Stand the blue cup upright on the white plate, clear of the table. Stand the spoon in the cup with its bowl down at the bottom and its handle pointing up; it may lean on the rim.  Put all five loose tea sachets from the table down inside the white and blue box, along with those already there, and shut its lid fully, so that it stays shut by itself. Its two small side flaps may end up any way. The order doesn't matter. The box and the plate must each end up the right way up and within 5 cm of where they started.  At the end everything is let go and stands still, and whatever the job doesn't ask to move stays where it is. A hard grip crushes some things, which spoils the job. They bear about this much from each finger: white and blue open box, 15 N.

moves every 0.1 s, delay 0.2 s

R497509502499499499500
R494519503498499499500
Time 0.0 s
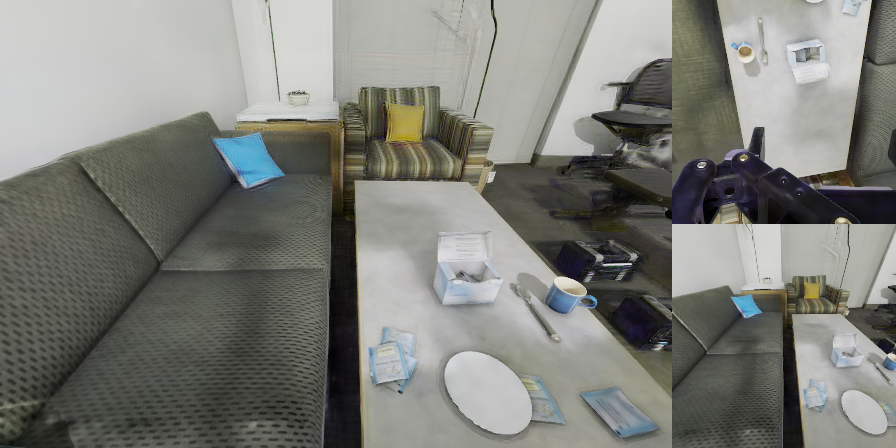C532 R621446324485596523402482511088e626371189

R489534507496498498500
R485546511494497497500
R481560515492496496500
R478568518491495494500
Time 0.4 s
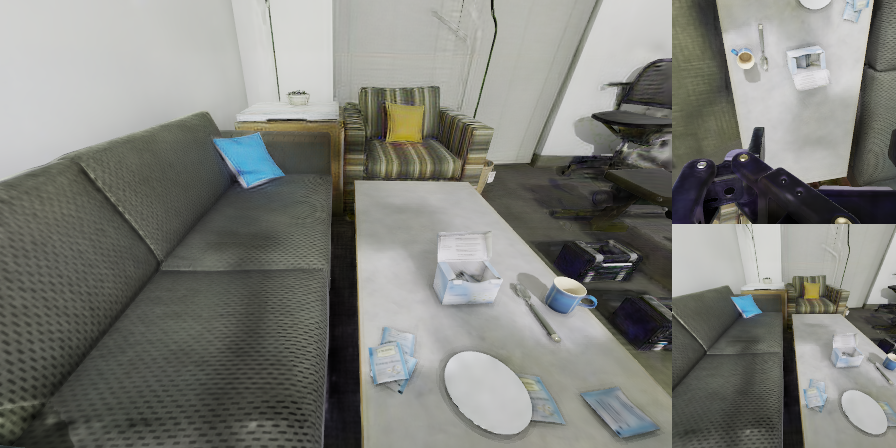C532 R619451323485597520402483511088e626371191

R477574520490494494500
R478576521489493493500
R478575522488493493500
R479573525488493492500
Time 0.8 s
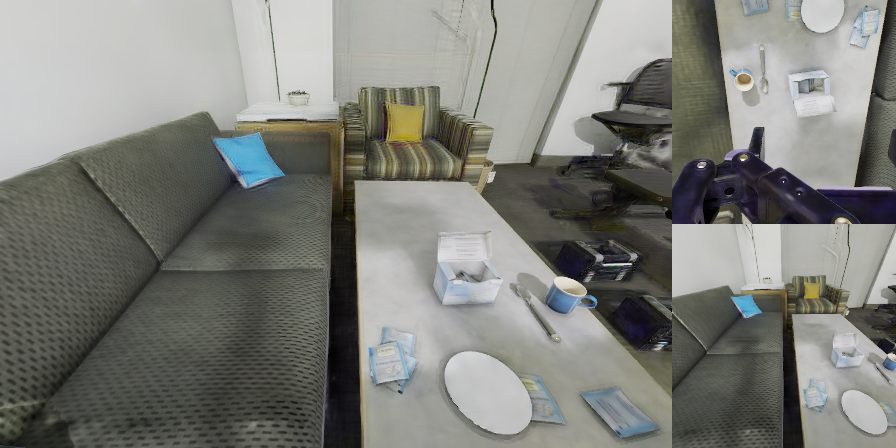C532 R612471325488599510401487507088e624371204

R478572528489494492500
R478572529490495493500
R480566528491496494500
R482560526492496494500
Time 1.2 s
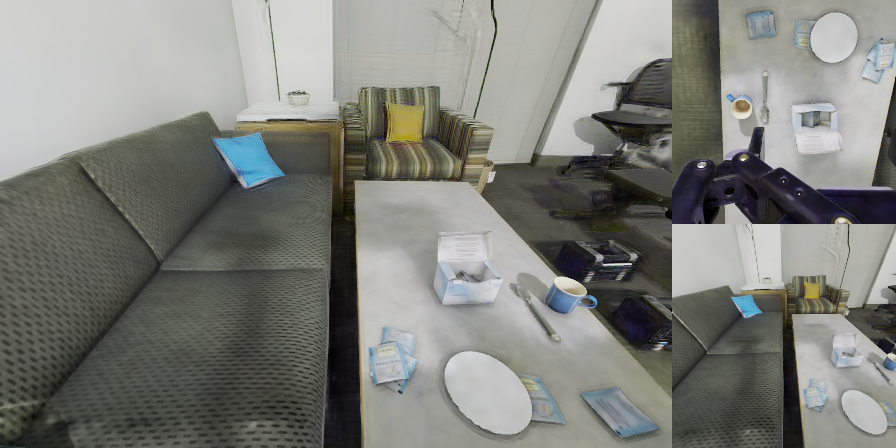C532 R606494328494600496400494500088e620375223

R486548524494497495500
R488537522496498496500
R492522518498499497500
R496510515
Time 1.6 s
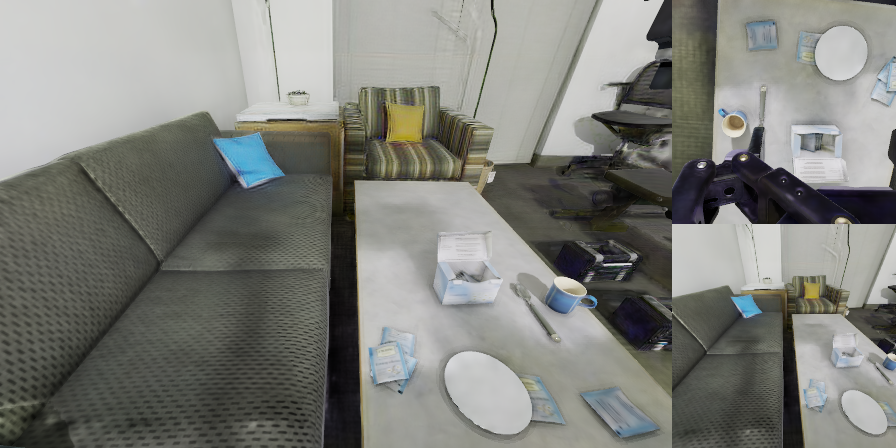C532 R601510331498599488400498496088e616382238

R498502512
R500498510
R500497508
R500499506
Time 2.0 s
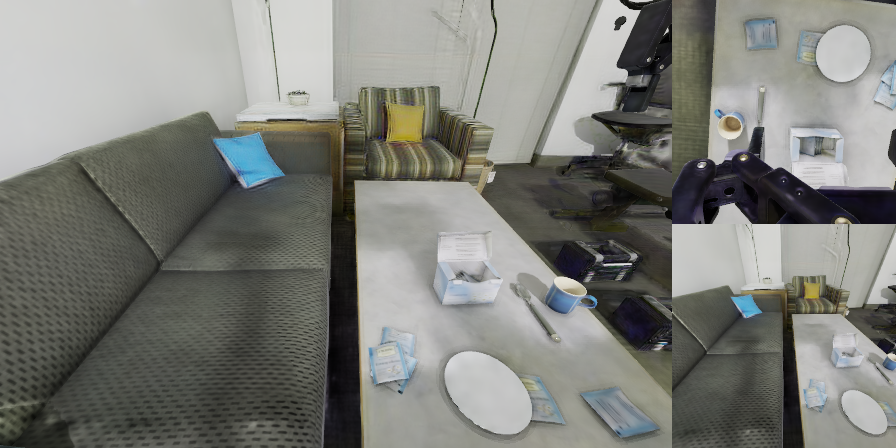C532 R599516334499599486400499495088e614386244

R499501503
hold
hold
hold
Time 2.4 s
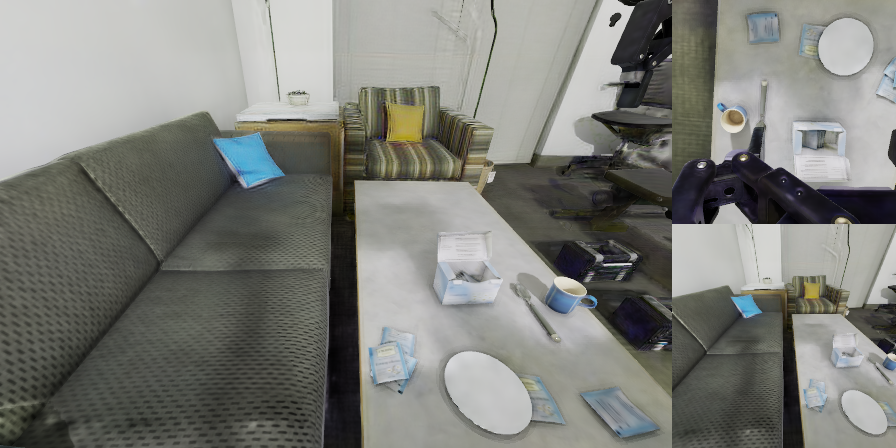C532 R599516336500599487400500495088e614387245

R501499498
R501498499
R501498499
hold
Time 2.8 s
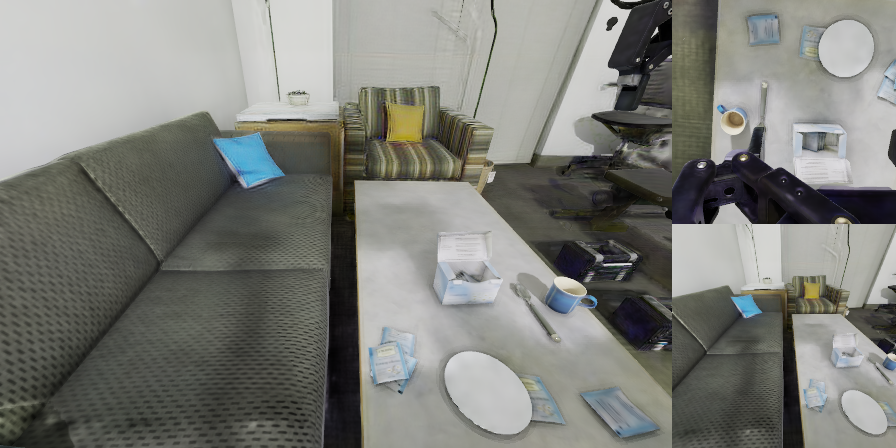C532 R599516336501599486400500495088e614387245

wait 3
R502501502501501499500e500500500
R506508509503502497500e499505506
R510518521505504494500e498512515
R514532536509505491500e497521525
R516546551513507490500e496533537
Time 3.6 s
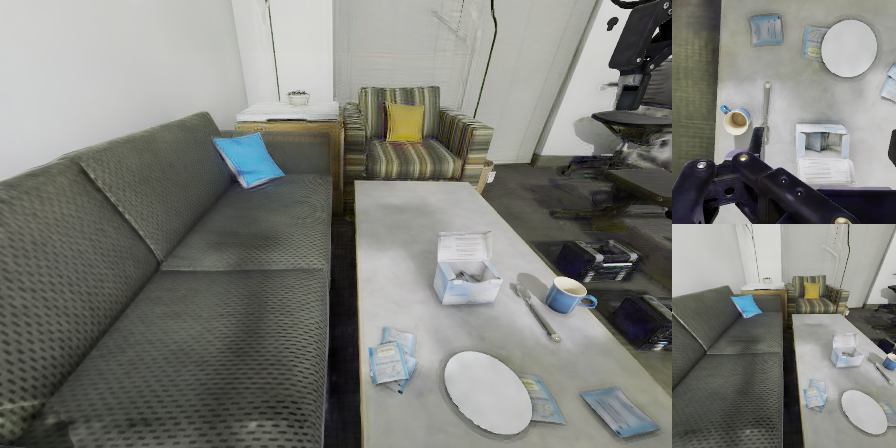C532 R599516336502599486400501496088e614387245

R515560560516507490500e496543545
R510570565518507491500e497553550
R503578566520506494500e499561552
R493583563521506498500e500568551
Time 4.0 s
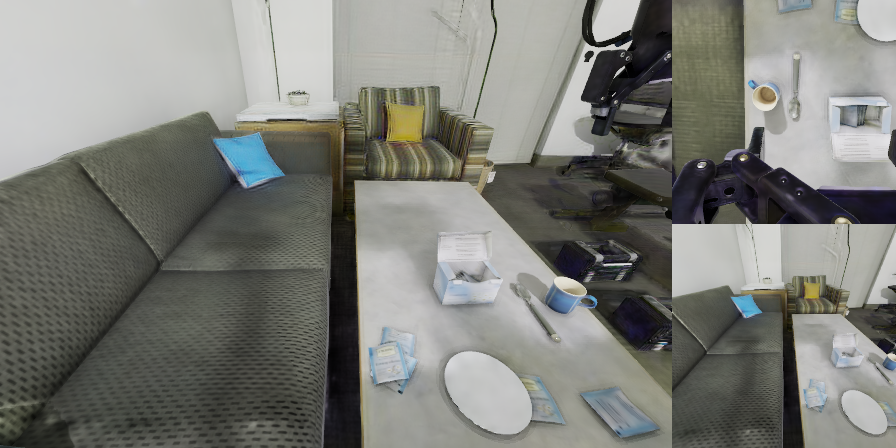C532 R606527348515599497401515504088e613395254

R484587557521504503500e502573547
R475589547520503507500e504577542
R468589536518502511500e506578537
R463586524515501514500e507577530
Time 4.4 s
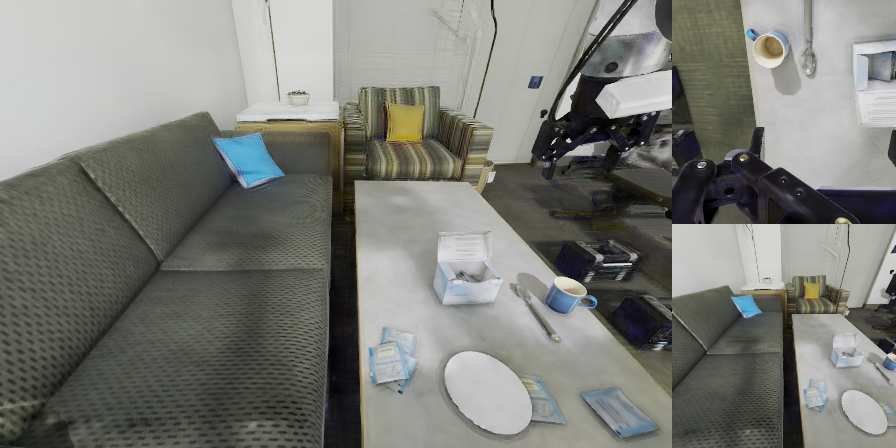C532 R607550364522596516403520513088e612412267

R460580513512500516500e508574524
R460571504509500517500e508567518
R462560499507499516500e508559512
R467547497506499515500e507548508
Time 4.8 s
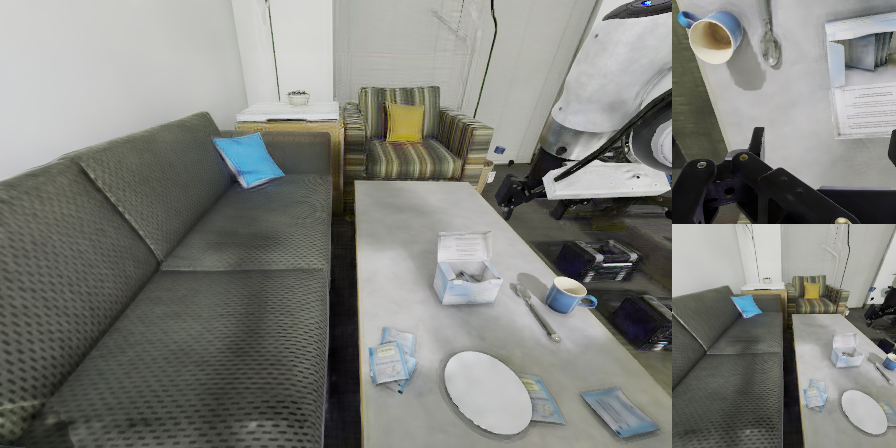C532 R599575368513595528402509516088e614431275

R474531499504499512500e506535505
R481516502503499509500e505522503
R486506504503499506500
R488500504503498505500
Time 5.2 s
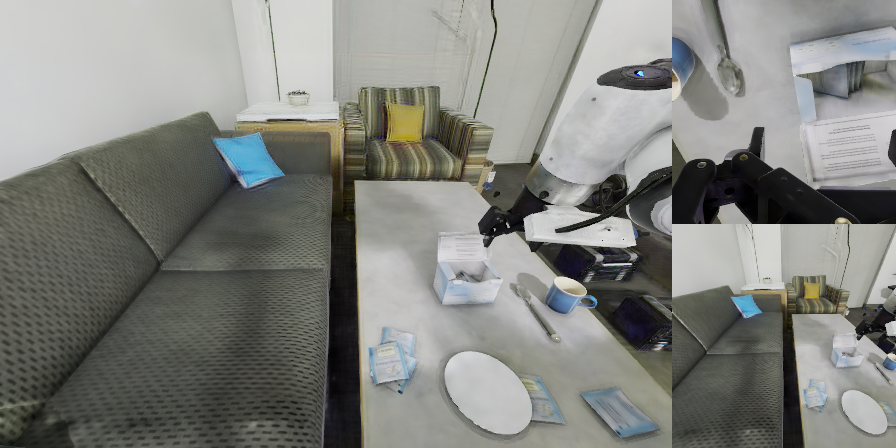C532 R592589366504595531401498517088e615444278

R489500503502498505500
R490501501502498505500
R490501500502498504500
R492502499501498504500
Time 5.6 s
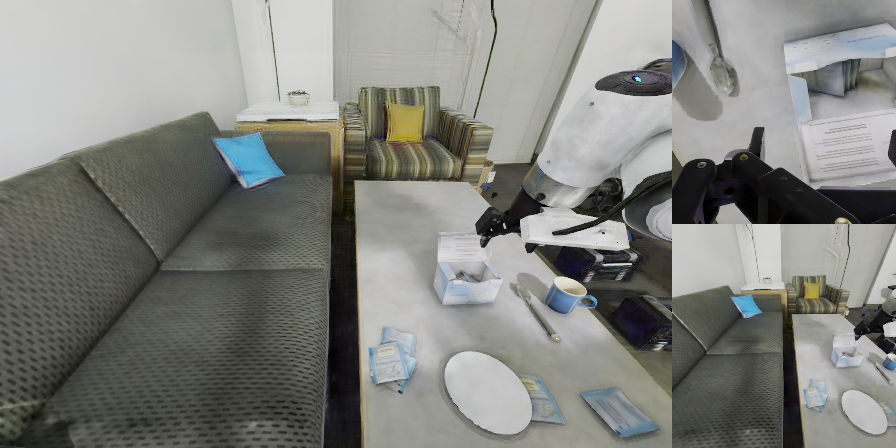C532 R591589367503594533402497517088e615446278

R496502500
hold
hold
hold
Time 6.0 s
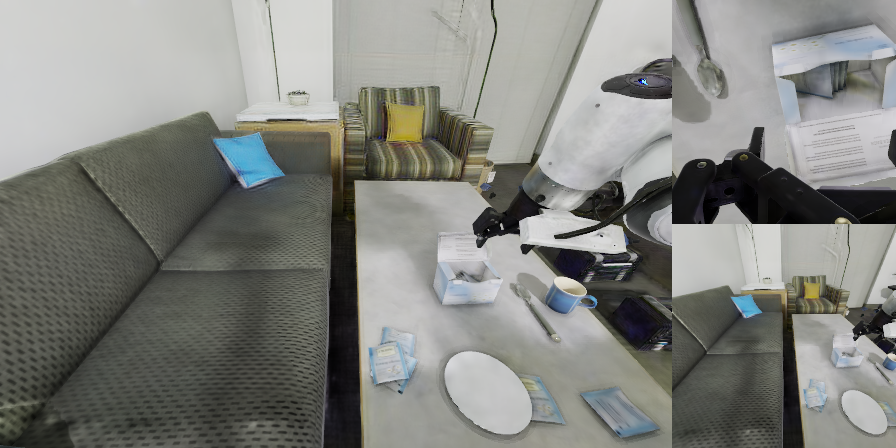C532 R589590366499594534402493516088e615446278

hold
hold
hold
hold
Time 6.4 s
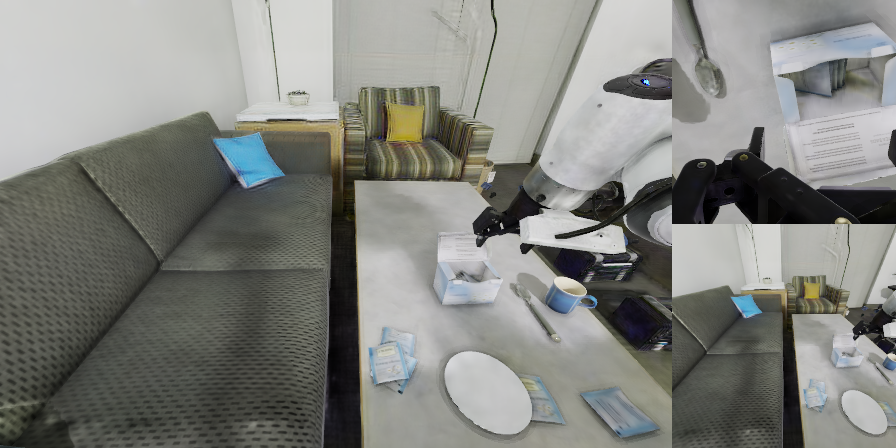C532 R589590367498594534402492516088e616447278

hold
hold
hold
hold
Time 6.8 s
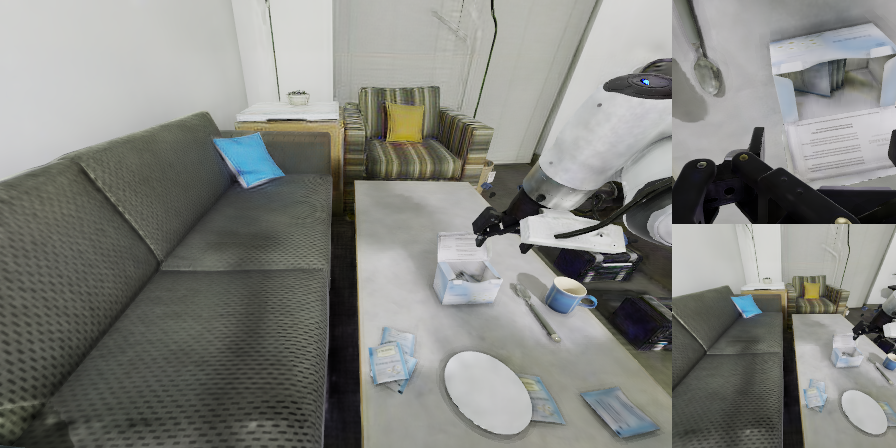C532 R589590367498594534401492515088e616447278

hold
R499505500500501499460
R497510500500502499460
R497515504500502499460
R497519508500502499460
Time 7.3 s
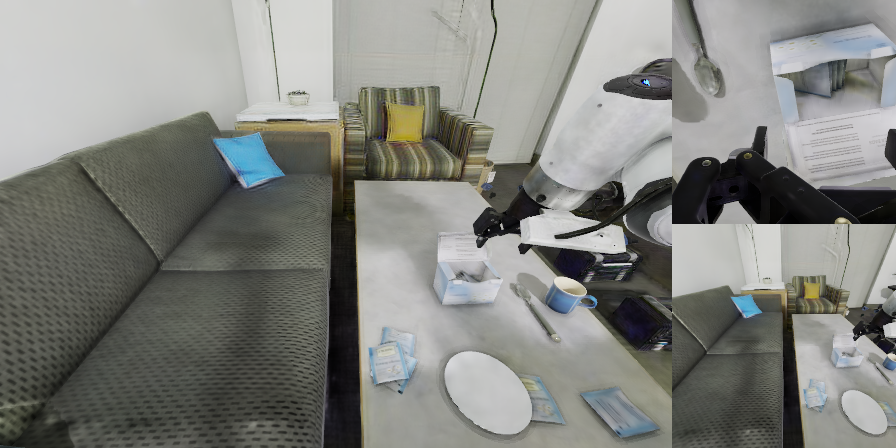C532 R589590367498594534401492515079e616447278

R497523510500502499460
R498525512500502499460
R500528512500501499460
R501530511500501499468
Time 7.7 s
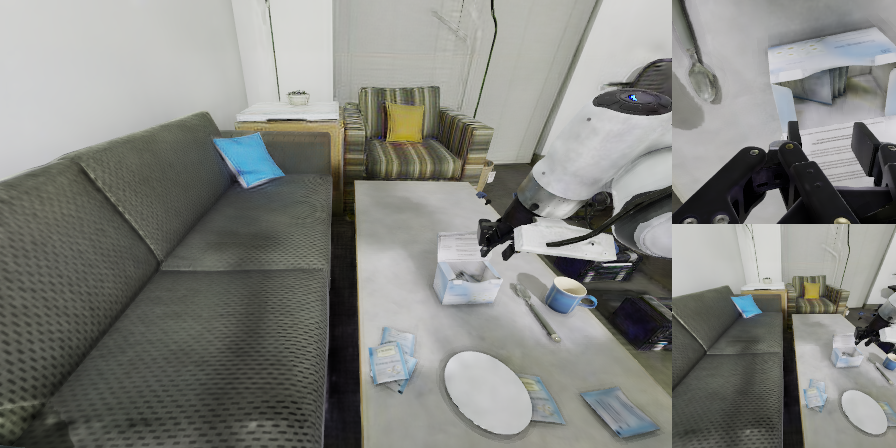C532 R588595367498594534401493515037e616452278

R501531510500501500478
R500532508500502500488
R500531507
R500530507
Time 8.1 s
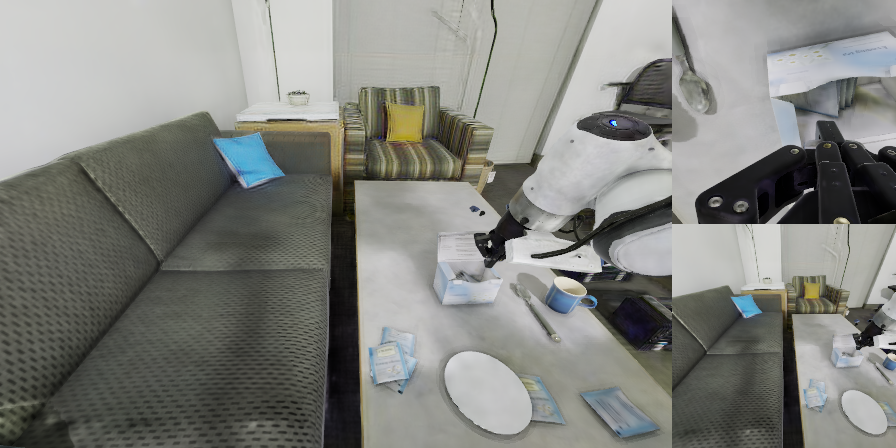C532 R588603369498594534401492515001e617461278

R499525506
R499521506
R499515506
R499510506
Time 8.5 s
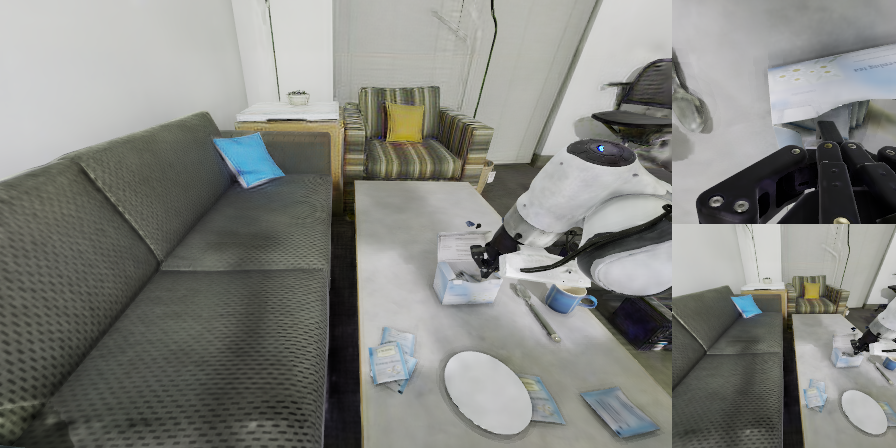C532 R588611369498594534402492516000e618470276

R499506503
R499503500
R498501496500503498500
R498500492500504498500
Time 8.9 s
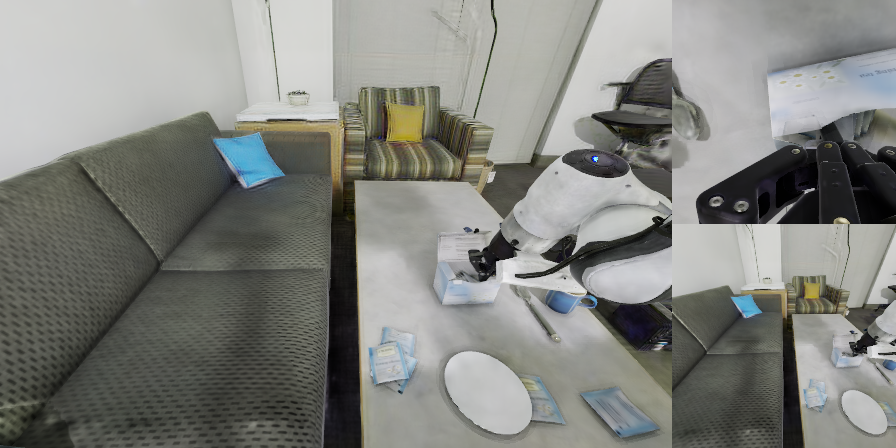C532 R588613370498594534402492516000e618474275

R498499488500505498500
R497497484500505499500
R497495481500505499500
R498492480500505499500
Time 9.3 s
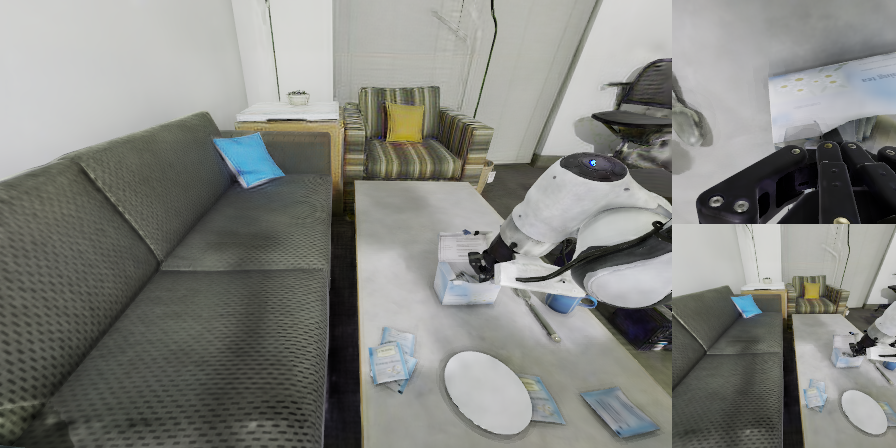C532 R588615368499594534402492519000e616474275

R500489481499505498500
R501487482499505498500
R502486485499505498500
R503487487500505499500
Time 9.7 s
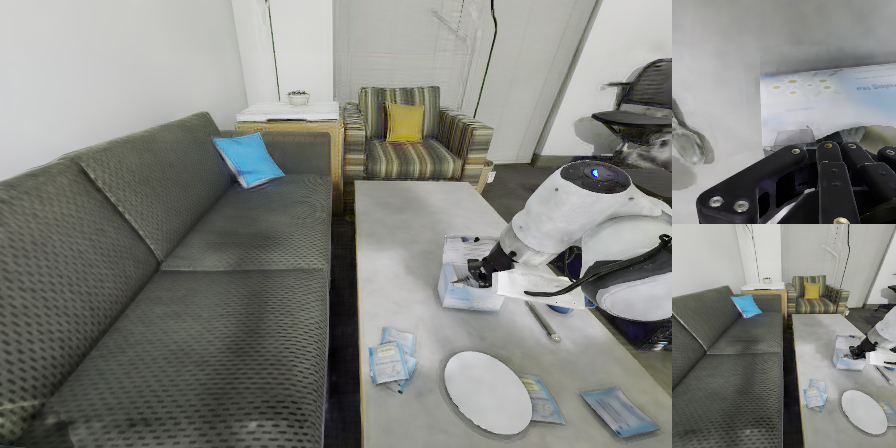C532 R586616364500594534403492522000e612473275

R504487489500504499500
R504488490500503499500
R504489492
R504489494
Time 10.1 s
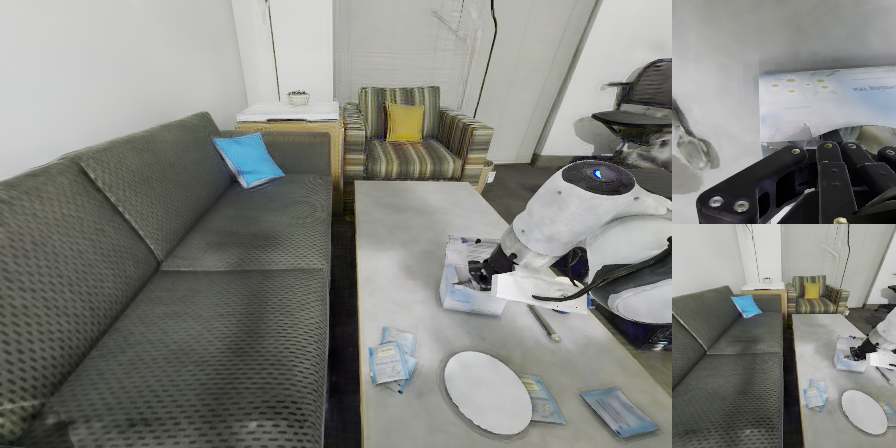C532 R586615362501594534403492525000e609470275

R503489496
R503489496
R503490496
R503491496
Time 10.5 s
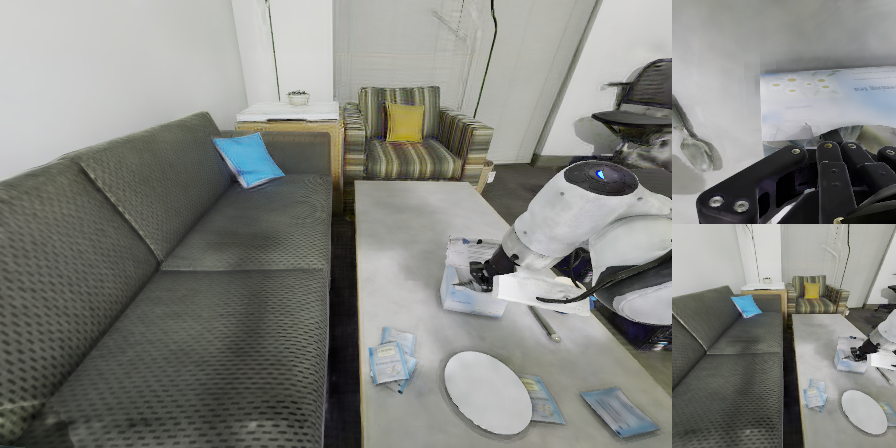C532 R586615361501594534404492525000e608469275

R502494496
R501498496
R501500497
R501502498
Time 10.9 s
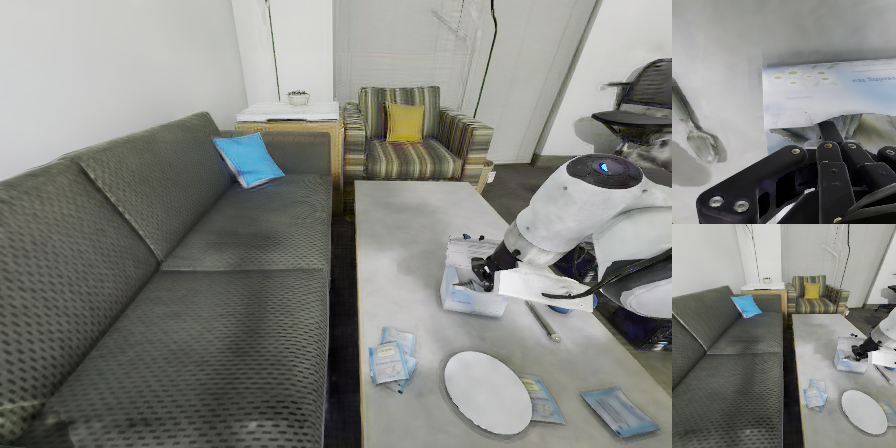C532 R587612361502594535404493526000e607466276

R501502500
R500502501
R499501502
R499501502
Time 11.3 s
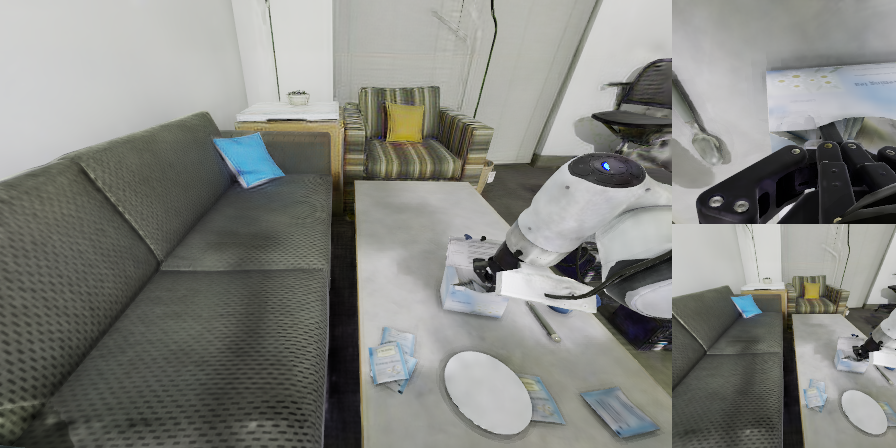C532 R587612360503594534404493527000e606465276

R499501502
R499501502
R499501502
R499501502
R499501502
R499493503
R500484503
R500467504
R501453503
R482458486499499499514
R464469468498497498506
R447488451497495497523
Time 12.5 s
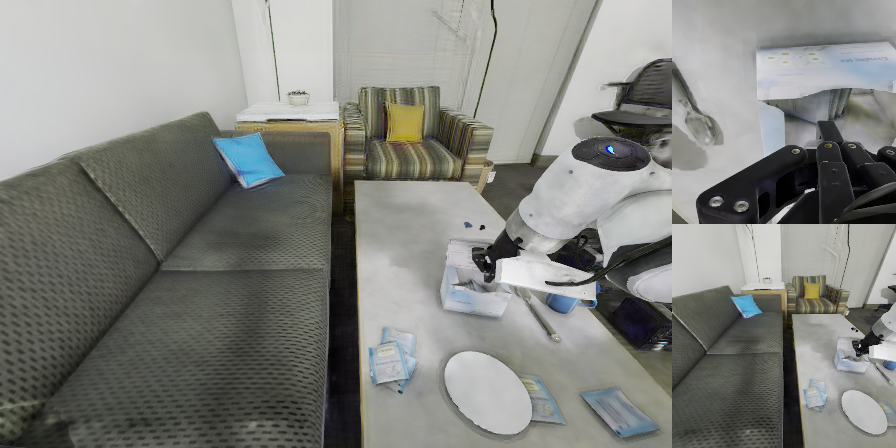C532 R586607362502593536404492525000e606461276

R438501443498494496515
R437510443499493495538
R440513447500493495528
R443517452500493496539
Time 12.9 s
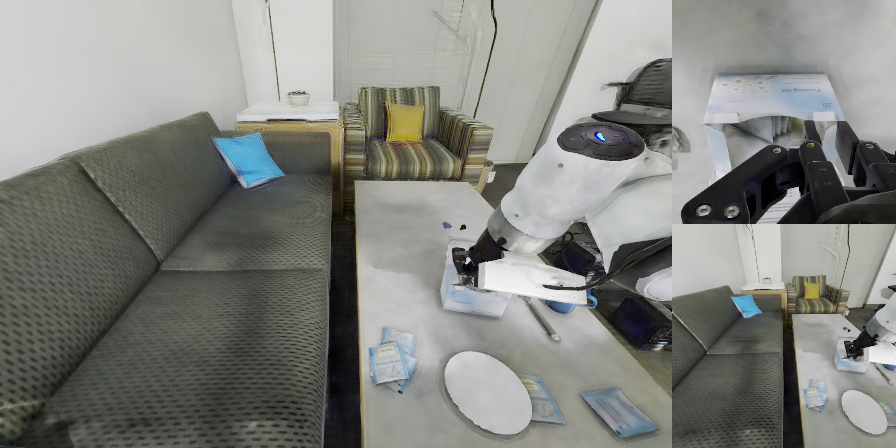C532 R568601352500594535402493519024e593454272

R445521455500493496529
R447526458501493497529
R448529461501494496519
R452531469502495496510
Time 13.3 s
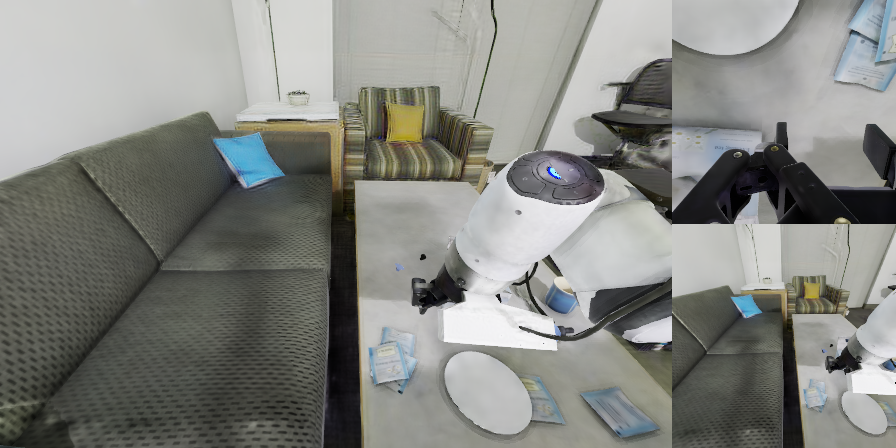C532 R547606336499594534400496509063e576455263

R455532475503495496500
R466531484502497497500
R475531491502499498500
R487524499
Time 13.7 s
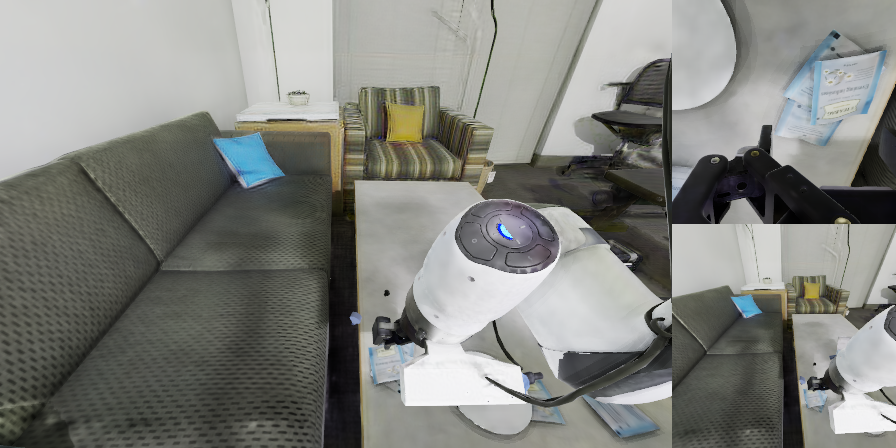C532 R533612325499594534400498502078e567460256

R495517504
R499511506
R500507507
R501505507
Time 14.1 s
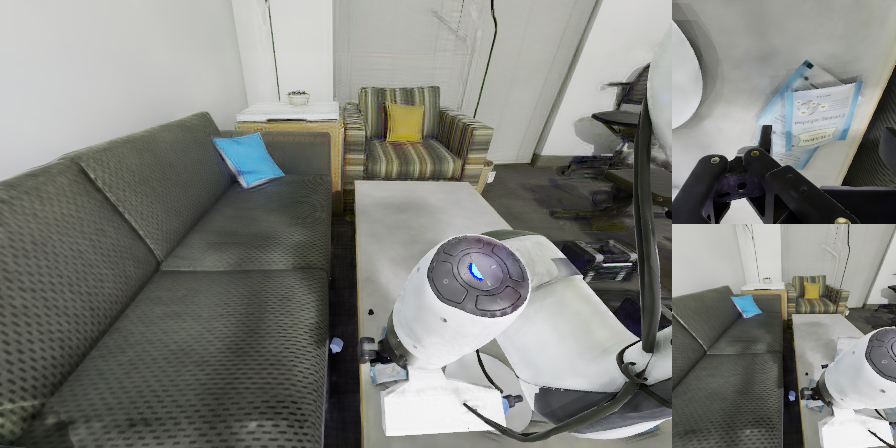C532 R527618321498594535400499499078e566466254

R502505506
R501505504
R501505502
R500503500
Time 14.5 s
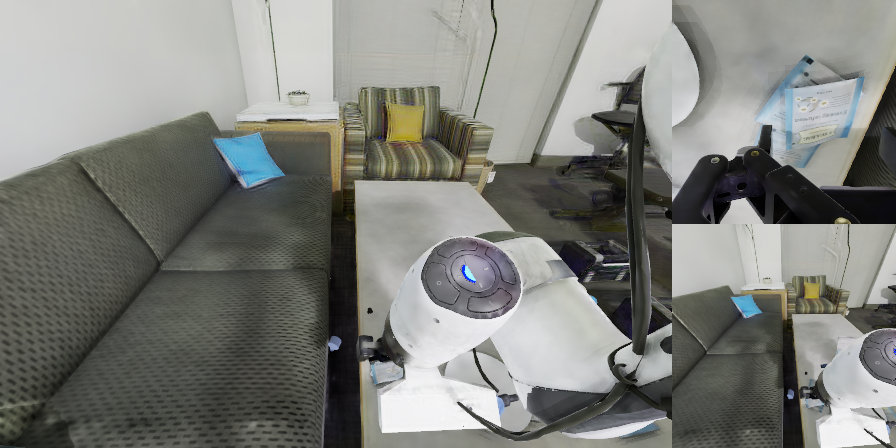C532 R527618322499593536400499500078e566467254

hold
hold
hold
hold
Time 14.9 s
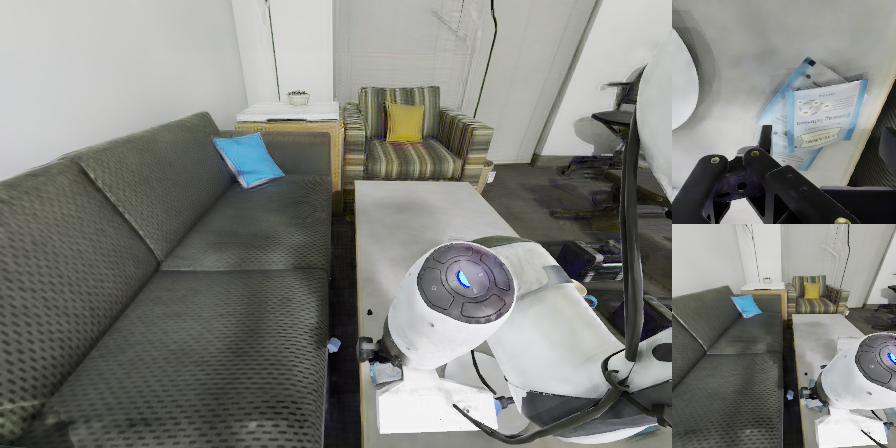C532 R527620323500593536400500501078e566469254

hold
hold
hold
R498504499497499499500
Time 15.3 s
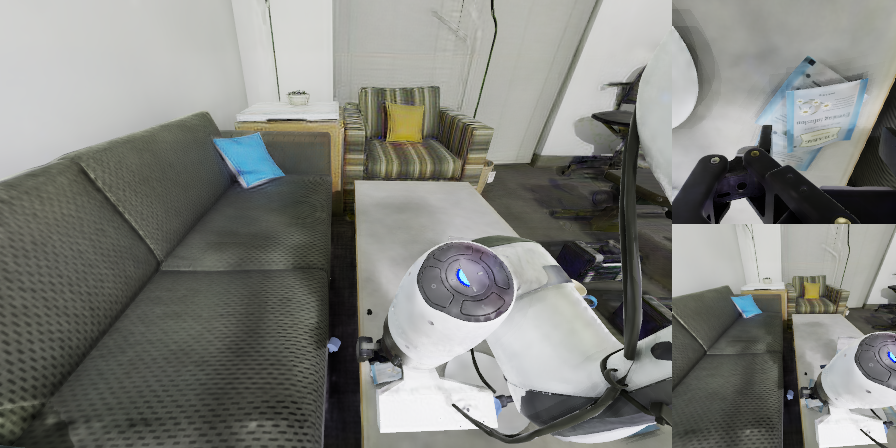C532 R527620323500593536400500501078e567469254

R497510498494498499500
R496516499491497500500
R497520502490497501500
R499522504493498501500
R499523503497499501500
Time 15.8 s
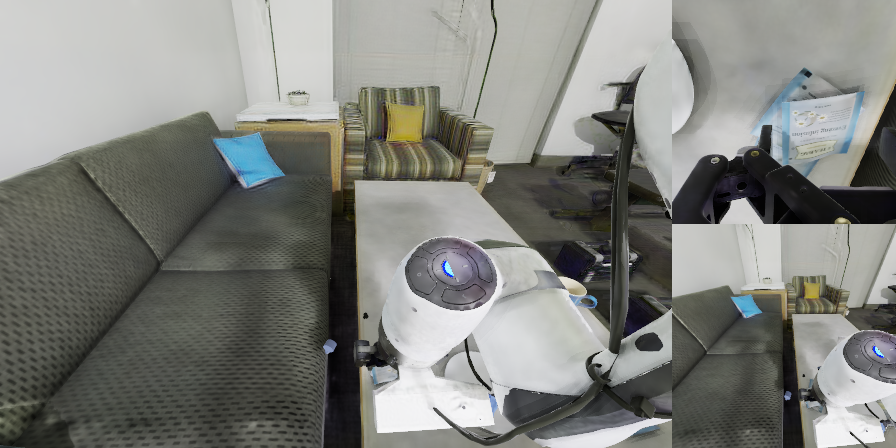C532 R526622321501595530400501499078e571470257

R498520500
R495517497
R494512496
R494507498
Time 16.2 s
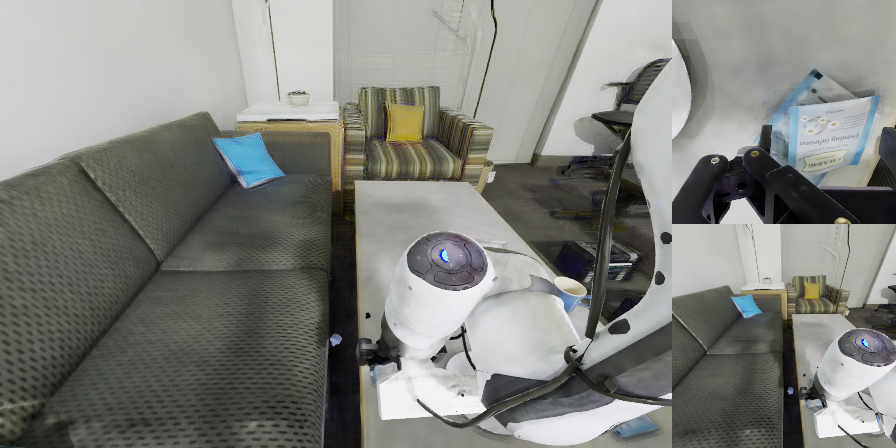C532 R527626323500597525400500498078e577475261

R496505499
R497504498
R497504497
R498504497
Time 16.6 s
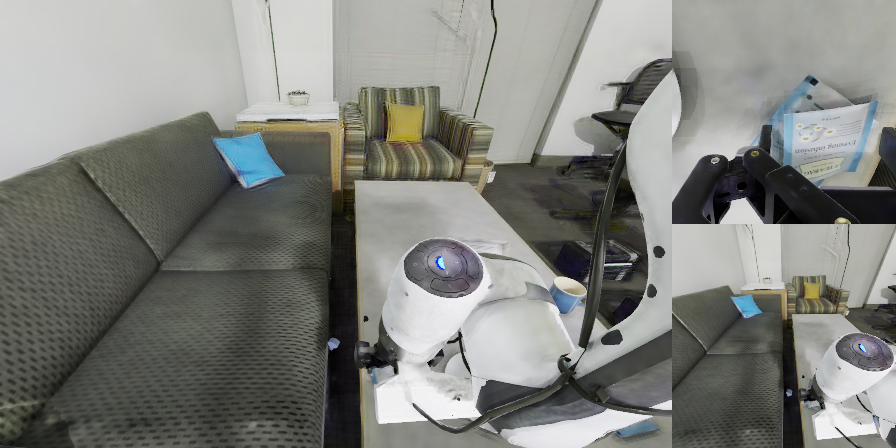C532 R526628323499597525400500498078e578477260

R498503497500499500460
R498502498500499500460
R499500500500500500462
R500500499500500500472
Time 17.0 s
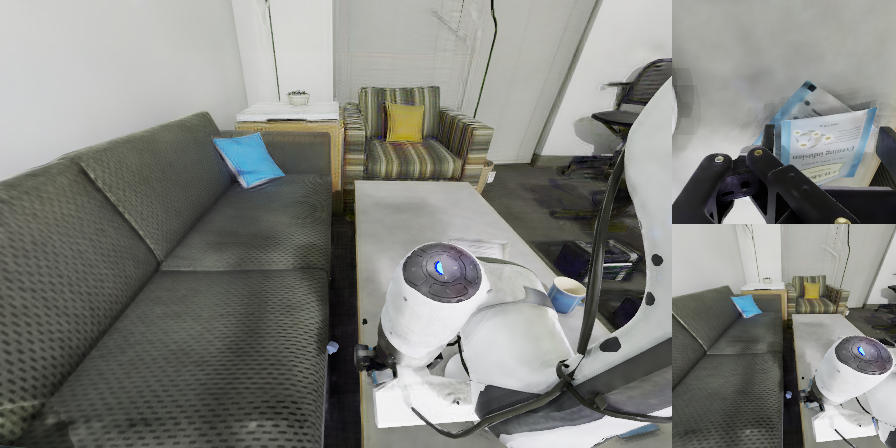C532 R526629322499597525400500497069e578478260

R502501496500500500479
R502501497500500500479
R502501497500500500479
R502501497
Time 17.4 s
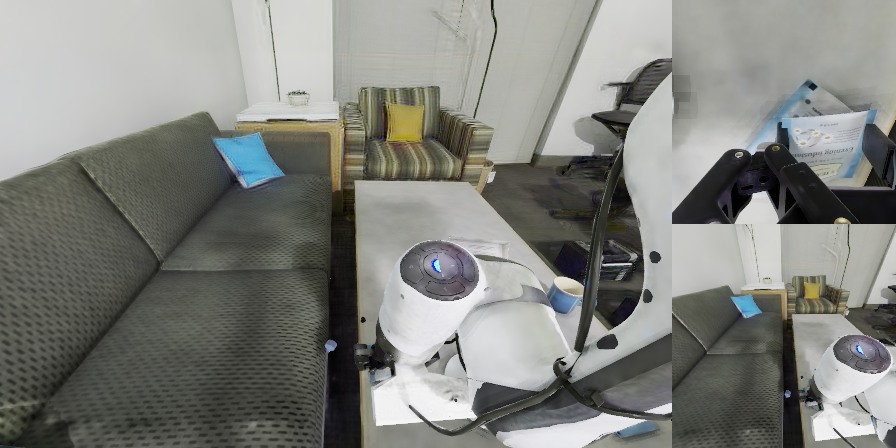C532 R525628323499597526400500497057e577478260

R502501497
R502501497
R502501497
R502491498
R502482498
R505467499498497498490
R507452502497492495490
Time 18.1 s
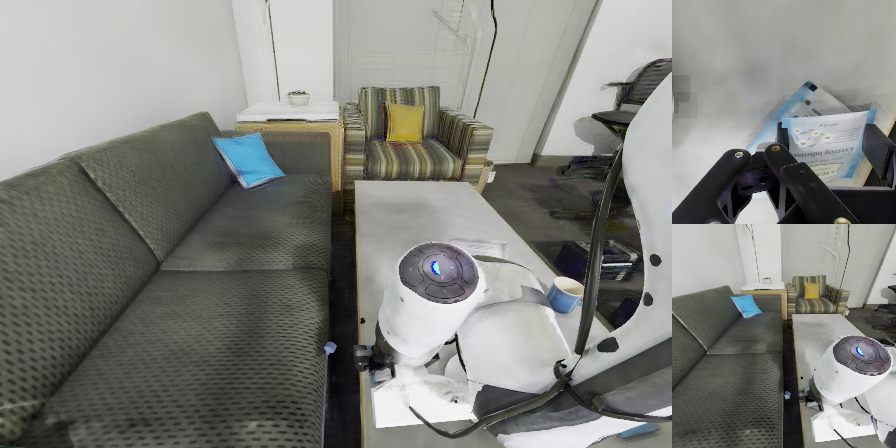C532 R525628323500597526400501496057e577477260

R517440512495484491490
R528435518493477487490
R540439522491473484490
R546445524490471483490
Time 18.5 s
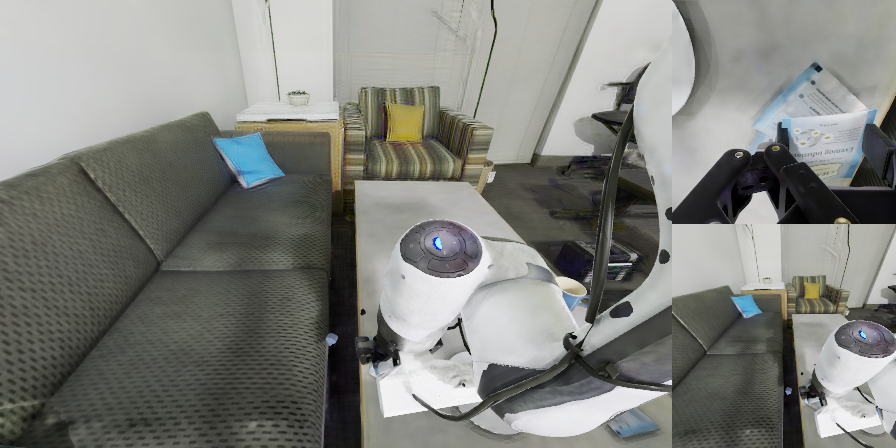C532 R527620324502597525401505488057e577469262

R548454523490470483490
R546460522490469483490
R544466522490469483490
R542468524491468483490
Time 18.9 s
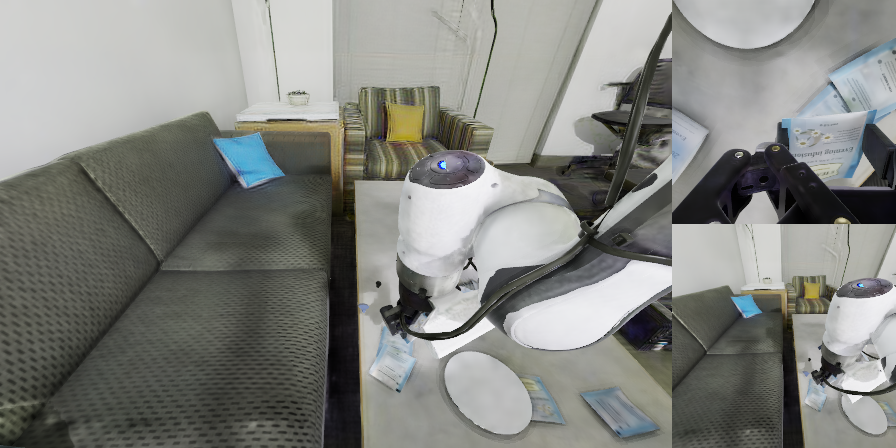C532 R540608333513597518409519462057e585458269

R542470526491468483490
R542471530491469483490
R542472533492469483490
R541473536492469483490
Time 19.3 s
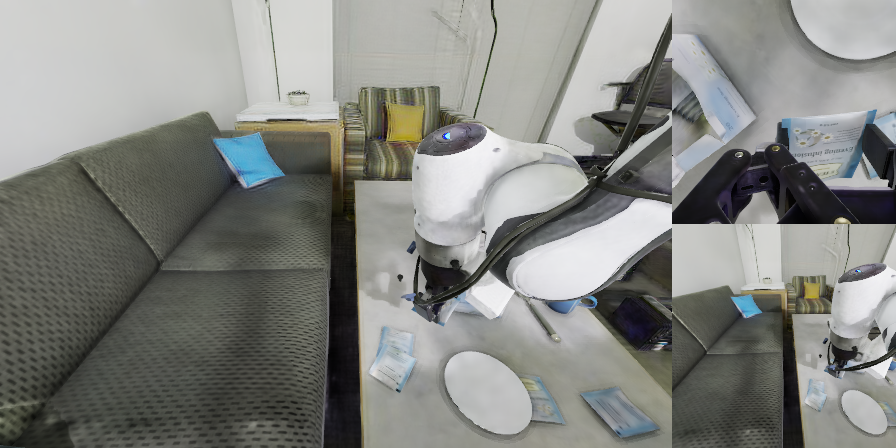C532 R554603339525596514429528435057e591454272

R542475539492469483490
R543476540492469483490
R545477542493470484490
R547479543493471484490
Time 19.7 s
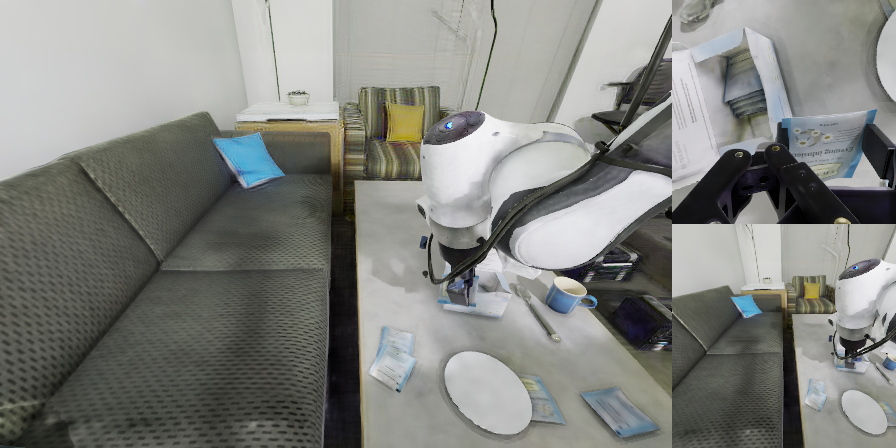C532 R567599347536592515457531415057e595453274

R545482541494474485490
R541484539495477487490
R531487534496482490490
R524490529497485492490
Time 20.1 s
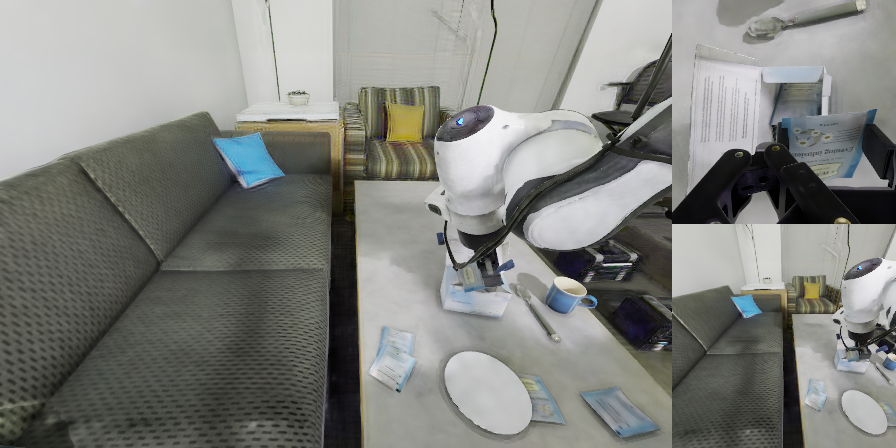C532 R580595355544588518483528405057e598453275

R515491523499490494490
R508492518500494496490
R504493514501496497490
R502492513501497498490
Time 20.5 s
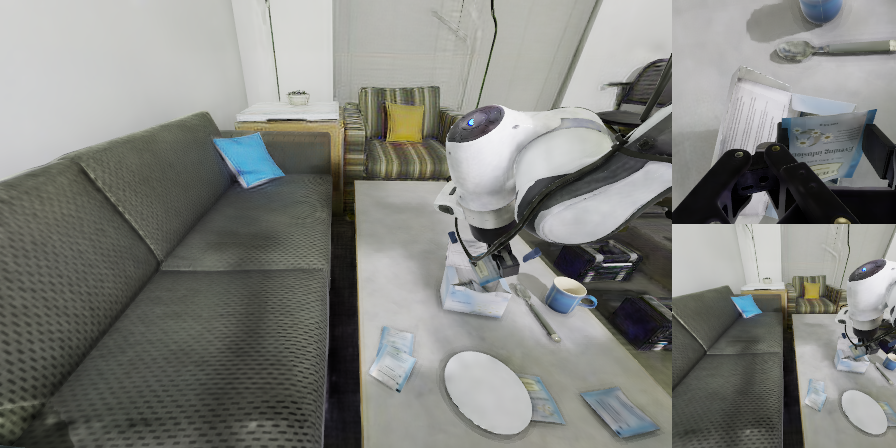C532 R588594360548585521500524403057e600454275

R502492513501497498490
R502492513501498498490
R501493511
R500496507
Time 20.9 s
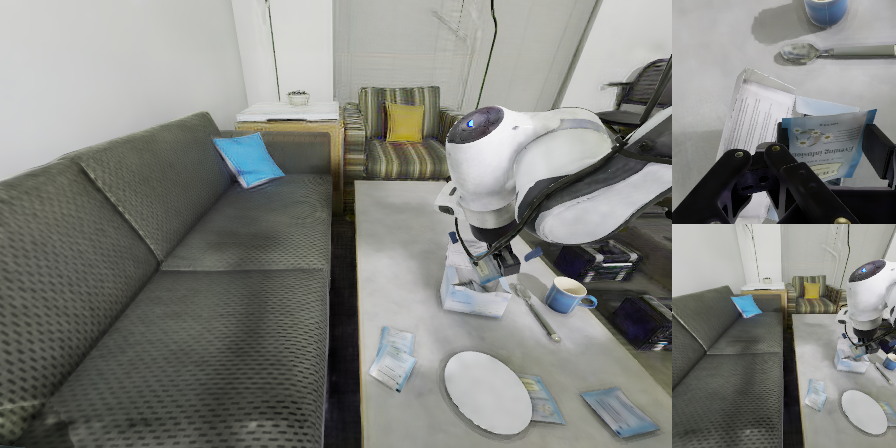C532 R589593362549584522502524403057e600454275

R499499503
R500502500
R500502499
hold
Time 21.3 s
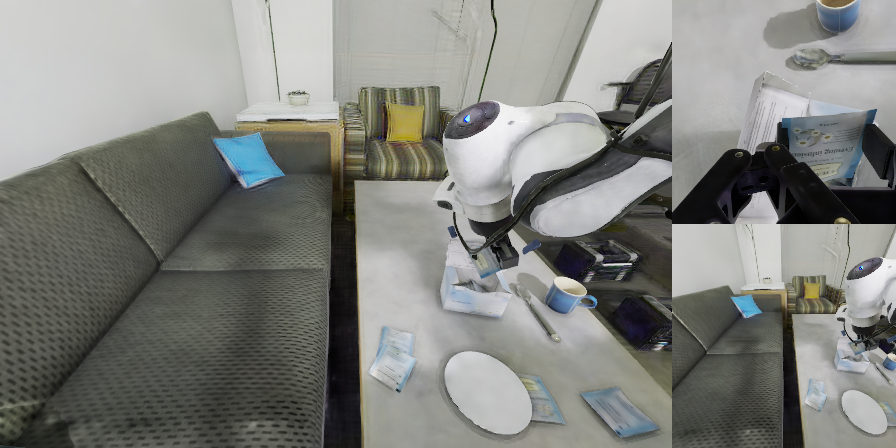C532 R589591364550584523503525403057e600455275

hold
hold
hold
hold
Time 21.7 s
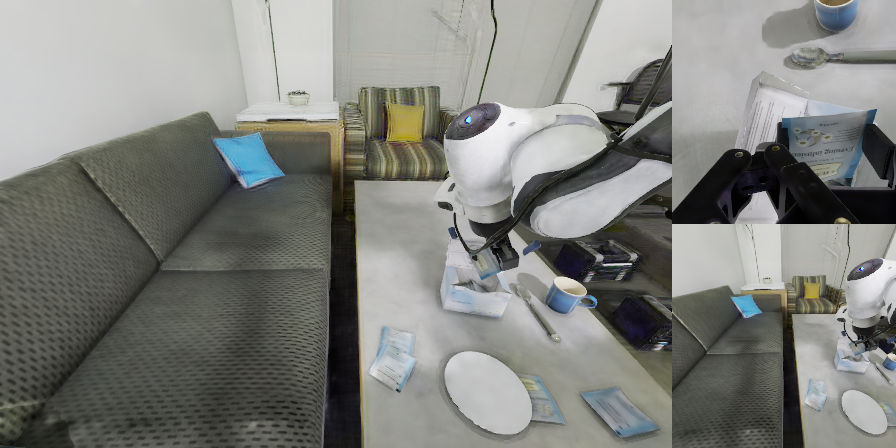C532 R589592364549584523503525403057e601456275

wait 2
R498505501
R495512502
R492518502
R491523502
R490526503
R489526503
R489526504
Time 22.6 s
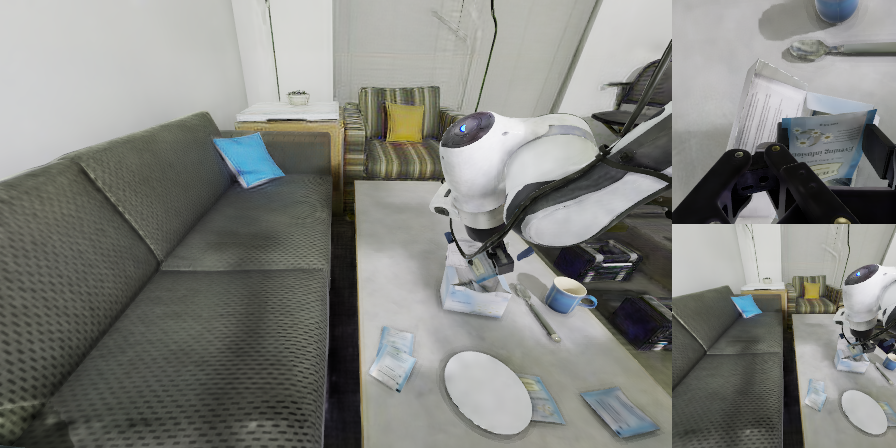C532 R588596364549584523503524403057e600460275

R488525504
R489520504
R489514504
R490509503
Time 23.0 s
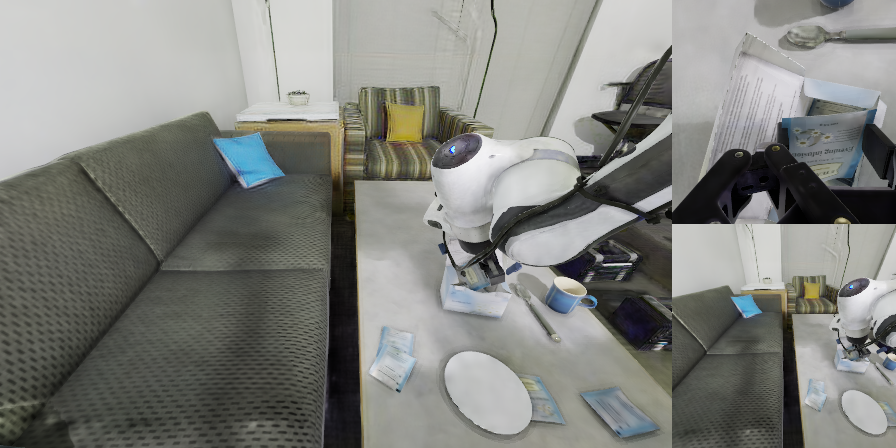C532 R586603364549584523504525403057e599469273

R491505503
R492503502
R493502501
R493502500500500501514
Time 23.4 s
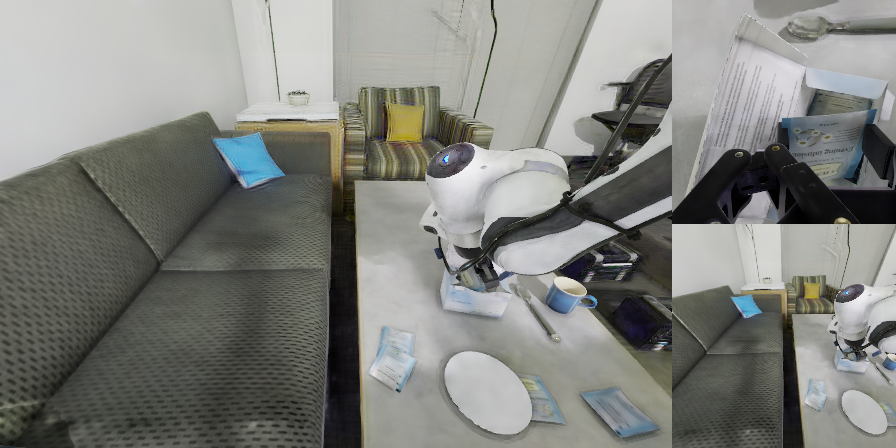C532 R585606365550584523504525403057e599474272

R493502499500500501511
R493501498500500501511
R494501499
R496501500
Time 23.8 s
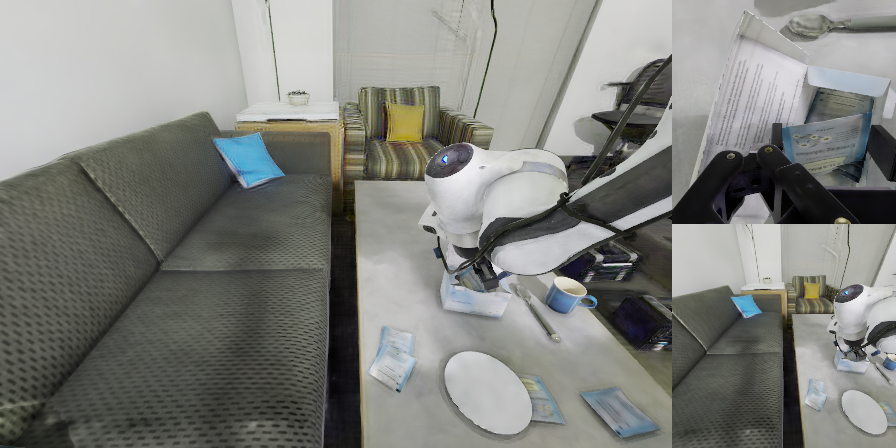C532 R585606366549584523503525403064e598475272

hold
R502500502
R502500502
hold
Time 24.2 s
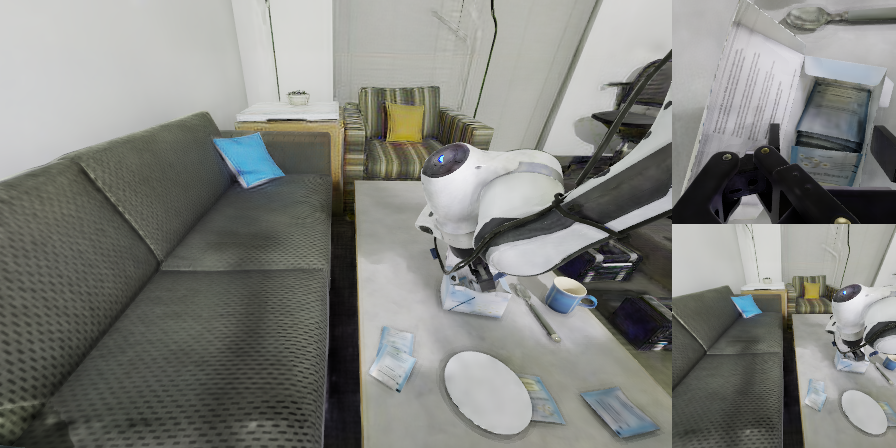C532 R583606365549584523503525403068e597475271

hold
hold
R497489499
R494477498
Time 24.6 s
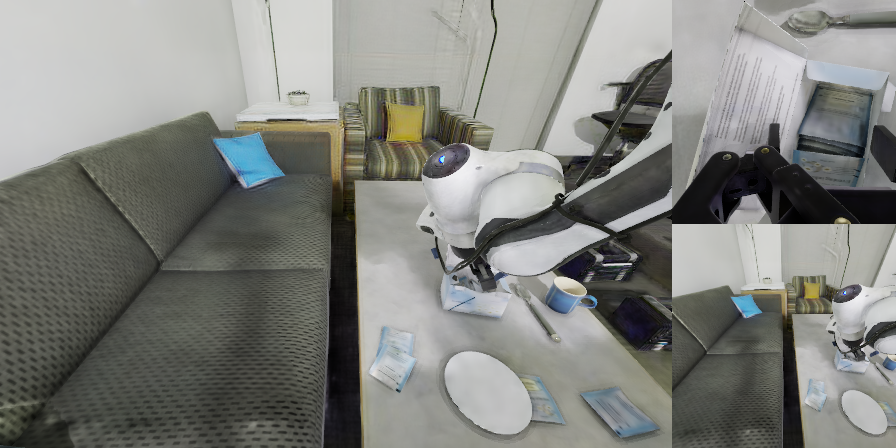C532 R584606365549584523503525403068e597475271

R486471490502507502500
R479468481503514504500
R473475470506523507500
R470483462507529508500
R471491458507533509500
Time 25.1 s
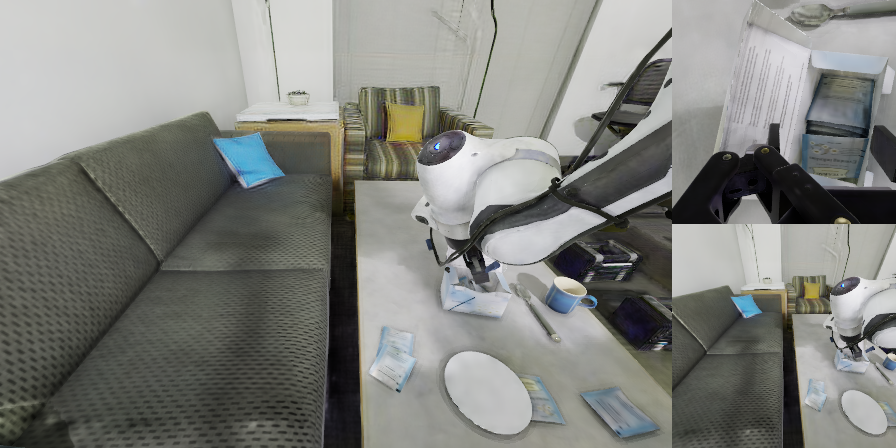C532 R579601366547585523496529404068e596471272

R473495458507534509500
R475497460508535509500e487479498
R477498462508535509500e488480498
R477498465509535509505
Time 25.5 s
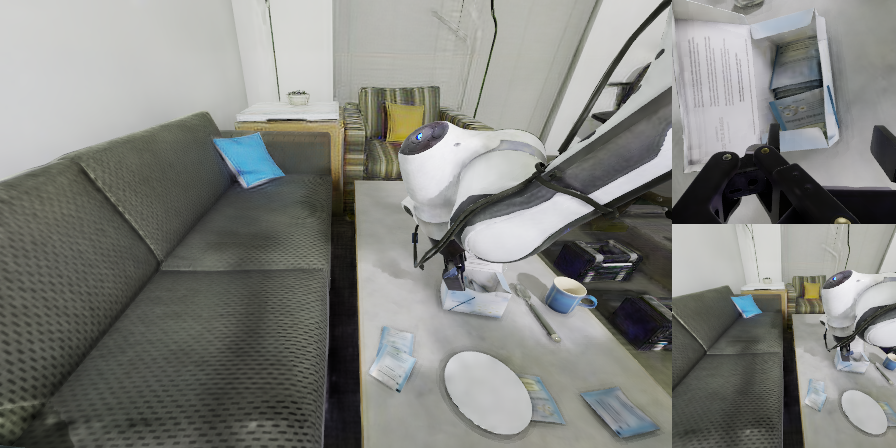C532 R569601359544588518468534412068e592467271

R477499468509535509505
R478501469510535509506
R479502470510535509500
R480503470510534510500
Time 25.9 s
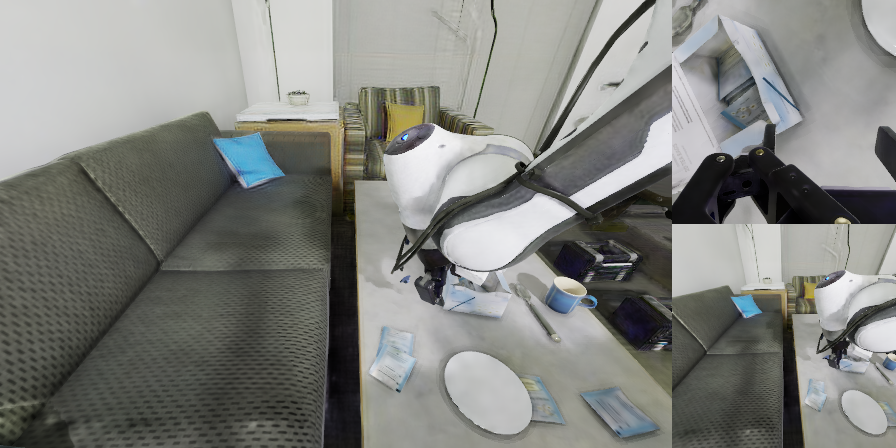C532 R559603350540591511437536432073e589466270

R480503470510534510500
R480503470510535510500
R480503469509535509500
R480503469509535509500
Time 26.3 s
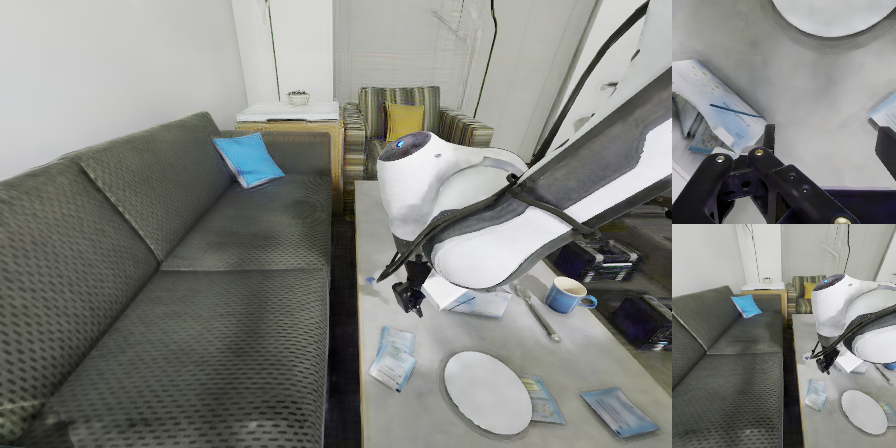C532 R549607343531595509412532466074e586466268

R479504469509535509500
R479505468509535509500
R479506468509535509500
R479509467509534509500
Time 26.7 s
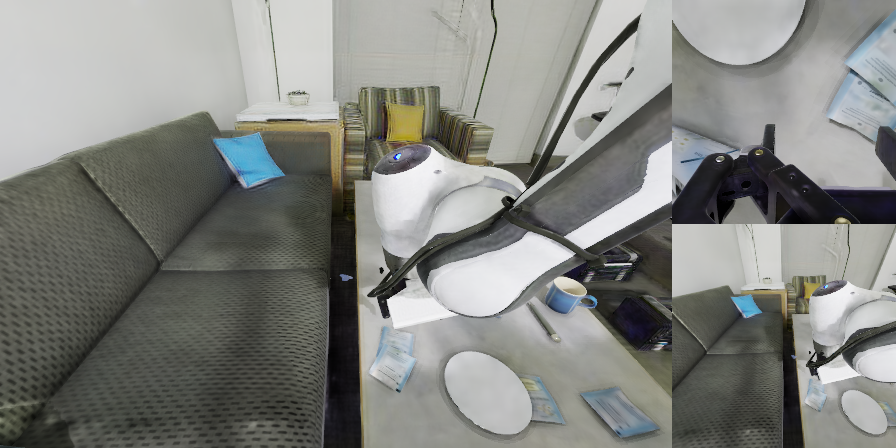C532 R542611337525597509403525497074e583466267

R479511467509534509500
R481514469508532509500
R482516471508530509500
R488518476506525507500
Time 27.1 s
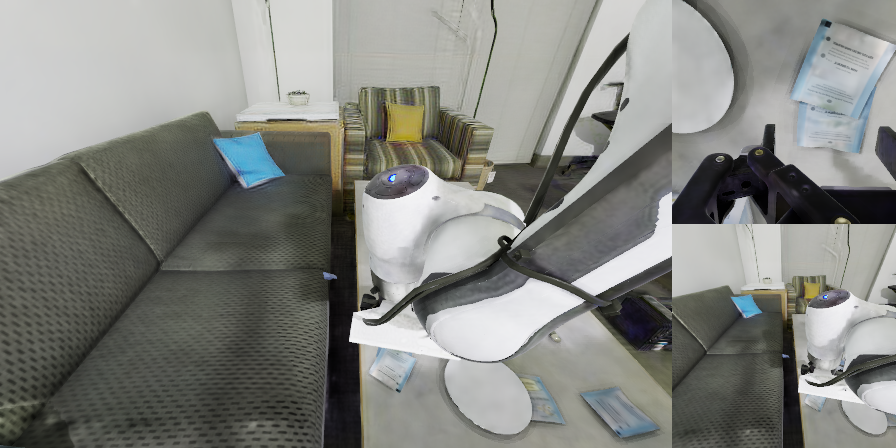C532 R533614330518598512406513531074e578467264

R494518481505521505500
R500512487503514503500
R502507493501509502500
R503503497500506501500
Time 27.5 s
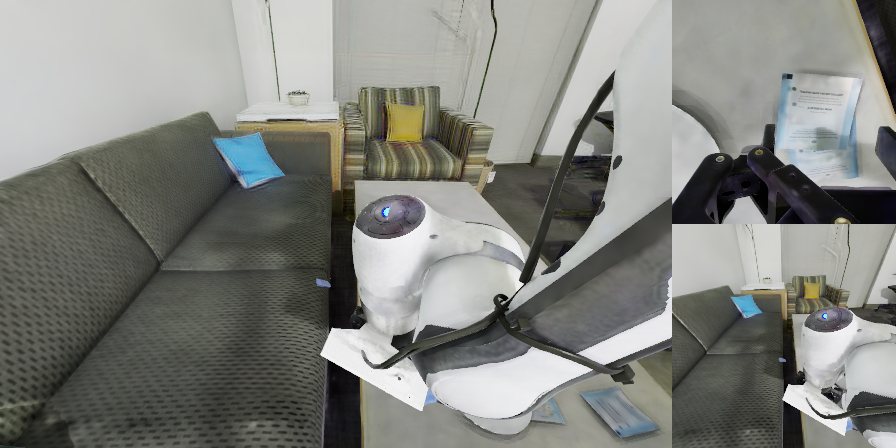C532 R526620323513598516417502556074e573469259

R504501499500505501500
R504501498500504501500
R504501497500503500500
R504501496
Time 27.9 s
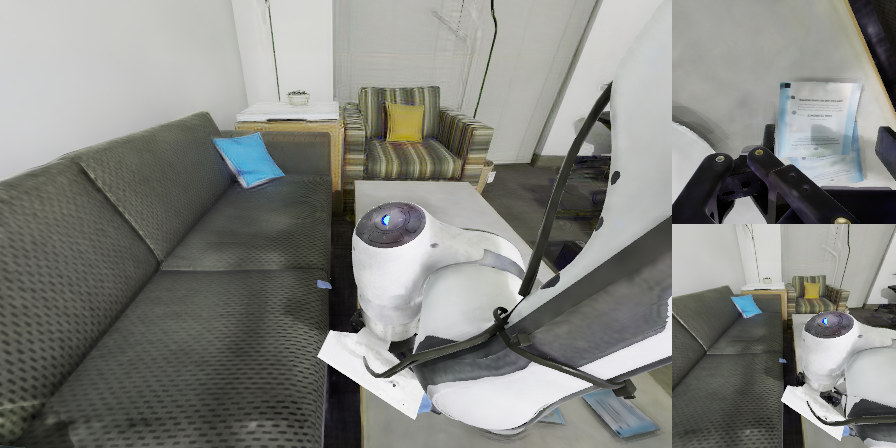C532 R526621322513598517419500559074e573470259

R503501497
R503500497
R502500498
R502499498
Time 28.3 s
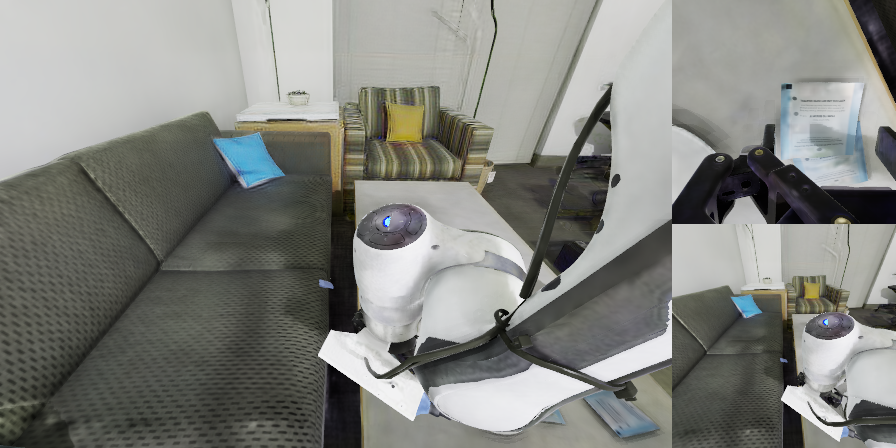C532 R526621322513598517421500561074e573471259

R502499499
R501498499
R501498500
R500498500
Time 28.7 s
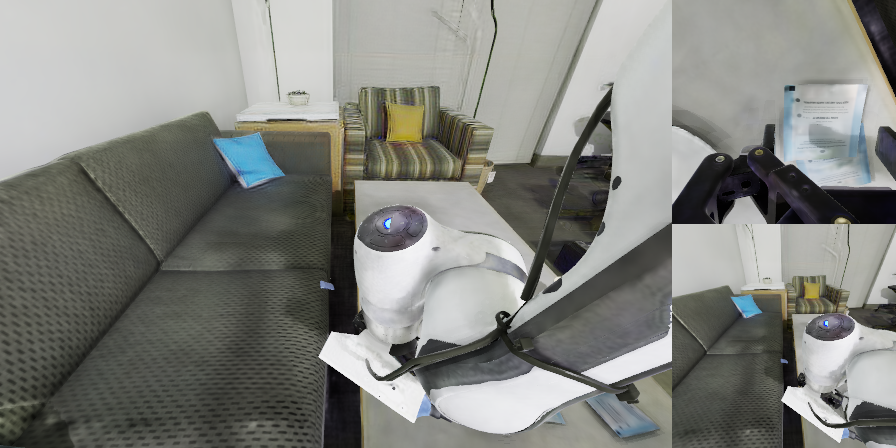C532 R527622322513598516421500561074e573471259

R500498500
R500498500
R500498500
R500498499
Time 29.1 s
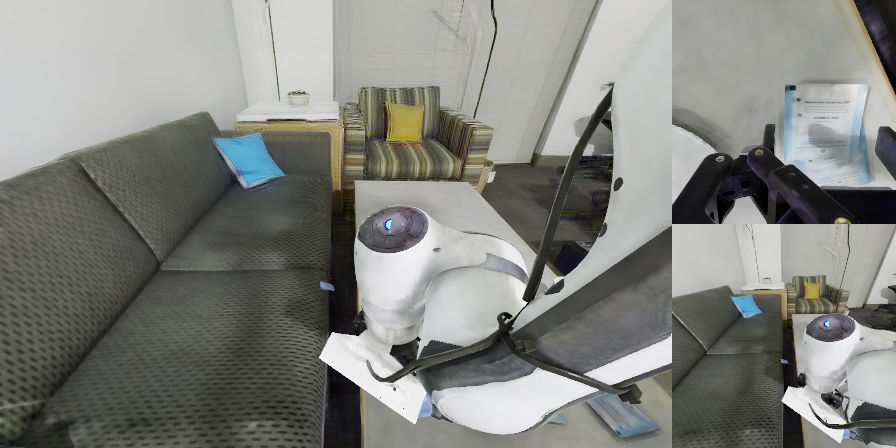C532 R527622322513598517421500561074e573471259

R500498499
R497503497498500502500
R494509495496499503500
R494518495495498504500
R494525496494497504500
R496529500496497503500
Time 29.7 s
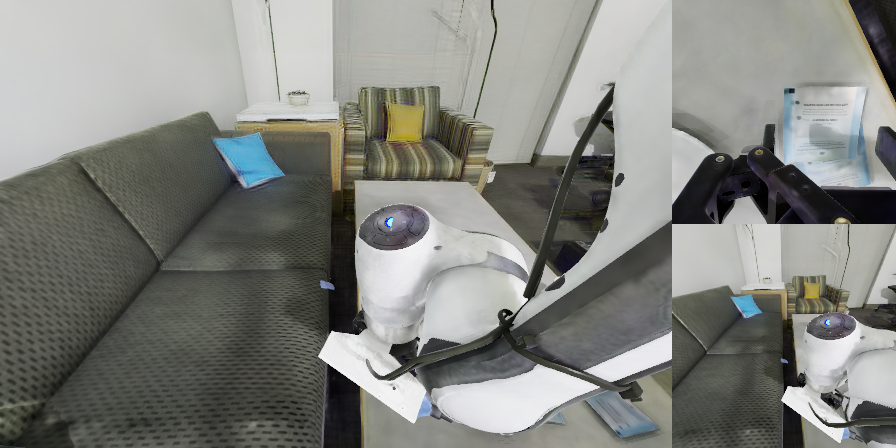C532 R526622321512598515421500561074e573471259

R496530503497498502500
R496526504
R496522504
R496516504
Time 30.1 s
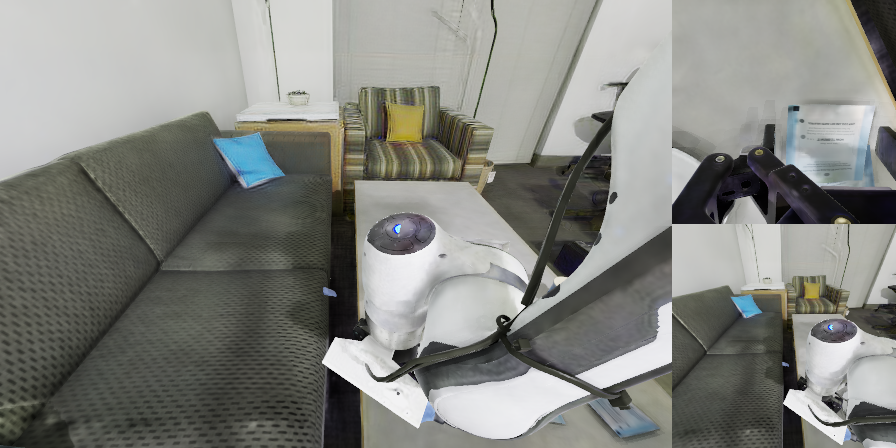C532 R526626320509599512420500560074e576475260

R497512503
R498510503
R498509502
R499509502
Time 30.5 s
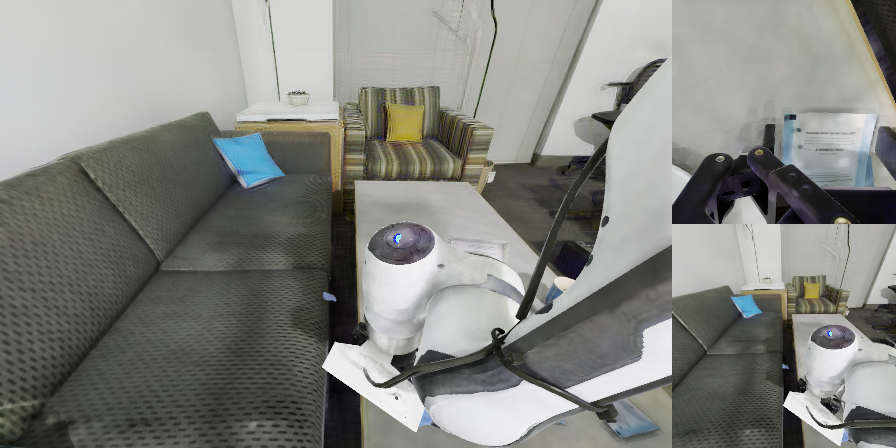C532 R525629320508599512420499559074e577479259

R499509501
R497507503499500500462
R494502508501500501462
R495502507501500501466
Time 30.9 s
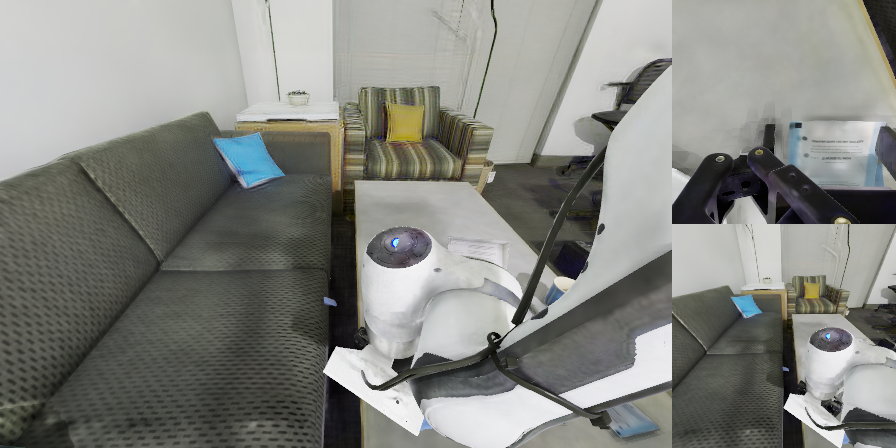C532 R526630319509599510419502559072e577480259

R500504505501500500476
R500505504501500500477
R500505504501500501477
R500505504
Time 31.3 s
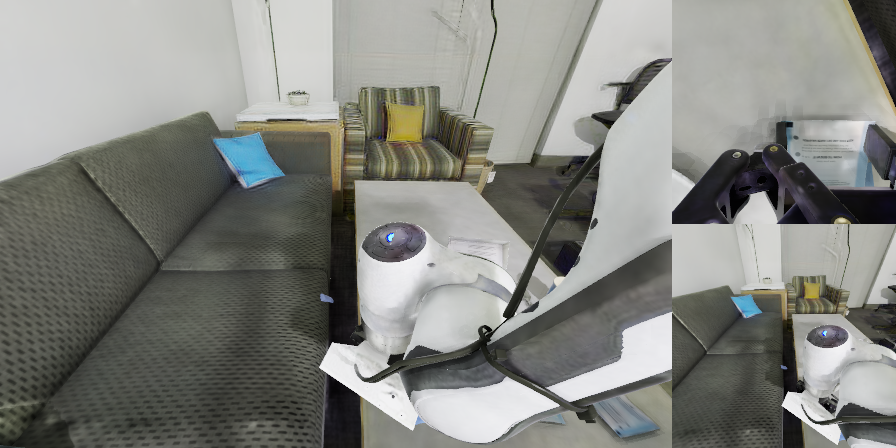C532 R525630319509599510419502559059e577481258

R500505504
R500505504
R500505504
R500493504
R500481504
R503465506502505504490
R505449508502510507490
R515436518502517512490
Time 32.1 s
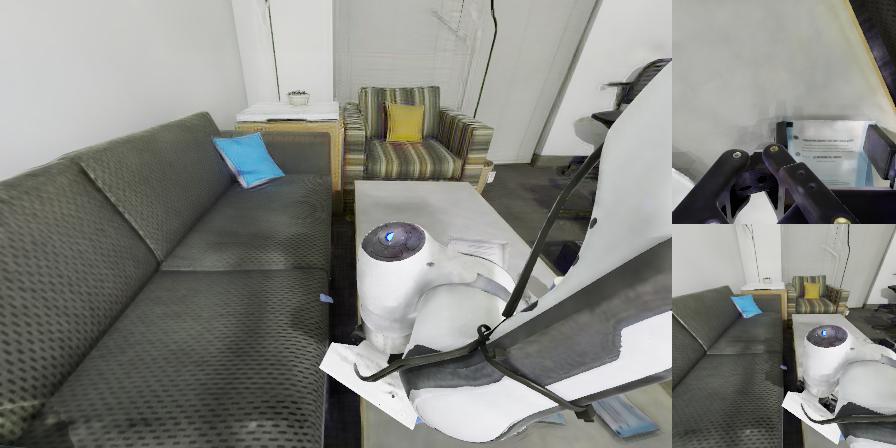C532 R525630319509599510419502559059e577480259

R526428526502523515490
R538431530501527518490
R545437530501529519490
R546445527500529520490
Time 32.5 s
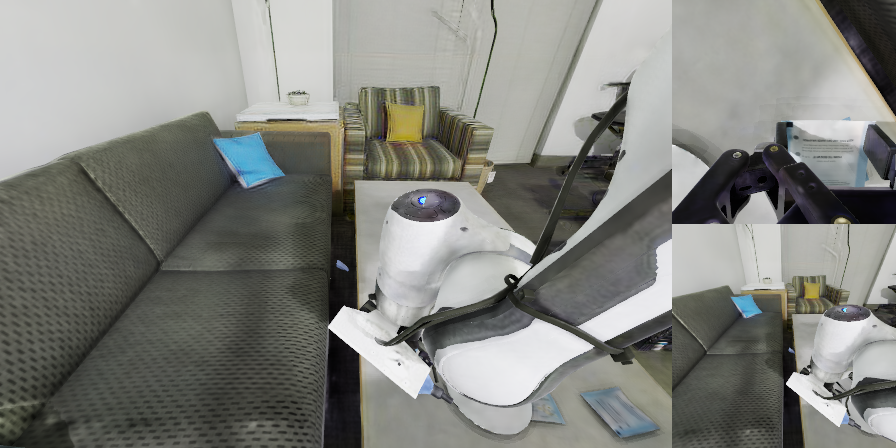C532 R527619326499599511430491570059e581469265

R542451524500529521490
R538456524500529522490
R535458525501530522490
R535461527501530522490
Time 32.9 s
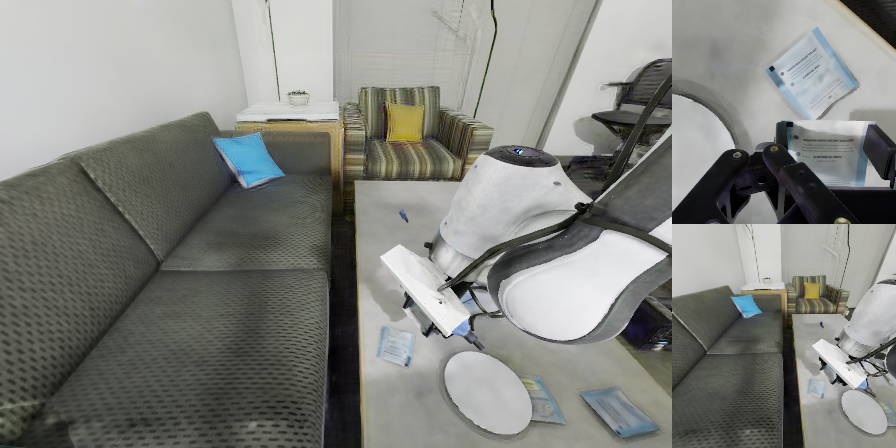C532 R541609337483597515455479587059e594459273

R535462529501530521490
R536464531501529521490
R536466533501529522490
R537469535502529522490
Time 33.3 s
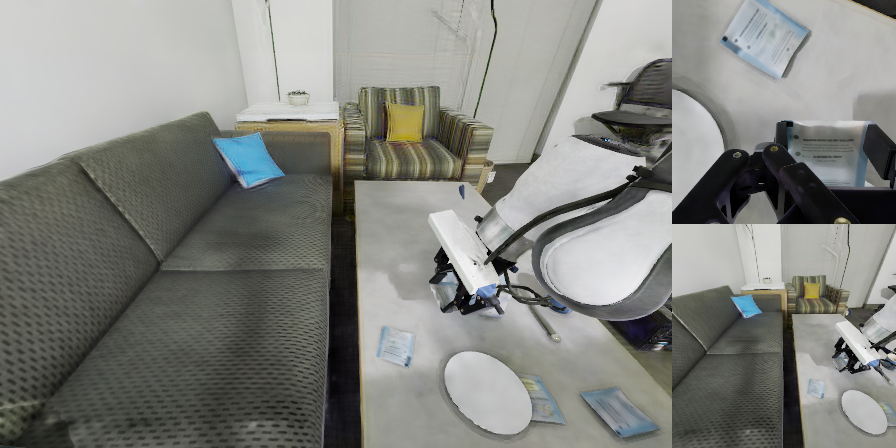C532 R554602347469592523487472595059e611458277

R537473536502529522490
R534477534502526520490
R529479532502523518490
R520482528503518514490
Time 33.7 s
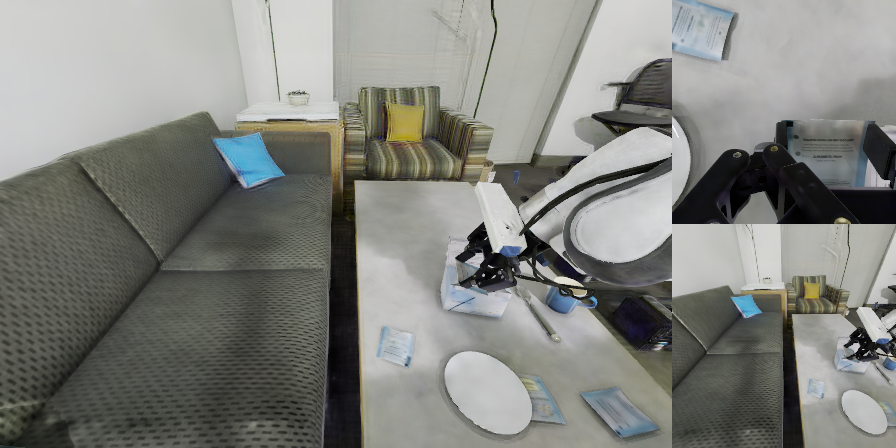C532 R568597358460585533519473594059e629460278

R513484525503514511490
R503486517503509507490
R496487511503506504490
R493488506503503503490
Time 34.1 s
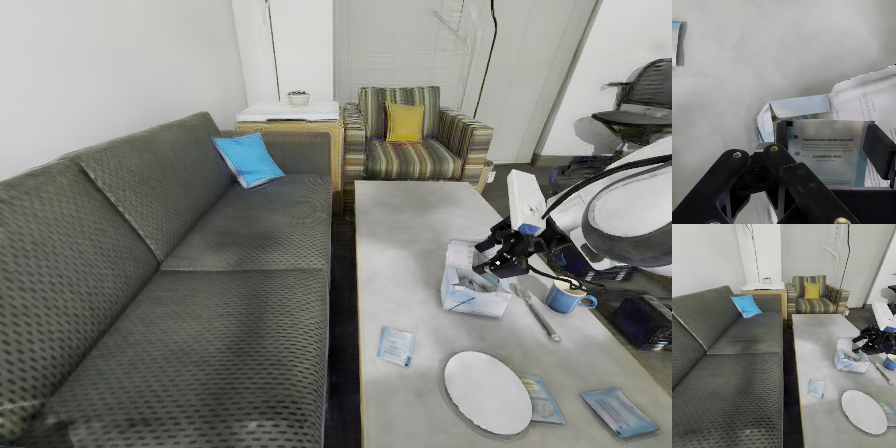C532 R577595364456581540537476590059e640464276

R492488505503502502490
R493488505503502502490
R494488505503502502490
R495490503
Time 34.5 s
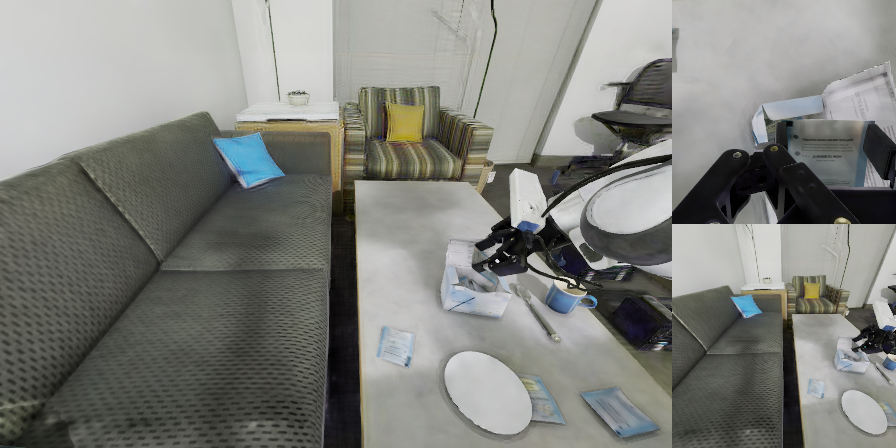C532 R577594366455579542541477588059e641466275

R496493500
R497496498
R498498497
R499499496
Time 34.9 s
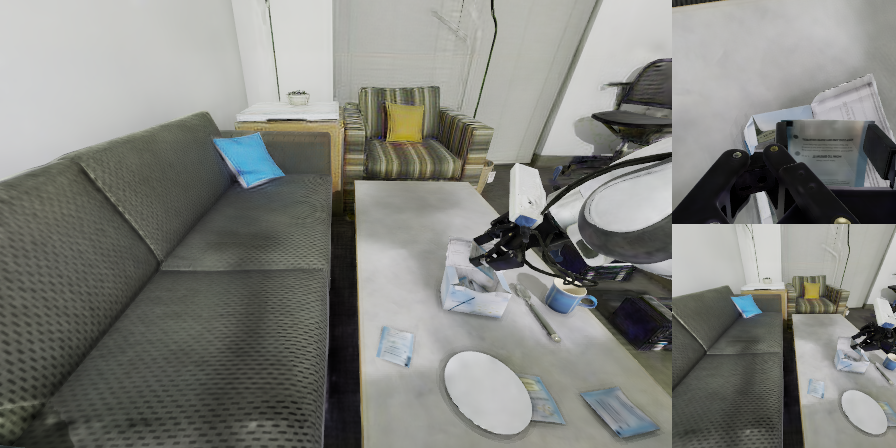C532 R576592368455577544543475587059e641466275

R500499497
R501499498
R502499499
R502499499
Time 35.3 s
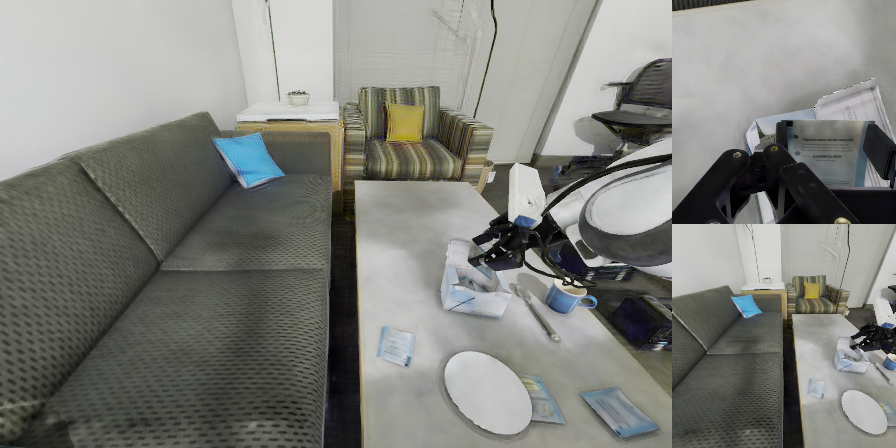C532 R575592367454577544543475587059e641466275

R502499499
R502499499
R502499499
hold
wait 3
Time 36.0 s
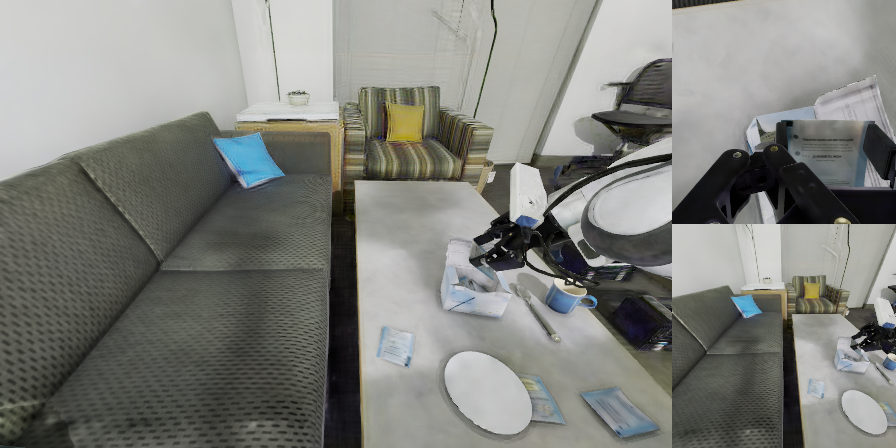C532 R576591367455577544543475587059e641465275

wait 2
R500504500
R501508500
R503515500
R505522500
R506528500
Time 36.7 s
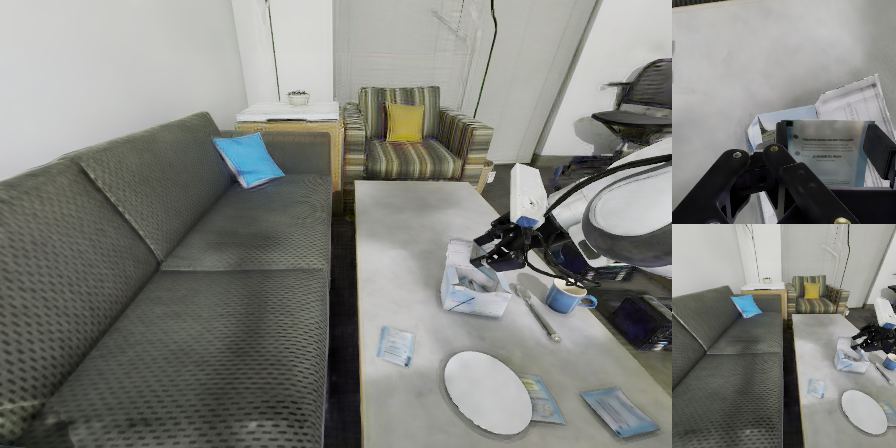C532 R576592366455578544542475587059e641465275

R507532502
R509534504
R511534505
R510528506
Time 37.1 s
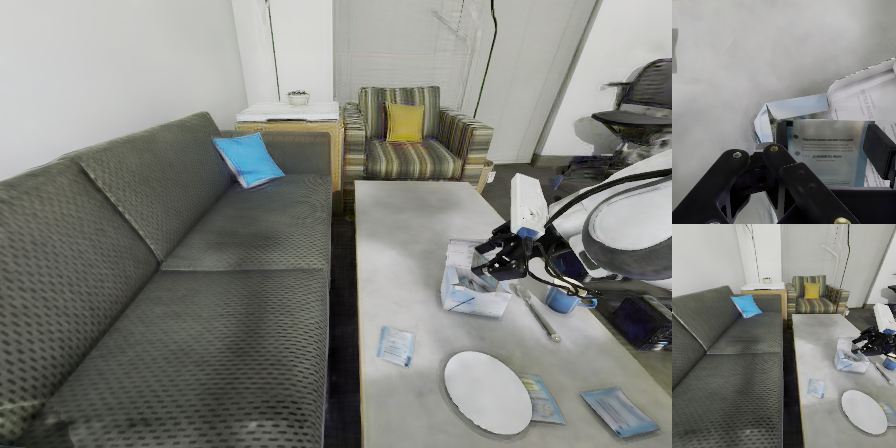C532 R577597364455578543542476587059e641468275

R509522506
R509520505
R509519503
R508517503
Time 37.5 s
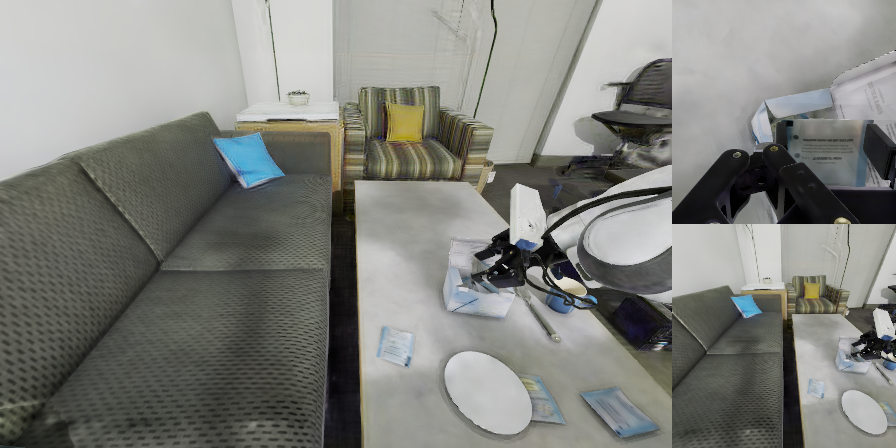C532 R579601365456578544543475587059e641474273

R506515502
R505514502499499501514
R505513502499499500510
R505513502500499500510
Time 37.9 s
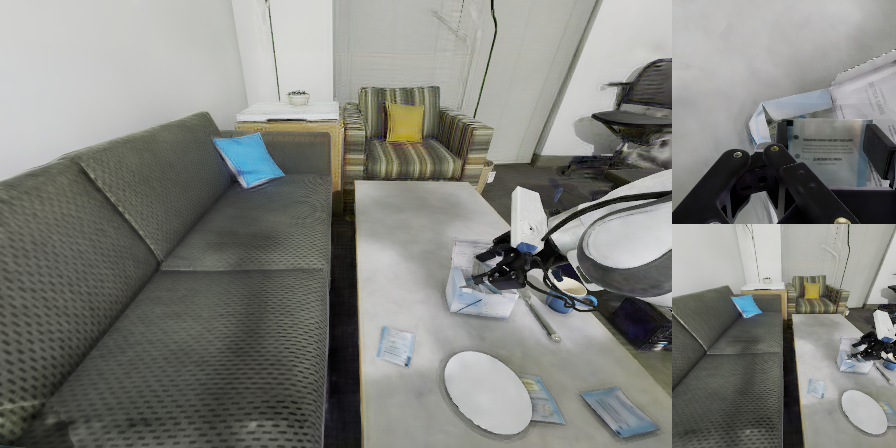C532 R579602365456578545543475587058e642475273

R504510503
R500507502
R498503502
R497500502
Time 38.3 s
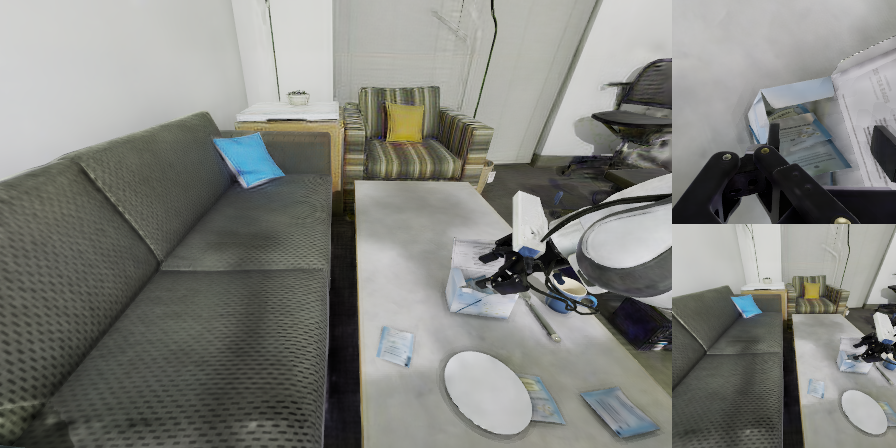C532 R581605365456578544542475587068e642477272

R497498501
R498497500
R499498499
hold
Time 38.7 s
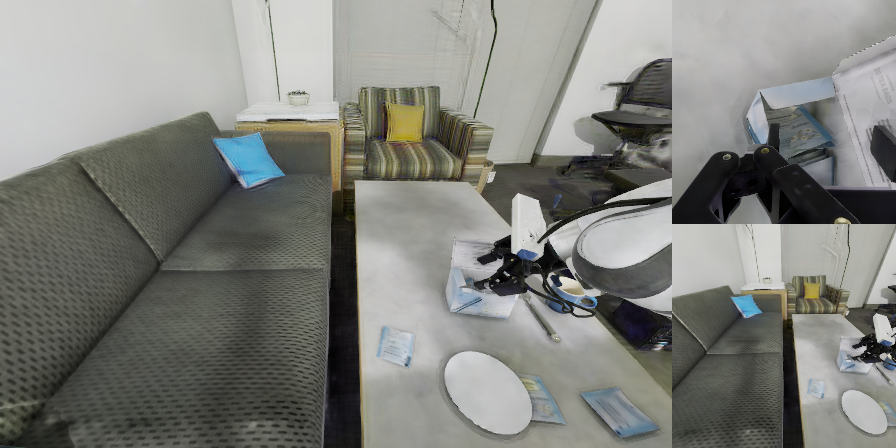C532 R581606366455577545543475587068e643479271

R502488497
R504477495
R496471487500495496500
R489468478500490492500
R480477469501483487500
R473486464501478482500
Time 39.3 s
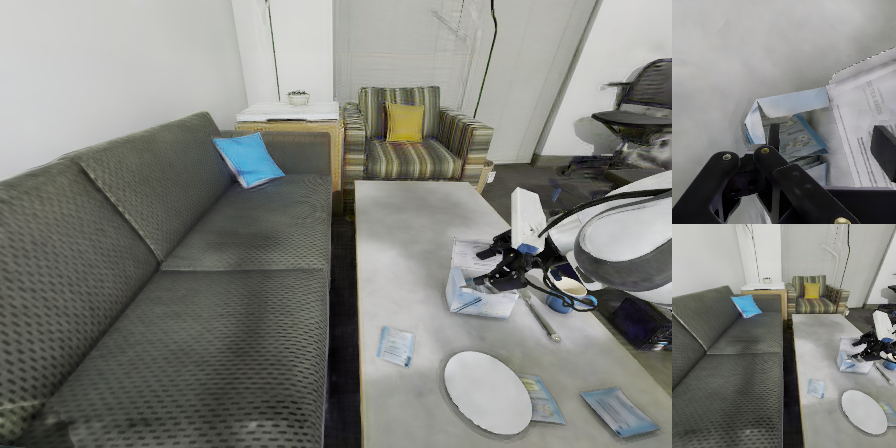C532 R579602366454578544540474588068e642476272

R470494465502476479500
R470499467503474478500
R473502471503474478505
R477504474503474478505
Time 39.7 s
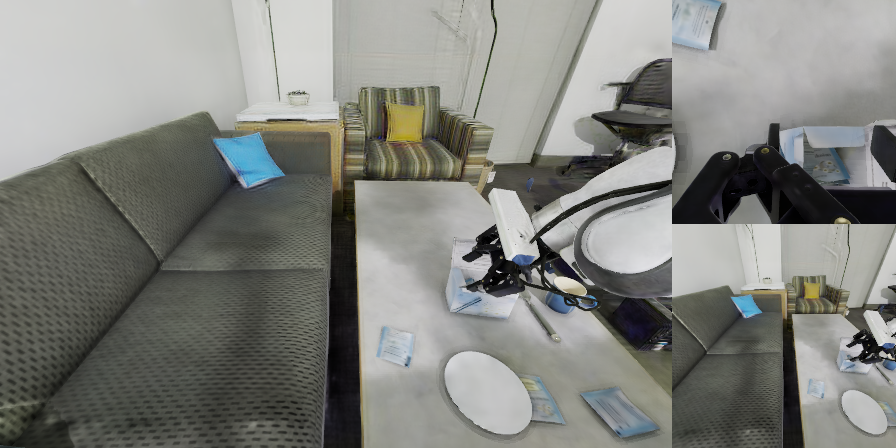C532 R568600357458584535514468594068e632466277

R481506476503474477505
R483507479503474477500
R483507481504474477500
R481507485504474477500
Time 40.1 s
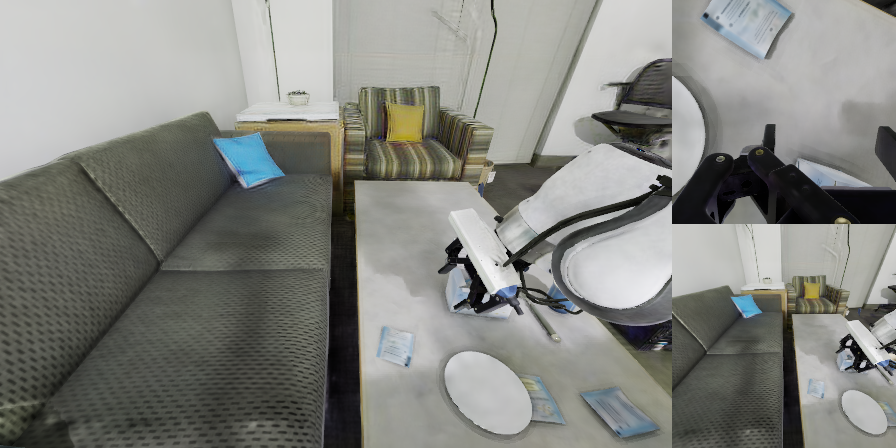C532 R557604349467591526480466592074e614460277

R480508487504474478500
R479509488505474478500
R478510489505474478500
R478513490505473478500
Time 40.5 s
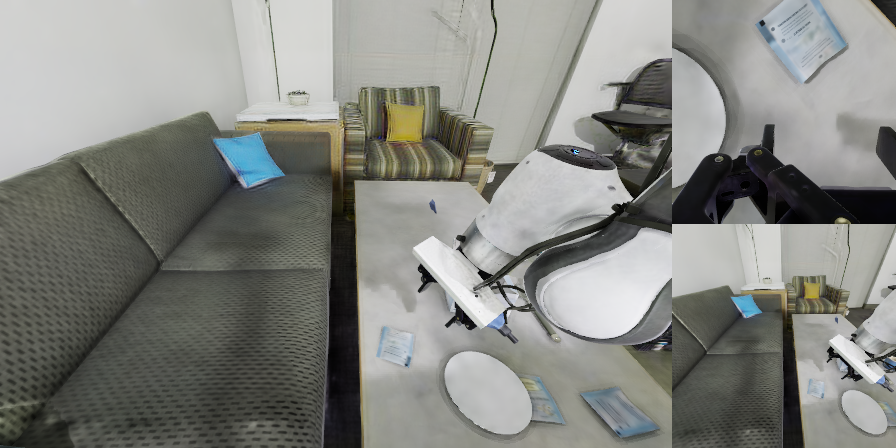C532 R548608341480596521448472581074e597458274

R476516491505473479500
R474520492505473480500
R476523494505475482500
R478525496506477483500
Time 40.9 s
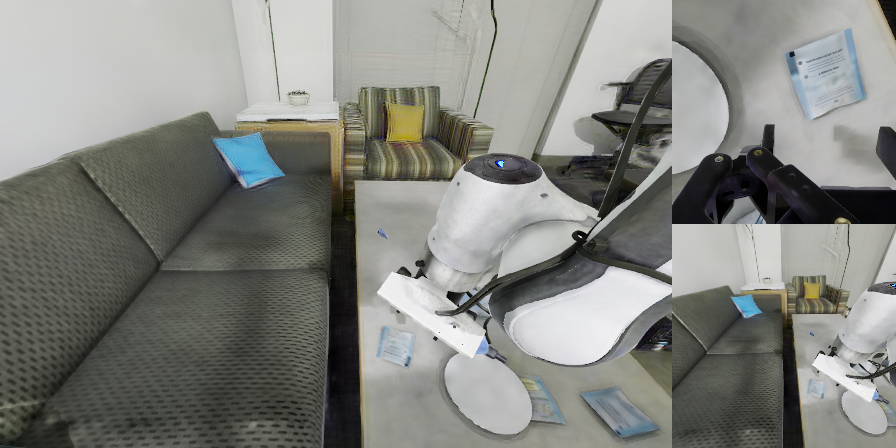C532 R538611334496598519423485561074e583460268

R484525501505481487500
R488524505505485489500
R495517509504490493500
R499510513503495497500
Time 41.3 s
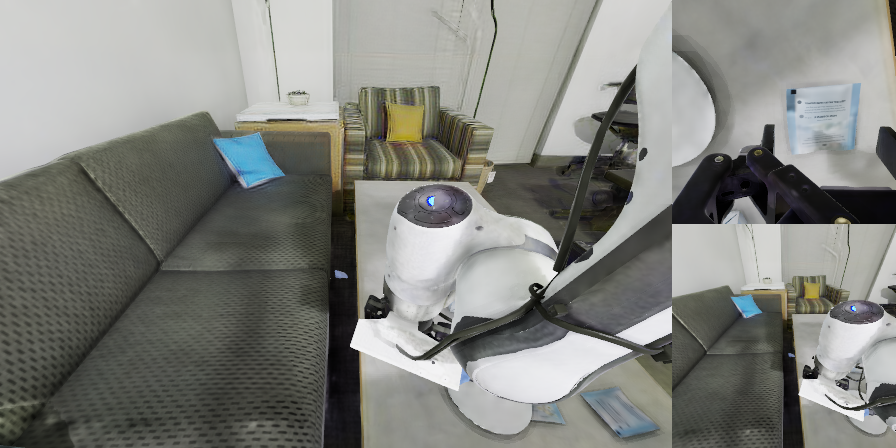C532 R531617330507597522410496544074e575466262

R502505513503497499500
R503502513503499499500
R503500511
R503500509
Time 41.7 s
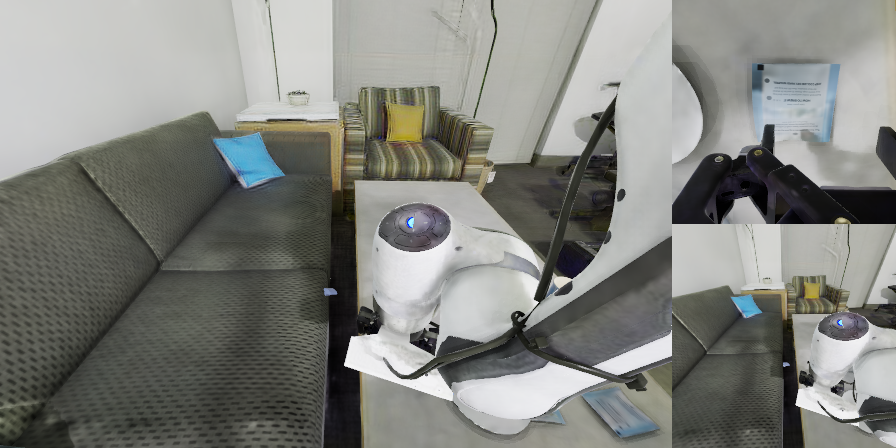C532 R529621329510597524407500536074e574472259

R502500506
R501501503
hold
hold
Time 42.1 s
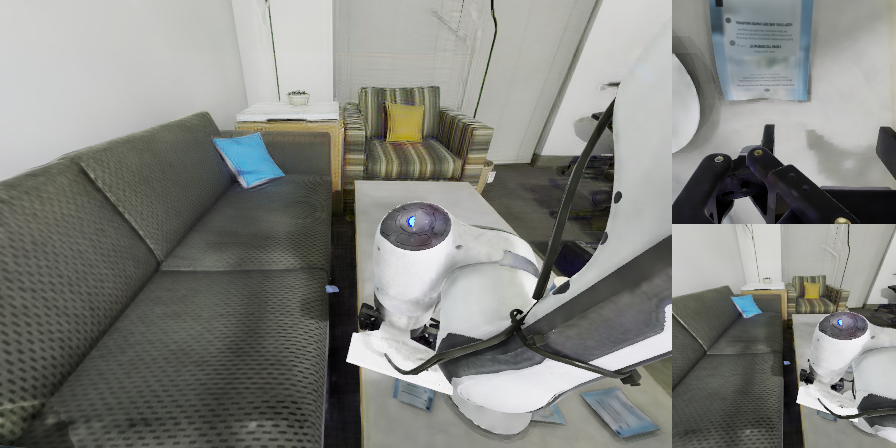C532 R530621332510596526407500536074e574473259

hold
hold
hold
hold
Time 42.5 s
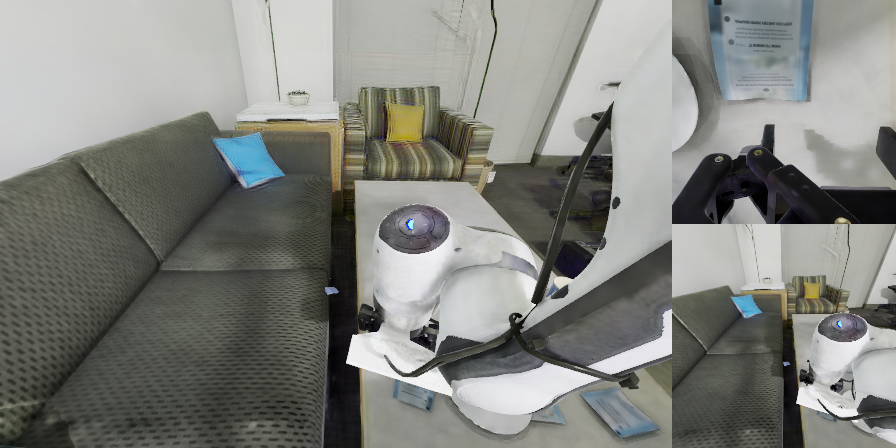C532 R530621332510596526406500535074e574473259

R503495493498500501500
R504491485497500501500
R508488470494500502500
R511484457492500503500
R512485447490500504500
R513487442489500505500
R511494449490500505500
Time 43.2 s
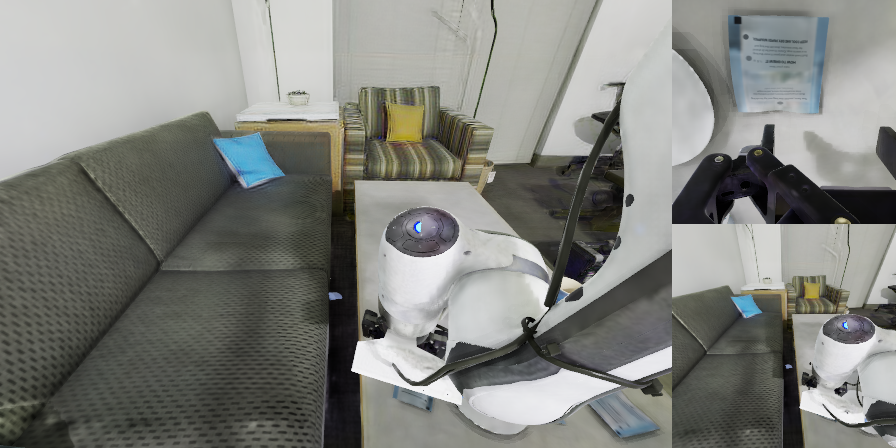C532 R532621327510597523406501535074e573470259

R509500459491500505500
R505498472494500504500
R502495482496500504500
R499492488497499504500
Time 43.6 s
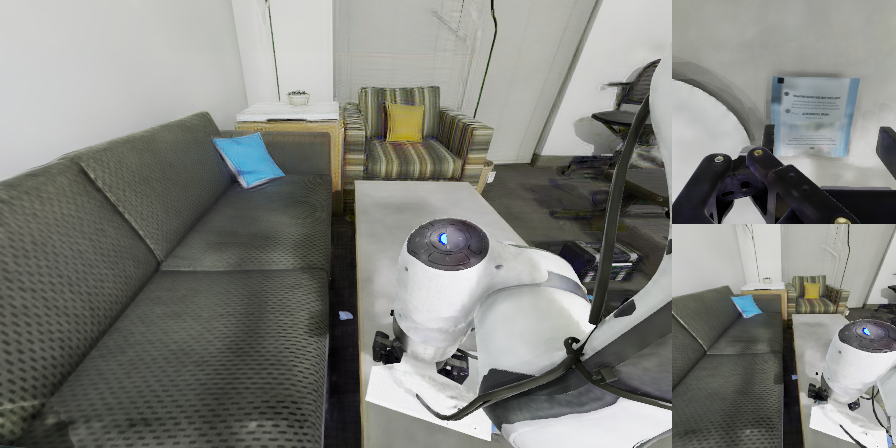C532 R535623315509598516406503535074e572466260

R498491490497499504500
R498491490497499504500
R498491490497499504500
R500492491497499503500
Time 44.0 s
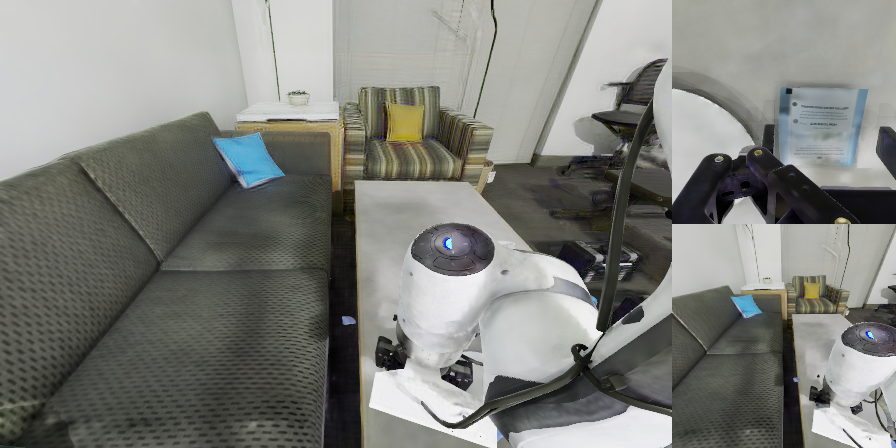C532 R535624314508598515406503535074e573465260

R503494492
R504497493
R503500494
R501501496
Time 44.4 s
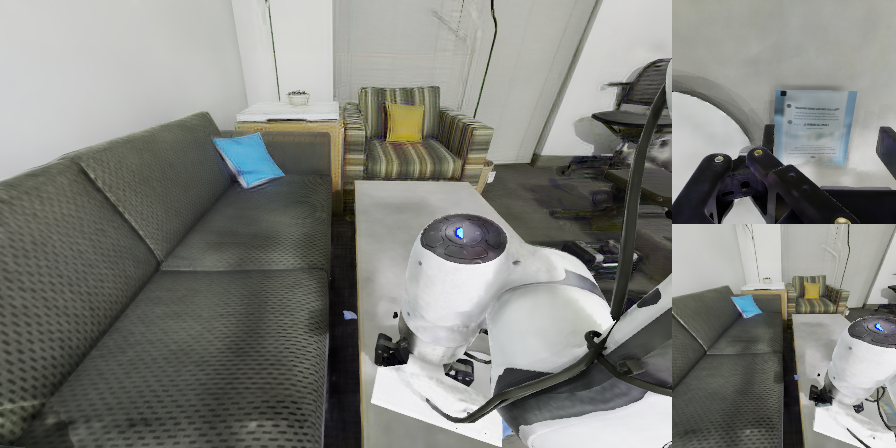C532 R534622313505599514406500535074e574463262

R500502499
R499502501
R500502502
R499501502
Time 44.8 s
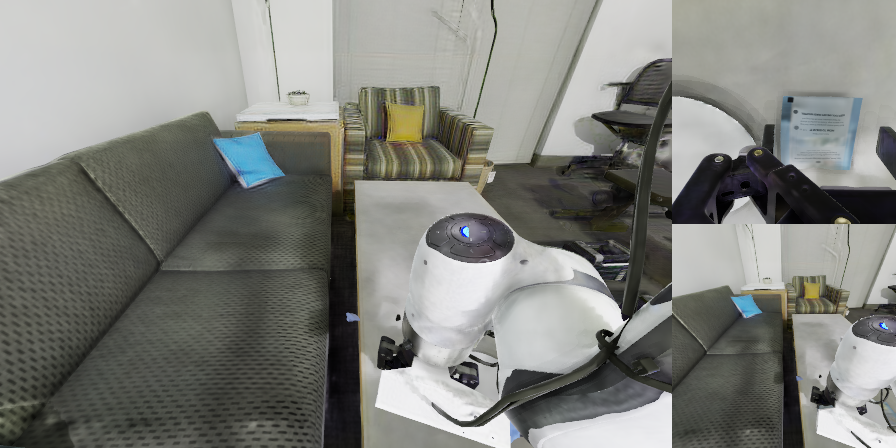C532 R535621311505599512406501534074e574462262

R499501502
R500501502
R500501502
R500501502
R500501502
R500501502
R500512502
R500523503501501500500
R500530503
R500534503
R499530503
R498524504
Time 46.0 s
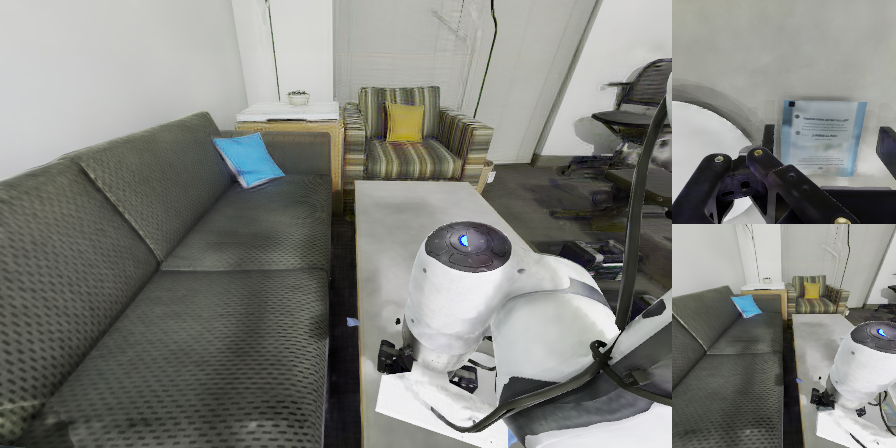C532 R535624311505599512406500534074e575465262

R498516505
R498511505
R499508504
R500507503
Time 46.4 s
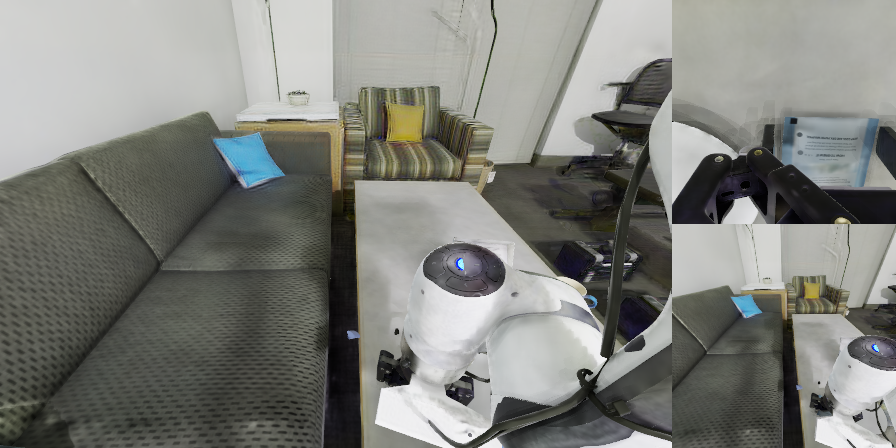C532 R535630311505599513406500534074e575471261

R501506503500502499461
R501506502500502499461
R501506501500501499465
R500500500500500500475
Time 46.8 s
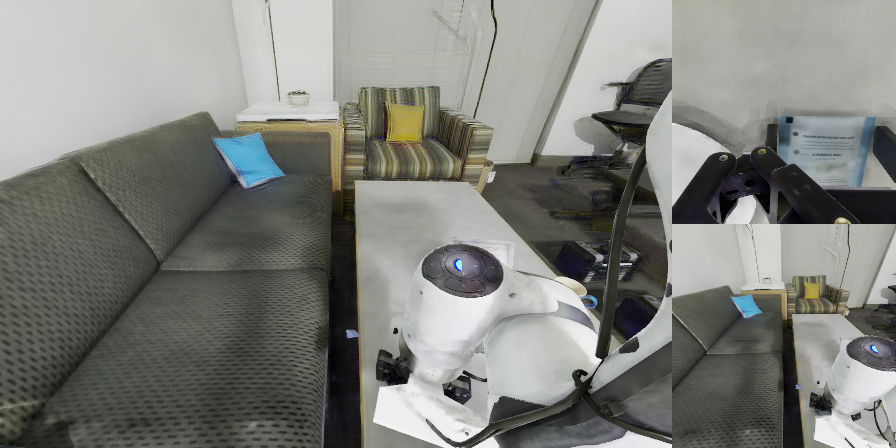C532 R535630312504599513406500534066e575472261

R500500500500500500478
R500500500500500500478
R500500500500500500478
R500491500
R500482500499501499490
R501467502499506503490
R502454504498511505490
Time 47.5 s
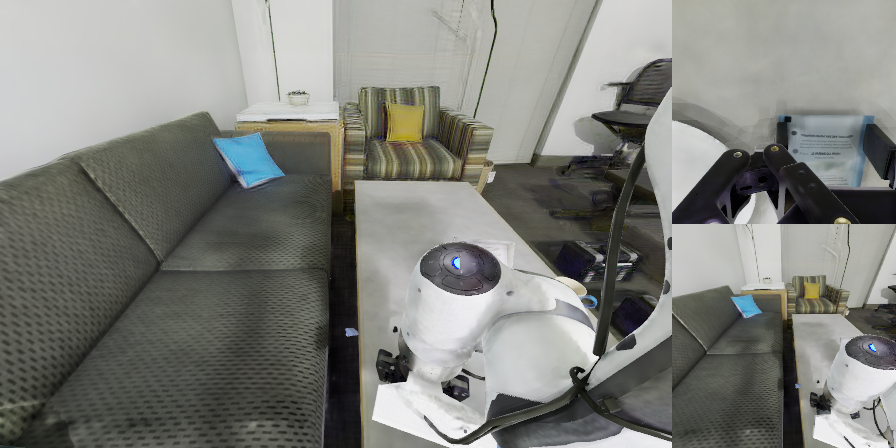C532 R535630312504599513406500535058e575471261

R511445510497519510490
R519441515497525515490
R526446518496529518490
R531452519495531519490
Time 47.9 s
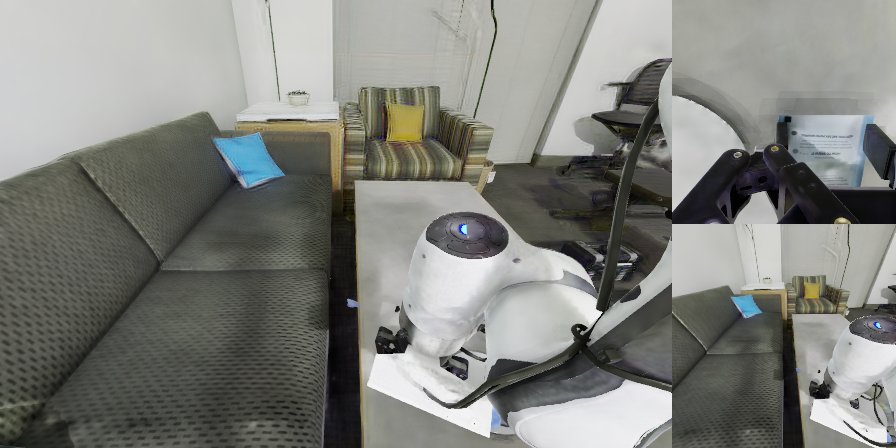C532 R534622316502599514409496541058e576465262

R530459519495531520490
R528463519495531520490
R525467520495531521490
R523469521495531521490
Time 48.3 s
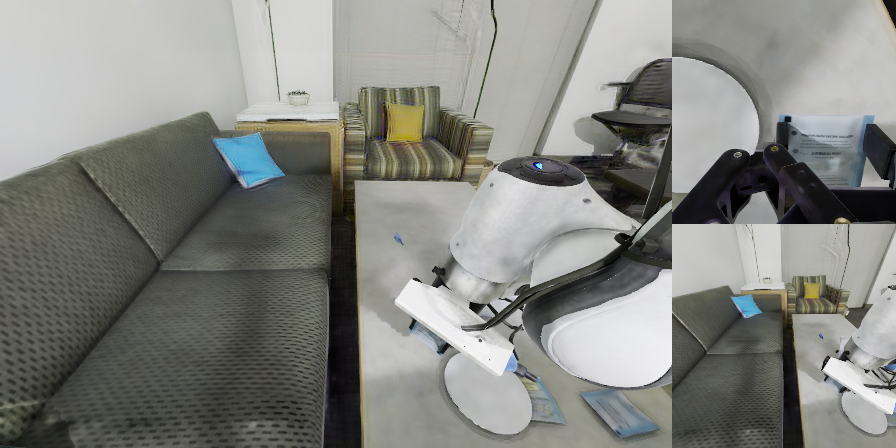C532 R544609329487598515429480568058e589455271

R522471523496531521490
R522473525496532521490
R521475526497532521490
R520477527497531521490
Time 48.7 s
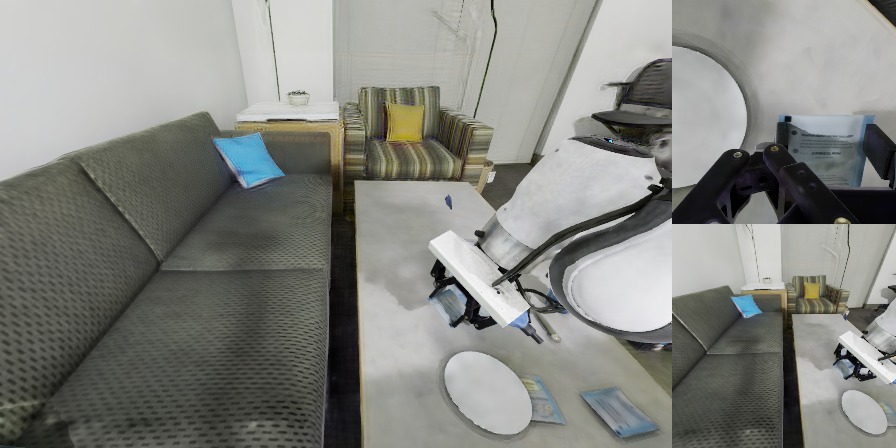C532 R553603339474595519458471586058e605453276

R520480529497531521490
R521482531497531522490
R522484534498531522490
R522485538499531521490
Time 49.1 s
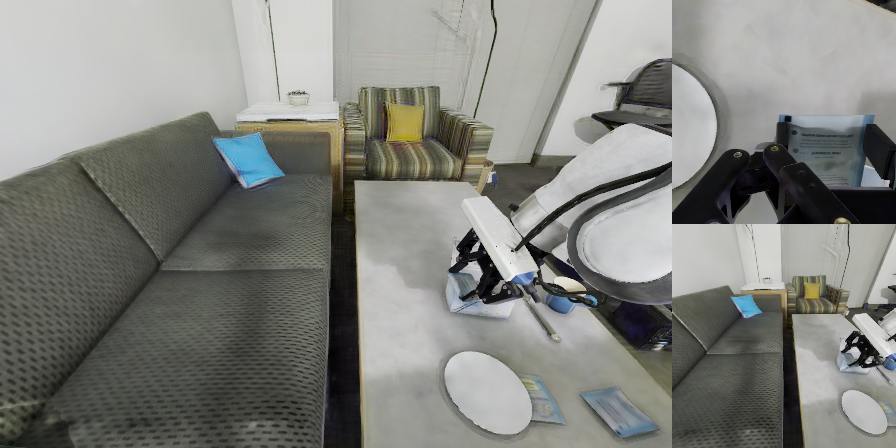C532 R563597349464589527492468595058e621454278

R520488538499528519490
R517489537500525517490
R510491530500520514490
R506492525500516512490
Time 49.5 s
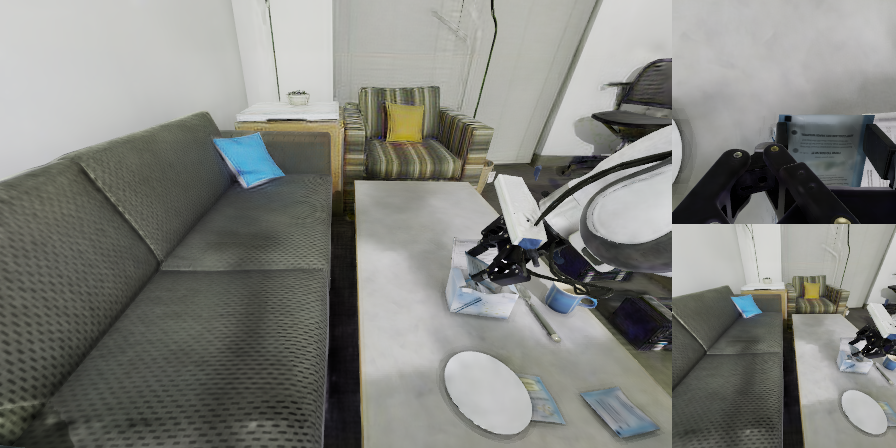C532 R573594359458583536524472593058e635459277

R499494516501511509490
R494495510501507506490
R491495505501505505490
R490494504501504504490
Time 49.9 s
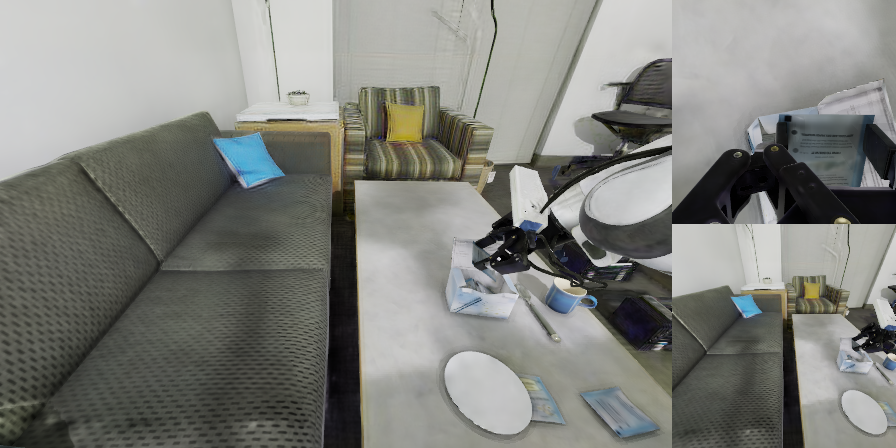C532 R578593366456580542538474589058e640464276

R491494503501503503490
R492494503501503503490
R494495502500502502490
R496497501
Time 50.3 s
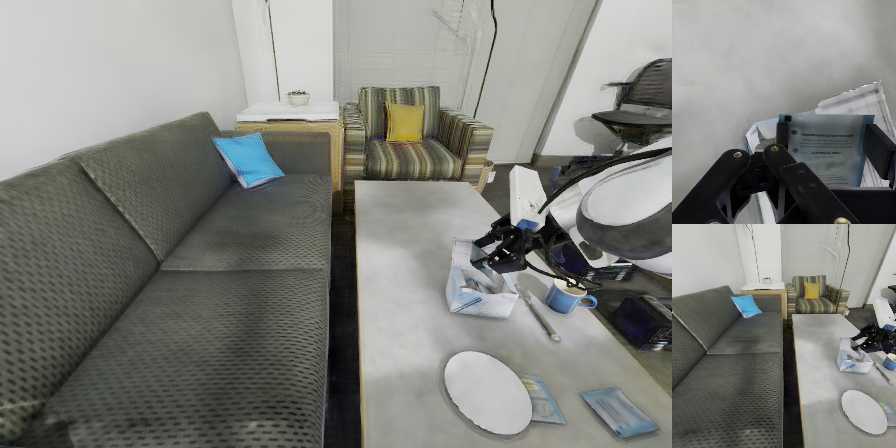C532 R577593366456579543541475588058e640465276

R498498500
hold
hold
hold
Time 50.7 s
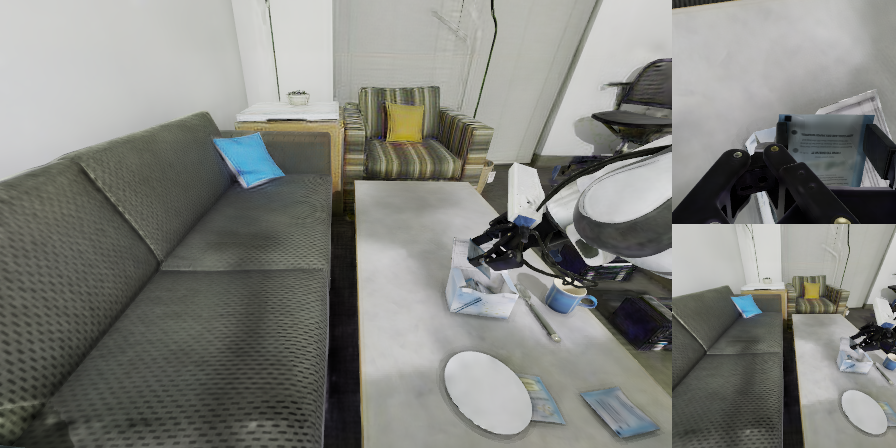C532 R575592367455578544543475587058e640465276

R505503497500498500490
R510506494500496500490
R510509494500496500490
R509510495500496500490
R508515495500496500490
R506519497500496500490
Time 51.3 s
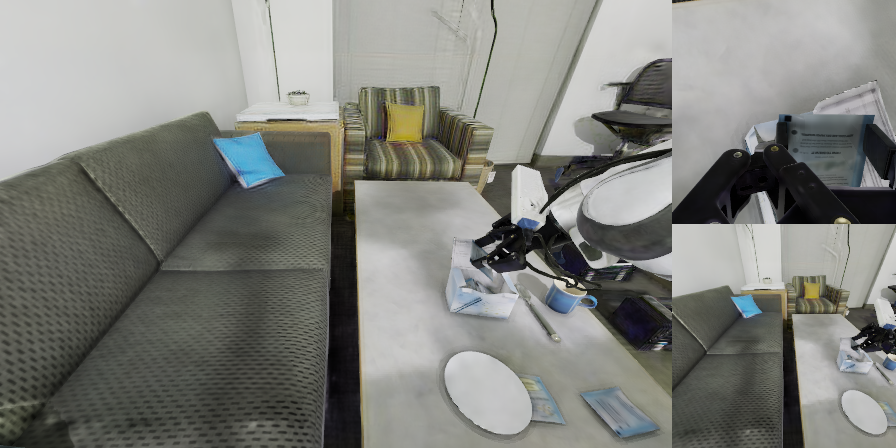C532 R577593367455578544543475587058e641465275

R506522498500496500490
R507525498500496500490
R508526499500496500490
R509526500501496500490
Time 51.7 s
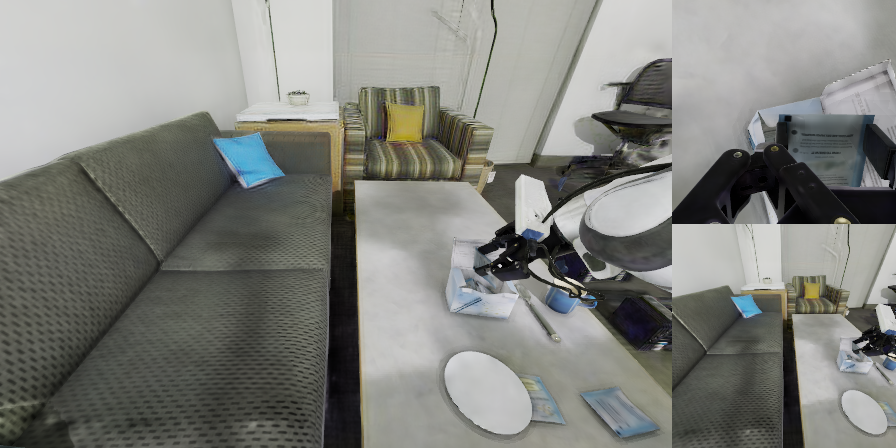C532 R579598365455578544543476587058e643470274

R507521501501496500490
R505516501500496500490
R505510501500496499490
R505505501500496499490
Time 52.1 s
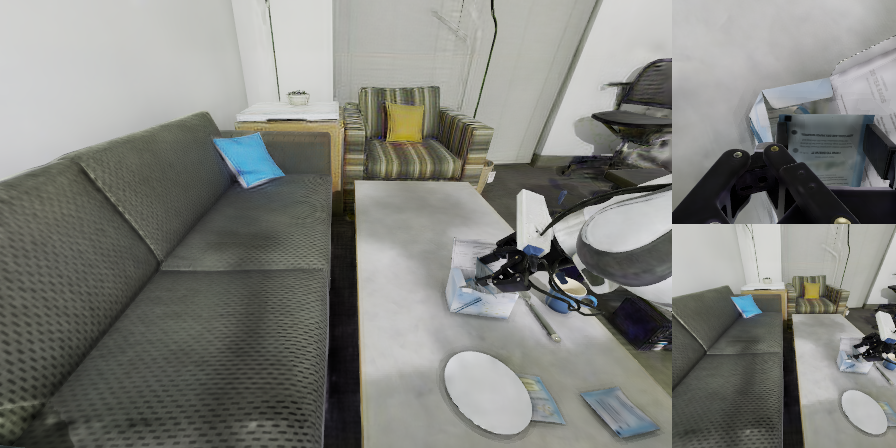C532 R582603365455578544543475587058e644476272

R505502500500495499490
R505502499500495500490
R504502498499495500490
R502502498499496500490
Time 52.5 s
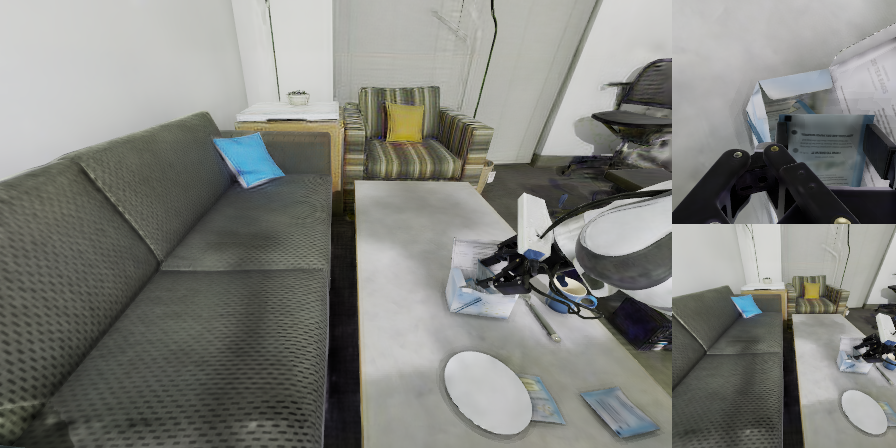C532 R583605365455577545543475587058e645478271

R501502498500496499514
R499501498500496499510
R499501498500495499510
R499502498499496500500
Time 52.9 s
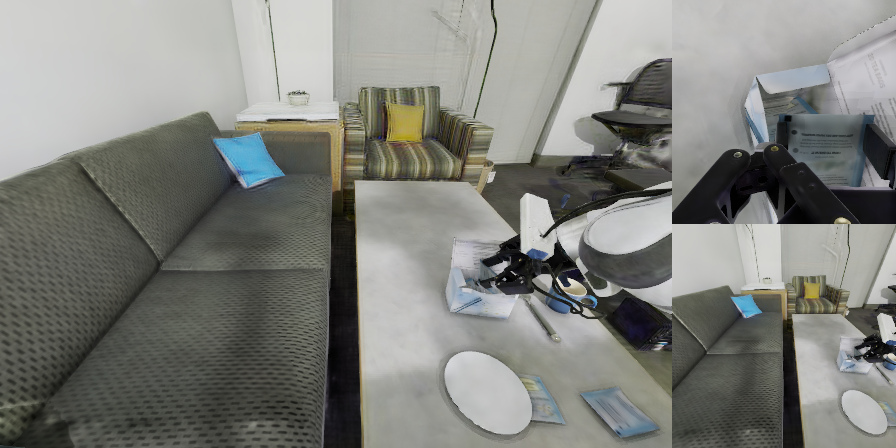C532 R584606365455577544543475587062e646479271

hold
hold
hold
hold
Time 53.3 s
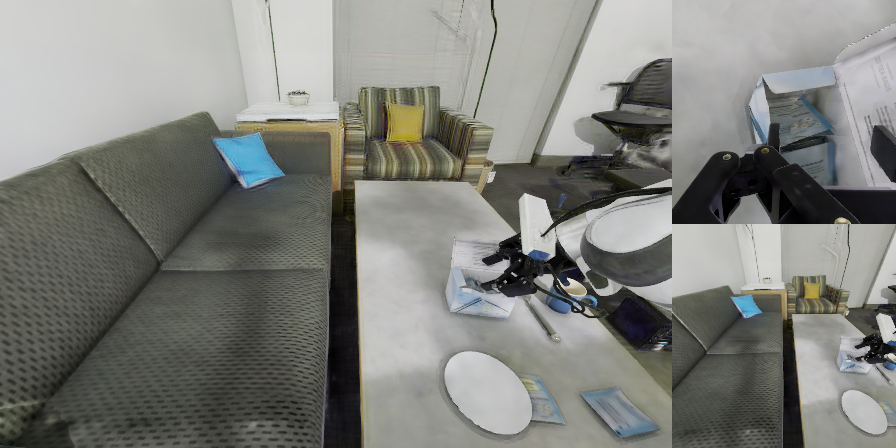C532 R584606365453578542539476589068e646479270

hold
hold
hold
R502489498
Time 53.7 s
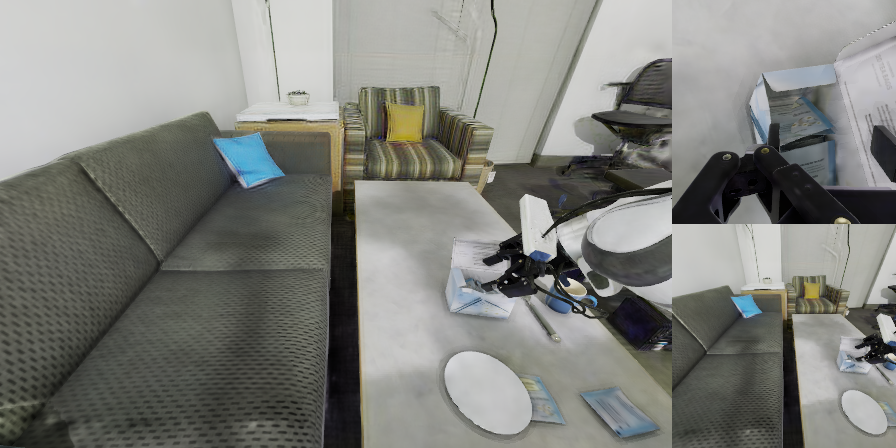C532 R584606364453578542539476589068e647479270

R505478496
R515471482499497498500
R526467467497495497500
R540476447494490494500
R552488430492486492500
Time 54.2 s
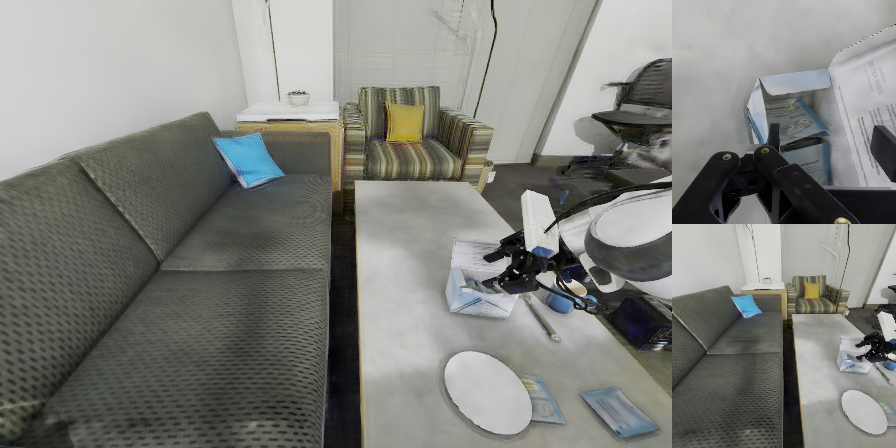C532 R584604365453577542539475589068e648478270

R558501418489483491506
R558509413488481490506
R556513413487481490508
R553515416487480489500
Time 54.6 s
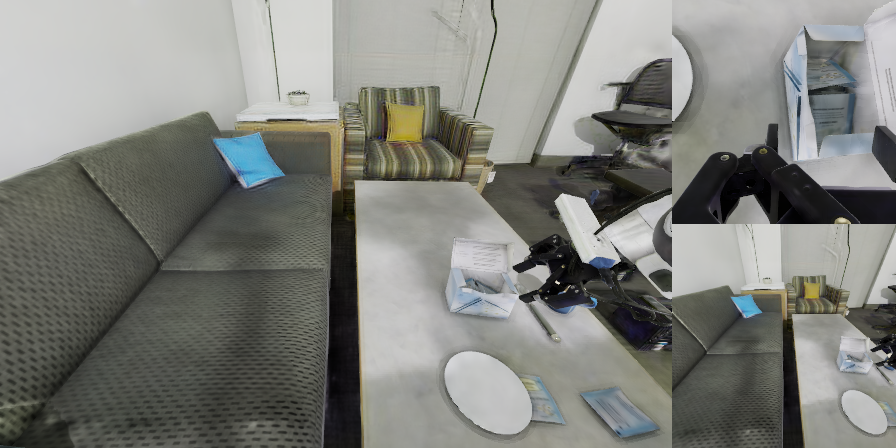C532 R595602352453582533527478594070e659468268

R551518419488480489500
R551520422488481489500
R547521429489483491500
R543521436491485492500
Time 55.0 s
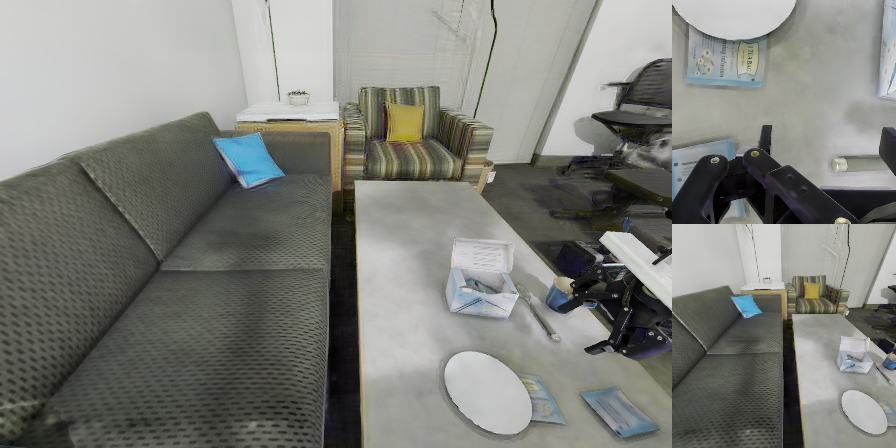C532 R611611327456589512503488599078e669463263

R533518451493489493500
R525517462494492495500
R515510475496495496500
R510505485498497497500
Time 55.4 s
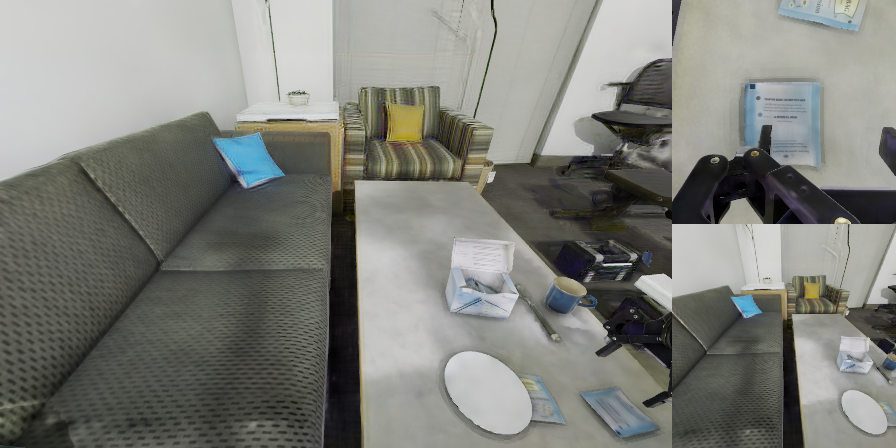C532 R622619311462592498488497599078e671462262

R508502490
R507501492
R507500493
R507500493
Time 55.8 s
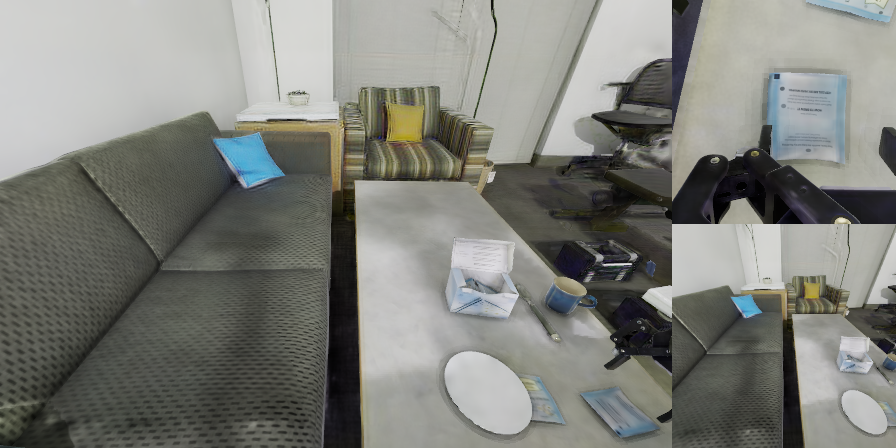C532 R623621307463593495485499599078e671463262

R506499494
R504498497
R503496499
R502495501
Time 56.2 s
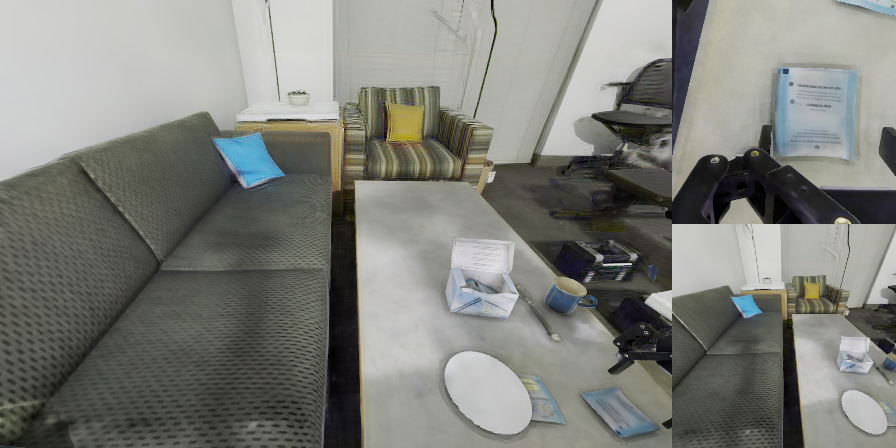C532 R624622306464593494484500599078e671463262

R501495501
R500496500
R499498499
hold
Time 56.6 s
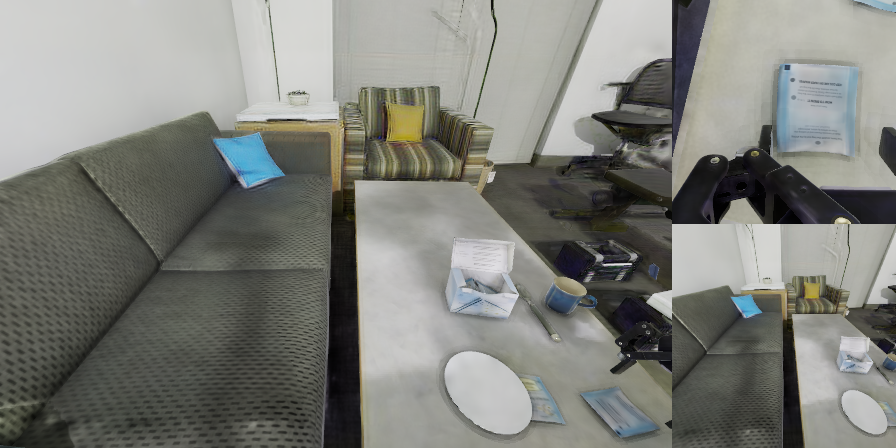C532 R625621306465593494483500599078e671462262

hold
hold
hold
hold
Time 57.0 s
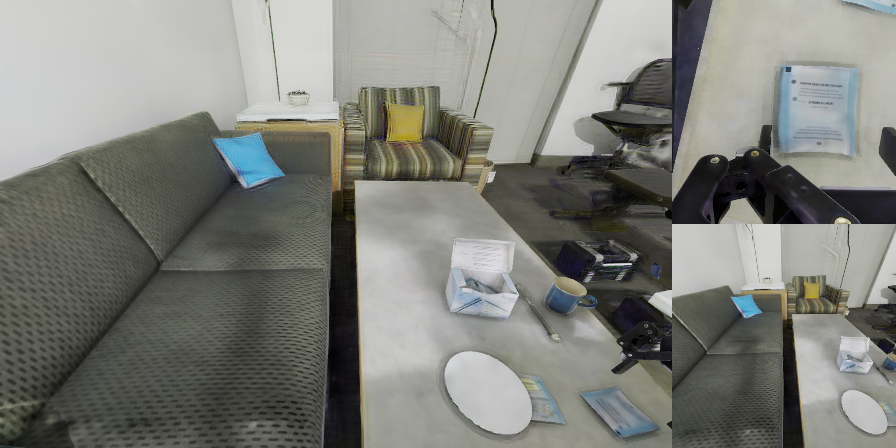C532 R625621305465594494484500599078e670461262

R499511500500502500500
R498522499500504500500
R497528500500504501500
R496533501
R496530504
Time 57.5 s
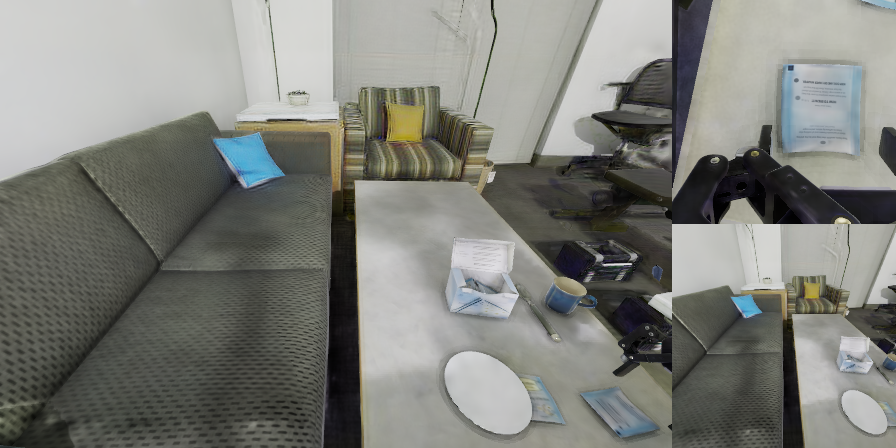C532 R625621305465594494486501599078e670461263

R497527506
R498520507
R498516507
R499512507
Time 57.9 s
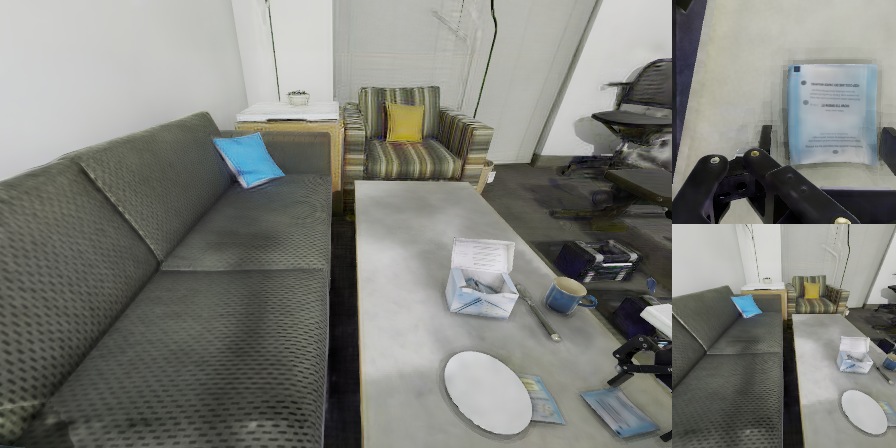C532 R624627303465593494488502599078e669467262

R499511506
R499510505501499500460
R498510505501499501460
R498509504501499501462
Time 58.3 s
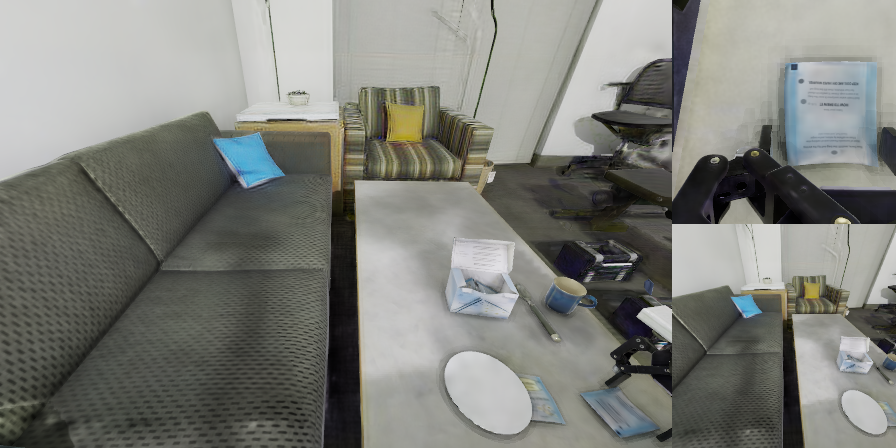C532 R625628304465593495489501599076e669468262

R498508501500499501472
R498509499500499501477
R498509499500499501478
R498509499500499501478
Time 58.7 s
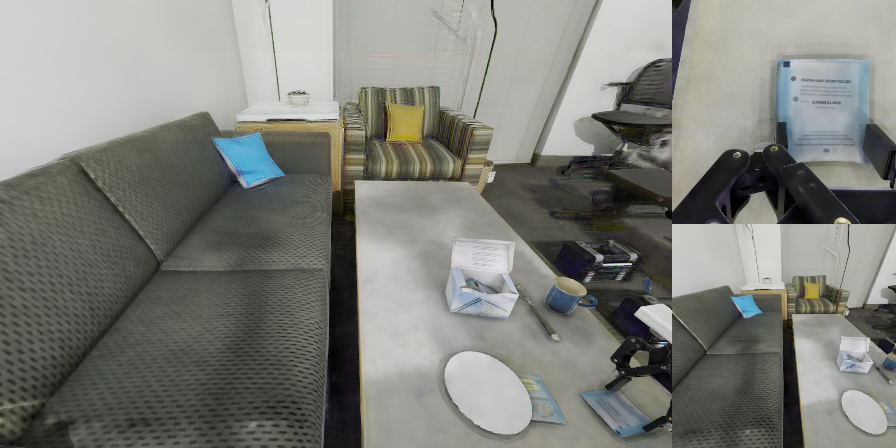C532 R625628305465594496488500599058e668468263

R498509499
R498509499
R498509499
R498509499
R498498499
R498487499
R496471501501500498490
R495454504502500495490
R488441515503501488490
R482433525504502482490
R474434538505503476490
R467438547507504473490
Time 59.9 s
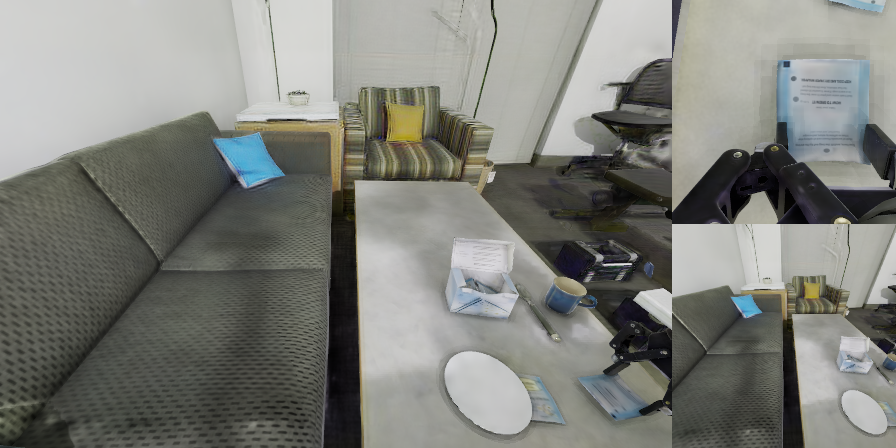C532 R623620310469595501490496599058e661460267

R463445554508505471490
R463452557510505471490
R466461557510506472490
R472471558509506472487
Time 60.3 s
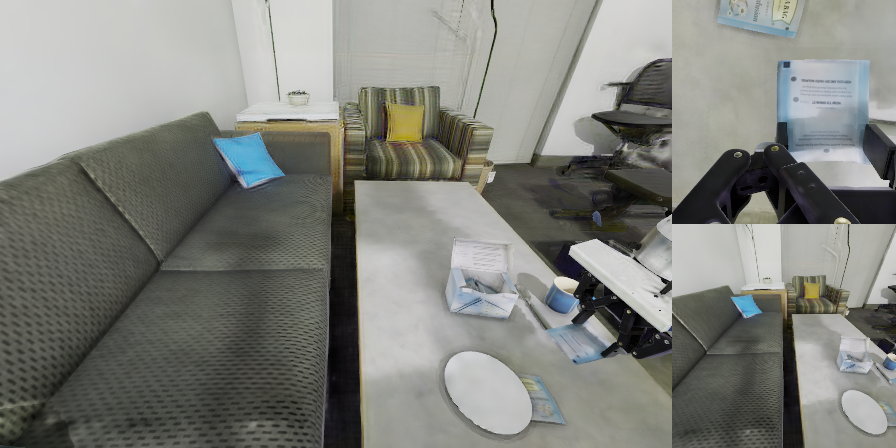C532 R612605327495599509491490599053e624443277

R476480559508507473500
R479487561508507474500
R500500500500500500500
R500500500500500500500
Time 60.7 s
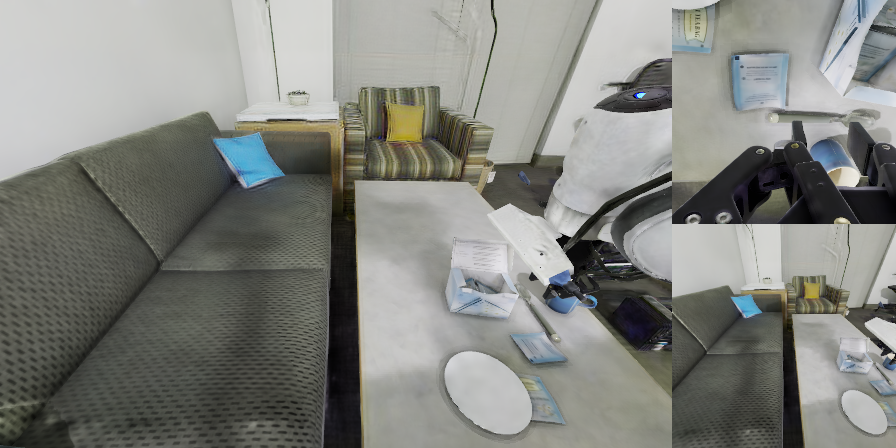C532 R597593345523595520491482598036e588439270

R515504490498501503500
R515501495
R512500494
R510501493497500500500
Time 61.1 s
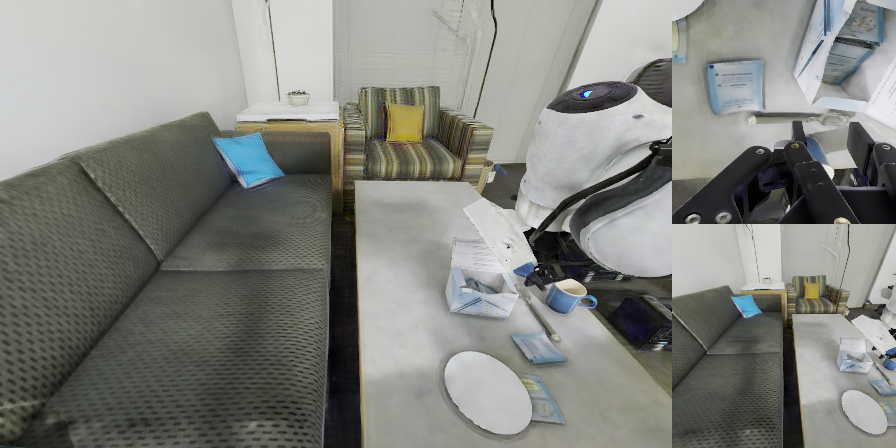C532 R593591349527594523491479597036e581441266

R509501492497500500500
R509501492497500500500
R509501493497500500500
R506500494
R503499496
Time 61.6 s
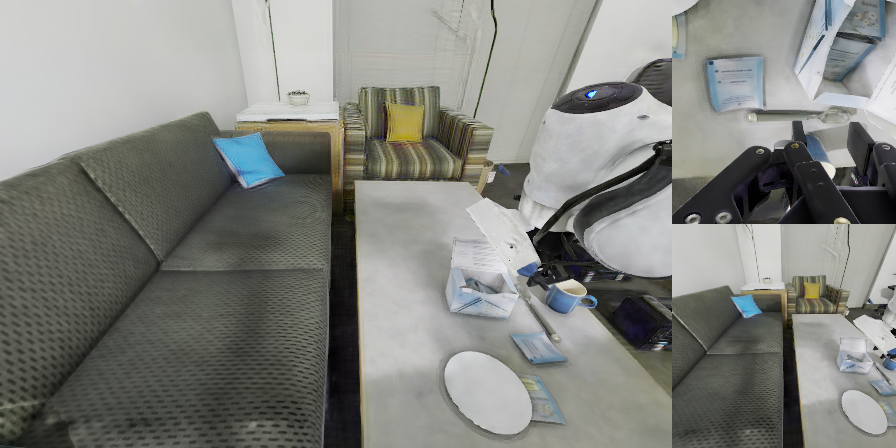C532 R595592348527594522491479597036e582441267

R500498497
R498498498
R499499498
R500500499
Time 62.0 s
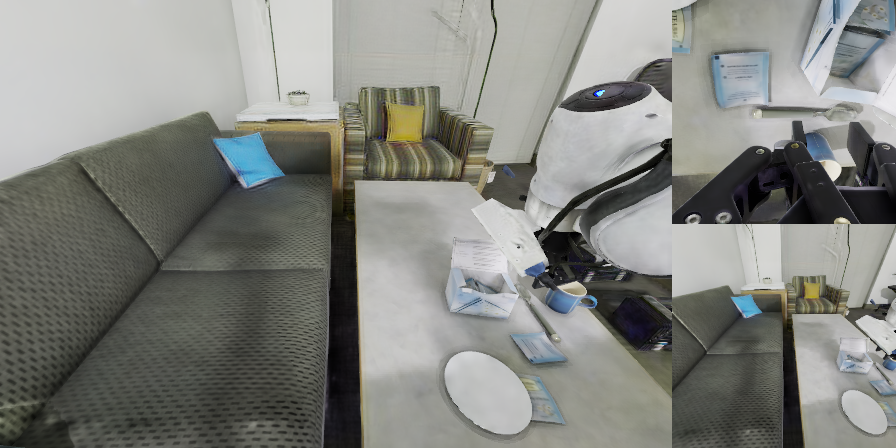C532 R596592347526594521492481598036e583440267

hold
hold
hold
hold
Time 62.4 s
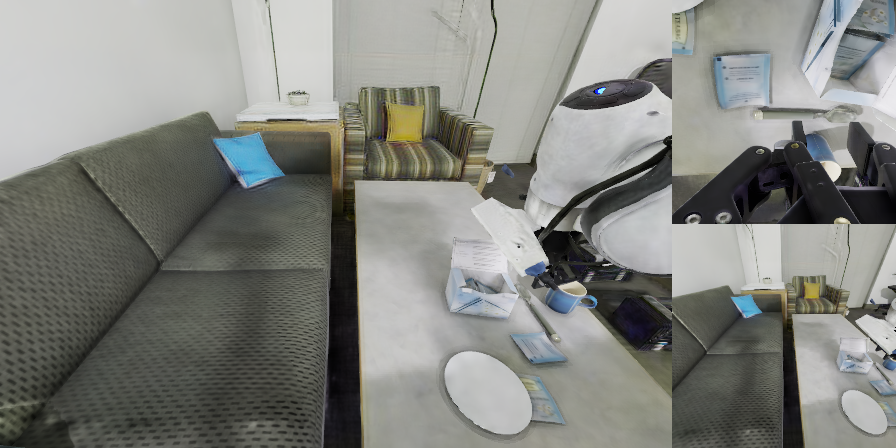C532 R596591347526594521491481598036e584440268

R506506497499500503500
R511511493497500507500
R516520489495500513512
R518526488494500519512
R520531488494499524524
R521535489493499528516
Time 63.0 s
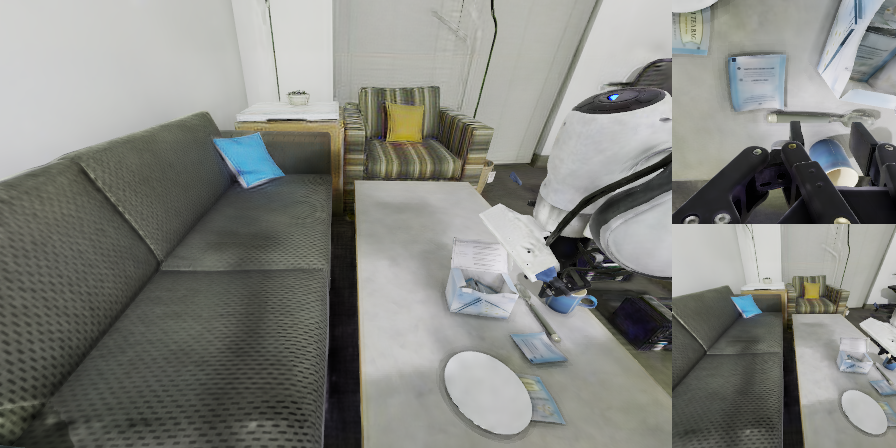C532 R599595343521597515493486599044e592440271

R520539490494499529528
R519544491494500530518
R514549493495501527510
R510552494494501524500
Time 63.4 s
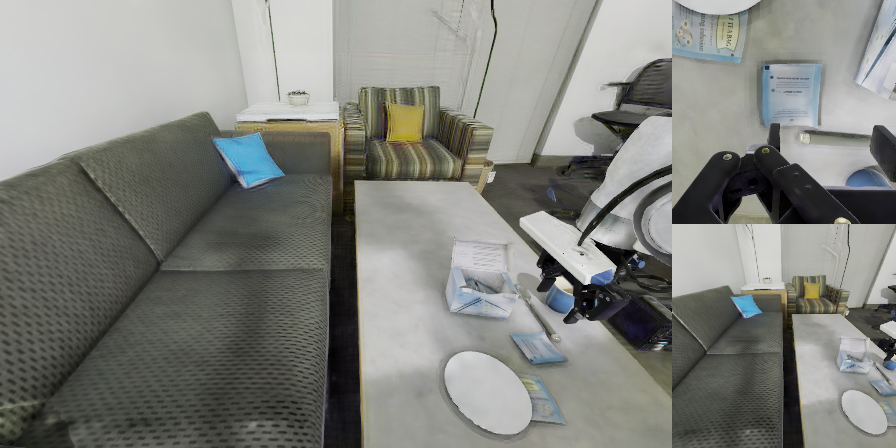C532 R606603337495600505495495600072e621443277

R503552497495502520500
R496550499496502516500
R492540501498501510500
R490532501499501505500
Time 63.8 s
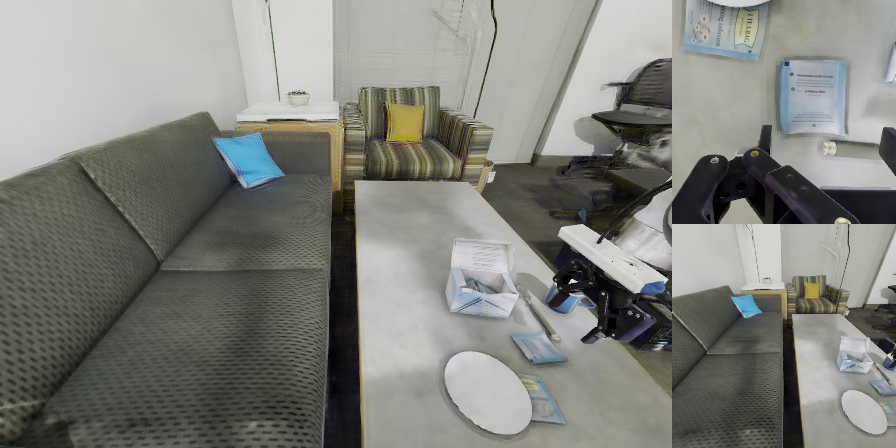C532 R612612334471596499495500600078e649456274

R491524500
R492519499
R495517498
R496517497
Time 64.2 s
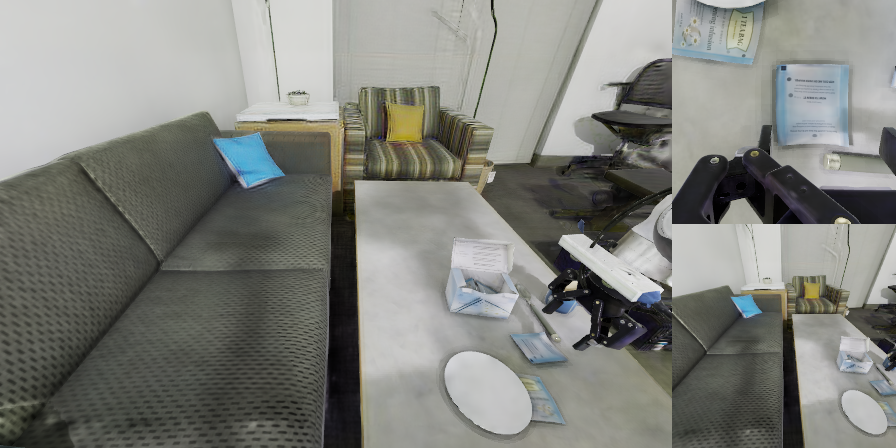C532 R611617335465594499496499600078e653464272

R497515497
R497512497
R499507499
R501503500
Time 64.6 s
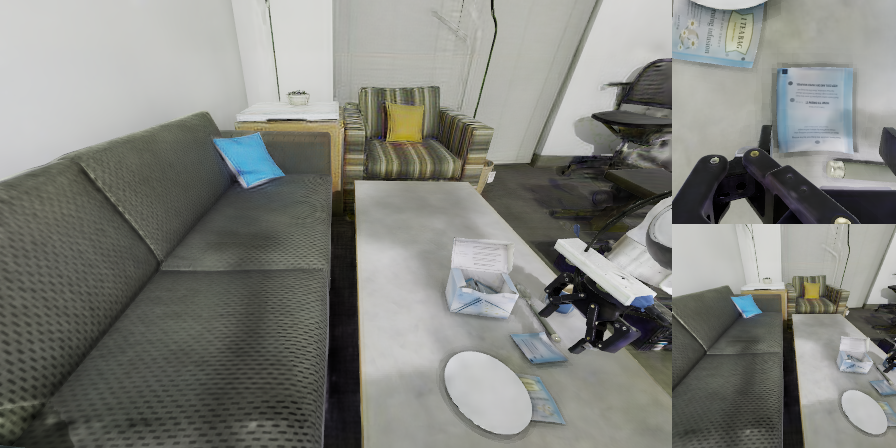C532 R610619335464593498496500600078e653466271

R503499501
R503498500
R503498499
R501498499
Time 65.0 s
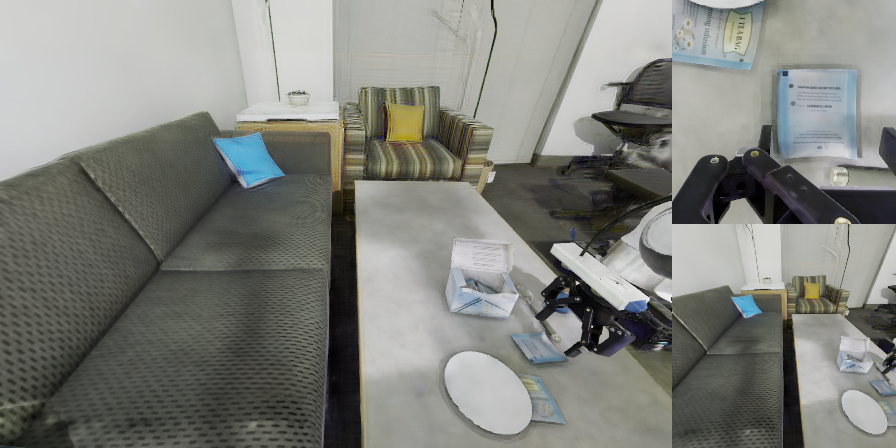C532 R609622335464593499496500600078e652469271

R501497499
R500497499
R500497499
R500497499
R500497499
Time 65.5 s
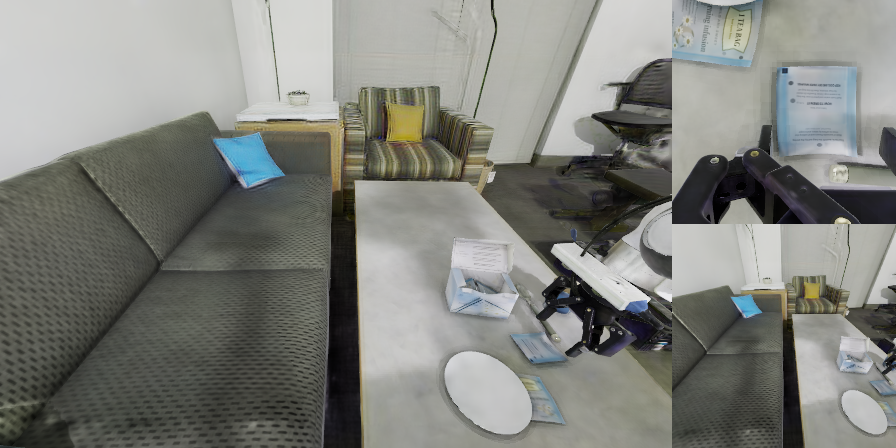C532 R609622335465594498496500600078e652468271

R500497499
R500498498
R500499497
R500499497
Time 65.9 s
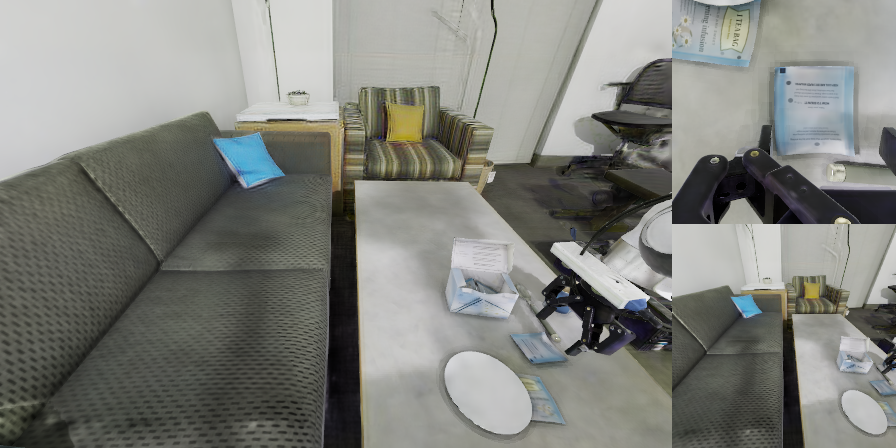C532 R610621335465594499497500600078e651468272

R500499497
hold
hold
hold
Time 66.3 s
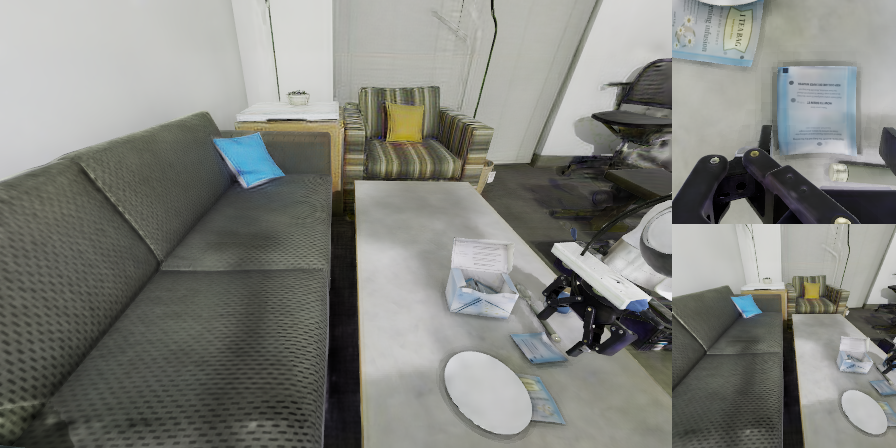C532 R610621334465594498496501600078e651468272

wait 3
R500510500
R500520501
R499526501
R497531502
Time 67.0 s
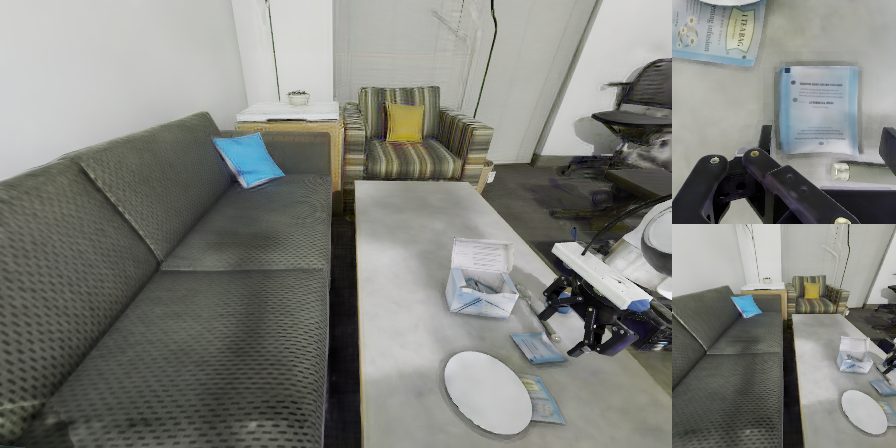C532 R610621334465594498496501600078e651468272

R496529505
R496526507
R497520508
R497515508
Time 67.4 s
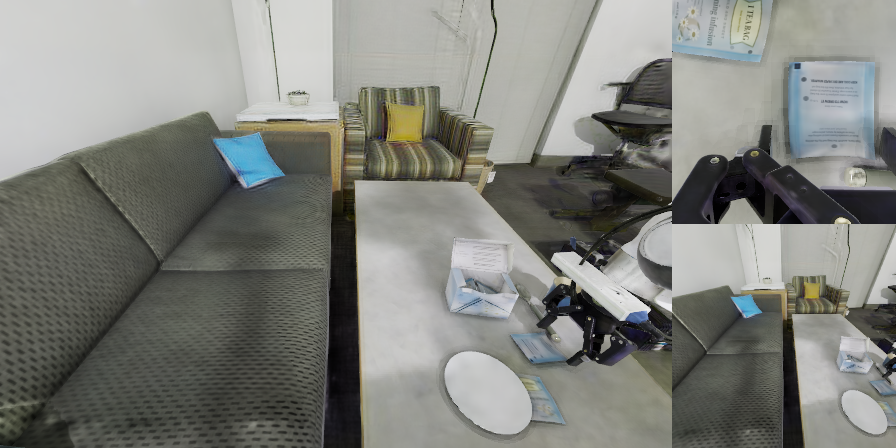C532 R610626332465594497496501600078e651471271

R498512508
R498510507
R498510507500500501460
R497510506500500501460
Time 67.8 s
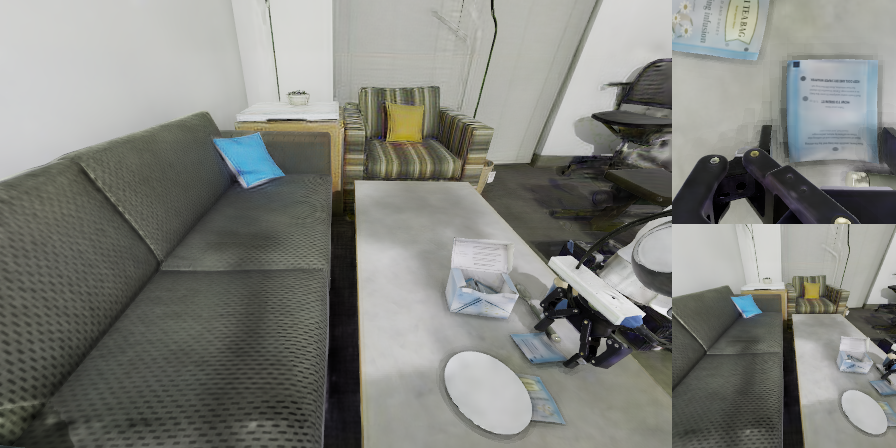C532 R610628333465594498496501600078e650474271

R497509507500501501462e492511499
R498507506501501500472e493508500
R498508502500500500482
R498510502501501499487
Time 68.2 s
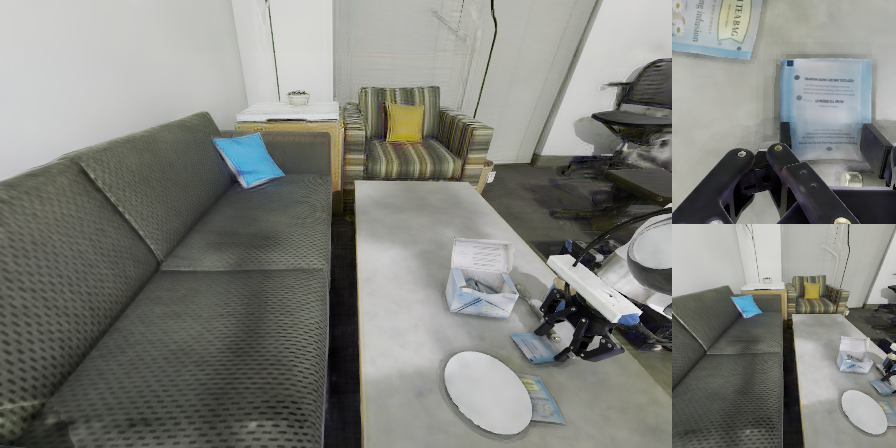C532 R610628334464593498496501600052e650474271

R499509502501501499492e495509499
R500510500
R500510500
R500509500
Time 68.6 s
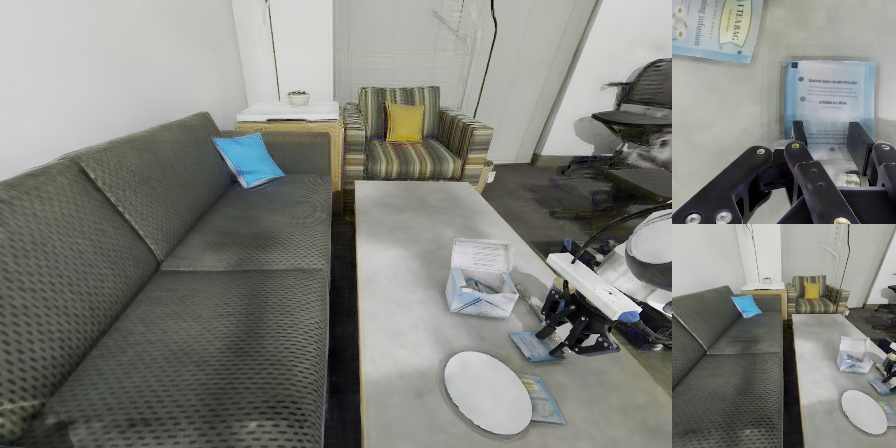C532 R609627334464593497496501600036e649473271

R500509500
R500509500
R500509500
R500509500
R500499500
R500488500
R500472501502501495500
R500457501504502491500
R500439505506502483500
R500426507508503476500
R496420512509503471500
R492419516510504469500
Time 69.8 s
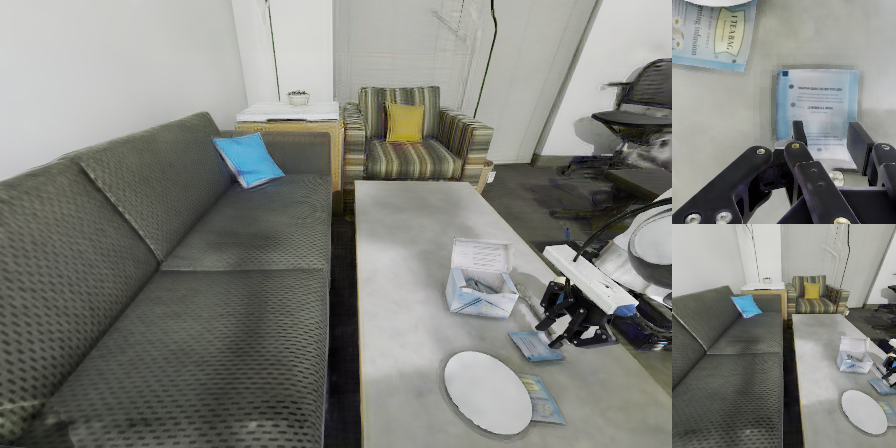C532 R608621336472596502496497600036e642465274

R487425524511505468500
R484433530512506469500
R482449535512506471500
R482463536511506472500
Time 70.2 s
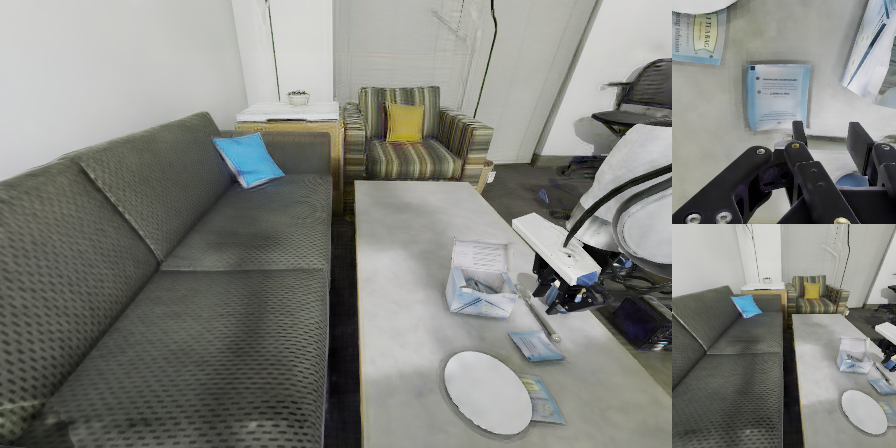C532 R603602344503599511494490599036e611445277

R486479538510506476500
R489490542509505479500
R495502538508504484500
R501508534506504488500
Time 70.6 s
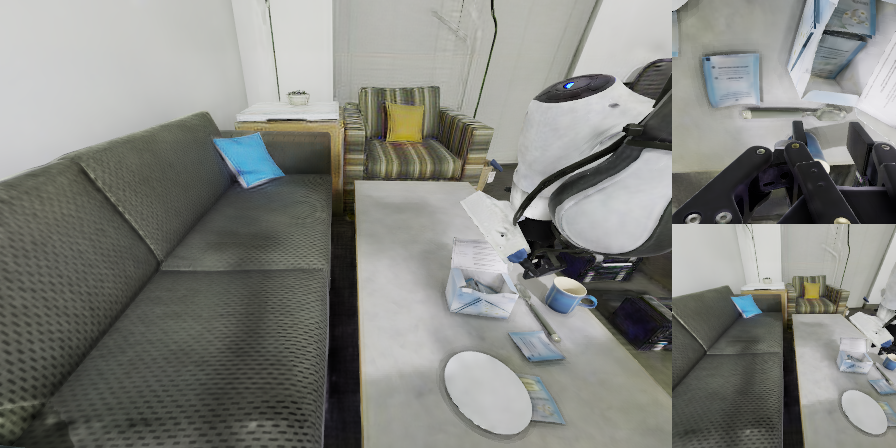C532 R593589353531593520493482598036e582443267

R507510525504504493500
R511508518503503496500
R512504513502503498500
R512501509502503499500
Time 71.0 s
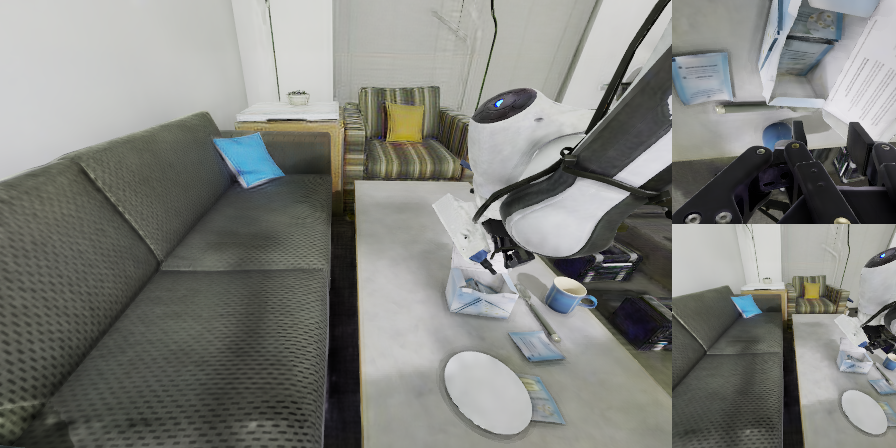C532 R589590360542588524491478597036e575451263

R511500507501504499500
R511499506501504499500
R509500505
R507501504
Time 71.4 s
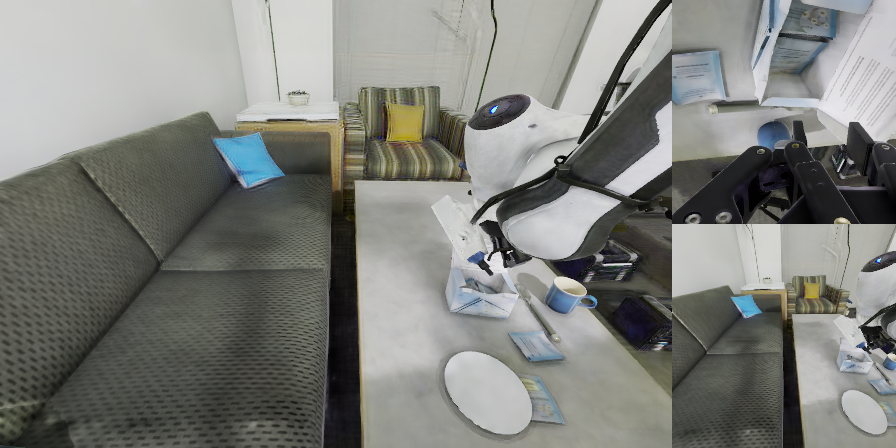C532 R590591362543587524492477597036e575453263

R504502502
R502501500
hold
R498500499
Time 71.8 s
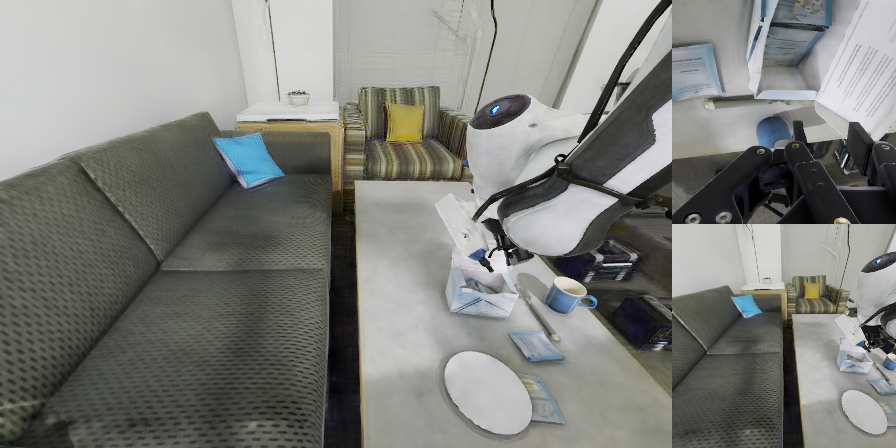C532 R593591363544587524494476597036e576454264

R498500499
R498500499
R499500498
hold
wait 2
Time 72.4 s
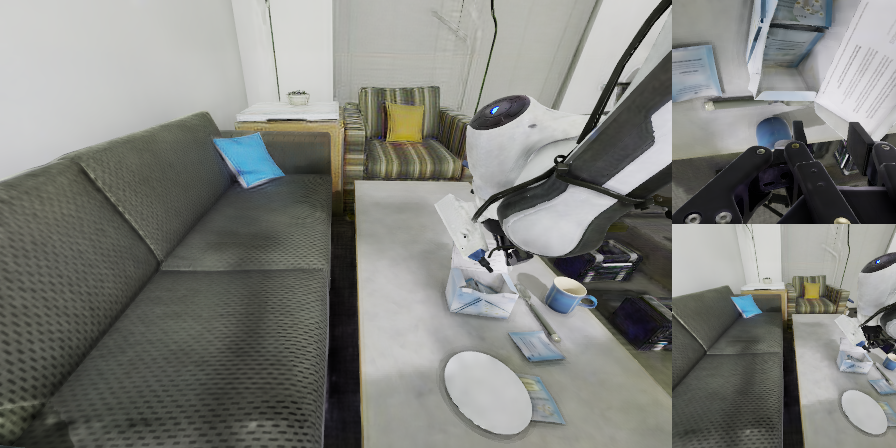C532 R592591363544587524494476597036e576454264

hold
R506501492499500503500
R511503484497499506500
R520510472495499512512
R525514463492498518512
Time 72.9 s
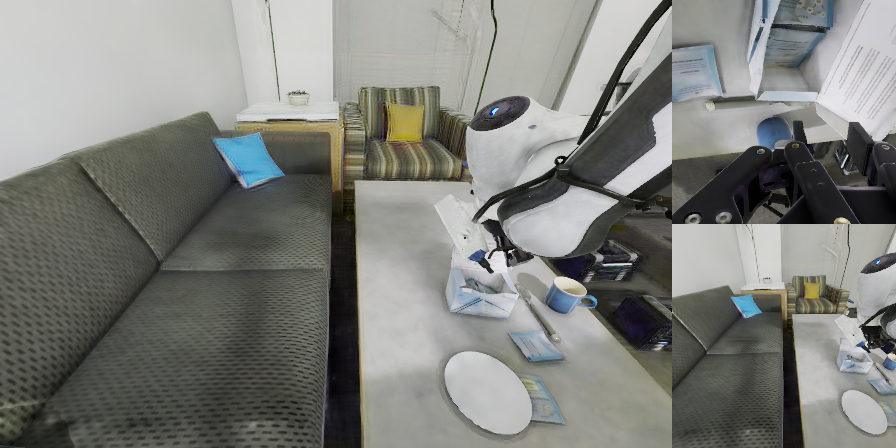C532 R593591362544587523494477597036e577454265

R530520455490497524524
R531522451488497528516
R529527452488497530528
R525530454489496531518
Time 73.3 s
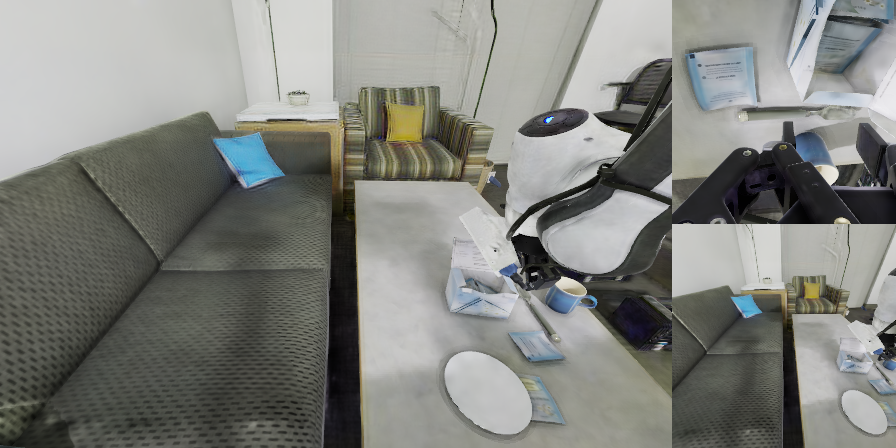C532 R600600352530594516498484599054e588451270

R518532463491496528511
R512536470493496525500
R503536481496497520500
R495538487497497515500
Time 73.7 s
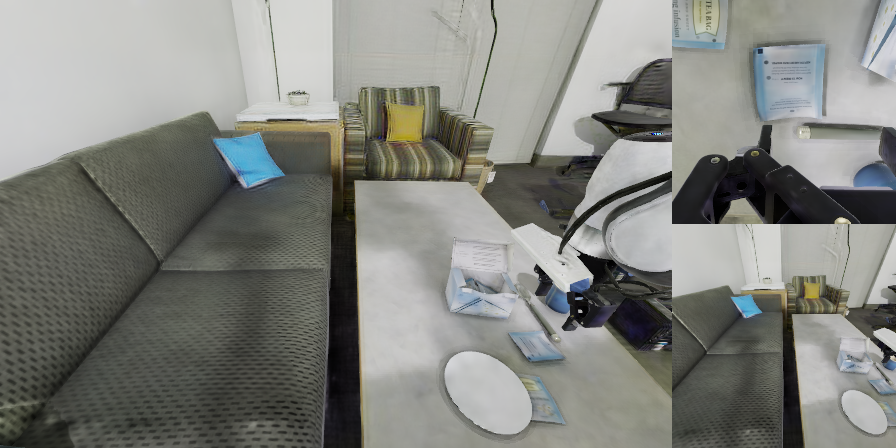C532 R609610340504600504500496600078e613450278

R491530493499497509500
R489521496499497505500
R490513497499497502500
R492508497499497501500
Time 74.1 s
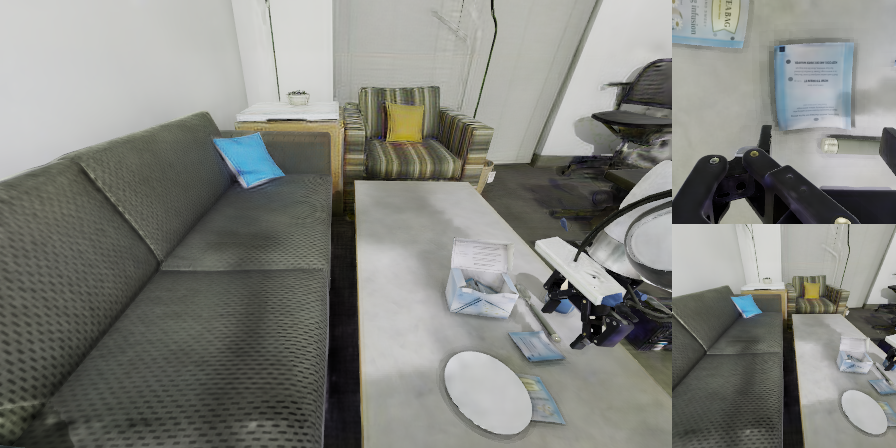C532 R612618336486599500500500600078e633458278

R495506496499497500500
R497506495499497500500
R497506494
R498505496
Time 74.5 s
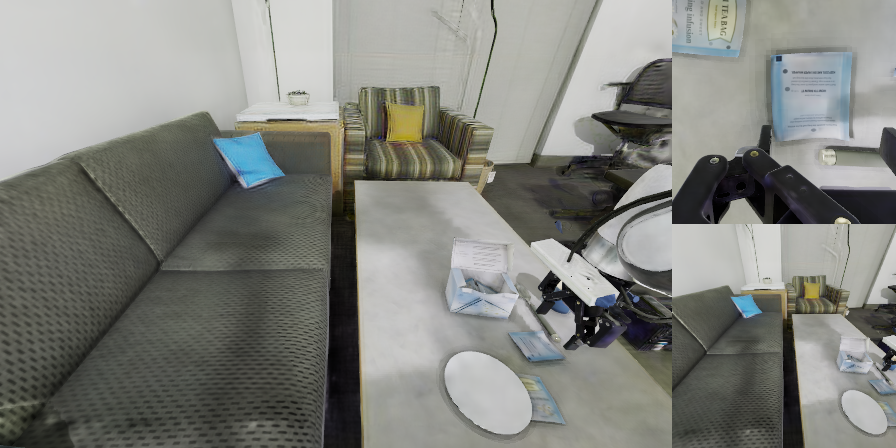C532 R610620337485599500499500600078e633460277

R498503498
hold
hold
hold
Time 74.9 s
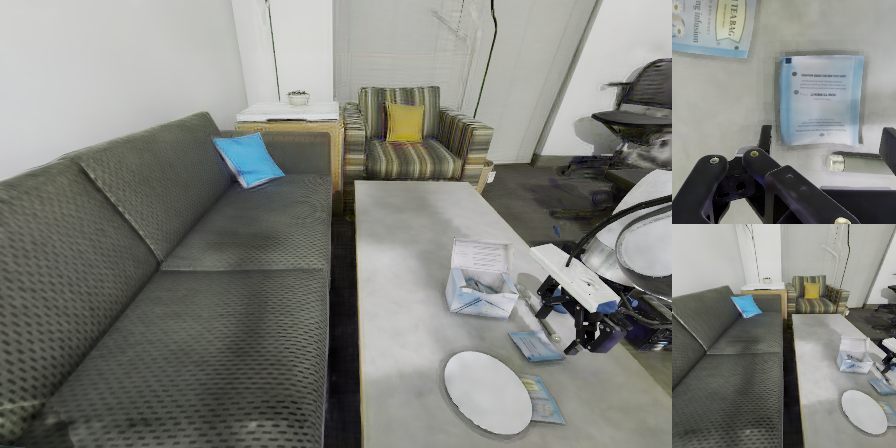C532 R610621335484599499497501600078e633461277

hold
hold
hold
hold
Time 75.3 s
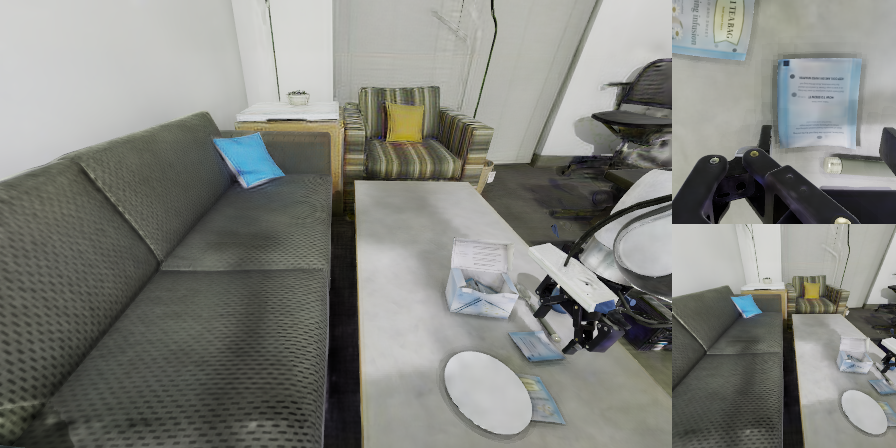C532 R609621335484599499497501600078e633462277

hold
hold
hold
R502510499
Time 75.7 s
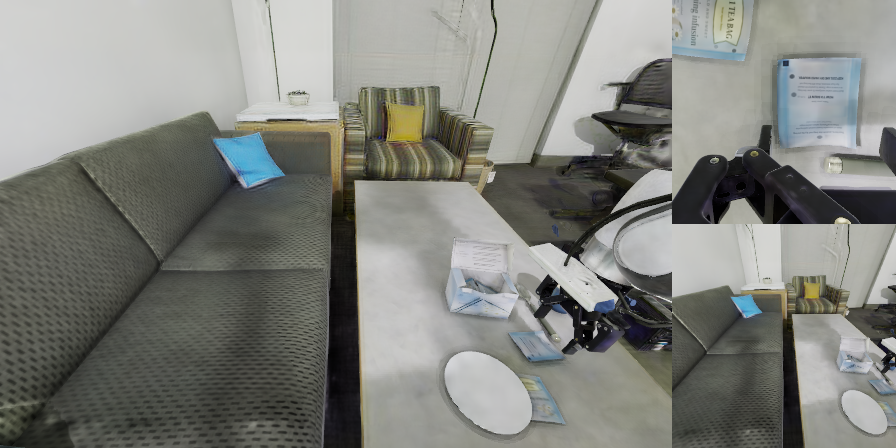C532 R609621335484599499498501600078e633462277

R502521499
R502527500
R500531501
R500526502
R499521503
R499513504
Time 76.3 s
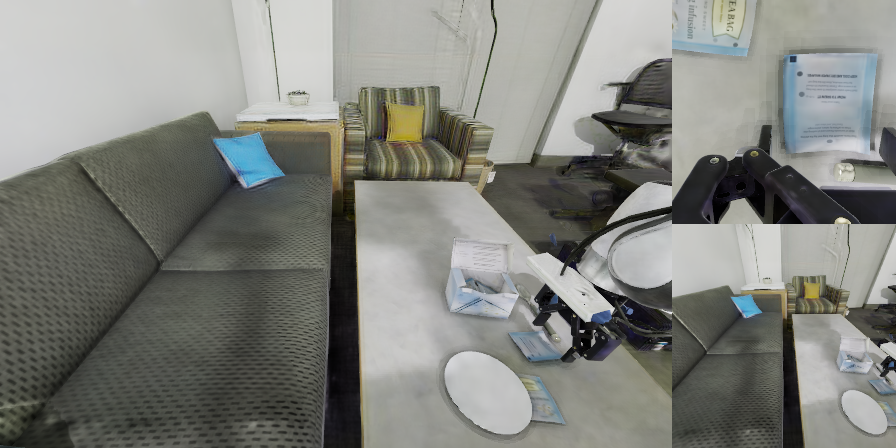C532 R610627334485599498497502600078e632467277

R500508505
R500504504
R500503504
R500502503
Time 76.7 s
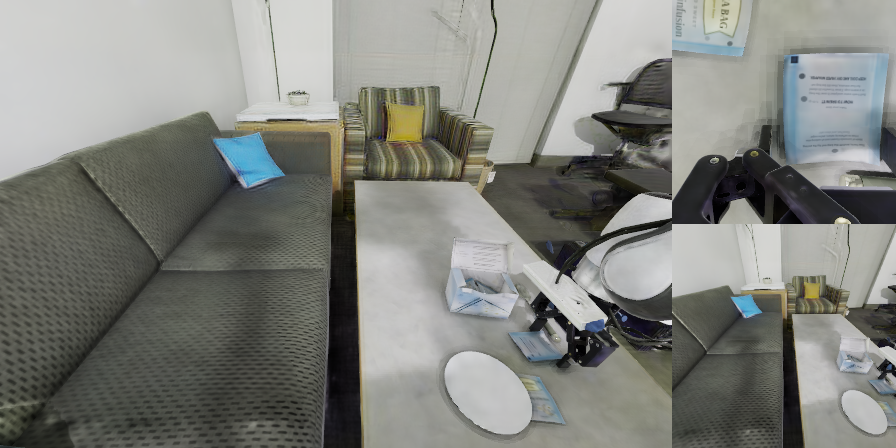C532 R610630334485599498497501600078e632471276

R500503502
R499503501
R499502500
hold
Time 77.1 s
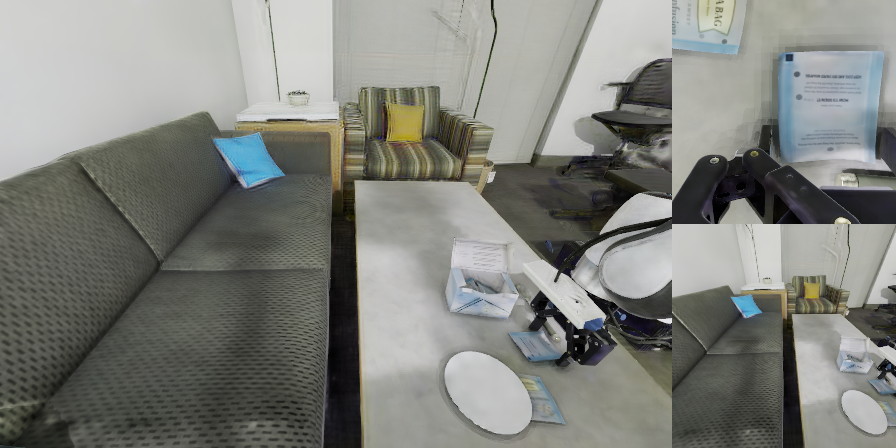C532 R610631335485599499497501600078e632471276

hold
hold
R499500500501500500460
R499500500501500500460
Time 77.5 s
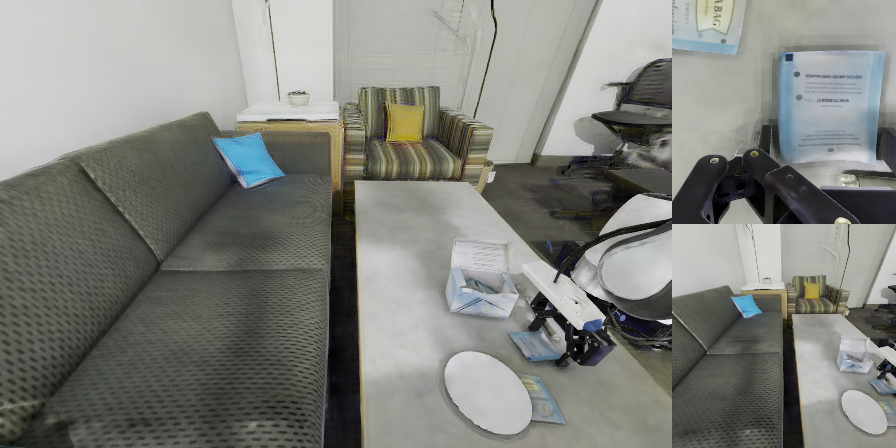C532 R610631335485599499497501600078e632472276

R499501498500500500461
R499504494500500500471
R499505493500500500476
R499505493500500500476
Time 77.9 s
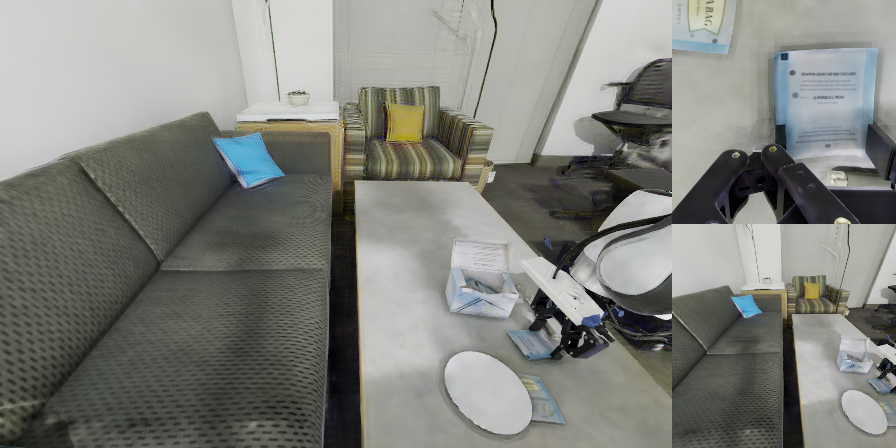C532 R610630337485599499497500600060e632471276

R499505493500500500476
R499505493
R499505493
R499505493
R499505493
R499505493
R499505493
R499505493
R499505493
R499505493
R499505493
R499505493
R499505493
R499505493
R499505493
R499505493
R499505493
R499505493
R499493493
R499481493
R499463494502501496490
R499445496504501491490
R498426502507503482490
R496412506509504474490
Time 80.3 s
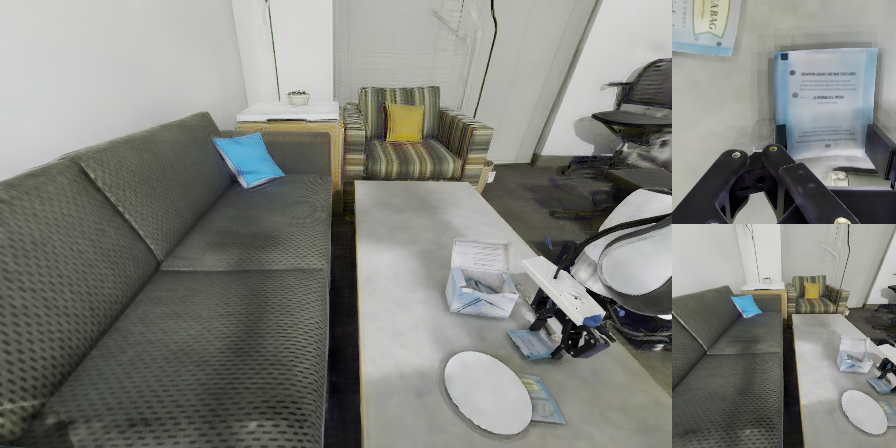C532 R609628337486599500497499600060e629468276

R489410515512505470490
R483412522514506468490
R478426530515507469490
R480442535514508470490
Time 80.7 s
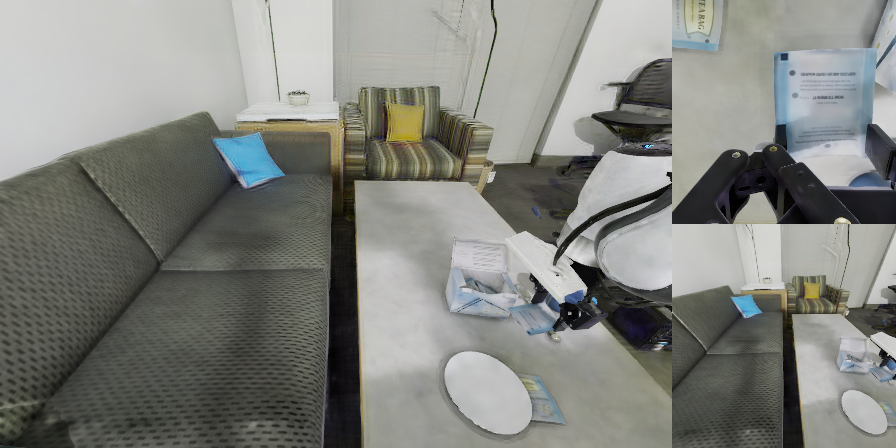C532 R606610343511599509495492600059e606453276

R484463538513508474490
R488479544512507477490
R496495542510505483490
R502504538508504487490
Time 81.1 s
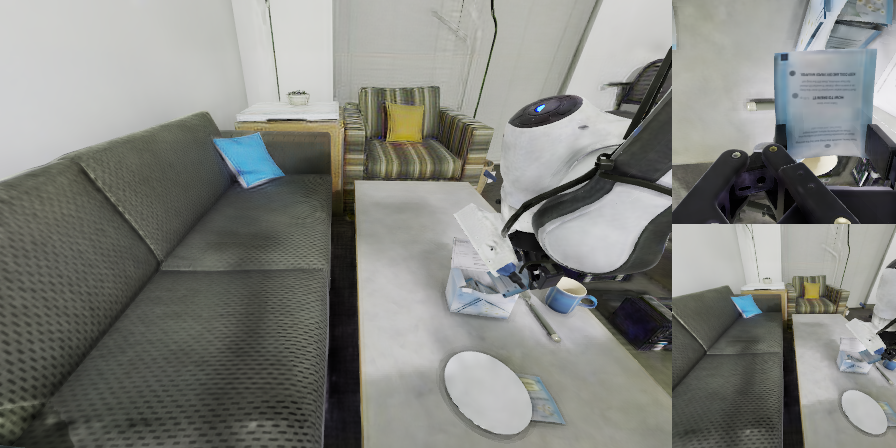C532 R595592352540590519495481598059e576448264

R510507528506504492490
R513505520504503495490
R514501515503503497490
R514497511503503499490
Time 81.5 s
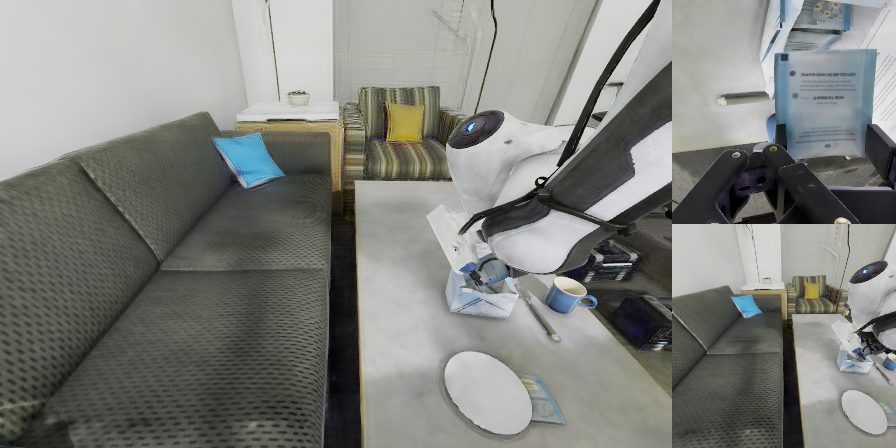C532 R591592360551583523493477597059e571458260

R513495510503504499490
R513494508502504500490
R512495507501503500490
R508497504
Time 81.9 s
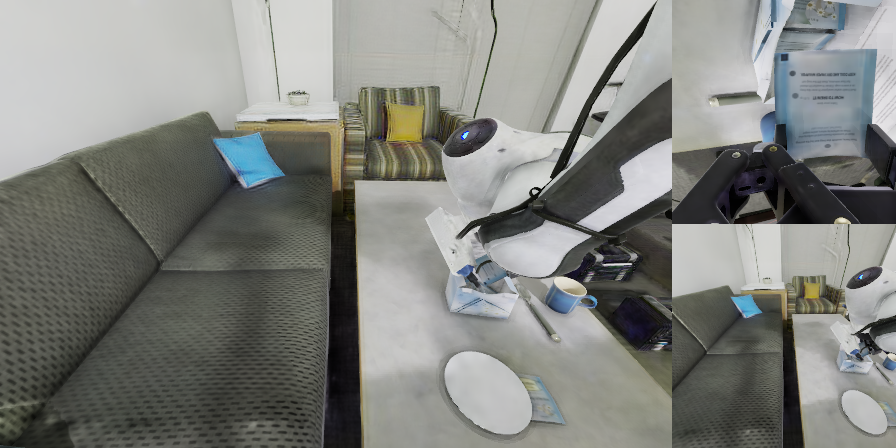C532 R592593361553581525493475597059e572461260

R505498502
hold
R498499498
R497500497
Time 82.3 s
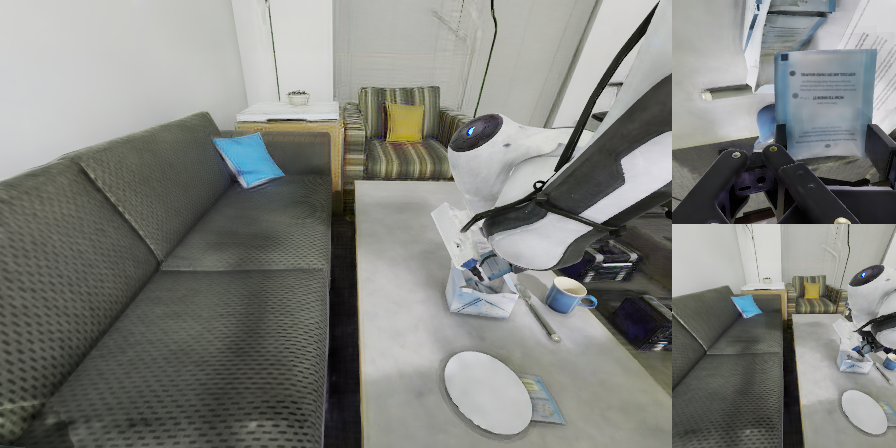C532 R595592363553581524496474596059e573461261

R497500497
R498500497
R499499498
R499499498
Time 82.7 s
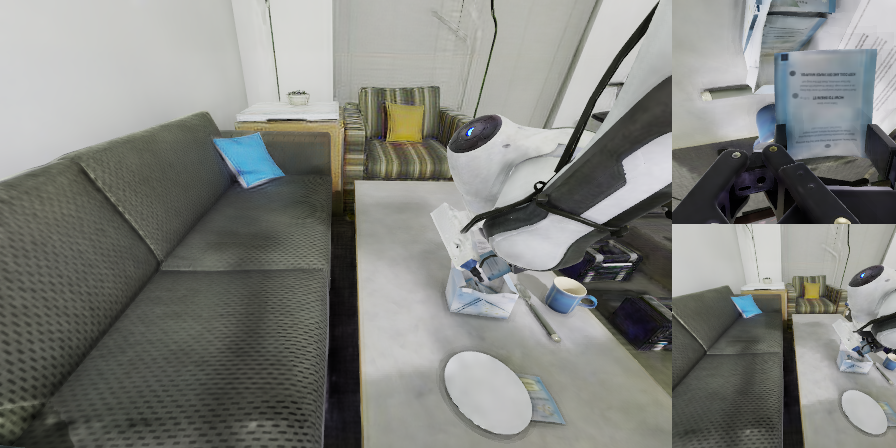C532 R594592363553581524495474596059e573461261

R500498499
R500498499
R500498499
hold
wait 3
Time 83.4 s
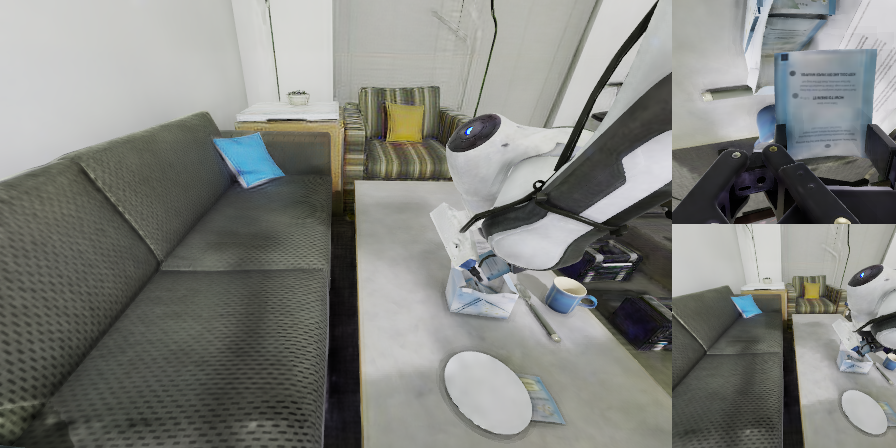C532 R594592363553581524495474597059e573461261

R501500498
R500504499
R500508499500501500490
R497514500
R495520502
R493526505
R492530508
R492533510
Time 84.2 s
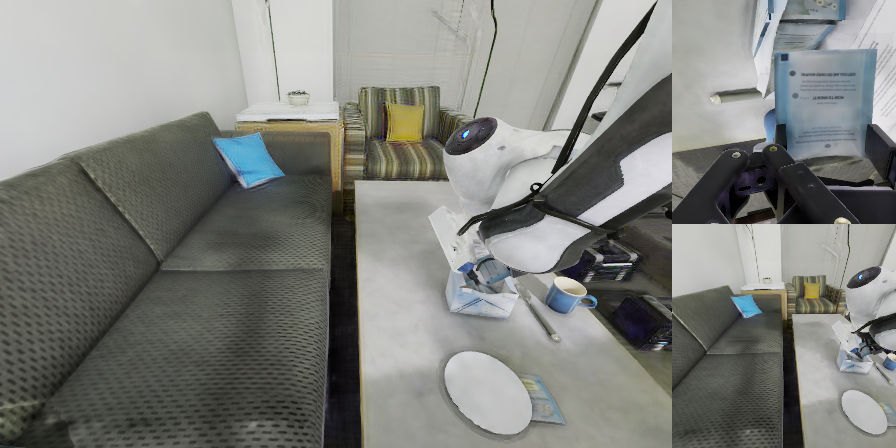C532 R593594361554581522497476597059e573462261

R492535511
R493530510e521536506
R493525510e520530506
R492519510
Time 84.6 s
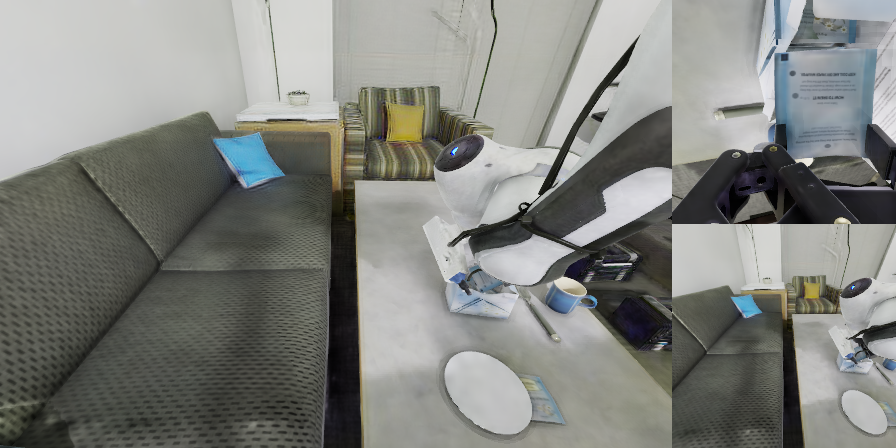C532 R591600361554581522497476597059e575467261

R487518510502499502490
R487518507502499502490
R487517505
R490517504
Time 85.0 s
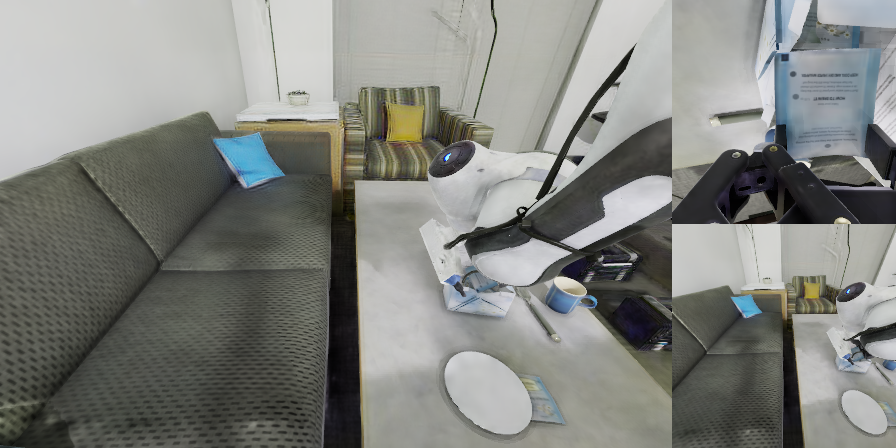C532 R590601363555581522497476597059e578470263

R492517503
R493517503501499501514
R494517502501499502509
R494517502502499502509
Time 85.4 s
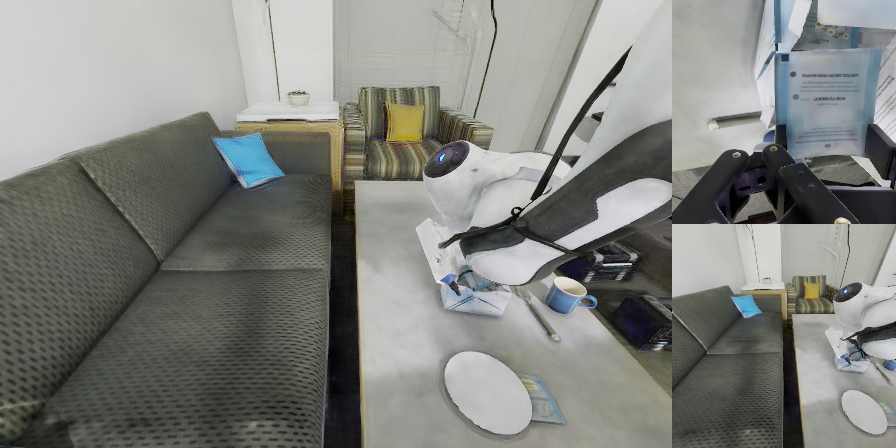C532 R589601363555581522497475597059e578472263

R495514503
R495508506
R494501508
R495497508
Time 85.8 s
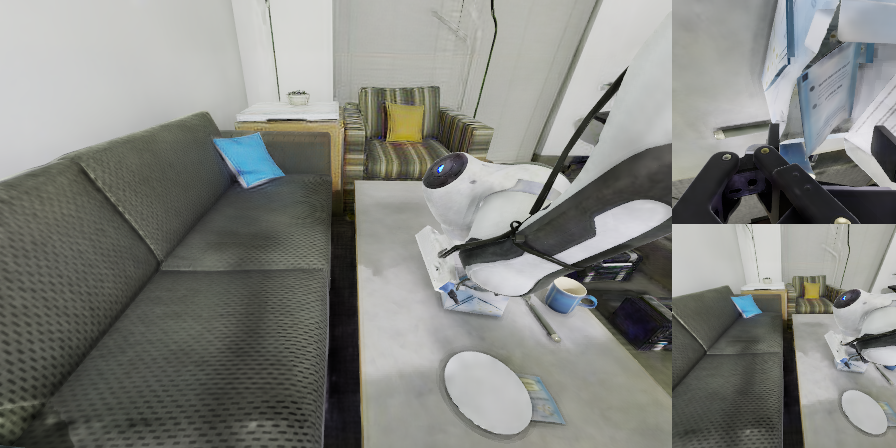C532 R589606362555581522498475597068e580475262

R497495506
R500496503
R501498500
R502499498
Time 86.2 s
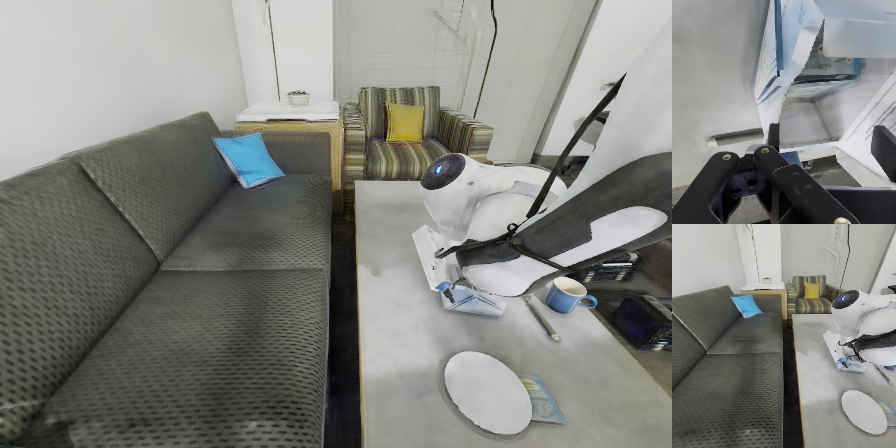C532 R587606364553581524497474596068e581477262

R499490496
R497480495
R497473481495498502488e485448504
R497466467491497505488e484428505
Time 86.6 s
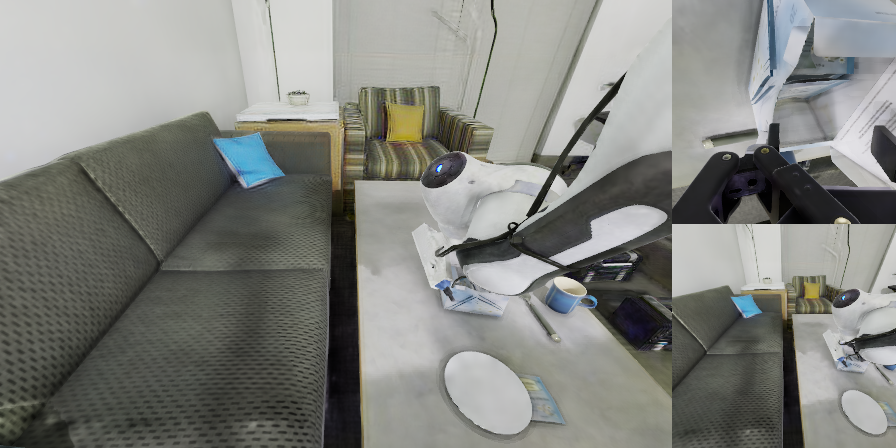C532 R587605365553581525496473596068e580475263

R501477447484494511472
R504490431479492515482
R508503422475490519464
R509511420474488521475
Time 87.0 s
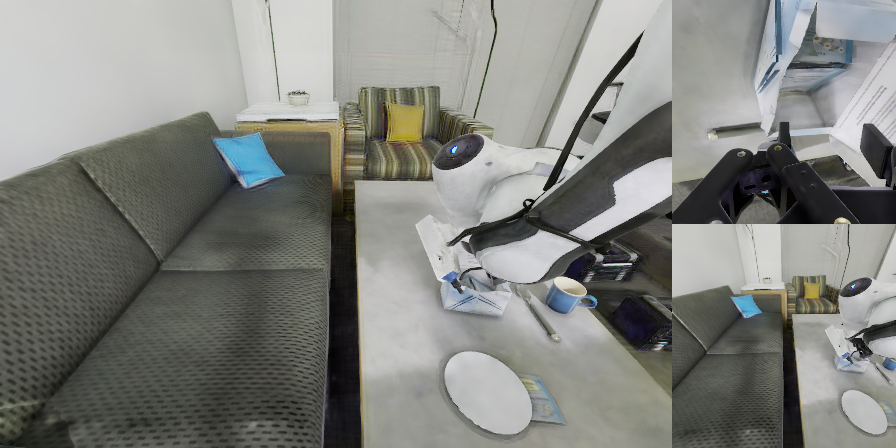C532 R587601361547585523495477597049e579465265

R507516424474487522474
R504517428475487522484
R500517437478487520492
R497517444480488519500
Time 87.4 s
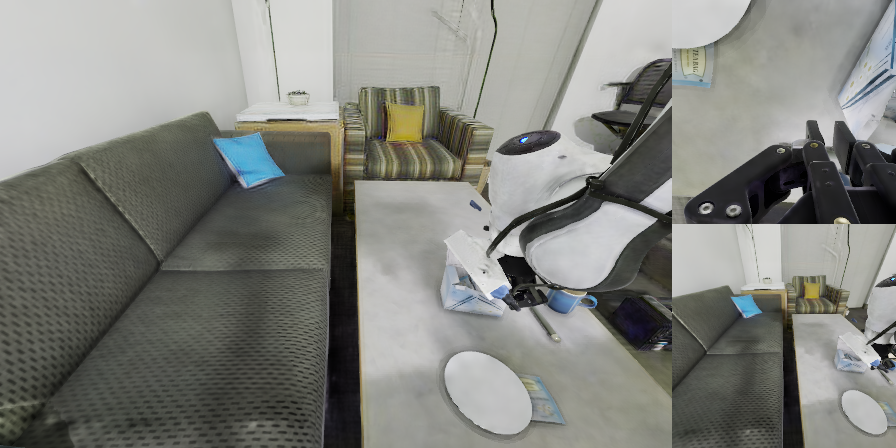C532 R591608343527596504489499599011e589454271

R494517455484489515500
R492517464487490512500
R490512473491492508500
R488507480494494504500
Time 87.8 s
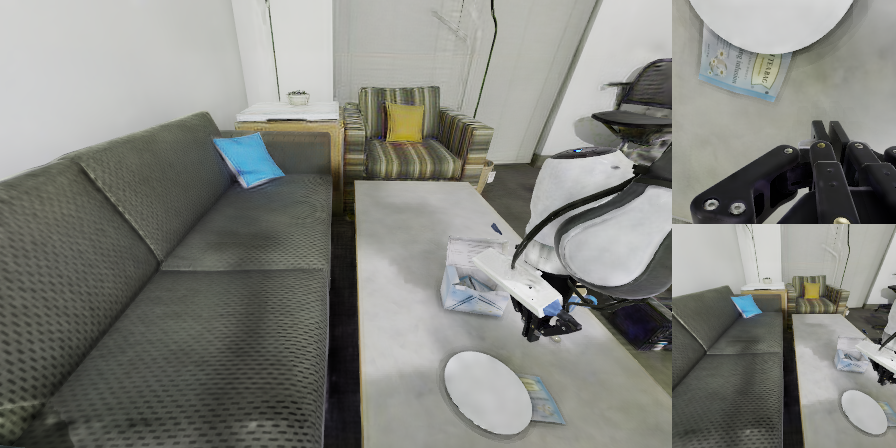C532 R594615330509599489481513597008e605454277

R487502486496495502500
R487499490497495501500
R488498491497495501500
R490498491497495500500
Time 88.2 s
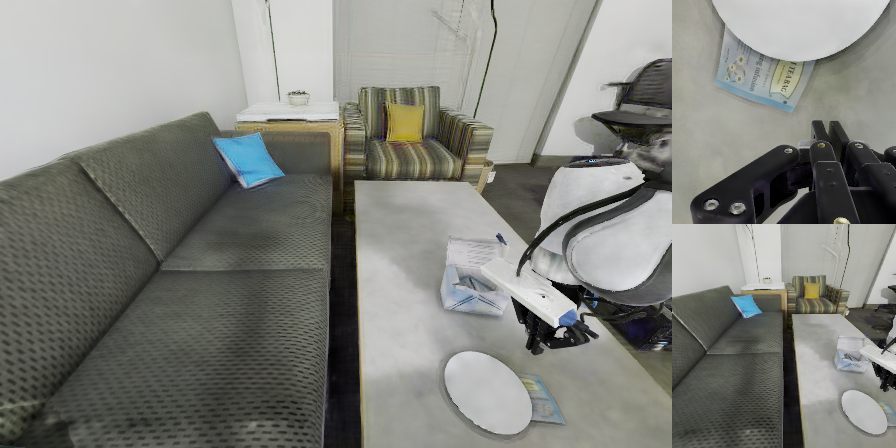C532 R594618326505599485478515596008e610456277

R493498492497496500500
R496498494497498500500
R499498496
R501498499
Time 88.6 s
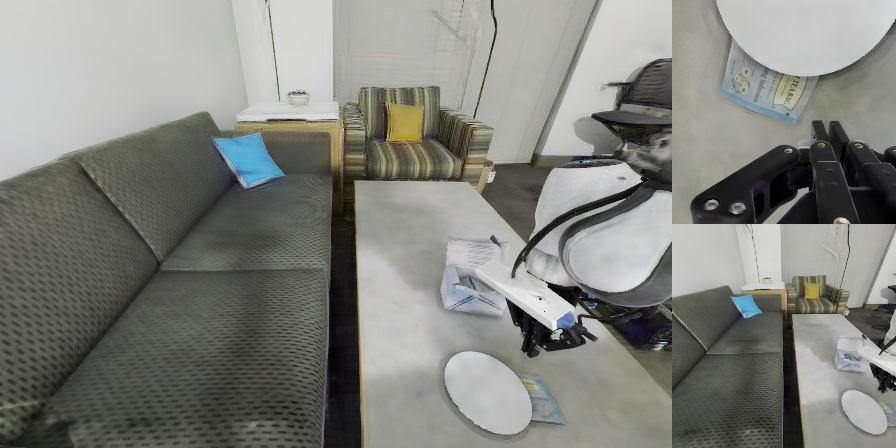C532 R591618325505599484474517595008e609456277

R501498500
hold
hold
hold
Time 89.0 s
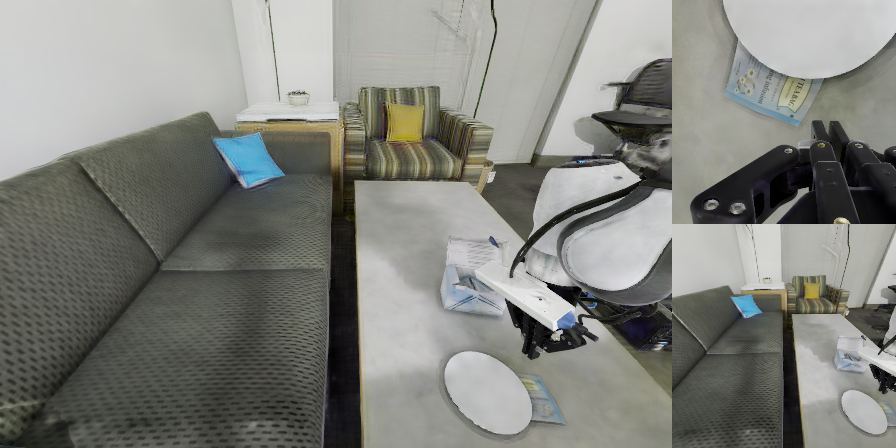C532 R591618324505598483474518595008e610456277

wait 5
R500512498
R500524497
R500532497
R499538498
R499535500
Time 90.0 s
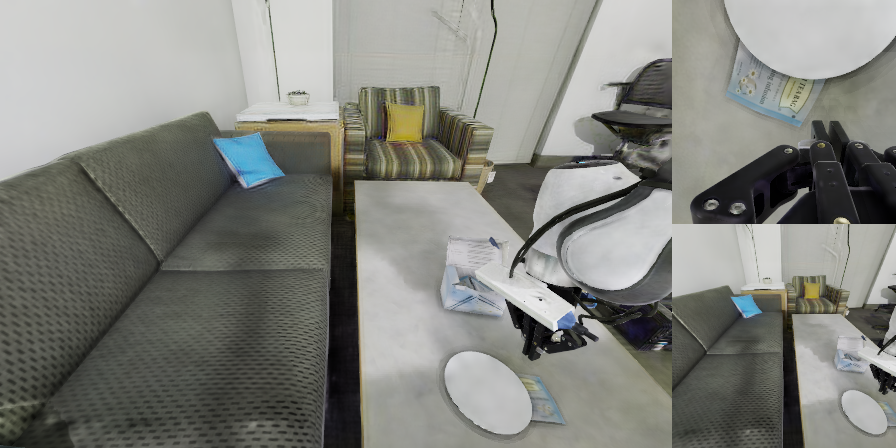C532 R592619323505598482474519595008e610457277

R499529502
R498521504
R498514505
R497511501
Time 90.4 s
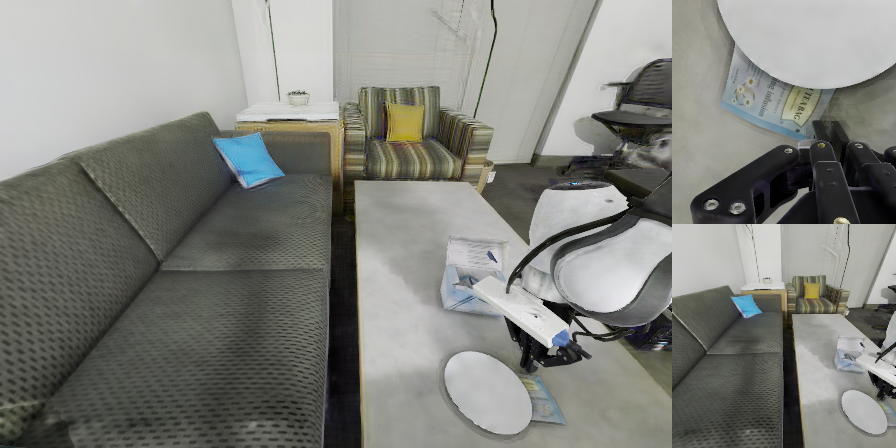C532 R592626322505598481474519595008e610463277

R497509495
R497509487
R497508480
R496507472
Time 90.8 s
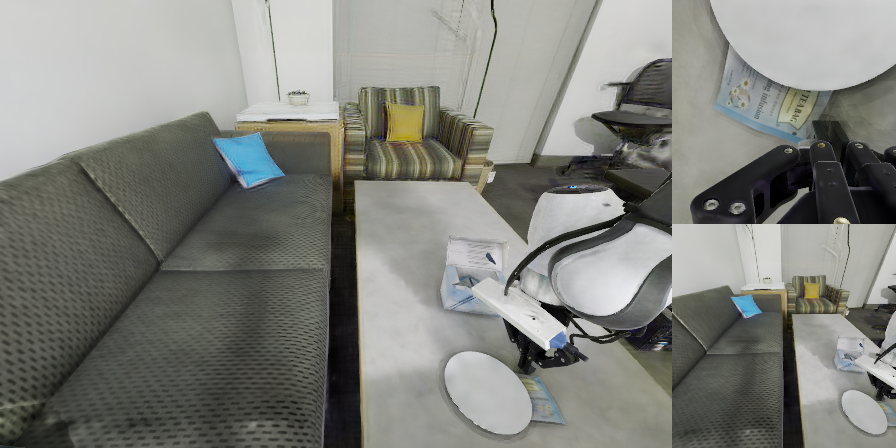C532 R592627322505598481474519595008e610465276

R495506467
R496505463
R497505460
R499505462
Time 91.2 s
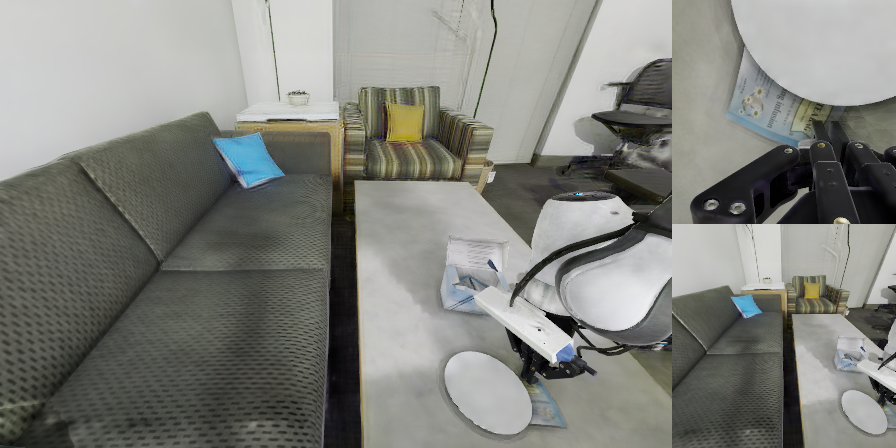C532 R591628317504598481473519594008e609464277

R501505465
R502505473
R503505480502501498500
R504505486502501498500
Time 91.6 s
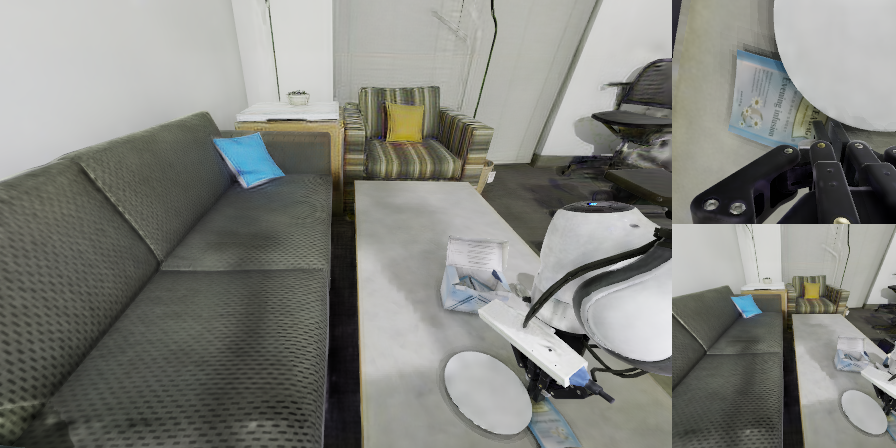C532 R589628310503598481473519594007e608462277

R504505489502501498500
R504494491502501498500
R504482492502501498500
R503475491503494499500
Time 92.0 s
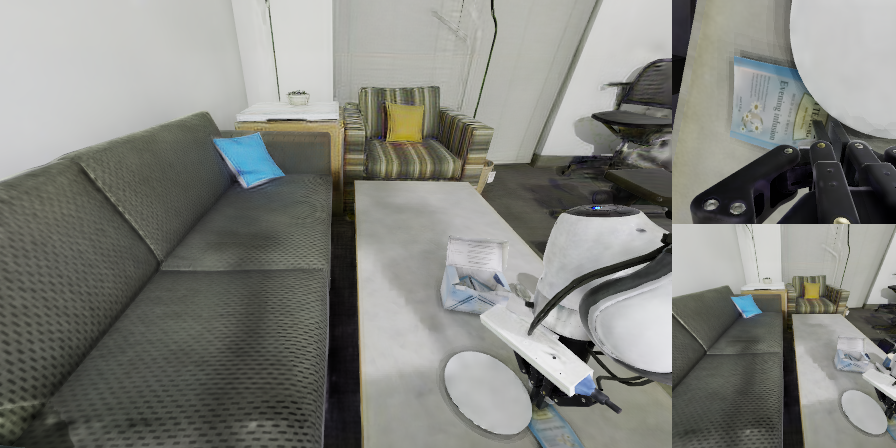C532 R589628308504598481473519594008e607460276

R502469493505488499500
R501471491507479500521
R501475487507473501521
R500480484507468501535
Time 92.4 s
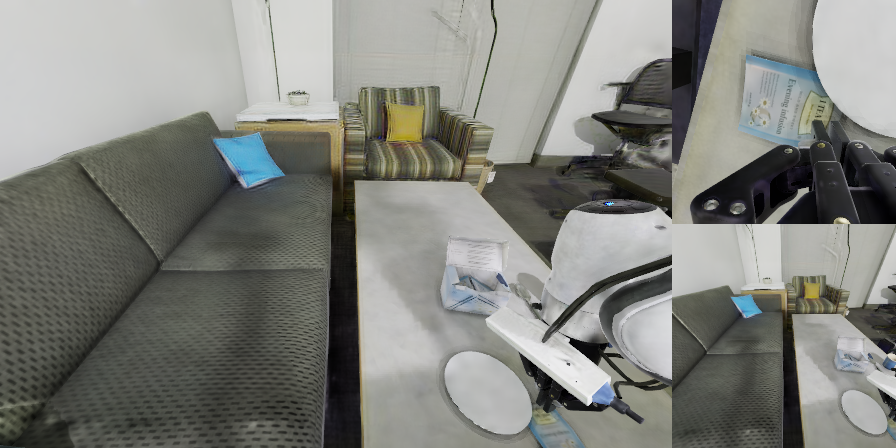C532 R589625305505598482468518593008e606457277

R500484483507466502525
R500486484508466502532
R500488485508465502523
R500489485508465502528
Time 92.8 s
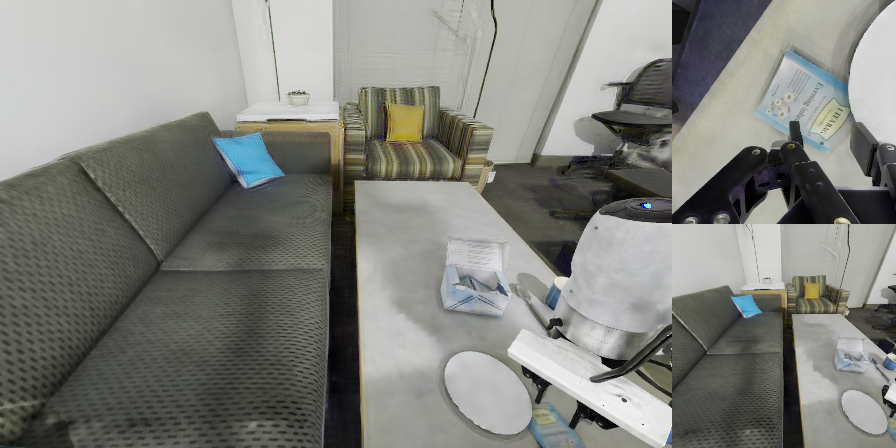C532 R588620300508599491439512578045e598451275

R498491486507465502518
R497494487507465502511
R497499487507465502500
R498505489507467503500
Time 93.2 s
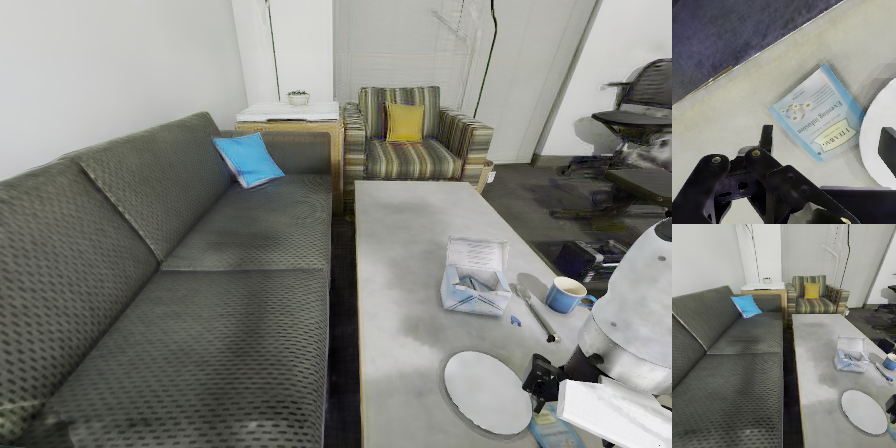C532 R587618295508600501415506553077e587451270

R498510491507469503500
R499512495506475502500
R499513500505479502500
R499509505504486502500e493519492
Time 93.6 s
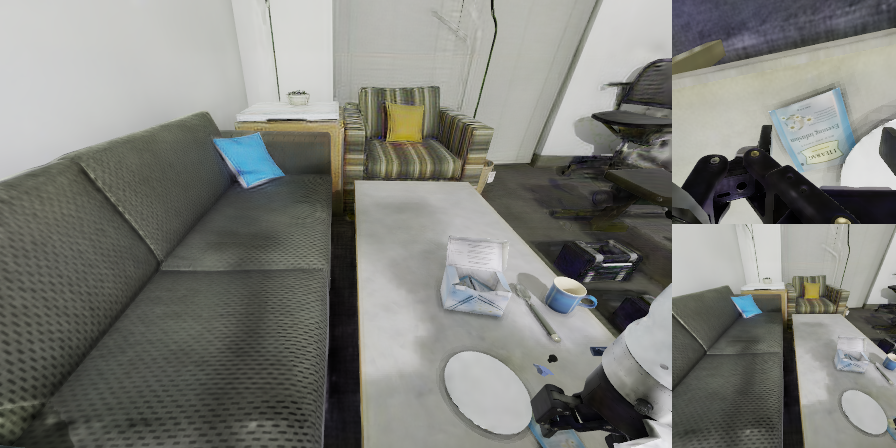C532 R586618290505600508403503524078e576455264

R498506509504491503500e499513498
R497503512503495503500
R496502511503498503500
R496502510503499503500
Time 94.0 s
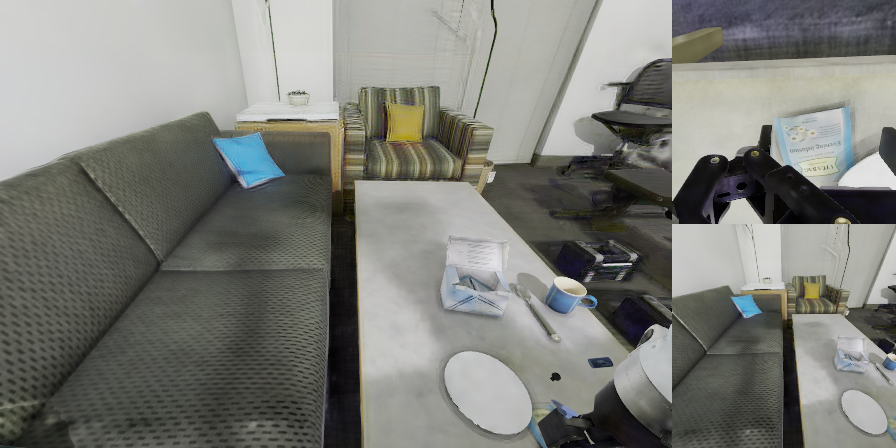C532 R587620288504599510401503511078e571460260

R496502509502499503500
R497503507502499503500
R498504504
R499503503
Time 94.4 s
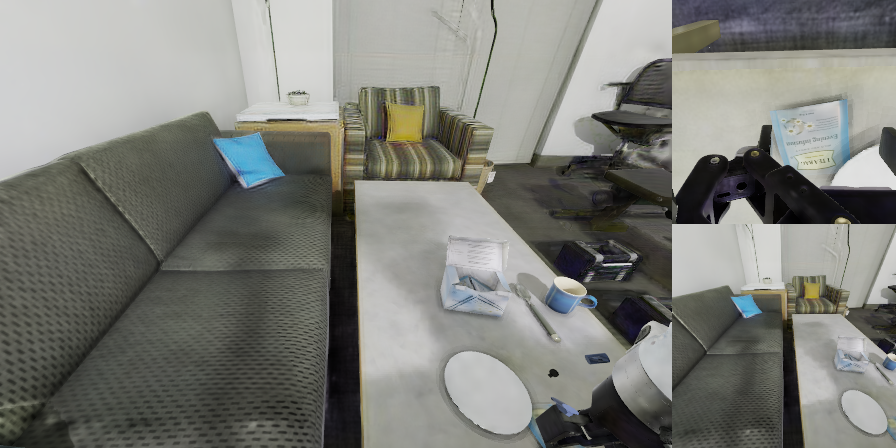C532 R587620290503599511400502509078e572460260

R499503501
hold
hold
hold
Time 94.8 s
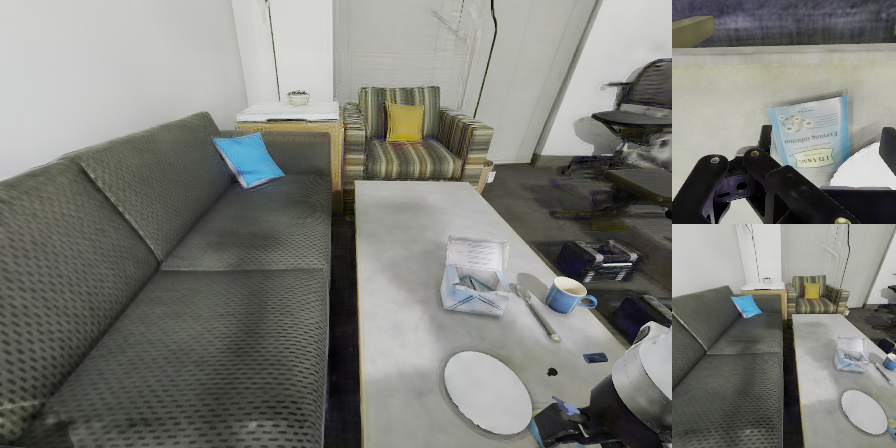C532 R587621291501599512400500509078e572461260

hold
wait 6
R503502501499496499500
R506506502499492499500
R508511503498487499500
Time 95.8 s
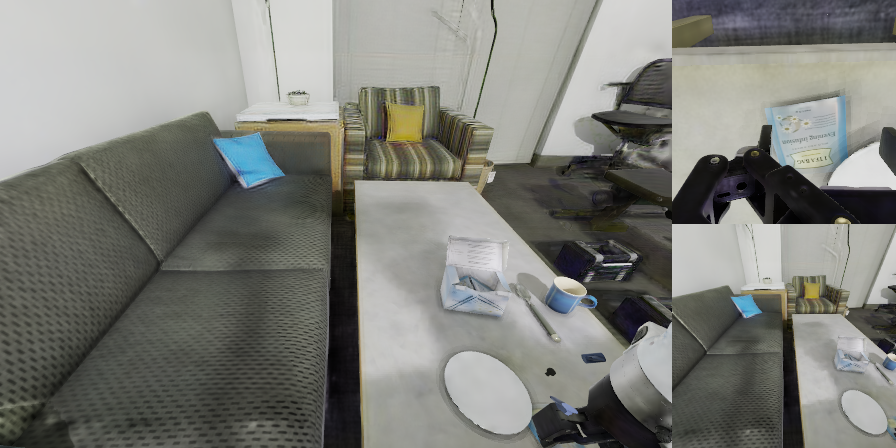C532 R586621291501599512400500509078e573462261

R508517503498483500500
R508521504498485500500
R507524505499488500500e519521510
R504523504500492500500e517518508
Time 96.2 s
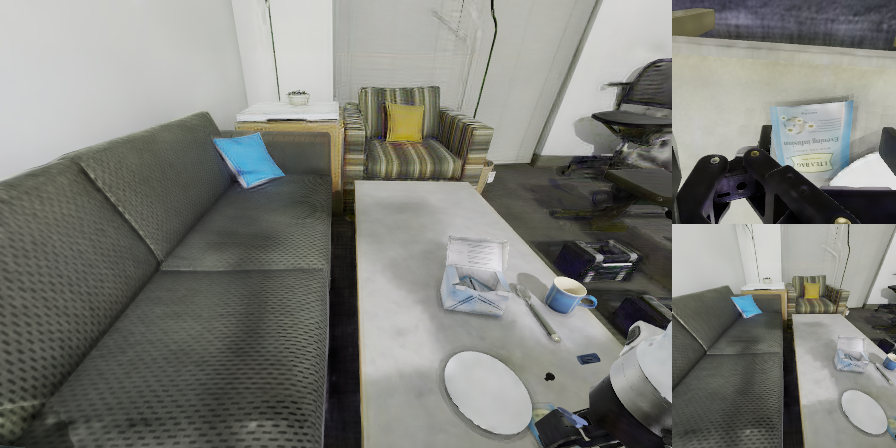C532 R587623291500599511400500498078e575464262

R502521503500495500500
R501516502
R501512502
R501508502
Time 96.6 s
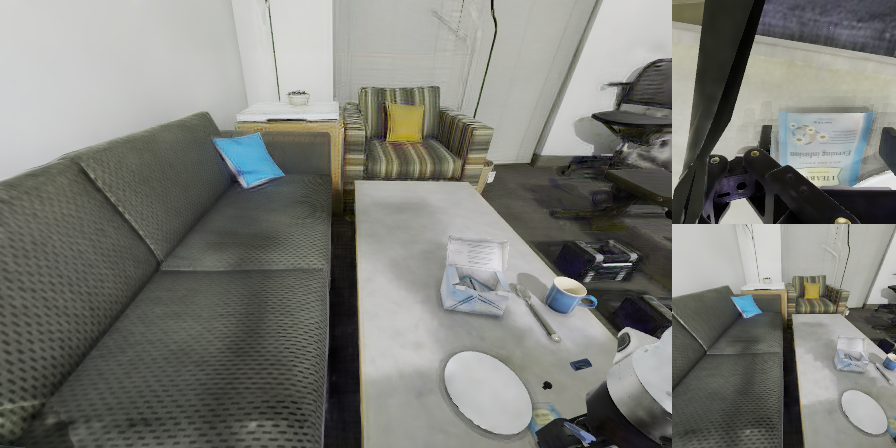C532 R589628292498599511400499491078e579468264

R501506502
R501505501
R502505501
R502504501
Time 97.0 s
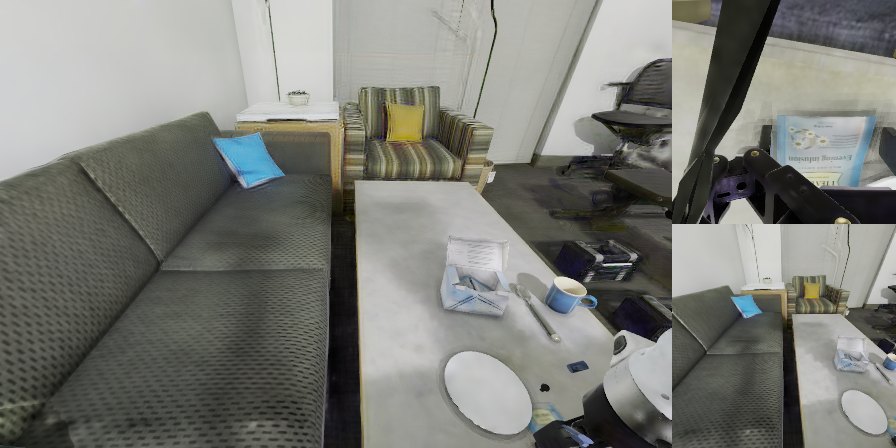C532 R588630292497599511401498490078e580469264

R501503500
R501502500500500499460
R501501500500500500460
R500500500500500500461e502498502
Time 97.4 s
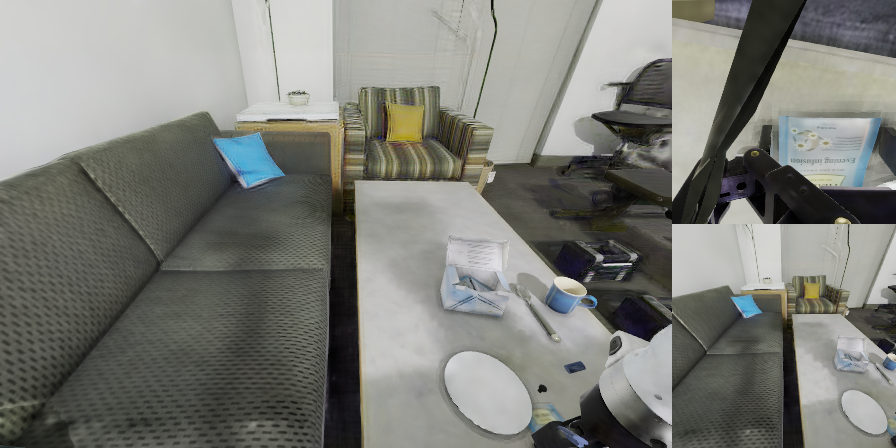C532 R589631292499599511401500489076e580470264

R500500500500500500472
R500500500500500500477
R500500500500500500478
R500500500500500500478
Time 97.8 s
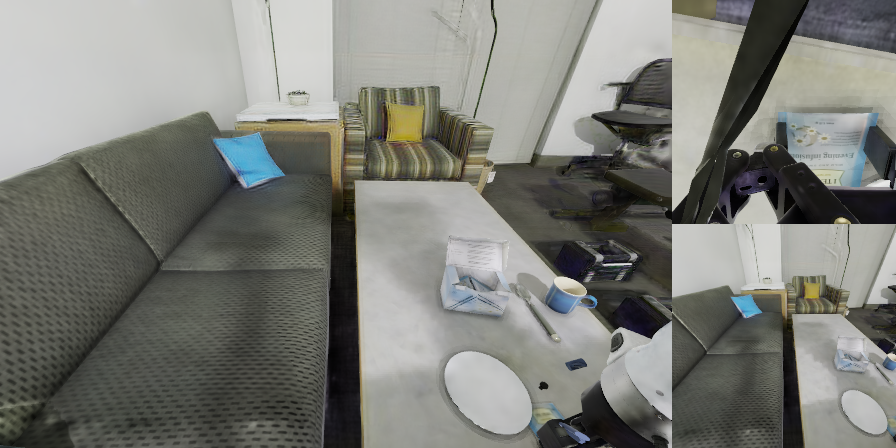C532 R589630293499599511401500489058e581469265

R505495495
R511489490499500500490
R516478493498505502490
R521468496497510505490
R513458513497519509490e548454533
R503451527496526513490e569444539
R493450537495530516490
R490451541494530516490
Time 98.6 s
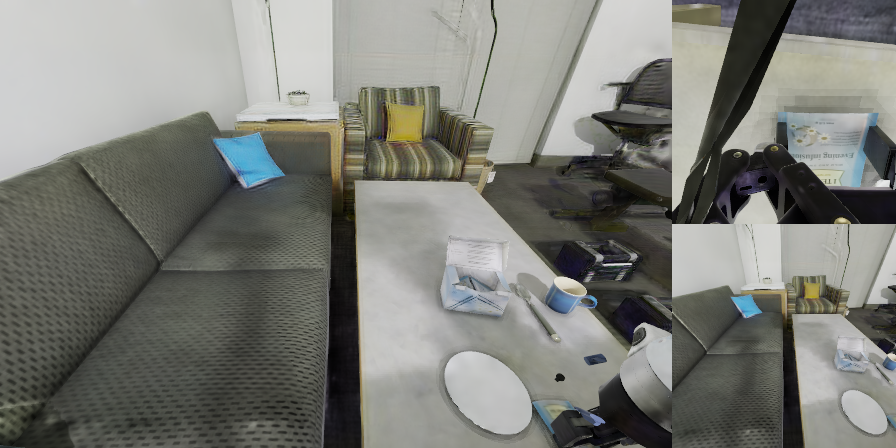C532 R594626294497599510400497501058e587465269

R489454539494530515490
R486460537494531515490
R483466534493531515490
R481471532493531515490
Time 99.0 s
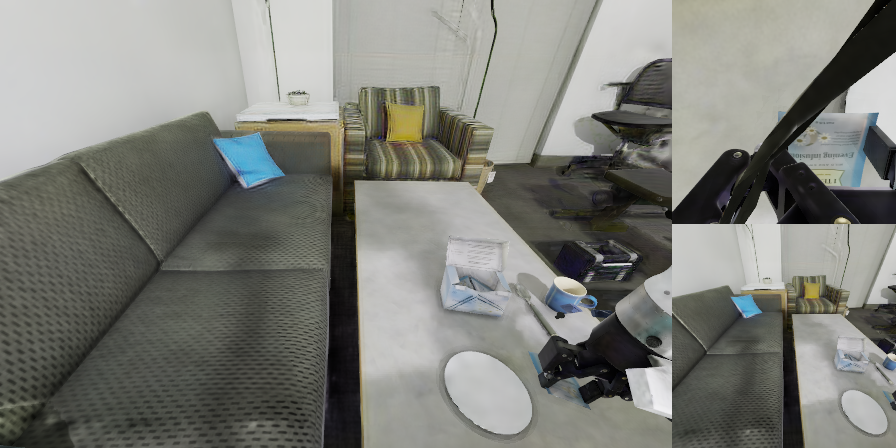C532 R593616307485598510406483528058e609454277

R481474532493531515490
R482476532494531515490
R482479532494532514490
R480481532493532514490
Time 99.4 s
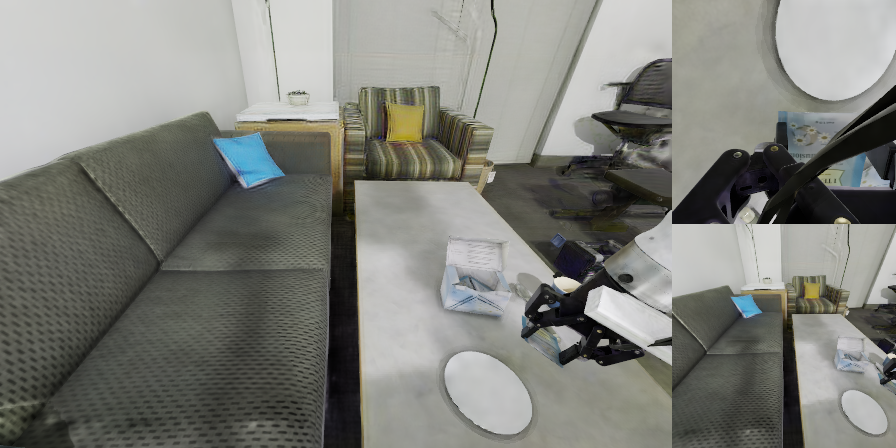C532 R589606322472595513426470560058e631449278

R478484532493532515490
R476486533493532515490
R477488534493532515490
R477490535493532515490
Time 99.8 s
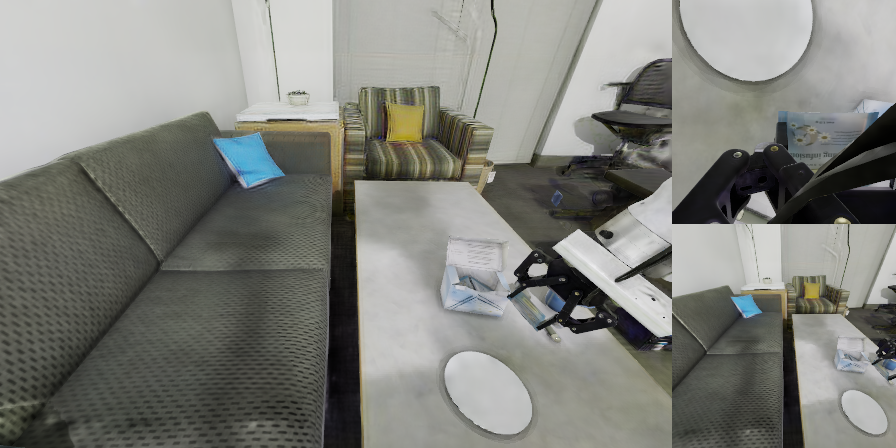C532 R585599335464591520454464581058e640450277

R476490537493532516490
R475490538493532516490
R475491541494531516490
R475492542494531515490
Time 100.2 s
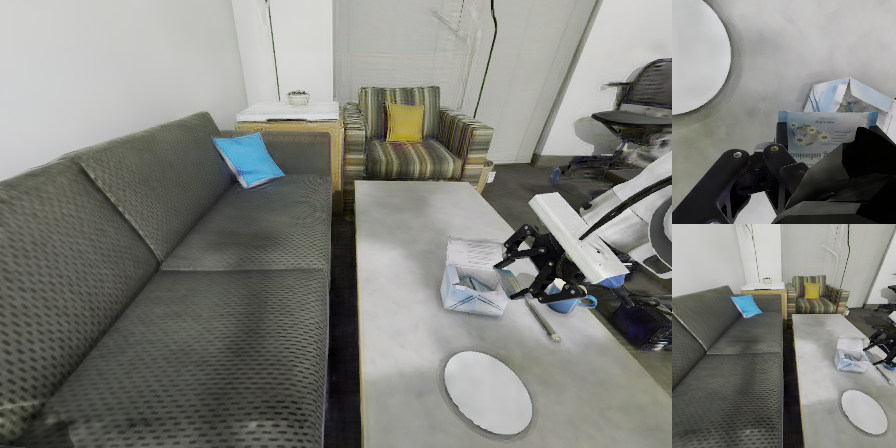C532 R582594348459586529489464593058e643453276

R476496540495528514490
R477500538496525512490
R480508528497519509490
R483514520498515507490
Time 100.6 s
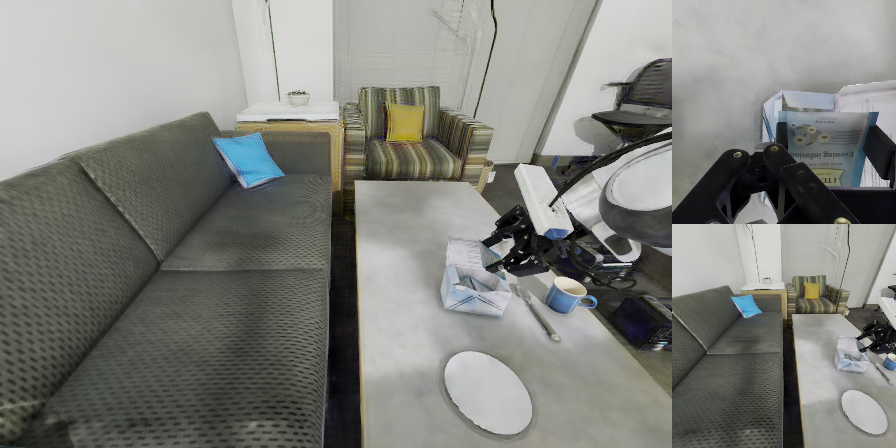C532 R578589362456582538522469593058e642457276

R485514510498509505490
R486511503499506503490
R486507500499503502490
R486504498
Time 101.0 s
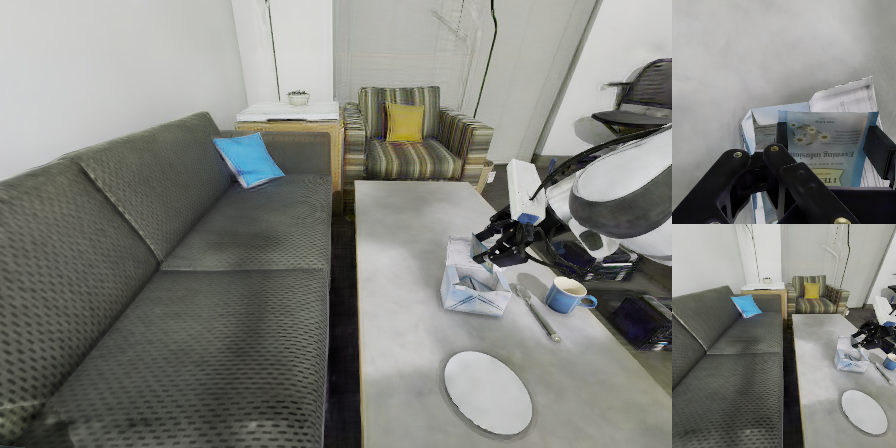C532 R577591368457580542536473589058e639462276

R485502498
R485502496
R487503496
R491502498
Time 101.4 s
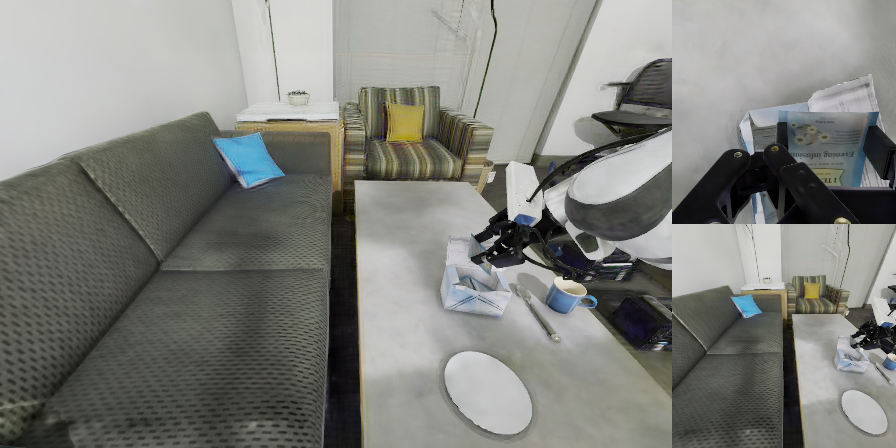C532 R577592369456579542538474589058e639464276

R497502499
R502501501
R505501501
R505500500
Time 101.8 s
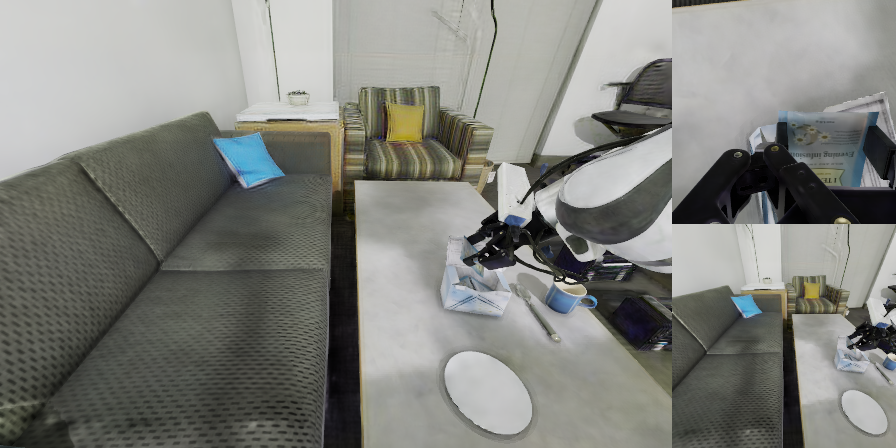C532 R573592368456579542539475589058e637464276

R503500500
hold
hold
hold
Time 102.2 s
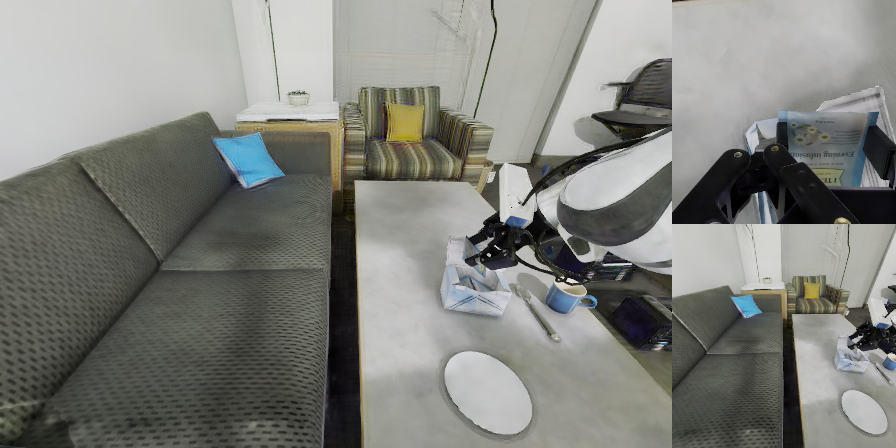C532 R574593368456579542539474588058e637464276

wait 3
R500504498
R501508497
R503514497
R505519498
R507522500
R508524501
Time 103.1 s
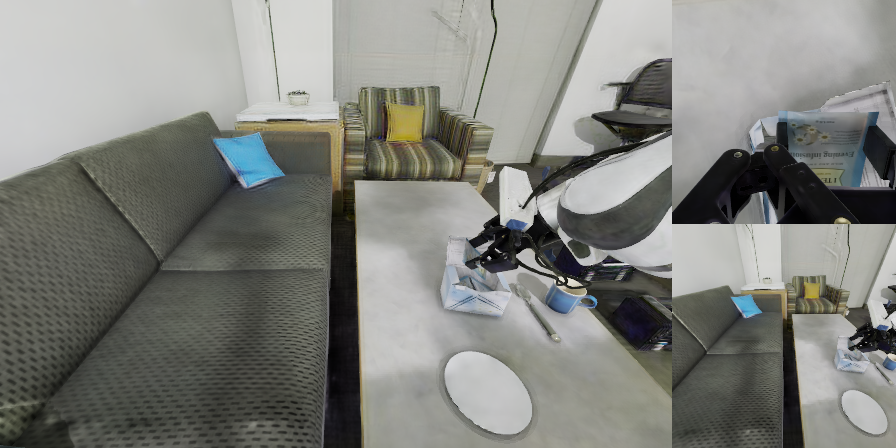C532 R574594367457580542539475589058e637466276

R509525502
R510525503
R509520503
R506514504
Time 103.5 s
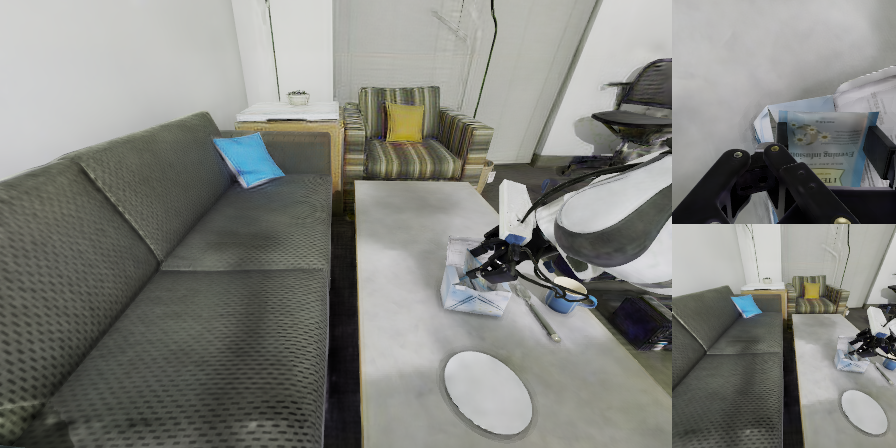C532 R576601366457580542540475588058e637471275

R506508503
R506503503
R506501503
R506500502
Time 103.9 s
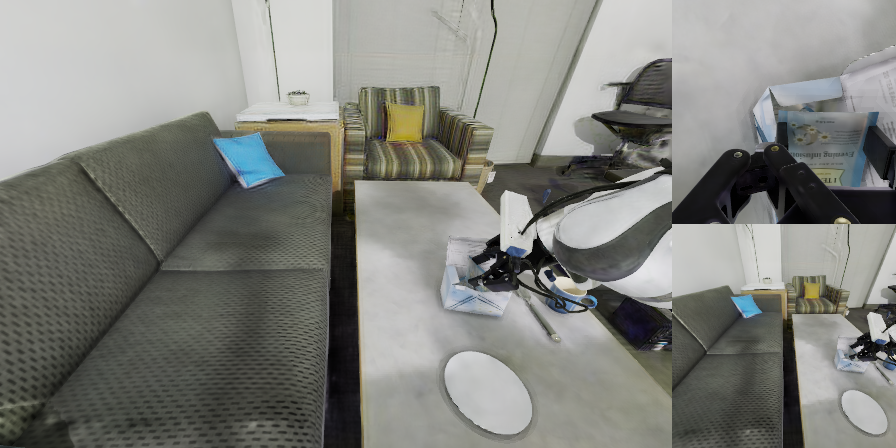C532 R578605366458580543540474588058e637475274

R504500502
hold
R499500501500497501514
R498500500500497501510
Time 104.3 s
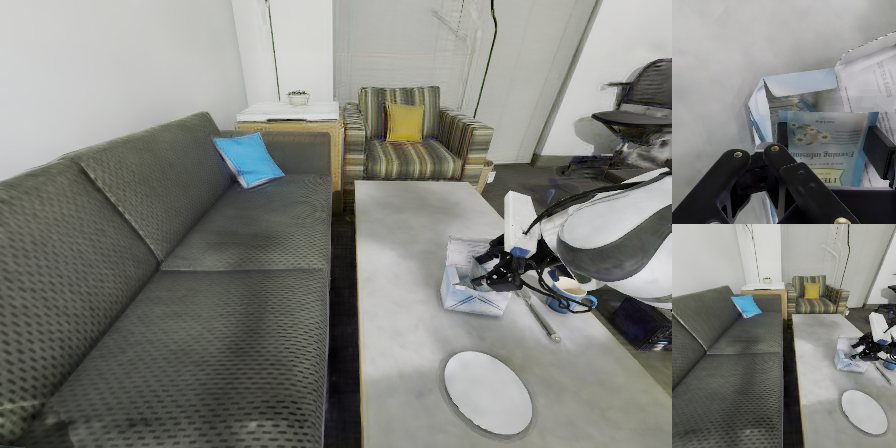C532 R580605367458580543540473588058e638476274

R498500500500497501510
hold
hold
hold
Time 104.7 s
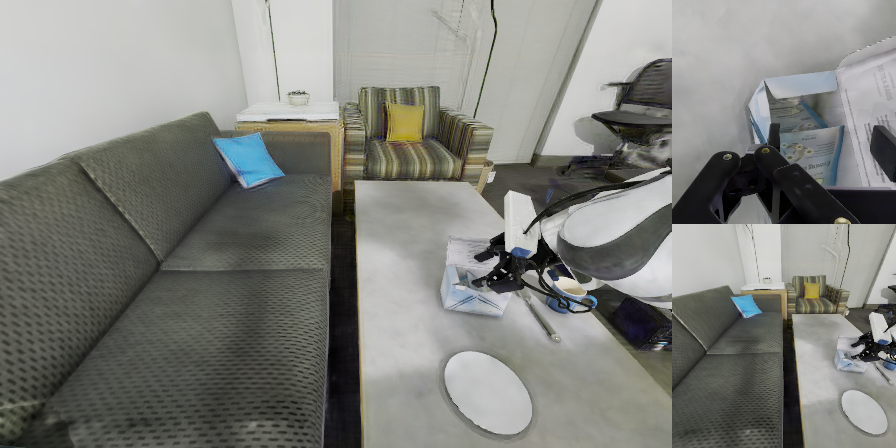C532 R580605367457580543539473588067e639476273

hold
hold
hold
hold
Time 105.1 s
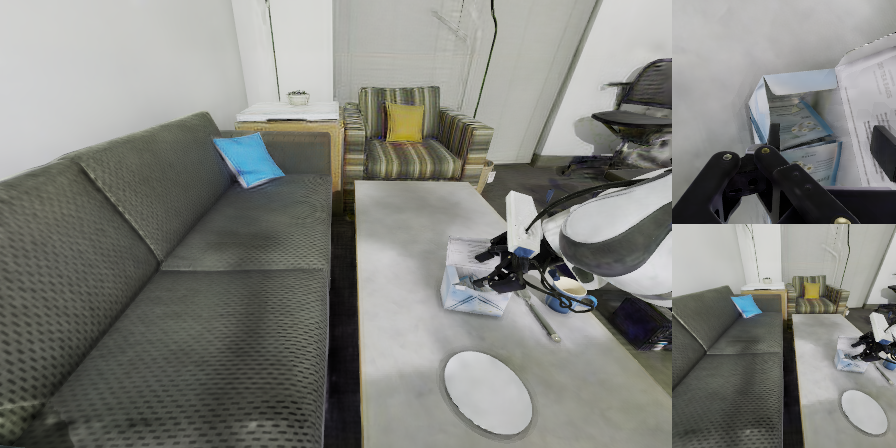C532 R580605367457579542538474589067e640477273

hold
R502489499
R504477497
R507465496501495496500
R510454494502489492500
R516451496503481487487
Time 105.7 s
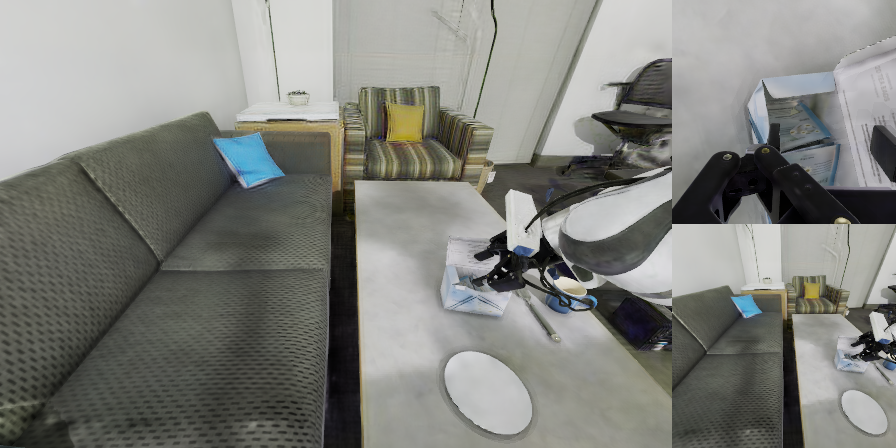C532 R580604367456579543538473589067e640475273

R522453497504476482487
R527461502503473479477
R529468506503472477487
R528476511504472477475
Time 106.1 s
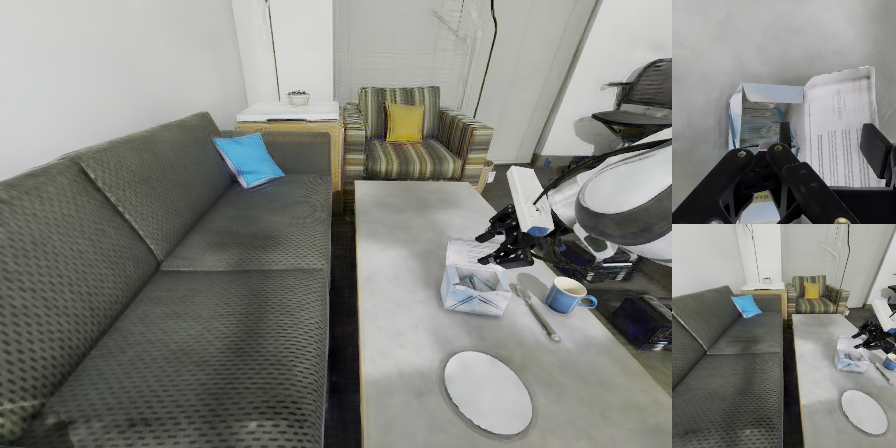C532 R582592371457581540518464592054e641464275

R525483516505471477485
R523491522505471477474
R522497527506472477484
R521504530507472477480
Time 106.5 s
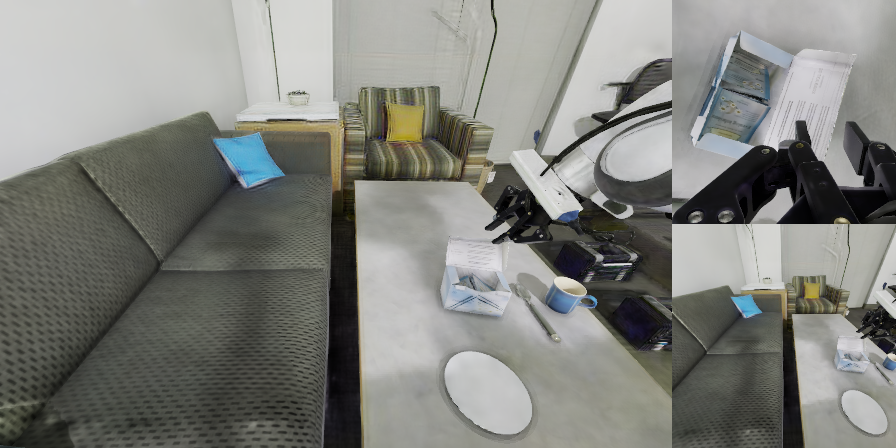C532 R589585375464588532482460590029e641456276

R519509533507472477487
R516519533507471478500
R514526532508471479500
R511533527508474480500
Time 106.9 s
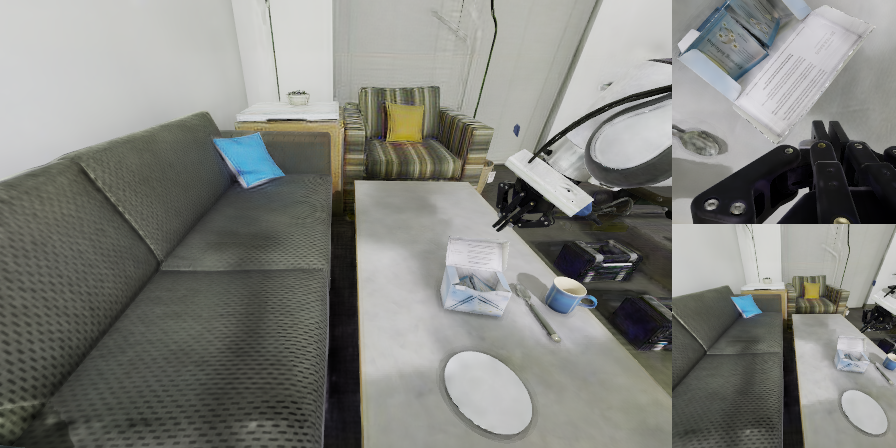C532 R595585382475593527448463577007e637458277

R509537522508476482500
R505534516507480485500
R502528512507484487500
R501517511505490491500
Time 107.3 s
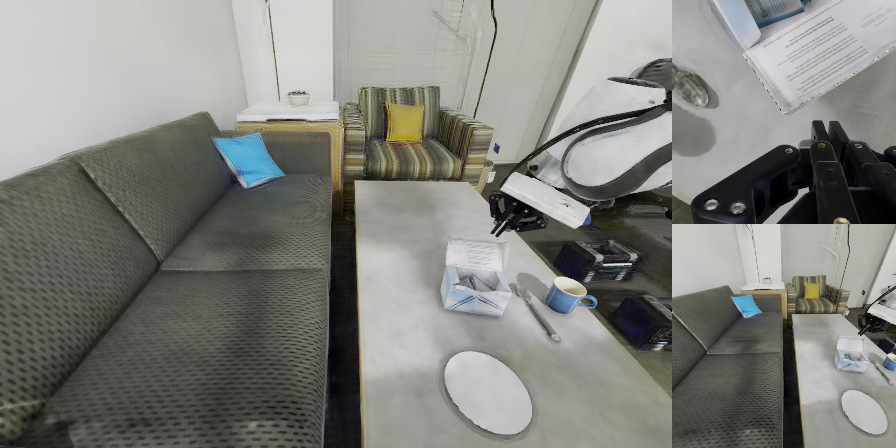C532 R599594387485595527424472558007e632468276

R500507510504494494500
R500499511503497496500
R500496510503498497500
R500495508502499497500
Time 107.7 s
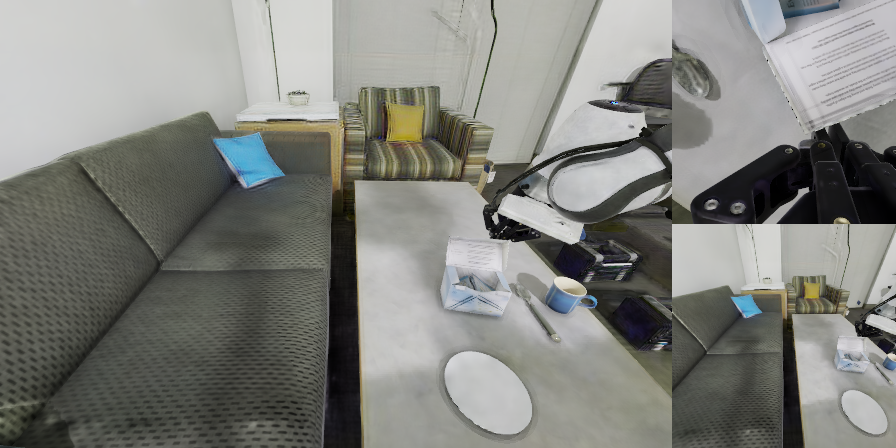C532 R599600388489595528416476549007e628477275

R499496506502499498500
R498498504
R498499502
hold
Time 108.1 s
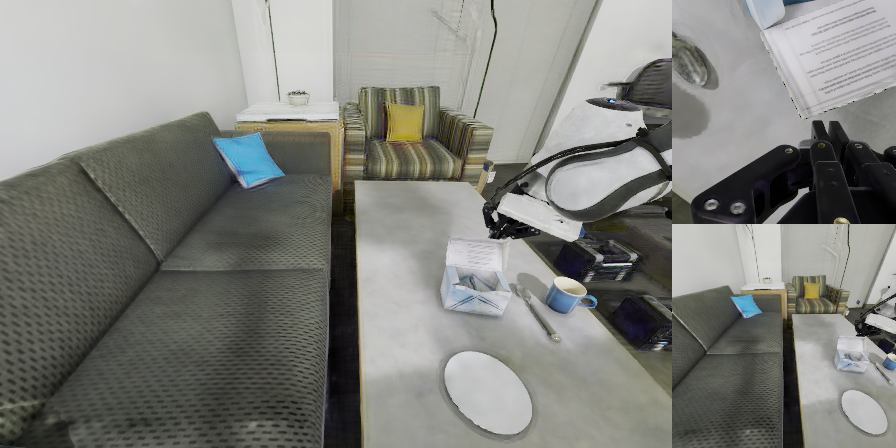C532 R599599390490595530415476547007e627477274

hold
hold
hold
hold
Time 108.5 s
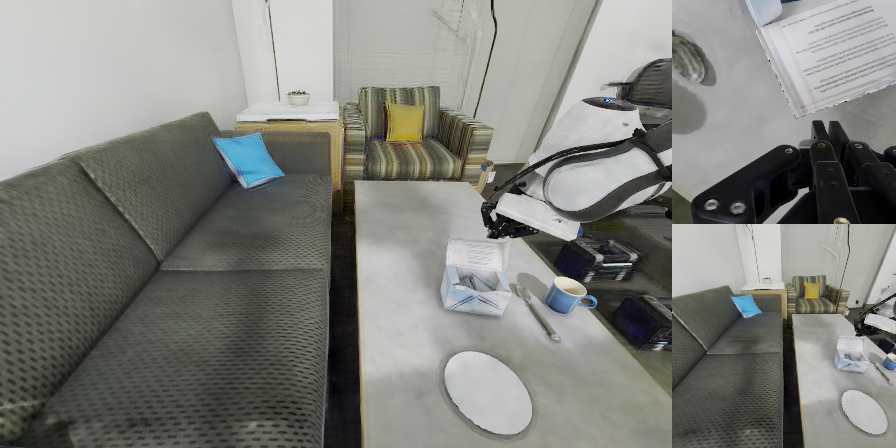C532 R599599390491595530414477547007e626477274

hold
R498497492
R498494484
R495490479499500500500
R493485475
R491480473496499499500
R489479472495499498500
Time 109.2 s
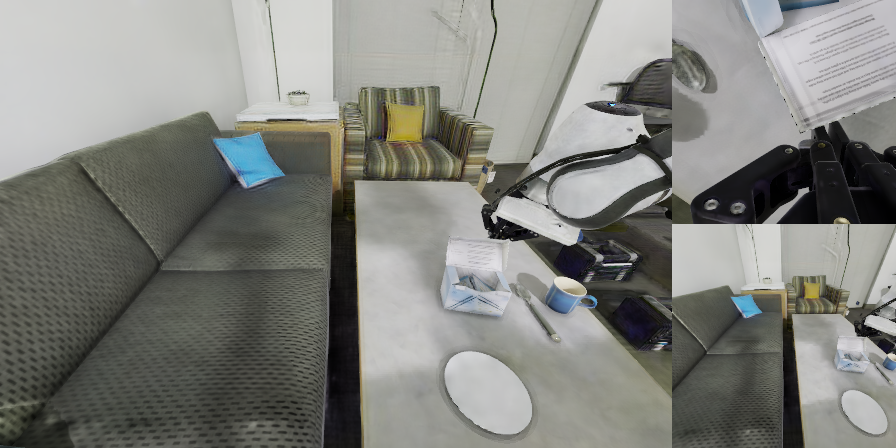C532 R598600388490595531416476548007e626475275

R488480470494499498500
R487482468494499497500
R486486467493498497500
R486489465493498497500
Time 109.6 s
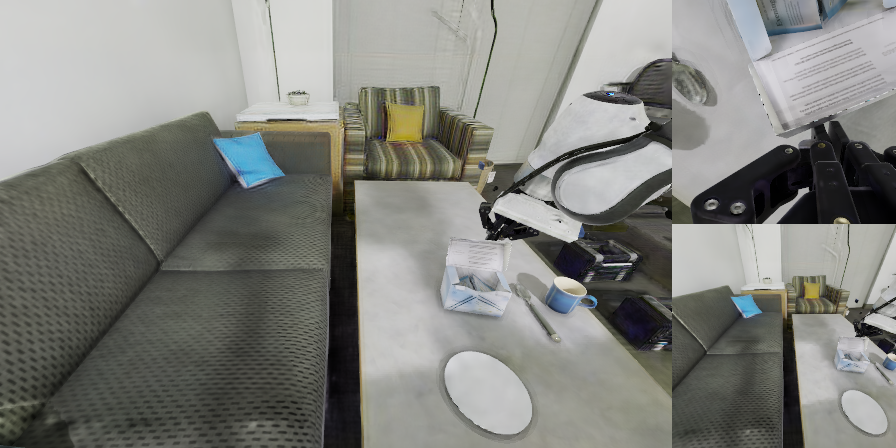C532 R594596384491595528416477549007e626468277

R486492465492499496500
R488494464492499496500
R489497465492499496500
R490498466493499496500
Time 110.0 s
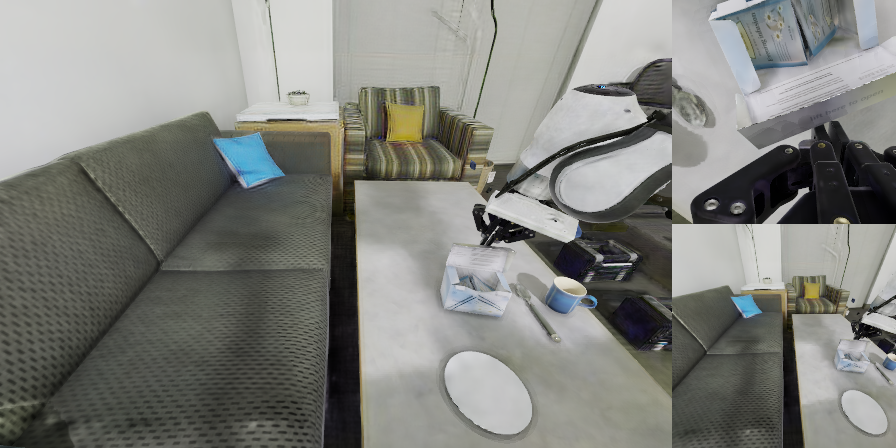C532 R588595378491597524415480549007e624462278

R493501468493499496500
R495504470494499496500
R497506472495499496500
R499508474496499497500
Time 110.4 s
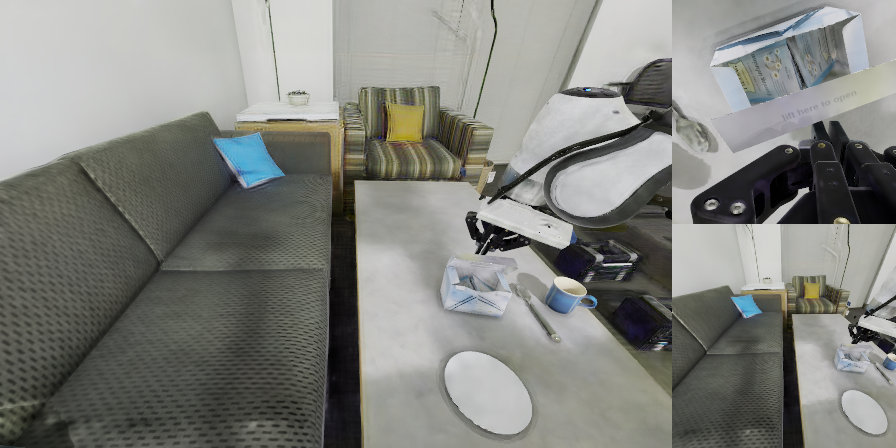C532 R583597372493598519415484550007e622460278

R500510476496499497500
R501513479497499498500
R501514482
R501516484
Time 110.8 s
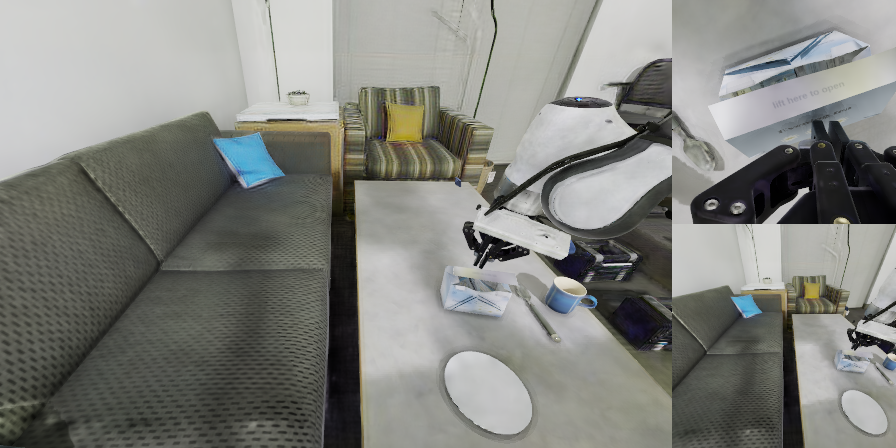C532 R582601367494598516414487550007e620461278

R501514488
R500512492
R499510496
R499508499
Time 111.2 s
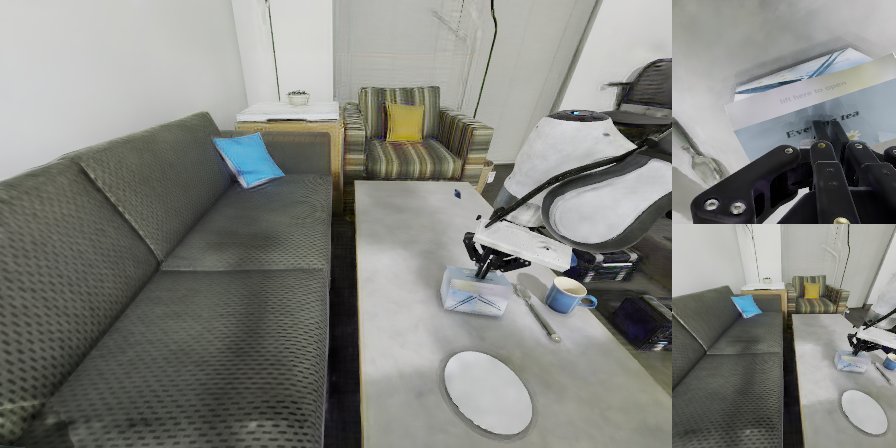C532 R582605363495599514414489550007e619463278

R499507500
R499506500
R499505500
R499505500
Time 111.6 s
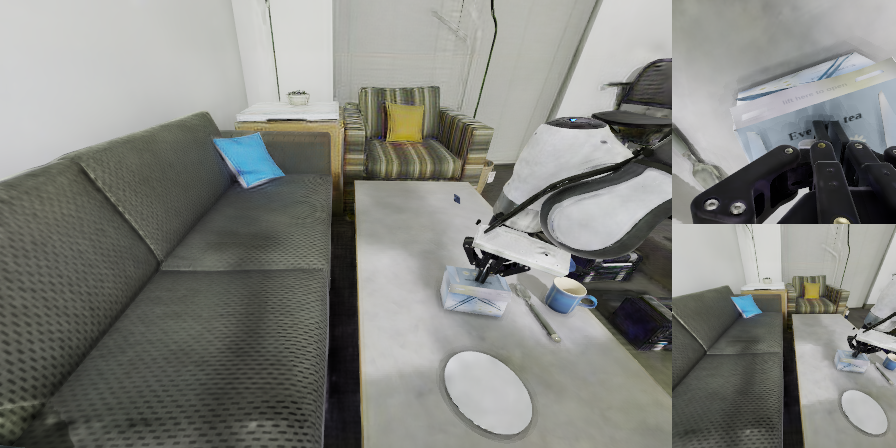C532 R582607363495599514414489551007e619465277

R498503499e495502499
R498502499e495500500
R498502499
R499502498
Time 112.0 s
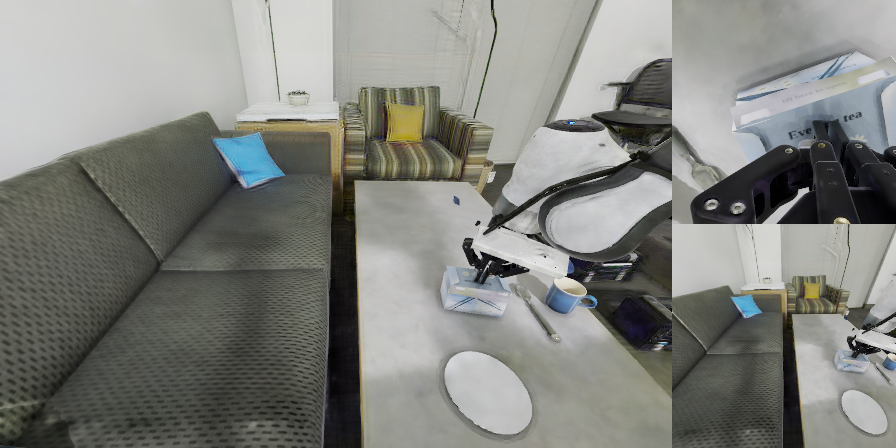C532 R582608363496599514415489551007e619466277

R499502497
R499502497
R499502496
R500502496
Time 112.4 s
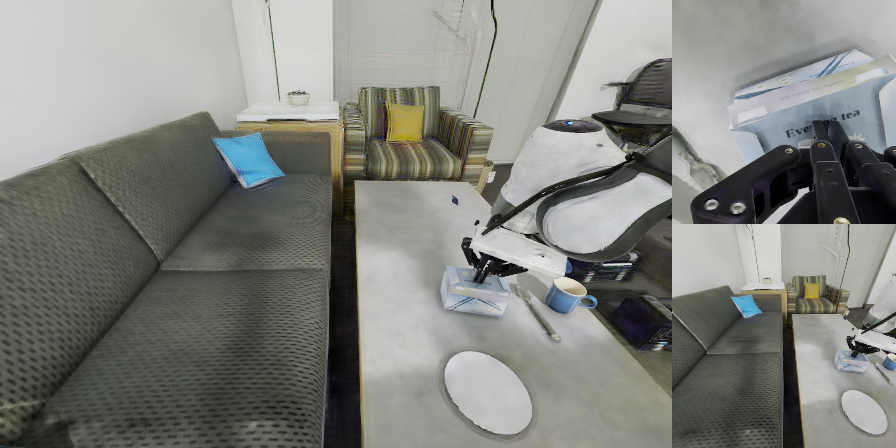C532 R582608364496599515414489551007e618466277

R500502496
R500502496
R500502496
R500502496
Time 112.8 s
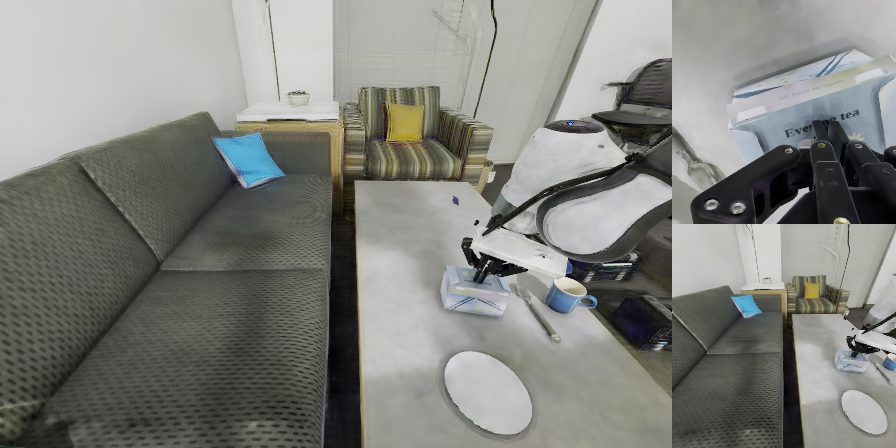C532 R582608364496599515414488550007e617466277

R500502496
R500492496
R500481496
R514471495500496499515
R529461495501492498515
R554463496502484496537
R573468494503479494527
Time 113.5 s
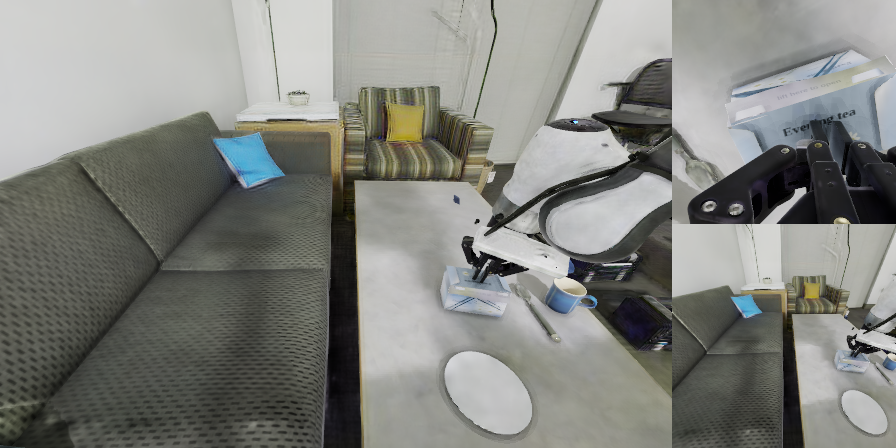C532 R582607364495598516413487548016e619464277

R584479491503474493540
R585488489504472493540
R581496489504471494540
R576501490504470494536
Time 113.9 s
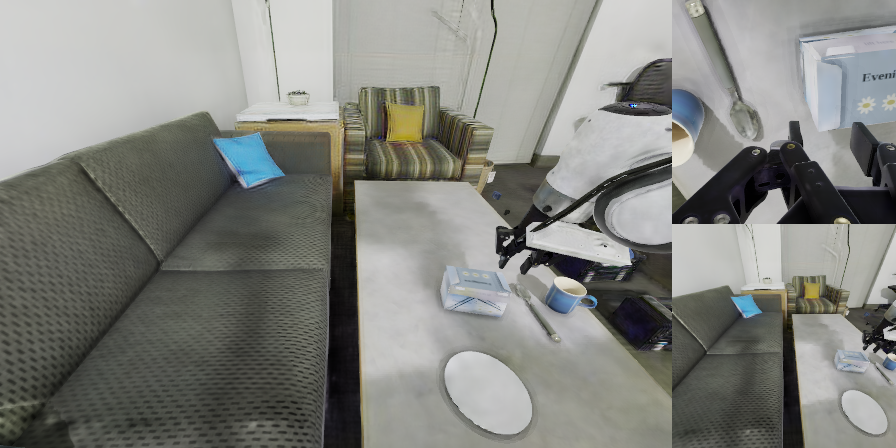C532 R603601365497598520405492528045e629456278

R565505493504473495526
R556509497504477496516
R537513500503482498506
R524515504503486499500
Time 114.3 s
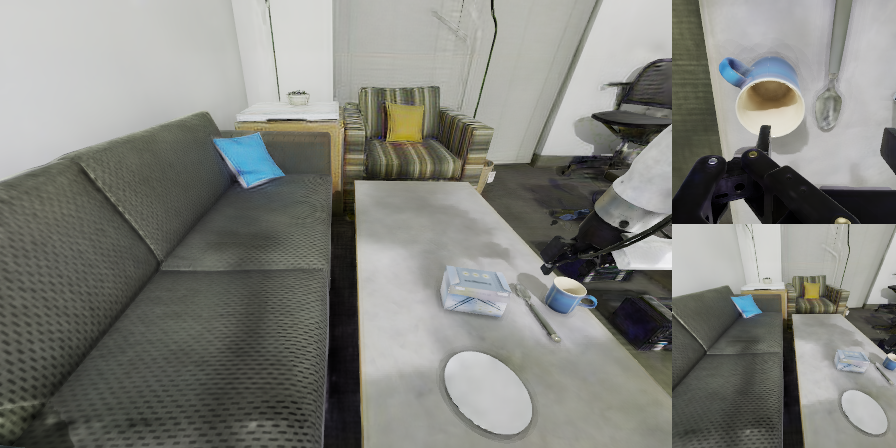C532 R628604361499597523400498500083e643457276

R510509508503491500500
R502504511503495500500
R499498512503497500500
R498495512
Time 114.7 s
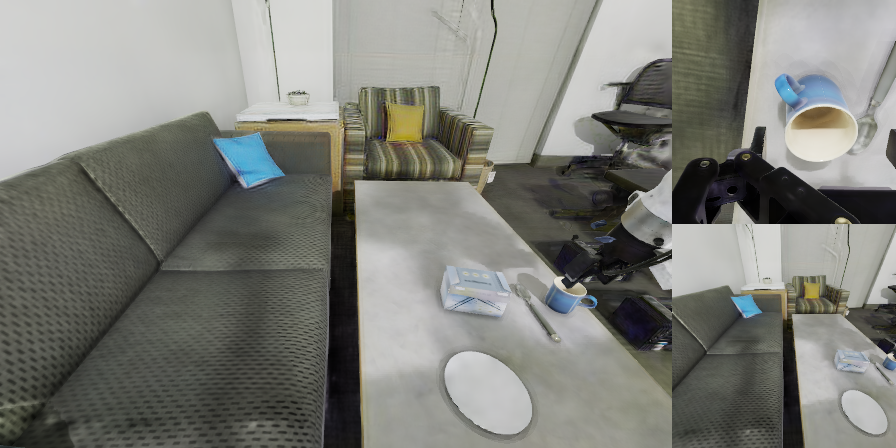C532 R637609358497597523401500487086e650461273

R499494511
R500494510
R501496507
R502498504
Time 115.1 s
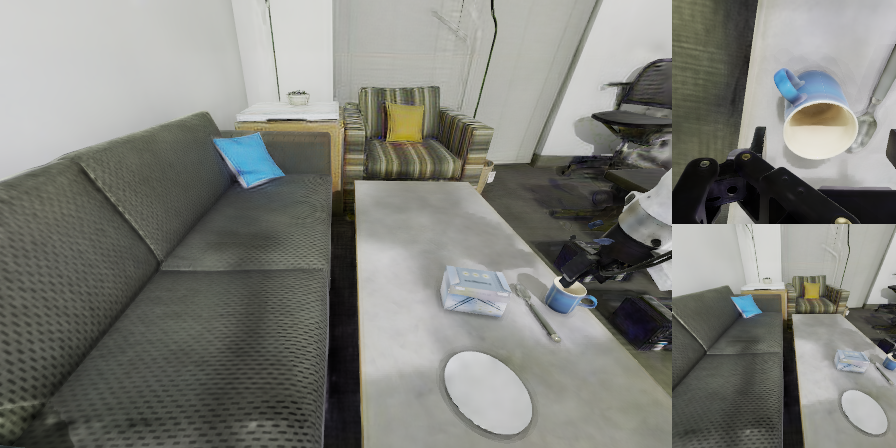C532 R636609360497597525401501485086e650463273

R502500500
R501501499
hold
hold
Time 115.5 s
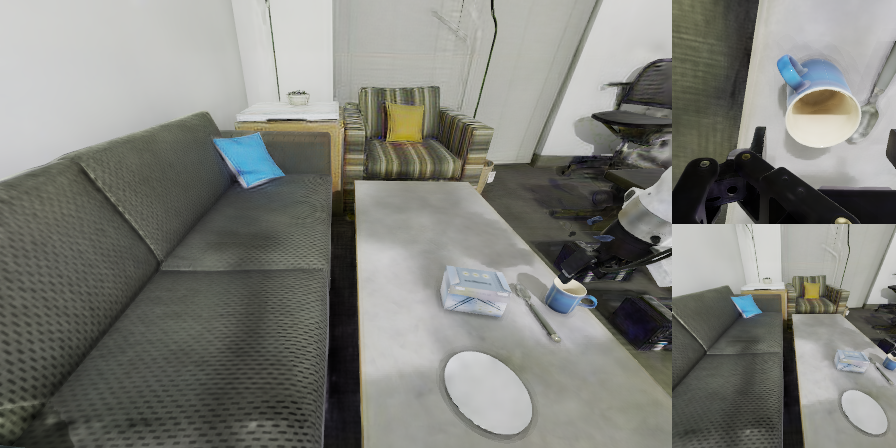C532 R637608362496596526401501484086e651463273

hold
hold
hold
hold
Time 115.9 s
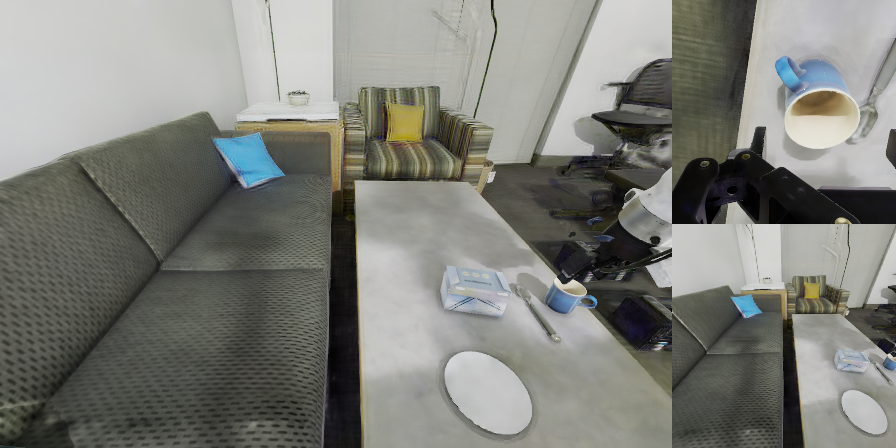C532 R636608362496596526401500485086e651463272

R500512501
R499525502
R498532503
R497535504
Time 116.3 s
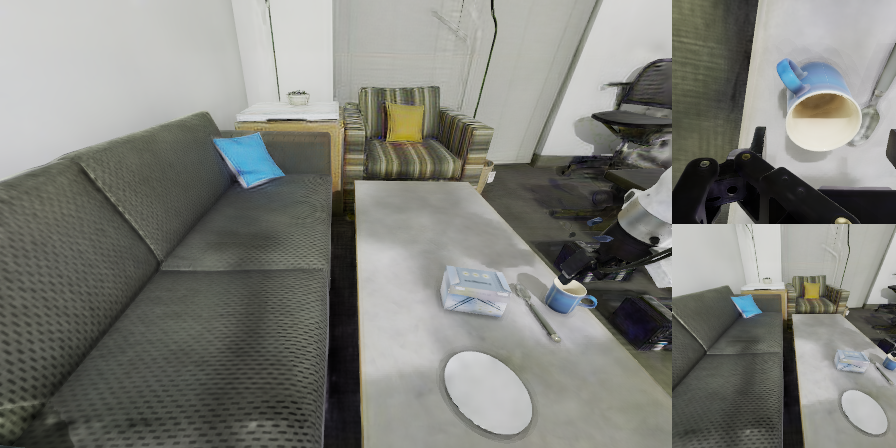C532 R637609361497597525401500486086e651465272

R498530505
R498522506
R499513507
R499506507
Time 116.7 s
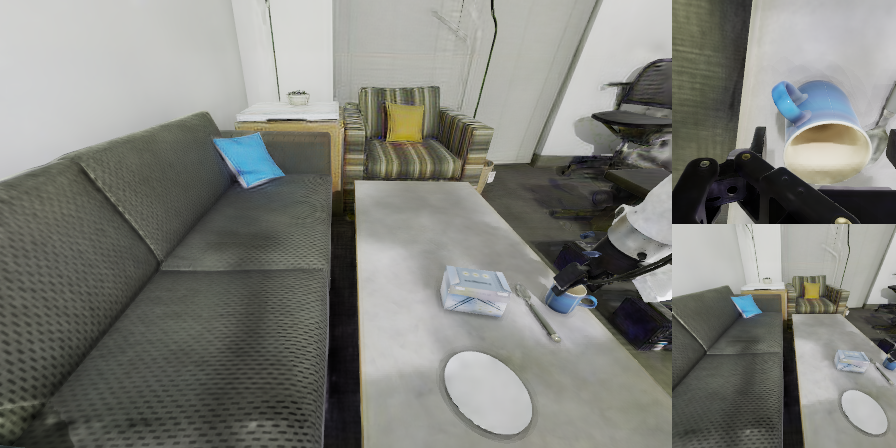C532 R636618361497597525401500487086e650473271

R499503506
R498501505
R498501503500498500460
R498501502500499500460
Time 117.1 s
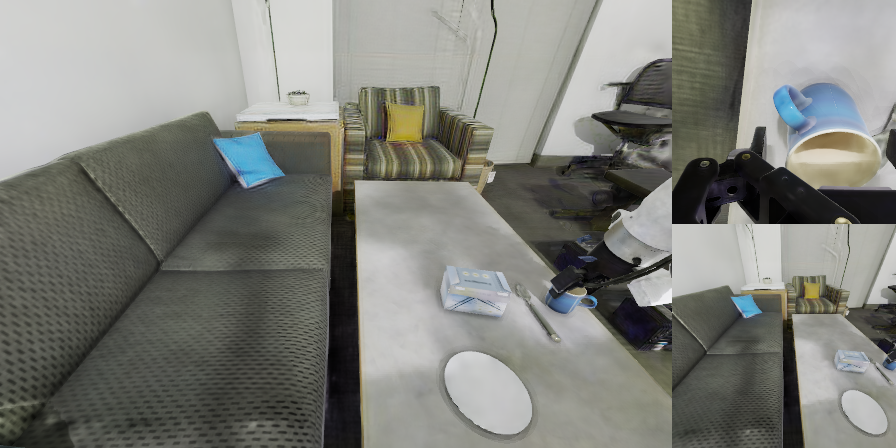C532 R637620362497597526401500487086e649476270

R498502501500499500460
R499501500500500500468
R500501499500500500477
R500501499500500500477
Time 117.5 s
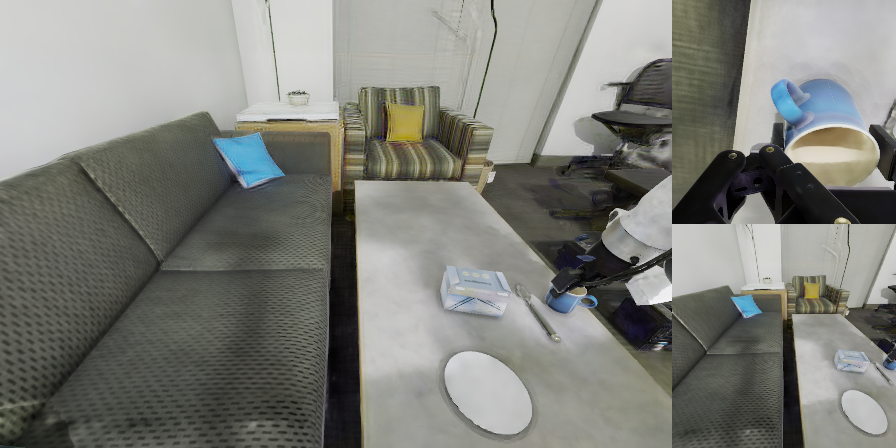C532 R636620363497597526401500485063e649477270

R500501499500500500477
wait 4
R500494499
R500486499
R494478494500498500490
R487469489500495500490
R472465477500489500490
R460465467500484500490e488442515
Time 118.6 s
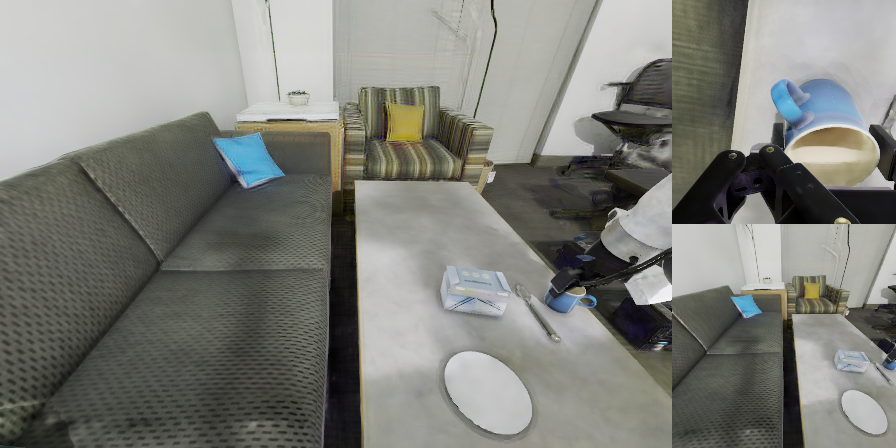C532 R635619362496597526401500484063e648476271

R448468454499479500490
R442471446498475500490
R438473441498472500490
R439474440499470500490
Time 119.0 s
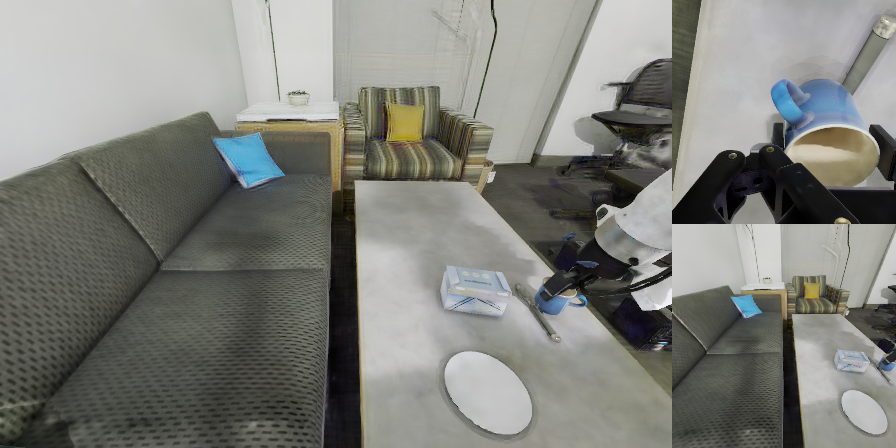C532 R622615356492596526405501467063e644468274

R440476439499469500490
R441477440499468500490
R440479441499468501490
R441480442499468501490
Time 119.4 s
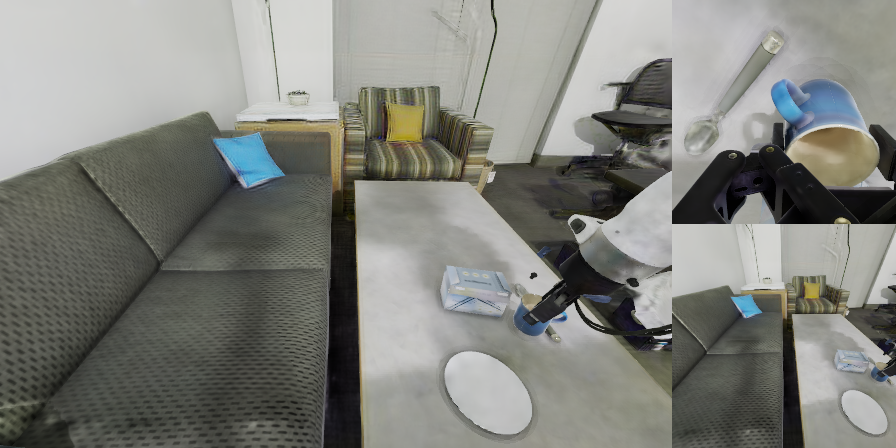C532 R601614341485597521420501440063e634461277

R445482445499471501490
R449484449499473501490
R457486456499478501490
R464487461499481501490e465485497
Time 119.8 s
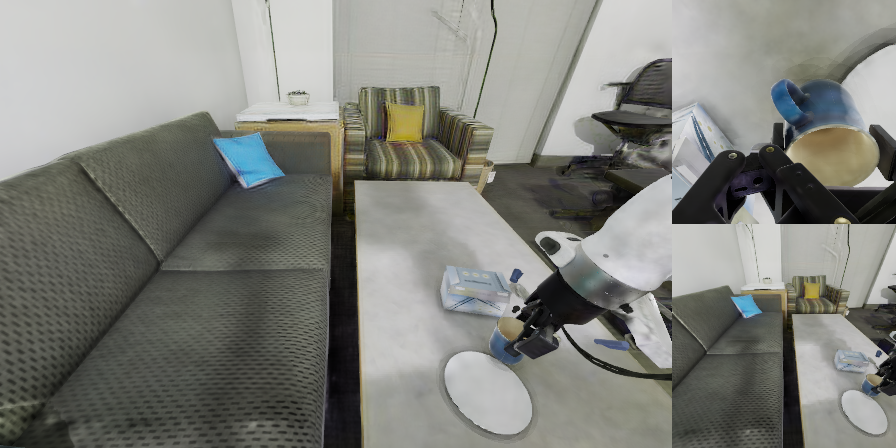C532 R581613326480597515443501418063e622458278

R475490470500486501490e473488497
R483492476500490501490e480492498
R493490483499494501490
R498488489499497502490e499491500
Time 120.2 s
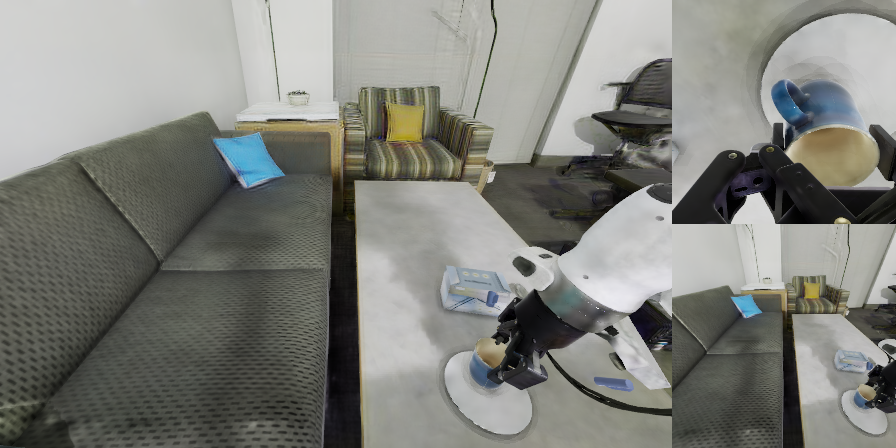C532 R568615317478597511459501409063e612458278

R503487493499499503490e506491502
R505487494
R504487497499501503490
R502487498499502503490
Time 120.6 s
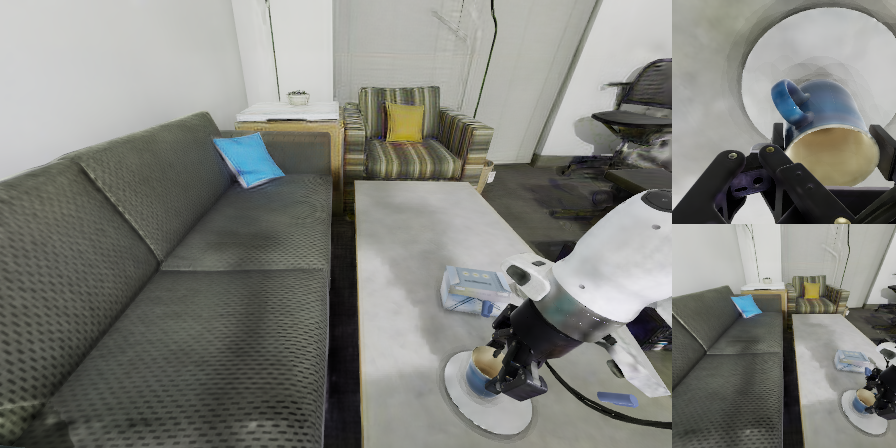C532 R566615314479597510464502407063e608458277

R501488498499502503490
R501490498
R500493496
R500496495
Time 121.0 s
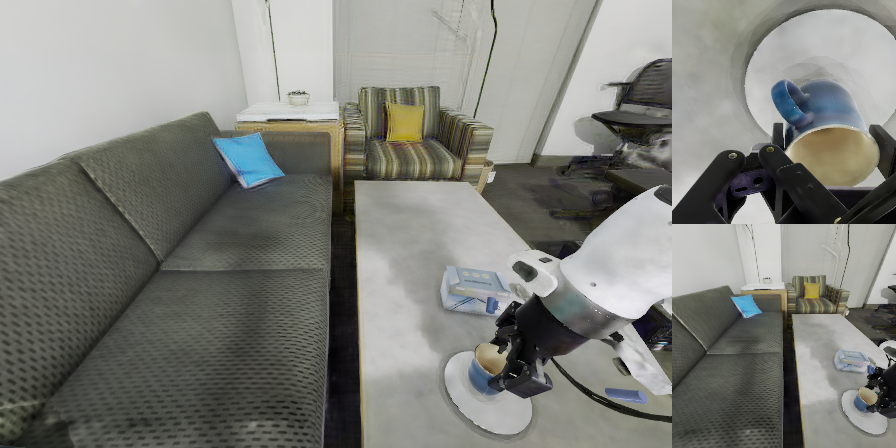C532 R567614315476597510463501407063e610458277

R498498495
R498499496
R499500498
hold
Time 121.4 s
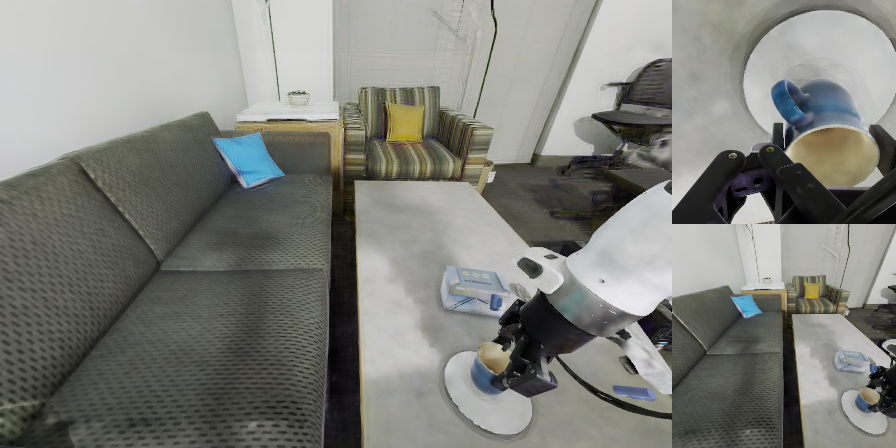C532 R567612314476597510463500407063e611456277

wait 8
R502506500
R503512500
R503516499
R502520499
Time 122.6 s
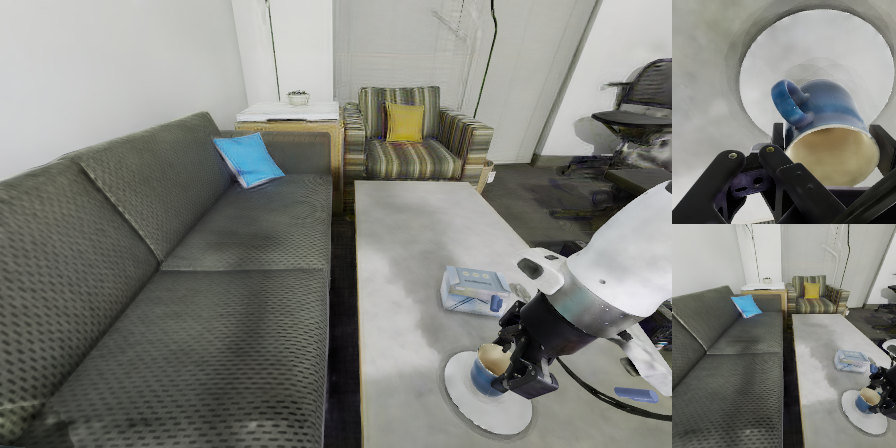C532 R567612313476597509463499407063e611456277

R500522500
R498522502
R498520504
R498518504
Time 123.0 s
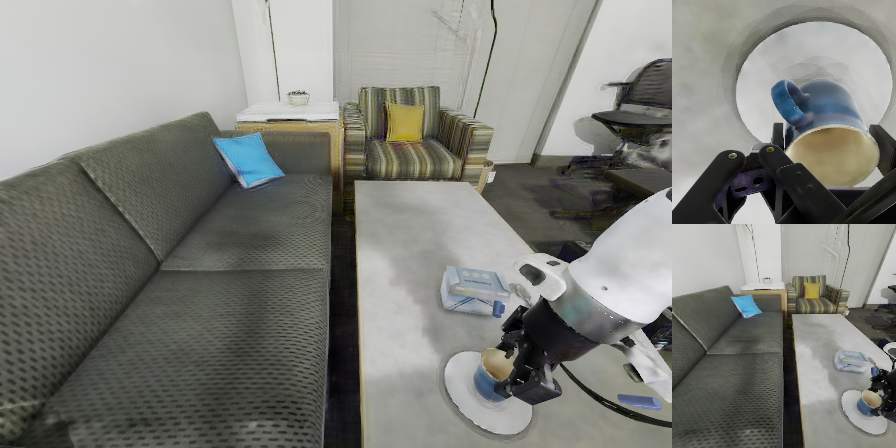C532 R568614312476597508463499407063e611458277

R498515505
R498513505
R498511504
R498510504
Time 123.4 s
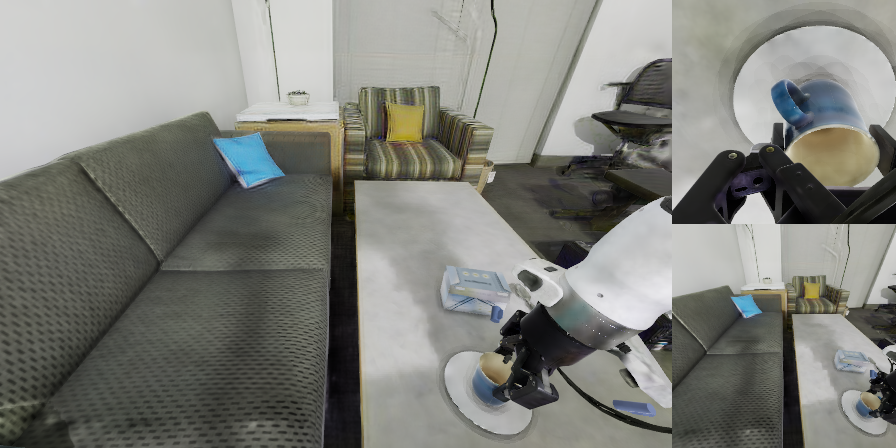C532 R568616312476597509463499407063e611460277

R498510503501499500523
R498510503501499500523
R498510503501499500523
R498508502501499500514
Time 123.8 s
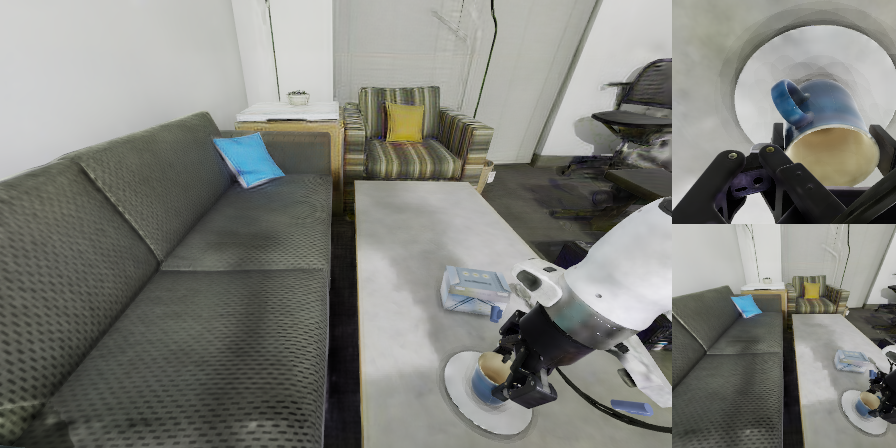C532 R568617312476597509463499407067e611461277

R498506501500499500505
R498503500
Re498500500
R502499500e496498500
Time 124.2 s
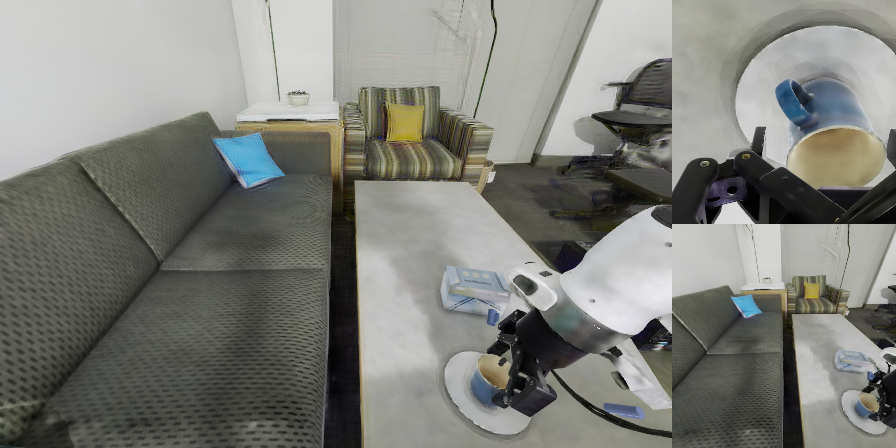C532 R567619313476597509463500407086e611463277

R503498497e495497500
R502497492e495496500
R503496494e495496500
R503495497e495496500
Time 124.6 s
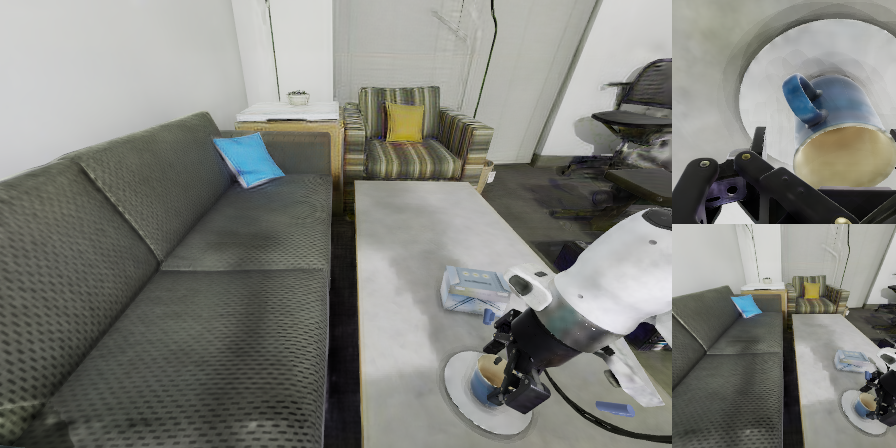C532 R567620314476596510464500407086e612464277

R503483499e491484500
R503471500e487472500
R506452502500503500500e483454500
R511438503500505499500e483439498
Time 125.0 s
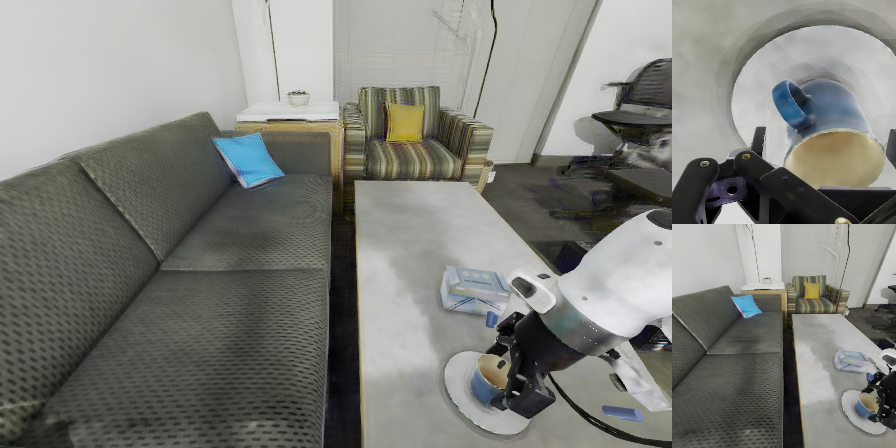C532 R567619313476597509464499407086e612462277

R529441514500516498487
R542449523498525498487
R549467527498532498480e516464500
R554484530497535499489e525480501
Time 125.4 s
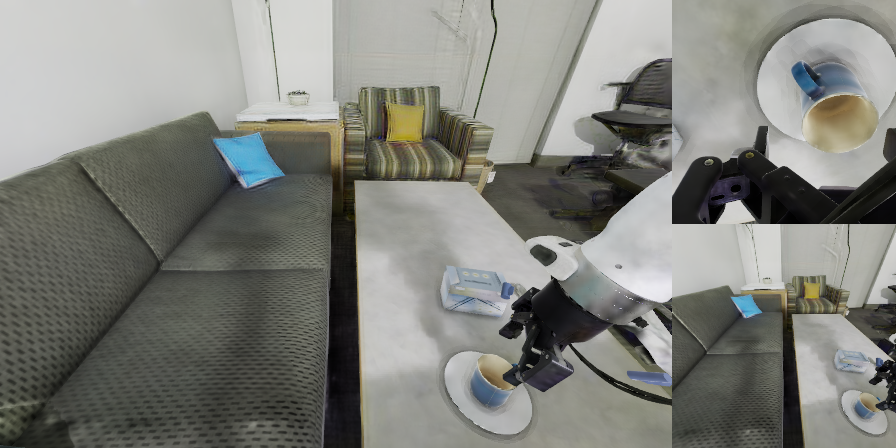C532 R570608315476597511459500409082e610452278

R555500528496537498480
R552508527496536499489
R547513530497536499482
R543517532498537499491
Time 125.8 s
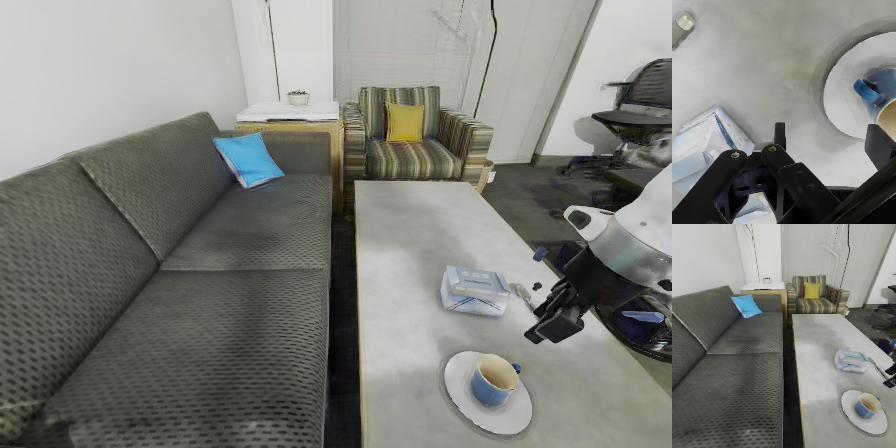C532 R589600326484597516428500431056e617443278

R541523537498537499492
R540529541499537499500e521535502
R538534542500535500500
R537537542501533500500
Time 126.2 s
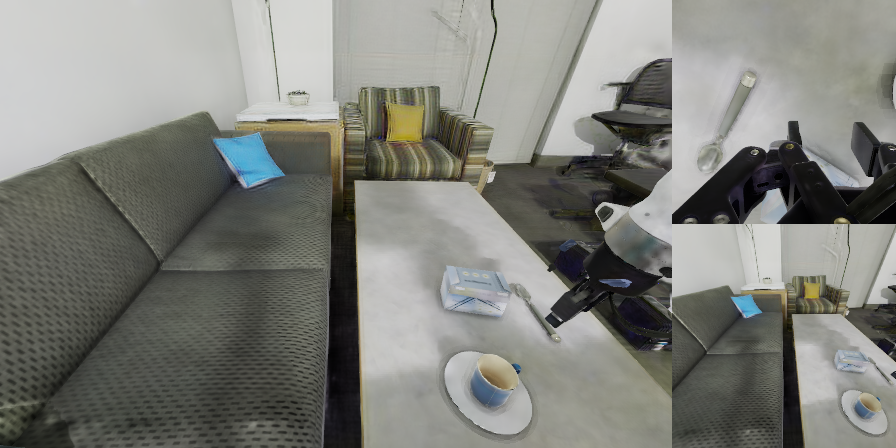C532 R605603333493598516408499461042e624445278

R529539536501526500500
R520539531501522500500
R508531524502515500500
R500522519502509500500
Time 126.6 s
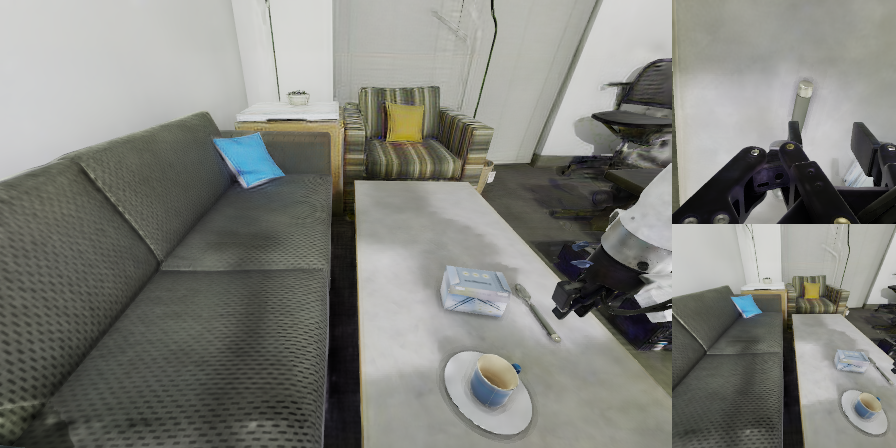C532 R617611340499599515400500491041e630452278

R497514516502505500500
R497509514502503500500
R498507513502503500500
R499507511502503500500
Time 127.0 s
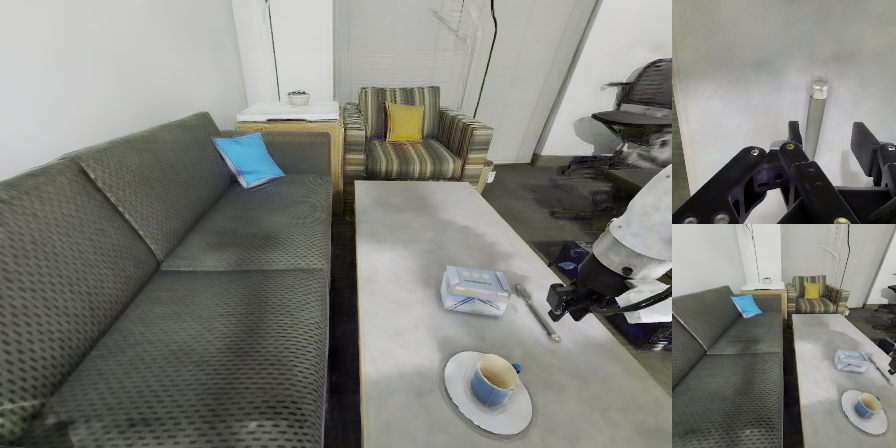C532 R619616343500599515400500498041e632459278

R499507509
R499505507
R499503505
R499501503
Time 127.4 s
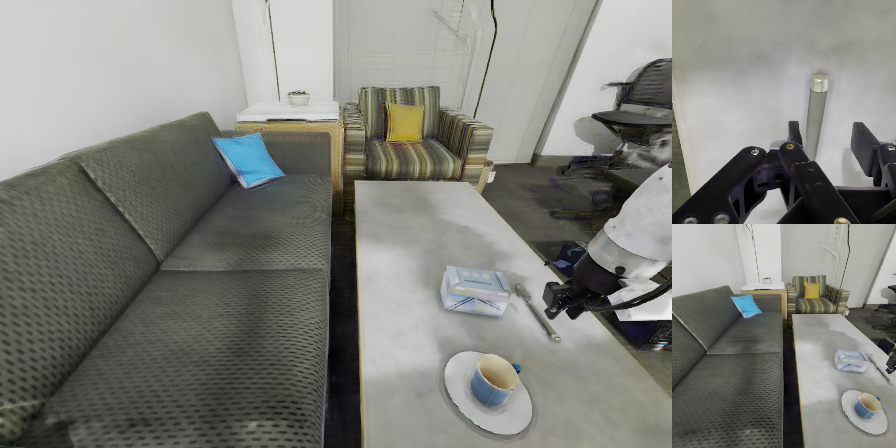C532 R619617345500599516400500501041e632460278

hold
R499498500
R499498499
R500498498
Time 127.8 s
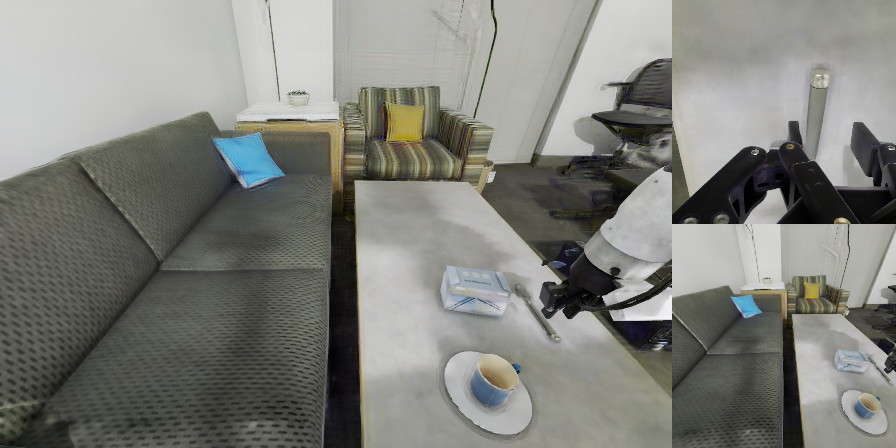C532 R619618346500599517400500502041e632462277

R500498498
R500498498
R500498498
R501498498
R501498498
R502498499
R502498499
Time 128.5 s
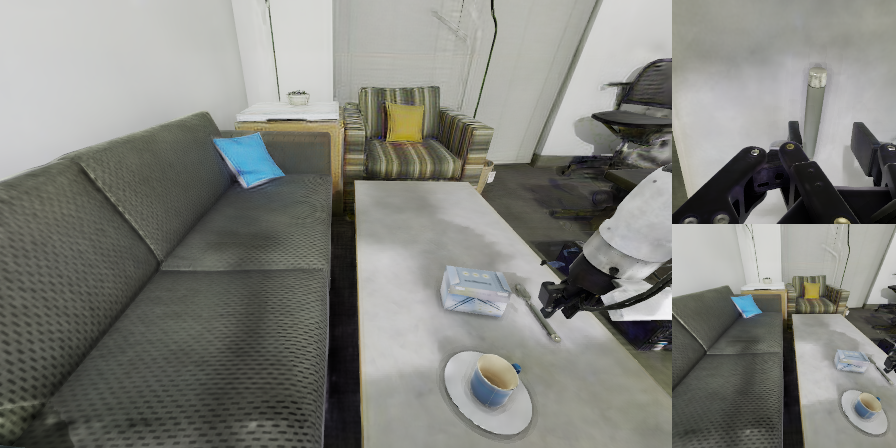C532 R618618346500599517400500501041e631462277

R502509498
R502521498500502499500
R501527499
R500532502
R499529505
R499525508
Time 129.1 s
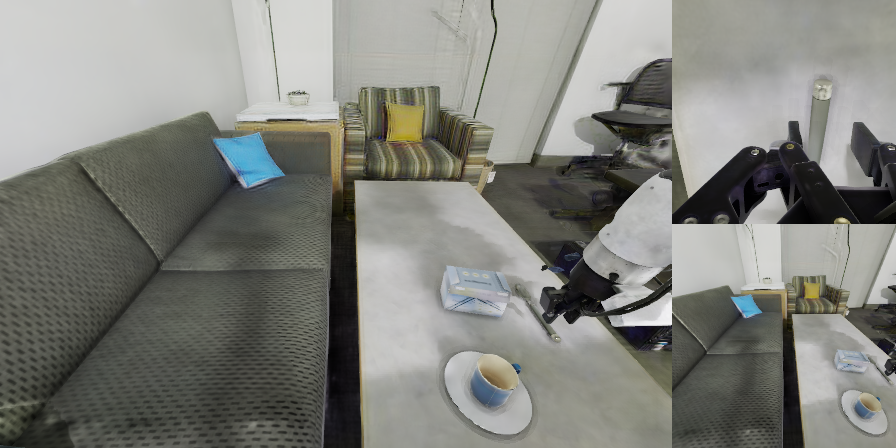C532 R619621344501599516400501502041e631464277

R499518509
R498512509
R498509508
R498507507
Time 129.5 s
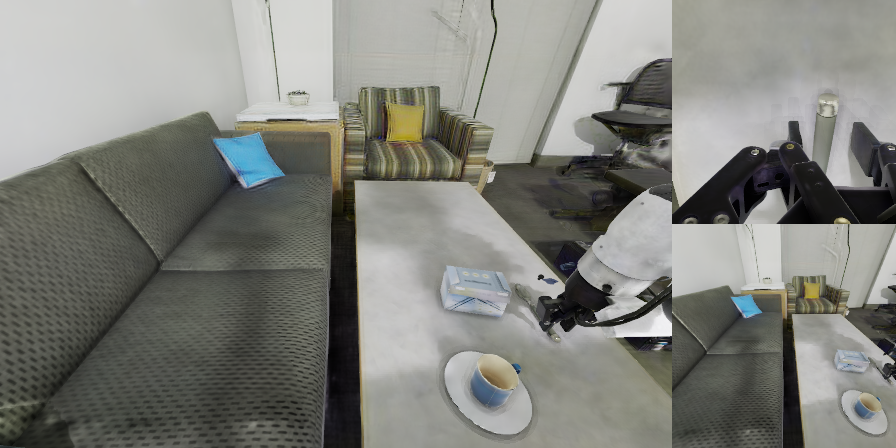C532 R619626344502599516400501502041e631469276

R497507506501501501460
R497507505501500501460
R497507504501500502462
R497506502501500501472
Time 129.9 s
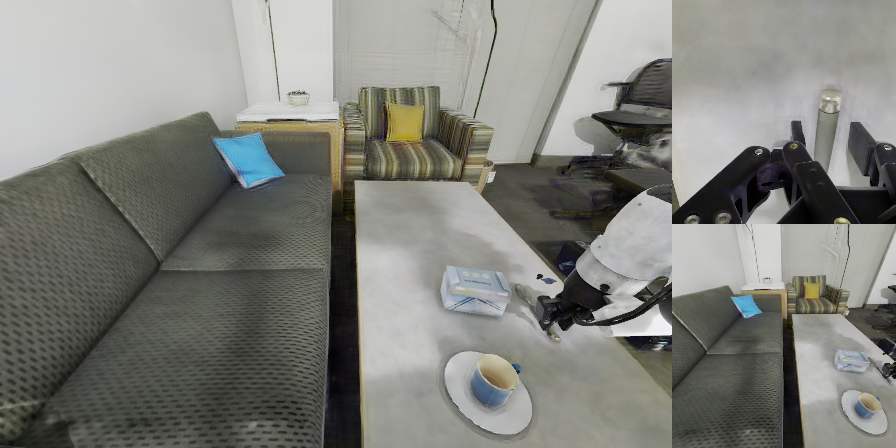C532 R619626345502599517400501502032e631471276

R499503502500500501483
R499503500500499501486
R500503498500499501486
R500503497500500501486
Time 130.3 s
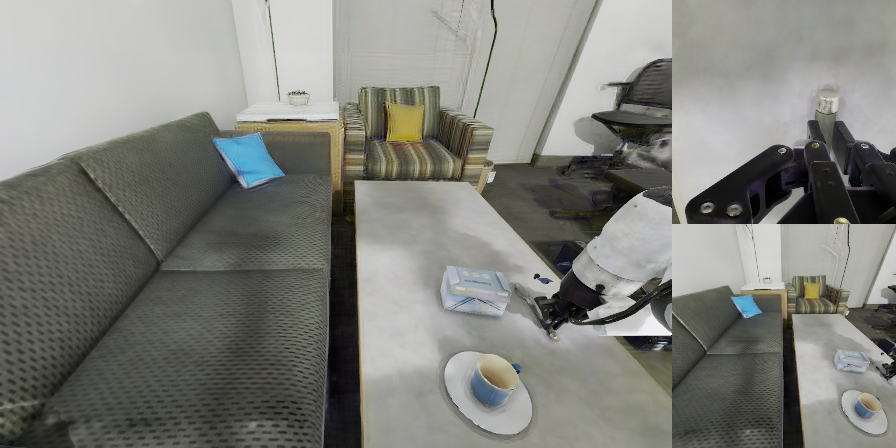C532 R619627347501598517400501503014e630472276

R501503497
R501503497
R501503497
R501502497
R501492497
R501482497
R499464495497501501490
R498446494494502502490
R490425486487506504490
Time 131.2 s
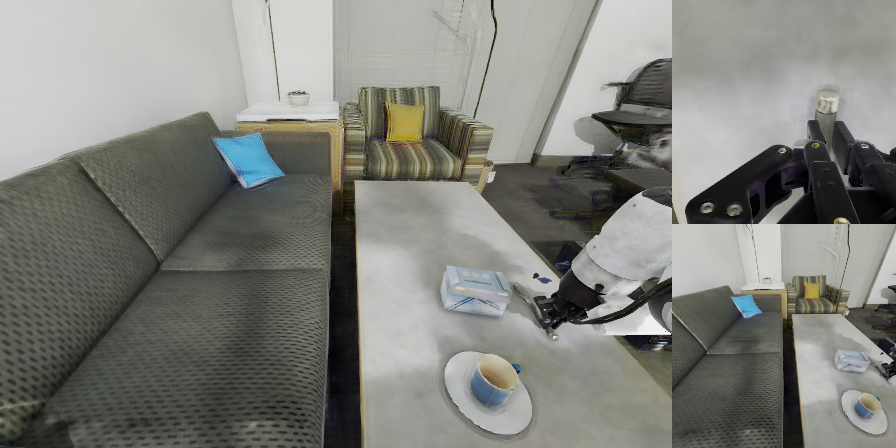C532 R618627347501598518400501503014e630472276

R485409477480508505490
R474404463474509506490
R466404451471509507490
R457414440469509508490
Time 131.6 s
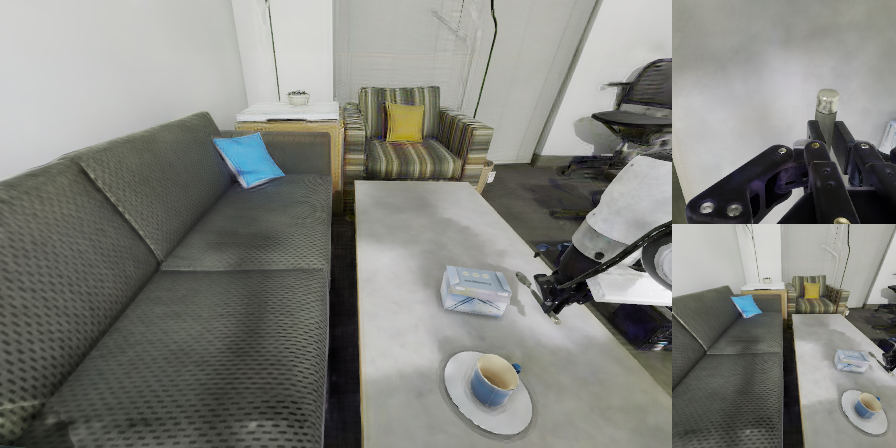C532 R615613348497600507401497511014e636460277

R452424434469509508490
R449436431469510507490
R449445430469510507490
R448453431469511506490
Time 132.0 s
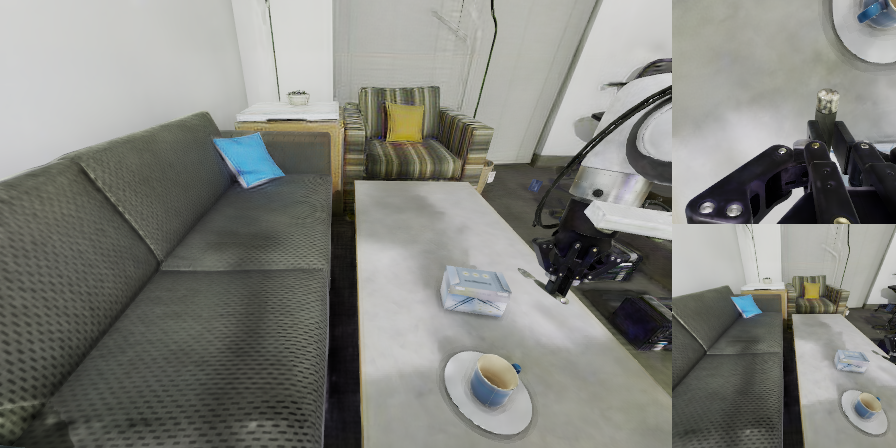C532 R600591337485596478404491525014e642443276

R447459432469512505490
R447469434471512504490
R445477436472512503490
R452491443475510502490
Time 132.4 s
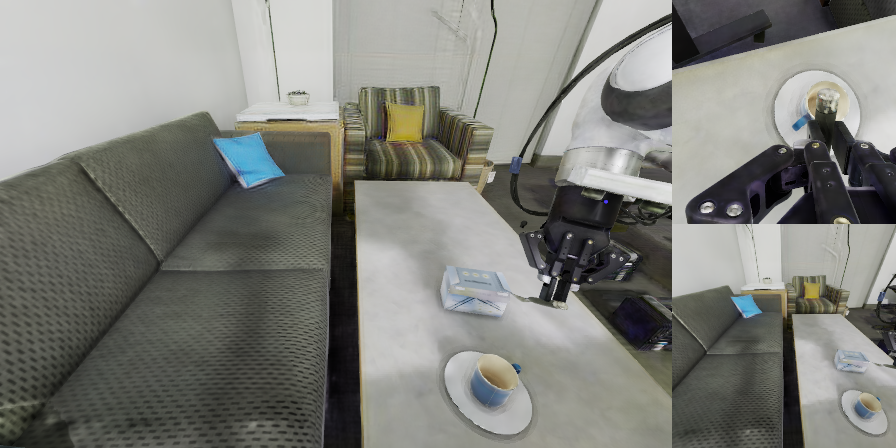C532 R583580321472584454408490537014e641440275

R458502449478508501490
R472511463484506499490
R483516475487504498490
R493511486492502496490
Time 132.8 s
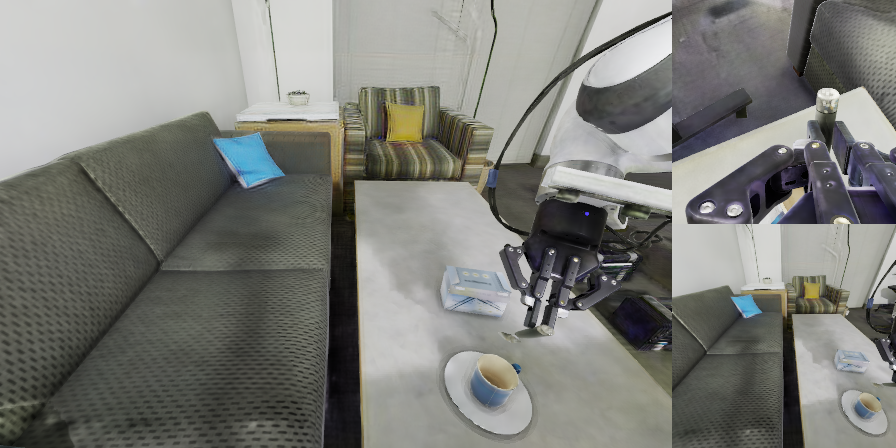C532 R565576304459566437413494550014e640446276

R499505493494501495490
R502499495496500495490
R503495496497499494490
R503493495498499494490
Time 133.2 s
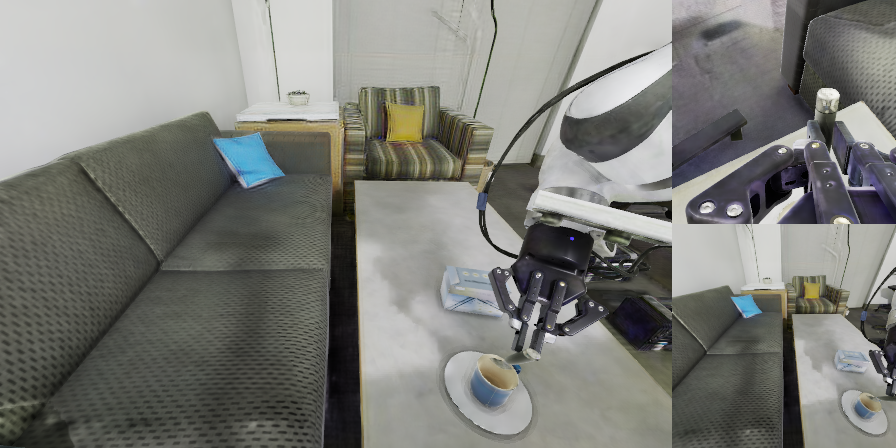C532 R561581301455561435415495553014e639453277

R503493494498499494490
R504494494498498495490
R505495495499498496490
R506496498500498497490
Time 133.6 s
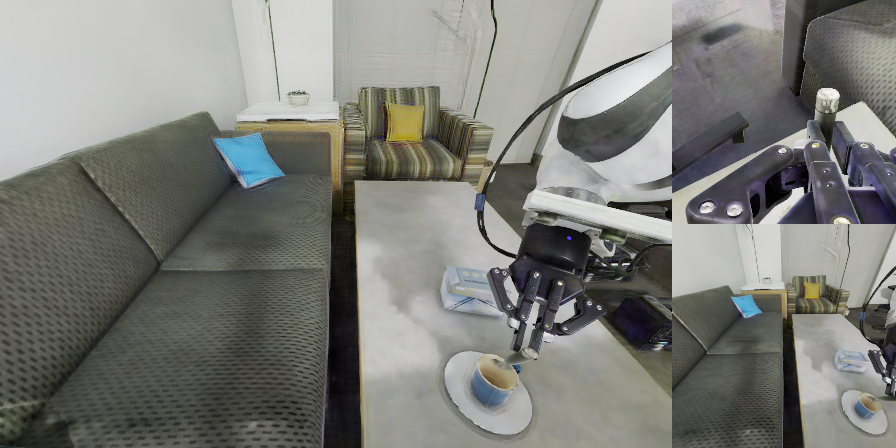C532 R560580301456560434416497554014e639453277

R507499499
R507500498
R505502497
R503502496
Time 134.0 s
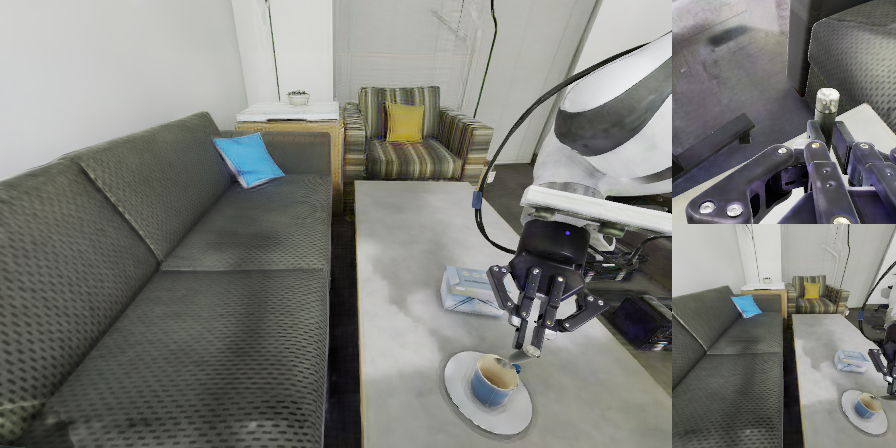C532 R560579300458561433415500553014e638452277

R501501496
R500501498
hold
hold
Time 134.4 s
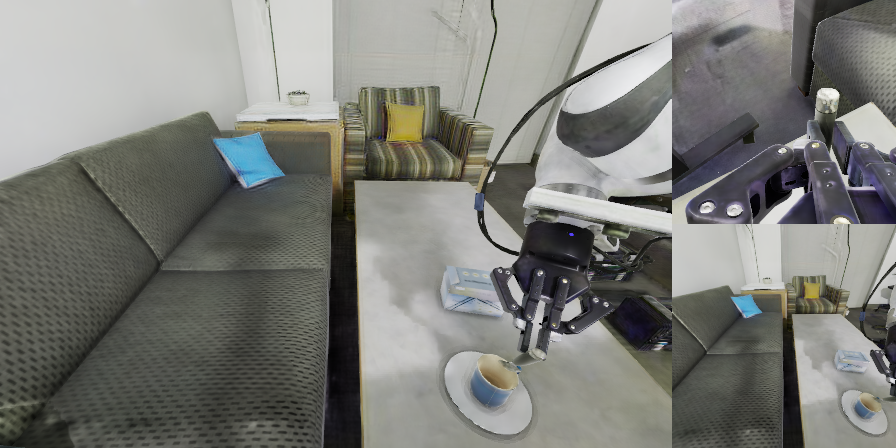C532 R561579299459561432415501552014e638451277

hold
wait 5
R499508502
R499514503
R499525503
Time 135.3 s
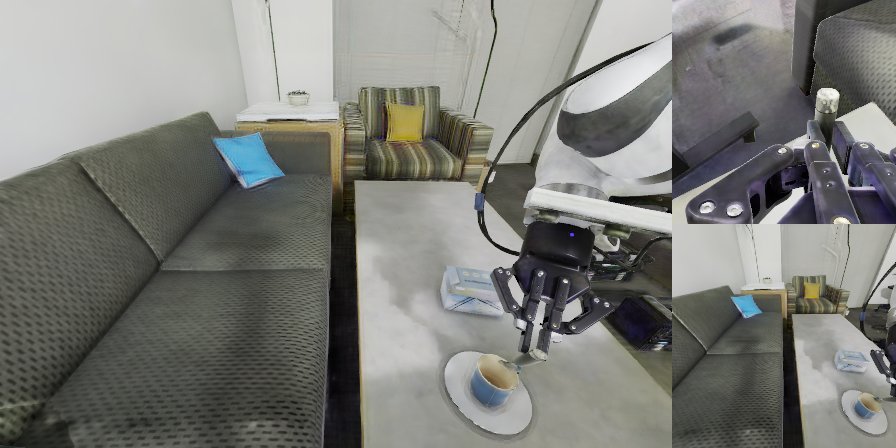C532 R562579300459561432415501552014e638451277

R498534504
R496542506
R495545508
R495543509
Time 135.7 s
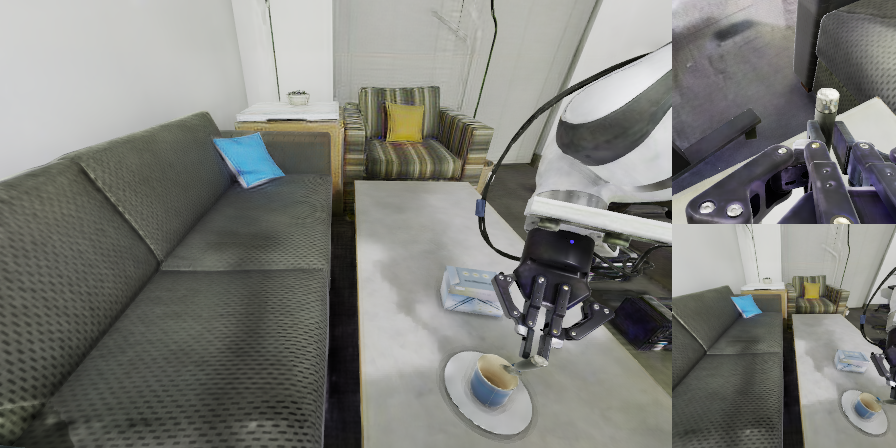C532 R563583299460562432414501552014e637454277

R495539508
R496531508e480531498
R497525507e481525498
R496518506
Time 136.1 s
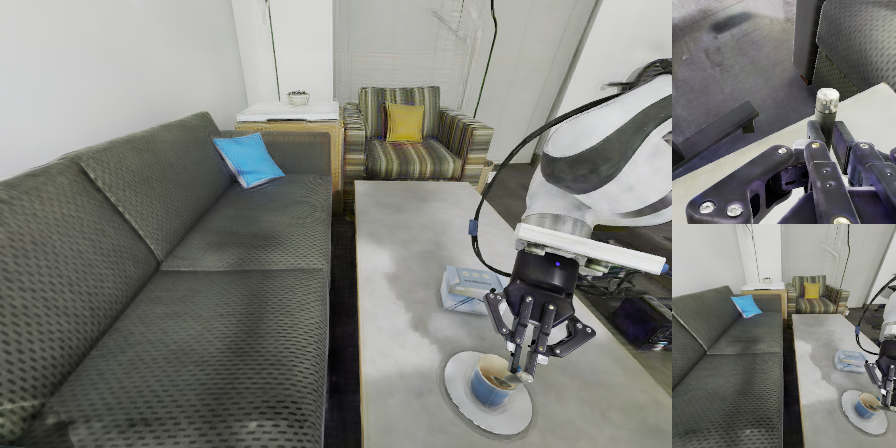C532 R563593300460562433414501552014e634461277

R494512505
R494509504
R496507503498502502490
R496507502497502502528
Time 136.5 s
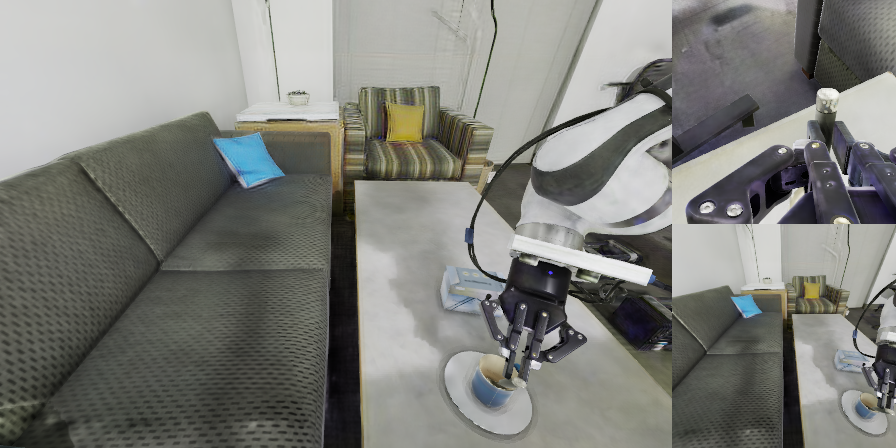C532 R563597301461564433414501551014e631464277

R497507502497502502528
R497507502497501502528
R497506502498501502518
R497504504499501501508
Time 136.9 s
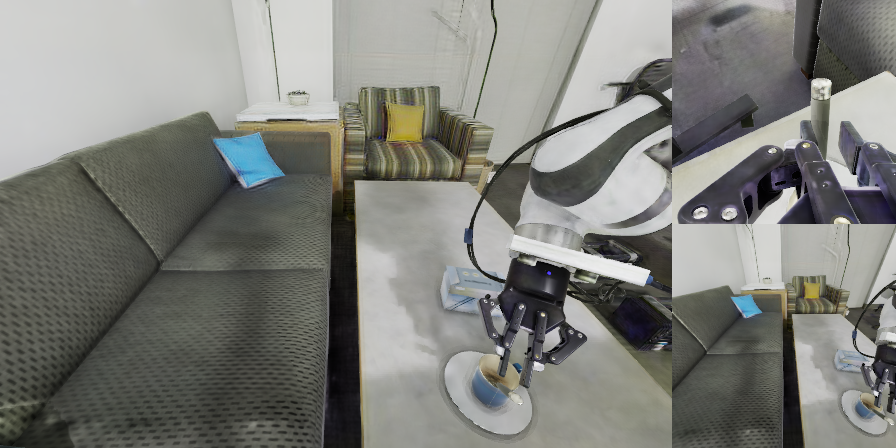C532 R563597301460563433414501552029e631465277

R498501505
R500498505
R501497503
R501497502
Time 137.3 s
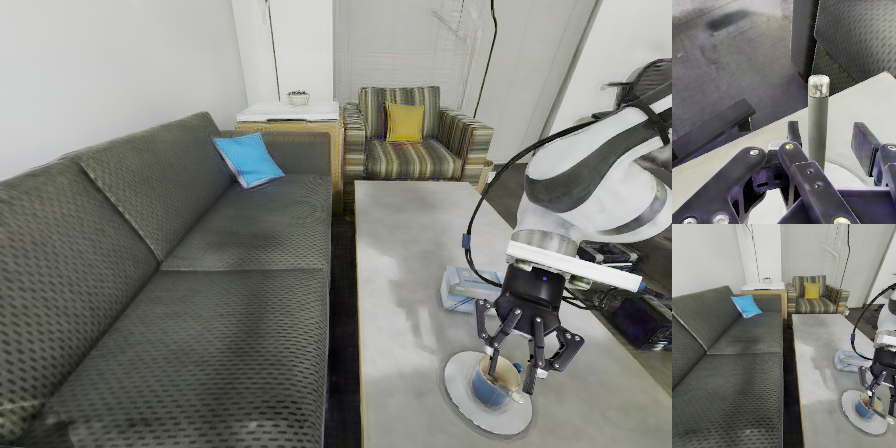C532 R562599301459561433415500552042e629468277

R501498499
R500498499
R500498498
R504493504
R507487510
R513475520
R518465529e502478503
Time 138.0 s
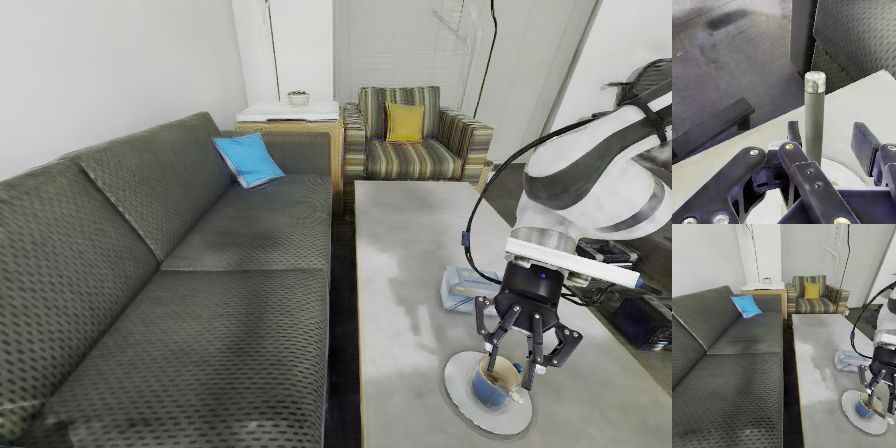C532 R562599302459561433415500552042e629468277

R520455531500500500517e504471504
R521450530500500500517
R517455521500499499540
R513462512500499499532
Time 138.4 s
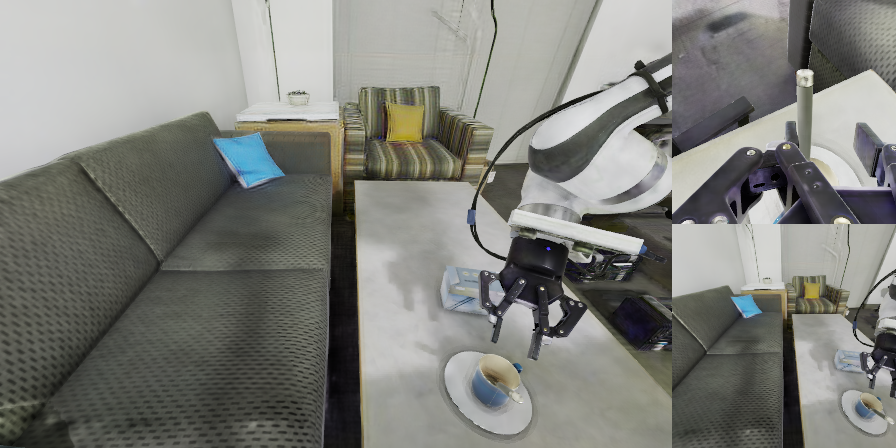C532 R566590310458561433415500553050e630464277

R510476503500500499529
R507488497500500499522
R506495493499501499512
R506497492
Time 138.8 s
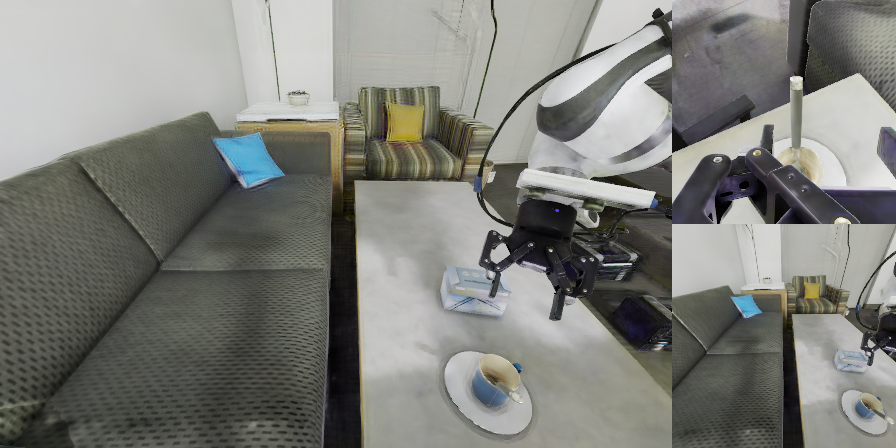C532 R568579316459562433415499552075e630458278

R506497493
R506497495
R505497496
R503497498
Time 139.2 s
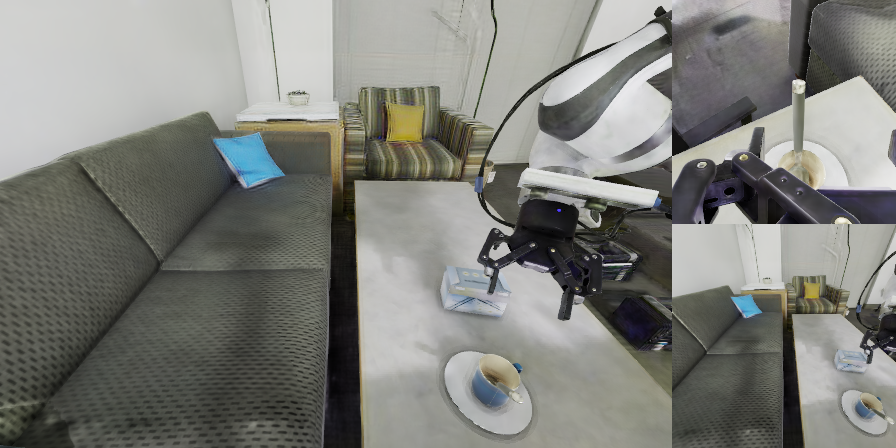C532 R568579315459561432414500552088e631457278

hold
hold
R497502502
R498503502
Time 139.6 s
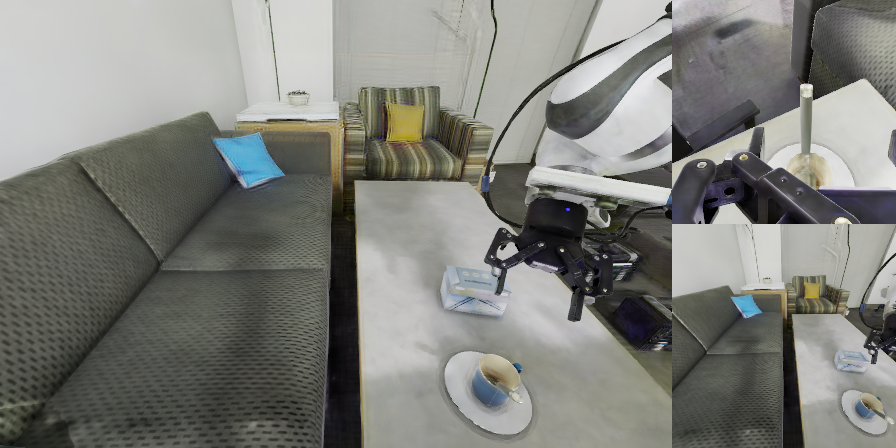C532 R570578314459561432415500552088e632455278

R498503502
R499502501
R499502501
R499502501
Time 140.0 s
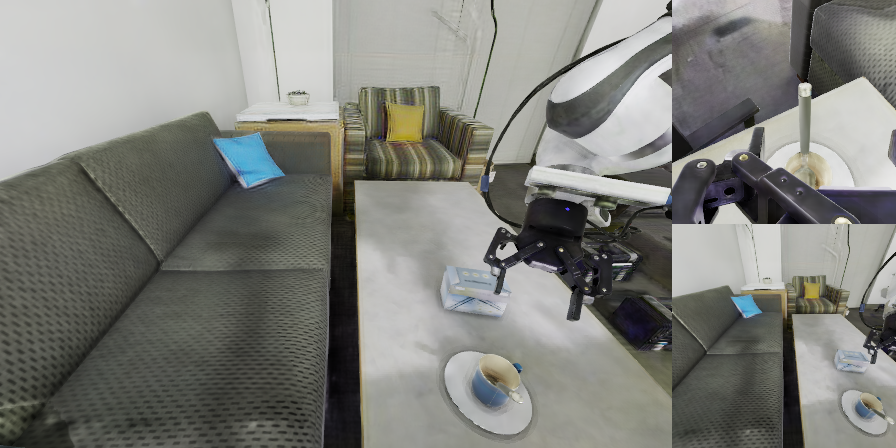C532 R570578314459561433415501553088e632454278

R499502501
R499502501
R499502501
R499502501
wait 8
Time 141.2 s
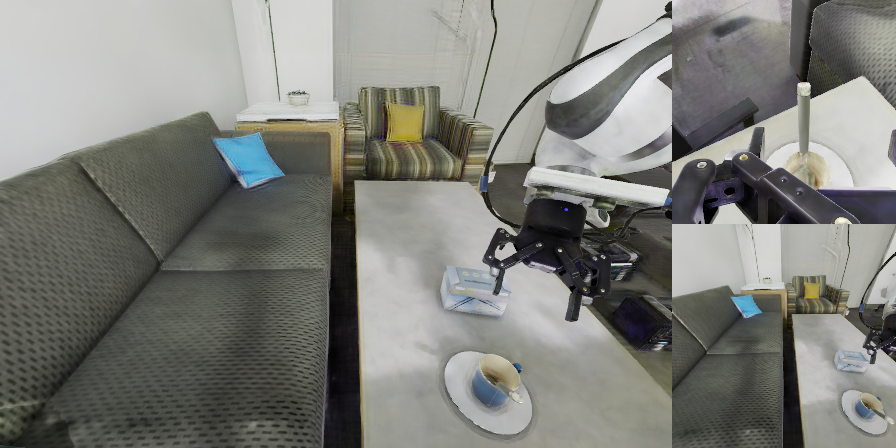C532 R570578314459561433415501553088e632455278

done
